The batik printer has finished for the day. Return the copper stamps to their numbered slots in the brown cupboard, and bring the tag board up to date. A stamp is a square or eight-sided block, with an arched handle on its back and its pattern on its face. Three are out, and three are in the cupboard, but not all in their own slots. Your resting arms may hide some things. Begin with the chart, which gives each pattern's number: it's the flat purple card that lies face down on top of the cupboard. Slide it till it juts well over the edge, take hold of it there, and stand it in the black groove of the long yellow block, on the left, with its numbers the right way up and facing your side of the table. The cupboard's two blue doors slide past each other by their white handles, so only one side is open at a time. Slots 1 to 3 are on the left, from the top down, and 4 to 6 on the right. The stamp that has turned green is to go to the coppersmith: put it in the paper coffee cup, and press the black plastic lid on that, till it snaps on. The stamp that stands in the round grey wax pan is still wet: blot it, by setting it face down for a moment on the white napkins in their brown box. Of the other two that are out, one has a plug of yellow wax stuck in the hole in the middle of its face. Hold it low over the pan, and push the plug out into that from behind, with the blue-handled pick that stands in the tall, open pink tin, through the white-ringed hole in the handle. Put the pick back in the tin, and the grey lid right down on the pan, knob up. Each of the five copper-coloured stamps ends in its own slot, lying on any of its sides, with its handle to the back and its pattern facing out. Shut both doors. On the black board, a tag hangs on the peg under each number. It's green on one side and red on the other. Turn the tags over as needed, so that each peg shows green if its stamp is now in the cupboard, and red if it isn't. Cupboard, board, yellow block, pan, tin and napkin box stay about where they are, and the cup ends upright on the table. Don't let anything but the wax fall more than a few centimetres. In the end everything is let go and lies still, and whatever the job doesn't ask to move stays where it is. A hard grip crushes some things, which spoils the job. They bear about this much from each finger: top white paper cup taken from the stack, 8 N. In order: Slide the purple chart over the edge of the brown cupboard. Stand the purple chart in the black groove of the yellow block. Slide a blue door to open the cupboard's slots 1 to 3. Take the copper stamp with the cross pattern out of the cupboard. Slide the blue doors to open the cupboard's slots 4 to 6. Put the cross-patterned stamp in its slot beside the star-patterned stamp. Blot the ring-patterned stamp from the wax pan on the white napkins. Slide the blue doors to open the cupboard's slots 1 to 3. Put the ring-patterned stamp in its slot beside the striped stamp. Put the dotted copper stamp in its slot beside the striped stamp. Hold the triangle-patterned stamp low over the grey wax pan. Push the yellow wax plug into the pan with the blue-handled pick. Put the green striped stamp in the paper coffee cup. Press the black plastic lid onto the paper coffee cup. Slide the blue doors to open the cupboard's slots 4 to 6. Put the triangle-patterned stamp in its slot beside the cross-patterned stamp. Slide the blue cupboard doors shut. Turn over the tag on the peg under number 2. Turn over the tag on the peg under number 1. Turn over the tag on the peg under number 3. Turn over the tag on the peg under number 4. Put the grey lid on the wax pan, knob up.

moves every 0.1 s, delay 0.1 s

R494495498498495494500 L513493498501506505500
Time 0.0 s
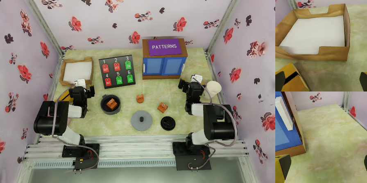C560 R584714394524533591596504473093 L410722390474538588596516522093

R488489497495491489500 L526487496501512510500
R483483495494487483500 L535480495502516514494
R480476496494484481500 L540473495504519516494
R478474499494483479500 L539472495504519517494
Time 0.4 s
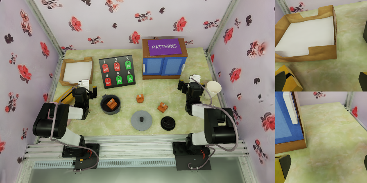C560 R582713392521536591598495480093 L418720389481537591597523511089

R478475502493483478500 L538476493503519518500
R477475505493482478500 L539478493502519519495
R478475505492482478500 L539479492502519519500
R478474506492482478500 L539480493501519519495
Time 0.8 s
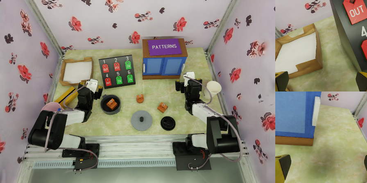C560 R575707393513540591597475497093 L430712388493531595592538494083

R477474506493482478500 L539478494502519519500
R477474507493482478500 L540475495503519519495
R478475507493483478500 L542469497504520518500
R478474508493483478500 L543466498505521518495
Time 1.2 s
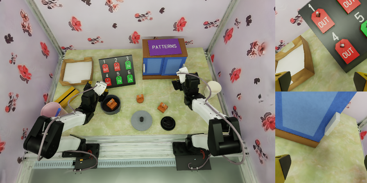C560 R569701395506545589589457516093 L442709384506532595581554477077

R478476509493483478500 L543465498505521517500
R478480509491483478500 L544468497505521517495
R479485509490483478500 L544469495504521517500
R479486510490483478500 L544469495504522517495
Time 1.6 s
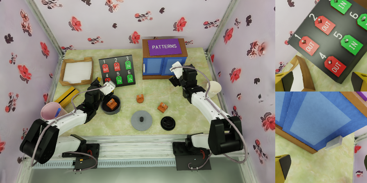C560 R562693399501549587575442532093 L454703383519532593565567464072

R479486510490482478500 L543467494505522517500
R478485511490482477500 L544467494505522517495
R478484511490482477500 L544468492505522517500
R478485512490482478500 L544469492504522517495
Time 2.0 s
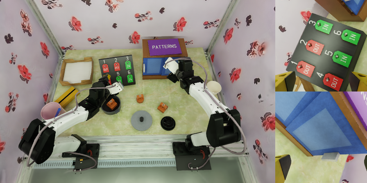C560 R556688403497556583556432548093 L466696382532534588544577454066

R479486513490483478500 L544472492504522517500
R480487515490483477500 L531482494502516513500
R480487516490483477500 L519493495500510509500
R481488518490484477500 L508499497499506505500
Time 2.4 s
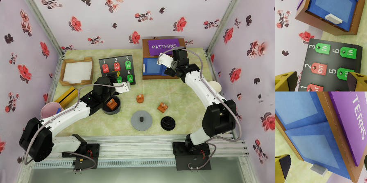C560 R548682410495562578533427560093 L477688380543536583525584451062

R484490517490485477500 L507497498500504502500
R490495511492489481500 L508493500501504500500
R494502508492491484500 L507492500501503500500
R497506507493494486500 L507492500
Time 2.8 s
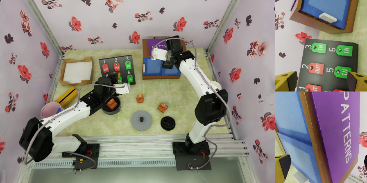C560 R542678417494568574511427568093 L477690380543539581520584449062

R498505508495496489500 L505492500
R499507507497497492500 L503496500
R501507505498498494500
R501505506499499495500
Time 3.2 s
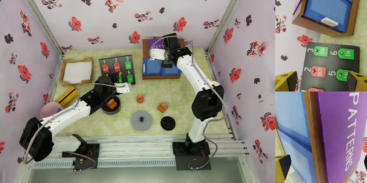C560 R541680420496571570502430571093 L479688380545538581520584450062

R501505508499500496500
R501505509500500497500
R501504510
R502502510
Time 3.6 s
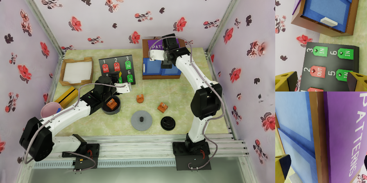C560 R540683421496573569500431573093 L479688380545538581520584449062

R501499509
R501498508
R500496508
R500495507
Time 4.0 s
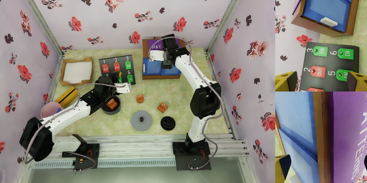C560 R540684421497573568499432573093 L479688380545538581520584449062

R500495507
R501495507
R501495507
R501495505
R501497503
R501498501
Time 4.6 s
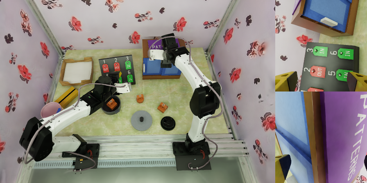C560 R540683423497572569499431572093 L479688380545538581520584449062

hold
hold
hold
hold
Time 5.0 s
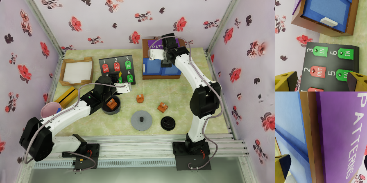C560 R540683423498572570499430572093 L479688380545538581520584449062

hold
R500506502498500499500
R499512504497500498500
R500516503496500498500
R500517500496500498500
R501515498496500498500
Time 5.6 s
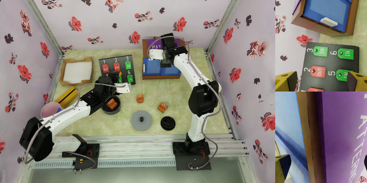C560 R540686425498573569498431573093 L479688380545538581520584449062

R501515497496499498500
R502514497496500499500
R501513497496500499500
R500510496497500499500
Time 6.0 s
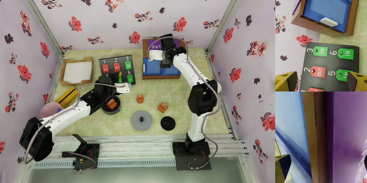C560 R540687425499574568498432574093 L479688380545538581520584449062

R500509496497499499500
R501509491497500499500
R502509486496500499500
R501509482496499500500
R503509477495500500500
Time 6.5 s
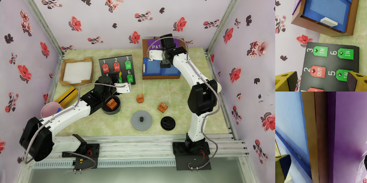C560 R540688425499574568498432573093 L479688380545538581520584449062

R503509476495499499500
R503509473493499499500
R503509472493499499500
R502509471493499499500
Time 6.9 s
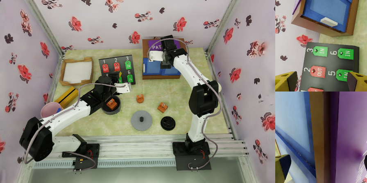C560 R540688424499572569498431572093 L479688380545538581520584449062

R502509469493499499500
R501509469492499499500
R501509469492499500500
R501509471492499500500
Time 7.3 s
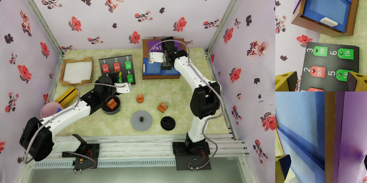C560 R541688422499572569498431572093 L479688380545538581520584449062

R501509473492500500500
R500509476493500500500
R500509477493500500500
R500509477493500500500
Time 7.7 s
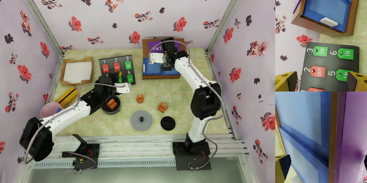C560 R541688421499573569497431573093 L479688380545538581520584449062

R500509477493500500500
R500509479493499500500
R500508485494499500500
R501509488494500500500
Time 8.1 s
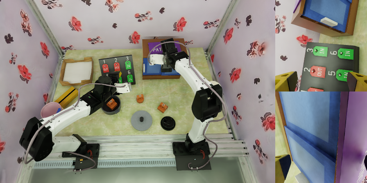C560 R541688417499573568497432573093 L479688380545538581520584449062

R500508491495500500500
R500508492495500500500
R500508493496499500500
R501508494496499499500
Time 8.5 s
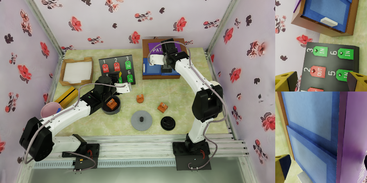C560 R541688416499574567498433574093 L479688380545538581520584449062

R500507495496499499500
R500507497497499499500
R500507497497499499500
R500507497497499499500
R499501499499499500500
R499494502500499501500
R498488504502499501500
R497482506504499502500
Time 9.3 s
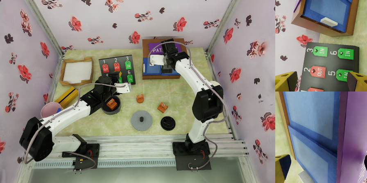C560 R541688416499574567498433574093 L479688380545538581520584449062

R496476509506500502500
R495470513508500503500
R495471514509500503500
R495472517510500503500
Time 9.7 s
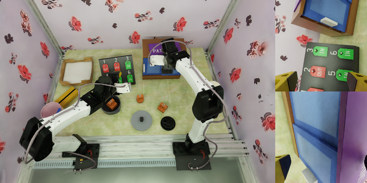C560 R541687414499577564497436577093 L479688380545538581520584449062

R495473520512500504500
R495473520512501504500
R496470506517501503500
R497468491521501503500
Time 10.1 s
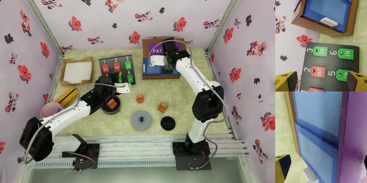C560 R541687413499578563497437578093 L479688380545538581520584449062

R498466477525501503500
R502464473526502505500
R507462479528505508500
R516459495528509515500
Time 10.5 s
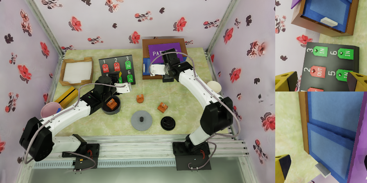C560 R541689399496574567494433574094 L479688380545538581520584449062

R521457504527511521500
R524457513525513526494
R527461516523513529494
R525463517522512530490
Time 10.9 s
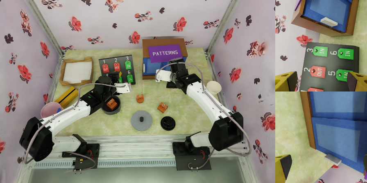C560 R548689391494568573509428569090 L479688380545538581520584449062

R523464515522510531493
R519462516522508529489 L515498504504498502500
R516459516522507526492 L529497507507495503500
R513458517522506523500 L541495510510493505500
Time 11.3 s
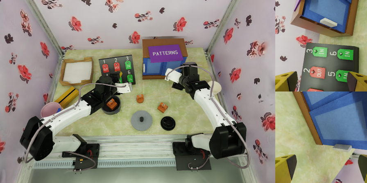C560 R558692390488565575535432565076 L481689380545539581518584449062

R508458518521504517500 L527491510510492503500
R510459517521504516493 L523485514512489502500
R513459516521505516493 L524482516514488503500
R519461514521506517500 L533483517515488504500
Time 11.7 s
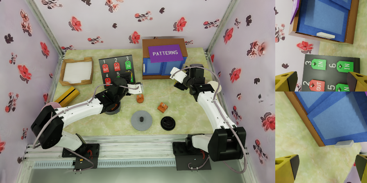C560 R561692389481562577549438561069 L494689382540536584515588455062

R515459515521505513500 L525488511512491504500
R514458515521505513493 L522488512512490505500
R514459515521505514493 L523486514513489505500
R520461513521506515500 L534486514515488506500
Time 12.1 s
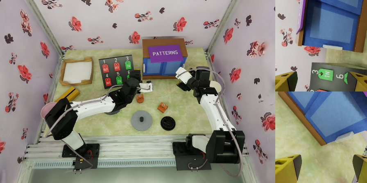C560 R566693388478558578561446558063 L505688386533530590514592464062

R516460514520505511500 L525491509512491505500
R516459514521504511493 L523492509511490506500
R516459514521504511493 L523490511512489506500
R522461512521506513500 L533487513514488506500
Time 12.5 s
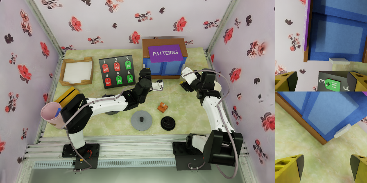C560 R570694387475554580572455553057 L516686389526522594511596475062

R517461512520504509500 L525493507511491506500
R517460512521504509493 L523496506510490507500
R518460511521504509493 L524494509510489508500
R523462510521506511500 L533492511512489507500
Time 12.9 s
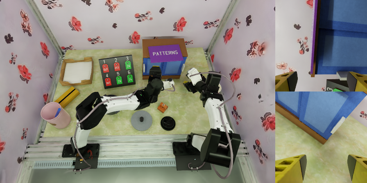C560 R575695386473550582580465548050 L527684392519513597508599485062

R518461511520504507500 L524497506509491507500
R521461510520505509493 L520501508508492508500
R525462509520505511493 L518500513507491508500
R524465508519505509500 L514498514506492506500
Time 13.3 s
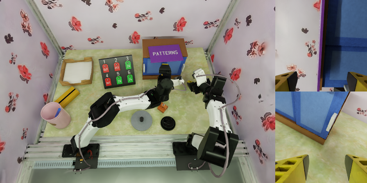C560 R579695385472545585588476542044 L538682396512504599505600495062

R523466508519505509492 L506503516503494506500
R520467508518504508492 L499507517501496506500
R523470508517504508500 L498506520501497505500
R521471509516504504500 L498509518500497505500
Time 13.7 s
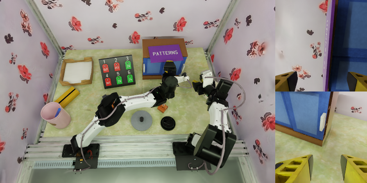C560 R585694384471537588593490535034 L542679400509499600504600500062

R518472509516503503493 L497513514499498506500
R517472508516503501493 L498515509499499506500
R519473507515503501500 L500515505498499507500
R519474507515503500500 L500515504498499506500
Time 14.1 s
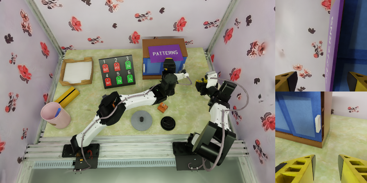C560 R588694384471533590595500531028 L541678403507498600505600501062

R518474507514503500500 L500515504498499506500
R518475507514503499500 L500516503498499506500
R516474507514503498500 L500515503498499506500
R514474507514502495500 L499511503498499505500
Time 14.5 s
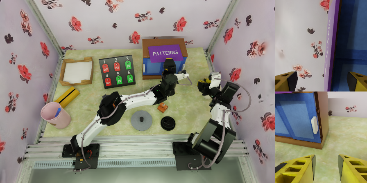C560 R591695383471530591596507529028 L542679403507498600504600501062

R512474507514501493500 L498505502499500503500
R511475508513501492500 L498500501
R511476508513501492500
R511476508513502491500
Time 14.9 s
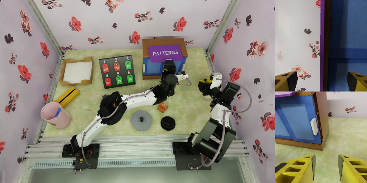C560 R591694383470528591596509528028 L541683404507500600500600500062

R511477507512502491500
R508479506511501492500
R507482505509501493500
R504485504507500494500
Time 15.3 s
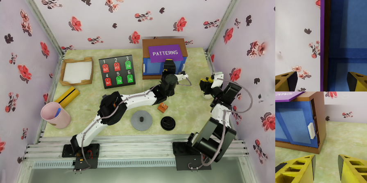C560 R593691384472524593596505527028 L541683404507500600499600500062

R503488503506500496500
R502491503504500497500
R501494502503500498500
R500497501 L500497499
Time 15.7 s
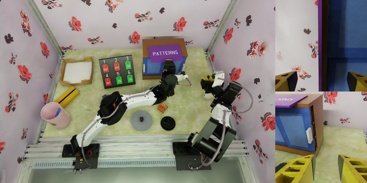C560 R594689385473520594596500527028 L541683404507501600499600499062

L500496499
L500495499
L500496499
L500496499
L500496500
L500496500
L500496500
L500496499
L500496500
L500496500
L499496500
L500496500
L500495507501500499494
L500495512501500499494
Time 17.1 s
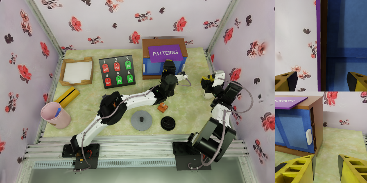C560 R594688385473519594596499527028 L541683404507501600499600499061

L501494516
L502495515
L503502514500500501493
L505513513498501504493
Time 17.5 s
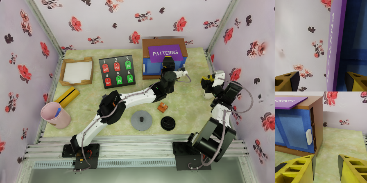C560 R594688385473519594596499527028 L540678407505498600504600502055

L507517513498501505500
L508521515497501506500
L508525516497501506500
L508529516496501508500
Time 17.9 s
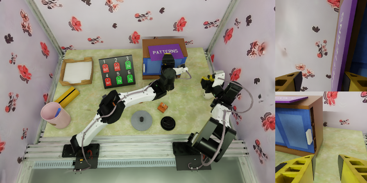C560 R594688385473520594596500527028 L540673409505496600506600504050

L508531513496501508500
L508530510496501508500
L509529507496501507500
L509528506496501507500
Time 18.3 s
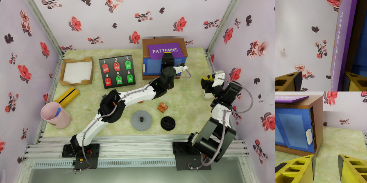C560 R594688385473520594596500527028 L540674411505496600505600503050

L508528506496501507500
L508528506496501507500
L507527505497501506500
L504519504498501505500
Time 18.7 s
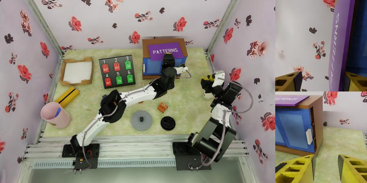C560 R594688385473520594596500527028 L541678412505498600503600502050

L501507503
L499497501
L499494500
L499495499
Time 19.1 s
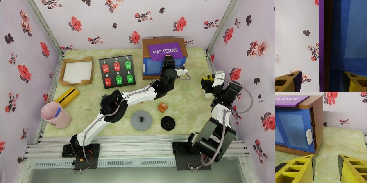C560 R594688385473520594596500527028 L542683413506501600498600500050

L500495499
L500495499
L499495499
L500495499
L500495499
L500495499
L499495499
L499495499
L500496499
L500496499
L499496500
L499496500
L500496499
L500497500
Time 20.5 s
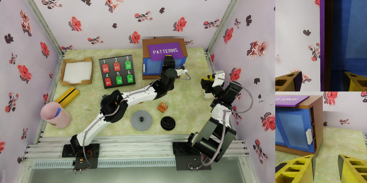C560 R594688385473520594596500527028 L542682413506500600498600500050

L499497500
L499497500
L500497500500500499460
L500498499500500499460
L500498499500500499468
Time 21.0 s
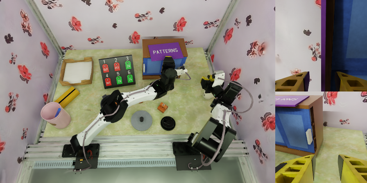C560 R594688385473520594596500527028 L542682413506500600499600500022

L499499500500500499489
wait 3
L500492499
L499485499
L498484485
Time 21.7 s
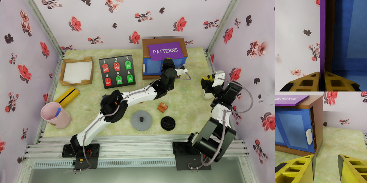C560 R594688385473520594596500527028 L542682413506500600499600500004

L497486470
L494489458
L498491462
L497491460
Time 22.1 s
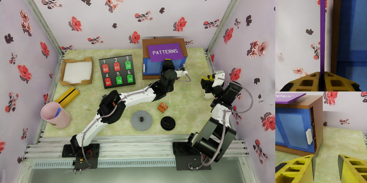C560 R594688385473520594596500527028 L541679406508500600498600500004

L492494460499497499497
L486498463498495500497
R486503504500501500500 L483494470498495498497
R472506508500502500500 L479493477498495497497
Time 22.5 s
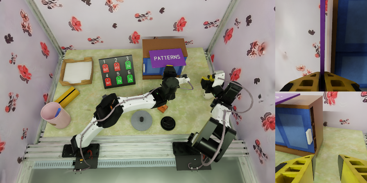C560 R594688385474520594596500527028 L542677394509501600498600499004

R460509510500503500500 L475495483496494497496
R473507505501504500500 L479499489497495499496
R479506506501508499500 L472500489494494499496
R479505508502509499500 L464504487491494500496
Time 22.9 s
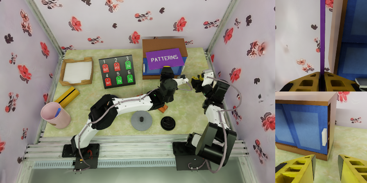C560 R582691388471522593596501529028 L537673390507502600505600498004

R467507510502508499500 L455505485488494500496
R478504507503507499500 L464504488490494501496
R484503508503510500500 L462505490489494501496
R482503510503510500500 L458511490488493502496
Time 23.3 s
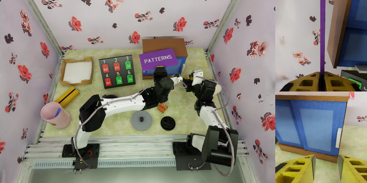C560 R570694390473524593596501527028 L528668386505508600512599491004

R471507511503509500500 L450516489486493503496
R479509508502508500500 L458515490488494504496
R483511509501510500500 L456513492488494503496
R481509510502511501500 L454516493486494502496
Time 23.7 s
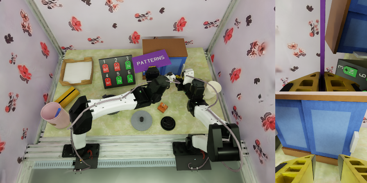C560 R560695393476523594597500525028 L517666382502517599517597483004

R472510512502510501500 L448519491484494503496
R480505510503508501500 L458519493487495504496
R483498512504509501500 L456519492486495503496
R479493515506510502500 L455523491485495503496
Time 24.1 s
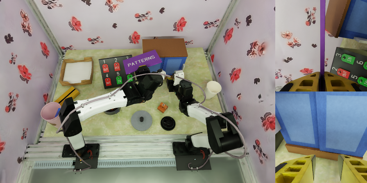C560 R550702394480528594598500521028 L506664381498526597524594475004

R468493518506509502500 L448524490483495503496
R475492515506507502500 L456521491486496504496
R480492515506509502500 L456520491486496503496
R478492515506510503500 L455522490485496503496
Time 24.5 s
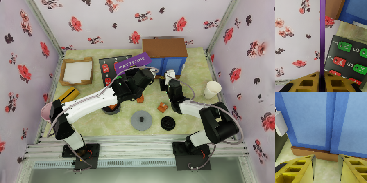C560 R540704397483528595598499518028 L494664380496536593530590467004

R467496517505509503500 L449525490483495503496
R474496512505507503500 L457522491485496504496
R477497513505508503500 L457521490485496503496
R475498513504508503500 L456524489484496502496
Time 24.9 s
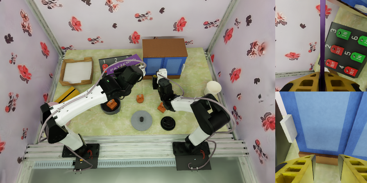C560 R530705400487527595599498514028 L482665379495545589536584460004

R464500515504508502500 L449526489482496502496
R473500511503506502500 L458523489485496503496
R476503511503507502500 L460523488484497502496
R476506511502508502500 L459525488483497502496
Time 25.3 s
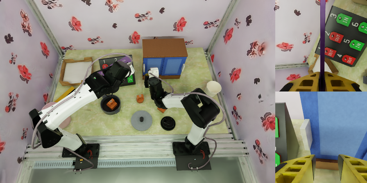C560 R519705403490525596599499511028 L470665378493554584543578454004

R466509513501508501500 L453528488481497501496
R472508508501506501500 L460525489484497502496
R488507504500505500500 L462524487483499502496
R503508502499505499500 L462526486482500501496
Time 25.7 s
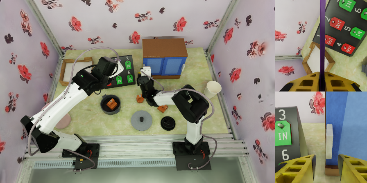C560 R509706406492523597600501508028 L458667378492561579549571450004

R505508501499505498500 L455528486480499501496
R504508502499504498500 L463525486483500502496
R503508502499503498500 L467525485482501501496
R502508502499503499500 L466527485481502500496
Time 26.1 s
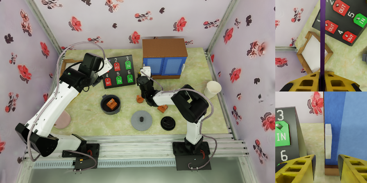C560 R509706406495523597600501505028 L445668377491569572556563446004

R501507501 L459527486479501499496
R501505501 L468523486482501500496
R500502500 L472520485483503498496
L472519486483503497496
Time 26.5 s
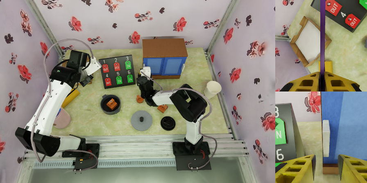C560 R510708407497524597600500503028 L432673376490578562562554442004

L463518488482501495496
L472517489484502497496
L476522490482504496496
L475527491480504495496
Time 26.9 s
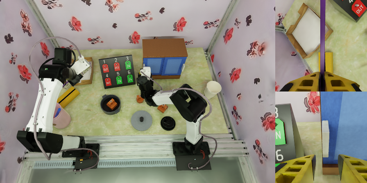C560 R510708407498524597600500502028 L420673375491583556567546442004

L468529492478502493496
L475526491481502495496
L479527490481503493496
L478528490480503492496
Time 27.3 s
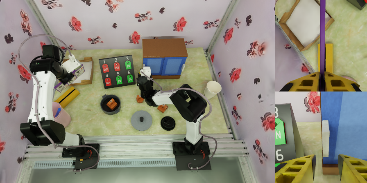C560 R510708407498524597600500502028 L408677375493589546571537440004

L471529492479502491496
L478528491481502492496
L482530490481502491496
L481530490481502490496
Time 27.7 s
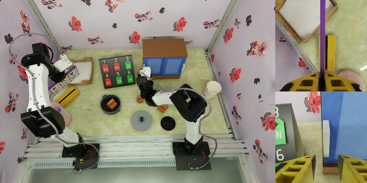C560 R510708407497524597600500502028 L397682377495593536575527440004

L474531492480501489496
L480529489482501490496
L487531487482502489496
L494529486483502489496
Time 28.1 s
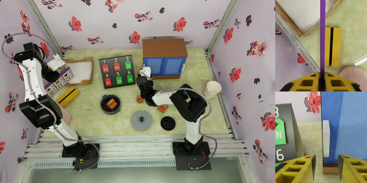C560 R510708407497524597600500502028 L386687379498596528578519441004

L493528488484502489496
L493529487484501490496
L500525485486502490496
L506523485488503491496
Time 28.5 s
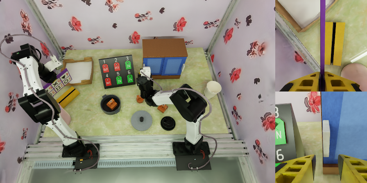C560 R510708407497524597600500502028 L382691379501597523580513441004

L509523485489503492496
L510524485489503492496
L510528485489502492496
L510530485489502492496
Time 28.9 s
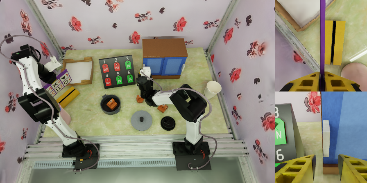C560 R510708407497524597600500502028 L381693379502598521580511440004

L508529487490502492496
L507526489491502493496
L507523489492502493496
L508522488491502493496
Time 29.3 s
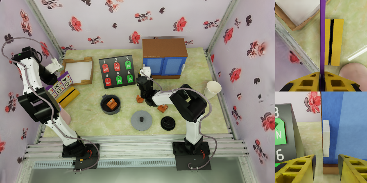C560 R510708407497524597600500502028 L381696378503598519580509440004

L508520488491502493496
L508519488491502493496
L508519488491502493496
L508519488491502493496
L508518489492502494496
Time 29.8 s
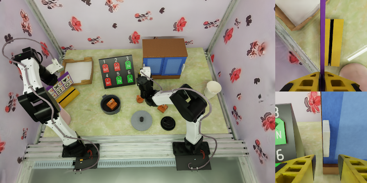C560 R510708407497524597600500502028 L381697378504598518580508440004

L506514490493502495496
L505507492495501496496
L504501494497501498496
L503499495
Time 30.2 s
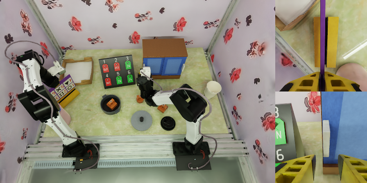C560 R510708407497524597600500502028 L382701377508599513579502438004

L502498497
L501498498
hold
L500498500
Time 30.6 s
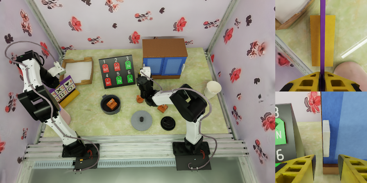C560 R510708407497524597600500502028 L383701376509599511579499438004

L500498501
L500498501
L500498501
L500498501
L500498501
L500498501
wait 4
L511489502501498499496
L523480503501497498496
L530474504501495497496
R495496487502497495500 L537472503502492495496
R490491473503495491500 L539474498502489492496
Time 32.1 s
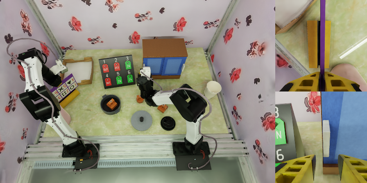C560 R510708406497524597600500503028 L388698377511599511579498439004

R487487461504493488500 L540475495501486490496
R497485468505496490500 L529480495502488492496
R502474470507498490504 L531482497501488492496
R504469470509499490500 L533483498501487491496
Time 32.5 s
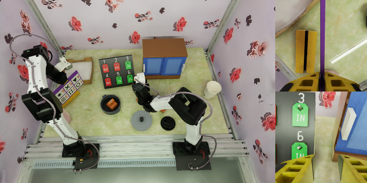C560 R502710397489526596599491513028 L397694377516598512584493446004

R502469463509498488500 L539483499501486489496
R502475470508499491500 L531485499501488491496
R504476471508499490500 L532486498500488491496
R506477469508500489500 L534489499499487490496
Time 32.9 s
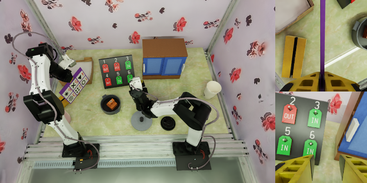C560 R498704387485521597596481519031 L406690378522596515588487454004

R504475462508499487500 L541489500498486488496
R504476470507499491500 L532490499499489490496
R506478471507500490505 L532491499498488490496
R508482470507500487505 L534493499497488489496
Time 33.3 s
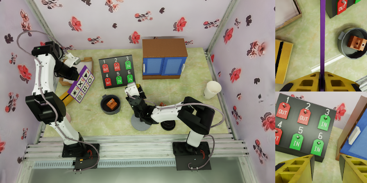C560 R493699377480517596593471525031 L416688379528595516591479463004

R505481463507499485500 L541493500496487488496
R506483471506499488500 L533494500497490490496
R508483473506500488500 L532492500497489490496
R509486471506501485500 L533491500497488490496
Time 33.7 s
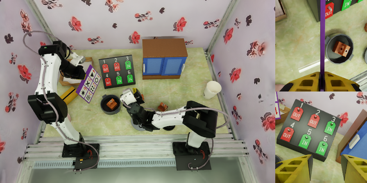C560 R489694366475513596588461529036 L426687379535593514591470473004

R507486464506499483500 L539491500496488489496
R507488471505499486500 L532491501498491491496
R509488477505500487500 L533491500497489489496
R509488480505500487500 L537491500495488488496
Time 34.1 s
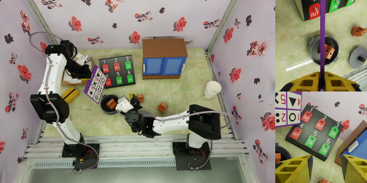C560 R486689355470511595581450532036 L437685379541590511591460485004

R508489481505500487500 L539491500496489488496
R507488486504499491500 L545491501494489488496
R510489496503501494500 L546492503493487487496
R512490502503503496500 L540493504494488488496
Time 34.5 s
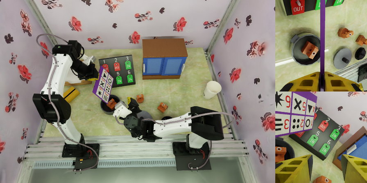C560 R484689349467511594574441533036 L448684377548587507588452497004

R511490502502503498500 L541496507493488488496
R511490503502502499500 L539499508492489488496
R510490503 L539501509491490489496
R510490503 L529503510493492491496
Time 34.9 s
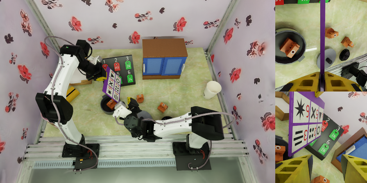C560 R484688349467511594572439533036 L459682377555583506582444510004

R509490506501501501500 L525506512493493492496
R509490508 L523506513495494493496
R508490509501500502500 L523505512496495493496
R507490509501499503500 L523504511497496494496
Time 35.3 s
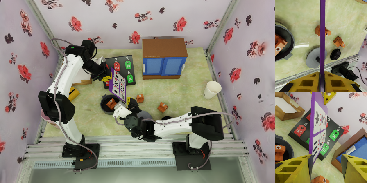C560 R484688349466511593572439533036 L465682377559581503579441519004

R507490510501499503500 L520504511497496494496
R507490508501499504500 L518505511497497495496
R507491508501499503500 L517505511498497495496
R507491507501499503500 L517504511498498495496
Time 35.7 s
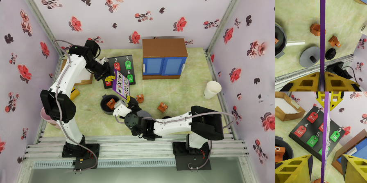C560 R483688351464512593571439535036 L470683377562579501576440525004

R508492508501499503500 L517503511499498495496
R508492506501500503500 L514503511500499495496
R509492505502500503500 L511502512501499496496
R509492504502501502500 L509502511502499496496
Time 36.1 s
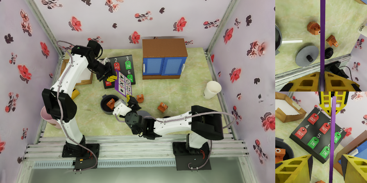C560 R483688352463512592571440536036 L472683377563578500574439528004

R510493504 L509502511502500497496
R510494504 L508502511502500497496
R510495503 L508503510502500497496
R507494502 L507502509502500497496
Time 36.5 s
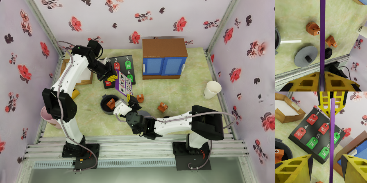C560 R483688352463511592571440536036 L472683378564577500574439529004

R503496501 L505500506502500498496
L503500503
hold
R501502500
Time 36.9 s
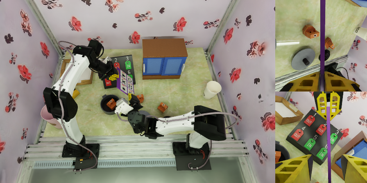C560 R485686353463509593573441535036 L474684380566575502572437528004

R500502500
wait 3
R499501506500501499500
R498501513500503498500
R496500517501504497500
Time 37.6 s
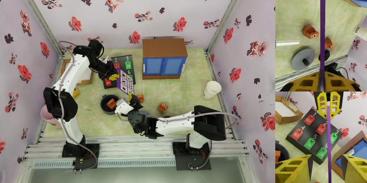C560 R485686354464509593573441534036 L474684380566575502572436528004

R493500516501503497500
R489500513501502497500
R489500508
R488499508500501498500
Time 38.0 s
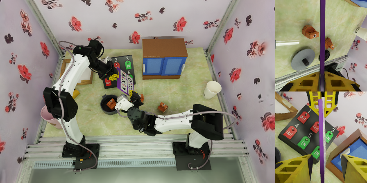C560 R487686358469509594573438530036 L474684380566575502572436528004

R488499508500501498500
R488499510501502498500
R490503511500502497500
R491504509500501497500
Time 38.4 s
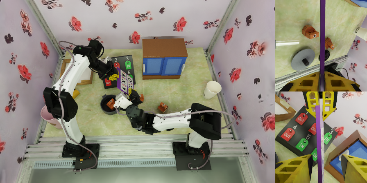C560 R485685360470509595573438529036 L474684380566575502572436528004

R491502506
R491501503
R490501502
R490501502
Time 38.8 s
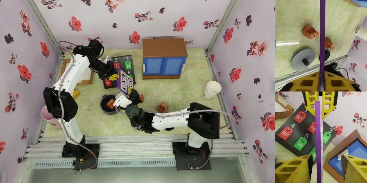C560 R486686362472509595572437528036 L474684380566575502572436528004

R490501502
R492501501
R496502500
R498502500
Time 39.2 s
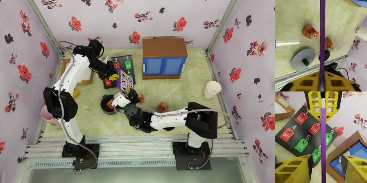C560 R484686362471509595572437528036 L474684380566575502572436528004

hold
hold
hold
hold
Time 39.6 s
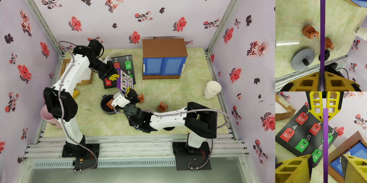C560 R483686362471509595572436528036 L474684380566575502572436528004

R500501500500500499465
R500500500500500499465
R500500500500500499486
hold
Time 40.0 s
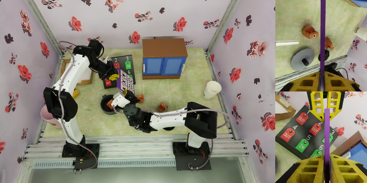C560 R483686362471509595572436528004 L474684380566575502572436528004

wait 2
L499500500500500501531
L499500500500500501531
L499500500500500500522
hold
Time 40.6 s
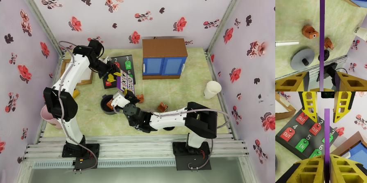C560 R483686362471510595571436528004 L474684380566575502572436528033

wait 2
R505504500499501502497
R508508500498501502497
R510508502495503504497
R511508503492504506497
R512505505488505508497 L490489500
R511498506486506511497 L480478500
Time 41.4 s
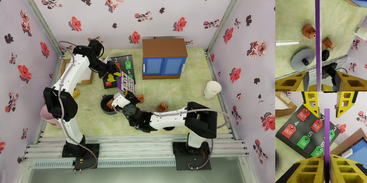C560 R484689363472514595571436530004 L474684380566575501572437528033

R510490506486506514497 L473466500501501500500
R509490503489504513497 L476468501
R510492503486505514497 L483474494504502501500
R510494504482506514497 L489482488505503503500
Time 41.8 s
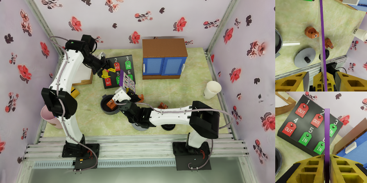C560 R485689365476523594577446533004 L467677382565576503572437528033

R510490506478508517497 L492486489508503505500
R511490506476508518497 L494485490513503506500
R514495504475508517497 L497485487520504509500
R515500502474508516497 L501486484525505511500
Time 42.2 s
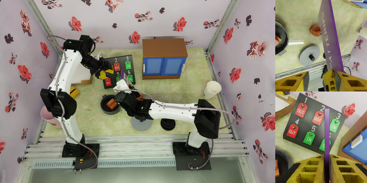C560 R485685368478537590586464536004 L465677379561579502576440526033

R514502500474509515497 L505486487531506512500
R512501500473509515497 L506488493534505512500
R511503500473509515497 L505490499535504512500
R510509500472508514497 L504490504536503512500
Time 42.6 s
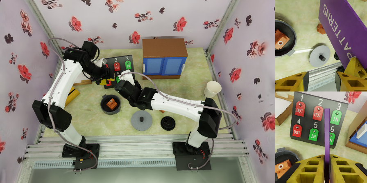C560 R487681371477552582593487535004 L467678369551585511585448510033

R510514500472508512497 L505488506536502512500
R508513499471508512497 L505486507537502512500
R507510498472508513497 L505484507537501511500
R506508498472508513497 L505483508537501510500
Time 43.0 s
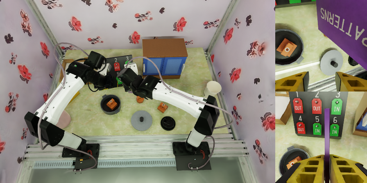C560 R489680374474567569596508528004 L469682363540587527591460491033

R506507497472508513497 L504481509538500510500
R505507497471507513497 L505479509538500509500
R505507496471507514497 L505478509538500509500
R505507495471507514497 L505476509538500508500
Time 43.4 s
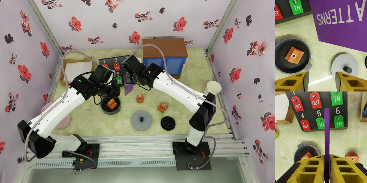C560 R491678376468577555595527517004 L471685358530584545595479476033

R504506495471507514497 L505475509538500507500
R503504494471507514497 L505474508538499506500
R502504494470507514497 L505472507538499505500
R502503493470507514497 L506470506538499504500
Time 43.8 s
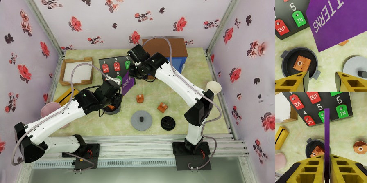C560 R492677379460583539591542502004 L474689354523575562593501464033

R502503493470507514497 L506470505537498504500
R502503493470507514497 L506469504537498503500
R501503490476505510497 L506469502536498502505
R500505488482503506497 L505468500536498502505
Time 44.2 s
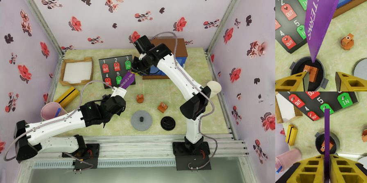C560 R493676381452584525585552487004 L476691350520562576589521459033

R498505485488501503497 L505467500535498500500
R498505488491500502497 L505467500535498499500
R498505491493500501497 L504467503531498496500
R499505492494500501497 L504466506527498494500
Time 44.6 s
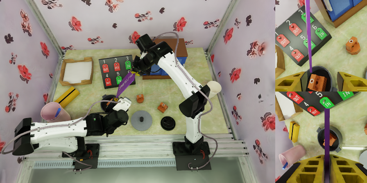C560 R493676380449584518582554480004 L479693347520540589579547461038

R499504494495501501497 L504463509522497490500
R499504496496500500497 L504464510519498487500
R500504498 L505467514514499485500
R501504499 L504471518511499484500
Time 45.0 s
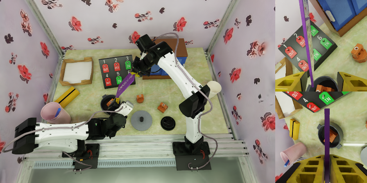C560 R493676378448584514581554477004 L480692348523526594575556466038

L504472519508499484500
R501497501 L506477516506501484500
R501497501 L507480512505503485500
R500497501 L507481511505503486500
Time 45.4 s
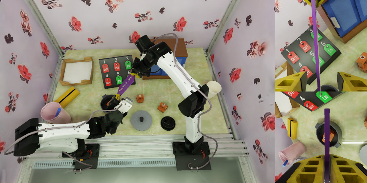C560 R493678378449585512582553476004 L480690353523520595578554470038

R500498501 L507481510505503487500
R500498501 L507481510505503487500
L506481509505502487500
L505480506504501487500
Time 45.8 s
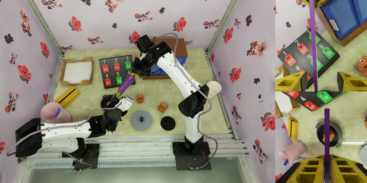C560 R493677378449585513582553476004 L481691356526519595579553468038

L505479504504501488500
L503479502504500488500
L502479503504500489500
L502479503504500489500
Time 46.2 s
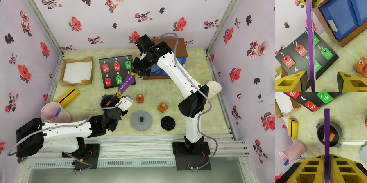C560 R493677378448585513581553477004 L482691356527519594579552467038

L502479503505500489500
L501480502504499490500
L501483501504499491500
L500487501503499493500
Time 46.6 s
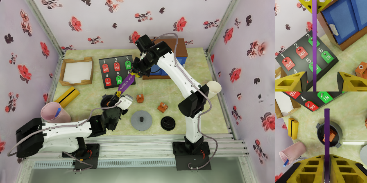C560 R493677378448585513581553477004 L483689357528516595581549468038

L500490501502500495500
L499494500
L498497500
hold
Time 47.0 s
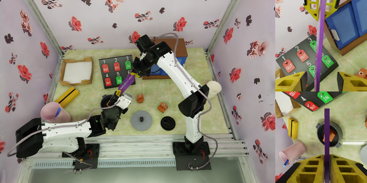C560 R493677378448585513581553477004 L483686357529512595584545469038

hold
L500502500
L500502500
L500502500
L500502500
L500502500
hold
L500502500
hold
L500502500
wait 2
L500503507499498503500
L501504512499496505500
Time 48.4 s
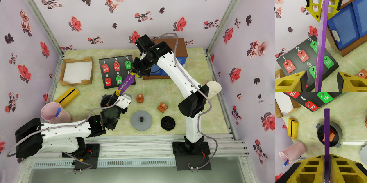C560 R493677378448585513581553477004 L483685357528512595584545469038

L502505515499496506500
L505502511500498505500
L506497509500498503500
L506495509500498502500
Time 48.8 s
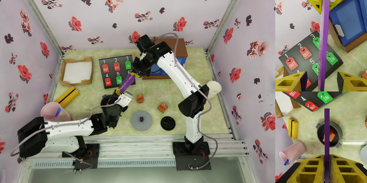C560 R493677378448585513581553477004 L481689361524515596583549472038

L507495511500498502500
L506497511500498503500
L506498511500498504500
L506498509500499503500
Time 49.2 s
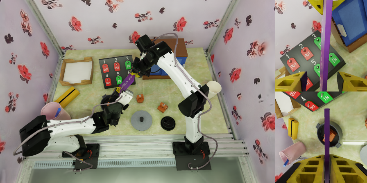C560 R493677378448585513581553477004 L482688363521515596583550474038

L506497507
L506497504
L506496503
L506496503
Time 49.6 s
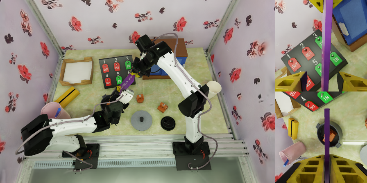C560 R493677378448585513581553477004 L481689365520516597582552475038

L506496503
L505497502
L503499501
hold
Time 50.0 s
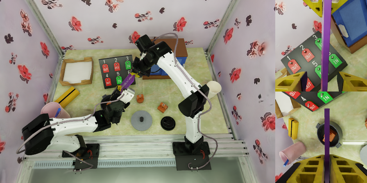C560 R493677378448585513581553477004 L483688366520516597582552475038

hold
hold
hold
L500500500500500501462
L500500500500500501462
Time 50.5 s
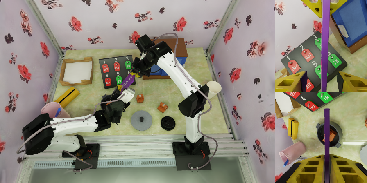C560 R493677378448585513581553477004 L483688366520516597582552475028

L500500500500500500483
hold
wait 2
R500500500501500500531
R500500500501500500531
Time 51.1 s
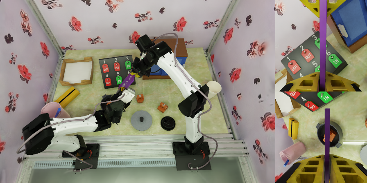C560 R493677378448585513581553476008 L483688366520516597581553475004

R500500500500500500522
hold
hold
hold
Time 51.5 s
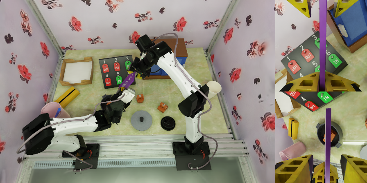C560 R493677378448585513581553476034 L483688366520516597581553475004

hold
R508488498 L497503500
R516475495 L494506501
R523464494 L490510502499499500496
R521474493 L490510501
R517491492497500497500 L478511501494500501496
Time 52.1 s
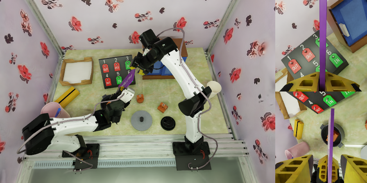C560 R496666379446582518580557479034 L482688366519516597581553475004

R513505491495499495500 L466510502489501501496
R510506493496499495500 L459510502486500502496
R508504497499500496500 L457512499483501503496
R507504500501500496500 L460518498480503505496
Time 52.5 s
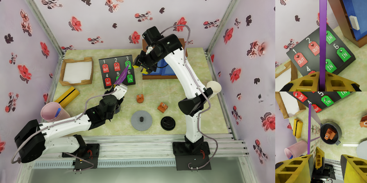C560 R500664377448584517581555479034 L472688369516523596583550474004

R507505501501501496500 L461517498479504505496
R507507503504501495500 L461510498479504503496
R508510505506502494500 L463508496479505502496
R507508506509502495500 L465508495480506502496
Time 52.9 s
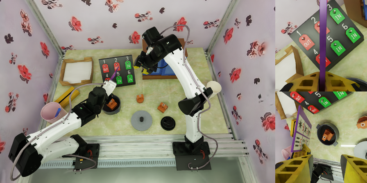C560 R501667378451586517583551479034 L457691371513542590582546467004

R507501509516502496500 L466509494480507503496
R506498512521502496500 L466509493479508503496
R504498514523501496500 L469506494480509503496
R501500517524501495500 L469507495480509503496
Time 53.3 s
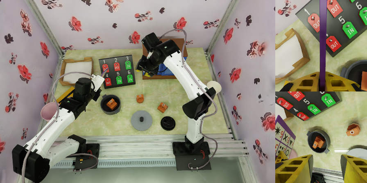C560 R504674379458588522586546479034 L443692373510557582583540462004

R500503520525501494500 L470511495479510503496
R501503520524502494500 L471512493479510503496
R501501520525502495500 L470510493479510502496
R501499521526502495500 L470508494480510502496
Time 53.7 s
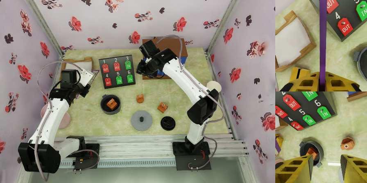C560 R505681383466586537590541487034 L427693374508573568583532455004

R502497520526502495500 L471508494480509501496
R501496521526502495500 L470508493480509501496
R501496521526503495500 L470508492479509501496
R502495520525503495500 L470508491479508500496
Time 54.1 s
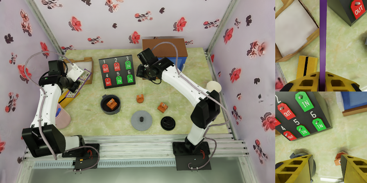C560 R506687386472582550593536493034 L415693376508583555583526450004

R502495520526503495500 L469508491479508500496
R502494520526503496500 L469509489478508500496
R502493520526503496500 L470508489478507499496
R502492520526503496495 L469509488477506499496
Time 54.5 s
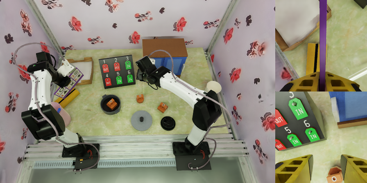C560 R507695391480574564596527499034 L399693379507592538582517445004

R501491520527503496495 L467511486476506500496
R501490519526503496500 L468511484476505500496
R502493520529503495500 L476515481478505500496
R502496523531504494500 L486517479481505500496
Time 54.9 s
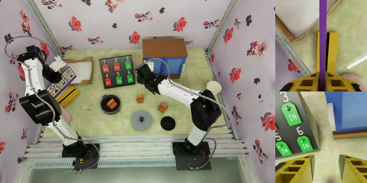C560 R508700395485565574598520502030 L388694382507596526581510442004

R503501522531504493500 L496522478485504499496
R501500522529504494500 L501524481488504499496
R499500520525504495500 L502525484490503499496
R499494514520503498500 L502523485491503499496
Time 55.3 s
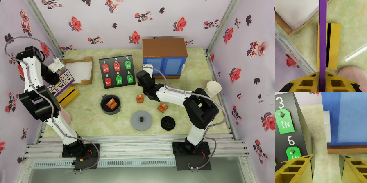C560 R510706401491546588599508506030 L384698380506599516580504440004

R499491510517503499500 L501517488493503499496
R500493507516503499500 L501513491495503499496
R500498506514503499500 L501512491495503499496
R501504504512503498500 L501512490494502499496
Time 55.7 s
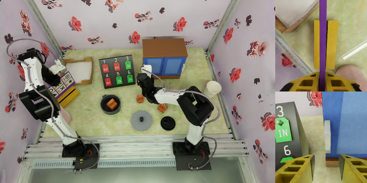C560 R510706404493533594600504506030 L384700379507599514580503440004

R501503503511502498500 L501512490494502499496
R501501503511502499500 L501510491495502499496
R501501502510502499500 L500507494496502500496
R502500501508502500500 L500504496
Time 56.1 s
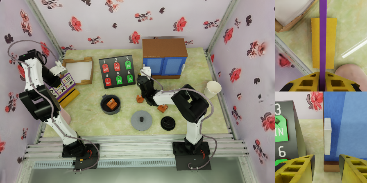C560 R509708406495526596600500506030 L384702377508599511579501439004

R502498499506502501500 L501502497
R502497498504502501500 L501501497
R502498498503503501500 L502500498
R503500497502502501500 L502499498
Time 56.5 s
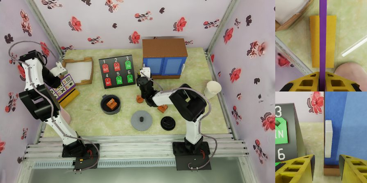C560 R509708407495522597600499505030 L383703377507599509578500438004

R502500497502502501500 L502499499
R501502497 L502499499
R500502498 L502499499
R500502498 L501499499
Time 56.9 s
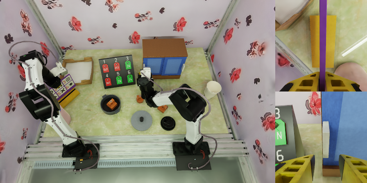C560 R510707407496521598600500504030 L383703377507599509578500438004

L501499499
L501499499
L501499499
hold
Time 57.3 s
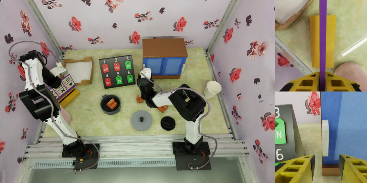C560 R510708406497520598600500503030 L383703377507599509578500438004

hold
hold
hold
hold
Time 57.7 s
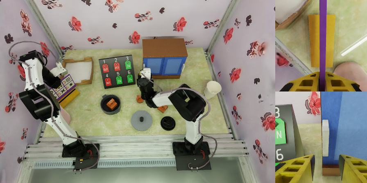C560 R510708406497520598600500503030 L384703376508599508578499438004

hold
L500502501
L500505500
L500508500502499500496
L500510500
L499506503504500502496
L497499508506500503496
L497495509506500503496
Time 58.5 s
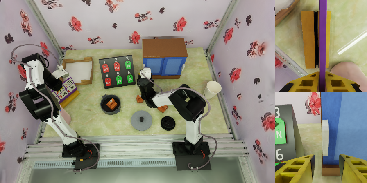C560 R510708406497520598600500503030 L385707374510599504578495438004

L497494508506500503496
L497494507506499503496
L496494507506499503496
L497494505505499502496
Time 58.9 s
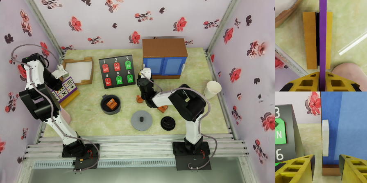C560 R510708406497520598600500503030 L384708375509599506578497438004

L498494504504499502496
L499495502
L500498501
hold
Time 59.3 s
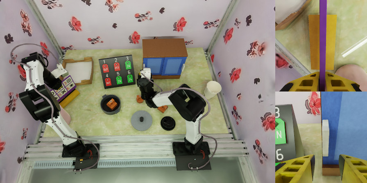C560 R510708406497520598600500503030 L384706376507599510579501438004

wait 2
L501501498
L502501498
L502500498
hold
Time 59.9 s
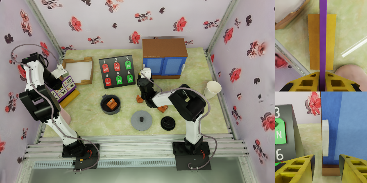C560 R510708406497520598600500503030 L384707376507599509579500439004

L500498500
L500498500
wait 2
L500502500499501499496
L500505500
L500508500497501498496
L501511500496501498496
L501511500496501498496
L501514500495501498496
L500517500494501497496
L500517500494501497496
L500520500494501497496
L500521500493501496496
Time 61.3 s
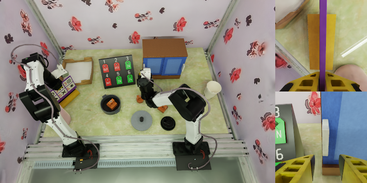C560 R510708406497521598600500503030 L384707376507599509579500439004

L500520500493501497496
L500519500494501497496
L501516500495501497496
L500515500495501497496
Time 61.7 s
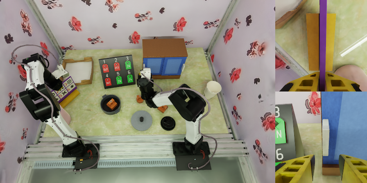C560 R510708406497521598600500503030 L384708376508599508579499439004

L500515500495501497496
L500515500495501497496
L501515500495501497496
L501515500495501498496
L501515500496501498496
L500515499496500498496
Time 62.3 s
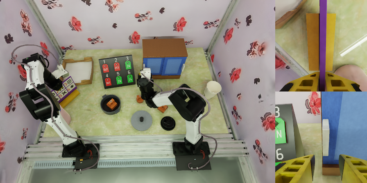C560 R510708406497521598600500504030 L384708376508599507579498439004

L500492500498500499496
L500469502501500501496
L500463501
L502462498
L505479491
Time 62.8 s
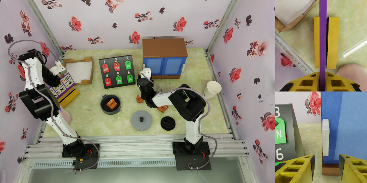C560 R510708406497521598600500504030 L382701379506599512579502439004

L506491489496501498496
L505497490496501498496
L504497493497501498496
L504497494497500498496
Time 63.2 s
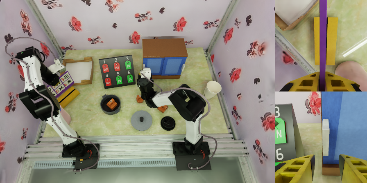C560 R510708406497521598600500504030 L383698378506599511579502439004

L503497494
L502502496
L501506498
L501509500
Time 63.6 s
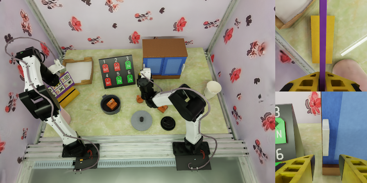C560 R510708406497521598600500504030 L384698376507599509579500439004

L501513500
L501514501
L499514503
L498512505503500501496
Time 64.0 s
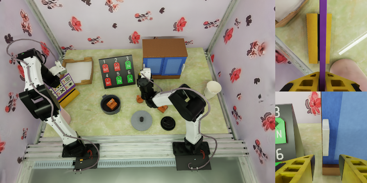C560 R510708406497521598600500504030 L384700375509599506579497439004

L497508506503500502496
L498505506504500502496
L497501506504500502496
L498501505504500502496
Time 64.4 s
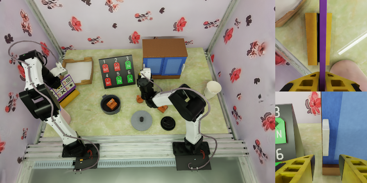C560 R510708406497521598600500504030 L384703375509599505579496439004

L498500505503500502496
L498500505503500501496
L499499504503501501496
L499499502
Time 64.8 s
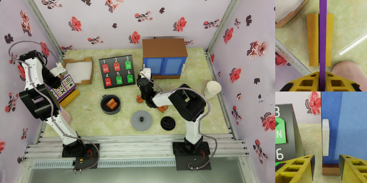C560 R510708406497521598600500504030 L384703376508599507579497439004

hold
L500497501
L500496500
L501496500
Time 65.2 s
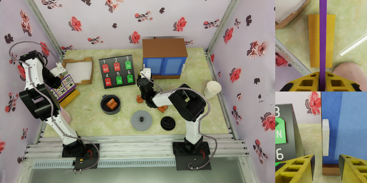C560 R510708406497521598600500504030 L384704376508599507579498439004

L501496500
L501497500
L501498500
hold
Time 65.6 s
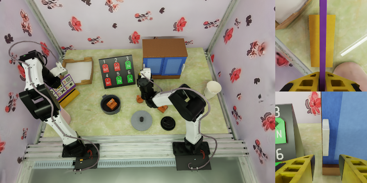C560 R510708406497521598600500504030 L384703376508599508579499438004

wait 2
L501502500
L501505500501500500496
L501508500
L501510500
L500507502
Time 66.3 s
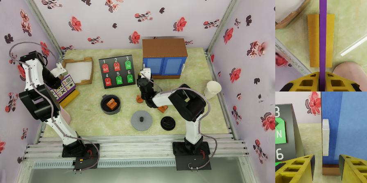C560 R510708406497521598600500504030 L384704376508599508579499438004

L499505503
L499503503
L500503502
L500503501
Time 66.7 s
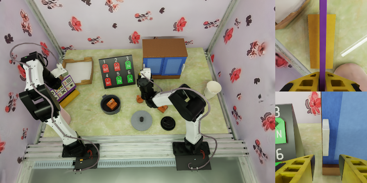C560 R510708406497521598600500504030 L384705376507599509579500438004

L501503501
L501502501
hold
hold
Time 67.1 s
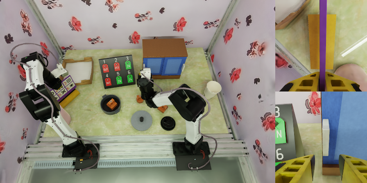C560 R510708406497521598600500504030 L384706376507599509579500438004

hold
hold
L501503500
L501506500499500499496
L501508500498500499496
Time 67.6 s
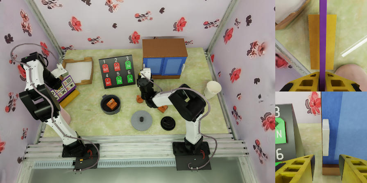C560 R510708406497521598600500504030 L384706376507599509579500438004

L500509501497500499496
L500508501
L500511501497500498496
L500514501496500498496
L500514501496500498496
L500517501495500497496
L501520501494500497496
L501520501494500497496
L500519501494500497496
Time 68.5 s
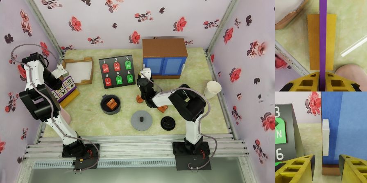C560 R510708406497521598600500504030 L384707376508599508579499438004

L501516501495500498496
L501515500495500498496
L501514500495500498496
L500514500495500498496
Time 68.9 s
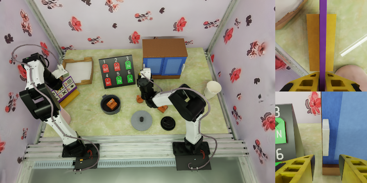C560 R510708406497521598600500504030 L384708376508599507579498438004

L501513499495500498496
L501508498496500498496
L502501497
L502498497
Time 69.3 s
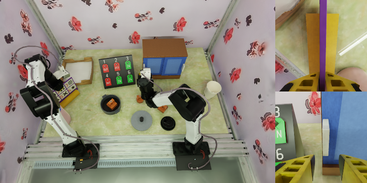C560 R510708406497521598600500504030 L383712377509599505579495438004

L502498497
L502498497
L502498497
L502498497
L502498497
L502499497
L501499497
L501500497
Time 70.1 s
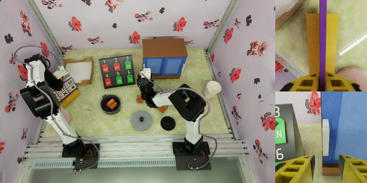C560 R510708406497521598600500504030 L383712377509599504578495438004

L501500497
L501500498
L501500498
L501500498
hold
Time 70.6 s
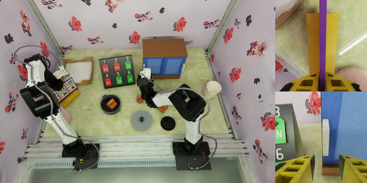C560 R510708406497521598600500504030 L384712377510599504578495438004

hold
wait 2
R499499508 L501501499500500500536
R499499516 L501501499500500500536
R499498521 L499486501501500500525
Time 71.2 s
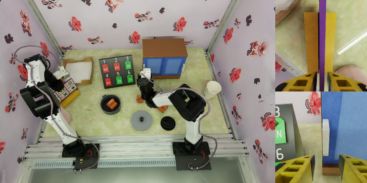C560 R510708406496521598600500504030 L384711375511599502578493438026

R497499524501499501500 L496471506503500502500
R500504524 L495457508505500502500
R516509518 L496467508505500502500
R529507513 L498484503
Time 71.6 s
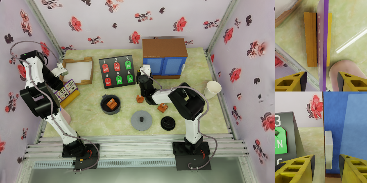C560 R509706411495519598600502505030 L384703376510599502578493438039

R529506510 L498498501
R535503505 L496500505
R541495504 L495500508503500502500
R539492504 L494500509504500502500
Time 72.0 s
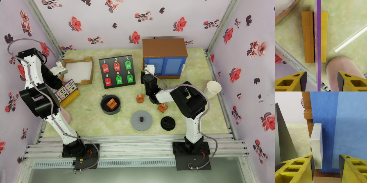C560 R516710413493522597600501507030 L385700374512599500578491438039

R542490505503503500500 L494499509504500502500
R538490505504502500500 L494499509504500502500
R538489504504502500500 L495499509504500502500
R531489504504502500500 L495500508504500502500
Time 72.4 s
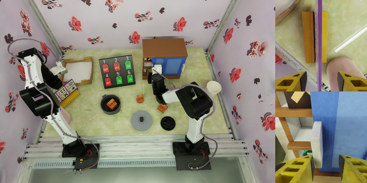C560 R527711413493523597600501507030 L385701374512599500578491438039

R526489504504502500500 L496500506503500501500
R524488504504502500500 L497500504
R525489503504503500500
R526489503504503500500
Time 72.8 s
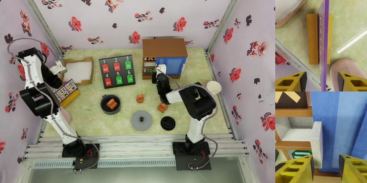C560 R532711414493523597600500507030 L384701376510599503578494438039

R523488503504503500500
R522489503504503500500
R522488503504503500500
R522488503504503500500
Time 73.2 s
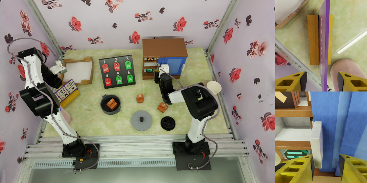C560 R536711414492523597600500508030 L384701376510599504578494438039

R521488503504504500500
R518488503504504500500
R515488503504504500500
R514488503504504500500
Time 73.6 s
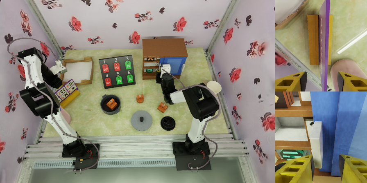C560 R538711414492524597600500508030 L384701377510599504578494438039

R514488503504504500500
R514488503504504500500
R514488503504504500500
R513489503504504500500
R508489503504503501500
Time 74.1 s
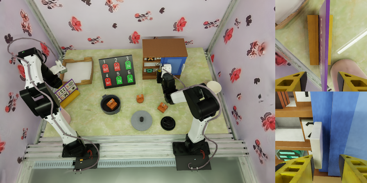C560 R540710414493524597600500507030 L384701377510599504578494438039

R504491502504502501500
R502493501503501501500
R501495501
R500498500
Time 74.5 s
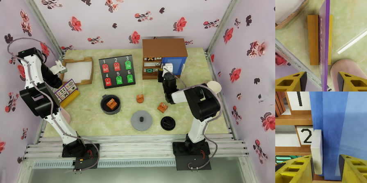C560 R541708415495521598600500505030 L384701377510599504578494438039

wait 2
R494499497
R488499495
R487499480
R488499466
R488502466500499500500
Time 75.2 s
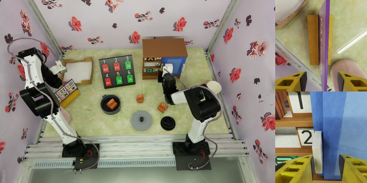C560 R541707412497519598600500503030 L384701377510599504578494438039

R479503471502498501500
R472504477504498501500
R473507481502498501500
R473506485503498500533
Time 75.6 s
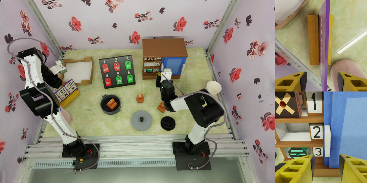C560 R537704403497513599600500503030 L384701377510599504578494438039

R476508489503499500533
R475512490502498499518
R475518491500497497500
R478521492498498496500
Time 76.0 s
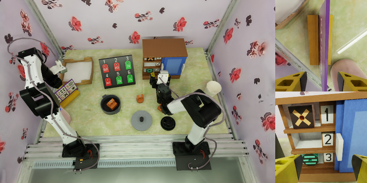C560 R532699400498504600600504502062 L384701377510599504578494438039

R480521493498497495500
R480522494497497495500
R480522495497497495500
R479522494496496495500
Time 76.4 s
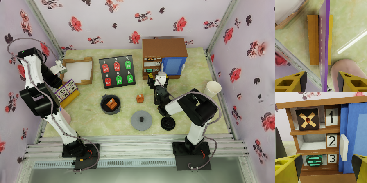C560 R529699398499500600600505501062 L384701377510599504578494438039

R479522495496496495500
R481522497496496495500
R483523498495496494500
R484523499495495494500
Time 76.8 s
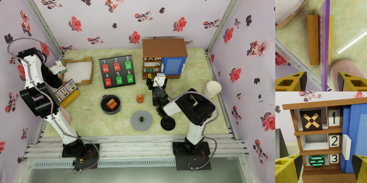C560 R527698397500498600600505500062 L384701377510599504578494438039

R484522499494495494500
R484523499494495495500
R484524499494495494500
R486521500494495495500
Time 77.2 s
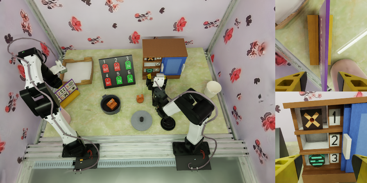C560 R526700397500498600600504500062 L384701377510599504578494438039

R490513501496496496500
R493506501498497498500
R494503501
R495502501
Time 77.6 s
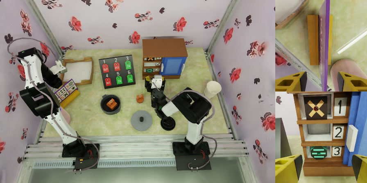C560 R525704397498502600600501502062 L384701377510599504578494438039

R497501501
hold
hold
hold
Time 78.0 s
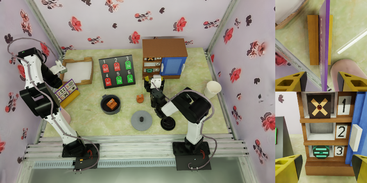C560 R524704397496502600600500504062 L384701377510599504578494438039

hold
R498487513
R495473526501501500500
R493464539
R496463545501502500500
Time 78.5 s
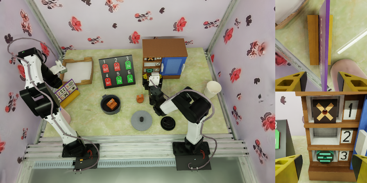C560 R520700401495502600600501505062 L384701377510599504578494438039

R501476537
R502491527
R502505518497500497500
R503511515496500497500
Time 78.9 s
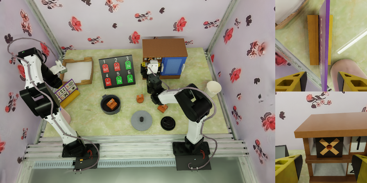C560 R518690413497498600600502503062 L384701377510599504578494438039

R504507514498501498500
R505500513
R504498513
R505498512
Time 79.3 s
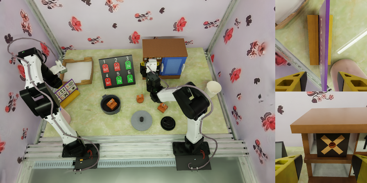C560 R517692416496501600600500504062 L384701376510599504578494438039

R505499512
R506499509
R506499506
R507500504
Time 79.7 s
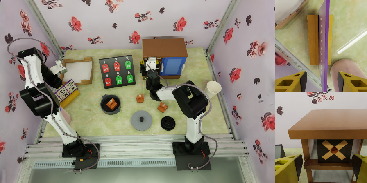C560 R517692418496501600600500504062 L384701376510599503578494438039

R507500504
R507499504
R507499504
R506499503
R503499502
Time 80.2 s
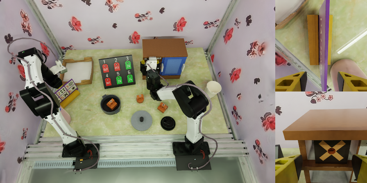C560 R518692419497501600600500503062 L384701376510599503578494438039

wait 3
R501500503
R502500506
R502500506500501500500
R502501506
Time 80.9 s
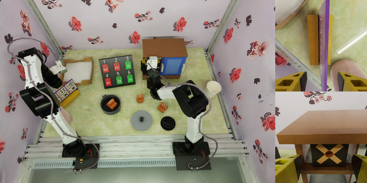C560 R519692420498501600600500502062 L384701376510599503578494438039

R501501506500501501500
R501501506
R502501507500501501500
R502501507500502501500
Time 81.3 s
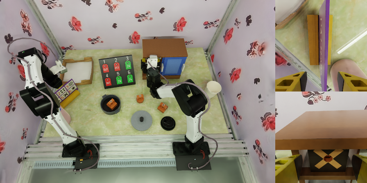C560 R519692422498500600600500502063 L384701376510599503578494438039

R501501506
R501501503
hold
hold
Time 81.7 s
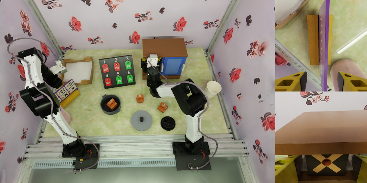C560 R520692424500500600600501500063 L384701376510599503578494438039

hold
R500501501500500501475
R499501501500500501475
R500501500500500501486
R500501499500500501490
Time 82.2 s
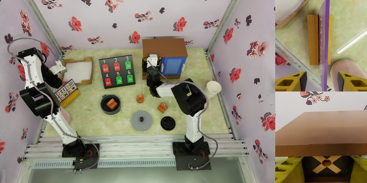C560 R519692424500500600600501500048 L384701376510599503578494438039

R500501499500500501490
R500500499500500501491
R500499497499497500490
R500497495498494500490
R501497489498494499490
R501497482498494499490
R501497471498496499490
R501497462498497500490
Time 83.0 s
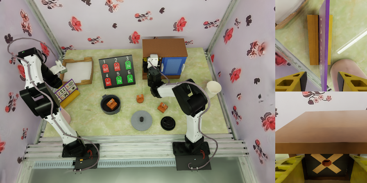C560 R520692424497501600600501503048 L384701376510599503578494438039

R501497455
R499496448
R499495447
R499484453502497501490
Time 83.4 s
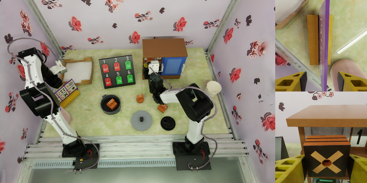C560 R519694411493505600600499507048 L384701376510599503578494438039

R500471460505496503490
R496470463506491503490
R490471463507486503490
R483482461507481503490
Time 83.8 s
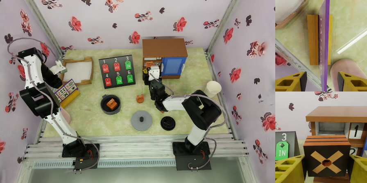C560 R518691400487504599599499513048 L384701376510599503578494438039

R480488462507479503490
R481489466508481503490
R484487471509484504490
R487483476510487505490
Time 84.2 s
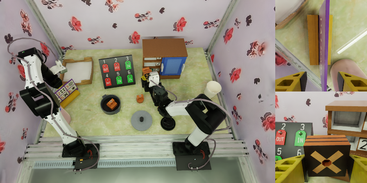C560 R514695392471505595596499529048 L384701376510599503578494438039

R489482478510489505490
R491484481510491504490
R492487482509492504490
R493490484508493503490
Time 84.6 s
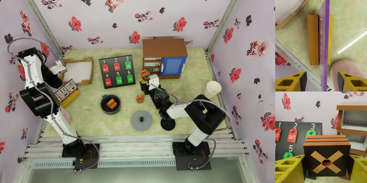C560 R511695389463502593593501537048 L384701376510599503578494438039

R494494485507493502490
R494496485506494501490
R494496485506494501490
R495493487506495502490
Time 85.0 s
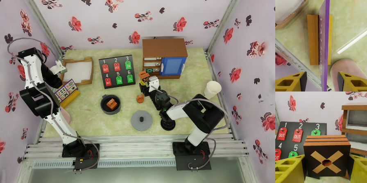C560 R510696386458499591591501542048 L384701376510599503578494438039

R497492489505496502490
R498490490505497501490
R498491490505498501490
R499491491505498501490
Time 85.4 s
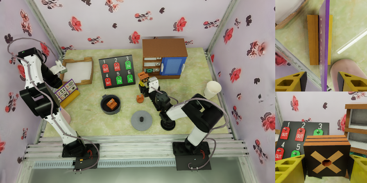C560 R509696386457498590590501543048 L384701376510599503578494438039

R499491491505498501490
R500491493504499501490
R500491495504499501490
R500492497503499501490
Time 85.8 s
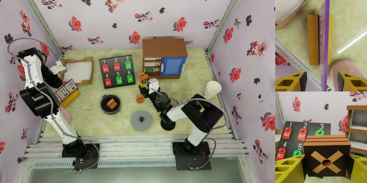C560 R509696384455497589590500545048 L384701376510599503578494438039

R501493498
R500495499
R500496499
R501496500
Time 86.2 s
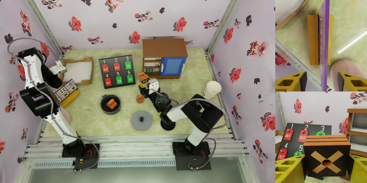C560 R509695384455495589589499545048 L384701376510599503578494438039

R501497500
R500498500
hold
hold
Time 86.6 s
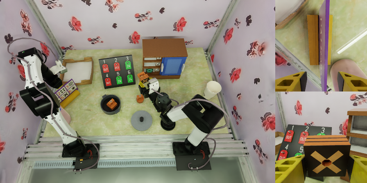C560 R509694383455494589589500545048 L384701376510599503578494438039

hold
R497497495499497503490 L515499505501497496500
R494492490499494506490 L529498510502495492500
R491489485499491508490 L541497514503493488500
R491492487498491508490 L538497512502494489500
R489494486497490509490 L540496511502493487500
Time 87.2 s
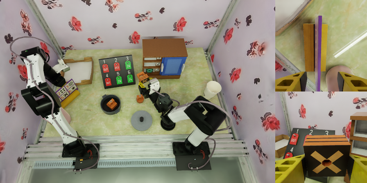C560 R508690381451491587587502550048 L391700379516599505579491440039

R489494485497489509490 L541496511502491486500
R487491482497488511490 L547495512502490484500
R489491486497490510490 L540496510501492487500
R489489486498490510490 L541495509501492486500
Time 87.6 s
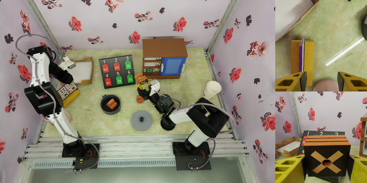C560 R505688377443489582581509558048 L402699383527596508581482445039

R490488485498489511490 L542493509501491486500
R489487482498488512490 L548492510501491484500
R490489485498490510490 L539492509502493487500
R490488485498490510490 L540489509502493486505
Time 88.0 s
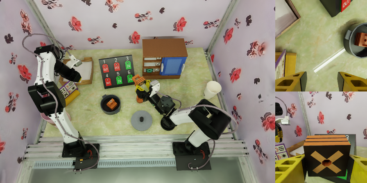C560 R502685373437485576575516565048 L414699385538592507582470451039

R489487484498489511490 L541487508501492485505
R489485482498488512490 L548485508501492483500
R491488485498490510490 L539487507502494486500
R494492490498493507490 L540485505501494486500
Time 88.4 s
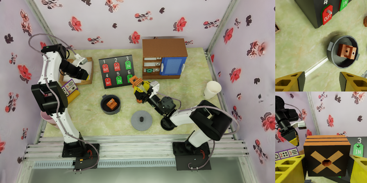C560 R499682368431480570566522572048 L426697386549587506580458457043

R497496495498496505490 L541482504500493485500
R498498497498498503490 L548480502499493483500
R499499498498498503490 L552478499498494481500
R499500498498499502490 L552475497497494481500
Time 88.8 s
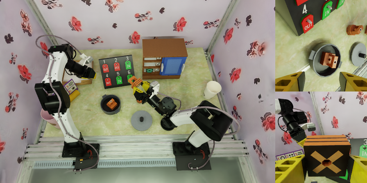C560 R498681367430478568563524574048 L436696387558582505577448463043

L548472497497494481500
L548470494496495481500
L548470492494496481500
L545471491494496482500
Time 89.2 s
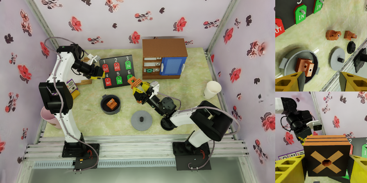C560 R498681366429478567562526574048 L452691385571571500568432473043

L544470488493497482500
L544469486492497482500
L539470486493498483500
L539468484492499483500
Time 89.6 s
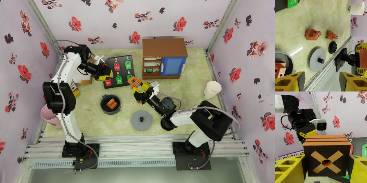C560 R498680366429478567562526574048 L465687382580560493559421485043

L537468483492499483500
L534469483492500484500
L524473487496500487500
L520475490497500488500
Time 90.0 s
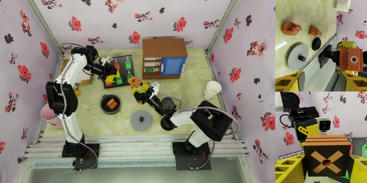C560 R498680366429478567562526574048 L475682377586550486550413496043

L517476491498499489500
L518477490499500489500
L517478489500501490500
L515478491501501490500
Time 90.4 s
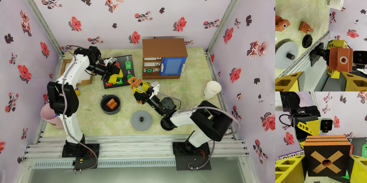C560 R498680366429478567562526574048 L479680375589543483544410503043

L513479492502500491500
L512480492502500491500
L511480492502501492500
L511480493503501492500
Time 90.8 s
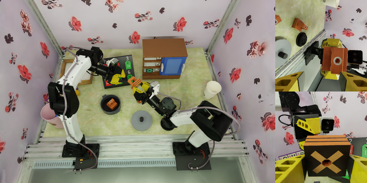C560 R498680366429478567562526574048 L482679374590539482541409508043

L509482494504501492500
L507483496505501493500
L505484496505500494500
L504484496506500494500
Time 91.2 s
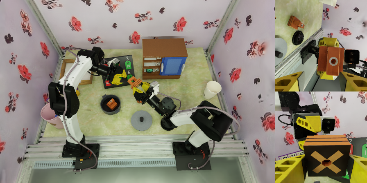C560 R498680366429478567562526574048 L484678373591537481539409510043

L504484496506501494500
L503484495506501494500
L503486496505501495500
L502491497504501497500
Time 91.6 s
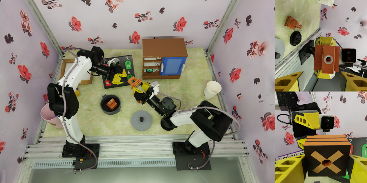C560 R498680366429478567562526574048 L484675373592535482537407508043

L501497499
hold
L500503501
L500503501
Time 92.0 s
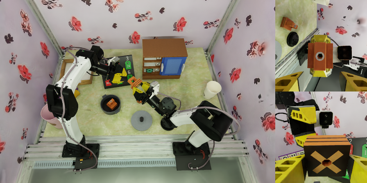C560 R498680366429478567562526574048 L485673372593533482534406505043

L500503501
L500503501
L500503501
L500503501
L500502501
L500502501
L500502501
L500502501
L500502501
L500502501
L500502501
L500502501
L500502501
L506504501506500498500
L512507500511501496500
L511506499511500496500
L511495499510500496500
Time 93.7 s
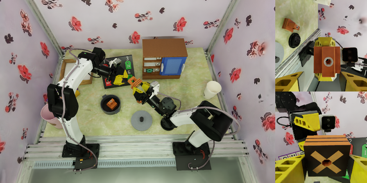C560 R498680366429478567562526574048 L486677372593533482534406503043

L510486499509499496500
R499498500 L509485497507500497500
R499498500 L508488495502500499500
R499498500 L507489497499499500500
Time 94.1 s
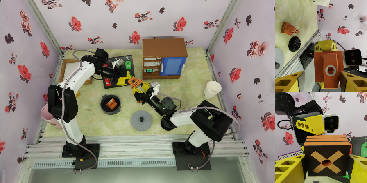C560 R498681366429478567562527574048 L490679372593532482532405498043

R499498500 L507490497496499500500
L508491497495499501500
L507492498495499501500
L504492500497498500500
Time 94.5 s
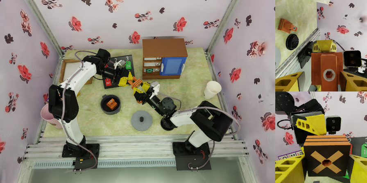C560 R498681366429478567562527574048 L492679371593532480533406502043

L502492502
L501492503
L500492502
L500493501
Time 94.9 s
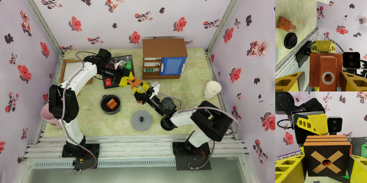C560 R498681366429478567562527574048 L493678370593532480533406506043

L500493501
L500493500
L499494500
L499494499
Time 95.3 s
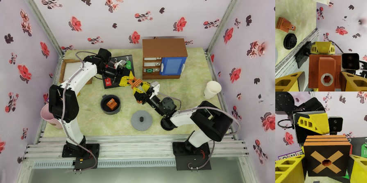C560 R498681366429478567562526574048 L493678371593531481533406507043

L499494498
L499495498
L499497499
hold
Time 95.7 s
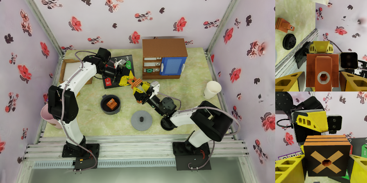C560 R498680366429477567562526574048 L493677371593531481533406505043

hold
hold
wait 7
L500501500500501500465
L500501500500501500465
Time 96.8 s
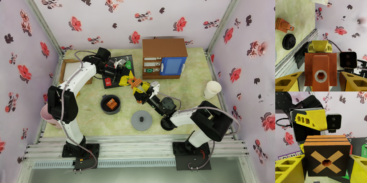C560 R498680366429478567562526574048 L493676371593531481532406505036

L500501500500500500481
L501501500499500500491
L501501500499500500491
L500501500499500500491
R500501500500499500522
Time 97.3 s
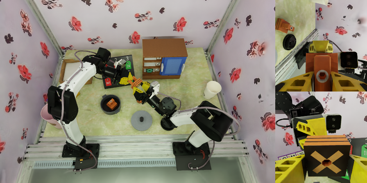C560 R498680366430477567562526574048 L493676371593531481533406504018

R500501500500500500522
R500501500500500500515
hold
hold
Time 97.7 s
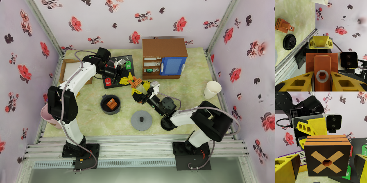C560 R498680366429477567562526574068 L493676371593531481533406504018

hold
R509504495
R517507490499501500500
R531511492498505498480
R542516495496508495480
R544519501495510494489
R545527508493512491500
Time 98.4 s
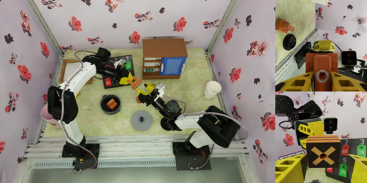C560 R506679363432476569564526572049 L493676371593531481533406504018

R543536512491512488500
R543541515489512486500
R543541516489512486500
R541542517488512487500
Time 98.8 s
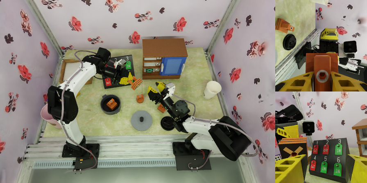C560 R520681368442480579575525562049 L493676371593531481533406504018

R539543517488511487500
R538544518487511487493
R538541518488510488493
R538539518488510488500
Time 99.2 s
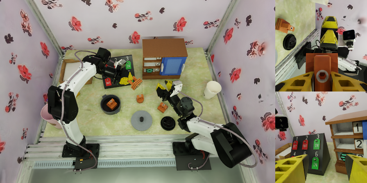C560 R533686375452490587585522549044 L493677371593531481533406504018

R537536519489510489485
R536535521489510489485
R535533523490510490492
R534528526491510491500
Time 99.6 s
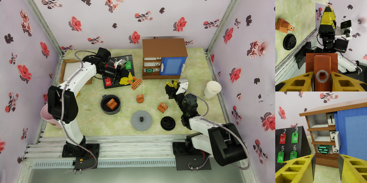C560 R546694381464500593592517536028 L493677371593531481533406504018

R534524528492510491500
R534522528493511491500
R533522530493511491500
R532523531493511492500
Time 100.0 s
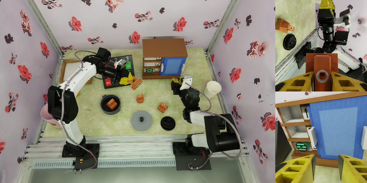C560 R556699390475508596596512524028 L493677371593531481533406504018

R531521530493511492500
R526517522495509494500
R524515519495509495500
R523517517495509495500
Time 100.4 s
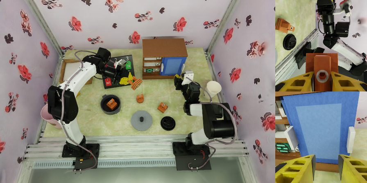C560 R563702399482513598598507517028 L493677371593531481533406504018

R522517517495509495500
R522518514494509496500
R520517512495508496500
R519517510495507497500
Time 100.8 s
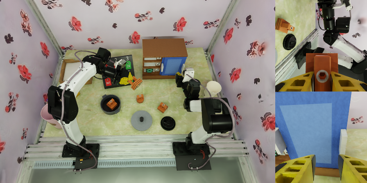C560 R566703404487514598599504512028 L493677371593531481533406504018

R517518509494507497500
R517517507495507497500
R516516508495507497500
R517518507494507497500
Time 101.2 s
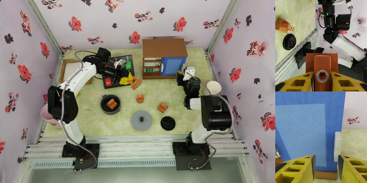C560 R568703407490515598599502510028 L493677371593531481533406505018

R515517505495506498500
R514516503495505498500
R512517501495505498500
R512516501495505498500
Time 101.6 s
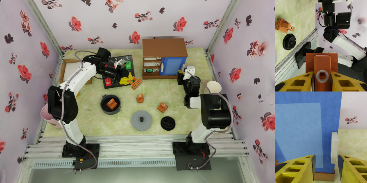C560 R569704408492516598600501508028 L493677371593531481532406505018

R511516501495505499500
R511516501495504499500
R509514500496504499500
R507509500497503499500
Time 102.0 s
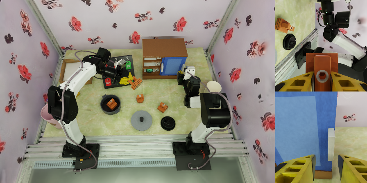C560 R570706408494518598600501506028 L493677371593531481532406505018

R503503500
hold
hold
hold
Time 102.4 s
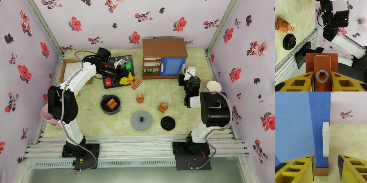C560 R572708408496520598600500504028 L493677371593531481532406505018

hold
R499499508
R499499516
R499500522
R499502523
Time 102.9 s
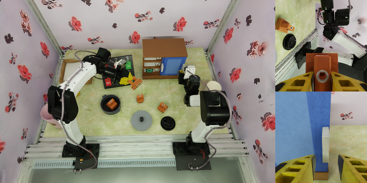C560 R572707412497519598600500504028 L493677371593531481532406505018

R484503514
R468503505
R468503499
R461503498
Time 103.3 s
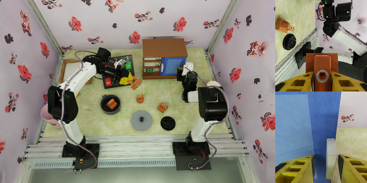C560 R571707416498519598600499502028 L493677371593531481532406505018

R458503498
R457503498499498503500
R450502498499495504500
R453502499499495504500
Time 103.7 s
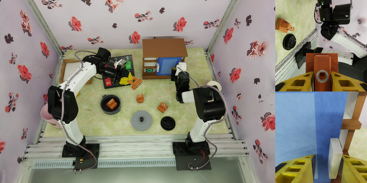C560 R561707416503520598600496498028 L493677371593531481532406505018

R454502499499495504500
R461502499500495504500
R464502498500494504500
R467502498500494504500
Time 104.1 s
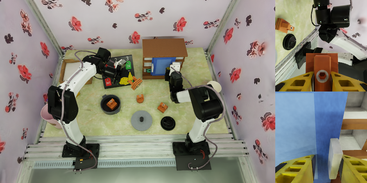C560 R554707416504520598600496496028 L493677371593531481532406505018

R466502498499494504500
R465502498499493504500
R466503498499493504500
R468503498500493504500
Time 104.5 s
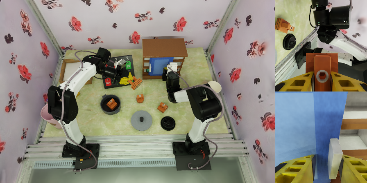C560 R550707416506520598600496495028 L493677371593531481532406505018

R468502498500492504500
R468502498500492504500
R469502498500492504500
R472502498499492504500
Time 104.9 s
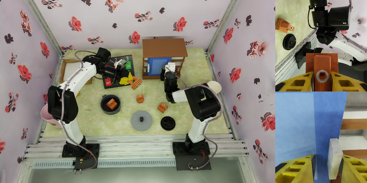C560 R547707416506520598600496495028 L493677371593531481532406505018

R474502498499492504500
R476502498499492504500
R476502498500492504500
R476502498500492504500
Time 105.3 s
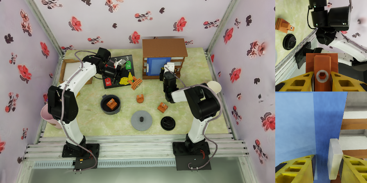C560 R546707416506520598600496495028 L493677371593531481532406505018

R478502498500492504500
R484502498499493503500
R491503499499495502500
R495502499499497501500
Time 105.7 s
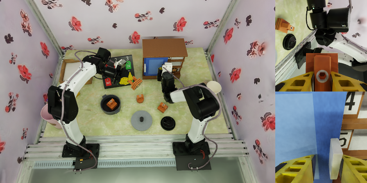C560 R541707416501520598600499500028 L493677371593531481532406505018

R498502499
R499502499
R500502499
R500502499
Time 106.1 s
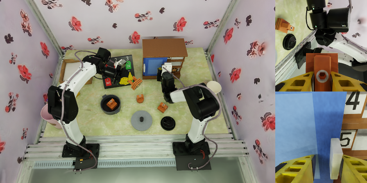C560 R541707416499520598600500501028 L493677371593531481532406505018

R506502497
R512502494
R514502480
R516502465501500499500
R517498464
R527484470508504500500
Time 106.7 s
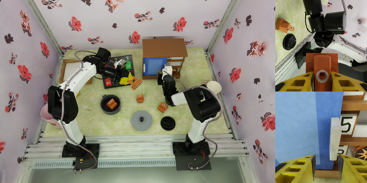C560 R541711411495524597600500505028 L493677371593531481532406505018

R537472479514507501500
R539473485514508501500
R542473490514509500535
R543471493515509499535
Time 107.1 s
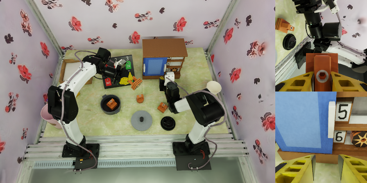C560 R542713402489523597599501511028 L493677371593531481532406505018

R543472492514509499519
R540473492514509499500
R536473493513509499500
R533474494512508498500
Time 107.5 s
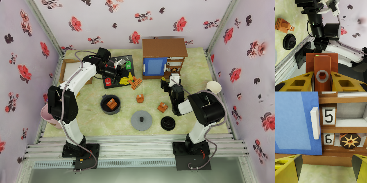C560 R549711400490516598599502510063 L493677371593531481532406505018

R533477494511509498500
R533478493510509498500
R533480493510509498500
R532482493509509497500
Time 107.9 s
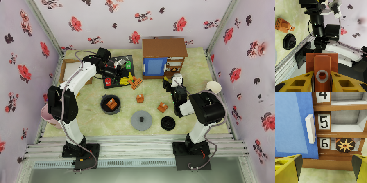C560 R552709400489511599599503511063 L493677371593531481532406505018

R529482494508509497500
R526485494507509497500
R525487495506510497500
R525488495505510497500
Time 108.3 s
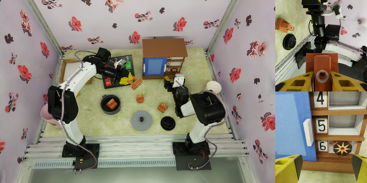C560 R553707399488507599599503511063 L493677371593531481532406505018

R526489495505510497500
R526490495504510497500
R522490496504509498500
R516489498504508499500
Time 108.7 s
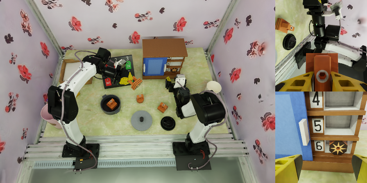C560 R556707398491506599600501509063 L493677371593531481532406505018

R510491499503506500500
R507497500501504500500
R504500500
R502502500
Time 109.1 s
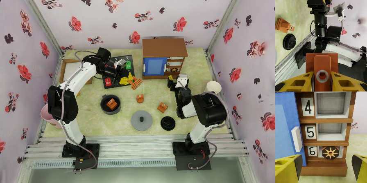C560 R559704398497502600600500503063 L493677371593531481532406505018

R500502500
R499502500
R499502500
R499502500
R499502500
R499502500
R499502500
R499502500
R499502500
R499502500
R499502500
R499502500
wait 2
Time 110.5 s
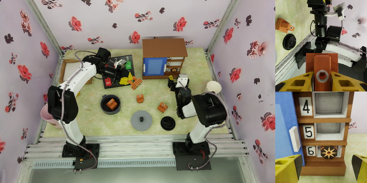C560 R559704398498503600600500502063 L493677371593531481532406505018

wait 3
R486496493500494503500 L503504507498502502490
R473492486500489506500 L506508513495503503490
R466489481501486508500 L507509518495504504490
R458489480501483510500 L507508517495505504490
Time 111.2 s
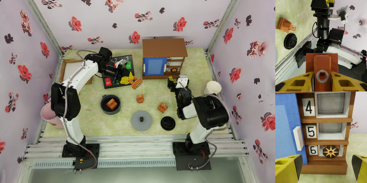C560 R557703396494502600600502506063 L494679374592532479534407509018

R456492479499483511500 L506506515495506505490
R458494480498483511500 L505505513495506505490
R458492479498483511505 L503504504496504504490
R458493478498483511505 L499502496497503503490
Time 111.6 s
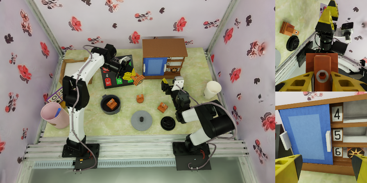C560 R545698390478499597597511522064 L497683381590533473537408512018

R459494479498484510500 L498498493499502502490
R459494478498483511500 L499496495
R459492478498483511500 L500496498
R461492478498484511500 L500496499
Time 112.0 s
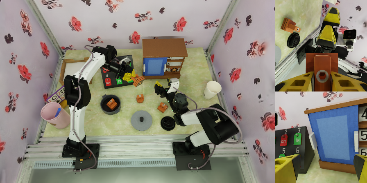C560 R533695383462497593591519538067 L496683380590533470539409515018

R459490477499483511500 L501497499
R460490477499483511500
R463488478500484511500 L500502499
R473488484501489509500
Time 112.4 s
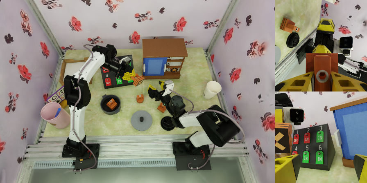C560 R521694377448495585581528551067 L496682380589534470539409513018

R477486487502491509506
R478486489502491508506
R478486490502491508500
R479487491502492508500
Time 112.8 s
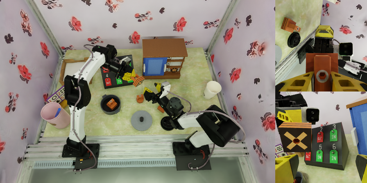C560 R515692372441492580575532558072 L496683380589534470540409513018

R481488493502493507500
R482489494502494507500
R483488496502494506500
R483487496502494506500
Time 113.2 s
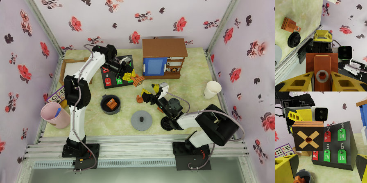C560 R512691370437490577570535562072 L496683380589535470540409513018

R483487496502494506500
R484486497502495506500
R486487499502496506500
R488488500503497505500
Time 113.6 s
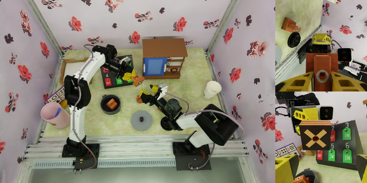C560 R510691369435490575568536564072 L496683380589535470540409513018

R490489501503497504500
R490489501502497504500
R490489501502498504500
R492490500502498504500
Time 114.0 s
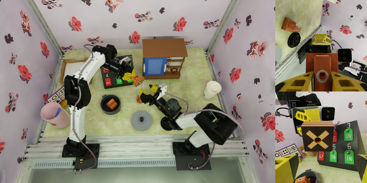C560 R508690369434488574566537565072 L496683380589535470540409513018

R495495500
R499498500
hold
hold
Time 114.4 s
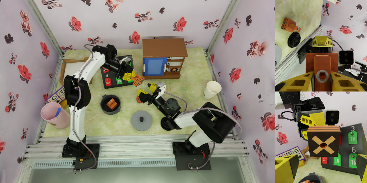C560 R507688369433485573564538567072 L496683380589535470540409513018

hold
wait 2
R495499504
R490498508
R487498510500499500500
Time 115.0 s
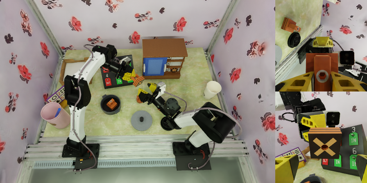C560 R506687369433484573564538567072 L496683380589535470540409513018

R491502507
R494504506
R495502505
R494501506
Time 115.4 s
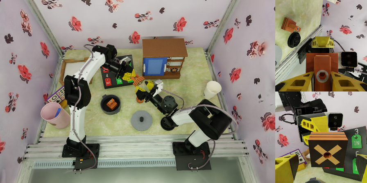C560 R503686372433483572563538568072 L496683380589535470540409513018

R494502507
R494504507499500499500
R494505506
R496505504
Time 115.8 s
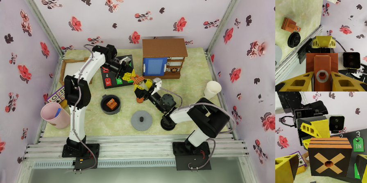C560 R501685374433482572563538568072 L496683380589535470540409513018

R498504502
R499504501
R499504501
R500503501
R500503500
R500504500
R500503500
R500503500
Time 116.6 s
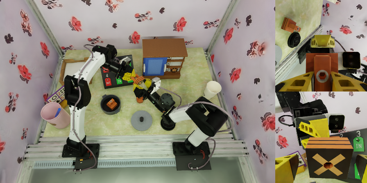C560 R500685374433483572563538568072 L496683380589535470540409513018

R500502500
R500502500
R500502500
R500502500
R500502500
R500502500
R500502500
R500502500
R500502500
R500502500
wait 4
R500500500500500500465
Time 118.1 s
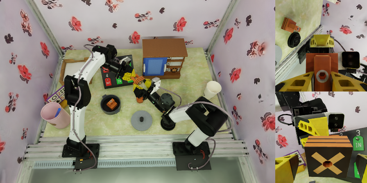C560 R500686374433483572563538567073 L496683380589535470540409513018

R500500500500500500465
R500500500500500500481
R500500499500500500491
R500500499500500500491
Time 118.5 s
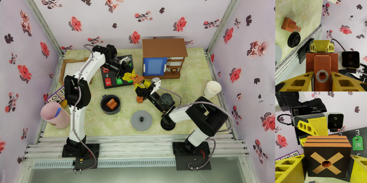C560 R500686375433484573564538567048 L496683380589535470540409513018

R500500499500500500491
L500500501500500500521
L500500501500500500521
L500500501500500500516
hold
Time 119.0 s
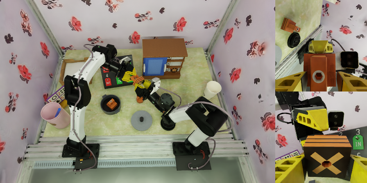C560 R500686374433484572564538567048 L496682380589535470539409512037

R501498500 L500502500
R501498500
R512501490 L494499501500500501500
R523504481 L489497503501500501500
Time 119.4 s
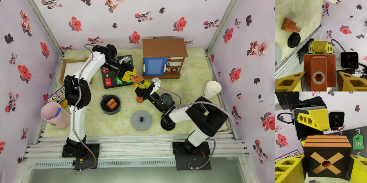C560 R500687374433485572564538567048 L497682380589535470540409513038

R524503479 L488497502
R528500488501504499490 L489497500502501501500
R530496498502507498490 L489499498503502502500
R538499508502512495490 L491505497506503503500
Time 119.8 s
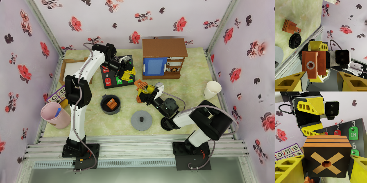C560 R505691369432488573565538566048 L496682381589535470540409510038

R544506516500515492490 L492511496508505505500
R542512518499515490490 L492514495509505506500
R543515519498516488490 L493517494511506508500
R544516519498517487490 L495519493514507509500
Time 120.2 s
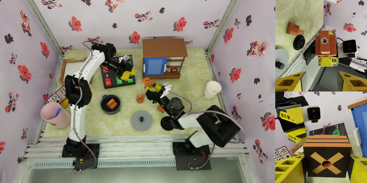C560 R517692373441492581574535557048 L495683381587539470540409500038

R543514519499516487490 L495520493515507509500
R545515519499517487490 L497521493517509508500
R546515519499518487490 L498518492519510508500
R544513517499517487490 L498514493520509507500
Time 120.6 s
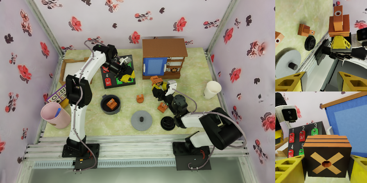C560 R529696379453500588585528545048 L494689380583547470546412488038

R545513518499518487490 L497514493521509507500
R547514519498518487490 L497512493523509507500
R545513519499517487490 L497505494524509506500
R546515521498518486490 L498501495526509505500
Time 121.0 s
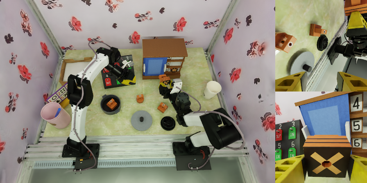C560 R541700385467505594593520531048 L495697378577556469550417474038

R545515522498518486490 L497502496526510505500
R543509522499517487490 L497504496525509505500
R542503527500517488490 L497507497526510506500
R542499532500517488490 L497510497529511507500
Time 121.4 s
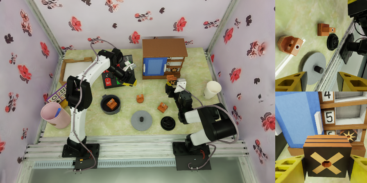C560 R553707390482514597598510516048 L496700376571564473550426456038

R532496537498513490490 L498510498531512507505
R523494538497509492490 L498510499533512507505
R514494532497506494490 L499510501534512507500
R510497525497504496490 L498510503535512507500
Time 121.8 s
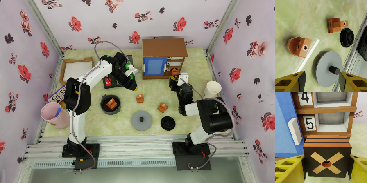C560 R559707399492516598600504507048 L496706373565573477549438439042

R509502519496504496490 L499510505535512507500
R510502519497504497490 L499509507535512507500
R510499515498503497490 L499507509534511507500
R510497510499503497490 L499504510532510506500
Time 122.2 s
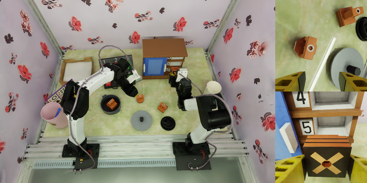C560 R559707406494520598600503506048 L497715369556582489543460419042

R510496506500503497490 L499501511529508504500
R508495505501502497490 L498495512523505502500
R508493506502502498490 L498493512521504502500
R508492506502503498490 L498492511520504502500
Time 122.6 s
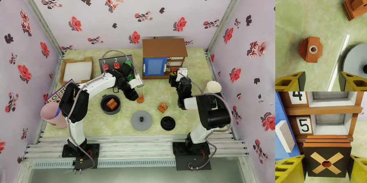C560 R560708406494522597600502505048 L497720369551586498537476410042

R507493505502502498490 L498494508520505502500
R504496503 L498494506520505502500
R503499501 L498493507519504502500
R502499501 L498489509516502501500
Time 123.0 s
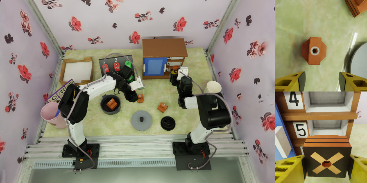C560 R561706407496520598600501504048 L497723369549587505532487406042

L498486510514501500500
L497485510512500499500
L497486508511500499500
L496486506510499500500
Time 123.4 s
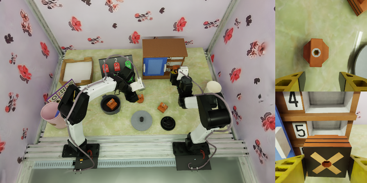C560 R562706408496520598600500504048 L498723370548587508530492405042

L496486506509499500500
L498486506508500499500
L500491505505500499500
L500498502
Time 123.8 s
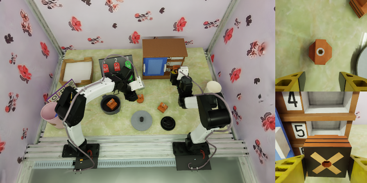C560 R562706408497520598600500503048 L497720371549586514530499405042

L499503500
L499503499
L500502499
L500502499
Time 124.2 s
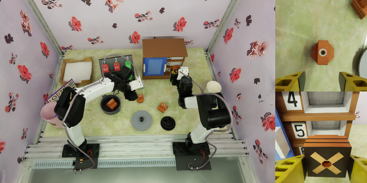C560 R562706408497520598600500503048 L497719372549586516530500405042

L500502499
L500502499
L500502499
L500502499
L500502499
L500502499
L500502499
L500502499
L500502499
L500502499
L500502499
hold
R500501503 L500502499
R500501506
R500501506
R499499507
R499499507
R499499507
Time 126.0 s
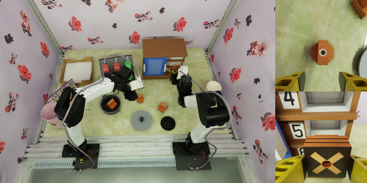C560 R562707410497521598600500503048 L497719372549586516530500405042

R499500508
R499499508
R499498507501500500490
R499498507
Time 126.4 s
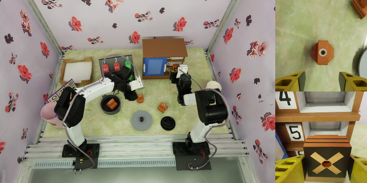C560 R562708412497521598600500503048 L497719372549586516530500405042

R499499508
R499500507
R499500504
R499499502
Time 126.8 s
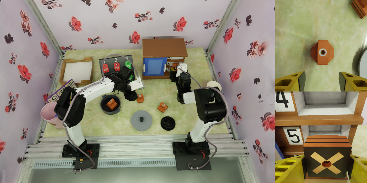C560 R562708415498521598600500502048 L497720372548586516530500405042

hold
R499498501
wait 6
R499499502
R499500504
R499501506
R499502506
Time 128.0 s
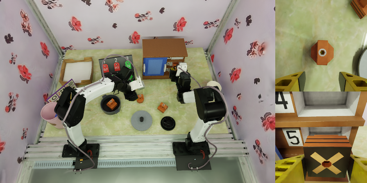C560 R562708416498521598600500502048 L497720371549586515530500405042

R500498506
R500494505502500499490
R500493504
R500494503502500499490
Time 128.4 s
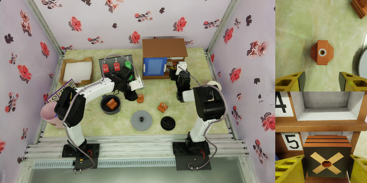C560 R561707418498520598600500502048 L497720371549586515530500405042

R501493503
R501493503502500500490
R501496505
R501498507
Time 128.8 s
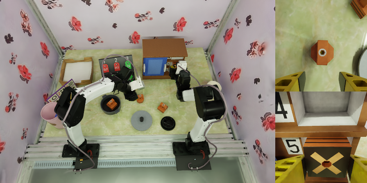C560 R561706418498519598600500502048 L497720371549586515530500405042

R500500509501500499490
R500501509
R500501507500500499490
R501501507
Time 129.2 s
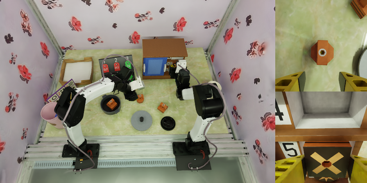C560 R561706421498518598600500502048 L497720371549586515530500405042

R501501508
R501502509
R501502509
R500502508500500500490
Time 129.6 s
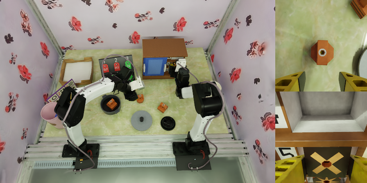C560 R561707424498518598600500502048 L497720371549586515530500405042

R500502505
R500502502
hold
hold
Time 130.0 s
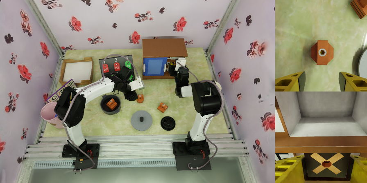C560 R561707425498518598600500502048 L497720371549586515530500405042

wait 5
R500501500500500499516 L485499496500495500500
R500501500500500499516 L471499491500489500500
R500501500500500499512 L459495489501485500500
L473480501506487497500
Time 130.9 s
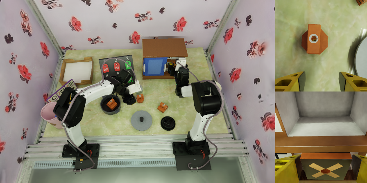C560 R562707425499518598600500501061 L492725365545589510533494406042

R498501497 L473472511510485496500
R498501494 L469476510510483497500
R498501491 L458482503508480498500
R498502491 L469482507509484498500
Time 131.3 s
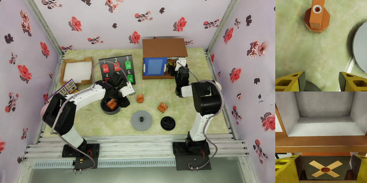C560 R562707425499517598600500501061 L482723362544589515544494410042

R498502488499499500500 L470480509510484498500
R498502485 L467482508509483499500
R498503483 L460484505508481499500
R498500485 L467483507508484499500
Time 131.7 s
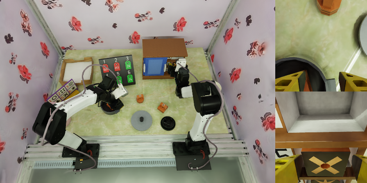C560 R562708424499518598600500501062 L472722359541588522556495417042

R497494481499499500500 L472485506508486500500
R497491477 L475488504507487501500
R498491474 L474490503506488501500
R498494476 L475488504506488501500
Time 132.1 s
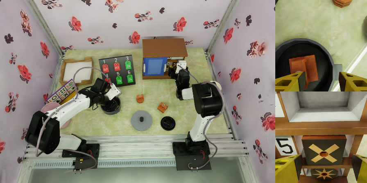C560 R562708421499519598600500501062 L465721358539588529565496424042

R498497479 L478488505505490501500
R498496481499499500500 L481490503505491502500
R499495483 L482491503504492502500
R498494483 L482492502504492502500
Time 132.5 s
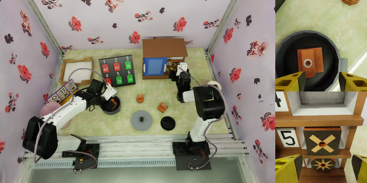C560 R563708417499520598600499501062 L460720357537587532569497428042

R497497483 L482491503504492502500
R497499483 L482491502505492502500
R498498485 L485491503505493502500
R498497487 L488491504505494501500
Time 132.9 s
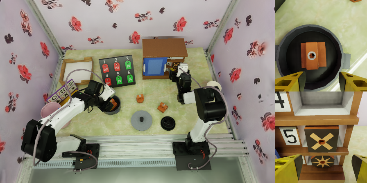C560 R563708414499520598600499501062 L458720357536587533572497431042

R497496489 L490492505504495501500
R497497490 L491492506504495501500
R497498490 L492492505504496502500
R497498490 L492492505504496501500
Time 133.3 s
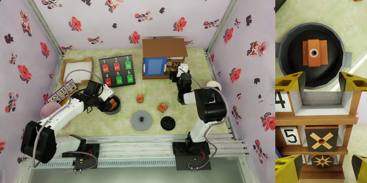C560 R563708414499520598600499501062 L457720356535587534573497432042

R497498492 L493492505504497501500
R497500495 L495494504503497501500
R497503497 L498498502
R499506498
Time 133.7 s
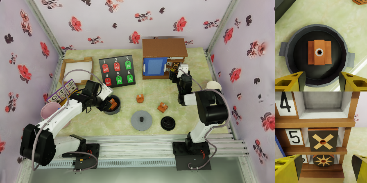C560 R563706412498518598600500502062 L455718357534586538575500434042

R500505499
R501504499
R501503500
R501502500
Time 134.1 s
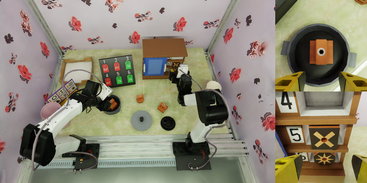C560 R562707412498520598600499502062 L455718358533586538576500435042

hold
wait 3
L504507505
L506514509
L508516511
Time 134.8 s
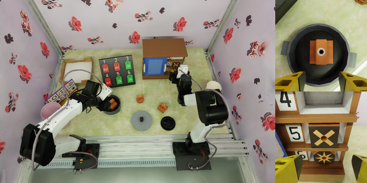C560 R562707411498520598600499502062 L455718358533586538576500435042

L509519512
L510515513
L509513513503500499500
L508509512503500499500
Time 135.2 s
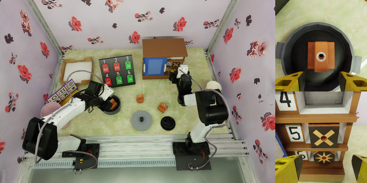C560 R563707411498520598600499502062 L456723359532587536576499435042

L507509510503500499500
L507509510
L507511509
L507512509
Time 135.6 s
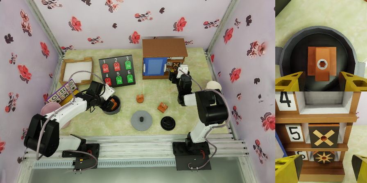C560 R563707411498520598600499502062 L457725361532587537576499435042

L507510508
L506507507
L505505506
L504504505
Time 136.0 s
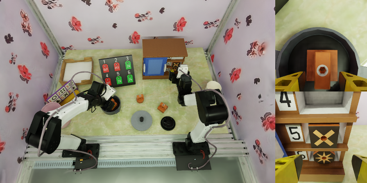C560 R563707411498520598600499502062 L458727362532587537576499435042

L504505504
L504505503
L503504503
L502502502
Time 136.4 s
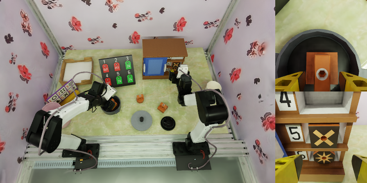C560 R563707411498520598600499502062 L458728363533587538576500435042

L501500502
hold
hold
hold
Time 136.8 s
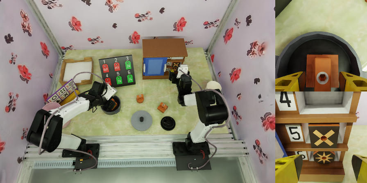C560 R563707411498520598600499502062 L459728363533586539576500435042

hold
L500500499499500500466
L500500499499500500466
L500501499499500500482
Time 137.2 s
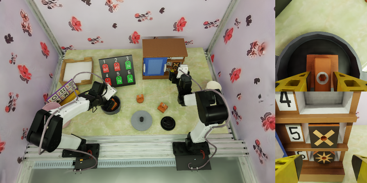C560 R563707411498520598600499502062 L459728363533586539576500435022

L500500499499500500492
L500500499499500500491
L500500499500500500491
L498482500
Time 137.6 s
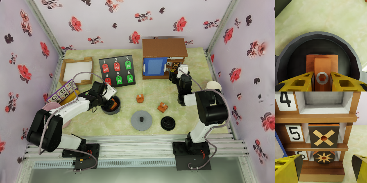C560 R563707411498520598600499502062 L459728363533586539576500435018

L497464501
L492458506
L488454513502499499490
L478462520502497499490
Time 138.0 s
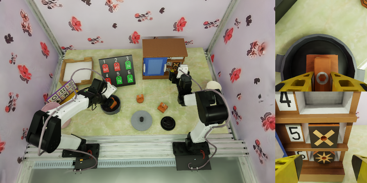C560 R563707411498520598600499502062 L458722365532587538577500436018

L471470522500497500490
L473475522500499499490
L475480524500500499490
L475484524499501498490
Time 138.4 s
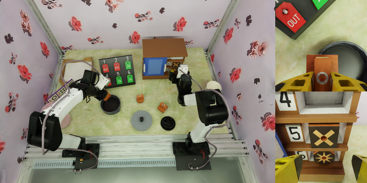C560 R563707411498520598600499502062 L449715373528586542582502442018

L474483526499501498490
L473482529500500497490
L474482529501501497490
L475484529501501497490
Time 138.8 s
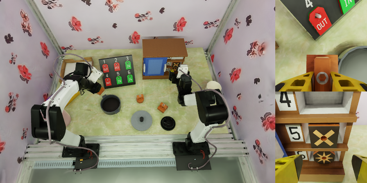C560 R563707411498520598600499502062 L440713381525587542584502446018

L474486529501500497490
L474487529501500497490
L473487529501500497490
L473487529501500497490
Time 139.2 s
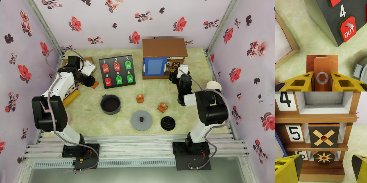C560 R563707411498520598600499502062 L428711393523587543587501451018

L472487530501500497490
L473488529501500497490
L472490529501499497490
L472491528500499497490
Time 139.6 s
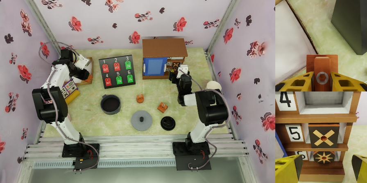C560 R563707411498520598600499502063 L418709404521587545589502455018

L472492528500499497490
L472494528500499497490
L472496527500499497490
L472497526500499497490
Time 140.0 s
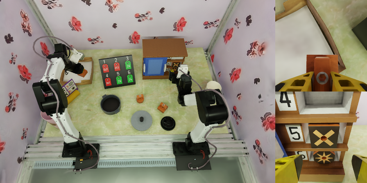C560 R563707411498520598600499502063 L409709413518587546591502459018

L472501527500498497490
L471503526500498496490
L476504522500499496490
L482510515500500496490
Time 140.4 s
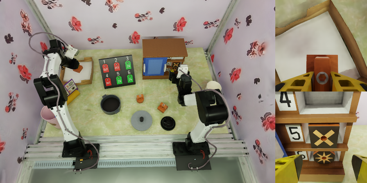C560 R563707411498520598600499502063 L397711425516587548593503464018

L487514510499501496490
L494520505500502496490
L497521505501502497490
L498520503502502497490
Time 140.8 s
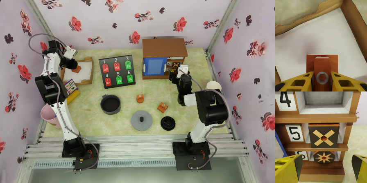C560 R563707411498520598600499502063 L393718427516588545594501466018

L498519505503502498490
L498517506504502498490
L498515506504502498490
L498512506504502498490
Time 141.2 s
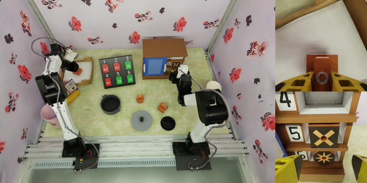C560 R563707411498520598600499502063 L393723427516588545594500466018

L498510506504502498490
L498509506503502498490
L498511505503502498490
L499512504502502497490
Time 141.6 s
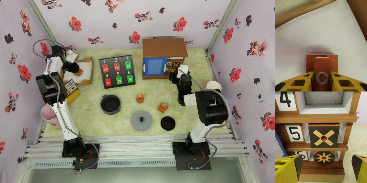C560 R563707411498520598600499502063 L393726428515588546594501466018

L499509503502502497490
L499507502502502497490
L499507501501502497490
L499507501501502497490
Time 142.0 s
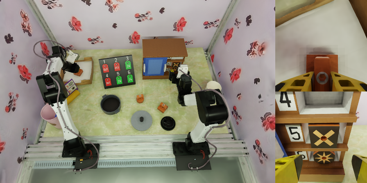C560 R563707411498520598600499502063 L393727428516587547594501466018

L499507500501502498490
L499506500501502498490
L499506500
L499506499
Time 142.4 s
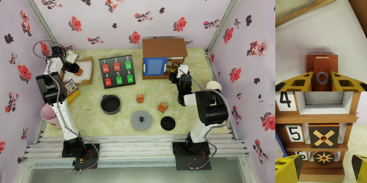C560 R563707412498520598600499502063 L393727429517586548594501466018

L500506499
L500506499
L500505499
L500505499
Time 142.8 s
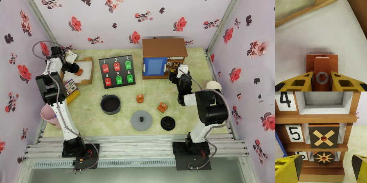C560 R563707412498520598600499502063 L393727429518586548593500464018

L500505499
L500505499
L500505499
R488497493501496502500 L500490498
R476493486501492504500 L500475498
R465490479502488507500 L500460498
R470491480502489506500 L500460498
R469495476501488507500 L502455496499499499490
R466497474501487508500 L506456492
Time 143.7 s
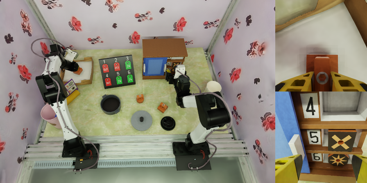C560 R555703409491517598600502509063 L393724429519586547593499464018

R461495470501485509500 L508455491498499497490
R458489469502484510500 L515458487496499495490
R458487469503484511500 L522458484495499493490
R460489470503484511500 L528463481494499491490
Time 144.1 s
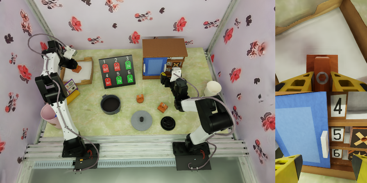C560 R544701402477514596597508522063 L393717428520587545593498464018

R459491469502484510505 L536465475491499487490
R460492469502484510505 L545461474491499485490
R461490469502484510500 L549457474491499484490
R461489469502484510500 L551456472491499483490
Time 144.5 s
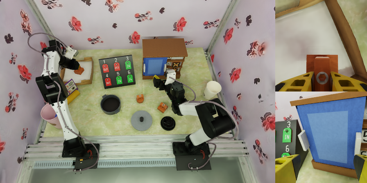C560 R532698395462509592592515536067 L400716423528589536593485465018

R461489468502484510500 L551452470490499483490
R462489468502485510500 L548451469491498484490
R462489467502484510500 L549447468491498484490
R463489467502484510500 L550447466491498483490
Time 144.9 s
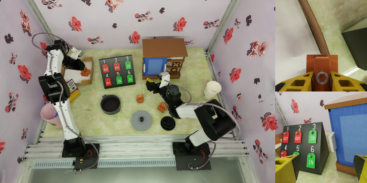C560 R520694389450504587585520548067 L411714418539588527590471467018

R475493475501488508500 L539448472494498487490
R477495476501489507500 L538446472495498487490
R474496475501488507500 L540444470494498486490
R465495470501485508500 L546441466493498484490
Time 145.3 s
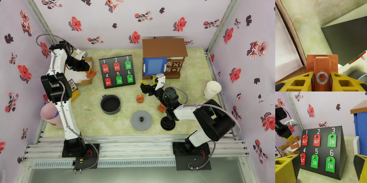C560 R510689382439496579576525560067 L421712413550585517585456472018

R473500476499488506500 L539444469495498487490
R475502479499489505500 L539446468494498487490
R472499478500488506506 L541447465492498486490
R464496474500485507506 L546448461489498484490
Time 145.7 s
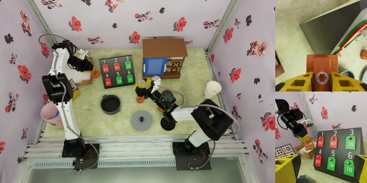C560 R501687376432490572568528568068 L430707409558580513580446476018

R461493473501485508500 L549448459488498483490
R473491482501489507500 L550446458488498482490
R485494489501493505500 L537449466492498486490
R495498494500496503500 L537448466491498486490
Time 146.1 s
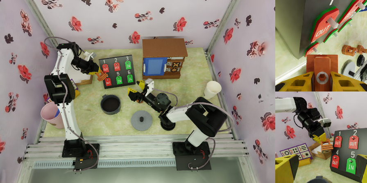C560 R491685370425485564558530576072 L442703402568574504573434483018

R496501496499497502500 L537448466491498485490
R496503496499497501500 L544448460489498483490
R495504496498497501500 L548446457488498482490
R496504496499497500500 L537448465491498486490
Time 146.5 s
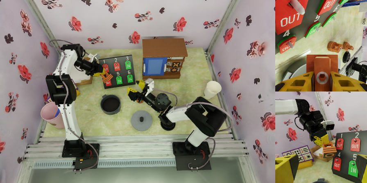C560 R491684369425483563557531576072 L449701398574567499567426489018

R497503496 L533447470493498486490
R498502497 L534448470492498485490
R499502498 L539449465490498483490
R500502499 L543448465490499483490
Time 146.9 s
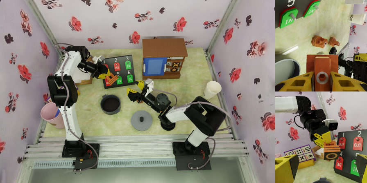C560 R490684369423483562555532577072 L460696391582557492557418499018

L534449472495498486490
L528450478497498487490
L523452480497497488490
L521454480497498488490
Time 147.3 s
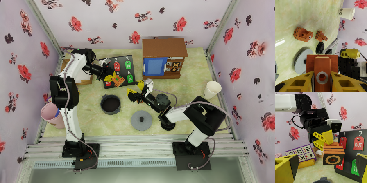C560 R490685368423483561555532577072 L469693385587548488549413507018

L521456479498499489490
L519456481499499489490
L516456482500499490490
L514456483500499491490
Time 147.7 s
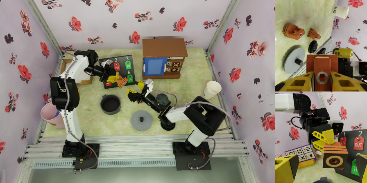C560 R490685368423483561555532577072 L474691383589543487544411512018

L514457483500500491490
L514458482500500491490
L513459482500500492490
L510460484501500493490
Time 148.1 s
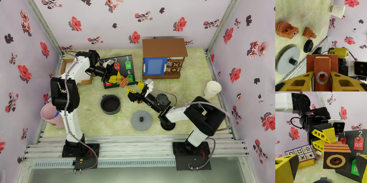C560 R490685368423483561555532577072 L476690382591539486541410514018

L507460486502500493490
L506461486503500494490
L505462486503500494490
L505462486503500494490
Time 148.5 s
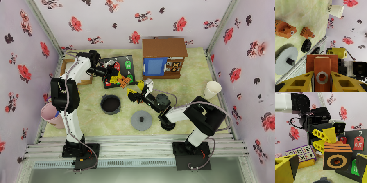C560 R490685368423483561555532577072 L477689382591538486540410516018

L504464487503500495490
L503474490502500496490
L501486493
L500496497
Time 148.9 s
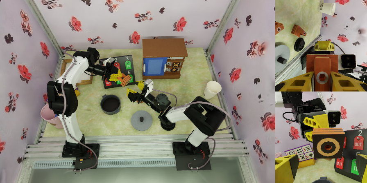C560 R490685368423484562555532577072 L478680379593534488535407512018

hold
L499502499
L499502499
L499502500
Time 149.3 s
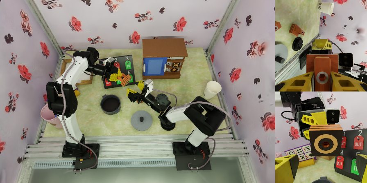C560 R490685368423484562555532577072 L479679378594533488535407512018

L500502500
L500502501
L500502501
hold
L500502501
L500502501
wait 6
R505501496
R511503493499501500500
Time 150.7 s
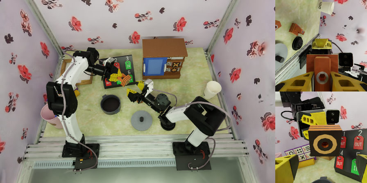C560 R490685368423484562555532577072 L478679378594533488535407513018

R512502494499502499500
R510497499500503500500
R510501511500508497500
R513510521498514494500
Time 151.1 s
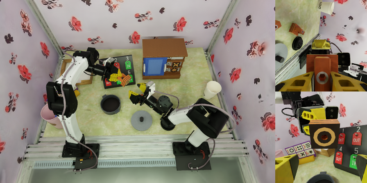C560 R493687366423486562556532577073 L478679378594533488535407513018

R516516532496520490491
R519518541496525488491
R519517546497527487488
R519515549497528486493
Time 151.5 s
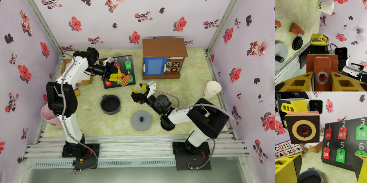C560 R496692372431495573568530567063 L478679378594533488535407513018

R519521550496528485488
R520525549495528484492
R521526548495528484488
R521525547495528484492
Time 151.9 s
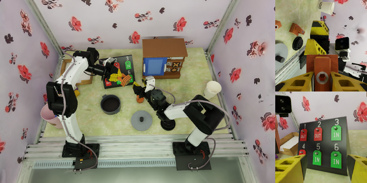C560 R500696384450505586585523548048 L478679378593533488535407513018

R517517535497521488500
R517515532497520488492
R517514529497519489492
R515514531497519489500
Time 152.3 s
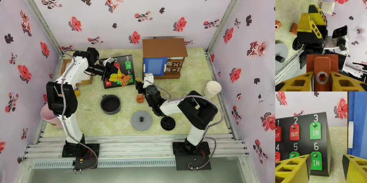C560 R504701392466512593593516532039 L478679378593534488535407513018

R513512523498515491500
R513512520498513492493
R512511518498512492493
R510509520498512493500
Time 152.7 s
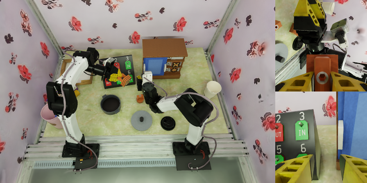C560 R506704398478516596597510520032 L478679378593534488535407513018

R509508519499511493500
R509508517499511494500
R509509516499510494500
R509509516498510494500
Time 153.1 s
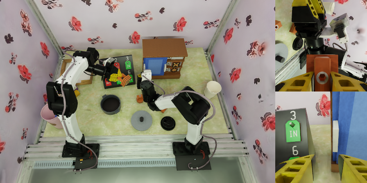C560 R508706402486518597599506513029 L478679378593534488535407513018

R509507515499509494500
R507506513499508495500
R506506510499506496500
R505506508499505496500
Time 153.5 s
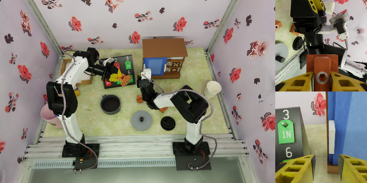C560 R509706404491519598600504509029 L478680378593534488535407513018

R505505508500505497500
R505504508500505497500
R504504508500505497500
R504503507500504497500
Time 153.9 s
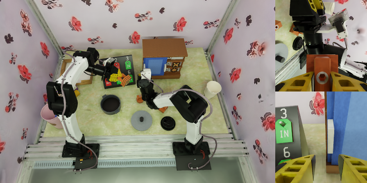C560 R509707404492520598600503507029 L478680378593534488535407513018

R503501504500502498500
R502500502
hold
hold
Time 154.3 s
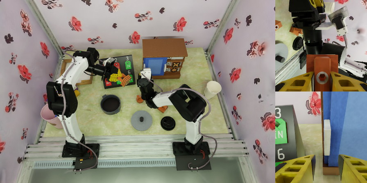C560 R510708406496520598600500504029 L478680378593534488535407513018

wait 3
R499500508
R500500517
R500500524
R499501525
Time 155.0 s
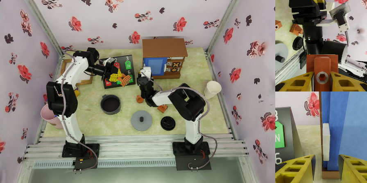C560 R511707409498519598600500502029 L478680378593534488535407513018

R511502516
R523503507499496500500
R523503500499496500500
R535502497
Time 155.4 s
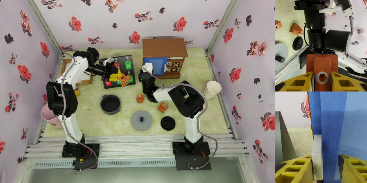C560 R513708415496520598600501504029 L478680378593534488535407513018

R547498496
R543495496
R544494496
R540494496
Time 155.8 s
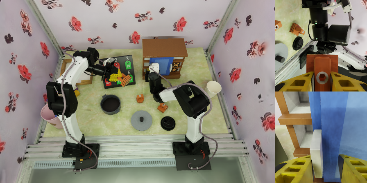C560 R523709416495521598600501505029 L478680378593534488535407513018

R540493495
R533493495
R528492495
R525492495
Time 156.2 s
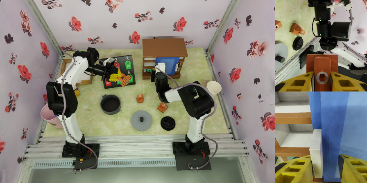C560 R531710416495522597600500505029 L478680378593534488535407513018

R527492495
R526492495502502500500
R524492495502502500500
R522492495502502500500
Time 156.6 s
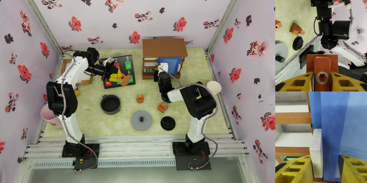C560 R535710416494522597600500506029 L478680378593534488535407513018

R522492495502502500500
R522492495503502500500
R521492495503502500500
R518492495503503500500
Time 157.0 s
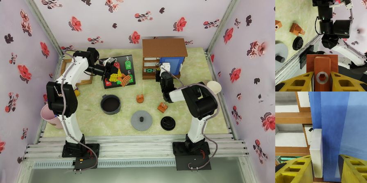C560 R538710416494522597600500506029 L478680378593534488535407513018

R515492495502503500500
R514492495502503500500
R514492495502503500500
R514492495502503500500
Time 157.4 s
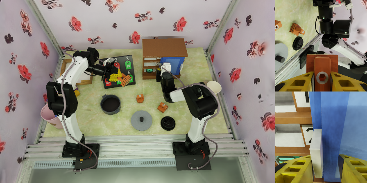C560 R539710416494522597600500506029 L478680378593534488535407513018

R512492495502503500500
R507492496
R504493498
R504494500502502500500
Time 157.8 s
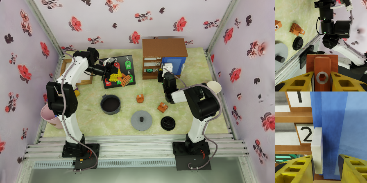C560 R541709415494522597600500506029 L478680378593534488535407513018

R504494500502502500500
R504494500502502500500
R498494498502502500500
R492495495502502501500
R490494481
R488494467502500502500
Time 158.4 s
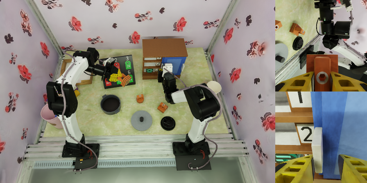C560 R541709414495522597600499505029 L478680378593534488535407513018

R488494464502499502500
R478490468503493506500
R462486471504486509500
R459487477504484510500
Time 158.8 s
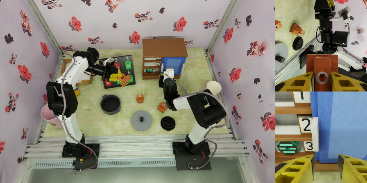C560 R542707404498521598600498502029 L478680378593534488535407513018

R453485477504480513508
R448484477504477514508
R448486477503477514505
R443483475504474514508
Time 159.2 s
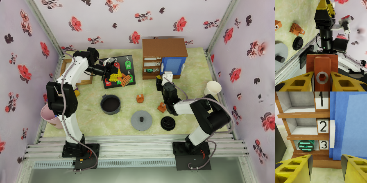C560 R536704397488517598599504512036 L478680378593534488535407513018

R442482473504473515508
R446485475503474514500
R444483472503473514508
R443481470503473515508
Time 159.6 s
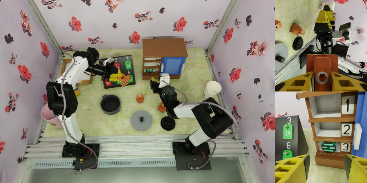C560 R526700392471511595595512527045 L478680378593534488535407513018

R446483470503474514500
R445481468503473514507
R445480467504472514507
R448482468503474513500
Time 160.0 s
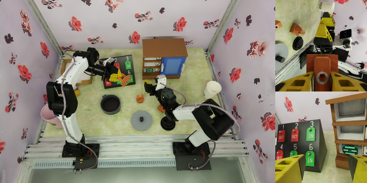C560 R518696387458506591590518540054 L478680378593534488535407513018

R447480466503473514508
R449482466503473513508
R450484466503474512500
R459490472501478509500
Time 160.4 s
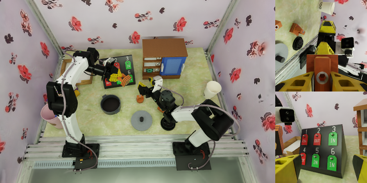C560 R507690380443495582579525556065 L478680378593534488535407513018

R461494474500479508508
R463498477499480506508
R462499476499481506500
R463499477499481505500
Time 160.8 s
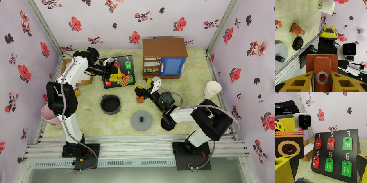C560 R502686376436489576571528564072 L478680378593534488535407513018

R466498479499482505500
R468498481500483505500
R468498481500484505500
R467498480500484504500
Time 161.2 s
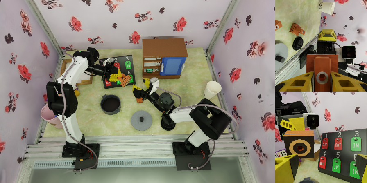C560 R499686374432487572567529568072 L478680378593534488535407513018

R467496480500484504500
R470496483500485504500
R473498485499486503500
R474499487499487503500
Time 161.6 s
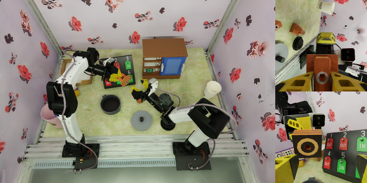C560 R497685372430486570564529571072 L478680378593534488535407513018

R474499487499487503500
R475499487499487503500
R475499487499488502500
R479499488499489502500
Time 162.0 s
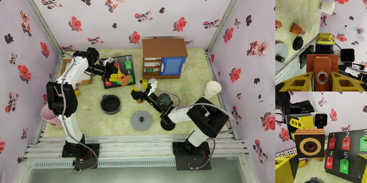C560 R495685371428485567562530573072 L478680378593534488535407513018

R486498491500492501500
R493499495500495501500
R497500498
hold
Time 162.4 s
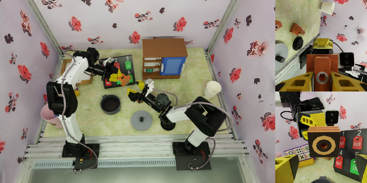C560 R491685368423484561555532577072 L478680378593534488535407513018

hold
hold
hold
R495499505
R490497508500500501500
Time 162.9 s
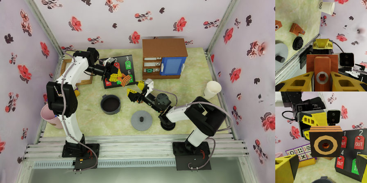C560 R490685368422484561554532578072 L478680378593534488535407513018

R487497509
R491500505
R493501504
R495501504
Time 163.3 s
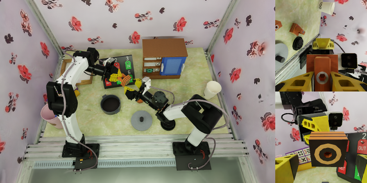C560 R487683371422482560553532579072 L478680378593534488535407513018

R494501506499501500500
R493503506
R493504507499500500500
R494503506
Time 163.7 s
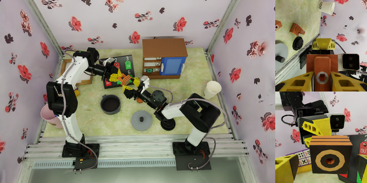C560 R484682372422481559552532579072 L478680378593534488535407513018

R497502505
R499501503
R501501502
R501502501
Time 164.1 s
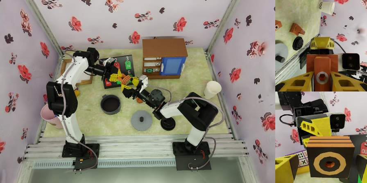C560 R483683373422481559552532579072 L478680378593534488535407513018

R501502501
R501502501
R501502501
R501502501
R501502501
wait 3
R501501501500501500465
R501501501500501499465
R501501501500501499481
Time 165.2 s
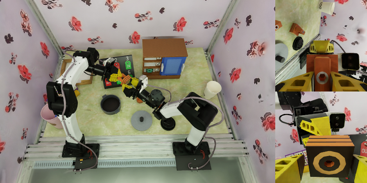C560 R483683373422481560553533579052 L478680378593534488535407514018

R500500499500500499491
R500500499500500499491
R500500499500500499491
L500500500500500500521
L500500500500500500521
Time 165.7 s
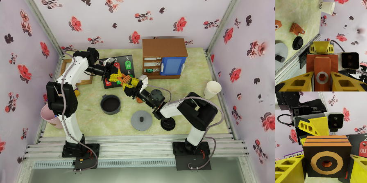C560 R483683373422481560553533578048 L478680378593534487535407514018

L500500500500500500516
hold
R500498499
R500497499
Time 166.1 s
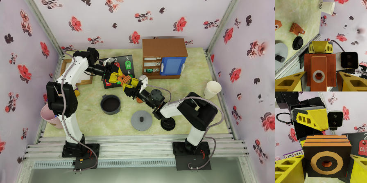C560 R483684374422483560553533578048 L478680378593534487535407514038

R513499491 L491497501
R525502483501502500490 L482493503
R526503482 L483493503
R526499492502506499490 L486495500
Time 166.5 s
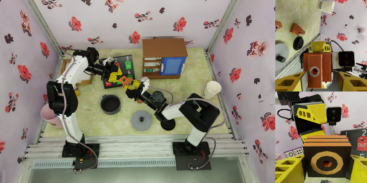C560 R486686371422485561554533577048 L477679379593534487535407511038

R526497503503511498490 L492497495
R531498513503519495490 L496498495497501501500
R534503520502524492490 L496498496
R535508526501527490490 L497499497
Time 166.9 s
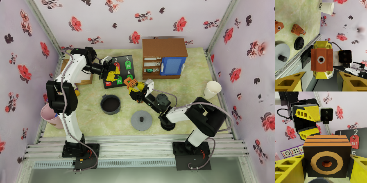C560 R492685370427486566560530574048 L475678379593534487535407510038

R537513529500529488490 L497500497
R538514529500530487490 L497501499
R538512529500531487490 L497501500
R539508530500531488490 L498501501
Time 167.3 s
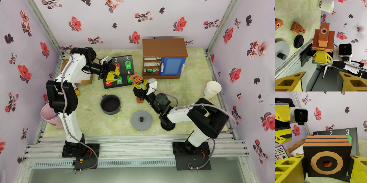C560 R500688377443492582579523557048 L475678378593534486535407512038

R538506531501531488490
R537504532501531488490
R537506533501531488490
R538511536499531487490
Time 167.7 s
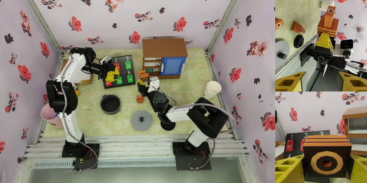C560 R509689384466495594593513535048 L474678378593534486535407513038

R537513537497530487490
R529510528497523490490
R521506527496516492490
R514506525495510494490
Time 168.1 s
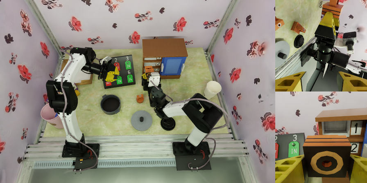C560 R517690392488498599599505512048 L474678378593534486536407513038

R510507527494508495490
R508510523494506495490
R505513520494504496490
R504513518495503497490
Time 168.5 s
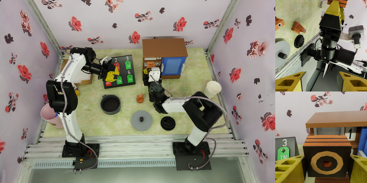C560 R519688399494500600600502506048 L474678378593534486536408513038

R503511517496502497490
R502509516496501498490
R501508515497501499490
R500508516497501499490
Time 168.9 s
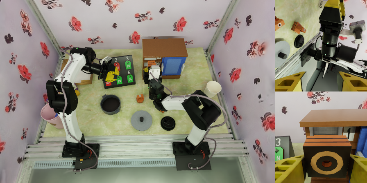C560 R520689402496503600600500504048 L474678378593534486536408513038

R500509514497500499490
R500509511
R501508508
R500507507
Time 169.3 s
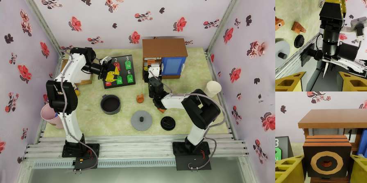C560 R520689404496504600600499504048 L474678378593534486536408513038

R500507507
R501506507
R501506506
R501504504
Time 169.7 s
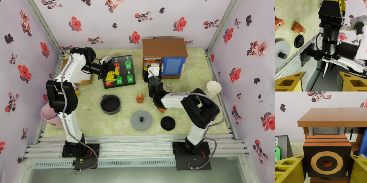C560 R520690405496505600600499504048 L474678378593534486536408513038

R500502502
hold
hold
hold
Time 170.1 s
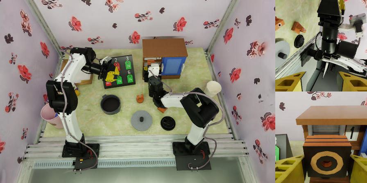C560 R520691406496506600600499504048 L474678378593534486536408513038

R500501503
R500501506500501500490
R500501505
R500501506
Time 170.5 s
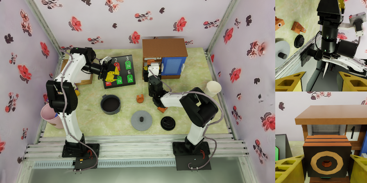C560 R520692407496506600600499504048 L474678379593534486536408513038

R501502506500502500490
R501502505
R501502506
R501502506
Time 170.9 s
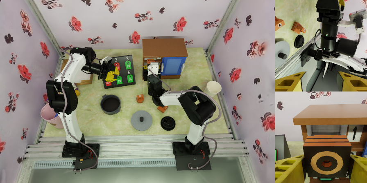C560 R520693409497506600600499503048 L474678379593534486536407513038

R502501505
R501500503
hold
hold
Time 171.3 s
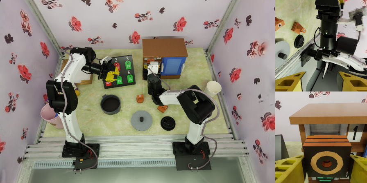C560 R520693410498506600600499502048 L474678379593534486536407513038

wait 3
R501500503
R500500506500501500490
R500499507
R500499507501502500490
R500501507
R501502507
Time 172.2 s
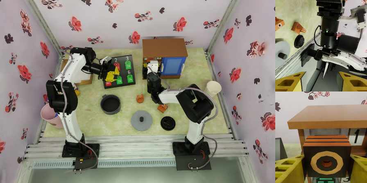C560 R520693412499505600600500501048 L474678379593534486536407513038

R502498506
R502493505502502501490
R501492504
R501492504
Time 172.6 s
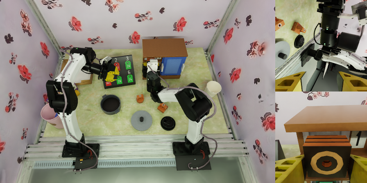C560 R519692414500505600600500500048 L474678379593534486536407513038

R502493504502502500490
R503494504
R503496505
R503497506
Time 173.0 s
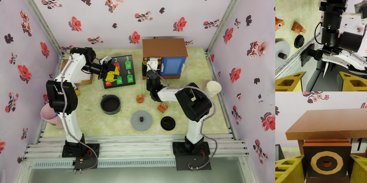C560 R519691416500504600600501500048 L474678379593534486536407513038

R502498508
R501499508501502500490
R501500508
R501501508
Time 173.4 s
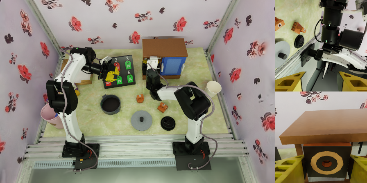C560 R519691418501503600600501499048 L474678379593534486536407513038

R501502506
R501501506
R500500505501501500490
R500499507
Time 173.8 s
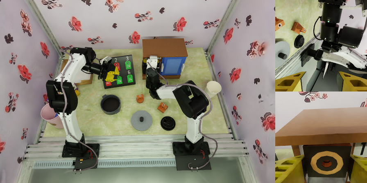C560 R520692420502504600600501497048 L474678379593534486536407513038

R500499508501502500490
R501499507
R501499507
R502500507
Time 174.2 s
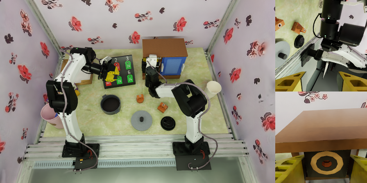C560 R519692422503503600600502497048 L474678379593534486536407513038

R502501507
R502502504
R501502501
hold
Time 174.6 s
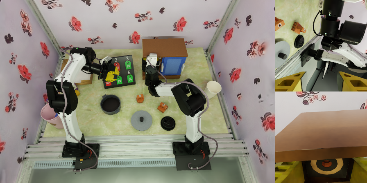C560 R520691424504502600600502496048 L474678379593534486536407513038

hold
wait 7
R500501500500501499516 L511508495506501504500
R500501500500501499516 L522516490513501508500
R499501495500500499512 L530523485519501511506
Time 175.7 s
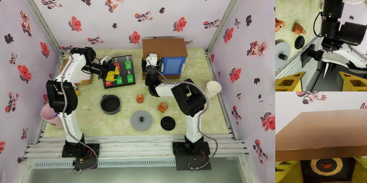C560 R520692424505502600600502495056 L475680379593536487537408512038

R495501490500497499500 L535517483525502513506
R494501486499496499500 L534511490529501512506
R495502481499496499500 L532513497530499512500
R500500468499495498500 L531518498529498512505
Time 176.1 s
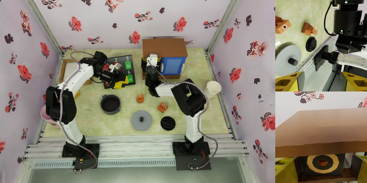C560 R521693424506503600600501494062 L487688370586549488549413495045

R502493457499494499500 L530519499528497512500
R502490461500494499500 L521509504524497509500
R512485467501495500500 L519505505524496508500
R522486470501496501500 L519504505525496507500
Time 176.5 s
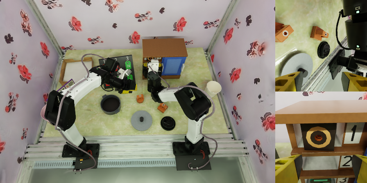C560 R522695415502507600600499498062 L497697366579561495559422478049

R524489472501497501500 L516504502522497506500
R530487474502498501500 L519503500522498506507
R535488477 L519502503523497506507
R540490475 L519502502523497506500
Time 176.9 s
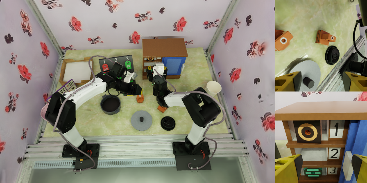C560 R529694407500508600600498500062 L503702364573568503565432466053

R540488474502498501500 L520502501523498506500
R538488474502497501500 L520501503524497505500
R536490474502497501500 L520502504524497505500
R536495473500496500500 L520504504523497506506
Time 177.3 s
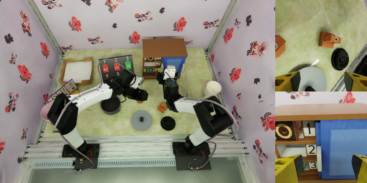C560 R544691401502506600600500498062 L510707360567573512569444454055

R535499473499496499500 L521505504523497506506
R534500473499495499500 L521508506523497506500
R533501473499495499500 L521514506522497507500
R532503472498495499500 L520517505522497508500
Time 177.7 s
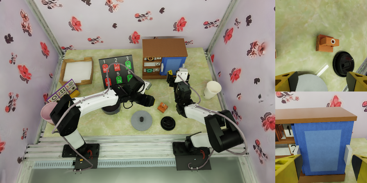C560 R558689395503505600600501497062 L518709356563575523571457445061

R530504473497495499500 L519515505522497508500
R529505473497494499500 L520512505523497507506
R528508473496493498500 L521510506523497507506
R524511474496493498500 L521507507522497506500
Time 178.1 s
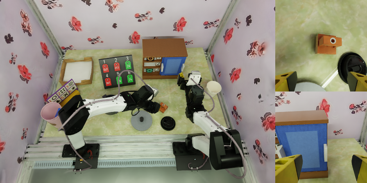C560 R572686388505504600600501495062 L524717353555577532574473438064

R511512480496492499500 L516500510519497503500
R505513483496492499500 L517492513518497500500
R504512485496492499500 L517487514517497499500
R507510484497494499500 L519488512516498498500
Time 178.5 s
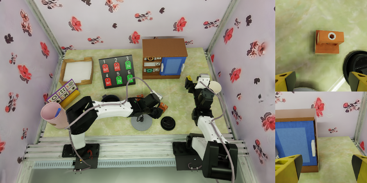C560 R581687384503506600600501497062 L528723351548578540575487435066

R505508485498495500500 L517490509515498499500
R501508487499495500500 L514490509513498499500
R500508488499495500500 L513489510512498498500
R500508489499496499500 L513487510512498497500
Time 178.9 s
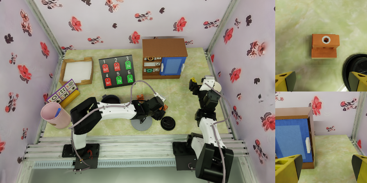C560 R585687381502507600600501498062 L530725350547577544574493433066

R500506489499496499500 L512488509511498497500
R499506490499496499500 L513489508511498498500
R500506490499496499500 L513488508511498497500
R497506492500497499500 L511487509510497497500
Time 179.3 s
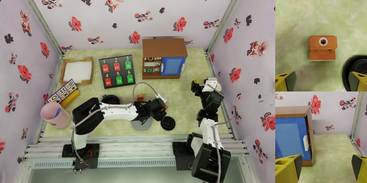C560 R588687380501508600600501499062 L532726350545576547574497433066

R495504493500497499500 L509487510509497496500
R493504494501497499500 L508486510508497496500
R493504494 L507486510507498496500
R494504494 L508486509507498496500
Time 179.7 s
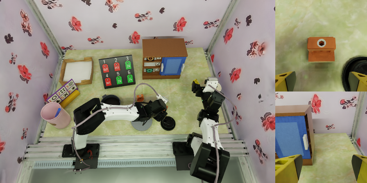C560 R588688379500509600600501500062 L533725350545575549574499433066

R495504494 L507488508506498496500
R496502495 L505491505505499497500
R497499497 L503496503503499499500
R499498499
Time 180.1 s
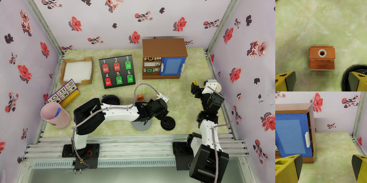C560 R587689378498509600600500502062 L535722353547570554575500434066

hold
hold
L499501499
L499501499
hold
L499501499
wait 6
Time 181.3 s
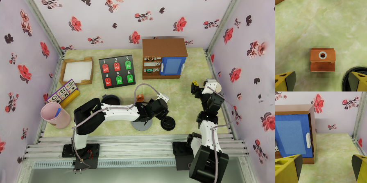C560 R587688378498508600600500502062 L535722353546570555576501435066

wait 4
L504509504499501500500
L508515508
L510516510
L512514511
L513507512500501496500
L514502513501501494500
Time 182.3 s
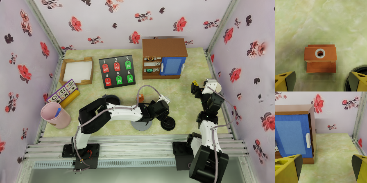C560 R587688378498508600600500502062 L536728353544572553575504434066

L511501512501501494500
L510501511501501495500
L510501510500501496500
L511502511500501496500
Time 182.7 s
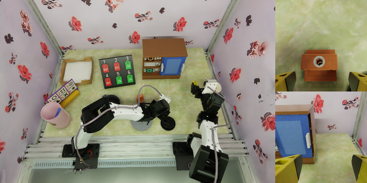C560 R587688378498508600600500502062 L538730355545571554575503434066

L510502511500500496500
L508502510500500496500
L507501509500500496500
L506498508500501496500
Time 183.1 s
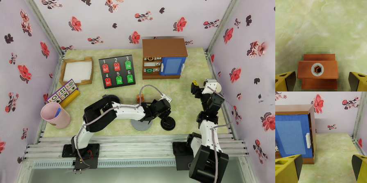C560 R587688378498508600600500502062 L540732357545571554575503434066

L506497507500501496500
L505497506500501496500
L505497506500500496500
L505497506500500496500
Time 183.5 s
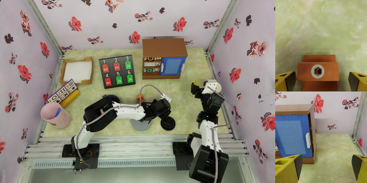C560 R587688378498508600600500502062 L540732357545571553575502433066

L504498505500500497500
L503499503
L502499501
hold
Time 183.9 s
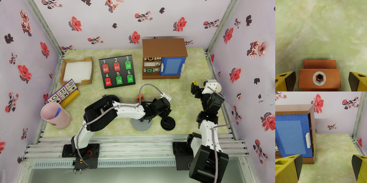C560 R587688378498508600600500502063 L541732359547570554575500434066

hold
hold
hold
hold
L500501500500500500465
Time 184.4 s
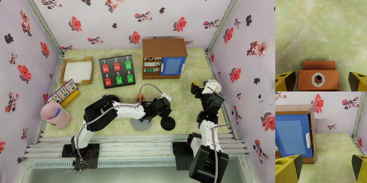C560 R587688378498508600600500502063 L541731359548570553575500433066

L499501500500500500465
L500500500500500500480
L499501500500500500490
L499501500500500500490
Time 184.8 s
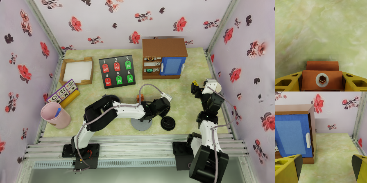C560 R587688378498508600600500502063 L541731359548570554575500433042

L499501500500500500490
L498486500
L497471500498499500490
L496464500
L489457503491497497490
L480453505485495495490
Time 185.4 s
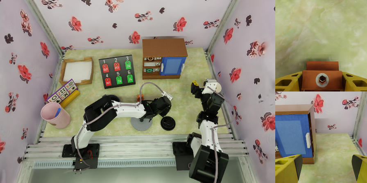C560 R587688378498508600600500502063 L542729359547571552574500433042

L473453506480493493490
L471455506477492492490
L471461500474492492490
L471467496472493492490
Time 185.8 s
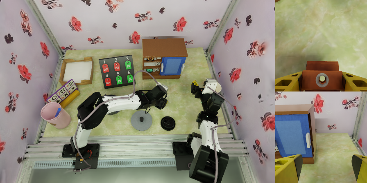C560 R587688378498508600600500502063 L535721365548576544579485440042

L471469493471493492490
L470468492471493492490
R485497497501497497505 L473466491474494492490
R471493495503495494505 L477465490476495492490
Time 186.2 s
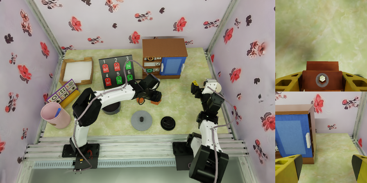C560 R587688378498508600600500502064 L527717369549582528582466454042

R461491492504493491500 L480467488479496493490
R458492491505493489500 L481467488479496493490
R463497491504496489500 L480468488479496493490
R466501492502497489500 L480469488479496493490
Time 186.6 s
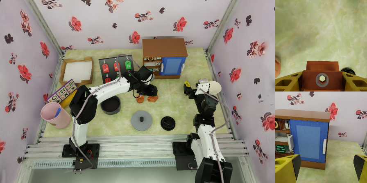C560 R573684376486501599599492514067 L522713371553583515582454466042

R467502492502498489500 L479470488479496494490
R467502492503499488500 L479471487479496494490
R468504492504499488500 L480472487479496494490
R469503493505499487500 L480475487478496495490
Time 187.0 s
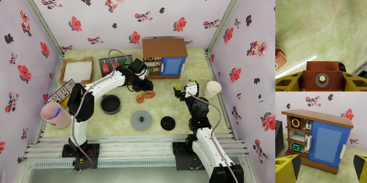C560 R558684373476499597595481524067 L516707373558581506580444479042

R470498493508500487500 L480476486477496495490
R470493494509500488500 L481479486476497495490
R468495495509499489506 L480484485475497496490
R469496495510499489506 L480489485473497496490
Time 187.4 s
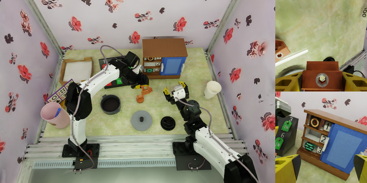C560 R544685370467498594590469531068 L511700376563577498577437491042

R469495495510499490500 L481491483473497497490
R468493494511498491500 L481489483472496497490
R467491493512498491500 L481486483472496496490
R468489493512498493500 L482485484473496496490
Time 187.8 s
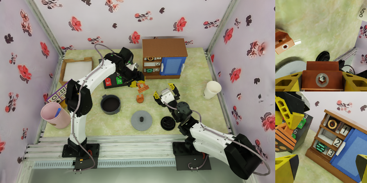C560 R531690368459500591582456537072 L505698378567574489574433506042

R466490493512497493500 L481485484472496495490
R466489495512497494500 L482485483472497495490
R467488496512497495500 L483485482472497496490
R476481499511499499500 L488486480476498497490
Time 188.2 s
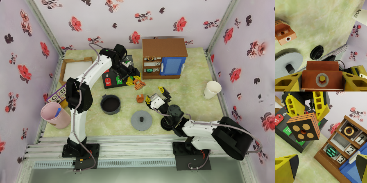C560 R519695365452501587572444541072 L500695381571568482570432521042

R479477500511499501500 L493488478481500497490
R480477500510500502500 L497490476485501498490
R479483499508499501500 L499491478488502498490
R481486499507499500500 L499492481489501499490
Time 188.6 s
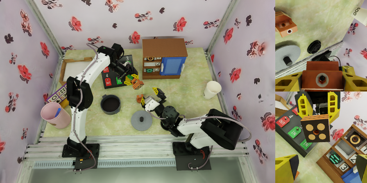C560 R512695363448498585568438540072 L498694381573564477568433528042

R485486500507500501500 L499493482489501499490
R486486501506500502500 L499494484490501499490
R486487501505500502500 L499496487492501500490
R486486500505500502500 L499498490494501501490
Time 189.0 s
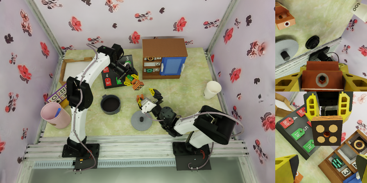C560 R509696363446497584565435539072 L498692378574562473567433531042

R486487500505499502500 L499500494497500501490
R487489500504500501500 L499501497
R490489501503500502500 L499502499
R492487501503500503500 L499502499
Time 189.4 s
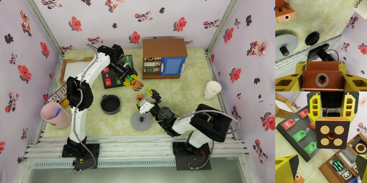C560 R506696363445497583563433539072 L498691377574561471567434533042

R494488501503501503500 L499502499
R494488501503501503500 L499502499
R494489501502501502500
R495491501
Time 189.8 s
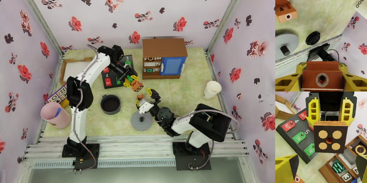C560 R505695362445495583564433538072 L498692376573561470568435534042

R498495501 L500497501
L500497501
L500497501
L500497501
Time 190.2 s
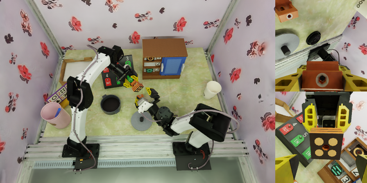C560 R504693363446493584565434537072 L497693376573561469568435535042

L500496502
L500495501
L500496501
L500496500
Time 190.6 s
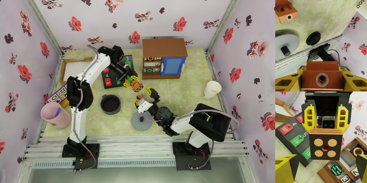C560 R504693363446493584565434537072 L498693376573561470568435535042

L500496500
L500497500
hold
hold
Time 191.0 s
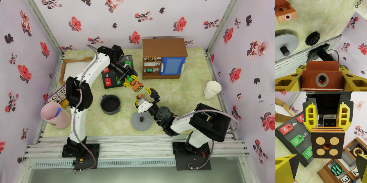C560 R504693363446493584565434537072 L498692376574561471567434534042

hold
hold
hold
R500498500
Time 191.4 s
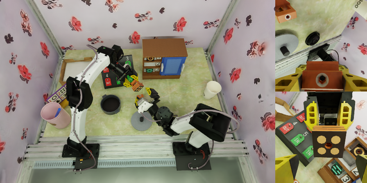C560 R504693363446494584565433537072 L498692376574561471567434534042

R500498500
R500498500
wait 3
R497498505500500501500
R494498510500501502500
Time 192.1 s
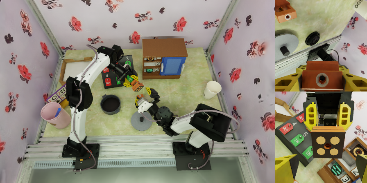C560 R504693363446494584565434537072 L498692376574561471567434534042

R492498513
R494504510
R496509510498501499500
R497510511
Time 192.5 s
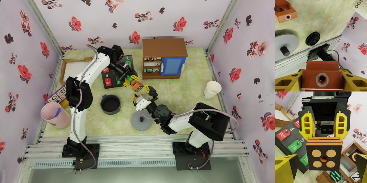C560 R502689365446490584567435536072 L498692376574561471568434534042

R496510512498502499500
R496510513498502499500
R496511512498502499500
R498510511
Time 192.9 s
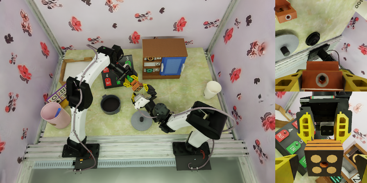C560 R500689367447490584568435535072 L498692376574561471568434534042

R499510509
R501510506
R501510505
R501511505
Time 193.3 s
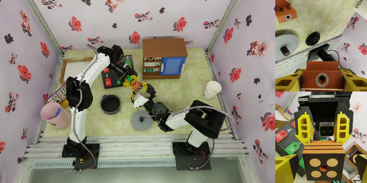C560 R500689368448490585568435534072 L498692376574561471568434534042

R501511505
R501509504
R500503501
hold
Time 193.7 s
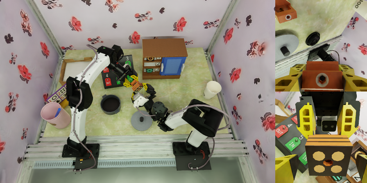C560 R500692370449493586567434534072 L498692376574561471568434534042

R499497499
hold
hold
hold
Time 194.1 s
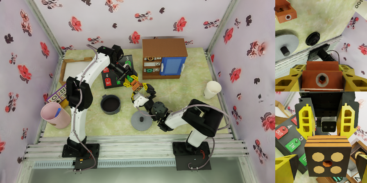C560 R500692370449492585567435535072 L498692376574561471568434534042

hold
hold
hold
R500501500500500500465
R500501500500500500465
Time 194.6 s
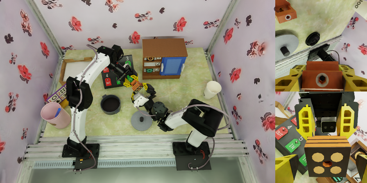C560 R500692370449492585568435535072 L498692376574561471568434534042

R500500500500500500481
R500500500500500500490
R500500500500500500491
R500500500500500500491
L500500500499500500521
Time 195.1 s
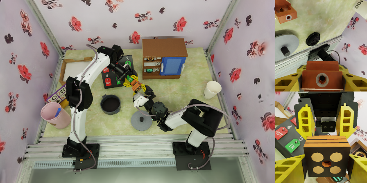C560 R500692370449492585568435535048 L497692376573561471568435533042

L500500500499500500521
L500500500499500500515
L500502498
L500503498
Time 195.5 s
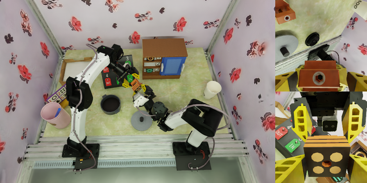C560 R500692370449492585568435535048 L498691377574561472567434533061

L499503498
R508502488 L492497502
R515504476499501501490 L485491504
R519505478498502502490 L486491503
R518500483499503504490 L489498502
R516499495498505506490 L494503498497501500500
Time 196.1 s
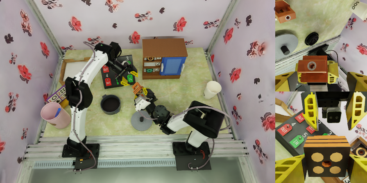C560 R502694365448494585567435537048 L495688378574562473567434533062

R518498501498508508490 L498506496497502501500
R520501510495511512490 L499506497497502500500
R523506518492514515490 L499506497497502500500
R524512525490516517490 L499505498
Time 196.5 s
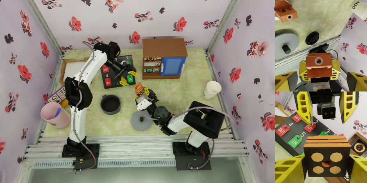C560 R504694366452493587573441536048 L494688378574562472568434533062

R525512530489517519490 L500501498
R523507533490518521490 L500498499
R522504532490518523490 L500498500
R522508532490518521490
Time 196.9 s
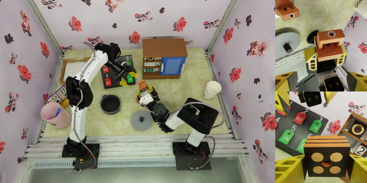C560 R509699374465497594585458530048 L494689377573561470568435533062

R522514531488518519490
R523519531487518518490
R523521531486517517490
R522522533485517517490
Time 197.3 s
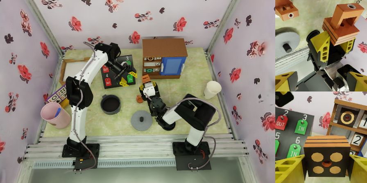C560 R514700384479500598596480520048 L494689377573561470568435533062

R522522535484517516490
R518519534485514511490
R515517529487510505490
R511517524488507501490
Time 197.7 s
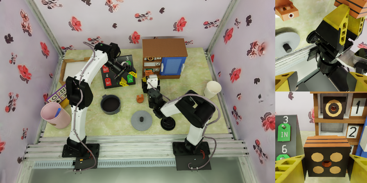C560 R518702395492508599600500508048 L494689377573561470568435533062

R508517519489504499490
R504515512491502498490
R503513509493501497490
R503511509494501497490
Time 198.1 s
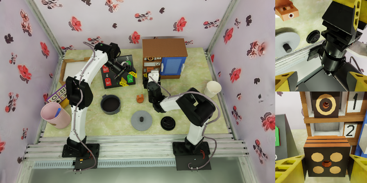C560 R519704401495514599600503504048 L494689377574561470568435533062

R503509510495501497490
R504506511496501497490
R503505510496501497490
R503506510496501497490
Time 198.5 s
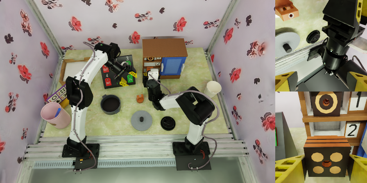C560 R519704404495517598600503504048 L494689377574561470568435533062

R503506508497501497490
R503507505497501497490
R504507503497501497490
R503505502498501497490
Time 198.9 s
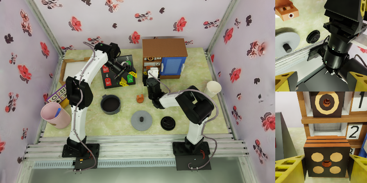C560 R519705406495518598600503504048 L494689377574561470568435533062

R504504502498501497490
R504504502498502497490
R504503502498501498490
R503502501
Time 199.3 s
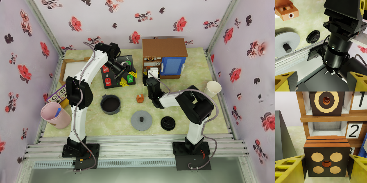C560 R519705406495519598600502504048 L494689377574561470568435533062

R502502501
hold
hold
hold
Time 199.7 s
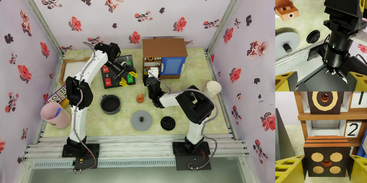C560 R520706406496520598600501504048 L494689377574561470568435533062

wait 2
R500500503501501499490
R500500506
R500500506
R501499507
R502498508501502499490
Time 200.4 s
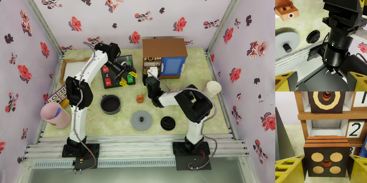C560 R519707407496521598600500503048 L494689377574561470568435533062

R501498508
R501499508
R502501508
R503502507
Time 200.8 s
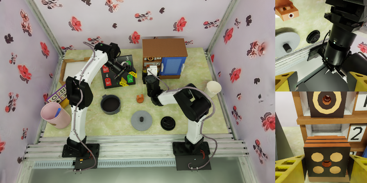C560 R519706410497520598600501502048 L494689377574561470568435533062

R502502508500502498490
R501501508
R500501507
R502501504
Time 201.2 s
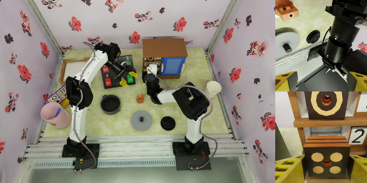C560 R519707413499520598600501501048 L494689377574561470568435533062

R502501502
R502501501
hold
R502502500
R502502500
hold
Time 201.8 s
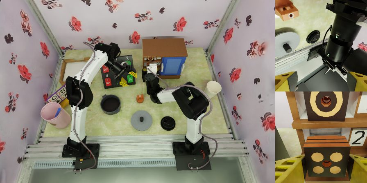C560 R519707413499520598600500501048 L494689377574561470568435533062

hold
hold
hold
hold
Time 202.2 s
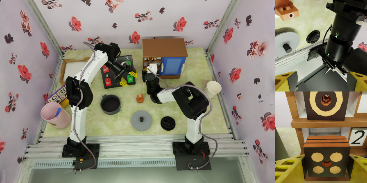C560 R520707414499520598600499501048 L494689377574561470568435533062

R500501502
R500501504
R500501506501501500490
R499499507
R499494507
R499490506503501502490
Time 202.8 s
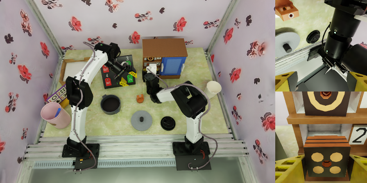C560 R520709415500521598600498500048 L494689377574561470568435533062

R500489505503501502490
R499488505503501502490
R500488505503501502490
R500487505504501502490
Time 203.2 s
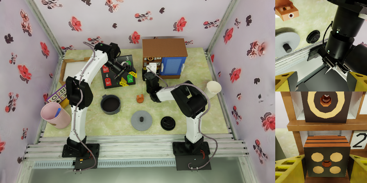C560 R520707416501519598600499500048 L494689377574561470568435533062

R500492507503501501490
R500495508
R499497510502502501490
R499498509
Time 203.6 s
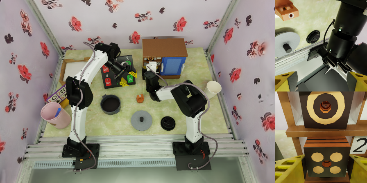C560 R520706418501518598600499499048 L494689377574561470568435533062

R499497508
R500498508
R501498509
R500498510502502501490
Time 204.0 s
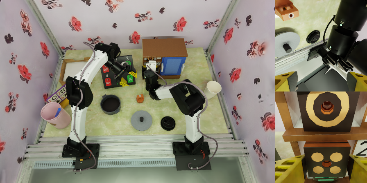C560 R519707420502518598600499498048 L494689377574561470568435533062

R499498510
R499498509
R500499505
R501499503
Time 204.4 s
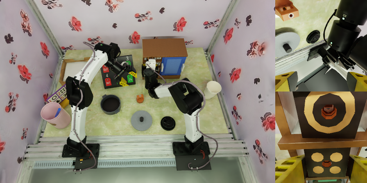C560 R519707423503517599600500497048 L494689377574561470568435533062

hold
hold
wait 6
R499499500501500500516 L500505499507504500500
R500499500501500500516 L501510498514508500500
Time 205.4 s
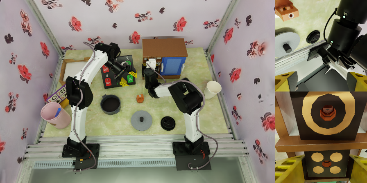C560 R519707424503517599600500497049 L494689377574561470568434533062

R499499495500500500512 L500515497520511500500
R495499490500497500500 L499515495524514500500
R494499485499497500500 L500508496529515499500
R494499481499496500500 L502505496531517499500
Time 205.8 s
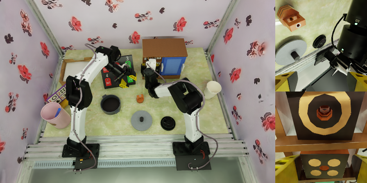C560 R520707424505516599600499495062 L493696378571564472570432522062

R500499468498495500500 L503505495530516499495
R503495456498494501500 L503505497527515500495
R504487450499494502500 L502506498525513500500
R510479454501495504500 L502505499524513500500
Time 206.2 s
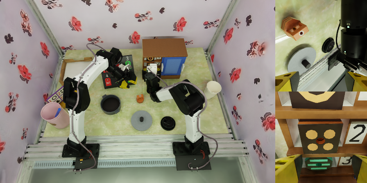C560 R523712416504521598600495497062 L494699376569569477570429498057

R518480458502496504500 L501505498523513500500
R524485460502497504500 L502503498523512499500
R528488469502497504500 L502505497526514499500
R528487478502497504500 L503507497528515499500
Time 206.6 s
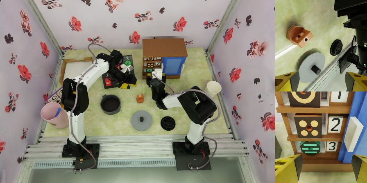C560 R529708404502521598600496499062 L494703375567572481569431480057

R523487490502497504500 L504507499530516499500
R515488495502497503500 L504507501532516499500
R505491505501495502500 L504507502532516499495
R503493512500495501500 L504507503533517499495
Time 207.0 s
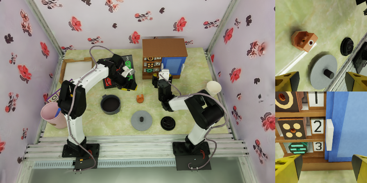C560 R537706403503520598600498498062 L494708373565575487565437457056

R501492510501496501500 L505506504533517499500
R496493506501496501500 L505507504533517498500
R492500499499495500500 L505506504533516498500
R493502498498495500500 L505505505534516498500
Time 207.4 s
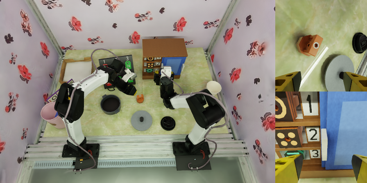C560 R539703406502518598600499498062 L494714371564576495556448435053

R493502498499496500500 L506504506534516498500
R494502498499496500500 L507503507534516498500
R496502498499497500500 L506498508528512498500
R497502498 L506496508526511498494
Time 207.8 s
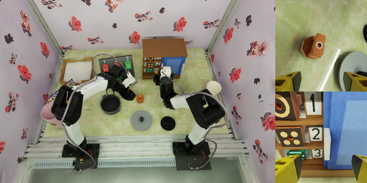C560 R538704406500519598600499501062 L494719370565576503546464418053

R498501498 L506495507525511498494
R499501498 L506497505525511498500
R500501498 L506498504524511499500
R501501498 L506497504524510498500
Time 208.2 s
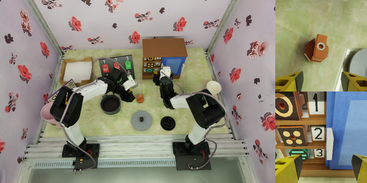C560 R537704406498519598600499502062 L494722370566575509537477410047

R501501498 L506496505524510498500
R501501498 L505494505521508498500
L506490506518506498500
L506488506514504498500
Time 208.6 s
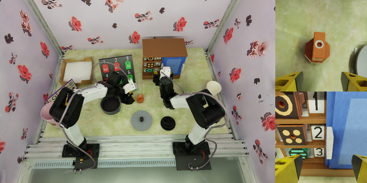C560 R537704406498519598600499502062 L494725370567573512530489405047

L505487505512503499500
L504488504510502499500
L503489503509501499500
L503491502507501499500
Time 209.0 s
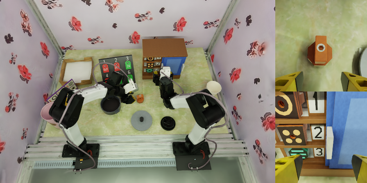C560 R537704406498520598600499502062 L494724370568572515528493404047

L501495502504500500500
R501498500
R500497500
R500497500
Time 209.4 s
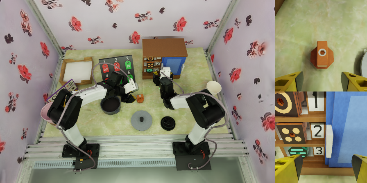C560 R537705405498520598600499502062 L495722371569570519527500404047

R500498500
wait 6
L507508501
L512513502
L516517504
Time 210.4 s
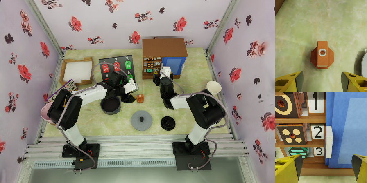C560 R537704405498520598600499502062 L496722371569570519526500404047

L515521506
L510518507
L509514509
L509510509
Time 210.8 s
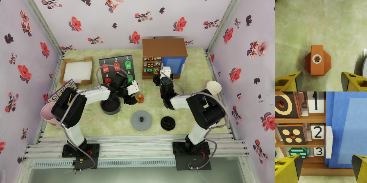C560 R537704405498520598600499502062 L499726370569571518525500403047

L510512509
L510512509
L511511509
L511510510
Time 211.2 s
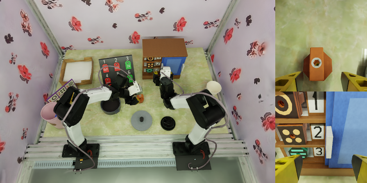C560 R537704405498520598600499502062 L501728371568571518525500403047

L510507510
L509505511
L507503510
L507502510
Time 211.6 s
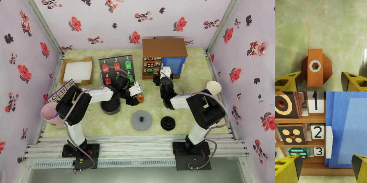C560 R537704405498520598600499502062 L502730371568571518526499403047

L506502509
L506503509
L505503507
L502502503
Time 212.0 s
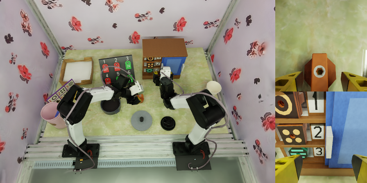C560 R537704405498520598600499502062 L503730373568571518526500404047

hold
hold
hold
L500500501501501500461
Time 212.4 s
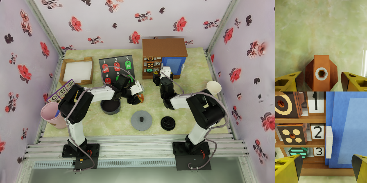C560 R537704405498520598600499502062 L503731373568571519527499404047

L500500500501501500461
L500500500501501500479
L500500500501501500491
L500500500501501500491
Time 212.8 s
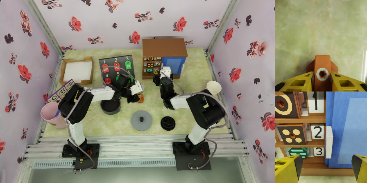C560 R537704405498520598600499502062 L503730373568571519527500404018

L500500500500501500491
L499485499
L498470499
L497462498500502500490
L489454493501507498490
L480448488501511497490
L479454484500513497490
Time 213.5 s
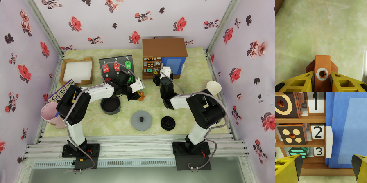C560 R537704405498520598600499502062 L504725375568571519525501403018

L474455483499516496490
L473457477499520495490
L477465476498518496490
R500500485500497500500 L478464474498518495490
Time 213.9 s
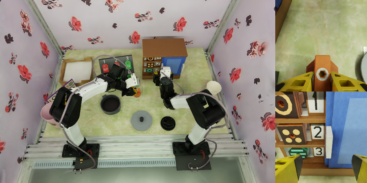C560 R537704405498520598600499502062 L497713374572568512512504401018

R500501470501495500500 L479462472498519495490
R500500459502492500500 L477460472497519494490
R494493456504490501505 L482467475497514495490
R490490457505488501505 L488476475496510495490
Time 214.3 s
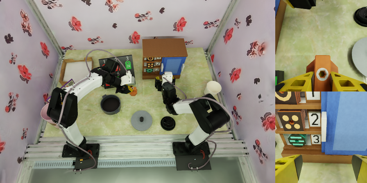C560 R540707396496522597600498504064 L491705373574567503498506400018

R487491458505487501500 L494484475495507496490
R482494459505485501500 L495485479495504496490
R477496459504483500500 L497484481496503496490
R475497460504482500500 L497484483496503496490
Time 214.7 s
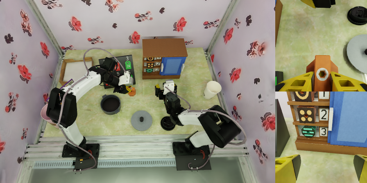C560 R539706384488519597599498512067 L490704371575567499493506400018

R470496462504481500505 L497486485496502497490
R466497464504481500505 L497493489496501498490
R464498466504481499500 L497499494496500500490
R462499470504481499500 L498502498
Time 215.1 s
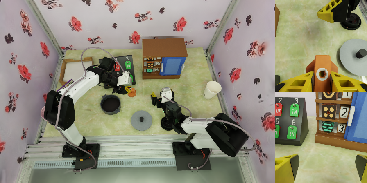C560 R530706371470516594595497531071 L490699367577564495490504401018

R460498473505482500500 L498502500
R461497477505483501500 L499502501
R457500484504483500500 L500502502
R456499491504483500500 L500501502
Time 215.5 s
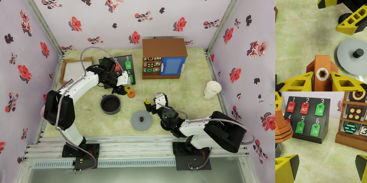C560 R518707363455514588589495546071 L489700366577564494491502400018

R453497496504484500500 L500501502
R459488498505486503500 L501501502
R462484500506488504500 L501501502
R467487501505489504500 L501501502
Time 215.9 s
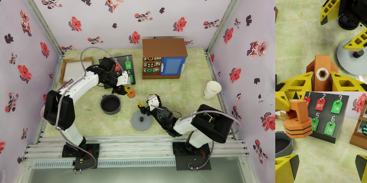C560 R509709362446515583583492556071 L489700366577564494491502400018

R467491502504489502500 L500501502
R470492502503490502500 L500501502
R474492501503491502500 L501501502
R477493500503492502500 L500501502
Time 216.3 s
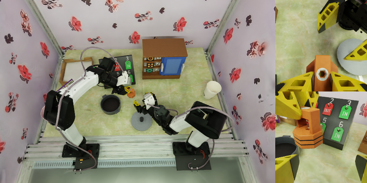C560 R502708363441512580580492560071 L489700366577564494491502400018

R479495500502493501500 L500501502
R479495500502493501500 L500502501
R479494500502493501500 L500502501
R480497500502493501500 L500502501
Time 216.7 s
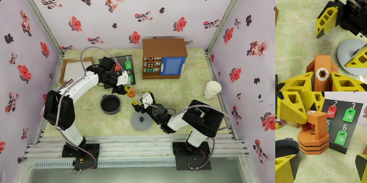C560 R499707365439511579578492562071 L489699366577564494491502400018

R483498499502493501500 L500502501
R486498498502494501500 L500502501
R488495498502495501500 L500502501
R489494499502495501500 L500502501
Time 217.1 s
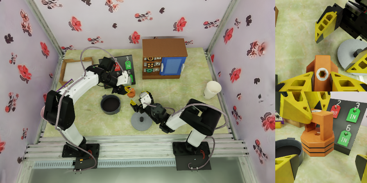C560 R497708365438512577577492563071 L489699366577564494491502400018

R489494499502496501500 L500502501
R489494499502496501500
R491496499501496501500
R494499498501497500500
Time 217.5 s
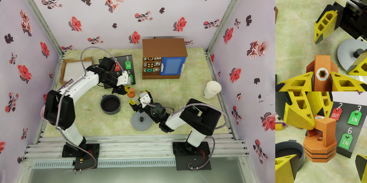C560 R496707365437510577576491564071 L489700366577564494491502400018

R497501498
hold
hold
hold
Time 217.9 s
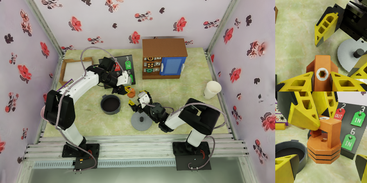C560 R494707364434510575574491566071 L489700366577564494491502400018

hold
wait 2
R495500504
R491501507499500501500
R489501509
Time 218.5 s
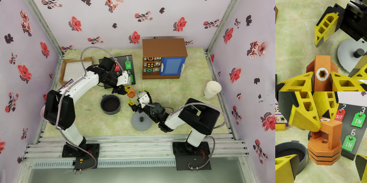C560 R494706364434509575574491566071 L489700366577564494491502400018

R493502506
R496502506
R496503506499501500500
R496504508
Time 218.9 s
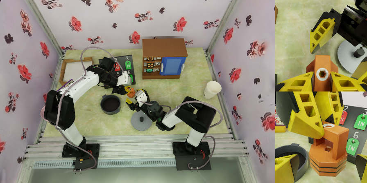C560 R491706367434509575574491567071 L489700367577564494491502400018

R496504509
R497503509499502500500
R498502508
R500502506
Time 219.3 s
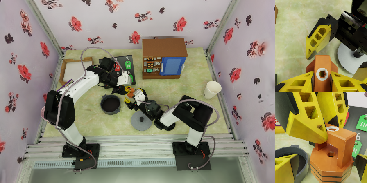C560 R488706368434508575574491567071 L489700367577564494491502400018

R502503504
R503504503
R503504503
R504504504
R503504503
R502504502
R502504501
R502504501
R502504501
R502503501
R502503501
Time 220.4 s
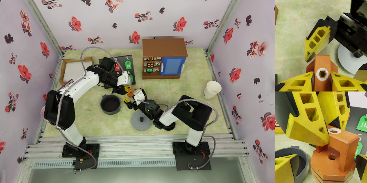C560 R488706369434508575574491567071 L489700367577564494491502400018

R501502501
hold
hold
hold
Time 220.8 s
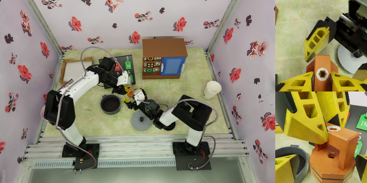C560 R488707369434509575574492566071 L489700367577564494491502400018

hold
R502500503
R504500504501502499500
R503500504
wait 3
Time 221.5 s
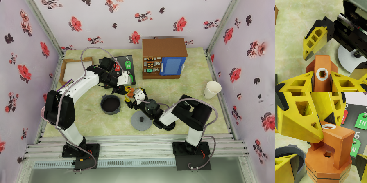C560 R489708370435510575575492566071 L489700367577564494491502400018

hold
hold
hold
R500499500501500500466
R500499500501500500466
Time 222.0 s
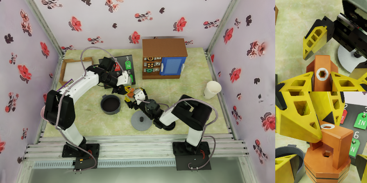C560 R489708370436510576575491565064 L489700367577564494491502400018

R500499500501499500482
R500498500501500500491
R499498500501500500491
R499498500501500500491
L500500500500500500521
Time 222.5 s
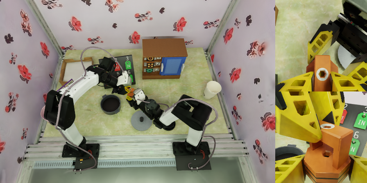C560 R489708370436510576575491565048 L489700367577564494491502400018

L500500500500500500521
L500500499500500500516
R500497500
R499497500
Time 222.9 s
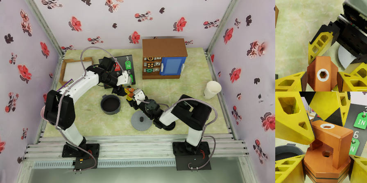C560 R489708370436510576575490565048 L489700367577564495491503400037

R500497500
R499497500 L488492499500499500500
R500497499 L475484498500498501500
R500497499 L469479497
R500498499 L463478487501495504500
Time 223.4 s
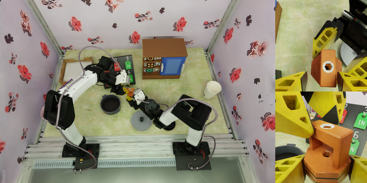C560 R489708370436510576575490565048 L485699369576564497493503400037

R499498499 L461479477503492506500
R500498499 L464483473503491506500
L461494469501488509500
L458504470498485511500
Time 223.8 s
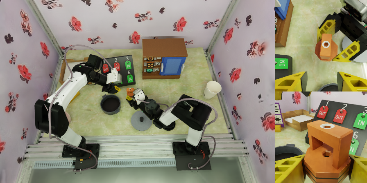C560 R489708370436510576576490565048 L475691367575566508501511401038

R500498499 L462509473496485511500
R485503497500495501490 L460507474497484511500
R471508495500491500490 L459506474498483511500
R466511495499490500490 L462508474497484510500
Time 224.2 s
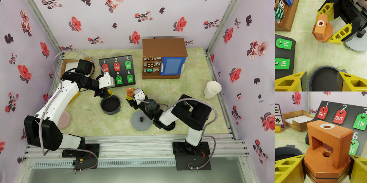C560 R488708371436509576576490565048 L465690362567571520514514402038

R459515491499487498490 L460507473497483511500
R456516488499485498490 L459508472497482511500
R460515489499486498490 L462510473497483511500
R458517487499486498490 L460510472497483511500
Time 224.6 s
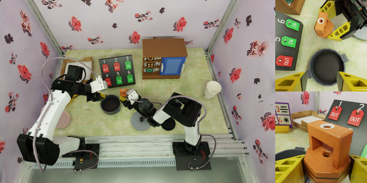C560 R477711371429509570570491571048 L454689357557575533529520406038

R457518486499485497490 L458510472497482511500
R460518487499486497490 L461512474496483510500
R459520486499485496490 L461512472496483510500
R458524486499485495490 L460512471497483510500
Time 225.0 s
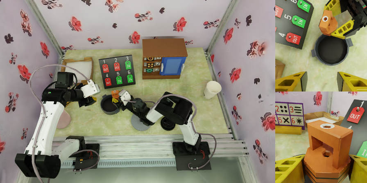C560 R465713369422508562562492578048 L443688352544578545542526413038

R461525486499486494490 L463512472496484509500
R474525487498489493490 L462511471497484510500
R487522488498492493490 L461511470497484511500
R493518491498495493490 L465512473497486510500
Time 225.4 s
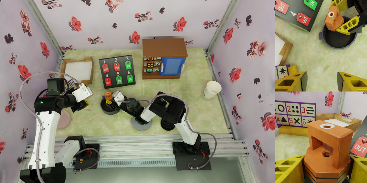C560 R455715367417507555554492584048 L431687347529579554555532423038

R495517493499496494490 L464512472497486511500
R495517493499496494490 L463512471497486511500
R495516493499496494490 L467513473497488509500
R496515494499497495490 L468511472498488509500
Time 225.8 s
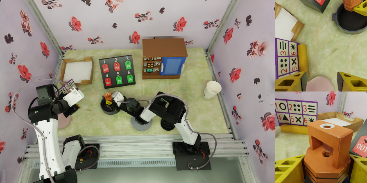C560 R455716367416509553553491585048 L419687342511579560565540435038

R497511495499497496490 L472511474497490509500
R498506497 L475511476498491508500
L488511482497497504500
L493511484498499503500
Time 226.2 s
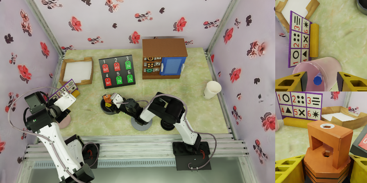C560 R454720365415513551550490586048 L407686336492578562570548448038

L496509487498500502500
L496509487499498501500
L498509489499499501500
L501509490500500500500
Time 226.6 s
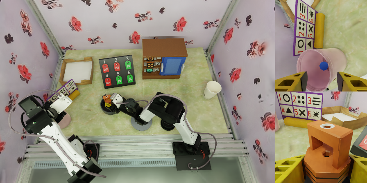C560 R454719365415513550549490586048 L402687333485578561570551451038

L502509491500500499500
L502509492500500499500
L503509493500500499500
L504509493
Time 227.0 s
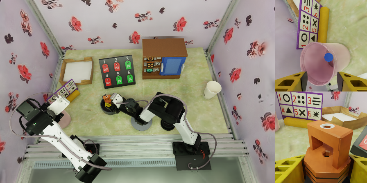C560 R454719365415513550549490586048 L398686331480577561571554455038

L506508494
L508508496499502497500
L511509498499503497500
L511509498499503496500
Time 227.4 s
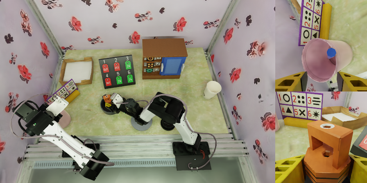C560 R454720365415513550549490586048 L397686330478576561571556456038

L510509497499502497500
L510509497499502497500
L509508497499502497500
L507505498500502497500
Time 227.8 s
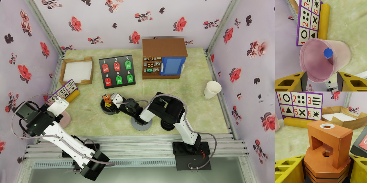C560 R454720365415513550549490586048 L397687330479577561571555456038

L505502500
L503501500
hold
hold
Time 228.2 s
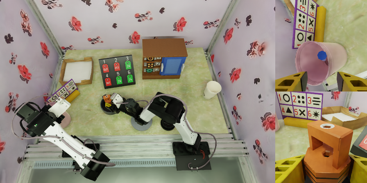C560 R454720365415513550549490586048 L400689330482577561571553454038

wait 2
L498507506
L497513511
L494515515499499501500
L486509515500495504500
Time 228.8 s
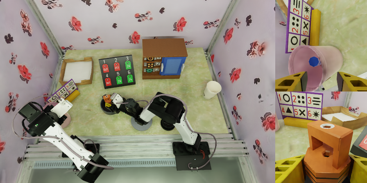C560 R454720365415513550549490586048 L402693331488579561572549450038

L482501511501493506500
L480501510502492506500
L481502509501493505500
L483503509501494505500
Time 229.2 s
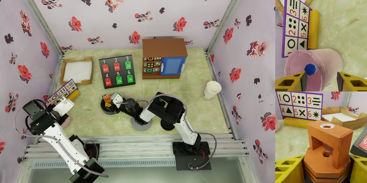C560 R454719365415513550549490586048 L402695334487579560572549451038

L484503509501495504500
L485506509500495504500
L486507508499495503500
L487503508500496504500
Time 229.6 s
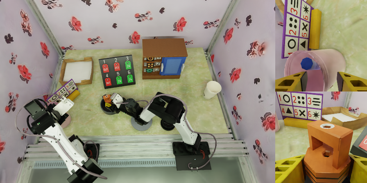C560 R454719365415513550549490586048 L401697335486578561572550452038

L486500507501495504500
L486498506501496504500
L486497506501496504500
L487496506501496504500
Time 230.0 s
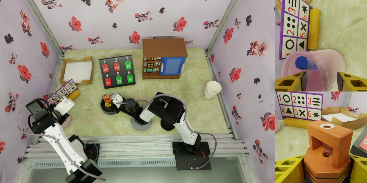C560 R454719365415513550549490586048 L401698336486579560572550452038

L487496506501496504500
L489497505501497504500
L492497503501498503500
L496498501
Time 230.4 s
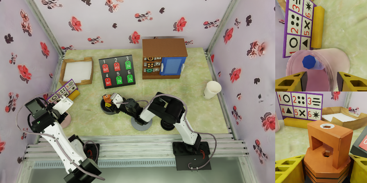C560 R454719365415513550549490586048 L398698337483578560572552454038

hold
hold
hold
hold
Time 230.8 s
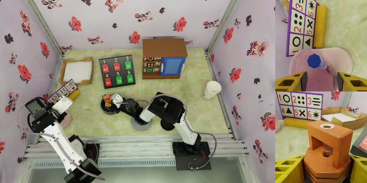C560 R454719365415513550549490586048 L397698337481577561572553455038

L500500502498499500514
L499500504496498500514
L499499505494497500510
L496497506494495500500
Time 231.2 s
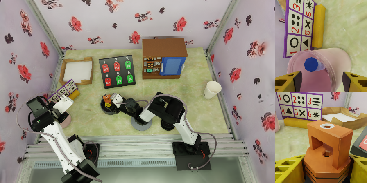C560 R454719365415513550549490586048 L398699338482579558572551452051

L495492506494493502500
L495490506495492502500
L495491505494492503500
L495493503494491502500
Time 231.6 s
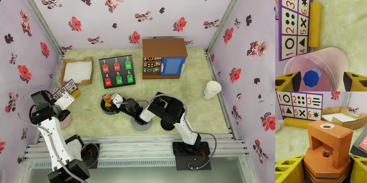C560 R454719365415513550549490586048 L398700340482584551574546451053

L496493503493491502500
L496494502492491502500
L497494499494493501500
L497495495496494501500
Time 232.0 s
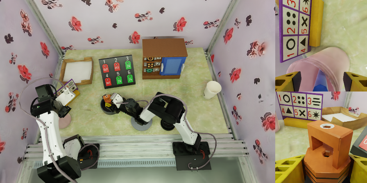C560 R454719365415513550549490586048 L398700344478587545576544452053

L498495492497496501500
L500494492498498501500
L501494493
L501494493
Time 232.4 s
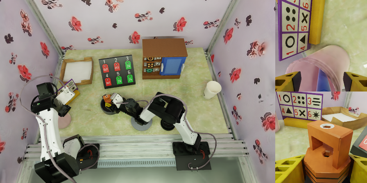C560 R454719365415513550549490586048 L397700344477588542578543454053

L501494494
L501496496
L501498497
L501499498
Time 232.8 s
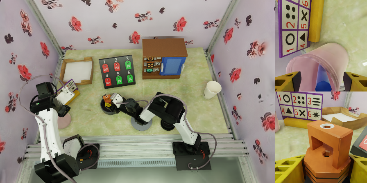C560 R454719365415513550549490586048 L397699342476588540578542453053

hold
hold
hold
hold
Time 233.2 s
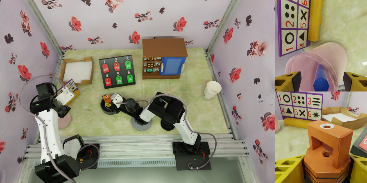C560 R454719365415513550549490586048 L397699342476588540578542453053

L500499501500500500460
L499499501500500500460
L499500501500500500464
L500501501500500500485
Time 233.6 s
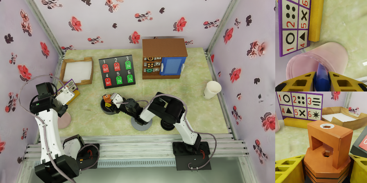C560 R454719365415513550549490586048 L397699342476588540578542453015

L500501501500500500486
L500501501500500500486
L500501501500500500486
L501496500500499499490
L501491500
L502487499501499498490
L503485499
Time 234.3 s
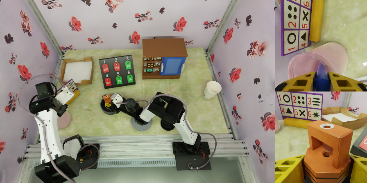C560 R454719365415513550549490586048 L397697342476588541578543454014

R500505500 L506477495502498496490
R500510500 L508468493503497495490
R500511500 L508472493503497495490
R500507500 L510472491502497494490
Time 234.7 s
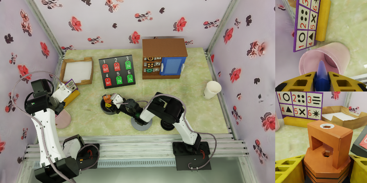C560 R454721365415513550549490586048 L398687342474586545578546458014

L512472489502497493490
R499495501 L512475490502498493490
R499496501 L512472491504499494490
R499497501 L513472490503500494490
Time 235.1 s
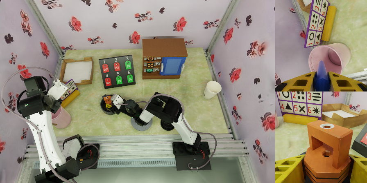C560 R454723365415513550549490586048 L399676339474583549580547463014

R499498500 L512476492503500495490
L512473492505500495490
L513473490505501495490
L511476492504501496490
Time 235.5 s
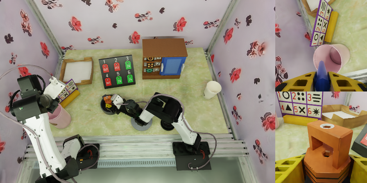C560 R454722365415513550549490586048 L402666336473580553580549466014

L509475499505501497490
L506476505505500497490
L507480512504500496490
L509486517503501495490
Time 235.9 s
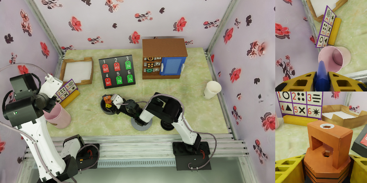C560 R454722365415513550549490586048 L403655335473576559580552470014

L517495524500501492490
L521499530498500490490
L522499532497499490490
L523500531497497488490
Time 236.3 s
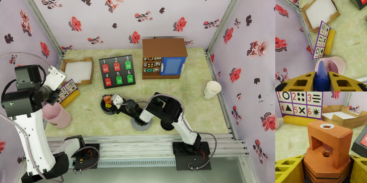C560 R454722365415513550549490586048 L411652343483577561582546465014

L526499529497497487490
L531498528497498485490
L521499519498497489490
L525499515498498487490
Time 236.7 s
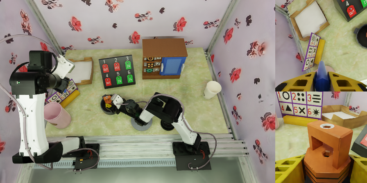C560 R454722365415513550549490586048 L419652353493581558586534462014

L531499514497500485490
L540498519496502483490
L546501518495503480490
L549502514494504478490
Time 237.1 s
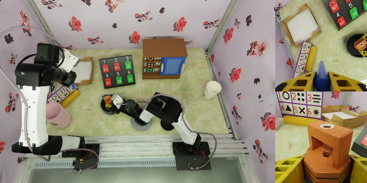C560 R454722365415513550549490586048 L427651359502583556589524461014

L544500508495503480490
L543499501495503480490
L541500496495503481490
L532501495496503484490
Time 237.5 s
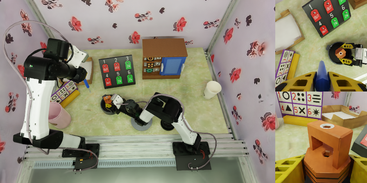C560 R454722365415513550549490586048 L440651361517583553590508458014

L525505497497502487490
L521510499498502489490
L518513501499502492490
L515510503502502493490
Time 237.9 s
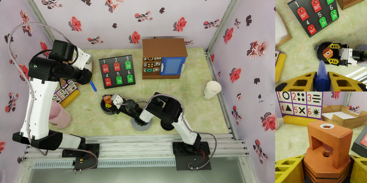C560 R454722365415513550549490586048 L445654358525584547590497457014

L512506505504502494490
L511505506504502494490
L510504506504502494490
L510504506504502494490
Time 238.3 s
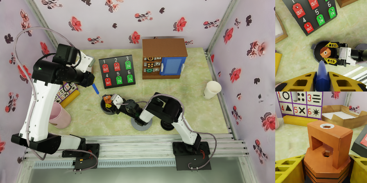C560 R454722365415513550549490586048 L447657358526585547590496457014

L510505505504502495490
L510503505504502495490
L510500505504502495490
L508498506504502495490
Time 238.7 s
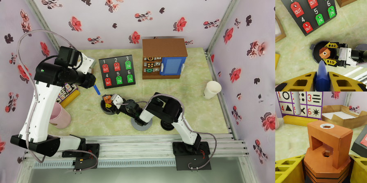C560 R454722365415513550549490586048 L447660358527584547590495457014

L508497505504502496490
L507498504503502496490
L507498503503502496490
L507498503503502496490
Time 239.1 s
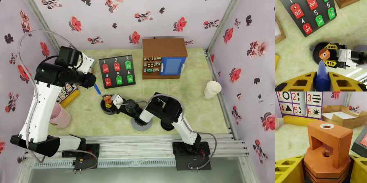C560 R454722365415513550549490586048 L448660359527584548590495457014

L506498503503502496490
L505497502502502497490
L503498501
hold
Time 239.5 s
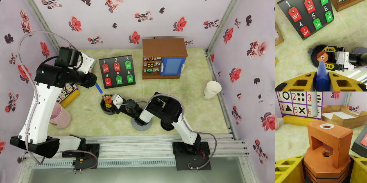C560 R454722365415513550549490586048 L449660359530582549589493456014

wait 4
R500498497
R499496494500499501490
R499496494
R499496494
R499496494
R499496494
R499496495
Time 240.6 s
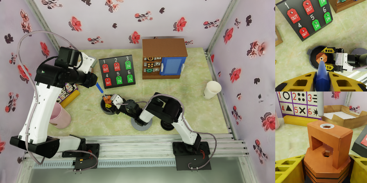C560 R454722365414513550549490587048 L450659360532581549589492455014

R500496497
R501497499
R502497500
R502497500
R502497500
R502496500
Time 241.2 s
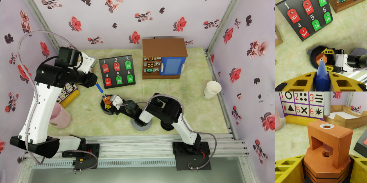C560 R453722364414513549548490587048 L450659360532581549589493455014

R501495500
R500494501
R500494501
R500494501
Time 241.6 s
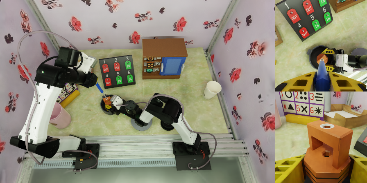C560 R454723364414513549548490587048 L450659360532581549589493455014

R500495501
R500497501
hold
hold
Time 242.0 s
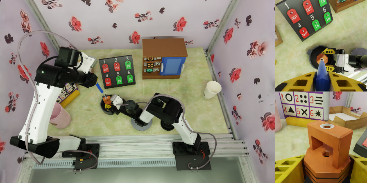C560 R453721364414512549549490587048 L450659360532581549589493455014

hold
L500502501
L500504503498500501490
L501506504
L501508505497500501490
L502509506496500501490
L502511507495500502490
L503511507496500502490
L502509505496500501490
L500506504
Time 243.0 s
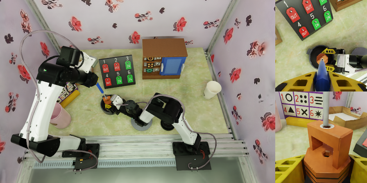C560 R453721364414512549549490587048 L450661361531582548589492455014

L500506504
L501506503
L502506503
L501505503
L500504502
L500502501
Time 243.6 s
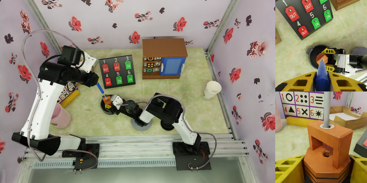C560 R453721364414512549548490587048 L450662361531583546589492455014

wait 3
L499501498501499500490
L499504497
L499506497503499500490
L498506496504499499490
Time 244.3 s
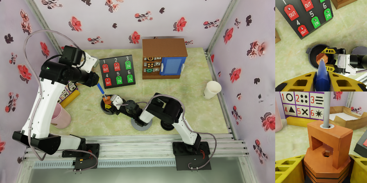C560 R453721363414512549548490587048 L451664362531584545589491455014

L498503495505499499490
L499501495505499499490
L499503497504499499490
L500506499503499499490
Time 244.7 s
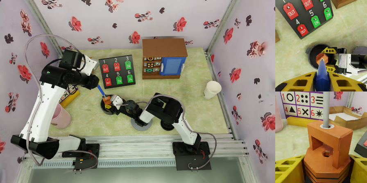C560 R453721363413512549548490587048 L450666360531583547589492455014

L501506500
L501506500503499500490
L501505500503499500490
L500504499503499500490
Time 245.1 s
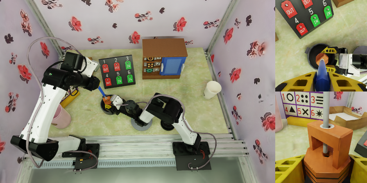C560 R453721363413512549548490587048 L451669361532583546589492455014

L500504499503499499490
L500505500503499499490
L501505500503499499490
L500505500503499500490
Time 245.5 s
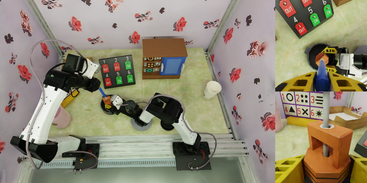C560 R453721363414512549548490587048 L451671361532583546589492454014

L501505500503498500490
L501506500503498500490
R499497500 L501507501
R499497500 L500507501502498499490
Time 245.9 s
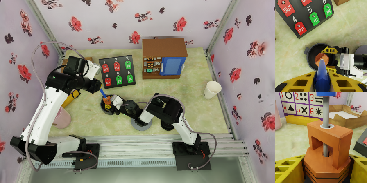C560 R454722364414513549548490587048 L451674361532582547588492454014

R499497500 L500505501503498499490
R499498500 L500501500503498499490
R499498499 L500498500503498499490
L500497500503498499490
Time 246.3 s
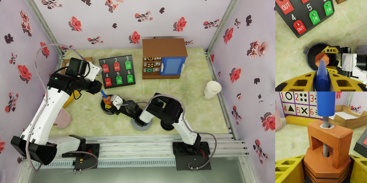C560 R453722364414512549548490587048 L452676361532583546588492454014

L500497500503498499490
L499497499503499499490
L499497500503499499490
L500496500503499499490
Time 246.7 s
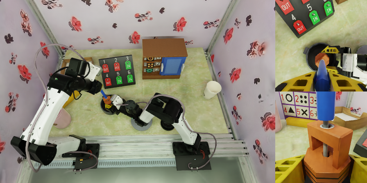C560 R453721364414511549549490587048 L451676361532582547589492454014

R500502500 L500497501
R500503500 L500498501
R500503500 L500498502
R500503500 L500498502
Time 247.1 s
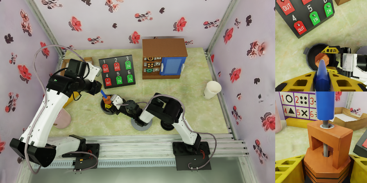C560 R453721364414511549549490587048 L451676360532582548589492455014

R500503500 L500498502
R500503500 L500498502
R500503499 L500498502
R500503499 L501498502
R500503500 L500499502
R500503500 L500499502
R500503500
R500503499
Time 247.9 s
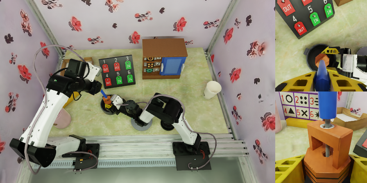C560 R453721364414511549549490587048 L451676360532581549589492455014

R500503499
R500502499
R500502500
R500502500
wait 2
L500494500
L499488499
L499482499
L499477498
L499477498
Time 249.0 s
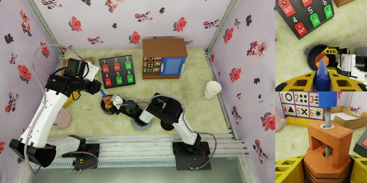C560 R453721364414512550549490587048 L451673360532581550589492455014

L498480499
L497478498
L496475498
L496471497
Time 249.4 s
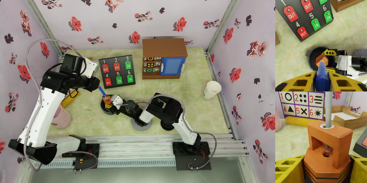C560 R454721364414512550549490587048 L451666360532580551589493455014

L496470495497501501490
L495468495
L493470492496501502490
L489483489494501503490
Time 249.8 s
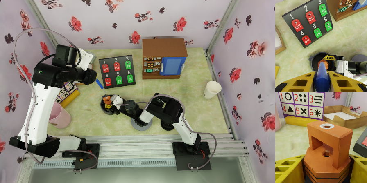C560 R454721364414512550549490587048 L450652362532576556589495455015

L485495486493501504490
L473505484494500508490
L464508484496500510490
L469507485497501509490
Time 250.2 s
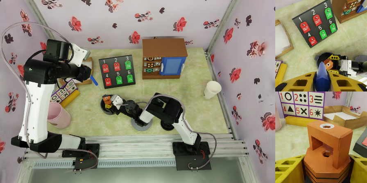C560 R454721364414512550549490587048 L444647362528577558591499458015

L467506480499502510490
L466507475500503512490
L460510474500502513490
L460511471499502514490
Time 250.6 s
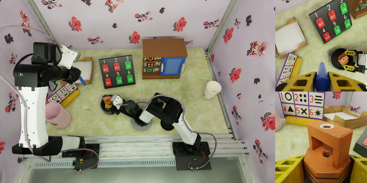C560 R454721364414512550549490587048 L431647359517576562592510462014

L463512470498503515490
L467513470497503515490
L470514468496504516490
L473514467495503515490
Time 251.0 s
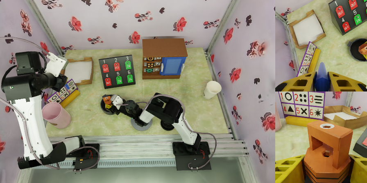C560 R454721364414512550549490587048 L417648352501575566591527468014

L477514468495504514490
L486513475494504510490
L492513478494505508490
L496513481494505506490
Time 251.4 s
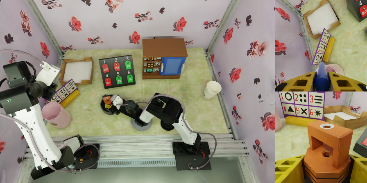C560 R454721364414512550549490587048 L407649345488574566587540471014

L496514481494503504490
L498512483494503503490
L501510486495504502490
L502511488495504501490
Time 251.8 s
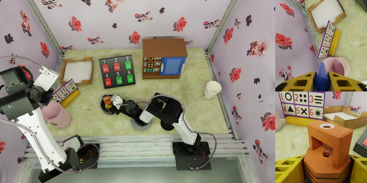C560 R453721364414512550549490587048 L403650340480574565582548470014

L503511489495504500490
L503510489495503499490
L503509490496503499490
L505510492496503498490
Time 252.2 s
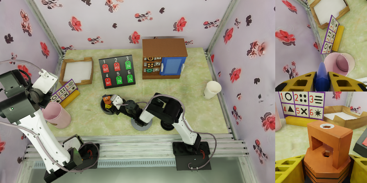C560 R453721364414512550549490587048 L401651338476573564580552470014

L508510494496504497490
L509508496496504496490
L509508496497504495490
L509508496497503495490
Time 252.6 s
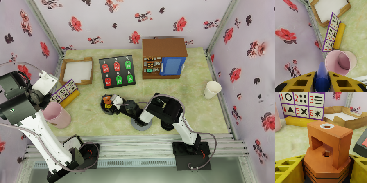C560 R453721364414512550549490587048 L400651337475573563579554469014

L509508496497503495490
L509508497496503495490
L507507497497502496490
L505504498498501497490
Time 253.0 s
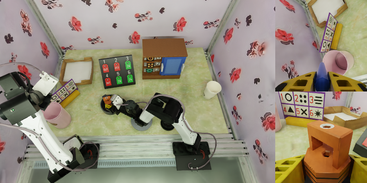C560 R453721364414512550549490587048 L402653336478575563579551467014

L502501498
L501501500
hold
hold
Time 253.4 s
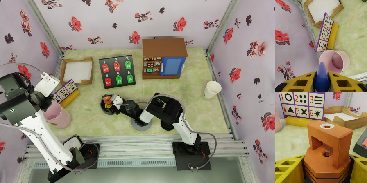C560 R453721364414512550549490587048 L403653335480576562580549466014

L498499500
L498499500
hold
L500514500499501499490
L500529500498502497490
L499528501498502497490
L494525508499502499490
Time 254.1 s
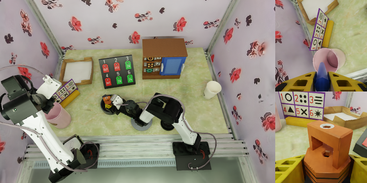C560 R453721364414512550549490587048 L404661334484580558582543463014

L490524515500503500490
L490520515
L488523516499502500490
L486525517499502501490
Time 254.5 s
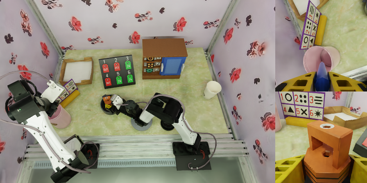C560 R453721364414512550549490587048 L403669334487583554583539460014

L487524515
L487528515499502501490
L486527515499502501490
L486526513
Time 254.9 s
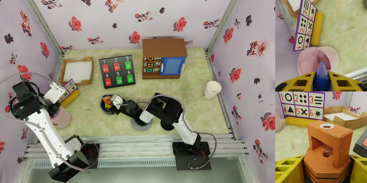C560 R453721364414512550549490587048 L401679336490586550583535457014

L487523512499501502490
L487519511
L489517510500501502490
L490515509
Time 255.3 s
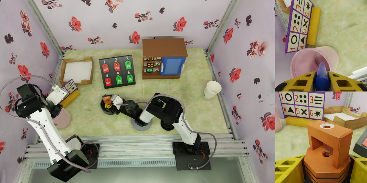C560 R453721364414512550549490587048 L399688338492587548583533455014

L490512508500500502490
L491511507
L491510506499500502490
L491510505
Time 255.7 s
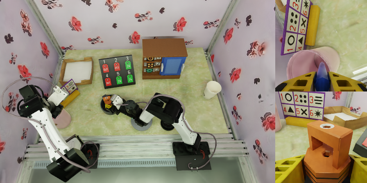C560 R453721364414512550549490587048 L399691339492588548583532454014

L492511505
L492510504
L492507504
L492504504
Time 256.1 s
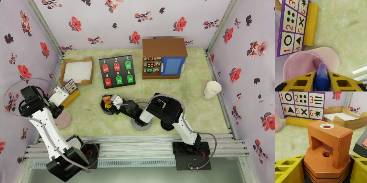C560 R453721364414512550549490587048 L398694339493588547583531454014

L492503504
L493503503
L493503502
L494503502
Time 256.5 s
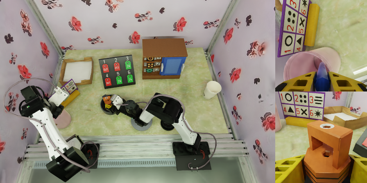C560 R453721364414512550549490587048 L398694340492588547583532454014

L494502502
L495502501
L496501500
L498500499
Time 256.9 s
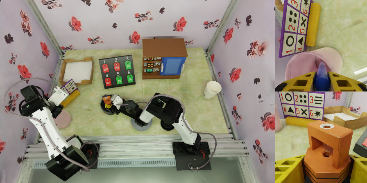C560 R453721364414512550549490587048 L397695340491588547582533454014

hold
hold
hold
hold
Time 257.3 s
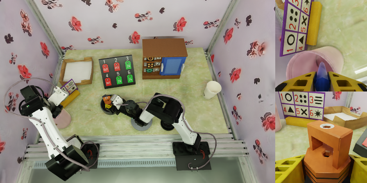C560 R453721364414512550549490587048 L396695340490588547582533454014

R506495499494497500490 L501500500499500499530
R513490499487493500490 L501500500499500499530
R517486496481490499490 L502485500499500499524
R523482497478489499490 L503469500
R519490493481490498490 L504466500
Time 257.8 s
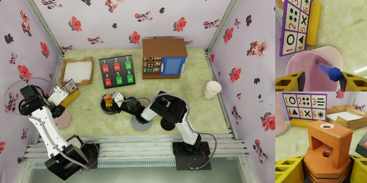C560 R454719364412514544544496590048 L396695340491588546583533454043

R519500487478488496490 L509472498499501497500
R521508484475487494490 L517486495496501494500
R525505485472486494490 L531493499493502489500
R527497487472486495490 L542495504493503485500
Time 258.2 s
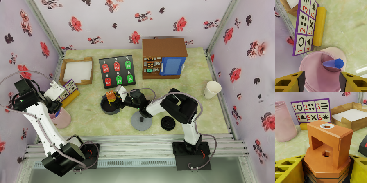C560 R459711365407519532535513593048 L396686343492588547582533453043

R524496485473486496490 L548499506492502483500
R520498483475487496490 L549500505491500482500
R517497483477487497490 L549500505491499481500
R516493485478488498490 L549499506491498480500
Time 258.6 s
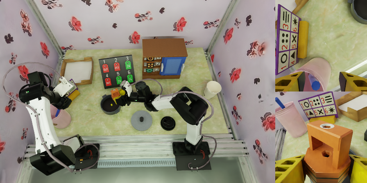C560 R466709365405525519527530591048 L408686346505591542581521445043

R516487488480489499490 L550498507491499479500
R516484489481489499490 L552497508492499479500
R516483488481489499490 L553497508492500479500
R516484487480488499490 L553496509492500478500
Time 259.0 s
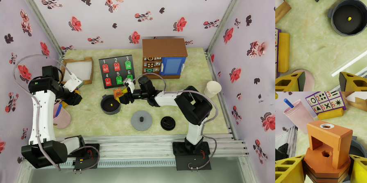C560 R470707363404528505518547586048 L423688351521592533581502442043

R517485486479489498490 L553494511493500478500
R514489486484491498490 L553493514494500478500
R510493486488494498490 L554492516495501478500
R507495486492495499490 L554491518495502478500
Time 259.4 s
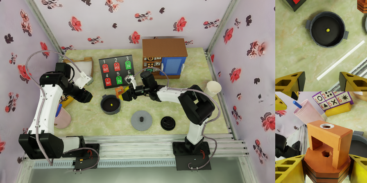C560 R473704363404528495512557581048 L435690353534591524579486441043

R505495489494497499490 L554490519495502478496
R505494491495497499490 L555489518495502478500
R505495492495498499490 L552488517496502478500
R504495494496499499490 L541487513497501482500
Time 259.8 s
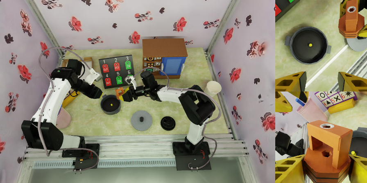C560 R474704361405529490510561579048 L451691358551585516573468440040

R503496497 L536487512498501484500
R502499499 L533486510498501485500
R501502500 L532487509498502486500
L529487508498502487500
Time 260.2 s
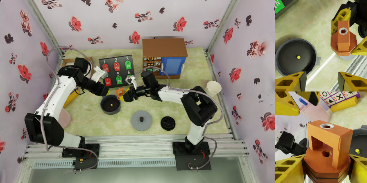C560 R475702360405529489510563577048 L459692361559579513569458441040

L526487507498502488500
L523487506499502489500
L522487505499502490500
L521488504499502490500
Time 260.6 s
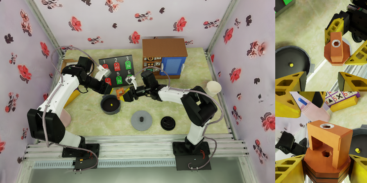C560 R475702360405529489510563577048 L464692363564576512566453441040

L520488504499503490500
L519489504499503491500
L517489503499502492500
L515488502499502493500
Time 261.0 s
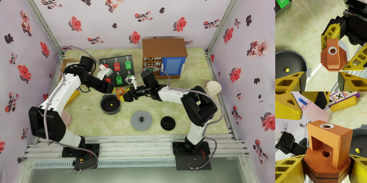C560 R475702360405529489510563577048 L467692364567574510564450441040

L512487501500502493500
L511488501500502494500
L510489500500502494500
L510489500500502494500
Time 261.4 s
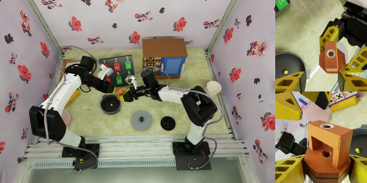C560 R475702360405529489510563577048 L468691365568573510563449441040

L509490500500502495500
L506493500500501497500
L503497500
hold
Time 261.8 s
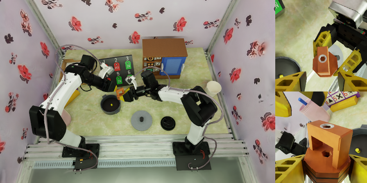C560 R475702360405529489510563577048 L470688365571570510560447440040

hold
hold
L504506499496500501500
L508511498493500501500
L510513498491500501500
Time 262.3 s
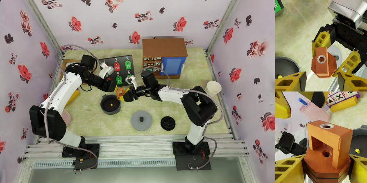C560 R475702360405529489510563577048 L471689365571569508560445441040

L506509498494500501500
L505506499495499501500
L505504499496499501500
L506505499495499501500
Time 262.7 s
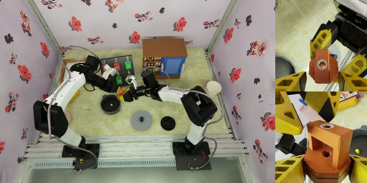C560 R475702360405529489510563577048 L473692364571570503560442445040

L506507500495499501500
L505507500495499501500
L505506500496500501500
L503503500
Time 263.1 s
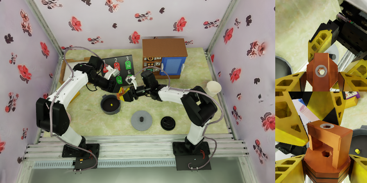C560 R475702360405529489510563577048 L475694364570571499561439448040

hold
hold
hold
hold
L499500499499500500469
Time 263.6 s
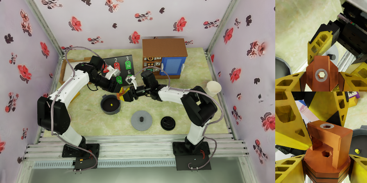C560 R475702360405529489510563577048 L476695364570571499561439449040

L499501499499500500469
L499501499499500501483
L500500498499500500491
L500500498499500500491
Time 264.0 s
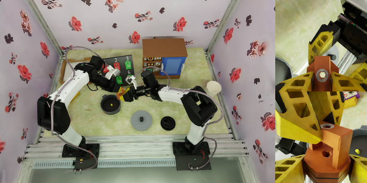C560 R475702360405529489510563577048 L476695365570571499561439449018

L500500498499500500491
R500501500500500500522
R500501500500500500522
R500501500500500500515
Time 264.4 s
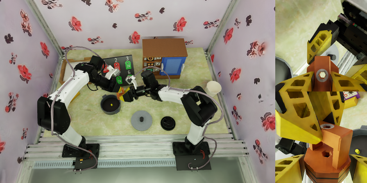C560 R475702360405529489510563577061 L476695365570571499561439449018

hold
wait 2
R515499503501504499500
R530496506503508498500
R529494506504508498500
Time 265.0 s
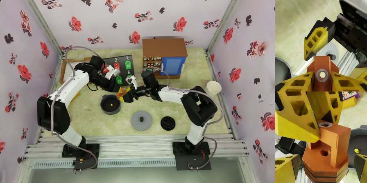C560 R476704360405530490512563576068 L476695365570571499561439449018

R529486508509512498500
R529488510512516497500
R533495511513520495500
R532494517515522495500
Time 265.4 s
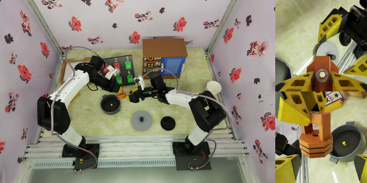C560 R486703362406533504524560577068 L476695365570571499561439449018

R529493524517523495500
R528493527518524495500
R528495529518525495500
R528495530519525495500
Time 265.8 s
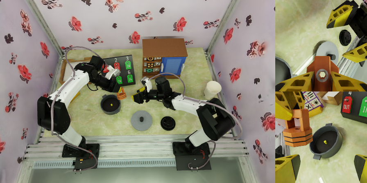C560 R495706366411538527544549575068 L476695364570571498561439449018

R527495533519526496500
R526493534520526496500
R525492535521526496495
R525492535521526496495
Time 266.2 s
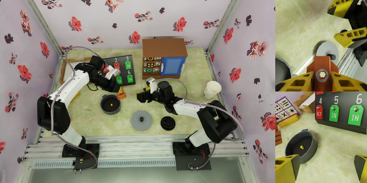C560 R503710373424538552564537567068 L476695364570571498561439449018

R524495535520526495500
R522501534518525494500
R521503533518525494500
R522502534518526495500
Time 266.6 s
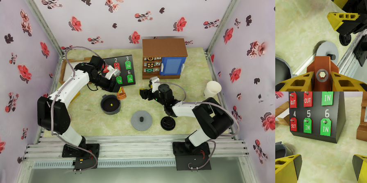C560 R510712383441533574581524554064 L476695364570571498561439449018

R522501535519526495500
R521500535519526495500
R519500538520526495500
R515497541520526496500
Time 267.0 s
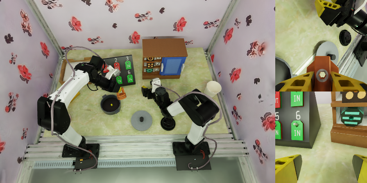C560 R517720392463529588593511535064 L476695364570571498561439449018

R511492547521525497500
R509489546521523498500
R508487538518519499500
R506487532514514500500
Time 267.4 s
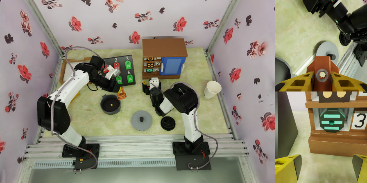C560 R520726403483519597598503517064 L476695364570571498561439449018

R504486528510510500500
R501487526508507500500
R502491523505505499500
R504496520503504499500
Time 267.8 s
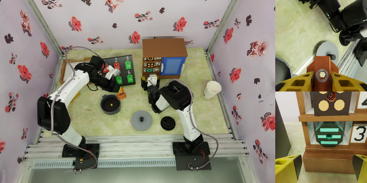C560 R519723411492509599600502508064 L476695364570571498561439449018

R503499517502504498500
R501501516501503498500
R500503515501502498500
R501503514500502497500
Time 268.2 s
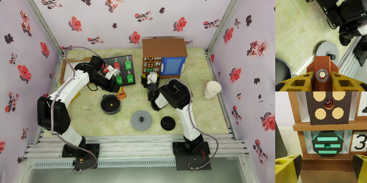C560 R519722415494506600600503506064 L476695364570571498561439449018

R501504514500502497500
R500504511499502497500
R500505509499501497500
R500506506498501497500
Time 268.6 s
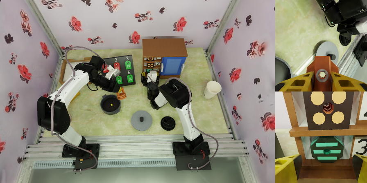C560 R519722418495505600600503505064 L476695364570571498561439449018

R501506506498501497500
R500506506499501497500
R500506506499501497500
R501505504499501497500
R501503502
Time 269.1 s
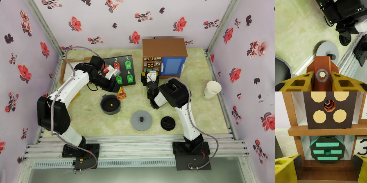C560 R519723419495505600600502504064 L476695364570571498561439449018

hold
hold
hold
hold
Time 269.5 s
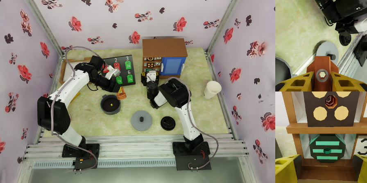C560 R519723419496506600600500504064 L476695364570571498561439449018

hold
R500500503
R500500506501501501500
R500500506
R501501506
R501501506501501501500
R501500505
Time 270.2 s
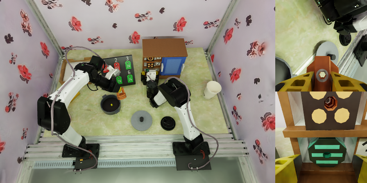C560 R519723421497505600600501503064 L476695364570571498561439449018

R500500506
R500500507501501501500
R500499506
R500501503
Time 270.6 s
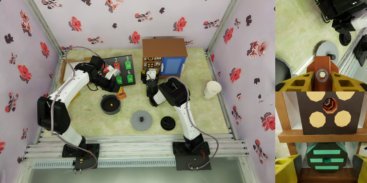C560 R519723424498504600600501502064 L476695364570571498561439449018

hold
hold
hold
R500501500500500501474
R500501500500500501474
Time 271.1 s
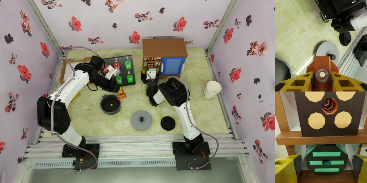C560 R519723424498504600600501501058 L476695364570571498561439449018

R500501500500500501486
R500500500500500501490
R500500500500500501490
R500500500500500501491
R500499497499499500490
R500497495497498499490
R500497489497498499490
R500497482497498499490
R500497471497498499490
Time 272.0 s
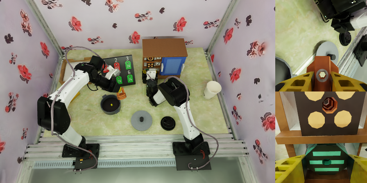C560 R520723424498504600600501501048 L476695364570571498561439449018

R500497464497498499490
R500496455497499499490
R499495450
R500495448
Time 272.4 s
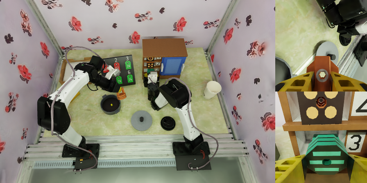C560 R522724414498507600600499502048 L476695364570571498561439449018

R508481454498501503490
R516469459497502506490
R519460467497503508490
R521458470496504509490
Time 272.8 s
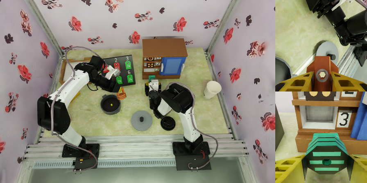C560 R525724400499515599600496502048 L476695364570571498561439449018

R523467469493504507490
R527477465488503504490
R521486472490502503490
R524490472488502502490
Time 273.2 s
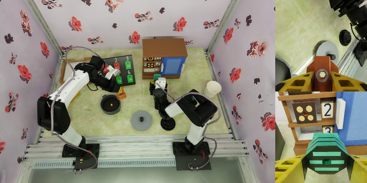C560 R531711393501519598600504498048 L476695364570571498561439449018

R529495471485503501490
R535492466483503502490
R529493473487502503490
R529499474484502502490
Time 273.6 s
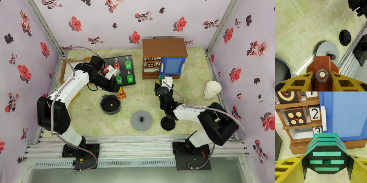C560 R539704387504528596600507493048 L476695364570571498561439449018

R530504475481501502490
R535495474480502503490
R524487481487501505490
R523486481487500506490
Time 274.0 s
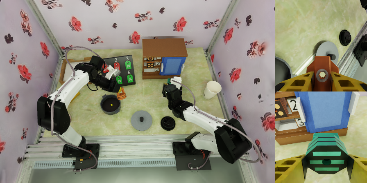C560 R551703381509543590599505487048 L476695364570571498561439449018

R526493480483500506490
R532490479482501506490
R533485480483501507490
R532486479482500508490
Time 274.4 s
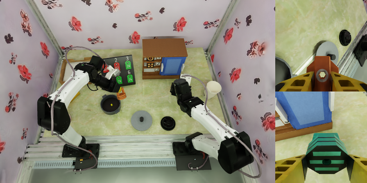C560 R560701378513555583598506481048 L476695364570571498561439449018

R529489479482499507490
R528490480482498506490
R527492481481496506490
R524495483481496505490
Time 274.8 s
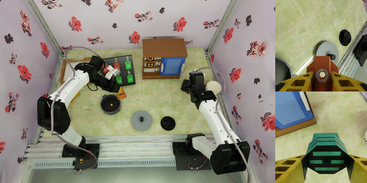C560 R576696375515570570595509471048 L476695364570571498561439449018

R524497485481496506490
R524497487480496507490
R522496489483496506490
R523496492483496506490
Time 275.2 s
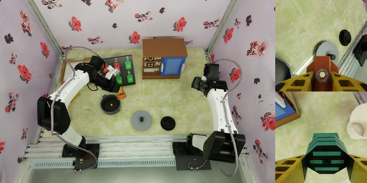C560 R589694373515582554593507464048 L476695364570571498561439449018

R523497493482496507490
R522497495483497507490
R522501499483498507490
R520504501483498507490
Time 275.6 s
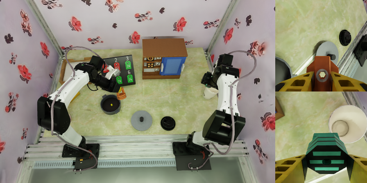C560 R601694375513591539591504459048 L476695364570571498561439449018

R520505504484498507490
R510503499488498506490
R505502497489498506490
R503500497490498505490
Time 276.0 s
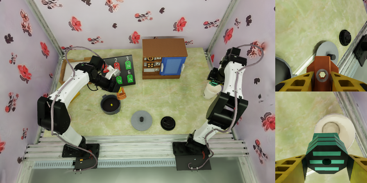C560 R610697380511596526590502457048 L476695364570571498561439449018

R505500499491499505490
R505502498491499505490
R502501494492499505490
R500499494493499504490
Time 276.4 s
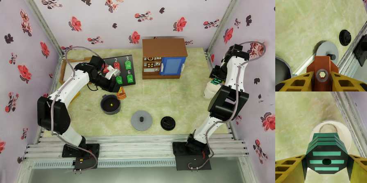C560 R614698383508598519590501456048 L476695364570571498561439449018

R499499493493499504490
R499498493493499504490
R500499493493499503490
R500499492493499503490
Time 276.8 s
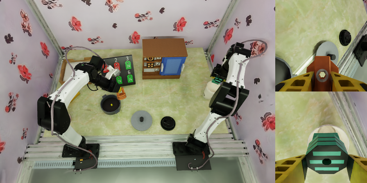C560 R617699385507599516589501455048 L476695364570571498561439449018

R498498491494498503490
R496498489495498502490
R494497488496498502490
R494497488496498502490
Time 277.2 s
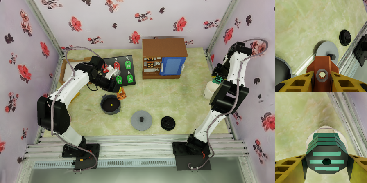C560 R618699386506599514589501454048 L476695364570571498561439449018

R494497488496498502490
R494497488496498502490
R495497490497499502490
R496496493
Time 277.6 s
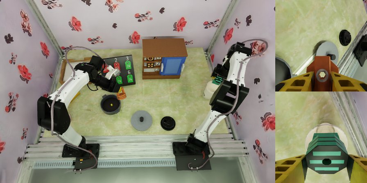C560 R617699385505599512589501455048 L476695364570571498561439449018

R498496496
R498496499
R499496500
R500496501
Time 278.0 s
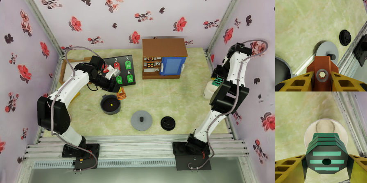C560 R617699383504600509590500456048 L476695364570571498561439449018

R500496501
R500496501
R499496501
R499496501
R499496501
R499496501
R500496501
R500497501
hold
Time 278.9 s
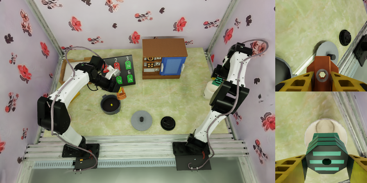C560 R617699383504599509590500455048 L476695364570571498561439449018

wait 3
R499512499498500501490
R497523497497499501490
R497532497495499502490
R497537497494499503490
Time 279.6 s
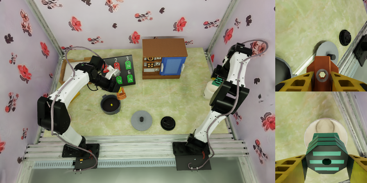C560 R616700382504600508590501455048 L476695364570571498561439449018

R499532501496499502490
R500532503496499502490
R500532502495499502490
R499532502495499503490
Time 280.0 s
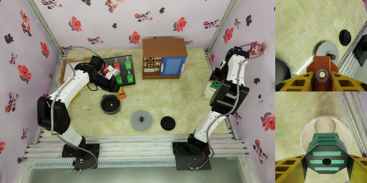C560 R616705381503600507590501455048 L476695364570571498561439449018

R499534501494499503490
R498533500493499503490
R498534499493499503490
R498536499492499504490
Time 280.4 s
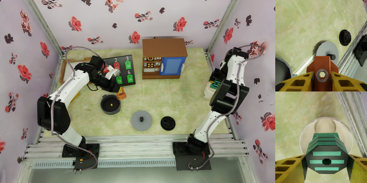C560 R616706382503600507590501455048 L476695364570571498561439449018

R498537499492499504490
R498536499492499504490
R498532499493499504490
R497529498493499503490
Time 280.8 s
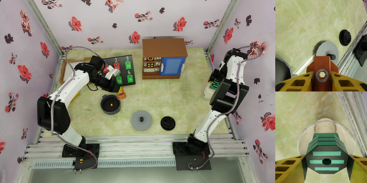C560 R616709382502600506590501455048 L476695364570571498561439449018

R497528498494499503490
R497528497494499503490
R497528497494499503490
R497523498494499503490
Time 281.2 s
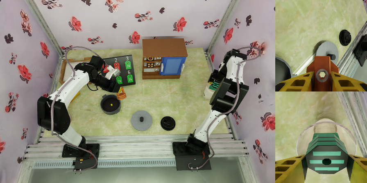C560 R616712382502600504590501455048 L476695364570571498561439449018

R498514500496500502490
R499505501
hold
hold
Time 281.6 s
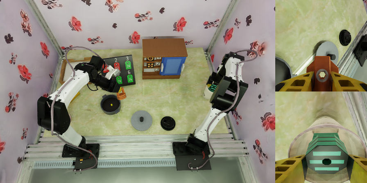C560 R616716382499600500590501456048 L476695364570571498561439449018

R500499500500500500514
R500499500500500500508
R500499500500500500505
R499501497
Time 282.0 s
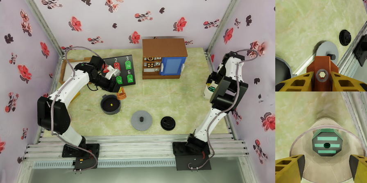C560 R616716382500600501590501456056 L476695364570571498561439449018

R499502497
R499502497
R499502497
R498488497501500499500
R497475496503500498500
R493472494504500498500
R490468490504501498500
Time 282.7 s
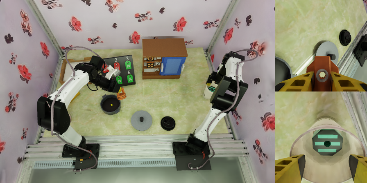C560 R616716382500600501590501456055 L476695364570571498561439449018

R478468483504501498519
R467471476503501498519
R466476477503501498510
R467480478503503498500
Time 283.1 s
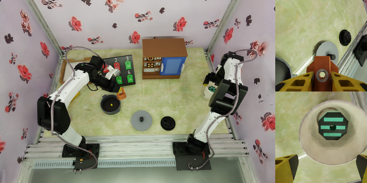C560 R610712377500600502590501457073 L476695364570571498561439449018

R468484478503504498500
R466487476503505498500
R464488478504504498500
R465490479505505497500
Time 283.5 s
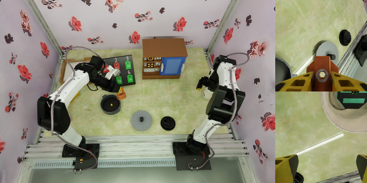C560 R598711369499600499591501458074 L476695364570571498561439449018

R467491481506505497500
R467494481506506497507
R468495482506506497507
R468497482506506498500
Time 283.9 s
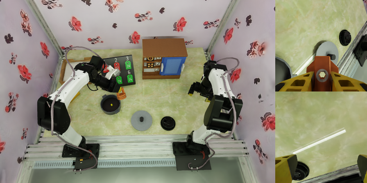C560 R586712360499600498591500458078 L476695364570571498561439449018

R468498482506506498514
R468499482506506498514
R468500482506507498507
R467501483506507498500
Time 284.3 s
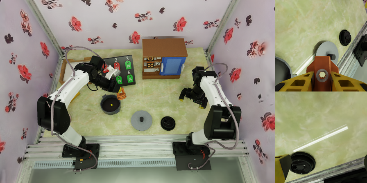C560 R574715352499600497591499458093 L476695364570571498561439449018

R467502483506508499500
R468503483506508499500
R469506483506508499500
R469507484506508500500
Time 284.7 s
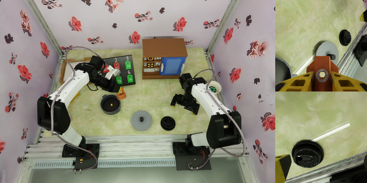C560 R564718345500600496591498458093 L476695364570571498561439449018

R471508486506509500500
R479503493507509501500
R482502496507509501500
R484501498507508501500
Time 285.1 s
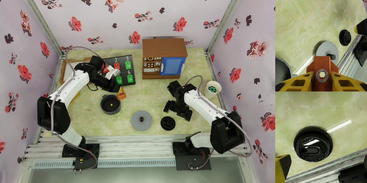C560 R555722337501600495590497458093 L476695364570571498561439449018

R484501497506506501500
R486501498506506501500
R489499499506506502500
R491499500505505502500
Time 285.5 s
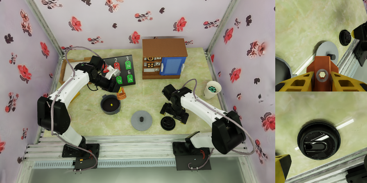C560 R549725335501600497589497455093 L476695364570571498561439449018

R492498500505505502500
R491498500505504502500
R491498499505503502500
R491498500504503502500
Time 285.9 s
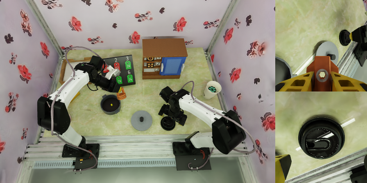C560 R547727333501600497589498454093 L476695364570571498561439449018

R494496502504503502500
R496495503504504501500
R497495503504503501500
R497495503504503501500
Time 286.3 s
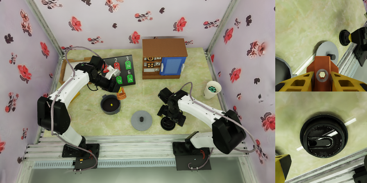C560 R546727333501600498588498453093 L476695364570571498561439449018

R498495503504502501500
R499495503504502501500
R499495503503502501500
R500496503503501501500
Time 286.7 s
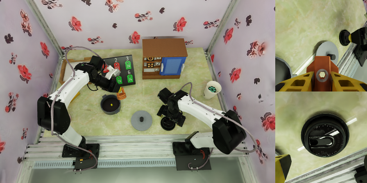C560 R545727333500600499588499452093 L476695364570571498561439449018

R500497502
R500498502
R501499502
hold
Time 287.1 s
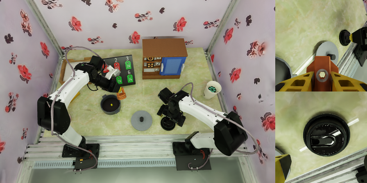C560 R545726333499600500587501451093 L476695364570571498561439449018

hold
R500510501
R500518500
R500521499
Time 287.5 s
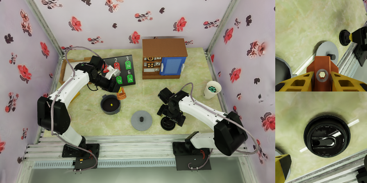C560 R545727333499600501587501451093 L476695364570571498561439449018

R500521499
R498519501
R499519500
R499516499
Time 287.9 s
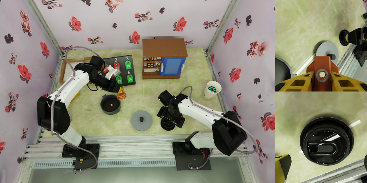C560 R545732333499600502587502451093 L476695364570571498561439449018

R499514499
R500514499
R501515499
R501515498497500499500
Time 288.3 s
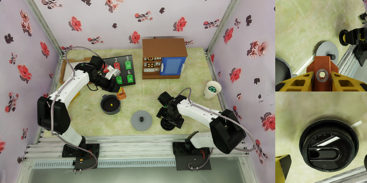C560 R545735333498600503587503451093 L476695364570571498561439449018

R501513498
R501510498
R502508497
R502507497
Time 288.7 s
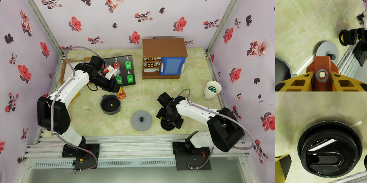C560 R545737334498600503587503451093 L476695364570571498561439449018

R502507496497500499500
R503507496497500498500
R503507496497500498500
R502505496497500499500
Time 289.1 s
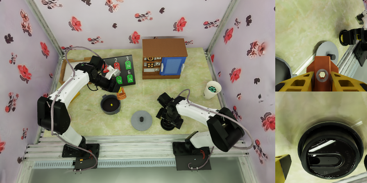C560 R545737334498600503587503451093 L476695364570571498561439449018

R501503498
hold
hold
hold
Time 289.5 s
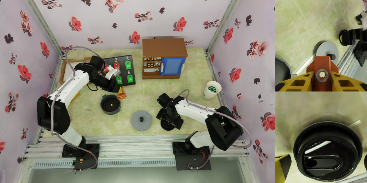C560 R545739333499600501587501451093 L476695364570571498561439449018

hold
hold
R499500499499500500475
R499500499499500500475
R499500499500500500486
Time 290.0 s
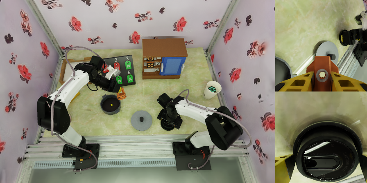C560 R545739333500600501587501451082 L476695364570571498561439449018

R500499499500500500493
R500499500500500500493
R500499500500500500493
R501480500
R503461501
R512452507
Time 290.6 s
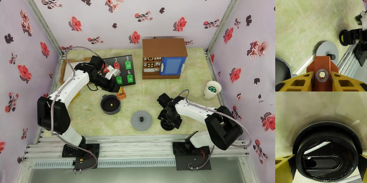C560 R545738333500600500587500451075 L476695364570571498561439449018

R519449514
R532459514
R537467512498497498490
R537469513498495499490
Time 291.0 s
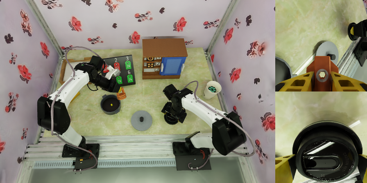C560 R551726338499600502585502447075 L476695364570571498561439449018

R535470516499494499504
R535471519500493500500
R535474519500493500500
R536478519499493499490
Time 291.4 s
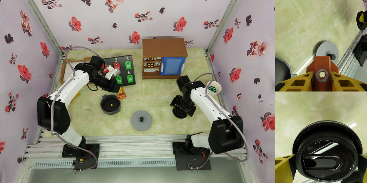C560 R563718345499600502584502446075 L476695364570571498561439449018

R535480519499493499490
R535480521499493499504
R536480522499494500500
R537481522500494500500
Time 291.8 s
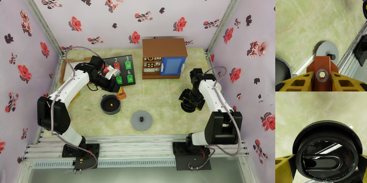C560 R575713352500600501585501447075 L476695364570571498561439449018

R537481522500494500490
R536483521500494500504
R536483522500495500500
R536484522500495500500
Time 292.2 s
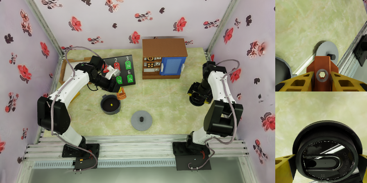C560 R585710359500600502585501448075 L476695364570571498561439449018

R537486522499495500490
R537488522499495500490
R534490520499496500504
R524492513499496500500
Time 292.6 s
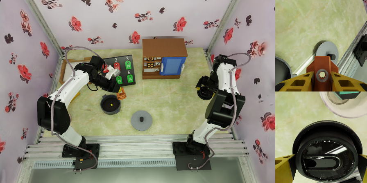C560 R599707369500600502586501449075 L476695364570571498561439449018

R520493510500497500500
R518493509499497500490
R519494510
R518495510500498500504
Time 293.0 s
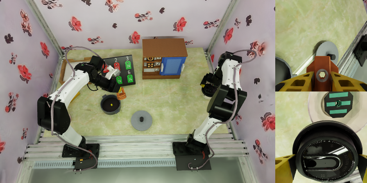C560 R606706373500600502587501450075 L476695364570571498561439449018

R514496506
R512495505
R511495505
R511495506500499500490
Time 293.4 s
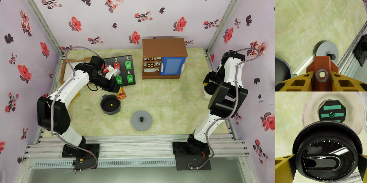C560 R610706375500600502587501451075 L476695364570571498561439449018

R511495505500499500504
R510496505
R507496503
R505496501500499500490
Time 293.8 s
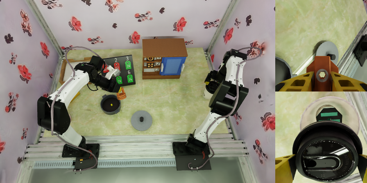C560 R612706377500600502587501451075 L476695364570571498561439449018

R504495500
R504495500500500500504
R504495500
R503495501
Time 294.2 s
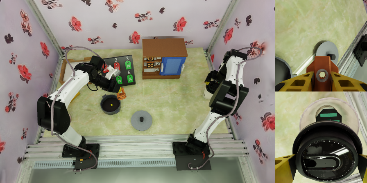C560 R612706377500600502587501451075 L476695364570571498561439449018

R503496501
hold
hold
hold
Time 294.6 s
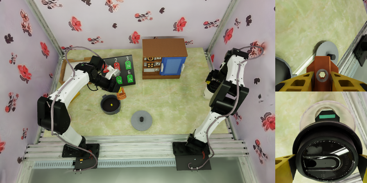C560 R613705377500600502587501451075 L476695364570571498561439449018

hold
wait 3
R500500500500500500490
R503503505
R505505509500500500504
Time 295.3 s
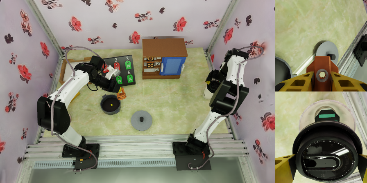C560 R613705377500600501587501451075 L476695364570571498561439449018

R506506511
R505506509
R504504506
R503504505
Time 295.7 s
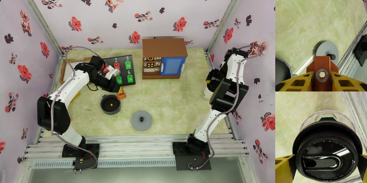C560 R615707380500600501587501451075 L476695364570571498561439449018

R504505506501500499490
R503507505502500499504
R503509505
R503507505503500499500
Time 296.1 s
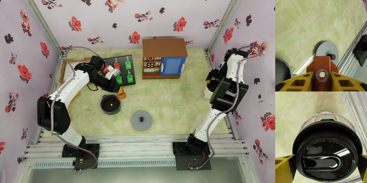C560 R615708381499600500587501451075 L476695364570571498561439449018

R502507503502500499490
R501507502
R500507501501500499504
R500506501
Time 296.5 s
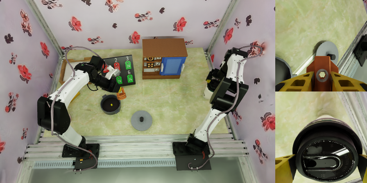C560 R616708382500600502587501451074 L476695364570571498561439449018

R500506500
R500503501
hold
R500498501
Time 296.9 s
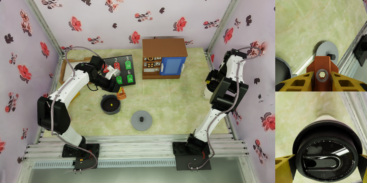C560 R616711382500600501587501451075 L476695364570571498561439449018

R500498500
R499497499
R500496499500500500490
R500496499500500500504
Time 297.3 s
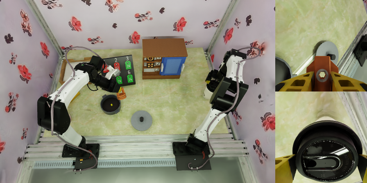C560 R616711382500600502587501451075 L476695364570571498561439449018

R500496499
R500496499
R500496499
R500497499500500500490
R500497499500500500504
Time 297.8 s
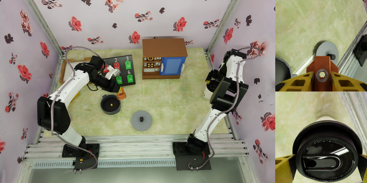C560 R616711382500600502587501451075 L476695364570571498561439449018

R500497499
R500497499
R500497500
R500497500
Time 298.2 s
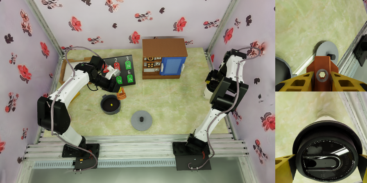C560 R616711382500600502587501451075 L476695364570571498561439449018

R500497500501500500490
hold
R500498500501500500504
R500501500
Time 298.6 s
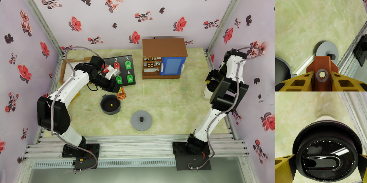C560 R616711382500600502587501451074 L476695364570571498561439449018

R500503500499500500500
R500506500
R500508500498500501500
R500510500
R500512500497500501500
R500515500
R500518501
R500520500498500501500
R500523501
R500525501
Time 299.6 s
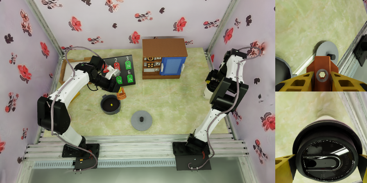C560 R616711382500600502587501451075 L476695364570571498561439449018

R501524502500500500500
R500523500
R500520500
R500519500498500501490
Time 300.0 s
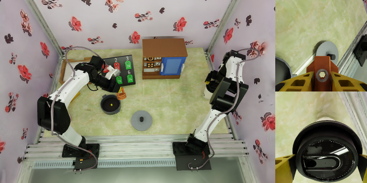C560 R616713382501600503587501451075 L476695364570571498561439449018

R500519500
R500519500498500501504
R499518499
R499518499497500501500
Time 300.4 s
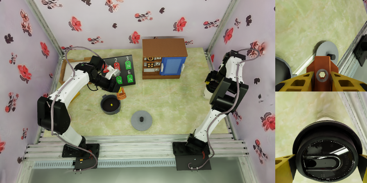C560 R616713382501600503587501451074 L476695364570571498561439449018

R499519499497500502500
R499518499497500502500
R499509499497500502500
R499499499497500502500
R500500500497500501517
R500500500497500501517
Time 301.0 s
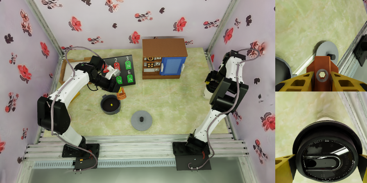C560 R616712382501600504587501451077 L476695364570571498561439449018

R500504500497500501511
R500506499497500502500
R500506500497500501500
R500506501
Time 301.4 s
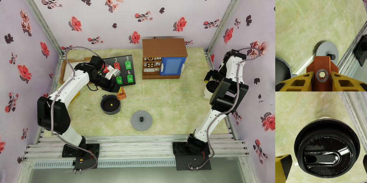C560 R616711382501600503587501451090 L476695364570571498561439449018

R499491501499499501500
R498477502
R491471504506497499500
R484474506510495498500
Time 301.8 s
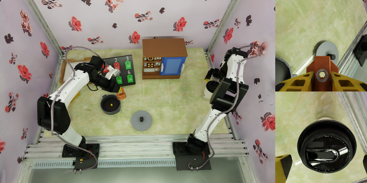C560 R616707383502600505587501451090 L476695364570571498561439449018

R476483506514494497469
R472481513521492495469
R471481521527491494483
R473482527530491493500
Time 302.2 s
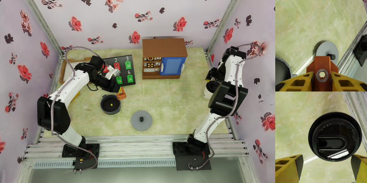C560 R611704382503599512589502455060 L476695364570571498561439449018

R475486531532491493500
R475488533532491493500
R476487535533491493500
R476485536535491492500
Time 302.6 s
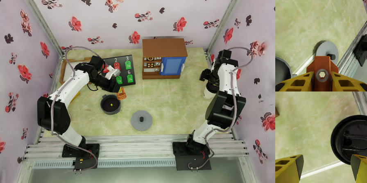C560 R602704385506594533593506464060 L476695364570571498561439449018

R476484537536492492479
R475482537536492493479
R476480538537492493478
R476478538538492493488
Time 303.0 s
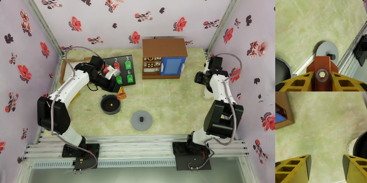C560 R594706390507584553596508475037 L476695364570571498561439449018

R475478536538492493494
R474475536539492493500
R474473536540492493500
R475472535540492493500
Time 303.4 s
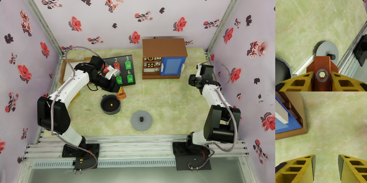C560 R586710395505570571599508486028 L476695364570571498561439449018

R478471533540493493500
R481470531538494493500
R484474527533496494500
R490475521526498495500
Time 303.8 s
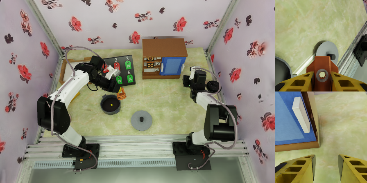C560 R578712401500551586600506496028 L476695364570571498561439449018

R492474517524498496500
R493475514522498496500
R491482510520498497500
R490485508518498497500
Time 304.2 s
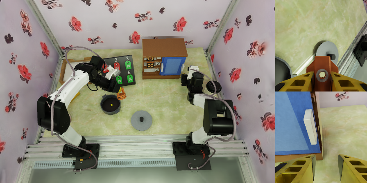C560 R576711405499539592600504499028 L476695364570571498561439449018

R490484507518498497500
R491483507518498497500
R492482506518499497500
R494482504515499498500
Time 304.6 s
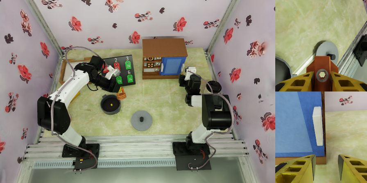C560 R574712407497533594600503502028 L476695364570571498561439449018

R496480503513500498500
R498479501512500498500
R498482500511500499500
R498484500510500499500
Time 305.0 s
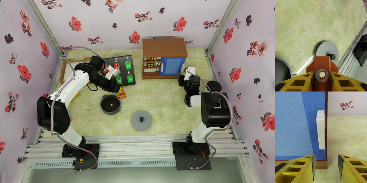C560 R573711408497528596600501503028 L476695364570571498561439449018

R497486499509500499500
R498487500508500499500
R498487501507500499500
R500487502506501500500
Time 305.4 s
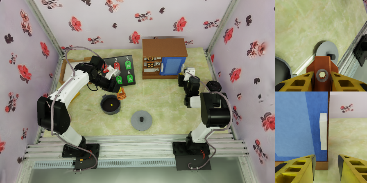C560 R572710408497525597600501503028 L476695364570571498561439449018

R500490502505501500500
R500494501
R500498500
hold
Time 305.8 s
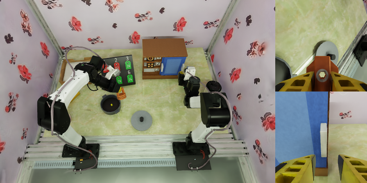C560 R572707408498520598600500502028 L476695364570571498561439449018

R500502500
hold
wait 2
R499501508
R498501516
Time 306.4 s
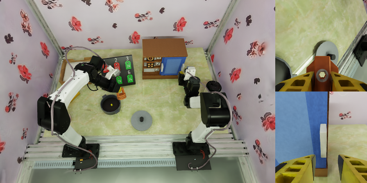C560 R572708408498519598600500502028 L476695364570571498561439449018

R497500524499499500500
R496492530
R482490522
R468493513
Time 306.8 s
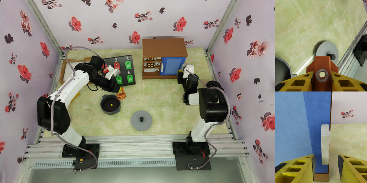C560 R571709414497520598600500503028 L476695364570571498561439449018

R470497505
R467497505
R459497504499498502500
R461497504500497503500
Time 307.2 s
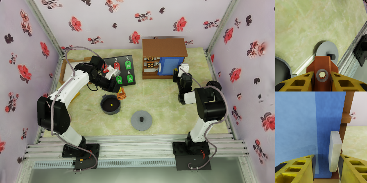C560 R566708415501520598600497499028 L476695364570571498561439449018

R457497504500495503500
R461497505499496503500
R460497505499496503500
R466497505499496503500
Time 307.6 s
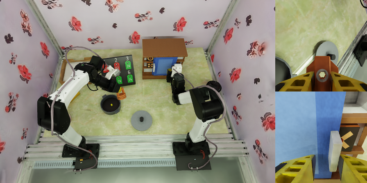C560 R555708414502520598600497499028 L476695364570571498561439449018

R470497505499496503500
R473497505499496503500
R472497505499495503500
R471497505499494503500
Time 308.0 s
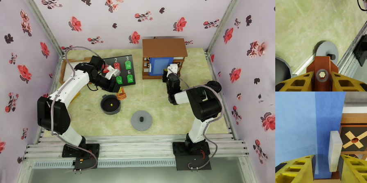C560 R550708414503520598600497497028 L476695364570571498561439449018

R472497505499494503500
R473497505499494503500
R473497505499494503500
R473497505499494503500
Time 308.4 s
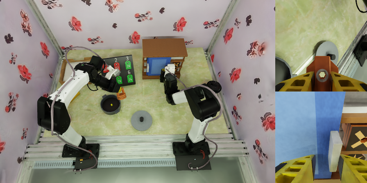C560 R546708414504520598600497497028 L476695364570571498561439449018

R475497505499494503500
R478497505499493503500
R481497505499493503500
R482497505499493503500
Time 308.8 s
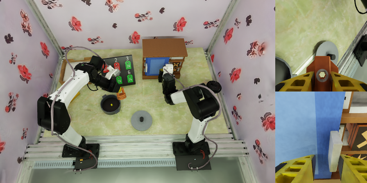C560 R544708414504519598600497497028 L476695364570571498561439449018

R482497505499493503500
R482497505499493503500
R483497504500494503500
R485497502500494503500
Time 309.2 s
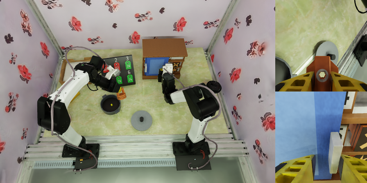C560 R543708415503520598600498498028 L476695364570571498561439449018

R489497501500495502500
R494498501501497501500
R497497501
R497497501
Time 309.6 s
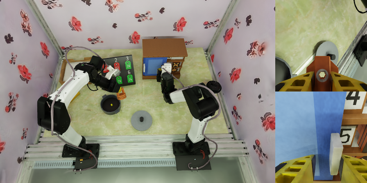C560 R540708415500521598600499501028 L476695364570571498561439449018

R503498498 L510497506493499497490
R509498496 L520493512486498493490
R508498496 L529490518480497489490
R508498495 L535489518476497487490
R508498495 L536488514473496486490
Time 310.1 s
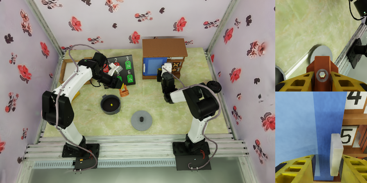C560 R540709415498521598600500502028 L480694368573568494559433455018

R508498494 L536486513472496486490
R509497479 L532486511474497487490
R509496465501499501500 L528487509477497488490
R510494453 L525489507478498489490
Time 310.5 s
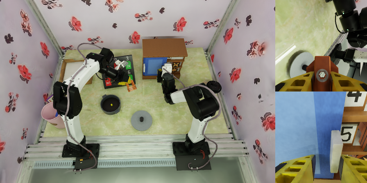C560 R540710413495522597600500505028 L490690375582555483551417476018

R509487466504502502500 L519492504483499492490
R509481468506503504522 L519492506484499492490
R510481467507502506522 L520493507483498492490
R508480458507501508512 L523492509481498491490
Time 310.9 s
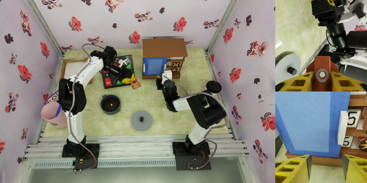C560 R537710401487523596599502513044 L496688378586546478545411490018

R510480470508503507500 L519495508485499492490
R505478473508502509500 L513497506490500494490
R501479472508501510500 L508499504494500495490
R497479464508498511500 L506498503497500496490
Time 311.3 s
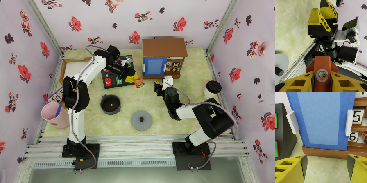C560 R534707390478519596598508521050 L499686379588539474541409502018

R502480474507501510500 L505500503498501496490
R501480477507501510523 L505500504499501497490
R498480476507500511523 L505501504499501497490
R493480470507498512512 L504501503
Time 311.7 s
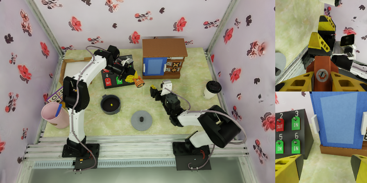C560 R527702380467512593594515531066 L500686379589537474540408505018

R490477472508498514500 L503502502
R490476477508499515500 L502500501
R493478482507501514500 L502499501
R503483490505505511500
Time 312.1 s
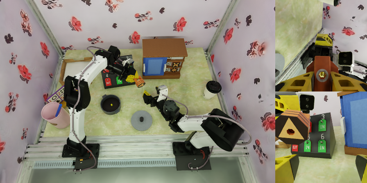C560 R516697369451503587585523547072 L501686380589536473538408506018

R506488497504507510500
R507492502503508508500
R505494504502507507500
R505491505502507507500
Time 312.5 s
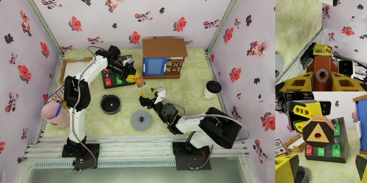C560 R510694365446497584580528553072 L501686380590535473538408505018

R506488506503508508500
R506487507503508507500
R507486508503508507500
R508485509503509507500
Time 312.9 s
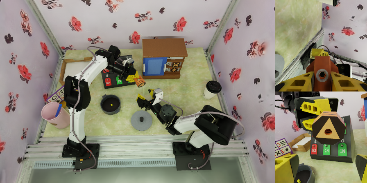C560 R507694364443495582578529556072 L501686380590535473538408505018

R507486509503508507500
R507488509502508506500
R511490510502509506500
R513490510502509505500
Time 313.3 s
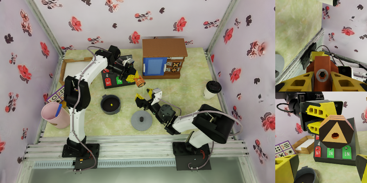C560 R505693363442492581576531558072 L501686380590535473538408505018

R514492510501510504500
R514492510501510504500
R514493510501510504500
R513493509501509504500
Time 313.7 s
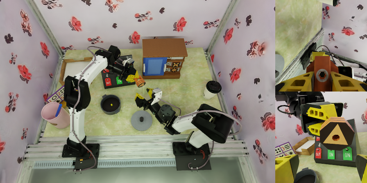C560 R505692364442490581576532557072 L501686380590535473538408505018

R511496508501508502500
R509498507500506501500
R506500505500504500500
R503502502
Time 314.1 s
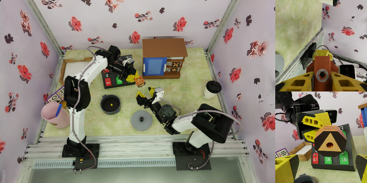C560 R507690365448488584578534553072 L501686380590535473538408505018

hold
hold
hold
hold
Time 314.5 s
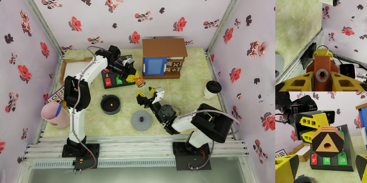C560 R507690366449488585578534552072 L501686380590535473538408505018

R497500506499500500500
R495499511499501501500
R493497515
R495500511499501501500
R496501509
R495503507498500500500
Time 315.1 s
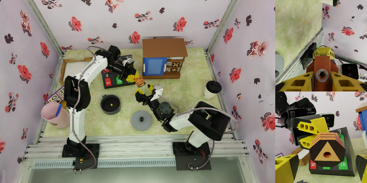C560 R506689369451487586579535550072 L501686380590535473538408505018

R495500509
R495500509499500501500
R495503510
R495504509498500500500
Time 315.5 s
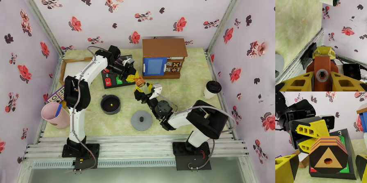C560 R504688372452486587579536550072 L501686380590535473538408505018

R496502506
R498501503
R499503502
R499503501
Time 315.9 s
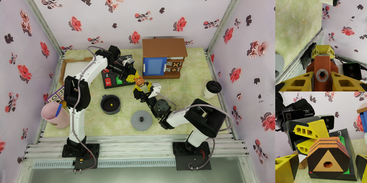C560 R504688373453486587579536549072 L501686380590535473538408505018

R499503501
R499503501
R499503501
R499503501
R498503501
R498503500
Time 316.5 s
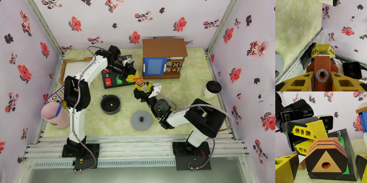C560 R504688373453486587579537549072 L501686380590535473538408505018

R498503500
R499502499
hold
hold
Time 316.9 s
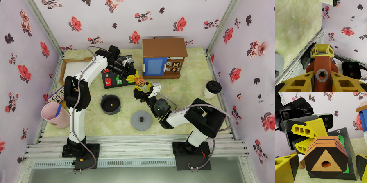C560 R504689374453487587579537549072 L501686380590535473538408505018

hold
hold
hold
R500500500501500500466
R500500500500500500466
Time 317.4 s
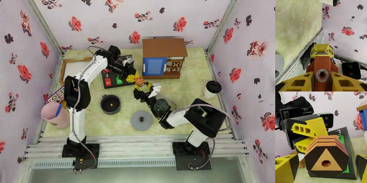C560 R503689374452488587579537549064 L501686380590535473538408505018

R500500500501500500481
R501500500500501500491
R501499500500501500491
R501500500500501500491
L500500500500500500521
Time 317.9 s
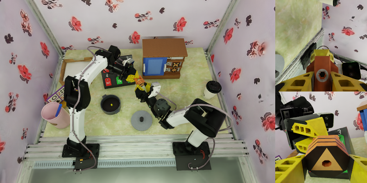C560 R503689374452487587579537549048 L501686380590535473538408505018

L500500500500500500521
L500500500500500500516
hold
hold
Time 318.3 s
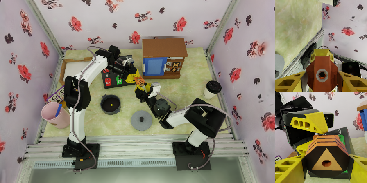C560 R503689374452488587579537549048 L501686380590535473538408505037

hold
R509501488 L491498504502499501500
R517504475 L482496508503498503500
R517503477 L483496507503498503500
R518495482502502501490 L480502510505494508500
R518493491503503500490 L479509512508491513500
R529494499503506497490 L478512512511488518500
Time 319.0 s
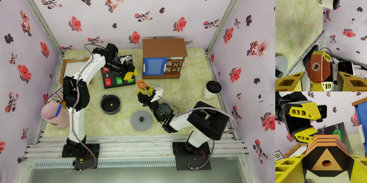C560 R507692369452490587580536548048 L498685383589539477541409502038

R538494506503509495490 L477508514515486520500
R545496514502511492490 L479501515516486518505
R546500518501511490490 L481500517516487516505
R541505517500509488490 L482503516514488515500
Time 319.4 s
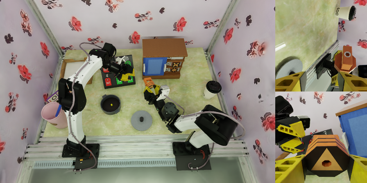C560 R518689372462489592586533540048 L493689385582556490556417498041

R538508515499508487490 L483507516513488515500
R536509514499507487490 L483507515513488515500
R535507514499506487490 L483504515514488514500
R535506514499506487490 L484501515515489514507
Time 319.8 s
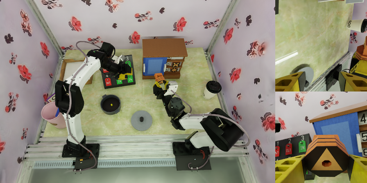C560 R533690380474493596593525527048 L489692389574567503567426497042

R535504514499506488490 L485499514515489514507
R534502514500506488490 L486499514515489514500
R534499515501506489490 L485500514515489514500
R533496517502506489490 L484500515516488514500
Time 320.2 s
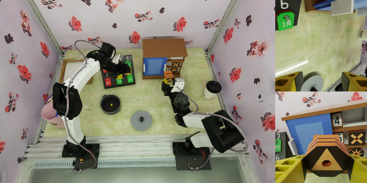C560 R546693386485498599598515515048 L486694392564575516577436496048

R531495519502506489490 L484499516516488514500
R528494525501505489490 L482499518517487516506
R526492529500504490490 L480498521519486517506
R516490533499502492490 L477499522521485519506
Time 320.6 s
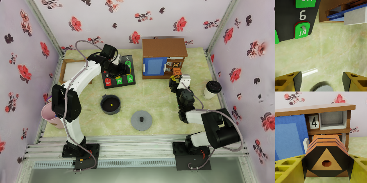C560 R557694391495500600600507505048 L483697394553581527584446496051

R505490533497499494490 L476498523521484519500
R497494523497497496490 L480494520518487514500
R496497517497497497490 L480492521519486514500
R497500514497498498490 L478492522520485516500
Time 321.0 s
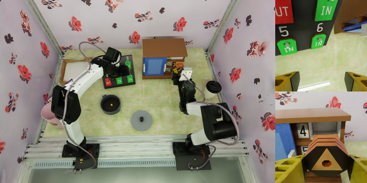C560 R562691401499502600600502501048 L479701398534584542593463499056

R498499515498498498490 L477492522521484517507
R499496514 L478490521520485516507
R499495512 L478489520519486514500
R499495509 L481487516516488510500
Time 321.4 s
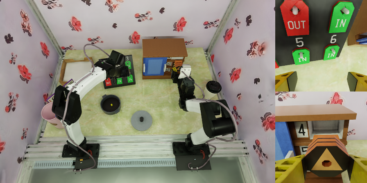C560 R562693405498505600600501502048 L475704402517582554597477504063

R499494506 L483488514515489509500
R499493504 L484489513514490508500
R499492503 L484490513514490509500
R499492503 L484491513514490509500
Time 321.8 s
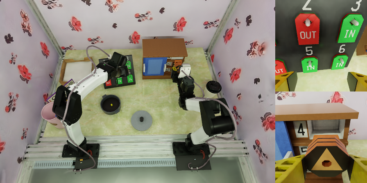C560 R561693406498506600600501502048 L472704404506579562599485508063

R499492503 L485491512513490508500
R499493502 L488492510510492506500
R500495501 L489493508508493505500
R500498500 L491494506507495503500
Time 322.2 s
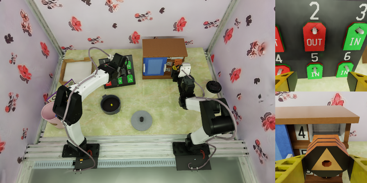C560 R561692407497505600600500503048 L470703406499575567599490512063

L492495505506495503500
R500498500 L493495505506496502500
R500498500 L493495504505496503500
L494496503505496502500
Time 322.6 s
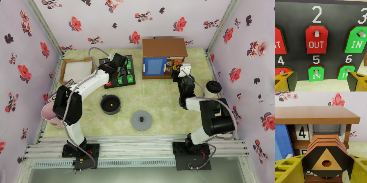C560 R561692407496505600600500504048 L470703407497573568599491513063

L496495503504497501500
L497496501503498500500
L499495501
L499495500
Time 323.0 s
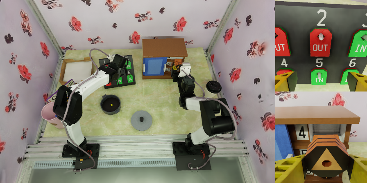C560 R561692407496505600600500504048 L468703408494571570598493516063

L500496499
L500496499
L500496499
L500497499
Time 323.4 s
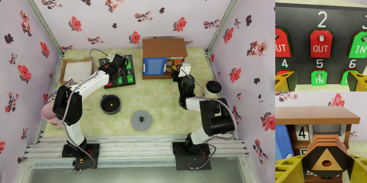C560 R561692407496505600600500504048 L468702408494570571598492516063

hold
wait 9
R500500503499500501490
R501501506
R501502505
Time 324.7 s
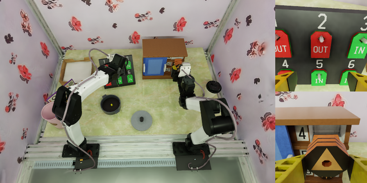C560 R561691407496504600600500504048 L468701408494570571598492516063

R502508506
R502513507496501500490
R502513507496501500490
R502514508496501501490
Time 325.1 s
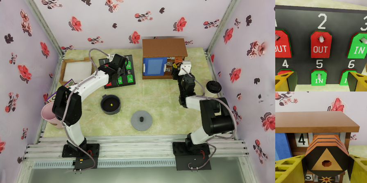C560 R561689409497502600600500503048 L468701408494570571598492516063

R502514508496501501490
R502515507495501501490
R502513504496501501490
R502512502496501501490
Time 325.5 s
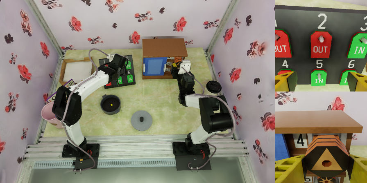C560 R561690411497503600600500503048 L468701408494570571598492516063

R502514502496501501490
R502514502496501501490
R502513502496501501490
R502511501496501501490
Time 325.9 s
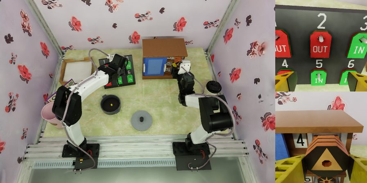C560 R561690411497503600600500503048 L468701408494570571598492516063

R502507500
R501505500
R501503500
R501502500
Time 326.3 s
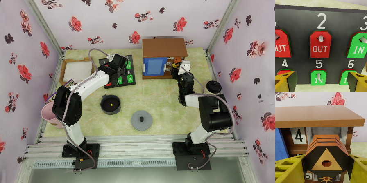C560 R561692411497506600600501503048 L468701408494570571598492516063

hold
hold
hold
hold
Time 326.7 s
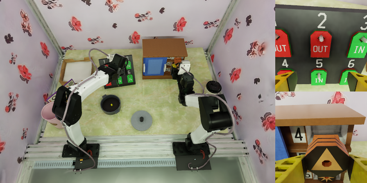C560 R561693411497507600600501503048 L468701408494570571598492516063

R501500503
R501500506
R501500507
R500500508
R500500508
R500500507
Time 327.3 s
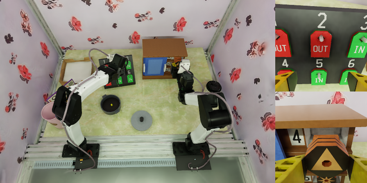C560 R561693414497507600600501502048 L468702408494570571598492516063

R500497505501500500490
R500494504502500500490
R500494503
R500493504502500500490
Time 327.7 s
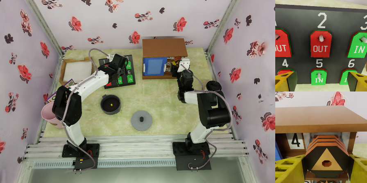C560 R561692416498506600600501502048 L468702408494570571598492516063

R500493504
R500493504502500500490
R500496505
R500497506
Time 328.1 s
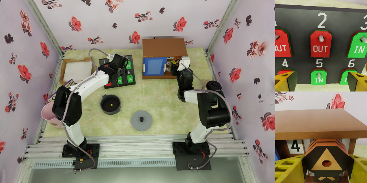C560 R561691417498505600600501502048 L468702408494570571598492516063

R500497508
R500498508
R500498508
R499499507
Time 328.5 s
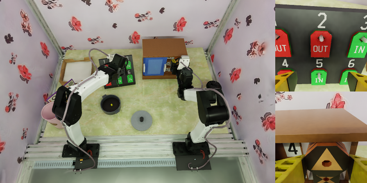C560 R562691419498505600600501502048 L468702408494570571598492516063

R499499506
R498497505502500500490
R498497505
R499497507
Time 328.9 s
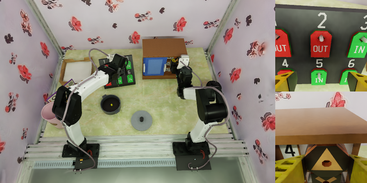C560 R562692421499505600600501501048 L468702408494570571598492516063

R499498508
R499498507
R499499506
R499499507
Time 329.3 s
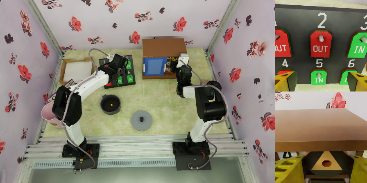C560 R561692424499505600600501501048 L468702408494570571598492516063

R500499507
R500500504
hold
hold
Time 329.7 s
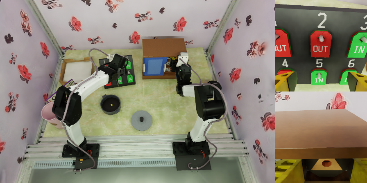C560 R561692425499505600600501501048 L468702408494570571598492516063

hold
R499499500501500500516
R499500500501500500516
R499499500501500500512
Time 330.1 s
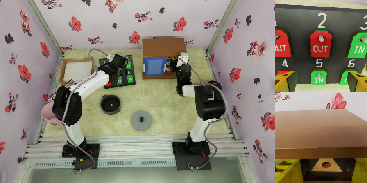C560 R561692425499505600600501501056 L468702408494570571598492516063

hold
R498499500
R498499500
R498499495
R498499491
R498500487500499499500
R497500482
R497501468499498499500
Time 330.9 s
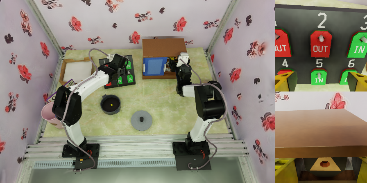C560 R562692425499504600600501501062 L468702408494570571598492516063

R497497456
R498491454
R493494455501498500482
R486501456500498500482
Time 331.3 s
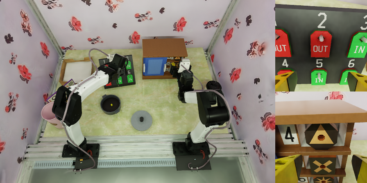C560 R563695415499508600600501501059 L468702408494570571598492516063

R485505463499498500490
R480513469497499500489
R477518475495500500489
R481515479496500500494
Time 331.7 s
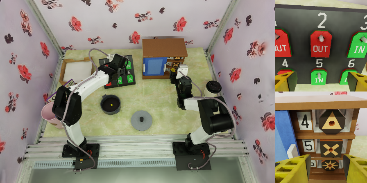C560 R559697406497510599600500503040 L468702408494570571598492516063

R482515487496501500493
R485517493495502500493
R482520495495502500500
R483519501495501500500
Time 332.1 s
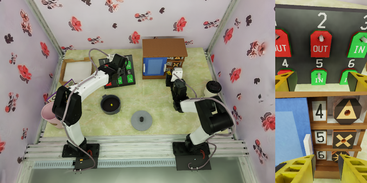C560 R551701403496514599600500504028 L468702408494570571598492516063

R488512506497501500500
R491504508
R491502506499501501500
R490503504
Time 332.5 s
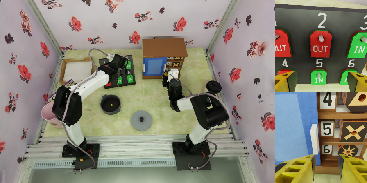C560 R547706405497518598600500503028 L468702408494570571598492516063

R490503504
R491506504498500500500
R491507503
R492505501
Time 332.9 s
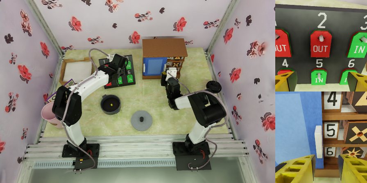C560 R546706407497518598600501503028 L468702408494570571598492516063

R493504499
R495504498
R496504498
R496504497
R496504497
R496504497
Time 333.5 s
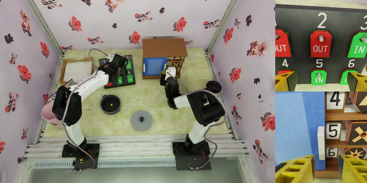C560 R545707408497518598600501503028 L468702408494570571598492516063

R498504498
R500504499
R501504499
R500503499
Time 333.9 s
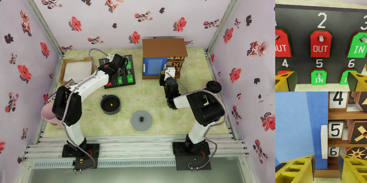C560 R544707408497518598600501503028 L468702408494570571598492516063

R500502499
hold
hold
hold
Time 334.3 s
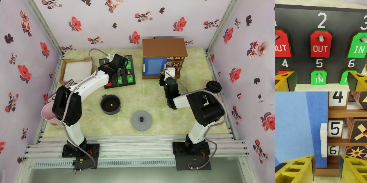C560 R544708407497519598600501503028 L468702408494570571598492516063

hold
R499500508
R498500516
R497500524499500500500
R498498527
R514498518
R532500510
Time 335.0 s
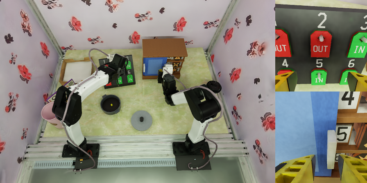C560 R541708413497520598600501503028 L468702408494570571598492516063

R533501504
R534501500
R538501497500497498500
R536499496
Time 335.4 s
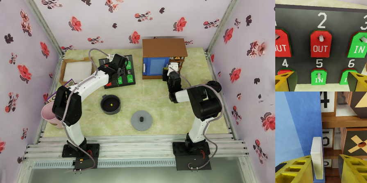C560 R549708417497521598600502503028 L468702408494570571598492516063

R540495496501499497500
R534491496503498498500
R534489496503498498500
R526489495503499497500
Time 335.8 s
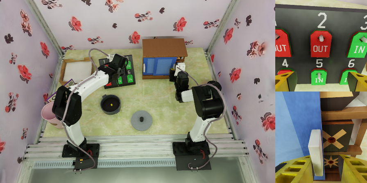C560 R560711417497523597600503503028 L468702408494570571598492516063

R522488495504499497500
R519488495504498497500
R522488495504499497500
R522488495504500497500
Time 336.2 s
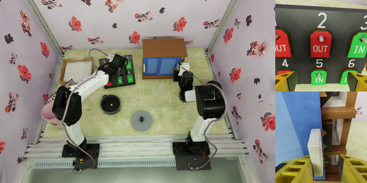C560 R565711417496524597600503504028 L468702408494570571598492516063

R519488495504500497500
R517487495504500497500
R518487495504500497500
R519487495504500497500
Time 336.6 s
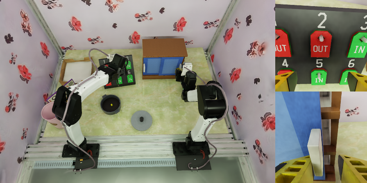C560 R570711417495524597600503504028 L468702408494570571598492516063

R517487495504500497500
R513487495504501497500
R510487495504500497500
R509488495504500497500
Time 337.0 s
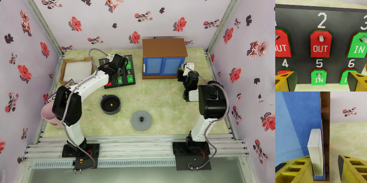C560 R572711418495524597600503504028 L468702408494570571598492516063

R509488495504500497500
R509487495504501497500
R508488495504501498500
R505488497504501498500
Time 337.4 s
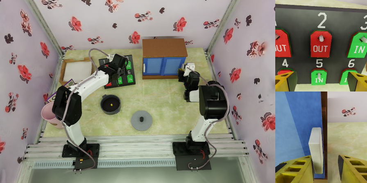C560 R573711417495523597600502504028 L468702408494570571598492516063

R503490500503500499500
R501492501
R501494502
R501494502
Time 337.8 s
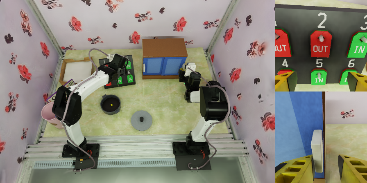C560 R574710416495522597600501505028 L468702408494570571598492516063

R501495501
R501495501
R501495501
R501496501
R501499501
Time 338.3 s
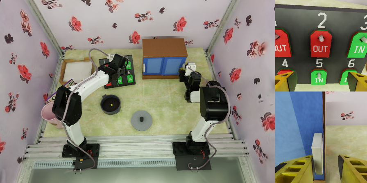C560 R574708416495521598600501505028 L468702408494570571598492516063

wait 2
R496500499 L499511511498500502500
R492500497 L497521519497500504500
R489500496 L498527525496500505500
R490501488 L498524520496500505500
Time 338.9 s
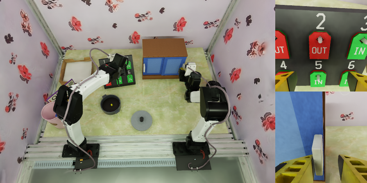C560 R574708416495521598600500505028 L469702409494570571598492516063

R492503481 L499514513498500503500
R492506478 L501503508
R491509480 L501500506
R490511484497499501500 L501501506
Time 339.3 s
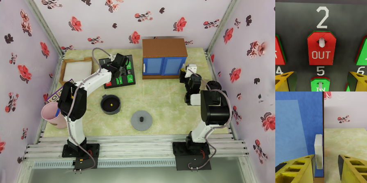C560 R575705411499517599600499501028 L468708412491573568598496517063

R489513486496498501500 L501502505
R488514487495497501500 L501502505
R486513487495496502500 L500504503
R486513487495495502500 L499504502
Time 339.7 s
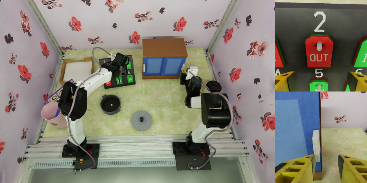C560 R575705408501516599600499499028 L468708413491572568599496516063

R485515489495495502500 L499503501
R486516492495495502500
R486515494495495502500
R486515495495495502500
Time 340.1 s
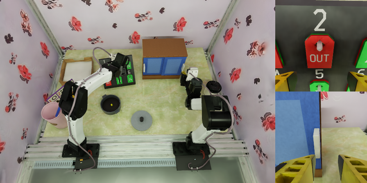C560 R575704406501516599600499499028 L468709414491573568599497516063

R486515495495495502500
R486515495495495502500
R487513497495496502500
R490510498496496502500
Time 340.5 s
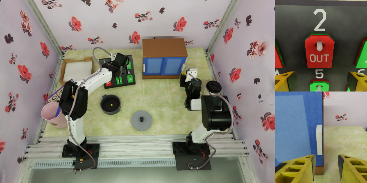C560 R574706405500517599600499500028 L468709414491573568599497516063

R494509499496498501500
R497509499496499501500
R498508499497499500500
R499506499
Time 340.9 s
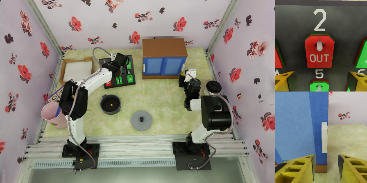C560 R572707405498519598600500502028 L468709414491573568599497516063

R499504500
R500503500
R500503500
R500502500
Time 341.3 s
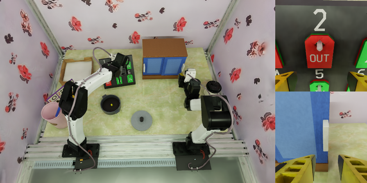C560 R572707405497520598600500503028 L468709414491573568599497516063

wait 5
L498503503
L497506506499500501500
L496508507
L497505506
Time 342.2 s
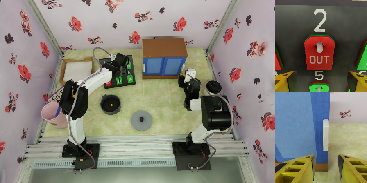C560 R572707405497520598600500503028 L468710414490573568599497517063

L499502506500500502500
L500499507
L499501508500501502500
L497503507
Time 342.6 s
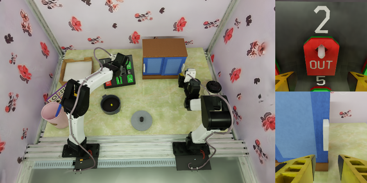C560 R572708405497520598600500503028 L467712416489574567599499517063

L497501505
L498499503
L499496502
L500496502
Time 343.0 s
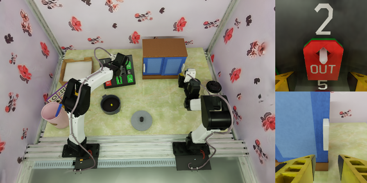C560 R572708405497520598600500503028 L466714417489574566599500517063

L500496502
L500496502
L499497501
hold
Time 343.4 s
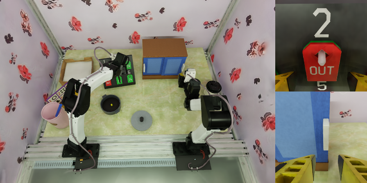C560 R572708405497520598600500503028 L467713417489574567599500516063

hold
hold
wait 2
R487499494499493504500 L500500500500499500465
R474497487497485507500 L500500500500500500465
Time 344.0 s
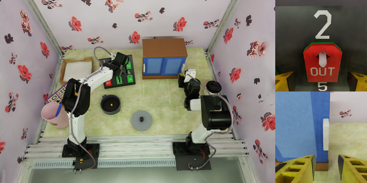C560 R572708405497520598600500503028 L466713418489574567599500516055

R463494481496479510506 L502493499501500499480
R457487479497476513506 L504487498502500499493
R454482478498474515508 L505485496502501498493
R453486477497474515505 L504484493502501498493
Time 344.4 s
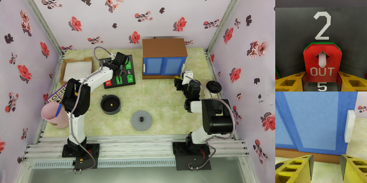C560 R563708400478524595597507521035 L467713418489573567599500516035

R453489475495473515506 L503483490502501498490
R453488475495473515500 L503481487503501498490
R454486474495473515506 L502479485503502498490
R454485474495473516500 L503477483503502498490
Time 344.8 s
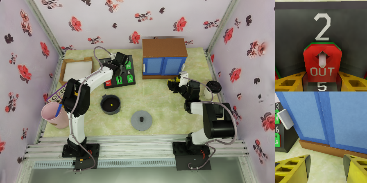C560 R551708395455524586589518542041 L467712418489573567599500516035

R454483474496473516506 L503478483503502498490
R454482474496474516500 L503478483503502498490
R455481475496474515505 L505474475504505496490
R456481476497474515500 L508470468505507495490
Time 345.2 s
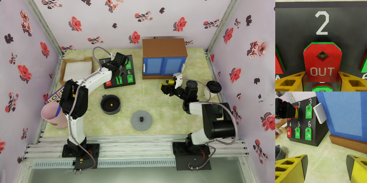C560 R536706386429521567570534563049 L467709415490573568599499515035

R457481478497474515506 L514474466506513491490
R457479480498474515500 L522480469506519487490
R458474481499474516506 L526489472505523484490
R459471483500474516500 L530493475505526482490
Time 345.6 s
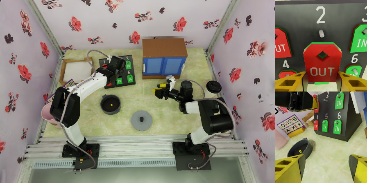C560 R524707378414517548550545574055 L467704407498570571600494508035

R459471482500474516506 L532492476506527481490
R459471481500474516500 L533489477507528480490
R473474487501482512500 L531486478507527480490
R486476495503490508500 L531483478508528479490
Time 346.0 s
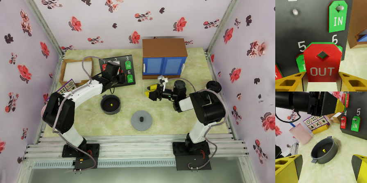C560 R509705371402505521520555581062 L474707398525568569597480484035

R497478501504496505500 L532483476508528479490
R498482504503498504500 L531483474508529479490
R499485505503499503500 L531483473508529479490
R499486505502499503500 L531482472509529479490
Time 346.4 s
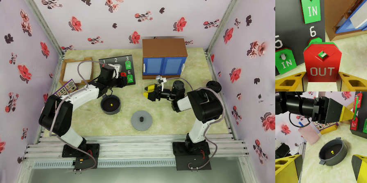C560 R507702369401500516513555582062 L480707393550560563587466464035

R499490505 L531481470509529479490
R500494503 L531480469509530478490
R501498502 L529480469509530478490
L528483468509530479490
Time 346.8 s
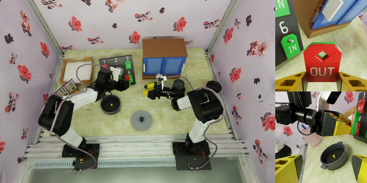C560 R506699370401498515511554583062 L486706387571548552570454445035

L527490466507530480490
L526496464506530481490
L524497463505530482490
L522495463506530481490
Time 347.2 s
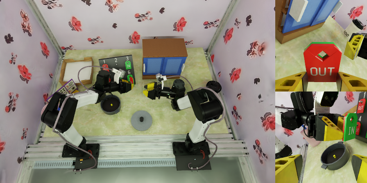C560 R506699370401498514511554583062 L493705381588532536548448429035

L516492469504524485490
L514493469504522486490
L512493469503521487490
L511496469502521488490
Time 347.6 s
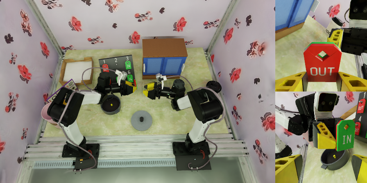C560 R506699370401498514511554583062 L498703377596518520527448419035

L508499472500517491490
L506498473500516492490
L506498474500515493490
L506501474500515493490
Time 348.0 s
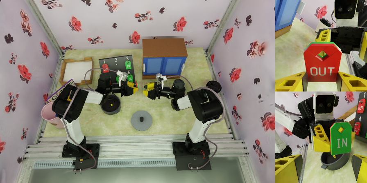C560 R506699370401498514511554583062 L500703374599509510514448415035

L507502474499515494490
L507501474499515494490
L507499475500514495490
L505498478500512496490
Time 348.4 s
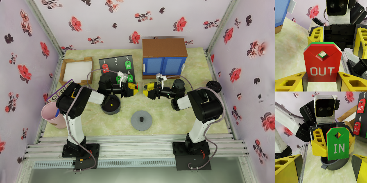C560 R506699370401498514511554583062 L501703372600504503505448415035

L504498481500510497490
L503499483499508498490
L503501484499507499490
L503502485498507500490
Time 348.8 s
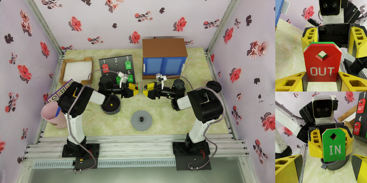C560 R506699370401498514511554583062 L501702370600501499500450414035

L502503487498506500490
L501504491498504500490
L500504495
L499503497
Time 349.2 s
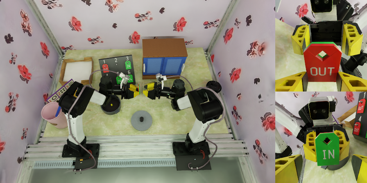C560 R506699370401498514511554583062 L502702367600500494495449414035

L499502498
L499502499
hold
hold
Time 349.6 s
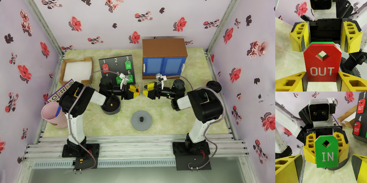C560 R506699370401498514511554583062 L502703366600500493494448415035

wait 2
R494501501500499500500
R490500503499497500500
R487500503499497500500
R489500500499497500500
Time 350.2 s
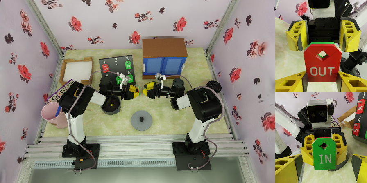C560 R505699371401498514510554583062 L502703366600500493494448415035

R490501498499497500500
R491501498
R490500499500497500500
R489500498500497501500
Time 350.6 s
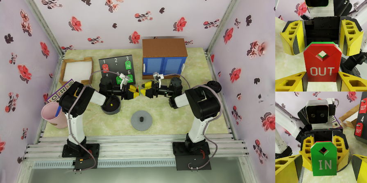C560 R503699372401498511508554584062 L502703366600500493494448415035

R489500499500497501500
R492501498
R495497498
R497496498
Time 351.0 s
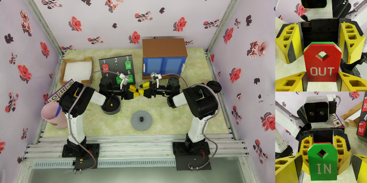C560 R500700372400498509506555583062 L502703366600500493494448415035

R498496498
R498496498
R498496498
R498496498
R498497499
R499498500
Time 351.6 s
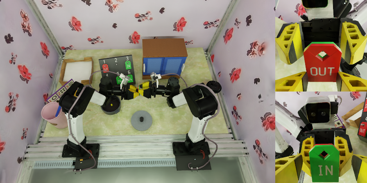C560 R500699371400497508505555584062 L502703366600500493494448415035

hold
hold
hold
hold
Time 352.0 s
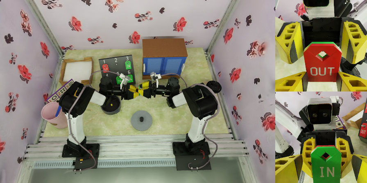C560 R499699371400497508505554584062 L502703366600500493494448415035

hold
R500500500500500499463
R500500500500500499463
R500500500500500499480
R500501500500500499491
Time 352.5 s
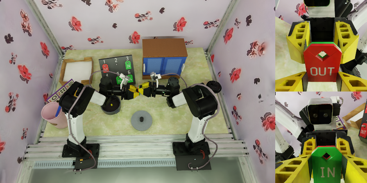C560 R499699371400497508505554584035 L502703366600500493494448415035

R501501500500500499491
R501501500500500499491
L500499500500500500521
L500499500500500500521
L500499500500500500516
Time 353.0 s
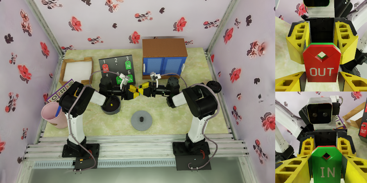C560 R499699371400498507505555584035 L502703366600501493495448415047

R501497500
R501495500
R501495500
R501495500
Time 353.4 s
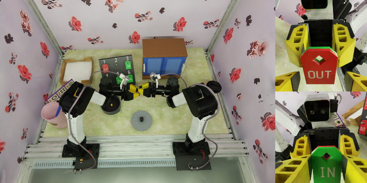C560 R499700371400499507505555583035 L502703366600501493495448415056

R512495499 L486497501501498503500
R523495499502502500490 L471495502502496506500
R526497497 L467494501503496507500
R521501496 L461492503505493511500
R511506494498500498490 L460497499504492516500
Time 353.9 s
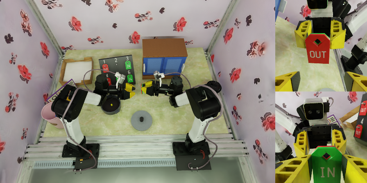C560 R504697373401497510507553585035 L496700367600504498500450413056

R504508494497500497490 L457500495502491520500
R503508496497502497490 L454502496502489522500
R499508501497506494490 L454504499501487524500
R494510507496510491490 L454503500501487524500
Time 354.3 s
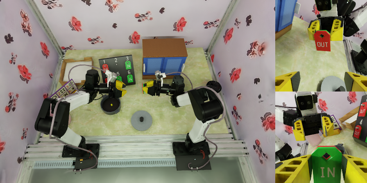C560 R506696373401498511509551586035 L482695368597520511518460410056

R487509514496516488490 L453501498502487524500
R479509520497519485490 L452498497503487524500
R475509526497522483490 L452496496503487524500
R477509531498524482490 L452493496503488523500
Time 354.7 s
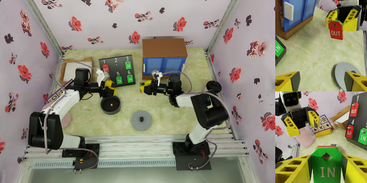C560 R501696375403508522523550584035 L469693369588539527540471413056

R480511532498526482490 L452491497504488523500
R482511533498527481490 L452491497504488523500
R482510532498527481490 L452490496504487523500
R483507533499527481490 L451489496504487523500
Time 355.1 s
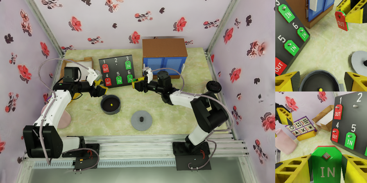C560 R492696382412522541547544577035 L455690370573554542556487419056

R484509533499527481490 L465492496502491517500
R485515533498528481490 L480495496500496510500
R485523533497528480490 L491499495499499505500
R486527531496528479490 L495498496499500503500
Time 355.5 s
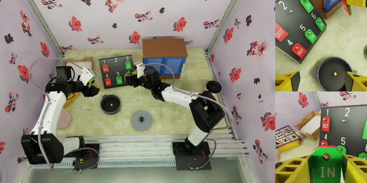C560 R483691389426532559567534566035 L445688369560563550565499424056

R487524531496528479490 L496496498
R487521530497528480490 L497495498
R488520529497528481490 L497495499
R489523527497528481490 L498495500
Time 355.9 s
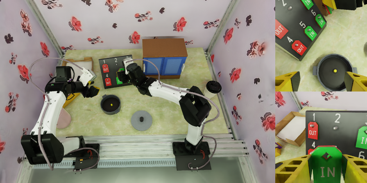C560 R475691398447542574585520550035 L445688369559564549565499424056

R489527529496528481490 L499497500
R490530530496527482490
R497532522496522485490
R504537518496516488490
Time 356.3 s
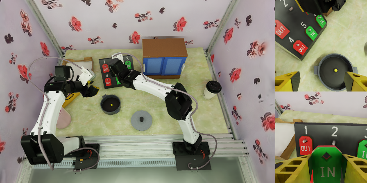C560 R467690406467546582594509533035 L444687369558565549565500424056

R508538515496511491490
R503534517497508494490
R501531517498507497490
R500529516498506497490
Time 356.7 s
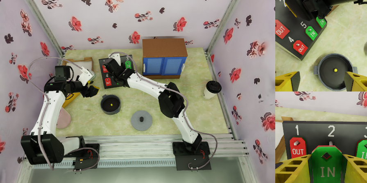C560 R465694410478550584597502525035 L444687368558565549565500424056

R502528515498506498490
R504526515498506498490
R505527514498506498490
R505527514498505498490
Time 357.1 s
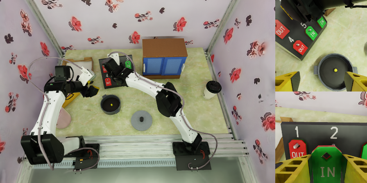C560 R464696412478550584597502524035 L444687368558565549565500424056

R504529515498505498490
R504528513498505498490
R503526511498504498490
R503524509498504498490
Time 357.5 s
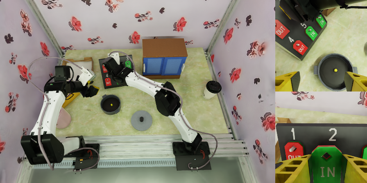C560 R464697414479550584597502523035 L444687368558565549565500424056

R503523508499504498490
R503523507498504498490
R504524507498504498490
R504521507499504498490
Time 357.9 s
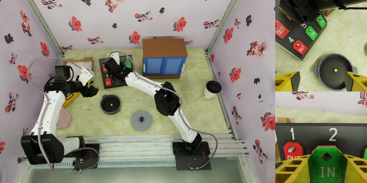C560 R464699415480551584597501523035 L444687368558565549565500424056

R504513505499503499490
R503503503
R501497501
R500495500
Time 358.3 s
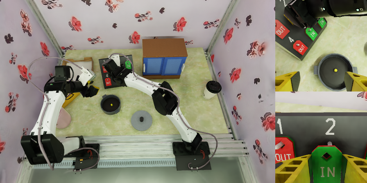C560 R465705416483553583598500520035 L444687368558565549565500424056

R499496500
R499496500
R499496500
R499497499
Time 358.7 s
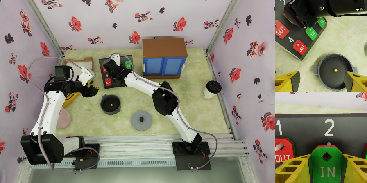C560 R465704417483552584598500519035 L444687368558565549565500424056

R499497499
R499497500
R499498499
R499498499
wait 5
R501500501
R502501503500501500490
R502501504
R503502506
R503502506
R503503506
R502503505
R502503504
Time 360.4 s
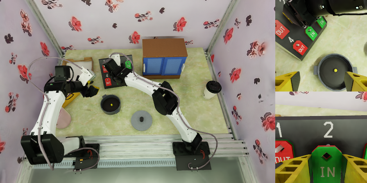C560 R465704417483552584598500519035 L444687368558564549565500424056

R501504504
R502504504
R501504503
R501506502
R500506501
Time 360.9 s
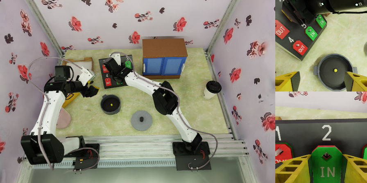C560 R466703418484551584598501518035 L444687368558564549565500424056

R499507500
R499506500
R499504500
hold
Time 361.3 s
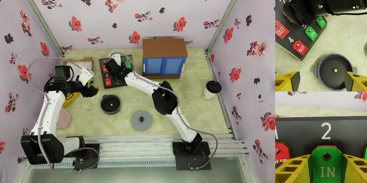C560 R466704418484552584598500518035 L444687369558564549565500424056

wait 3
R499500502501500501490
R498501505
R499502505
R498503507501501501490
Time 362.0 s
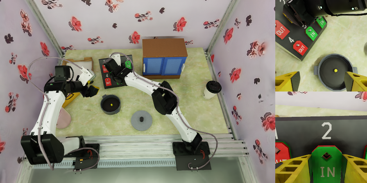C560 R466705418484552584598500518035 L444687369558564550565500424056

R499504508
R498503507
R499500504
R499498502
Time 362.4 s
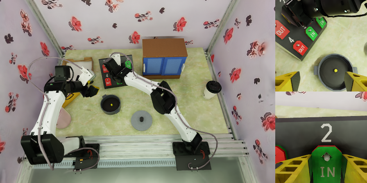C560 R465706421485552584598501517035 L444687369558564550565500424056

R499498501
R499498501
R499498501
R499498501
R499498501
R499498500
R499498500
R499498500
R499498500
R499498500
R499498500
hold
hold
R500498500
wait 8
R500499500500500500522 L486499495
R500498500500500500522 L472497491
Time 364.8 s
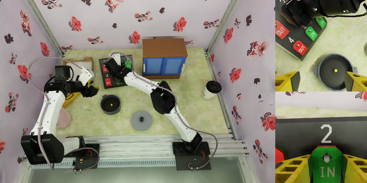C560 R465706421485551584598501517038 L444687369558564550565500424056

R500499500500500500516 L469496489
R503495487 L470497483497503500500
R505488476 L472500478495505499500
R506485472 L475505478494505498500
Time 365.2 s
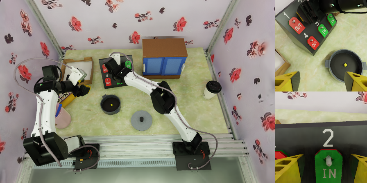C560 R465706421484550585598502517056 L431683368555562556568505427056

R502479471502500500500 L489509481493506497500
R495477471504500501500 L504510484492507497500
R485488469508500501508 L509508487493506496500
R477499470511499502508 L508507490493504496500
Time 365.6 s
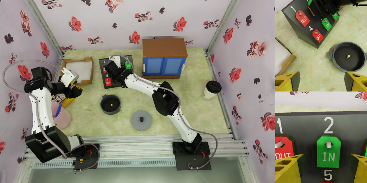C560 R465704416483551585598501519056 L424683366554563555568506427056

R476505471511499501500 L508508491493503496500
R475504476512499502500 L507508492493502496500
R477501483513500502500 L506507493494502497500
R481506488512501501500 L505505494496501498500
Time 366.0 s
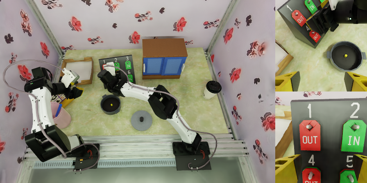C560 R456706406478541589597503523064 L425684365557563553566503425056

R488515491508501497500 L504503496497501499500
R492525495505502495500 L502502498
R495531498503502493500
R497531502501502493500
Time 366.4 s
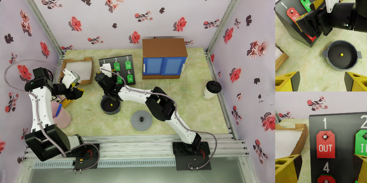C560 R450703405476529592597506523064 L426685363558564550565500424056

R498528504500502493500
R498521505500502494500
R498514507501502495500
R498511508501502496500
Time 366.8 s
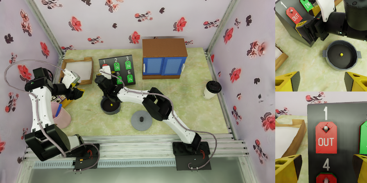C560 R450708406477530593597504523064 L426685363558564550565500424056

R498513508501502496500
R499515507500502495500
R501517505500503494500
R503516504499503494500
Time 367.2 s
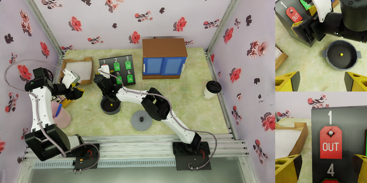C560 R447707407477527593597504523064 L426685363558564550565500424056

R504515503499503495500
R504515503499502495500
R505515502499502494500
R504515502498502495500
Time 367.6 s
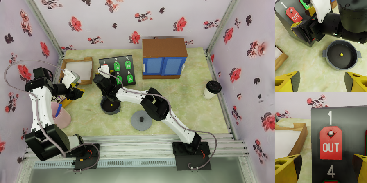C560 R447707408477527594597504522064 L426685363558564550565500424056

R504511501499501496500
R503506501499501497500
R502503500
R502502499
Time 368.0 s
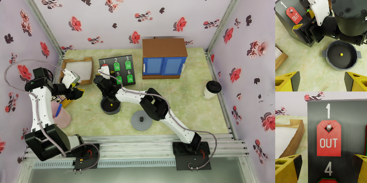C560 R448710409480528594598501521064 L426685363558564550565500424056

hold
hold
hold
hold
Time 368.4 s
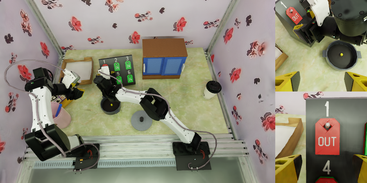C560 R449711408481529594598500520064 L426685363558564550565500424056

hold
R499500504
R498501507
R498502510501501501500
R498504508
R499506507
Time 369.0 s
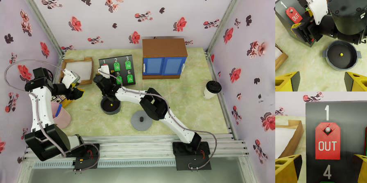C560 R448710410481528594598500520064 L426685363558564550565500424056

R499506507
R498504509501500501500
R498503510
R498503507
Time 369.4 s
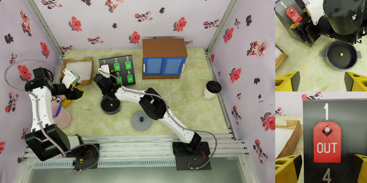C560 R448712412482528594598500519064 L426685363558564550565500424056

R498502504
R497501501
R497500501
R497500501
R497500501
R497500501
R497500500
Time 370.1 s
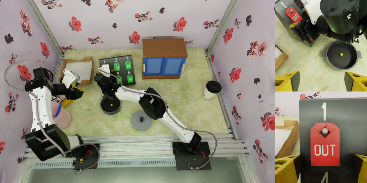C560 R448712414482527595598500518064 L426685363558564550565500424056

R497500500
R497499500
R497499500
R498499500
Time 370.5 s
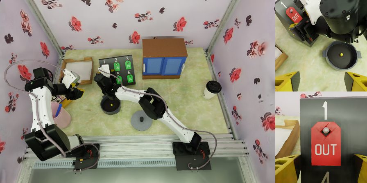C560 R448713414482527594598500519064 L426685363558564550565500424056

hold
hold
hold
hold
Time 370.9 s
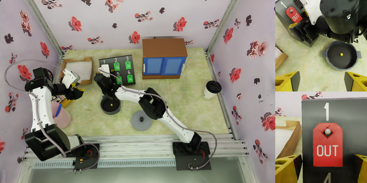C560 R448712414481527594598501519064 L426685363558564550565500424056

hold
R501501500500501499465
R501501500500501499465
R501500500500501499481
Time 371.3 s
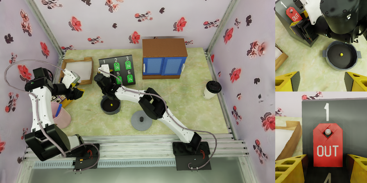C560 R447712414481527594598501519042 L426685363558564550565500424056

R501500500500501499493
R501500500500501499493
R501500500500501499493
R501495499500500500490
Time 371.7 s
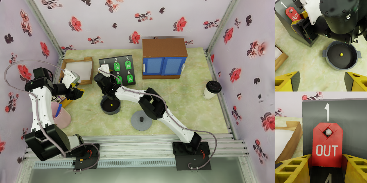C560 R447712414481527594598501519036 L426685363558564550565500424056

R500490497501500501490
R499484496501500502504
R498479495
R499478494502500502490
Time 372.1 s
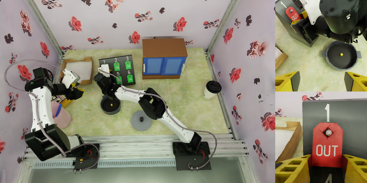C560 R447712414481527594598501519036 L426685363558564550565500424056

R501477494
R502477494502500502504
R503476493
R504474490501499502490
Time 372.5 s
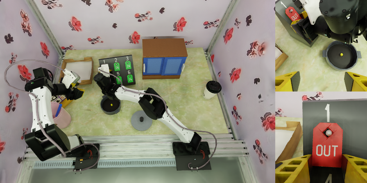C560 R447712414481527594598501519036 L426685363558564550565500424056

R504472488
R505469485501499502504
R504467484
R504466482501499502490
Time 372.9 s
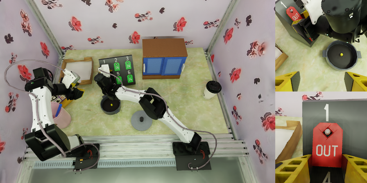C560 R448712413481527594598501520036 L426685363558564550565500424056

R504466482
R509460473500496504504
R514454464499493506500
R520455460497488511500
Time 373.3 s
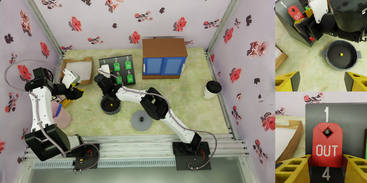C560 R450709409479529594598499522036 L426685363558564550565500424056

R519454462496483519490
R517455466495480525490
R516457469494479528504
R516459472494479530500 L515499500496501493500
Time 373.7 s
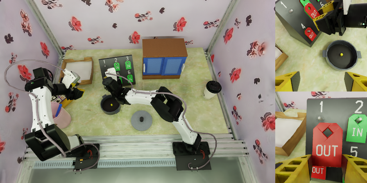C560 R457706398468534588594504533036 L426685363558564550565500424056

R518460473493479530500 L530498501492502485500
R517460471493478530490 L541498501488503479500
R515458468493477531490 L546496502487502475500
R515457466493477531504 L546495503487501473500
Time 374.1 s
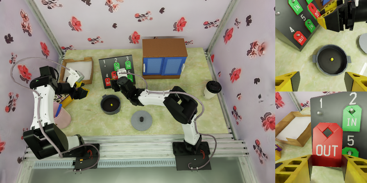C560 R465704392448535578585525546036 L433685363564563543562490422056

R516457465493476530500 L547493505487501472500
R516458464494476530500 L547491507487501471500
R517459463494475529490 L547489508487501470500
R517459461494475529490 L546488507488501470500
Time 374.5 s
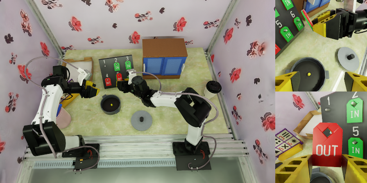C560 R473701385427528562566550556036 L449685363580551531554462425056

R518459459494475529504 L546486508488501470500
R519458457494474529500 L546484509489502471505
R520458456495474528500 L546480510491502471505
R520458457496475527490 L542477510493502472500
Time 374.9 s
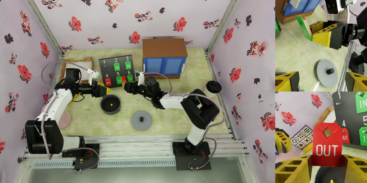C560 R479699379414519548547566559036 L462687364590537524543440432058

R518460459497477525490 L536475510495502474500
R515461462499479522504 L530474510497502478500
R510464468501483517500 L520475508501502483500
R510469470501486514500 L516476505502502486500
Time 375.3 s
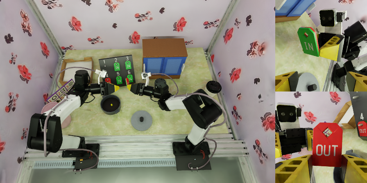C560 R485694372405503531521578559036 L475686366596517520526422442060

R510476472500487511490 L513478503503501488500
R512482474499489510490 L513483501503502489500
R512483477500490509504 L511487500502501490500
R511485478500491508500 L509488501503500491500
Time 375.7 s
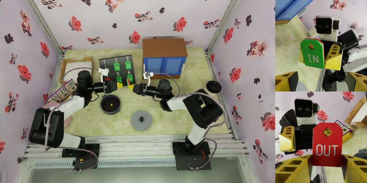C560 R487690369403495523510580559036 L479683367598509519518419444060

R510488479499491507500 L508488501503500492500
R510492480499491506490 L508488502504499492500
R509494481498492506490 L507489503503499493500
R508497483498493504504 L504491502504498494500
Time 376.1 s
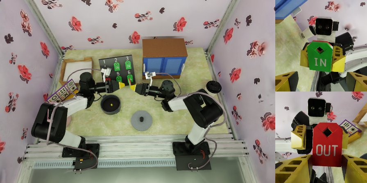C560 R489686366402488517501580559036 L483682367599502515510416447060

R506498484498494503500 L501491503505497496500
R505498486499495502500 L499492503505497497500
R505500487499496501500 L499493503505497497500
R504501488499497500490 L499494503505497498500
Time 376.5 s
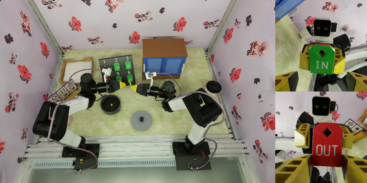C560 R490685365402486515497581559036 L484682367599500515508416447060

R505502488498497500490 L499495503505497498500
R504500490499498500504 L499496502504497498500
R503496493 L499496501503498499500
R502492496 L499497501
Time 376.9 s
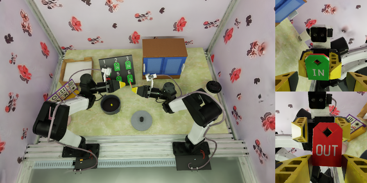C560 R490688363402487513497583556036 L484681367599498517508417445060

R501491498 L500498501
R501492498502500502490
R501495499501500501504
hold
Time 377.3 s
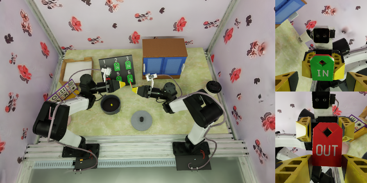C560 R491686362402486512495582558036 L484680367598498518508417444060

hold
R500501501500500500490
hold
R500502501500500500504
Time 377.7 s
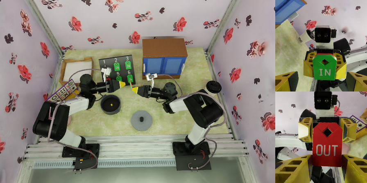C560 R491685362402485512495581558036 L484680367598498518508417444060

hold
hold
R499502500
R499502501
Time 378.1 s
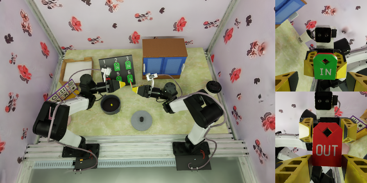C560 R491685362402485512495581558036 L484680367598498518508417444060

R499503501
R499503500
R499503501499500499490
R499503501
R499503501499500499504
R499503501 L506499499500502499500
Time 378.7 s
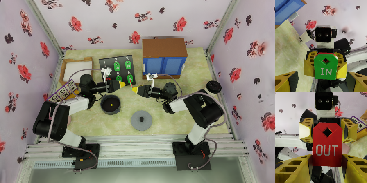C560 R491685362402485512495581559036 L484680367598498518508418444060

R499503501 L511498498499504499500
R499503501 L514498498499505499500
R499503501 L510499501499503499500
R499503501 L508501502499502500500
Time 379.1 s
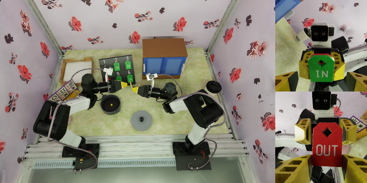C560 R491685362402485512495581559036 L487679366599497514506418443060

R499503501 L507501503499502500500
R499502500 L509501504
L510503504498503500500
L510505504498503500500
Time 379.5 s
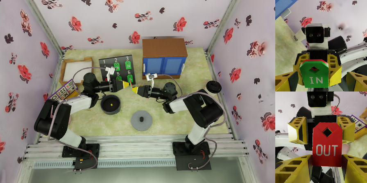C560 R491686362402486512495582558036 L489678366599497511504419442060

L507505504
L504504503
L502502502
L501502503
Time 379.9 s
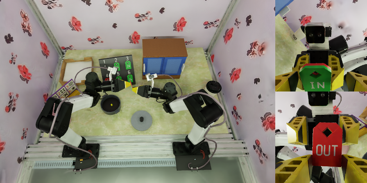C560 R491686362402486512495582557036 L491679366600497510503418443060

L501502502
L501502502
hold
hold
L500497500
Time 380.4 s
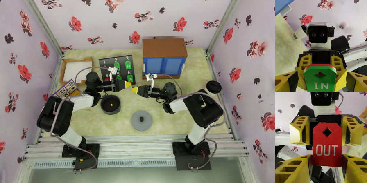C560 R491686362402486512495582557036 L491680367600498510503417444060

L500498500
hold
hold
hold
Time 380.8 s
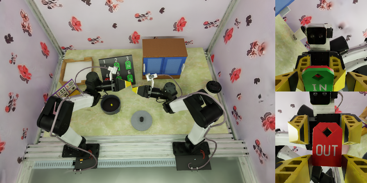C560 R491686362402486512495582557036 L491679367599497509503418443060

hold
L499503500497500501500
L499505500494499501500
R501499501500500500490 L499505501494499501500
R501499501500500500504 L499505501494499501500
L499505500495500501500
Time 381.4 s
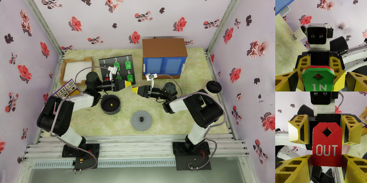C560 R491686362402486512495582558036 L491680367599497509503417445060

L499505500496500501500
L499505500496500501500
L499505500497500501500
L499505500497499501500
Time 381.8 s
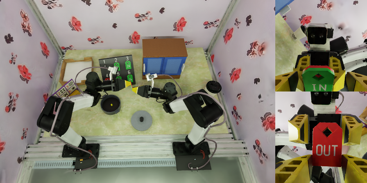C560 R491686362402486512495582558036 L491680367599497510503416446060

L499505500
L499505500
L499504500
L499504500
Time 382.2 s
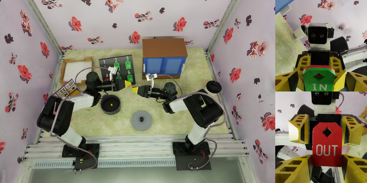C560 R491686362402486512496582557036 L491680367600497510503415447060

L499503500
L499502500
L499502499
L499502499
hold
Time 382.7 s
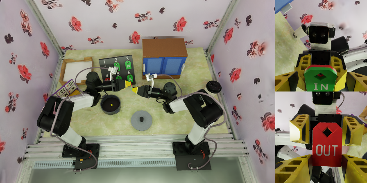C560 R491686362402486512496582557036 L491681367600498510503415448060

hold
hold
R499498500500500501490
R499499500500500501504 L500499500501500500465
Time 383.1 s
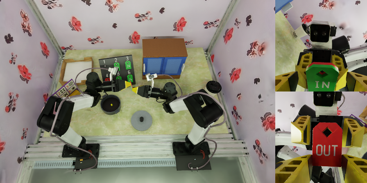C560 R491686362402486512496582557036 L491681367600498510503414448060

L500499500501500500465
L500498500501500500480
L500499500501500500490
L500499500501500500490
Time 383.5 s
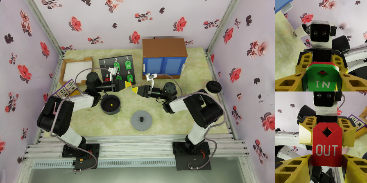C560 R491686362402486512495582557036 L491681367600498510503414448036

L500499500501500500490
R500499500501500500522
R500499500501500500522
R500499500500500500514
hold
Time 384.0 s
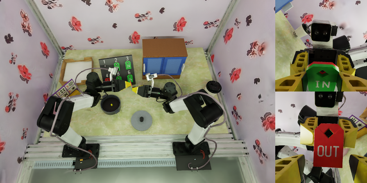C560 R491686362402486512495581558056 L491681367600498510504414448036

hold
hold
R508502498 L485499501500499501490
R516504497 L470500501500498502490
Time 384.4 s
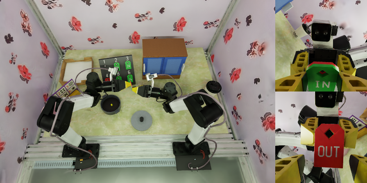C560 R491686362402486512495581558056 L491681367600498510504415448036

R519504497 L467500500500498503490
R515505494 L470501501500496508490
R508504491 L476504503500495514490
R505502490 L479507508499491518490
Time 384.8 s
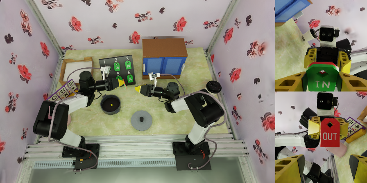C560 R495686364402485513496581558056 L481682370598503518512415449036

R505502492 L480507515499488521490
R505503492 L482511518498486522490
R505503493 L481515520496484523490
R504501494 L480514520496483524490
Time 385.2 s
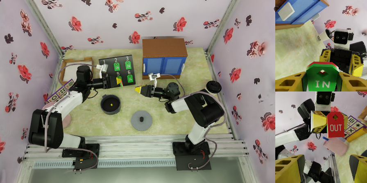C560 R495687363402486512495582558056 L477683374593522529534419452036

R502498497 L478511521498482524490
R501498498 L478507521499482524490
L479504521500483523490
R500502500 L478503522501483523490
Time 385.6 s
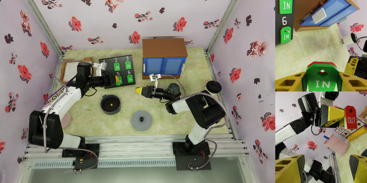C560 R496686361402486512495581558056 L470689381579544544560429464036

L480502521501483523490
L481504522500483523490
L480505524499482523490
L480508526499482523490
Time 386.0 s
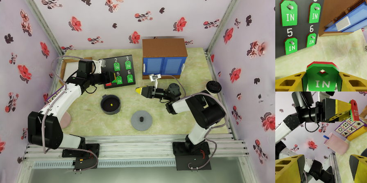C560 R496686361402486512495581558056 L465690387559559555579445474036

L478510526498481523490
L478510525499481523490
L477508525499481523490
L477506525500481523490
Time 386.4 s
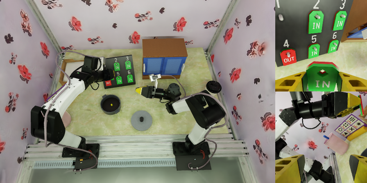C560 R496686361402486512495581558056 L460693393535571561593464489036

L477506526500480523490
L477507528500479523490
L476509531500479522490
L481506523500483516490
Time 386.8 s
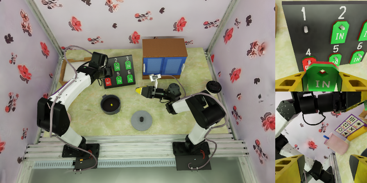C560 R496686361402486512495581558056 L454696400507577564599487504036

L485508521500488510490
L490507519501492505490
L495507522502494503490
L497508522502495501490
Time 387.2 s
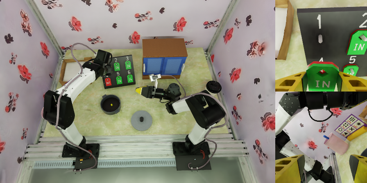C560 R496686361402486512495581558056 L450700405493578563599499513036

L499505522503495501490
L498501523504496500490
L498497522505496499490
L498497522505496499490
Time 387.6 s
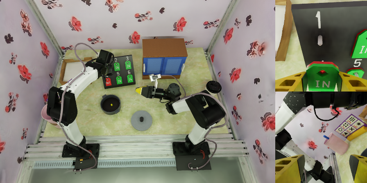C560 R496686361402486512495581558056 L450704407490579560599502514036

L498498522505496499490
L499500523505497499490
L498499521505497499490
L499497519505497498490
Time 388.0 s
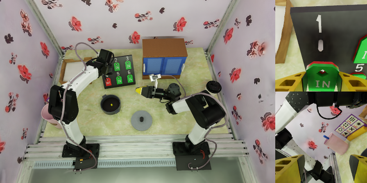C560 R496686361402486512495581558056 L449705409489579560599502515036

L500495518506497498490
L500494517506498498490
L501494516505498498490
L500495515505498499490
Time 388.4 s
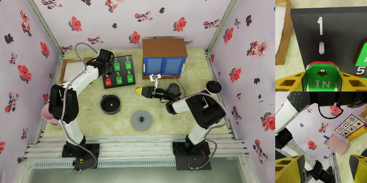C560 R496686361402486512495581558056 L449705410489579560599502515036

L500496513504498499490
L500497508503498499490
L500498504
L499498502
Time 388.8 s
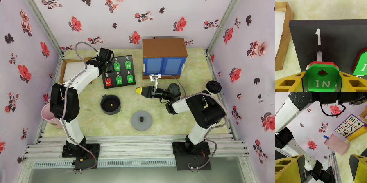C560 R496686361402486512495581558056 L449704414489577563599500516036

hold
hold
hold
hold
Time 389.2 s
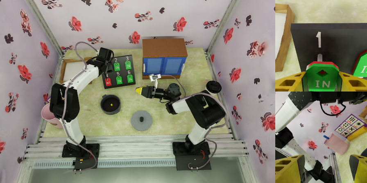C560 R496686361402486512495581558056 L449704414489576564599500517036

hold
L499503501
L497505502499499501490
L497506502
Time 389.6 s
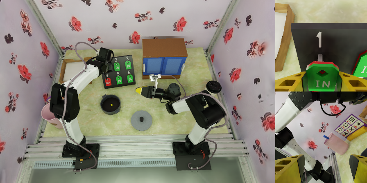C560 R496686361402486512495581558056 L449704414489576564599500517036

L498504501
hold
hold
hold
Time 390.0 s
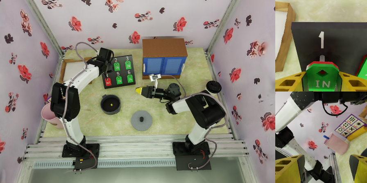C560 R496686361402486512495581558056 L448705415488577563598501518036

L499501502
L499503504499500500490
L499505506
L499506507
L499506507498500500490
L499505507
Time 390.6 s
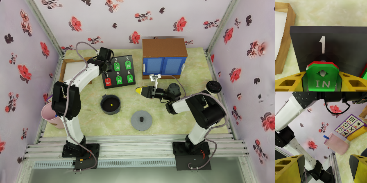C560 R496686361402486512495581558056 L448707417487577562598501519035

L500503505
L500502501
hold
hold
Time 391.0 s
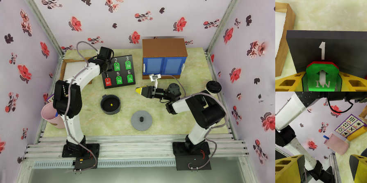C560 R496686361402486512495582558056 L447708418487577562598501519035

L500500499499500500521
L500500499499500500521
L500500499499500500515
L500503498
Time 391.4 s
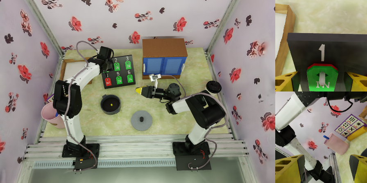C560 R496686361402486512495582558056 L447707419487577563598501520055

L500504497
L500504497
L504493485
L507483473
L513481471500501500500
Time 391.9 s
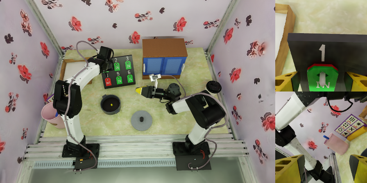C560 R496686361402486512495582558056 L447707418487578562598501520055

L517477472503501500500
L529481477506501499500
L536489483507500499500
L537495487507500499500
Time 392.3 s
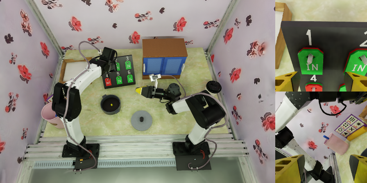C560 R496686361402486512495582558056 L454704413488576563598500518055

L538496492509499498509
L539498496511498498509
L541502498511498498505
L532505499508498499500
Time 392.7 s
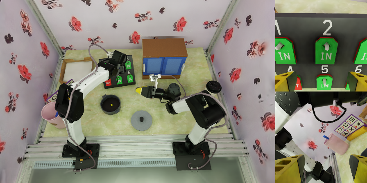C560 R496686361402486512495582558056 L466702411491573568599497516063

L531508501508498499500
L530505504509498499500
L532501506510498498500
L531498505509499498500
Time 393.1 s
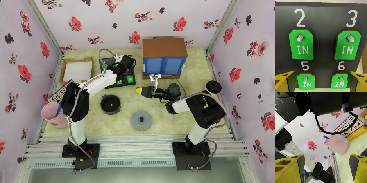C560 R496686361402486512495582558056 L477706411491569572599497516063

L524495508508498498500
L516494511508498498500
L510497513506498500500
L506500511505498501500
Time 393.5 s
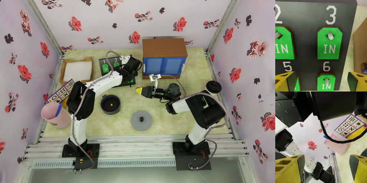C560 R496686361402486512495582558056 L484707412491566575599496516063

L505501510504499501500
L503500509504499501500
L503499510503499501500
L503499511503499501500
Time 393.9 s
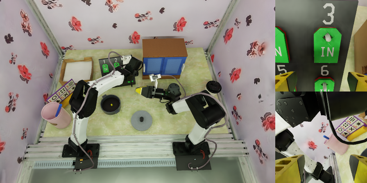C560 R496686361402486512495582558056 L485709414490565575599497517063

L503499509503500501500
L501499506503500502500
L500498504503500502500
L500496504503500501500
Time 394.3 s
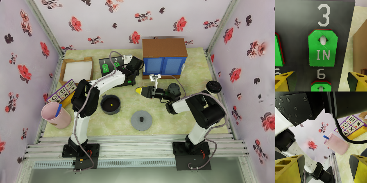C560 R496686361402486512495582558056 L486710416490565575599496517063

L500496504503500501500
L500496504503500501500
L500497503
L500498502
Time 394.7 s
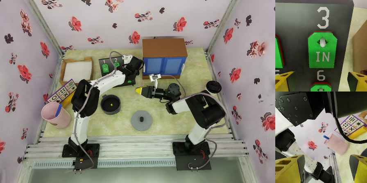C560 R496686361402486512495582558056 L486710417489564576599497517063

hold
hold
hold
hold
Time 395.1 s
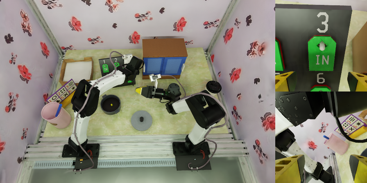C560 R496686361402486512495582558056 L486709417489563577599497517063

hold
L500502499
L500502499
L500502499
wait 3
L499505503
L499507505499500501500
L499508507
L499504506
L499499508500500500500
L500496509
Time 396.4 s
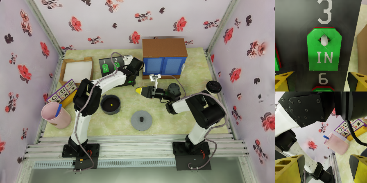C560 R496686361402486512495582558056 L485714418487565575599500517063

L500497511501500500500
L500500509
L500499507
L501496505
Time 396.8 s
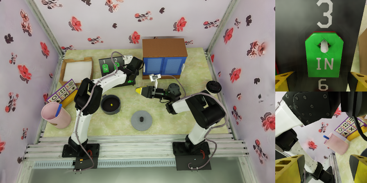C560 R496686361402486512495582558056 L485714420487565575599501517063

L501494505
L501494505
L501494505
L501494505
L501494504
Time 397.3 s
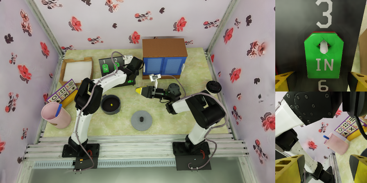C560 R496686361402486512495582558056 L485715420486564575599501517063

L501496502
hold
hold
hold
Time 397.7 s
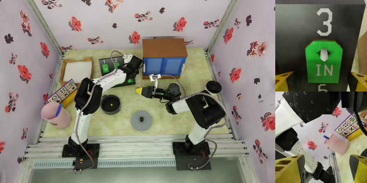C560 R496686361402486512495582558056 L484713421486564576598500517063

hold
R505508504504499496500 L501500499500500500464
R509516508507498491500 L501501499500500500464
R513522511510497487506 L503497499500500500480
R513524511513495486506 L504493498501501499493
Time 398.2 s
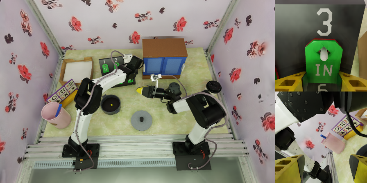C560 R498690363401490513499581558058 L484713421487564576598500517036

R507513505512494490500 L505490498501501499493
R502504500510494494500 L505488498502501498493
R499499496507494497500 L504486495
R499494497507495499500 L504484493502501498490
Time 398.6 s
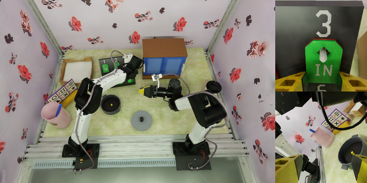C560 R500696366401499512507578562062 L485713421487564576598500517036

R499490498507496501500 L504482490502501498490
R499489499507496501500 L505480488502502498490
R500490499506497501500 L505478485502502498490
R501492500504498501500 L505476482502503498490
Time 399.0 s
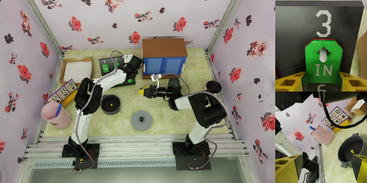C560 R500696366400501509506577564062 L485713421487564576598500517036

R501495499 L505474480503503497490
R501496499 L505473479503503497490
R500497500 L506469471503507494490
R500497500 L508466463503510492490
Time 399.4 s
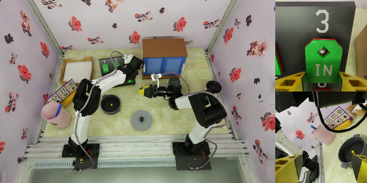C560 R500695366400500507505575566062 L485711418488563577599500516036

R500497500 L510467459503516487490
R500497500 L513468463504520482490
R500497500 L513475467503522479490
R500497500 L514480470503524478490
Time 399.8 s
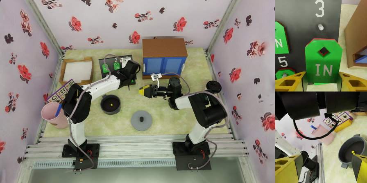C560 R500695365400500507505575566062 L486706406504564577600491503036

L516482471502524478490
L514481473503524477490
L515478472503525476490
L516477470504526476490
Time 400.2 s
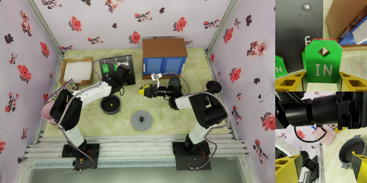C560 R500694365400500507504574567062 L488707398529563572595474484036

L516475469504526476490
L517475467504527476490
L517475466504527475490
L516475465505527475490
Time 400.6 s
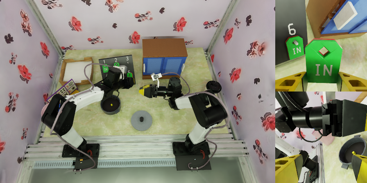C560 R500694365400500507504574567062 L489706390554556563584456467035

L516474463505527475490
L515473462505528475490
L514471461506528475490
L513470461506528475490
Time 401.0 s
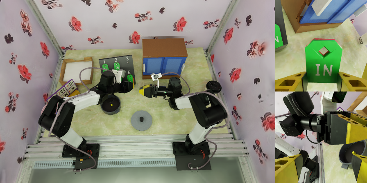C560 R500694365400500507504574567062 L492706382575545548565441453035

L512472459505528475490
L511474458504528475490
L508480466503522481490
L506487468501520484490
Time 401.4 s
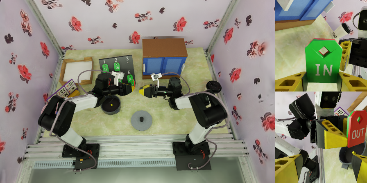C560 R500694365400500507504575567062 L494701375590528534543433440035

L505489469501519485490
L503491469500518486490
L501493474500515489490
L500492475500513491490
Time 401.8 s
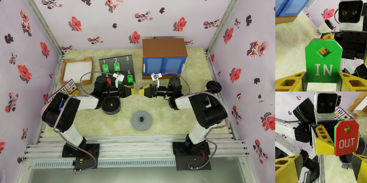C560 R500694365400500507504575566062 L496700369597514519523428435035

L499492477500512491490
L499495476499512492490
L498498476499512492490
L498498476499512492490
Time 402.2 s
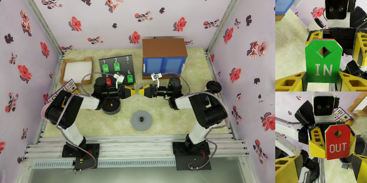C560 R500694365400500507504575566062 L497698366599507512513427433035

L497497478499511493490
L497497481500509495490
L496496484500507497490
L496497486500505499490
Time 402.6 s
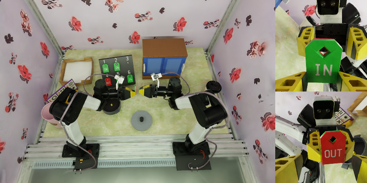C560 R500694365400499507504575566062 L497697363600500504503427432035

L496500488498504500490
L496501489498503500490
L496500490499503500490
L497498493
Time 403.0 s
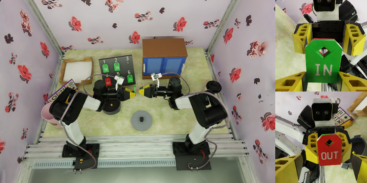C560 R500694365400499507504575567062 L497698361600500501501426433035

L499496496
L500495498
L500495499
L500496500
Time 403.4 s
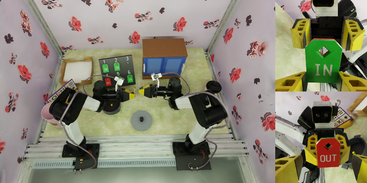C560 R500694365400499507504575567062 L496698360600500500500425433035

L500497500
hold
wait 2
R495500501501499501500
R490499501501498502500
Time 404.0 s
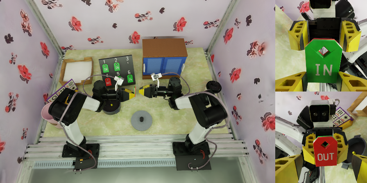C560 R500694365400499507504574567062 L496697360600500500500426432035

R488499502502497503500
R489502503500497502500
R489507504
R489508503498498500500
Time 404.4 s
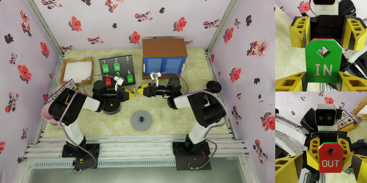C560 R498692366400496505501572569062 L496697360600500500500426432035

R487508502499497499500
R486509503498497499500
R488510503498497499500
R491513503497498498500
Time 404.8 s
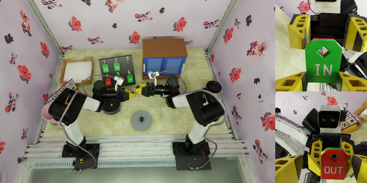C560 R496690365400495502498571571062 L496697360600500500500426432035

R494513503497499498500
R495512502497499498500
R495512502497499498500
R495512502497499498500
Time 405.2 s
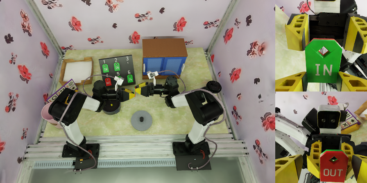C560 R495691366400495502498571571062 L496697360600500500500426432035

R496511502497499498500
R498508501
R499505501
R499503500
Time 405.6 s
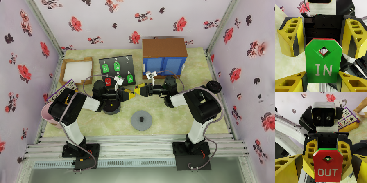C560 R494693366400496501498572569062 L496697360600500500500426432035

R499503500
hold
hold
hold
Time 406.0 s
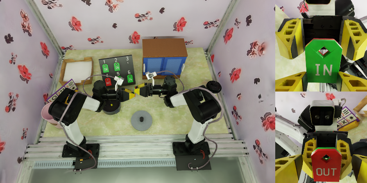C560 R494694366400497501498573568062 L496697360600500500500426432035

hold
hold
R501500500500500501464
R500500500500500501464
R500499500500500501480
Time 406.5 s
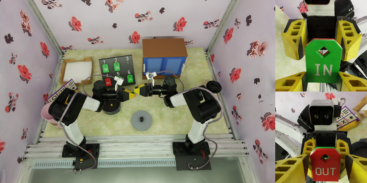C560 R494694366400497501498573569040 L496697360600500500500426433035

R501499500500501500491
R501499500500501500491
R501499500500501500491
L500499500500500500521
L500499499500500500521
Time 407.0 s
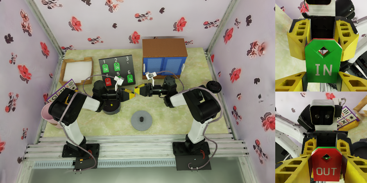C560 R494694366400497501498573569035 L496697360600500500500426433038

L500499499500500500516
hold
hold
L500502500
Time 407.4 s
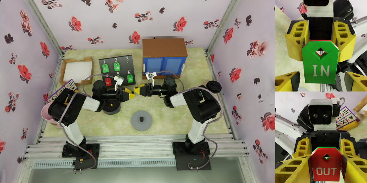C560 R494694366400497501498573569035 L496697360600499500500427432056

R515500500 L486502499
R530500501500501499490 L473503498
R529500501501502497490 L461502494
R523496502502502496490 L458500489
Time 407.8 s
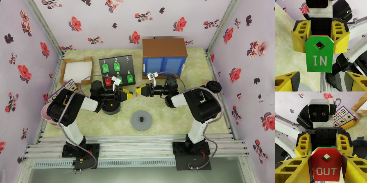C560 R497695368400498504501574567035 L491698361600500503502426433056

R508496503504503493490 L472498487501504499500
R502500507503506489490 L487498488502505499500
R497502516503510485490 L497499491501505499500
R494500525504515482490 L499500493500504500500
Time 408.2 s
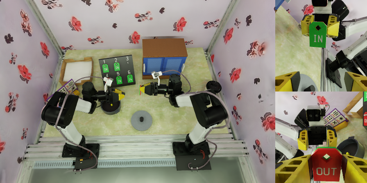C560 R501695369400503509508573568035 L482697359600500504502426433056

R490500528504517480490 L500501495
R490503528504518479490 L500501496
R492505529503519478490 L500501497
R494503531504519478490 L500501498
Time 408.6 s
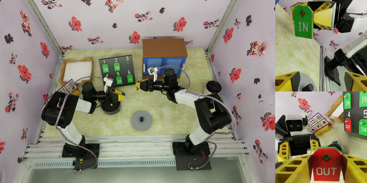C560 R498695377406521526533566567035 L482697358600499501500427432056

R495500531504520478490
R495498532505520478490
R495500531505520478490
R496503532504520477490
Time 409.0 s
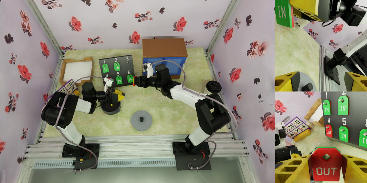C560 R494694385418537543557555561035 L482697358600499500499427432056

R497509534503520477490
R497512534502521476490
R498512533502521476490
R498509532502521477490
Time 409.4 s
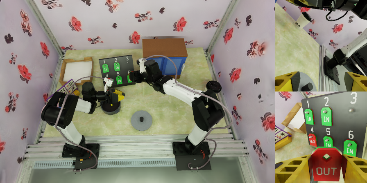C560 R490694394436550558577539551035 L482697358600499500500427432056

R499507532503521477490
R500507532503521477490
R500509533502522477490
R500512535502522477490
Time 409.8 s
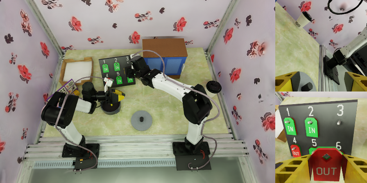C560 R487694403459558570591520537035 L482697358600500500500426433056

R502517533500518482490
R506521528499513488490
R508521522498509492490
R506517519499507495490
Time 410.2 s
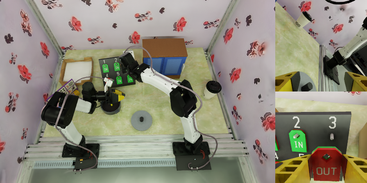C560 R484697412478561576597505525035 L482697358600500500500426433056

R502511518500505498490
R502509517500504499490
R503508517500504499490
R504509517500504499490
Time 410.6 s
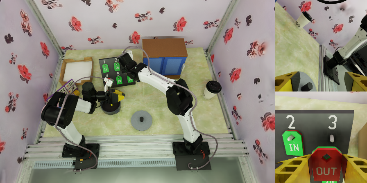C560 R483700415481562576597502523035 L482697358600500500500426433056

R505511516499504499490
R505512515499503499490
R505511514499503499490
R505508512499503499490
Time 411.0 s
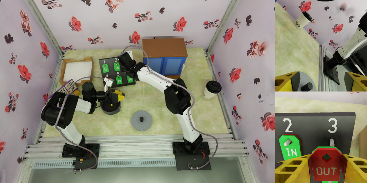C560 R483701417482562576598502522035 L482697358600500500500426433056

R504506511
R504505509
R505506509
R505507508
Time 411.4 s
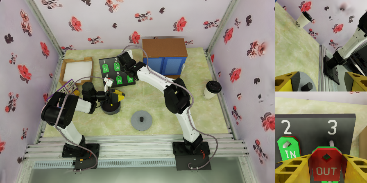C560 R483701418482562576598502521035 L482697358600500500500426433056

R505507508
R505507507
R504505504
R502501502
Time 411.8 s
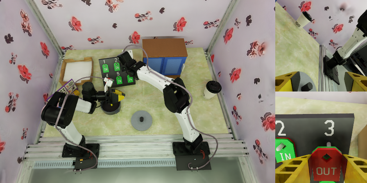C560 R484703420484563576598501520035 L482697358600500500500426433056

hold
R499497500
hold
hold
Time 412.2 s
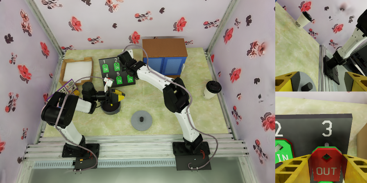C560 R484703420484563576598501519035 L482697358600500500500426433056

hold
R499501501
R499503502
R499504503
R499505504
R499503504
R499501504
R499499504
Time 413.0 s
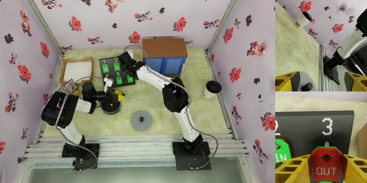C560 R484705421485563576598501519035 L482697358600500500500426433056

R500498503
R500499503
R500500503
R499500502
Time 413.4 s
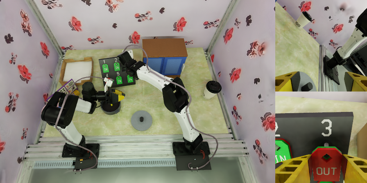C560 R484705421485563576598501519035 L482697358600500500500426433056

R498500501
R497499501
R498499501
R498499500
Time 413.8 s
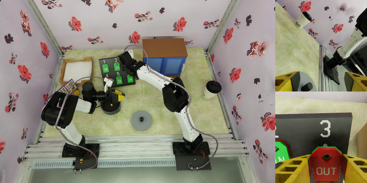C560 R484705421485563576598501519035 L482697358600500500500426433056

hold
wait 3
R499502501
R498505503
R498504504
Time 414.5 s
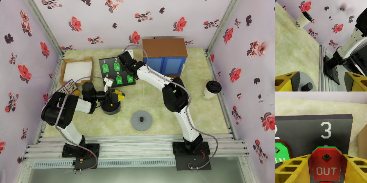C560 R484704422485563577598501519035 L482697358600500500500426433056

R498505505500500499490
R498504506
R499503504
R499504504
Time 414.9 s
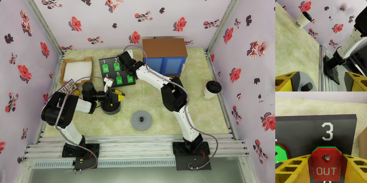C560 R483706423485562577598501518035 L482697358600500500500426433056

R499505505499500499490
R499504505
R500503503
hold
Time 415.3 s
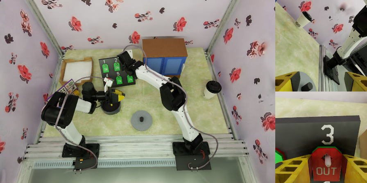C560 R483708425485563577598501518035 L482697358600500500500426433056

hold
hold
R500500499500500500522 L487498503501494505500
R500500499500500500522 L475497505503489511500
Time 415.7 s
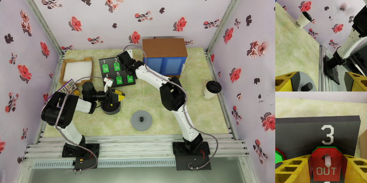C560 R483708425486563577598501518038 L482697357600500500500426433056

R500500499500500500516 L464496507503485516500
L461504509500483520500
L460513511496481523500
L457515509494480524500
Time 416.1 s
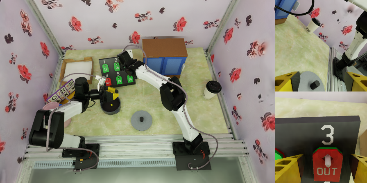C560 R483708425486563577598501518056 L473691359599510514517435426056

R501491487 L456512504496481524500
R503482475 L459510502496483523500
R504481473 L471511499495489517500
R501478471 L471509500496488517500
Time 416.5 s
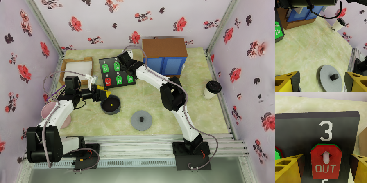C560 R484708424486563576598501518056 L461692363590527533543442431056

R495473472503501502500 L467504502498487517500
R487483468504501503500 L464498505500485518500
R481493465504502503500 L465494506502486517500
R480498469505502504500 L471496505501488515500
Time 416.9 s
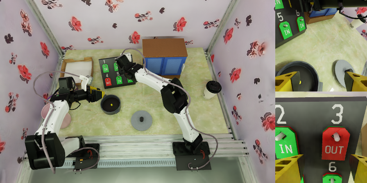C560 R481708416485564575598499520056 L451693364577543546563452439056

R477498471506503505506 L472497504500489514500
R477499474507504506506 L473496505500489513500
R476501474507504506500 L472494506501489513500
R483501480506504505500 L478494505501491510500
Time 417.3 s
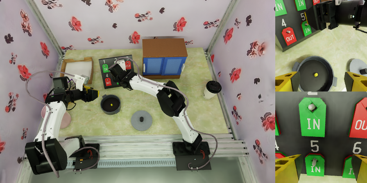C560 R472712407482563576597501523062 L443693365565553555576463447056

R483507479505504504500 L478493505501491510500
R482514478505505503500 L476493505501490511500
R478522474504504502500 L473491506502489512500
R482525477503504501500 L478491505502491510500
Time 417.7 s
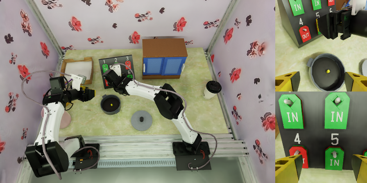C560 R464712400479558579597504523062 L436693366554558561584472453056

R482530477502504500505 L475490506503490511500
R483529480503504500505 L472490507503489512500
R483526481503505501500 L470489507503488513500
R486520487503504501500 L469488508504488514500
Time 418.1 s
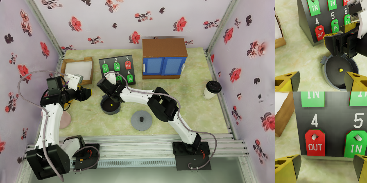C560 R457720393478557579597504524066 L430693367541562567590482461056

R490510494504504502500 L469488508504488513500
R494500502504505503500 L470488507503488513500
R497496505504505503500 L475487507503490510500
R497498507504505502500 L483487507503493507500
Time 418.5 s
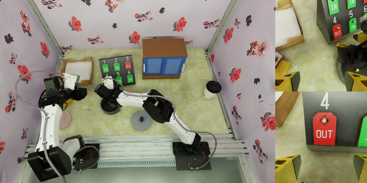C560 R453725391479557580597503524066 L422693368526565571595494470056

R499503508503504501500 L489488506503496504500
R500506508503504500500 L493488505503497503500
R501507508503504499500 L494488505503498502500
R500505508503504499500 L495488505503498502500
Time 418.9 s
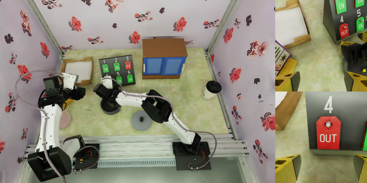C560 R451726392479555580597504523066 L420693368521566572596498473056

R500503510503504499500 L496488505503499501500
R502502509503504499500 L496489504503499501500
R504502508502504499500 L497494503
R507502506502503498500 L499498501
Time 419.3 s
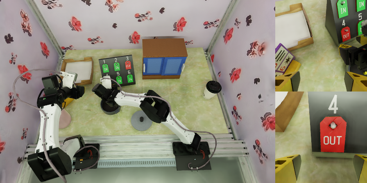C560 R450727393478555581597504523066 L419690369520565574597500474056

R507502505502503498500
R507502505502503498500
R506502504502503498500
R505502504502503498500
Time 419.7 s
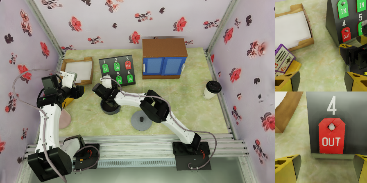C560 R450727394479554581597504522066 L419690370520564574597500475056

R504502503
R502502501
hold
hold
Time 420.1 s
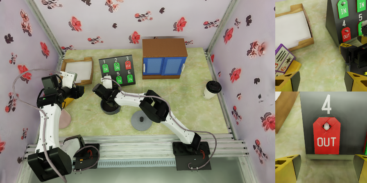C560 R451728395482553583598502520066 L419690370520564574597500475056

hold
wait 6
R498501504
R498503506
R498505509
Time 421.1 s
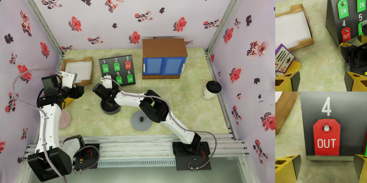C560 R451727395482553583598502520066 L419690370520564574597500475056

R501507507
R501508507
R500507507500500499500
R498506507
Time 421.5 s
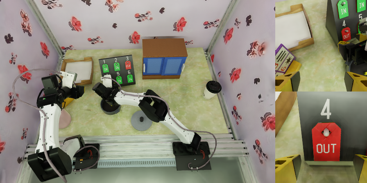C560 R451729397483552583598502519066 L419690370520564574597500475056

R498506507
R500505505
R501504504
R501503502
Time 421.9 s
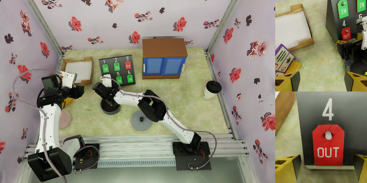C560 R450730399483552584598502519066 L419690370520564574597500475056

R500502501
R500503501
R500503501
R500503501
R500502500
hold
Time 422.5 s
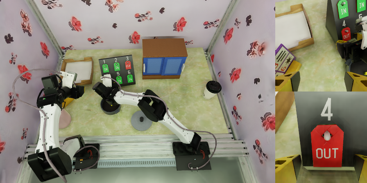C560 R450730399483552584598501519066 L419690370520564574597500475056

hold
hold
R499500499499499500462
R499500499499500500462
R499500499499500500480
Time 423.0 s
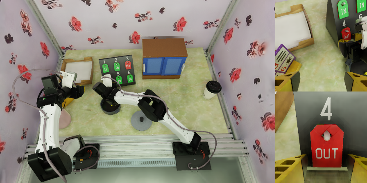C560 R450730399483552584598501519042 L419690370520564574597500475056

R500500500500500500494
R501501499500500500494
R501501499500500500494
R499496498500500500504
R498491498501500501500
R497485497501499502500
R495480496502499503500
R496480495501499503500
R496479494501499503500
R498478494501499503500
R498477493501499503500
R500475491501499502500
R501473489501498502500
R501471486501498502500
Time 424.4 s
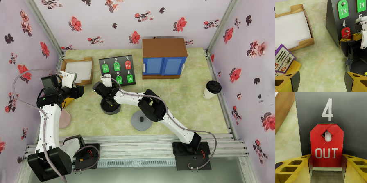C560 R450730399483552584598501519035 L419690370520564574597500475056

R501468484501498503500
R501466482502498503500
R501466481502497502500
R505461474501494504500
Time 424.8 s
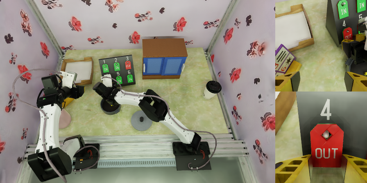C560 R451728397482553583598501520035 L419690370520564574597500475056

R509455468501491507500
R514453468500486512500
R511449473500482519500
R510450478500479523500 L515501500499504493500
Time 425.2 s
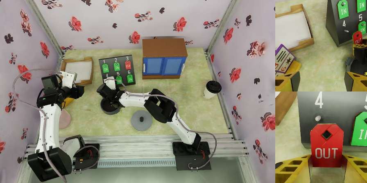C560 R457725389475556579596503528035 L419690370520564574597500475056

R508453482500478525500 L530501499499509487500
R511456486500478525500 L543501498499513481500
R511456486500477526500 L552503497498516476500
R510455482500476526500 L555505496497517474500
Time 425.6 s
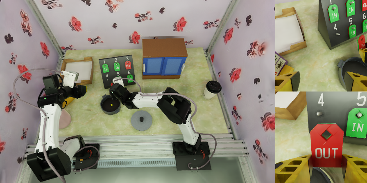C560 R464720383453555569588521544035 L424688370530561574594493468056

R508453480501475527500 L556510494495517473500
R508452478501474527500 L556511492494517473500
R509452477502474527500 L556509492494518473500
R511453475502473527500 L555507492495518473500
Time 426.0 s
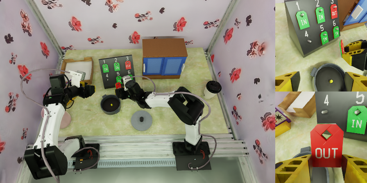C560 R470716380431547555572540556035 L439688370553552567584473454056

R512453473502473526500 L554506493495518473500
R513452471502473526500 L553505492495517473500
R513452470502473527500 L553502492496517473500
R515452468502472527500 L552500492496517473505
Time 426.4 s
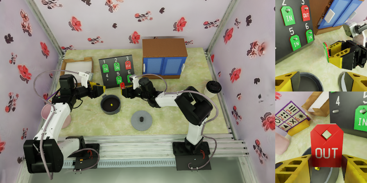C560 R477712377414535538552555566035 L454689369574538555567454442056

R516454467501472526500 L551498492497518474505
R510459471502478521500 L536497493498513481500
R510462470502479519500 L532495493498512482500
R511467470502481517500 L529495492499511483500
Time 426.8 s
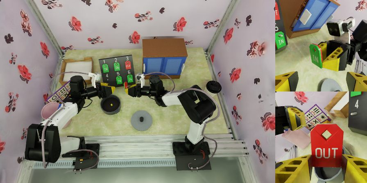C560 R482706374404520522530564571035 L467690369587523544548441436060

R514473472501482516500 L531500491498512484500
R512479478500486512500 L523503490497509488500
R509484479500487510500 L518499490498507490500
R508490480499488508500 L516498490499507491500
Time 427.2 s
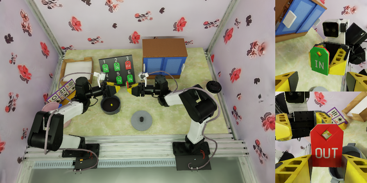C560 R484699370401506509511566574035 L474689369593510536534435432060

R510494482498489507500 L517503490497507492500
R510495483498491506500 L515508490495507493500
R509495484498492505500 L513508489495506494500
R509495483498492505500 L512507490496506494500
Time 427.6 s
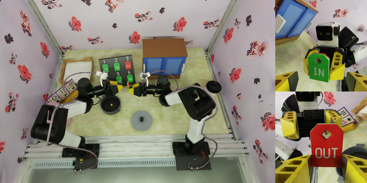C560 R486696368400499501500567574035 L478687369595502532525434429060

R509496485498492505500 L512508489496505494500
R509498486498493504500 L512509490495505495500
R507499487498494503500 L509509490495504497500
R505499487499496502500 L505508491495503498500
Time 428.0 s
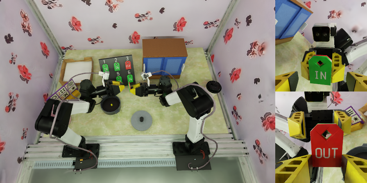C560 R488695366400494495492567574035 L482687369596496528518433428060

R504500489499497501500 L503509492495502499500
R504502490 L503511492495502500500
R504503491498498500500 L503513492494502501500
R504503491498498499500 L503514492494502501500
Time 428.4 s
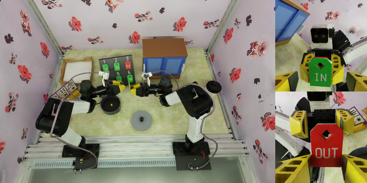C560 R488694365401492493490567574035 L482685369596494527516434427060

R503502493 L502513493494502501500
R502500496 L502509496495501501500
R501498498 L501504498
R501497499
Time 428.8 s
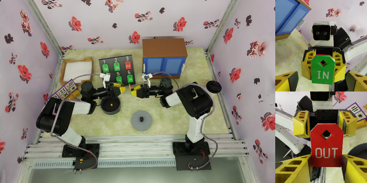C560 R489695363401493491489568572035 L483688367597496526515431430060

R501496499
R501496500
R500496499
R500496499
R500496499
R500497500
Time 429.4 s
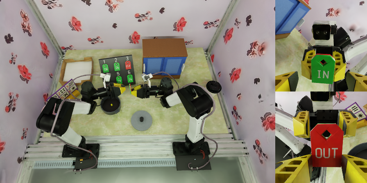C560 R489695363401493491489568573035 L483688367597496525515430430060

hold
hold
hold
hold
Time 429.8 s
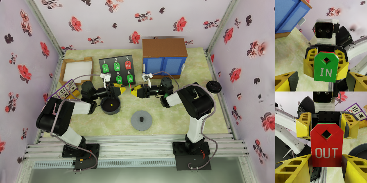C560 R489695363401493491489568573035 L483689367597497525516429431060

L500498500
L500498500
L506498499503502500500
L511498498504503500500
L514498499504504500500
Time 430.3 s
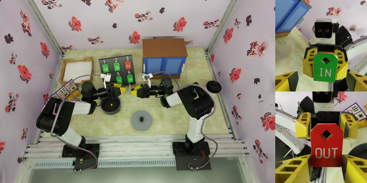C560 R489695363401493491489568572035 L484689366597497524515429431060

L510498502504503500500
L508498506504502500500
L509497508505502500500
L511496509505502500500
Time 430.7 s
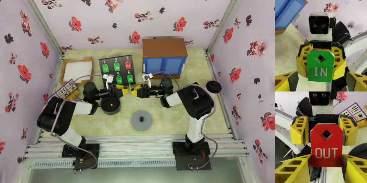C560 R489695363401493491489568572035 L486690364598497521513430430060

L512496509505502499500
L511497509504502499500
L508497508504502499500
L505495507504501499500
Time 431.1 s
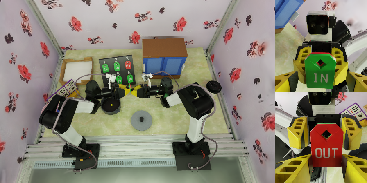C560 R489695363401493491489568572035 L489690365598497518511430429060

L503493507505500499500
L503494507505500499500
L503494507505500499500
L503494507505500499500
L502495506504500499500
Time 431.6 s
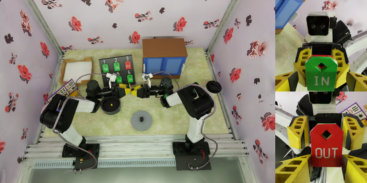C560 R489695363401493491489568572035 L490690365598497518511431429060

L501498503
L501498501
L500498500
L500498500
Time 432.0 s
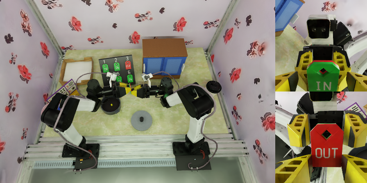C560 R489695363401493491489568572035 L490689367598496518510432427060

hold
hold
hold
hold
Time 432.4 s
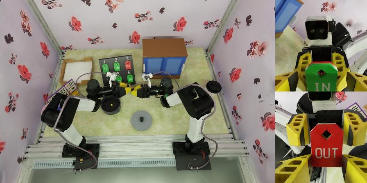C560 R489695363401493491489568572035 L490689367598495518510433426060

L500500500499500500465
L500500500499500500465
L500500500499500500480
L500500500500500500490
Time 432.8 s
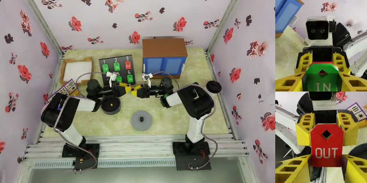C560 R489695363401493491489568573035 L490689367598495518510433426035

L500500500500500500490
L500500500500500500490
R500501500500500500522
R500500500500500500522
R500500500500500500514
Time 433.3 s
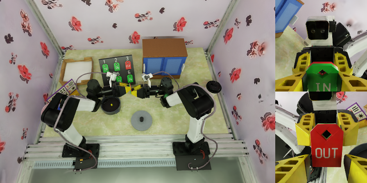C560 R489695363401493491489568573049 L490689367598495518510433426035

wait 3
R508501501 L485502499499499501490
R517502502 L470503498499497503490
R519502501 L468504496499498503490
R514502497 L467508497498493508490
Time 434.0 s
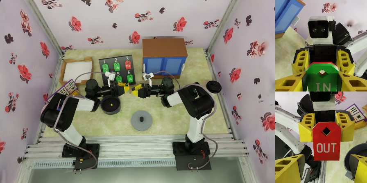C560 R491695365400493493490568573056 L487689368598496520512434426035

R507502492 L474513497496490512490
R503502490 L477519500494485516490
R503502491 L477526505492481518490
R503502492 L477535510489478520490
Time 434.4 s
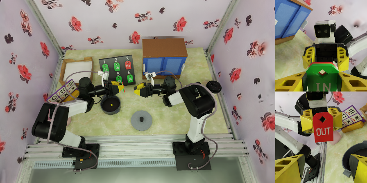C560 R493695366400493493490567573056 L480686368596502528524438425035

R502502492 L476538514488476521490
R502501494 L475536515489475521490
R501499496 L476530515492475521490
R501498498 L475524516494475521490
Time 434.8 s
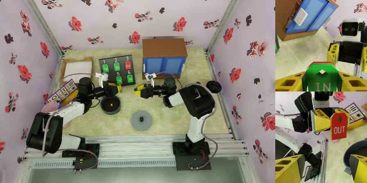C560 R494695364401493492489568572056 L475695372586522546549439438035

L477519515495476521490
L476517515496476521490
L474516515496476521490
L473516514497476521490
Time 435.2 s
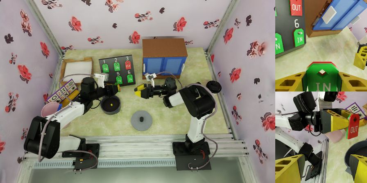C560 R494695363401493491489568573056 L471701377569539561571447453035

L472515514497476521490
L471514514497476521490
L471514514497475521490
L470517514496475521490
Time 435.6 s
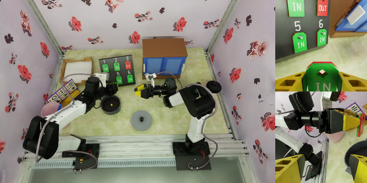C560 R494695363401493491489568573056 L466704381548551572587461470035

L469521513495474521490
L467521513495473521490
L467518513495473520490
L467518515496473520490
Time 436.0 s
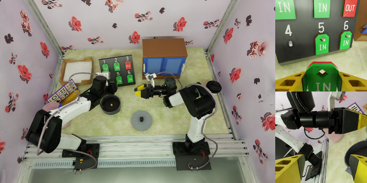C560 R494695363401493491489568573056 L461709386523560577597478489035

L467519517496473520490
L471520517497478516490
L475518515498484512490
L479514512499489508490
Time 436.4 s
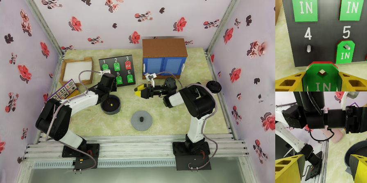C560 R494695364401493491489568573056 L456716393498564577599493508035

L483509512500491505490
L486505513501493504490
L487502513502493503490
L487499512502494502490
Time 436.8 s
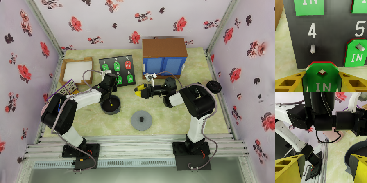C560 R494695364401493491489568573056 L455720395492566575599498512035

L488499511503494502490
L488500511503495502490
L488502511502495502490
L488502509502495502490
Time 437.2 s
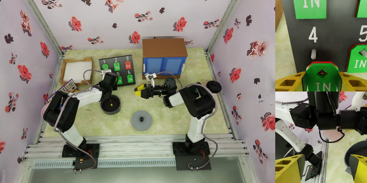C560 R494695364401493491489568573056 L454722398491566575599499513035

L489499508502496502490
L491497506502496502490
L491496505502497502490
L491497504502497502490
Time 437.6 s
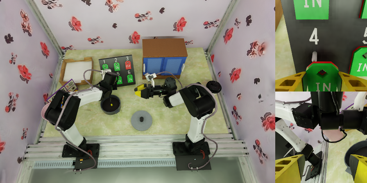C560 R494695364401493491489568573056 L454722399490566575599498514035

L490498503502497502490
L491499503501497502490
L493500501501497502490
L496501500
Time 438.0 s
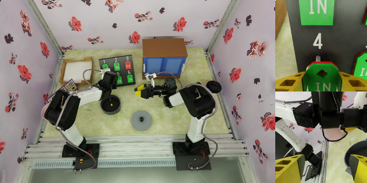C560 R494695364401493491489568573056 L452722400488564576599499516035

L498501499
hold
hold
hold
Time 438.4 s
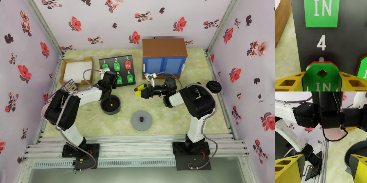C560 R494695364401493491489568573056 L451721400487564576598500517035

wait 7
L499504501
L498506502498500500490
L499506502
L499504501
hold
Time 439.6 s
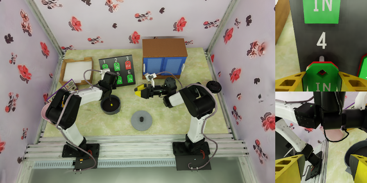C560 R494695364401493491489568573056 L451723400486564575598501518035

L500499502
L500499502
L500499502
L500499502
L501499501
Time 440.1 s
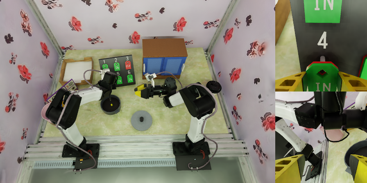C560 R494695364401493491489568573056 L451723400486565575598501518035

L501499501
L501499501
L501499501
L502499501
L502500500
hold
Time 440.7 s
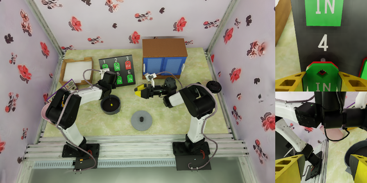C560 R494695364401493491489568573056 L451723401486564575598500518035

L501502498
L500502498
L500501498
L500502498
L500501498
L500501498
L500501498
hold
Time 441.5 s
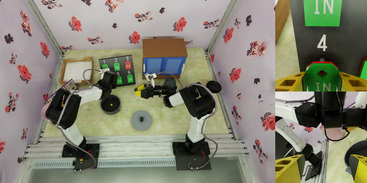C560 R494695364401493491489568573056 L451723401486565575598500518035

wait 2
L499502502
L499503505500499501490
L499505507
L499505509499499501490
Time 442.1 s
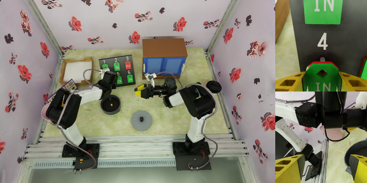C560 R494695364401493491489568573056 L451723401486565575598501518035

L499507509
L499506509499499500490
L499504506
L500502504
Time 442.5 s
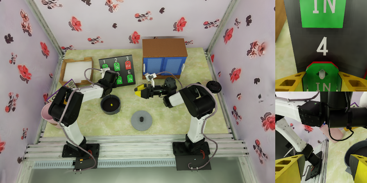C560 R494695364401493491489568573056 L450725403485566574598502519035

L500501503
L500501503
L500501502
L500501502
hold
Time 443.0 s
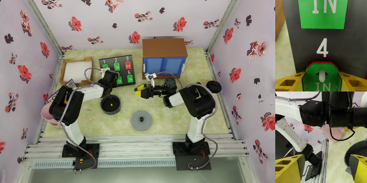C560 R494695364401493491489568573056 L450726404484566573598502519035

hold
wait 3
R512499503503507498500 L501499501500500500521
R525499506507513496500 L501499501500500500521
R532497508510516494500 L503491488500500500516
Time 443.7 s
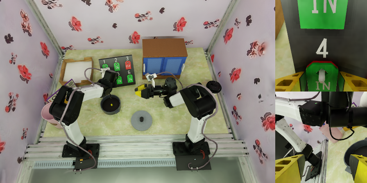C560 R496695364400494494492568573056 L450726404485566573598501519047

R530498510513516493500 L505482476
R523504508510513493500 L505477468499499501500
R523509507509513492500 L512477460496500500500
R525510508508514492500 L515483456492499500500
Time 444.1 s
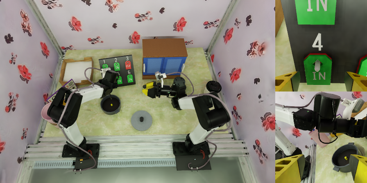C560 R506691366401498511507559580056 L453722400487567573599500517056

R524507507508513493500 L512493457489498502500
R523504507509512493500 L514496458487498502500
R522505506509512493500 L517492460487498501500
R524505506509512493500 L520490459487498500500
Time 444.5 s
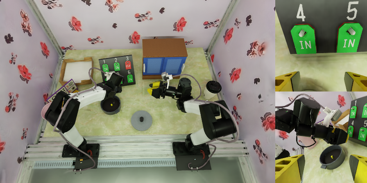C560 R513692369403502524521553582056 L460722390490574566599502514056

R516505504507508494500 L512492467490498500500
R516504504507508494500 L512496465489499500500
R518504504507509494500 L514498461487499500500
R523503505508511493500 L523497457485500500500
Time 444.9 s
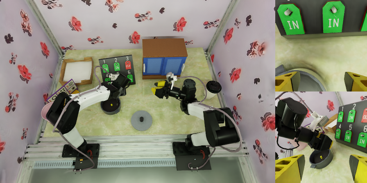C560 R520691371407505537535545582056 L468721381491581557599502513056

R517502504507508495500 L518497465488500500500
R516502504507508495500 L514503464486500502500
R518504504507509494500 L512508460483500503500
R523502505508511493500 L518508456481500503500
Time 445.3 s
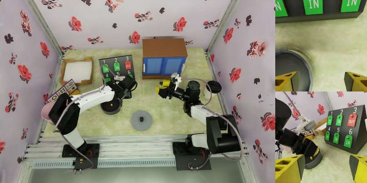C560 R527691372412506547545538580056 L477718373495587550600500510056

R516500504507508495500 L514505463485500502500
R516501504507508494500 L512505462485500503495
R518503505507509494500 L511505460484500504495
R523501506508511493500 L518505455482501503500
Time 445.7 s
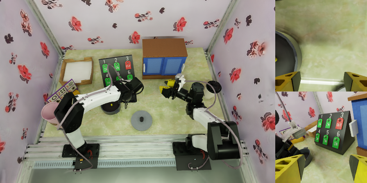C560 R533691374418506557556531577056 L486719365498592539600499507053

R517500504507508495500 L512504462486501503500
R516500504507508494500 L510504461485500504500
R518501504508509494500 L510504460484500504500
R523499505509511493500 L517504455482501504500
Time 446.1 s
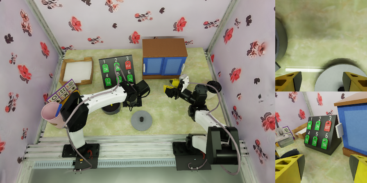C560 R540690375425506566565524572056 L494720357501596527600497505051

R517499504508508495500 L510504461485501504500
R517497505509507494500 L508503461485501505500
R516496505509507494500 L506503462485500505500
R518494505510508494500 L509502462485501505500
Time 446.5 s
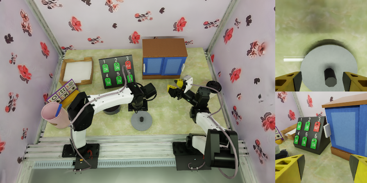C560 R546691377432507573573519566056 L502720348504599516600496502051

R515492504511507494500 L507503463486501505500
R511491503510505495500 L500502469488501506500
R511490504510505495500 L493502477491499507500
R511490504510506495500 L489501483493499507500
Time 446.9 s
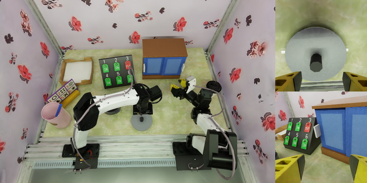C560 R551691378439506579579514560056 L508720342506600506600494500051

R511490503510506494500 L487502485495499507500
R510491503510505495500 L487502487496499507500
R510490503510504495500 L487502487496500507500
R510491503509504495500 L487502488496500506500
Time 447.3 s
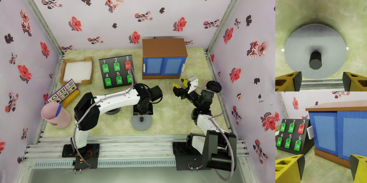C560 R555691379444504583583509555056 L508720341505600505600495501051

R509492503508504495500 L489501489497500506500
R507494502507503496500 L491501492498500504500
R504494502506502496500 L493501495498500503500
R501494501506501497500 L496501498
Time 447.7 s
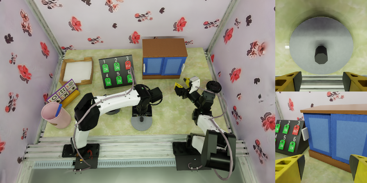C560 R558690379448502585585505552056 L506720338501600502600499501051

R500494501506500497500 L497501500
R499494501505499497500
R499494501505499497500
R499495501504499498500
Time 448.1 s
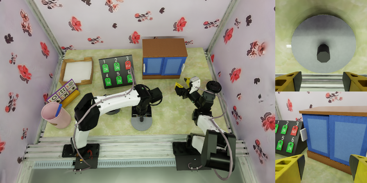C560 R558689379449501586586503551056 L506721338500600502600500501051

R499497501503499499500
hold
hold
R498501499
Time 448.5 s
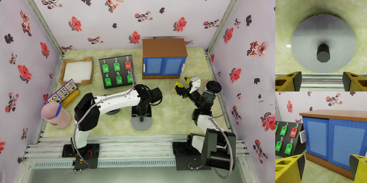C560 R558688380449499586586500551056 L506721338500600501600500501051

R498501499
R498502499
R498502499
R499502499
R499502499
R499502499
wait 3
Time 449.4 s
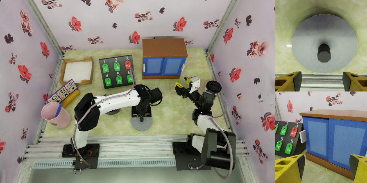C560 R558688380449499586586500551056 L505721337499600501600501501051

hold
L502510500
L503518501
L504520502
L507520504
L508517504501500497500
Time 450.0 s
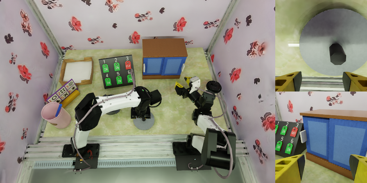C560 R558688380449499586586500551056 L504725337497600500600503501051

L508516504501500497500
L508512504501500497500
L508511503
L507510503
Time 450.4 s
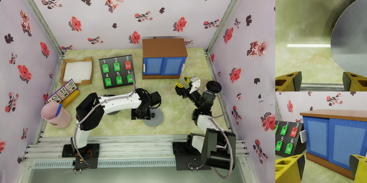C560 R558688380449499586586500551056 L504729337498600500600502501051

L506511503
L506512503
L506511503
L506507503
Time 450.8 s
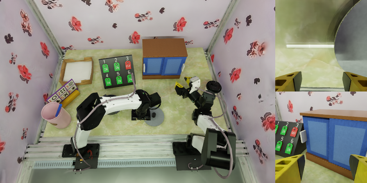C560 R558688380449499586586500551056 L505732337498600500600502501051

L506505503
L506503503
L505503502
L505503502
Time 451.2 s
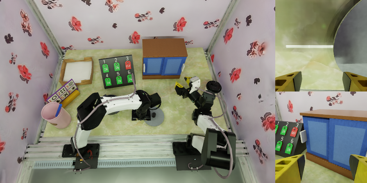C560 R558688380449499586586500551056 L505733337499600500600501501051

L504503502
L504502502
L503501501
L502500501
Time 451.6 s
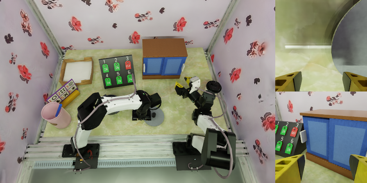C560 R558688380449499586586500551056 L506733337499600501600500501051

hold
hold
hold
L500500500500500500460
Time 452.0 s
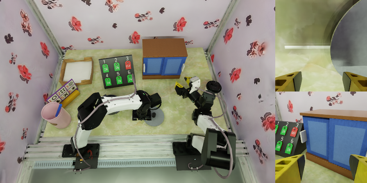C560 R558688380449499586586500551056 L506734338500600501600500501051

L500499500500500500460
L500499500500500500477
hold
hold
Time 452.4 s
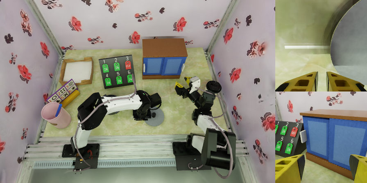C560 R558688380449499586586500551056 L506734338500600501600500501011

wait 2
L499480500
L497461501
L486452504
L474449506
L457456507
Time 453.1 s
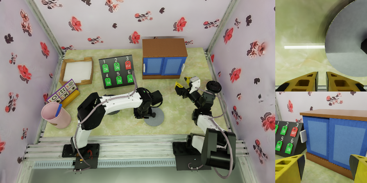C560 R558688380449499586586500551056 L507728339501600501600499500011

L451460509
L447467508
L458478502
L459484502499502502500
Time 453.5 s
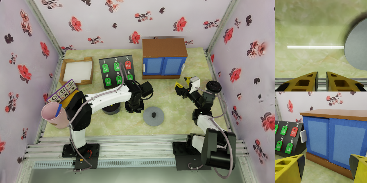C560 R558688380449499586586500551056 L495718344501600501600498503011

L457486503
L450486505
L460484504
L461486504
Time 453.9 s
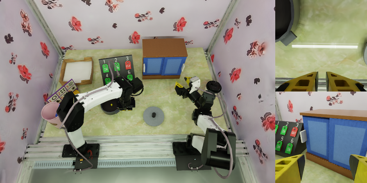C560 R558688380449499586586500551056 L483717347500600500600500503011

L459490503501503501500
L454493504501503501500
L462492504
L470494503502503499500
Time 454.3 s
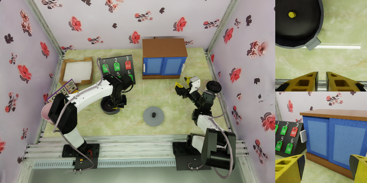C560 R558688380449499586586500551056 L472716349500600499600500503011

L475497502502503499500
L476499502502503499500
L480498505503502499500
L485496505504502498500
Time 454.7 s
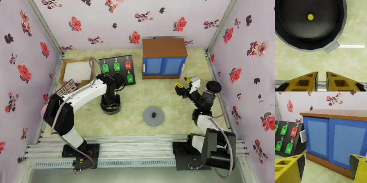C560 R558688380449499586586500551056 L463718350498600497600502502011

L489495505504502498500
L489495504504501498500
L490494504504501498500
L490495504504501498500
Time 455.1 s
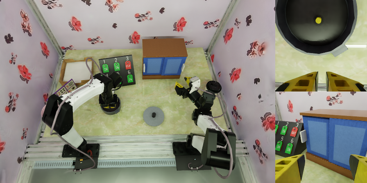C560 R558688380449499586586500551056 L460719351498600497600502501011

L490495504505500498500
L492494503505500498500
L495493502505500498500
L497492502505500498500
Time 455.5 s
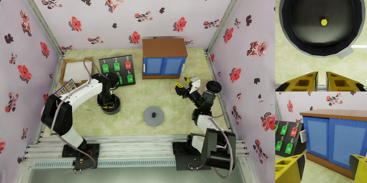C560 R558688380449499586586500551056 L458720351499600497600501501011

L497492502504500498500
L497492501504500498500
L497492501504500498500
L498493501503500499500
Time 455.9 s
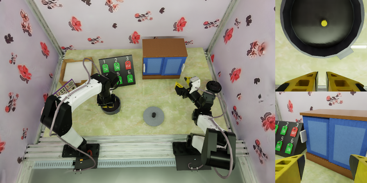C560 R558688380449499586586500551056 L458719352499600498600501501011

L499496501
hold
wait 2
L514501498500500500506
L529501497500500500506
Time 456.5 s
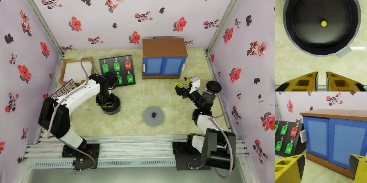C560 R558688380449499586586500551056 L458718352501600500600499501012

L542502496
L536502499
L536503500500497500507
L538503499500496500507
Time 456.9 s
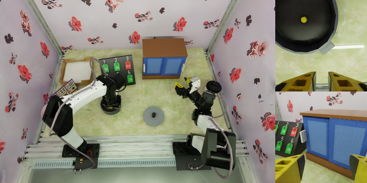C560 R558688380449499586586500551056 L466718350501600500600499497016

L546502499500496500500
L537503498500497500500
L536503498500496501507
L538504498499495501507
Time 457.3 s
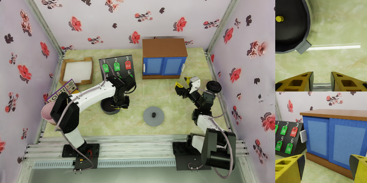C560 R558688380449499586586500551056 L478718349502600501600498497024

L546504497499496501500
L549506492499497502507
L546506491498497503507
L544505491498496503500
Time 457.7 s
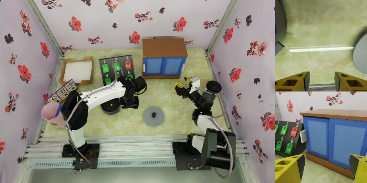C560 R558688380449499586586500551056 L493718349504600503600496498033

L527506492497496504500
L525507490497496505507
L528507489496496506507
L536507489497497505500
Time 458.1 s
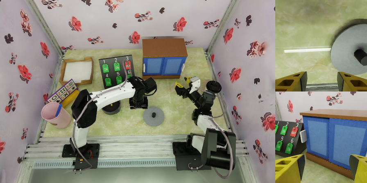C560 R558688380449499586586500551056 L504718349506600503600494499040

L527509488497498505500
L519510487497498506507
L514509489496497507507
L516509491497498506500
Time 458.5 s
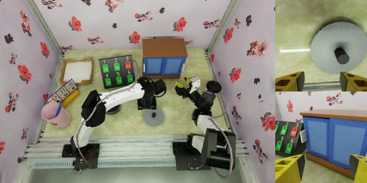C560 R558688380449499586586500551056 L514718348506600504600494499045

L514510489497498506500
L509511488497498507500
L507510490497498506500
L506511491497499506500
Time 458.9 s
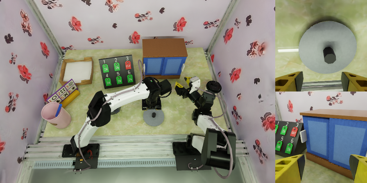C560 R558688380449499586586500551056 L521718347507600503600493500048

L505511491497499506500
L506511491497499506500
L506512490497499506500
L503512490497499506500
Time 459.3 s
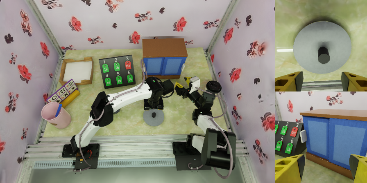C560 R558688380449499586586500551056 L524717347507600503600493500048

L500512490497499506500
L498512491497499506500
L498511491497499506500
L498510493498499505500
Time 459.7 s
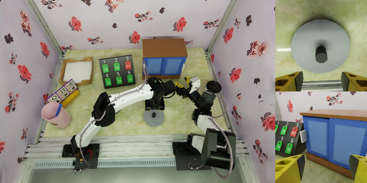C560 R558688380449499586586500551056 L524718346505600503600495500048

L497506495499499504500
L498502498
hold
hold
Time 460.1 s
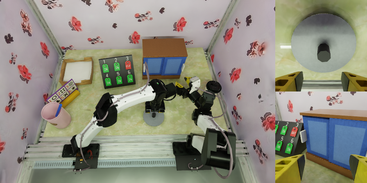C560 R558688380449499586586500551056 L524721344501600500600499501048

hold
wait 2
L501510501
L503519501
L503522501500501501500
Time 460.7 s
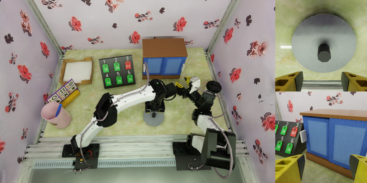C560 R558688380449499586586500551056 L524721344501600501600499502048

L504526501
L505525502
L505522502
L505517502
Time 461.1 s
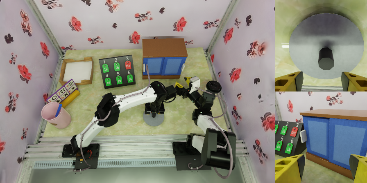C560 R558688380449499586586500551056 L523726344498600500600502501048

L505516502
L504516502
L504516502
L504516502
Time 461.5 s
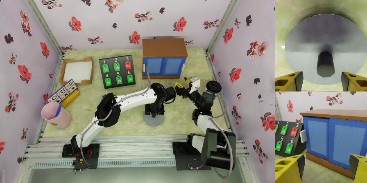C560 R558688380449499586586500551056 L524729344499600500600501501048

L504516502
L503514501
L503511501
L503509501
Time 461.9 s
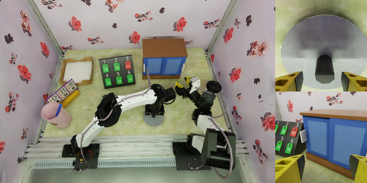C560 R558688380449499586586500551056 L524731344499600500600501501048

L503508501
L502508501
L502507501
L502505501
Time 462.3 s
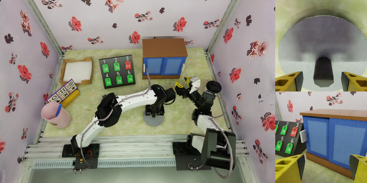C560 R558688380449499586586500551056 L524733344500600500600500501048

L502502501
hold
hold
hold
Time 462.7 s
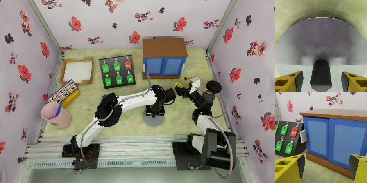C560 R558688380449499586586500551056 L525733345501600501600499501048

hold
L499500499500500500462
L499500499499500500462
L499499500500500500478
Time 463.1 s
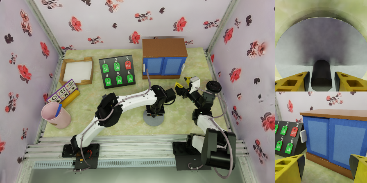C560 R558688380449499586586500551056 L525734345500600501600500501027

L500499500500500500489
L500499500500500500488
L500499500500500500488
L498482500
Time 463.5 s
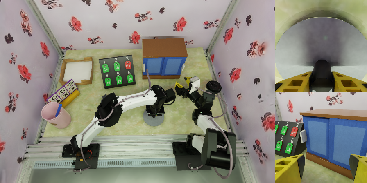C560 R558688380449499586586500551056 L525734345500600501600500501022

L497464500
L492460500
L487461501
L469471501
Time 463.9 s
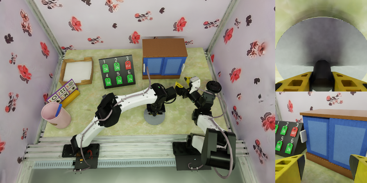C560 R558688380449499586586500551056 L525730345501600501600499501022

L456471504
L460469505
L465467513503499494490
L468471515504500492490
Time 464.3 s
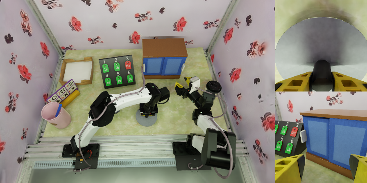C560 R558688380449499586586500551056 L513728343494600498600506500022

L462476512503500494490
L475477511504500494490
L476478512504500493490
L473479512505501493490
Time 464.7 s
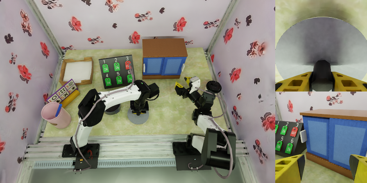C560 R558688380449499586586500551056 L501726345494600497600506501022

L462479511504501494490
L473478512504500493490
L474478513505500493490
L472481512505501494490
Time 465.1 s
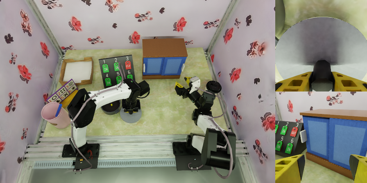C560 R558688380449499586586500551056 L490724347495600497600505502022

L462482510504501495490
L472481510504501495490
L472481511505501495490
L470483510505502495490
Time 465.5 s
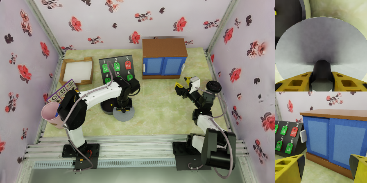C560 R558688380449499586586500551056 L479723348496600497600504502022

L463484508504502496490
L470483510504501496490
L476483509505501495490
L479485507504502496490
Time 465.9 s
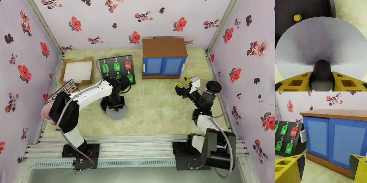C560 R558688380449499586586500551056 L469722350497600498600503503022

L479487505504502497490
L482486506504501496490
L485486504504501497490
L488486504504501497490
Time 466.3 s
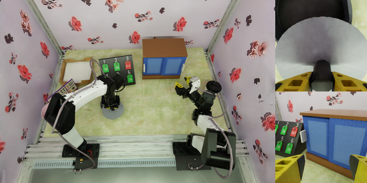C560 R558688380449499586586500551056 L463721351497600498600503501022

L489486504504500497490
L488487504504500497490
L488487503504500497490
L489487503504500497490
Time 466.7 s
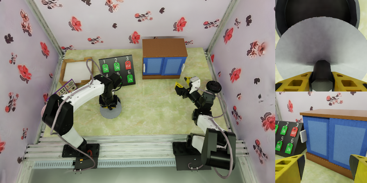C560 R558688380449499586586500551056 L460721351498600498600502501022

L492487503504500497490
L495487502504500497490
L497488502504500497490
L497488502504499497490
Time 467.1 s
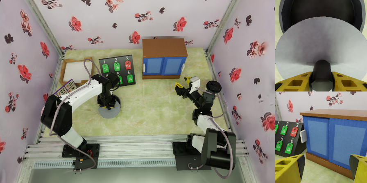C560 R558688380449499586586500551056 L458721352498600498600502500022

L497488502504499497490
L498488502504499497490
L499489502503499498490
L499494501
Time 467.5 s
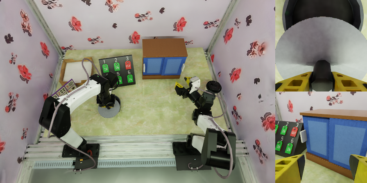C560 R558688380449499586586500551056 L457718352500600501600500500022

hold
hold
hold
hold
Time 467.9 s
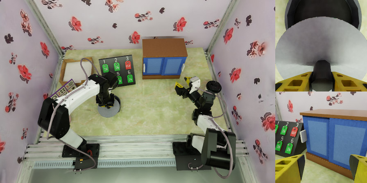C560 R558688380449499586586500551056 L457718352500600502600500501022

hold
L500501511
L500504520
L501505523
L502509522
L503510519
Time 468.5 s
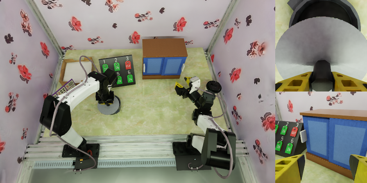C560 R558688380449499586586500551056 L456717356500600502600499502022

L504508520
L504508519
L504507515
L504508513
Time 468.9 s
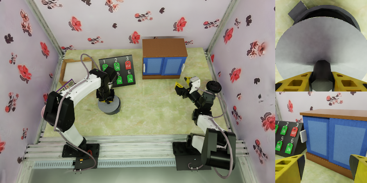C560 R558688380449499586586500551056 L456719360500600501600500501022

L505510513
L505512512502501499490
L505514512503500498490
L505514511503500498490
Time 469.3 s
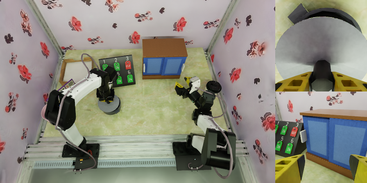C560 R558688380449499586586500551056 L456720362500600501600500501022

L504514508
L503513505
L503512504
L502512504
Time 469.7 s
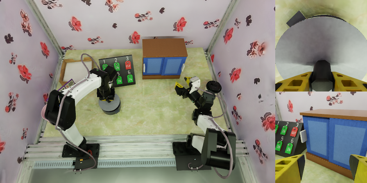C560 R558688380449499586586500551056 L456720363501600503600499501022

L502512503
L502511502
L502508502
L502503501
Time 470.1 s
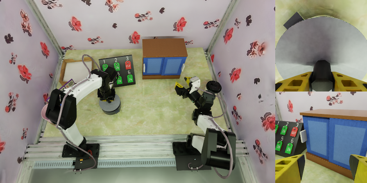C560 R558688380449499586586500551056 L457723364501600503600499501022

hold
hold
hold
hold
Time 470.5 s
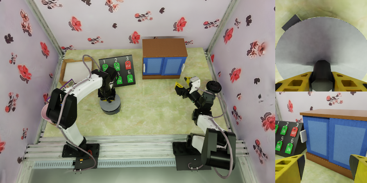C560 R558688380449499586586500551056 L457723365501600503600499501022

L500500498
L500500497
L500500497
L501499498
L501498499
L501498500
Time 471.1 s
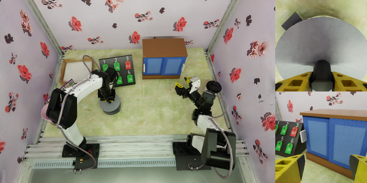C560 R558688380449499586586500551056 L457724364500600502600500501022

L501498500
L501498500
L500498500
L500498501
L500498500
L500498500
L500498500
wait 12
L500502500
L500504499499501501490
L500506499498501501490
L499508499497500501490
L499510499496500502490
L499511498496501502490
L499514499497501502490
L499516500497500502490
L499518500498500501490
L500520501
L500519501
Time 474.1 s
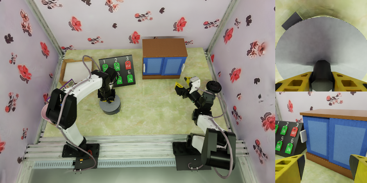C560 R558688380449499586586500551056 L457724364501600503600499501022

L501516503
L501516501
L501515501
L500515501
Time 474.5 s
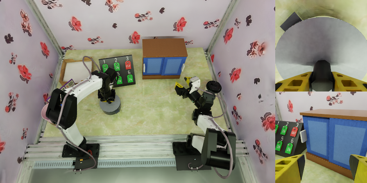C560 R558688380449499586586500551056 L457725364501600503600499501022

L500515501
L500513500
L500508500
L500502500
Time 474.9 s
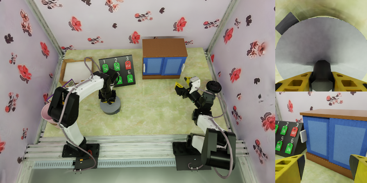C560 R558688380449499586586500551056 L457728364500600501600500501022

L500502500
L500502499
L500502499
L500502499
L499502499
L499502499500500500520
L500502499500500500520
L500501499500500500516
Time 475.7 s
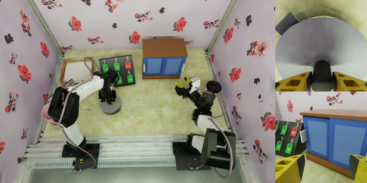C560 R558688380449499586586500551056 L457729364500600501600500501033

L501497501
L501495502
L501495502
L501477502
L500459502
L500442501
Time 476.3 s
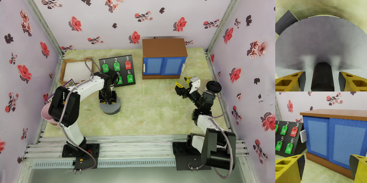C560 R558688380449499586586500551056 L457728364500600501600500501042

L499432497
L496448491
L493467486497500502500
L492484484496500502500
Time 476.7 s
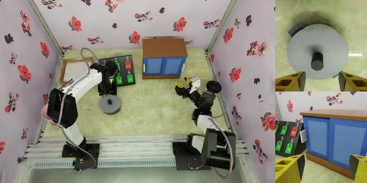C560 R558688380449499586586500551056 L459714368502600505600498501042

L493489487497500502500
L496489492
L496489493
L497489495
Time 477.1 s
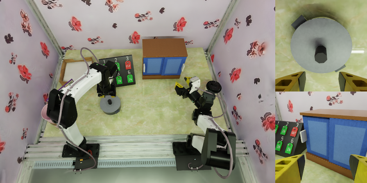C560 R558688380449499586586500551056 L457713365500600501600500501042

L499490498
L500492500
L500497501
hold
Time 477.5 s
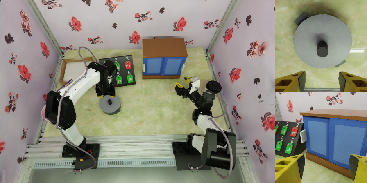C560 R558688380449499586586500551056 L457710364500600501600500501042

hold
hold
hold
hold
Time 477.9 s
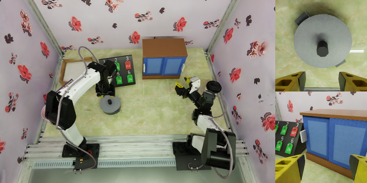C560 R558688380449499586586500551056 L457710364500600501600500501042

hold
hold
hold
hold
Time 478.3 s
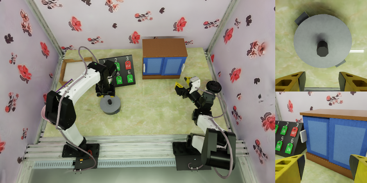C560 R558688380449499586586500551056 L457710364500600501600500501042

hold
hold
hold
hold
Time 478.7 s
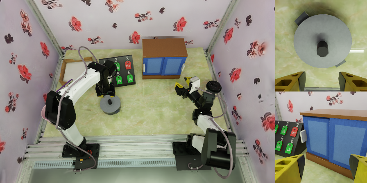C560 R558688380449499586586500551056 L457710364500600501600500501042

done
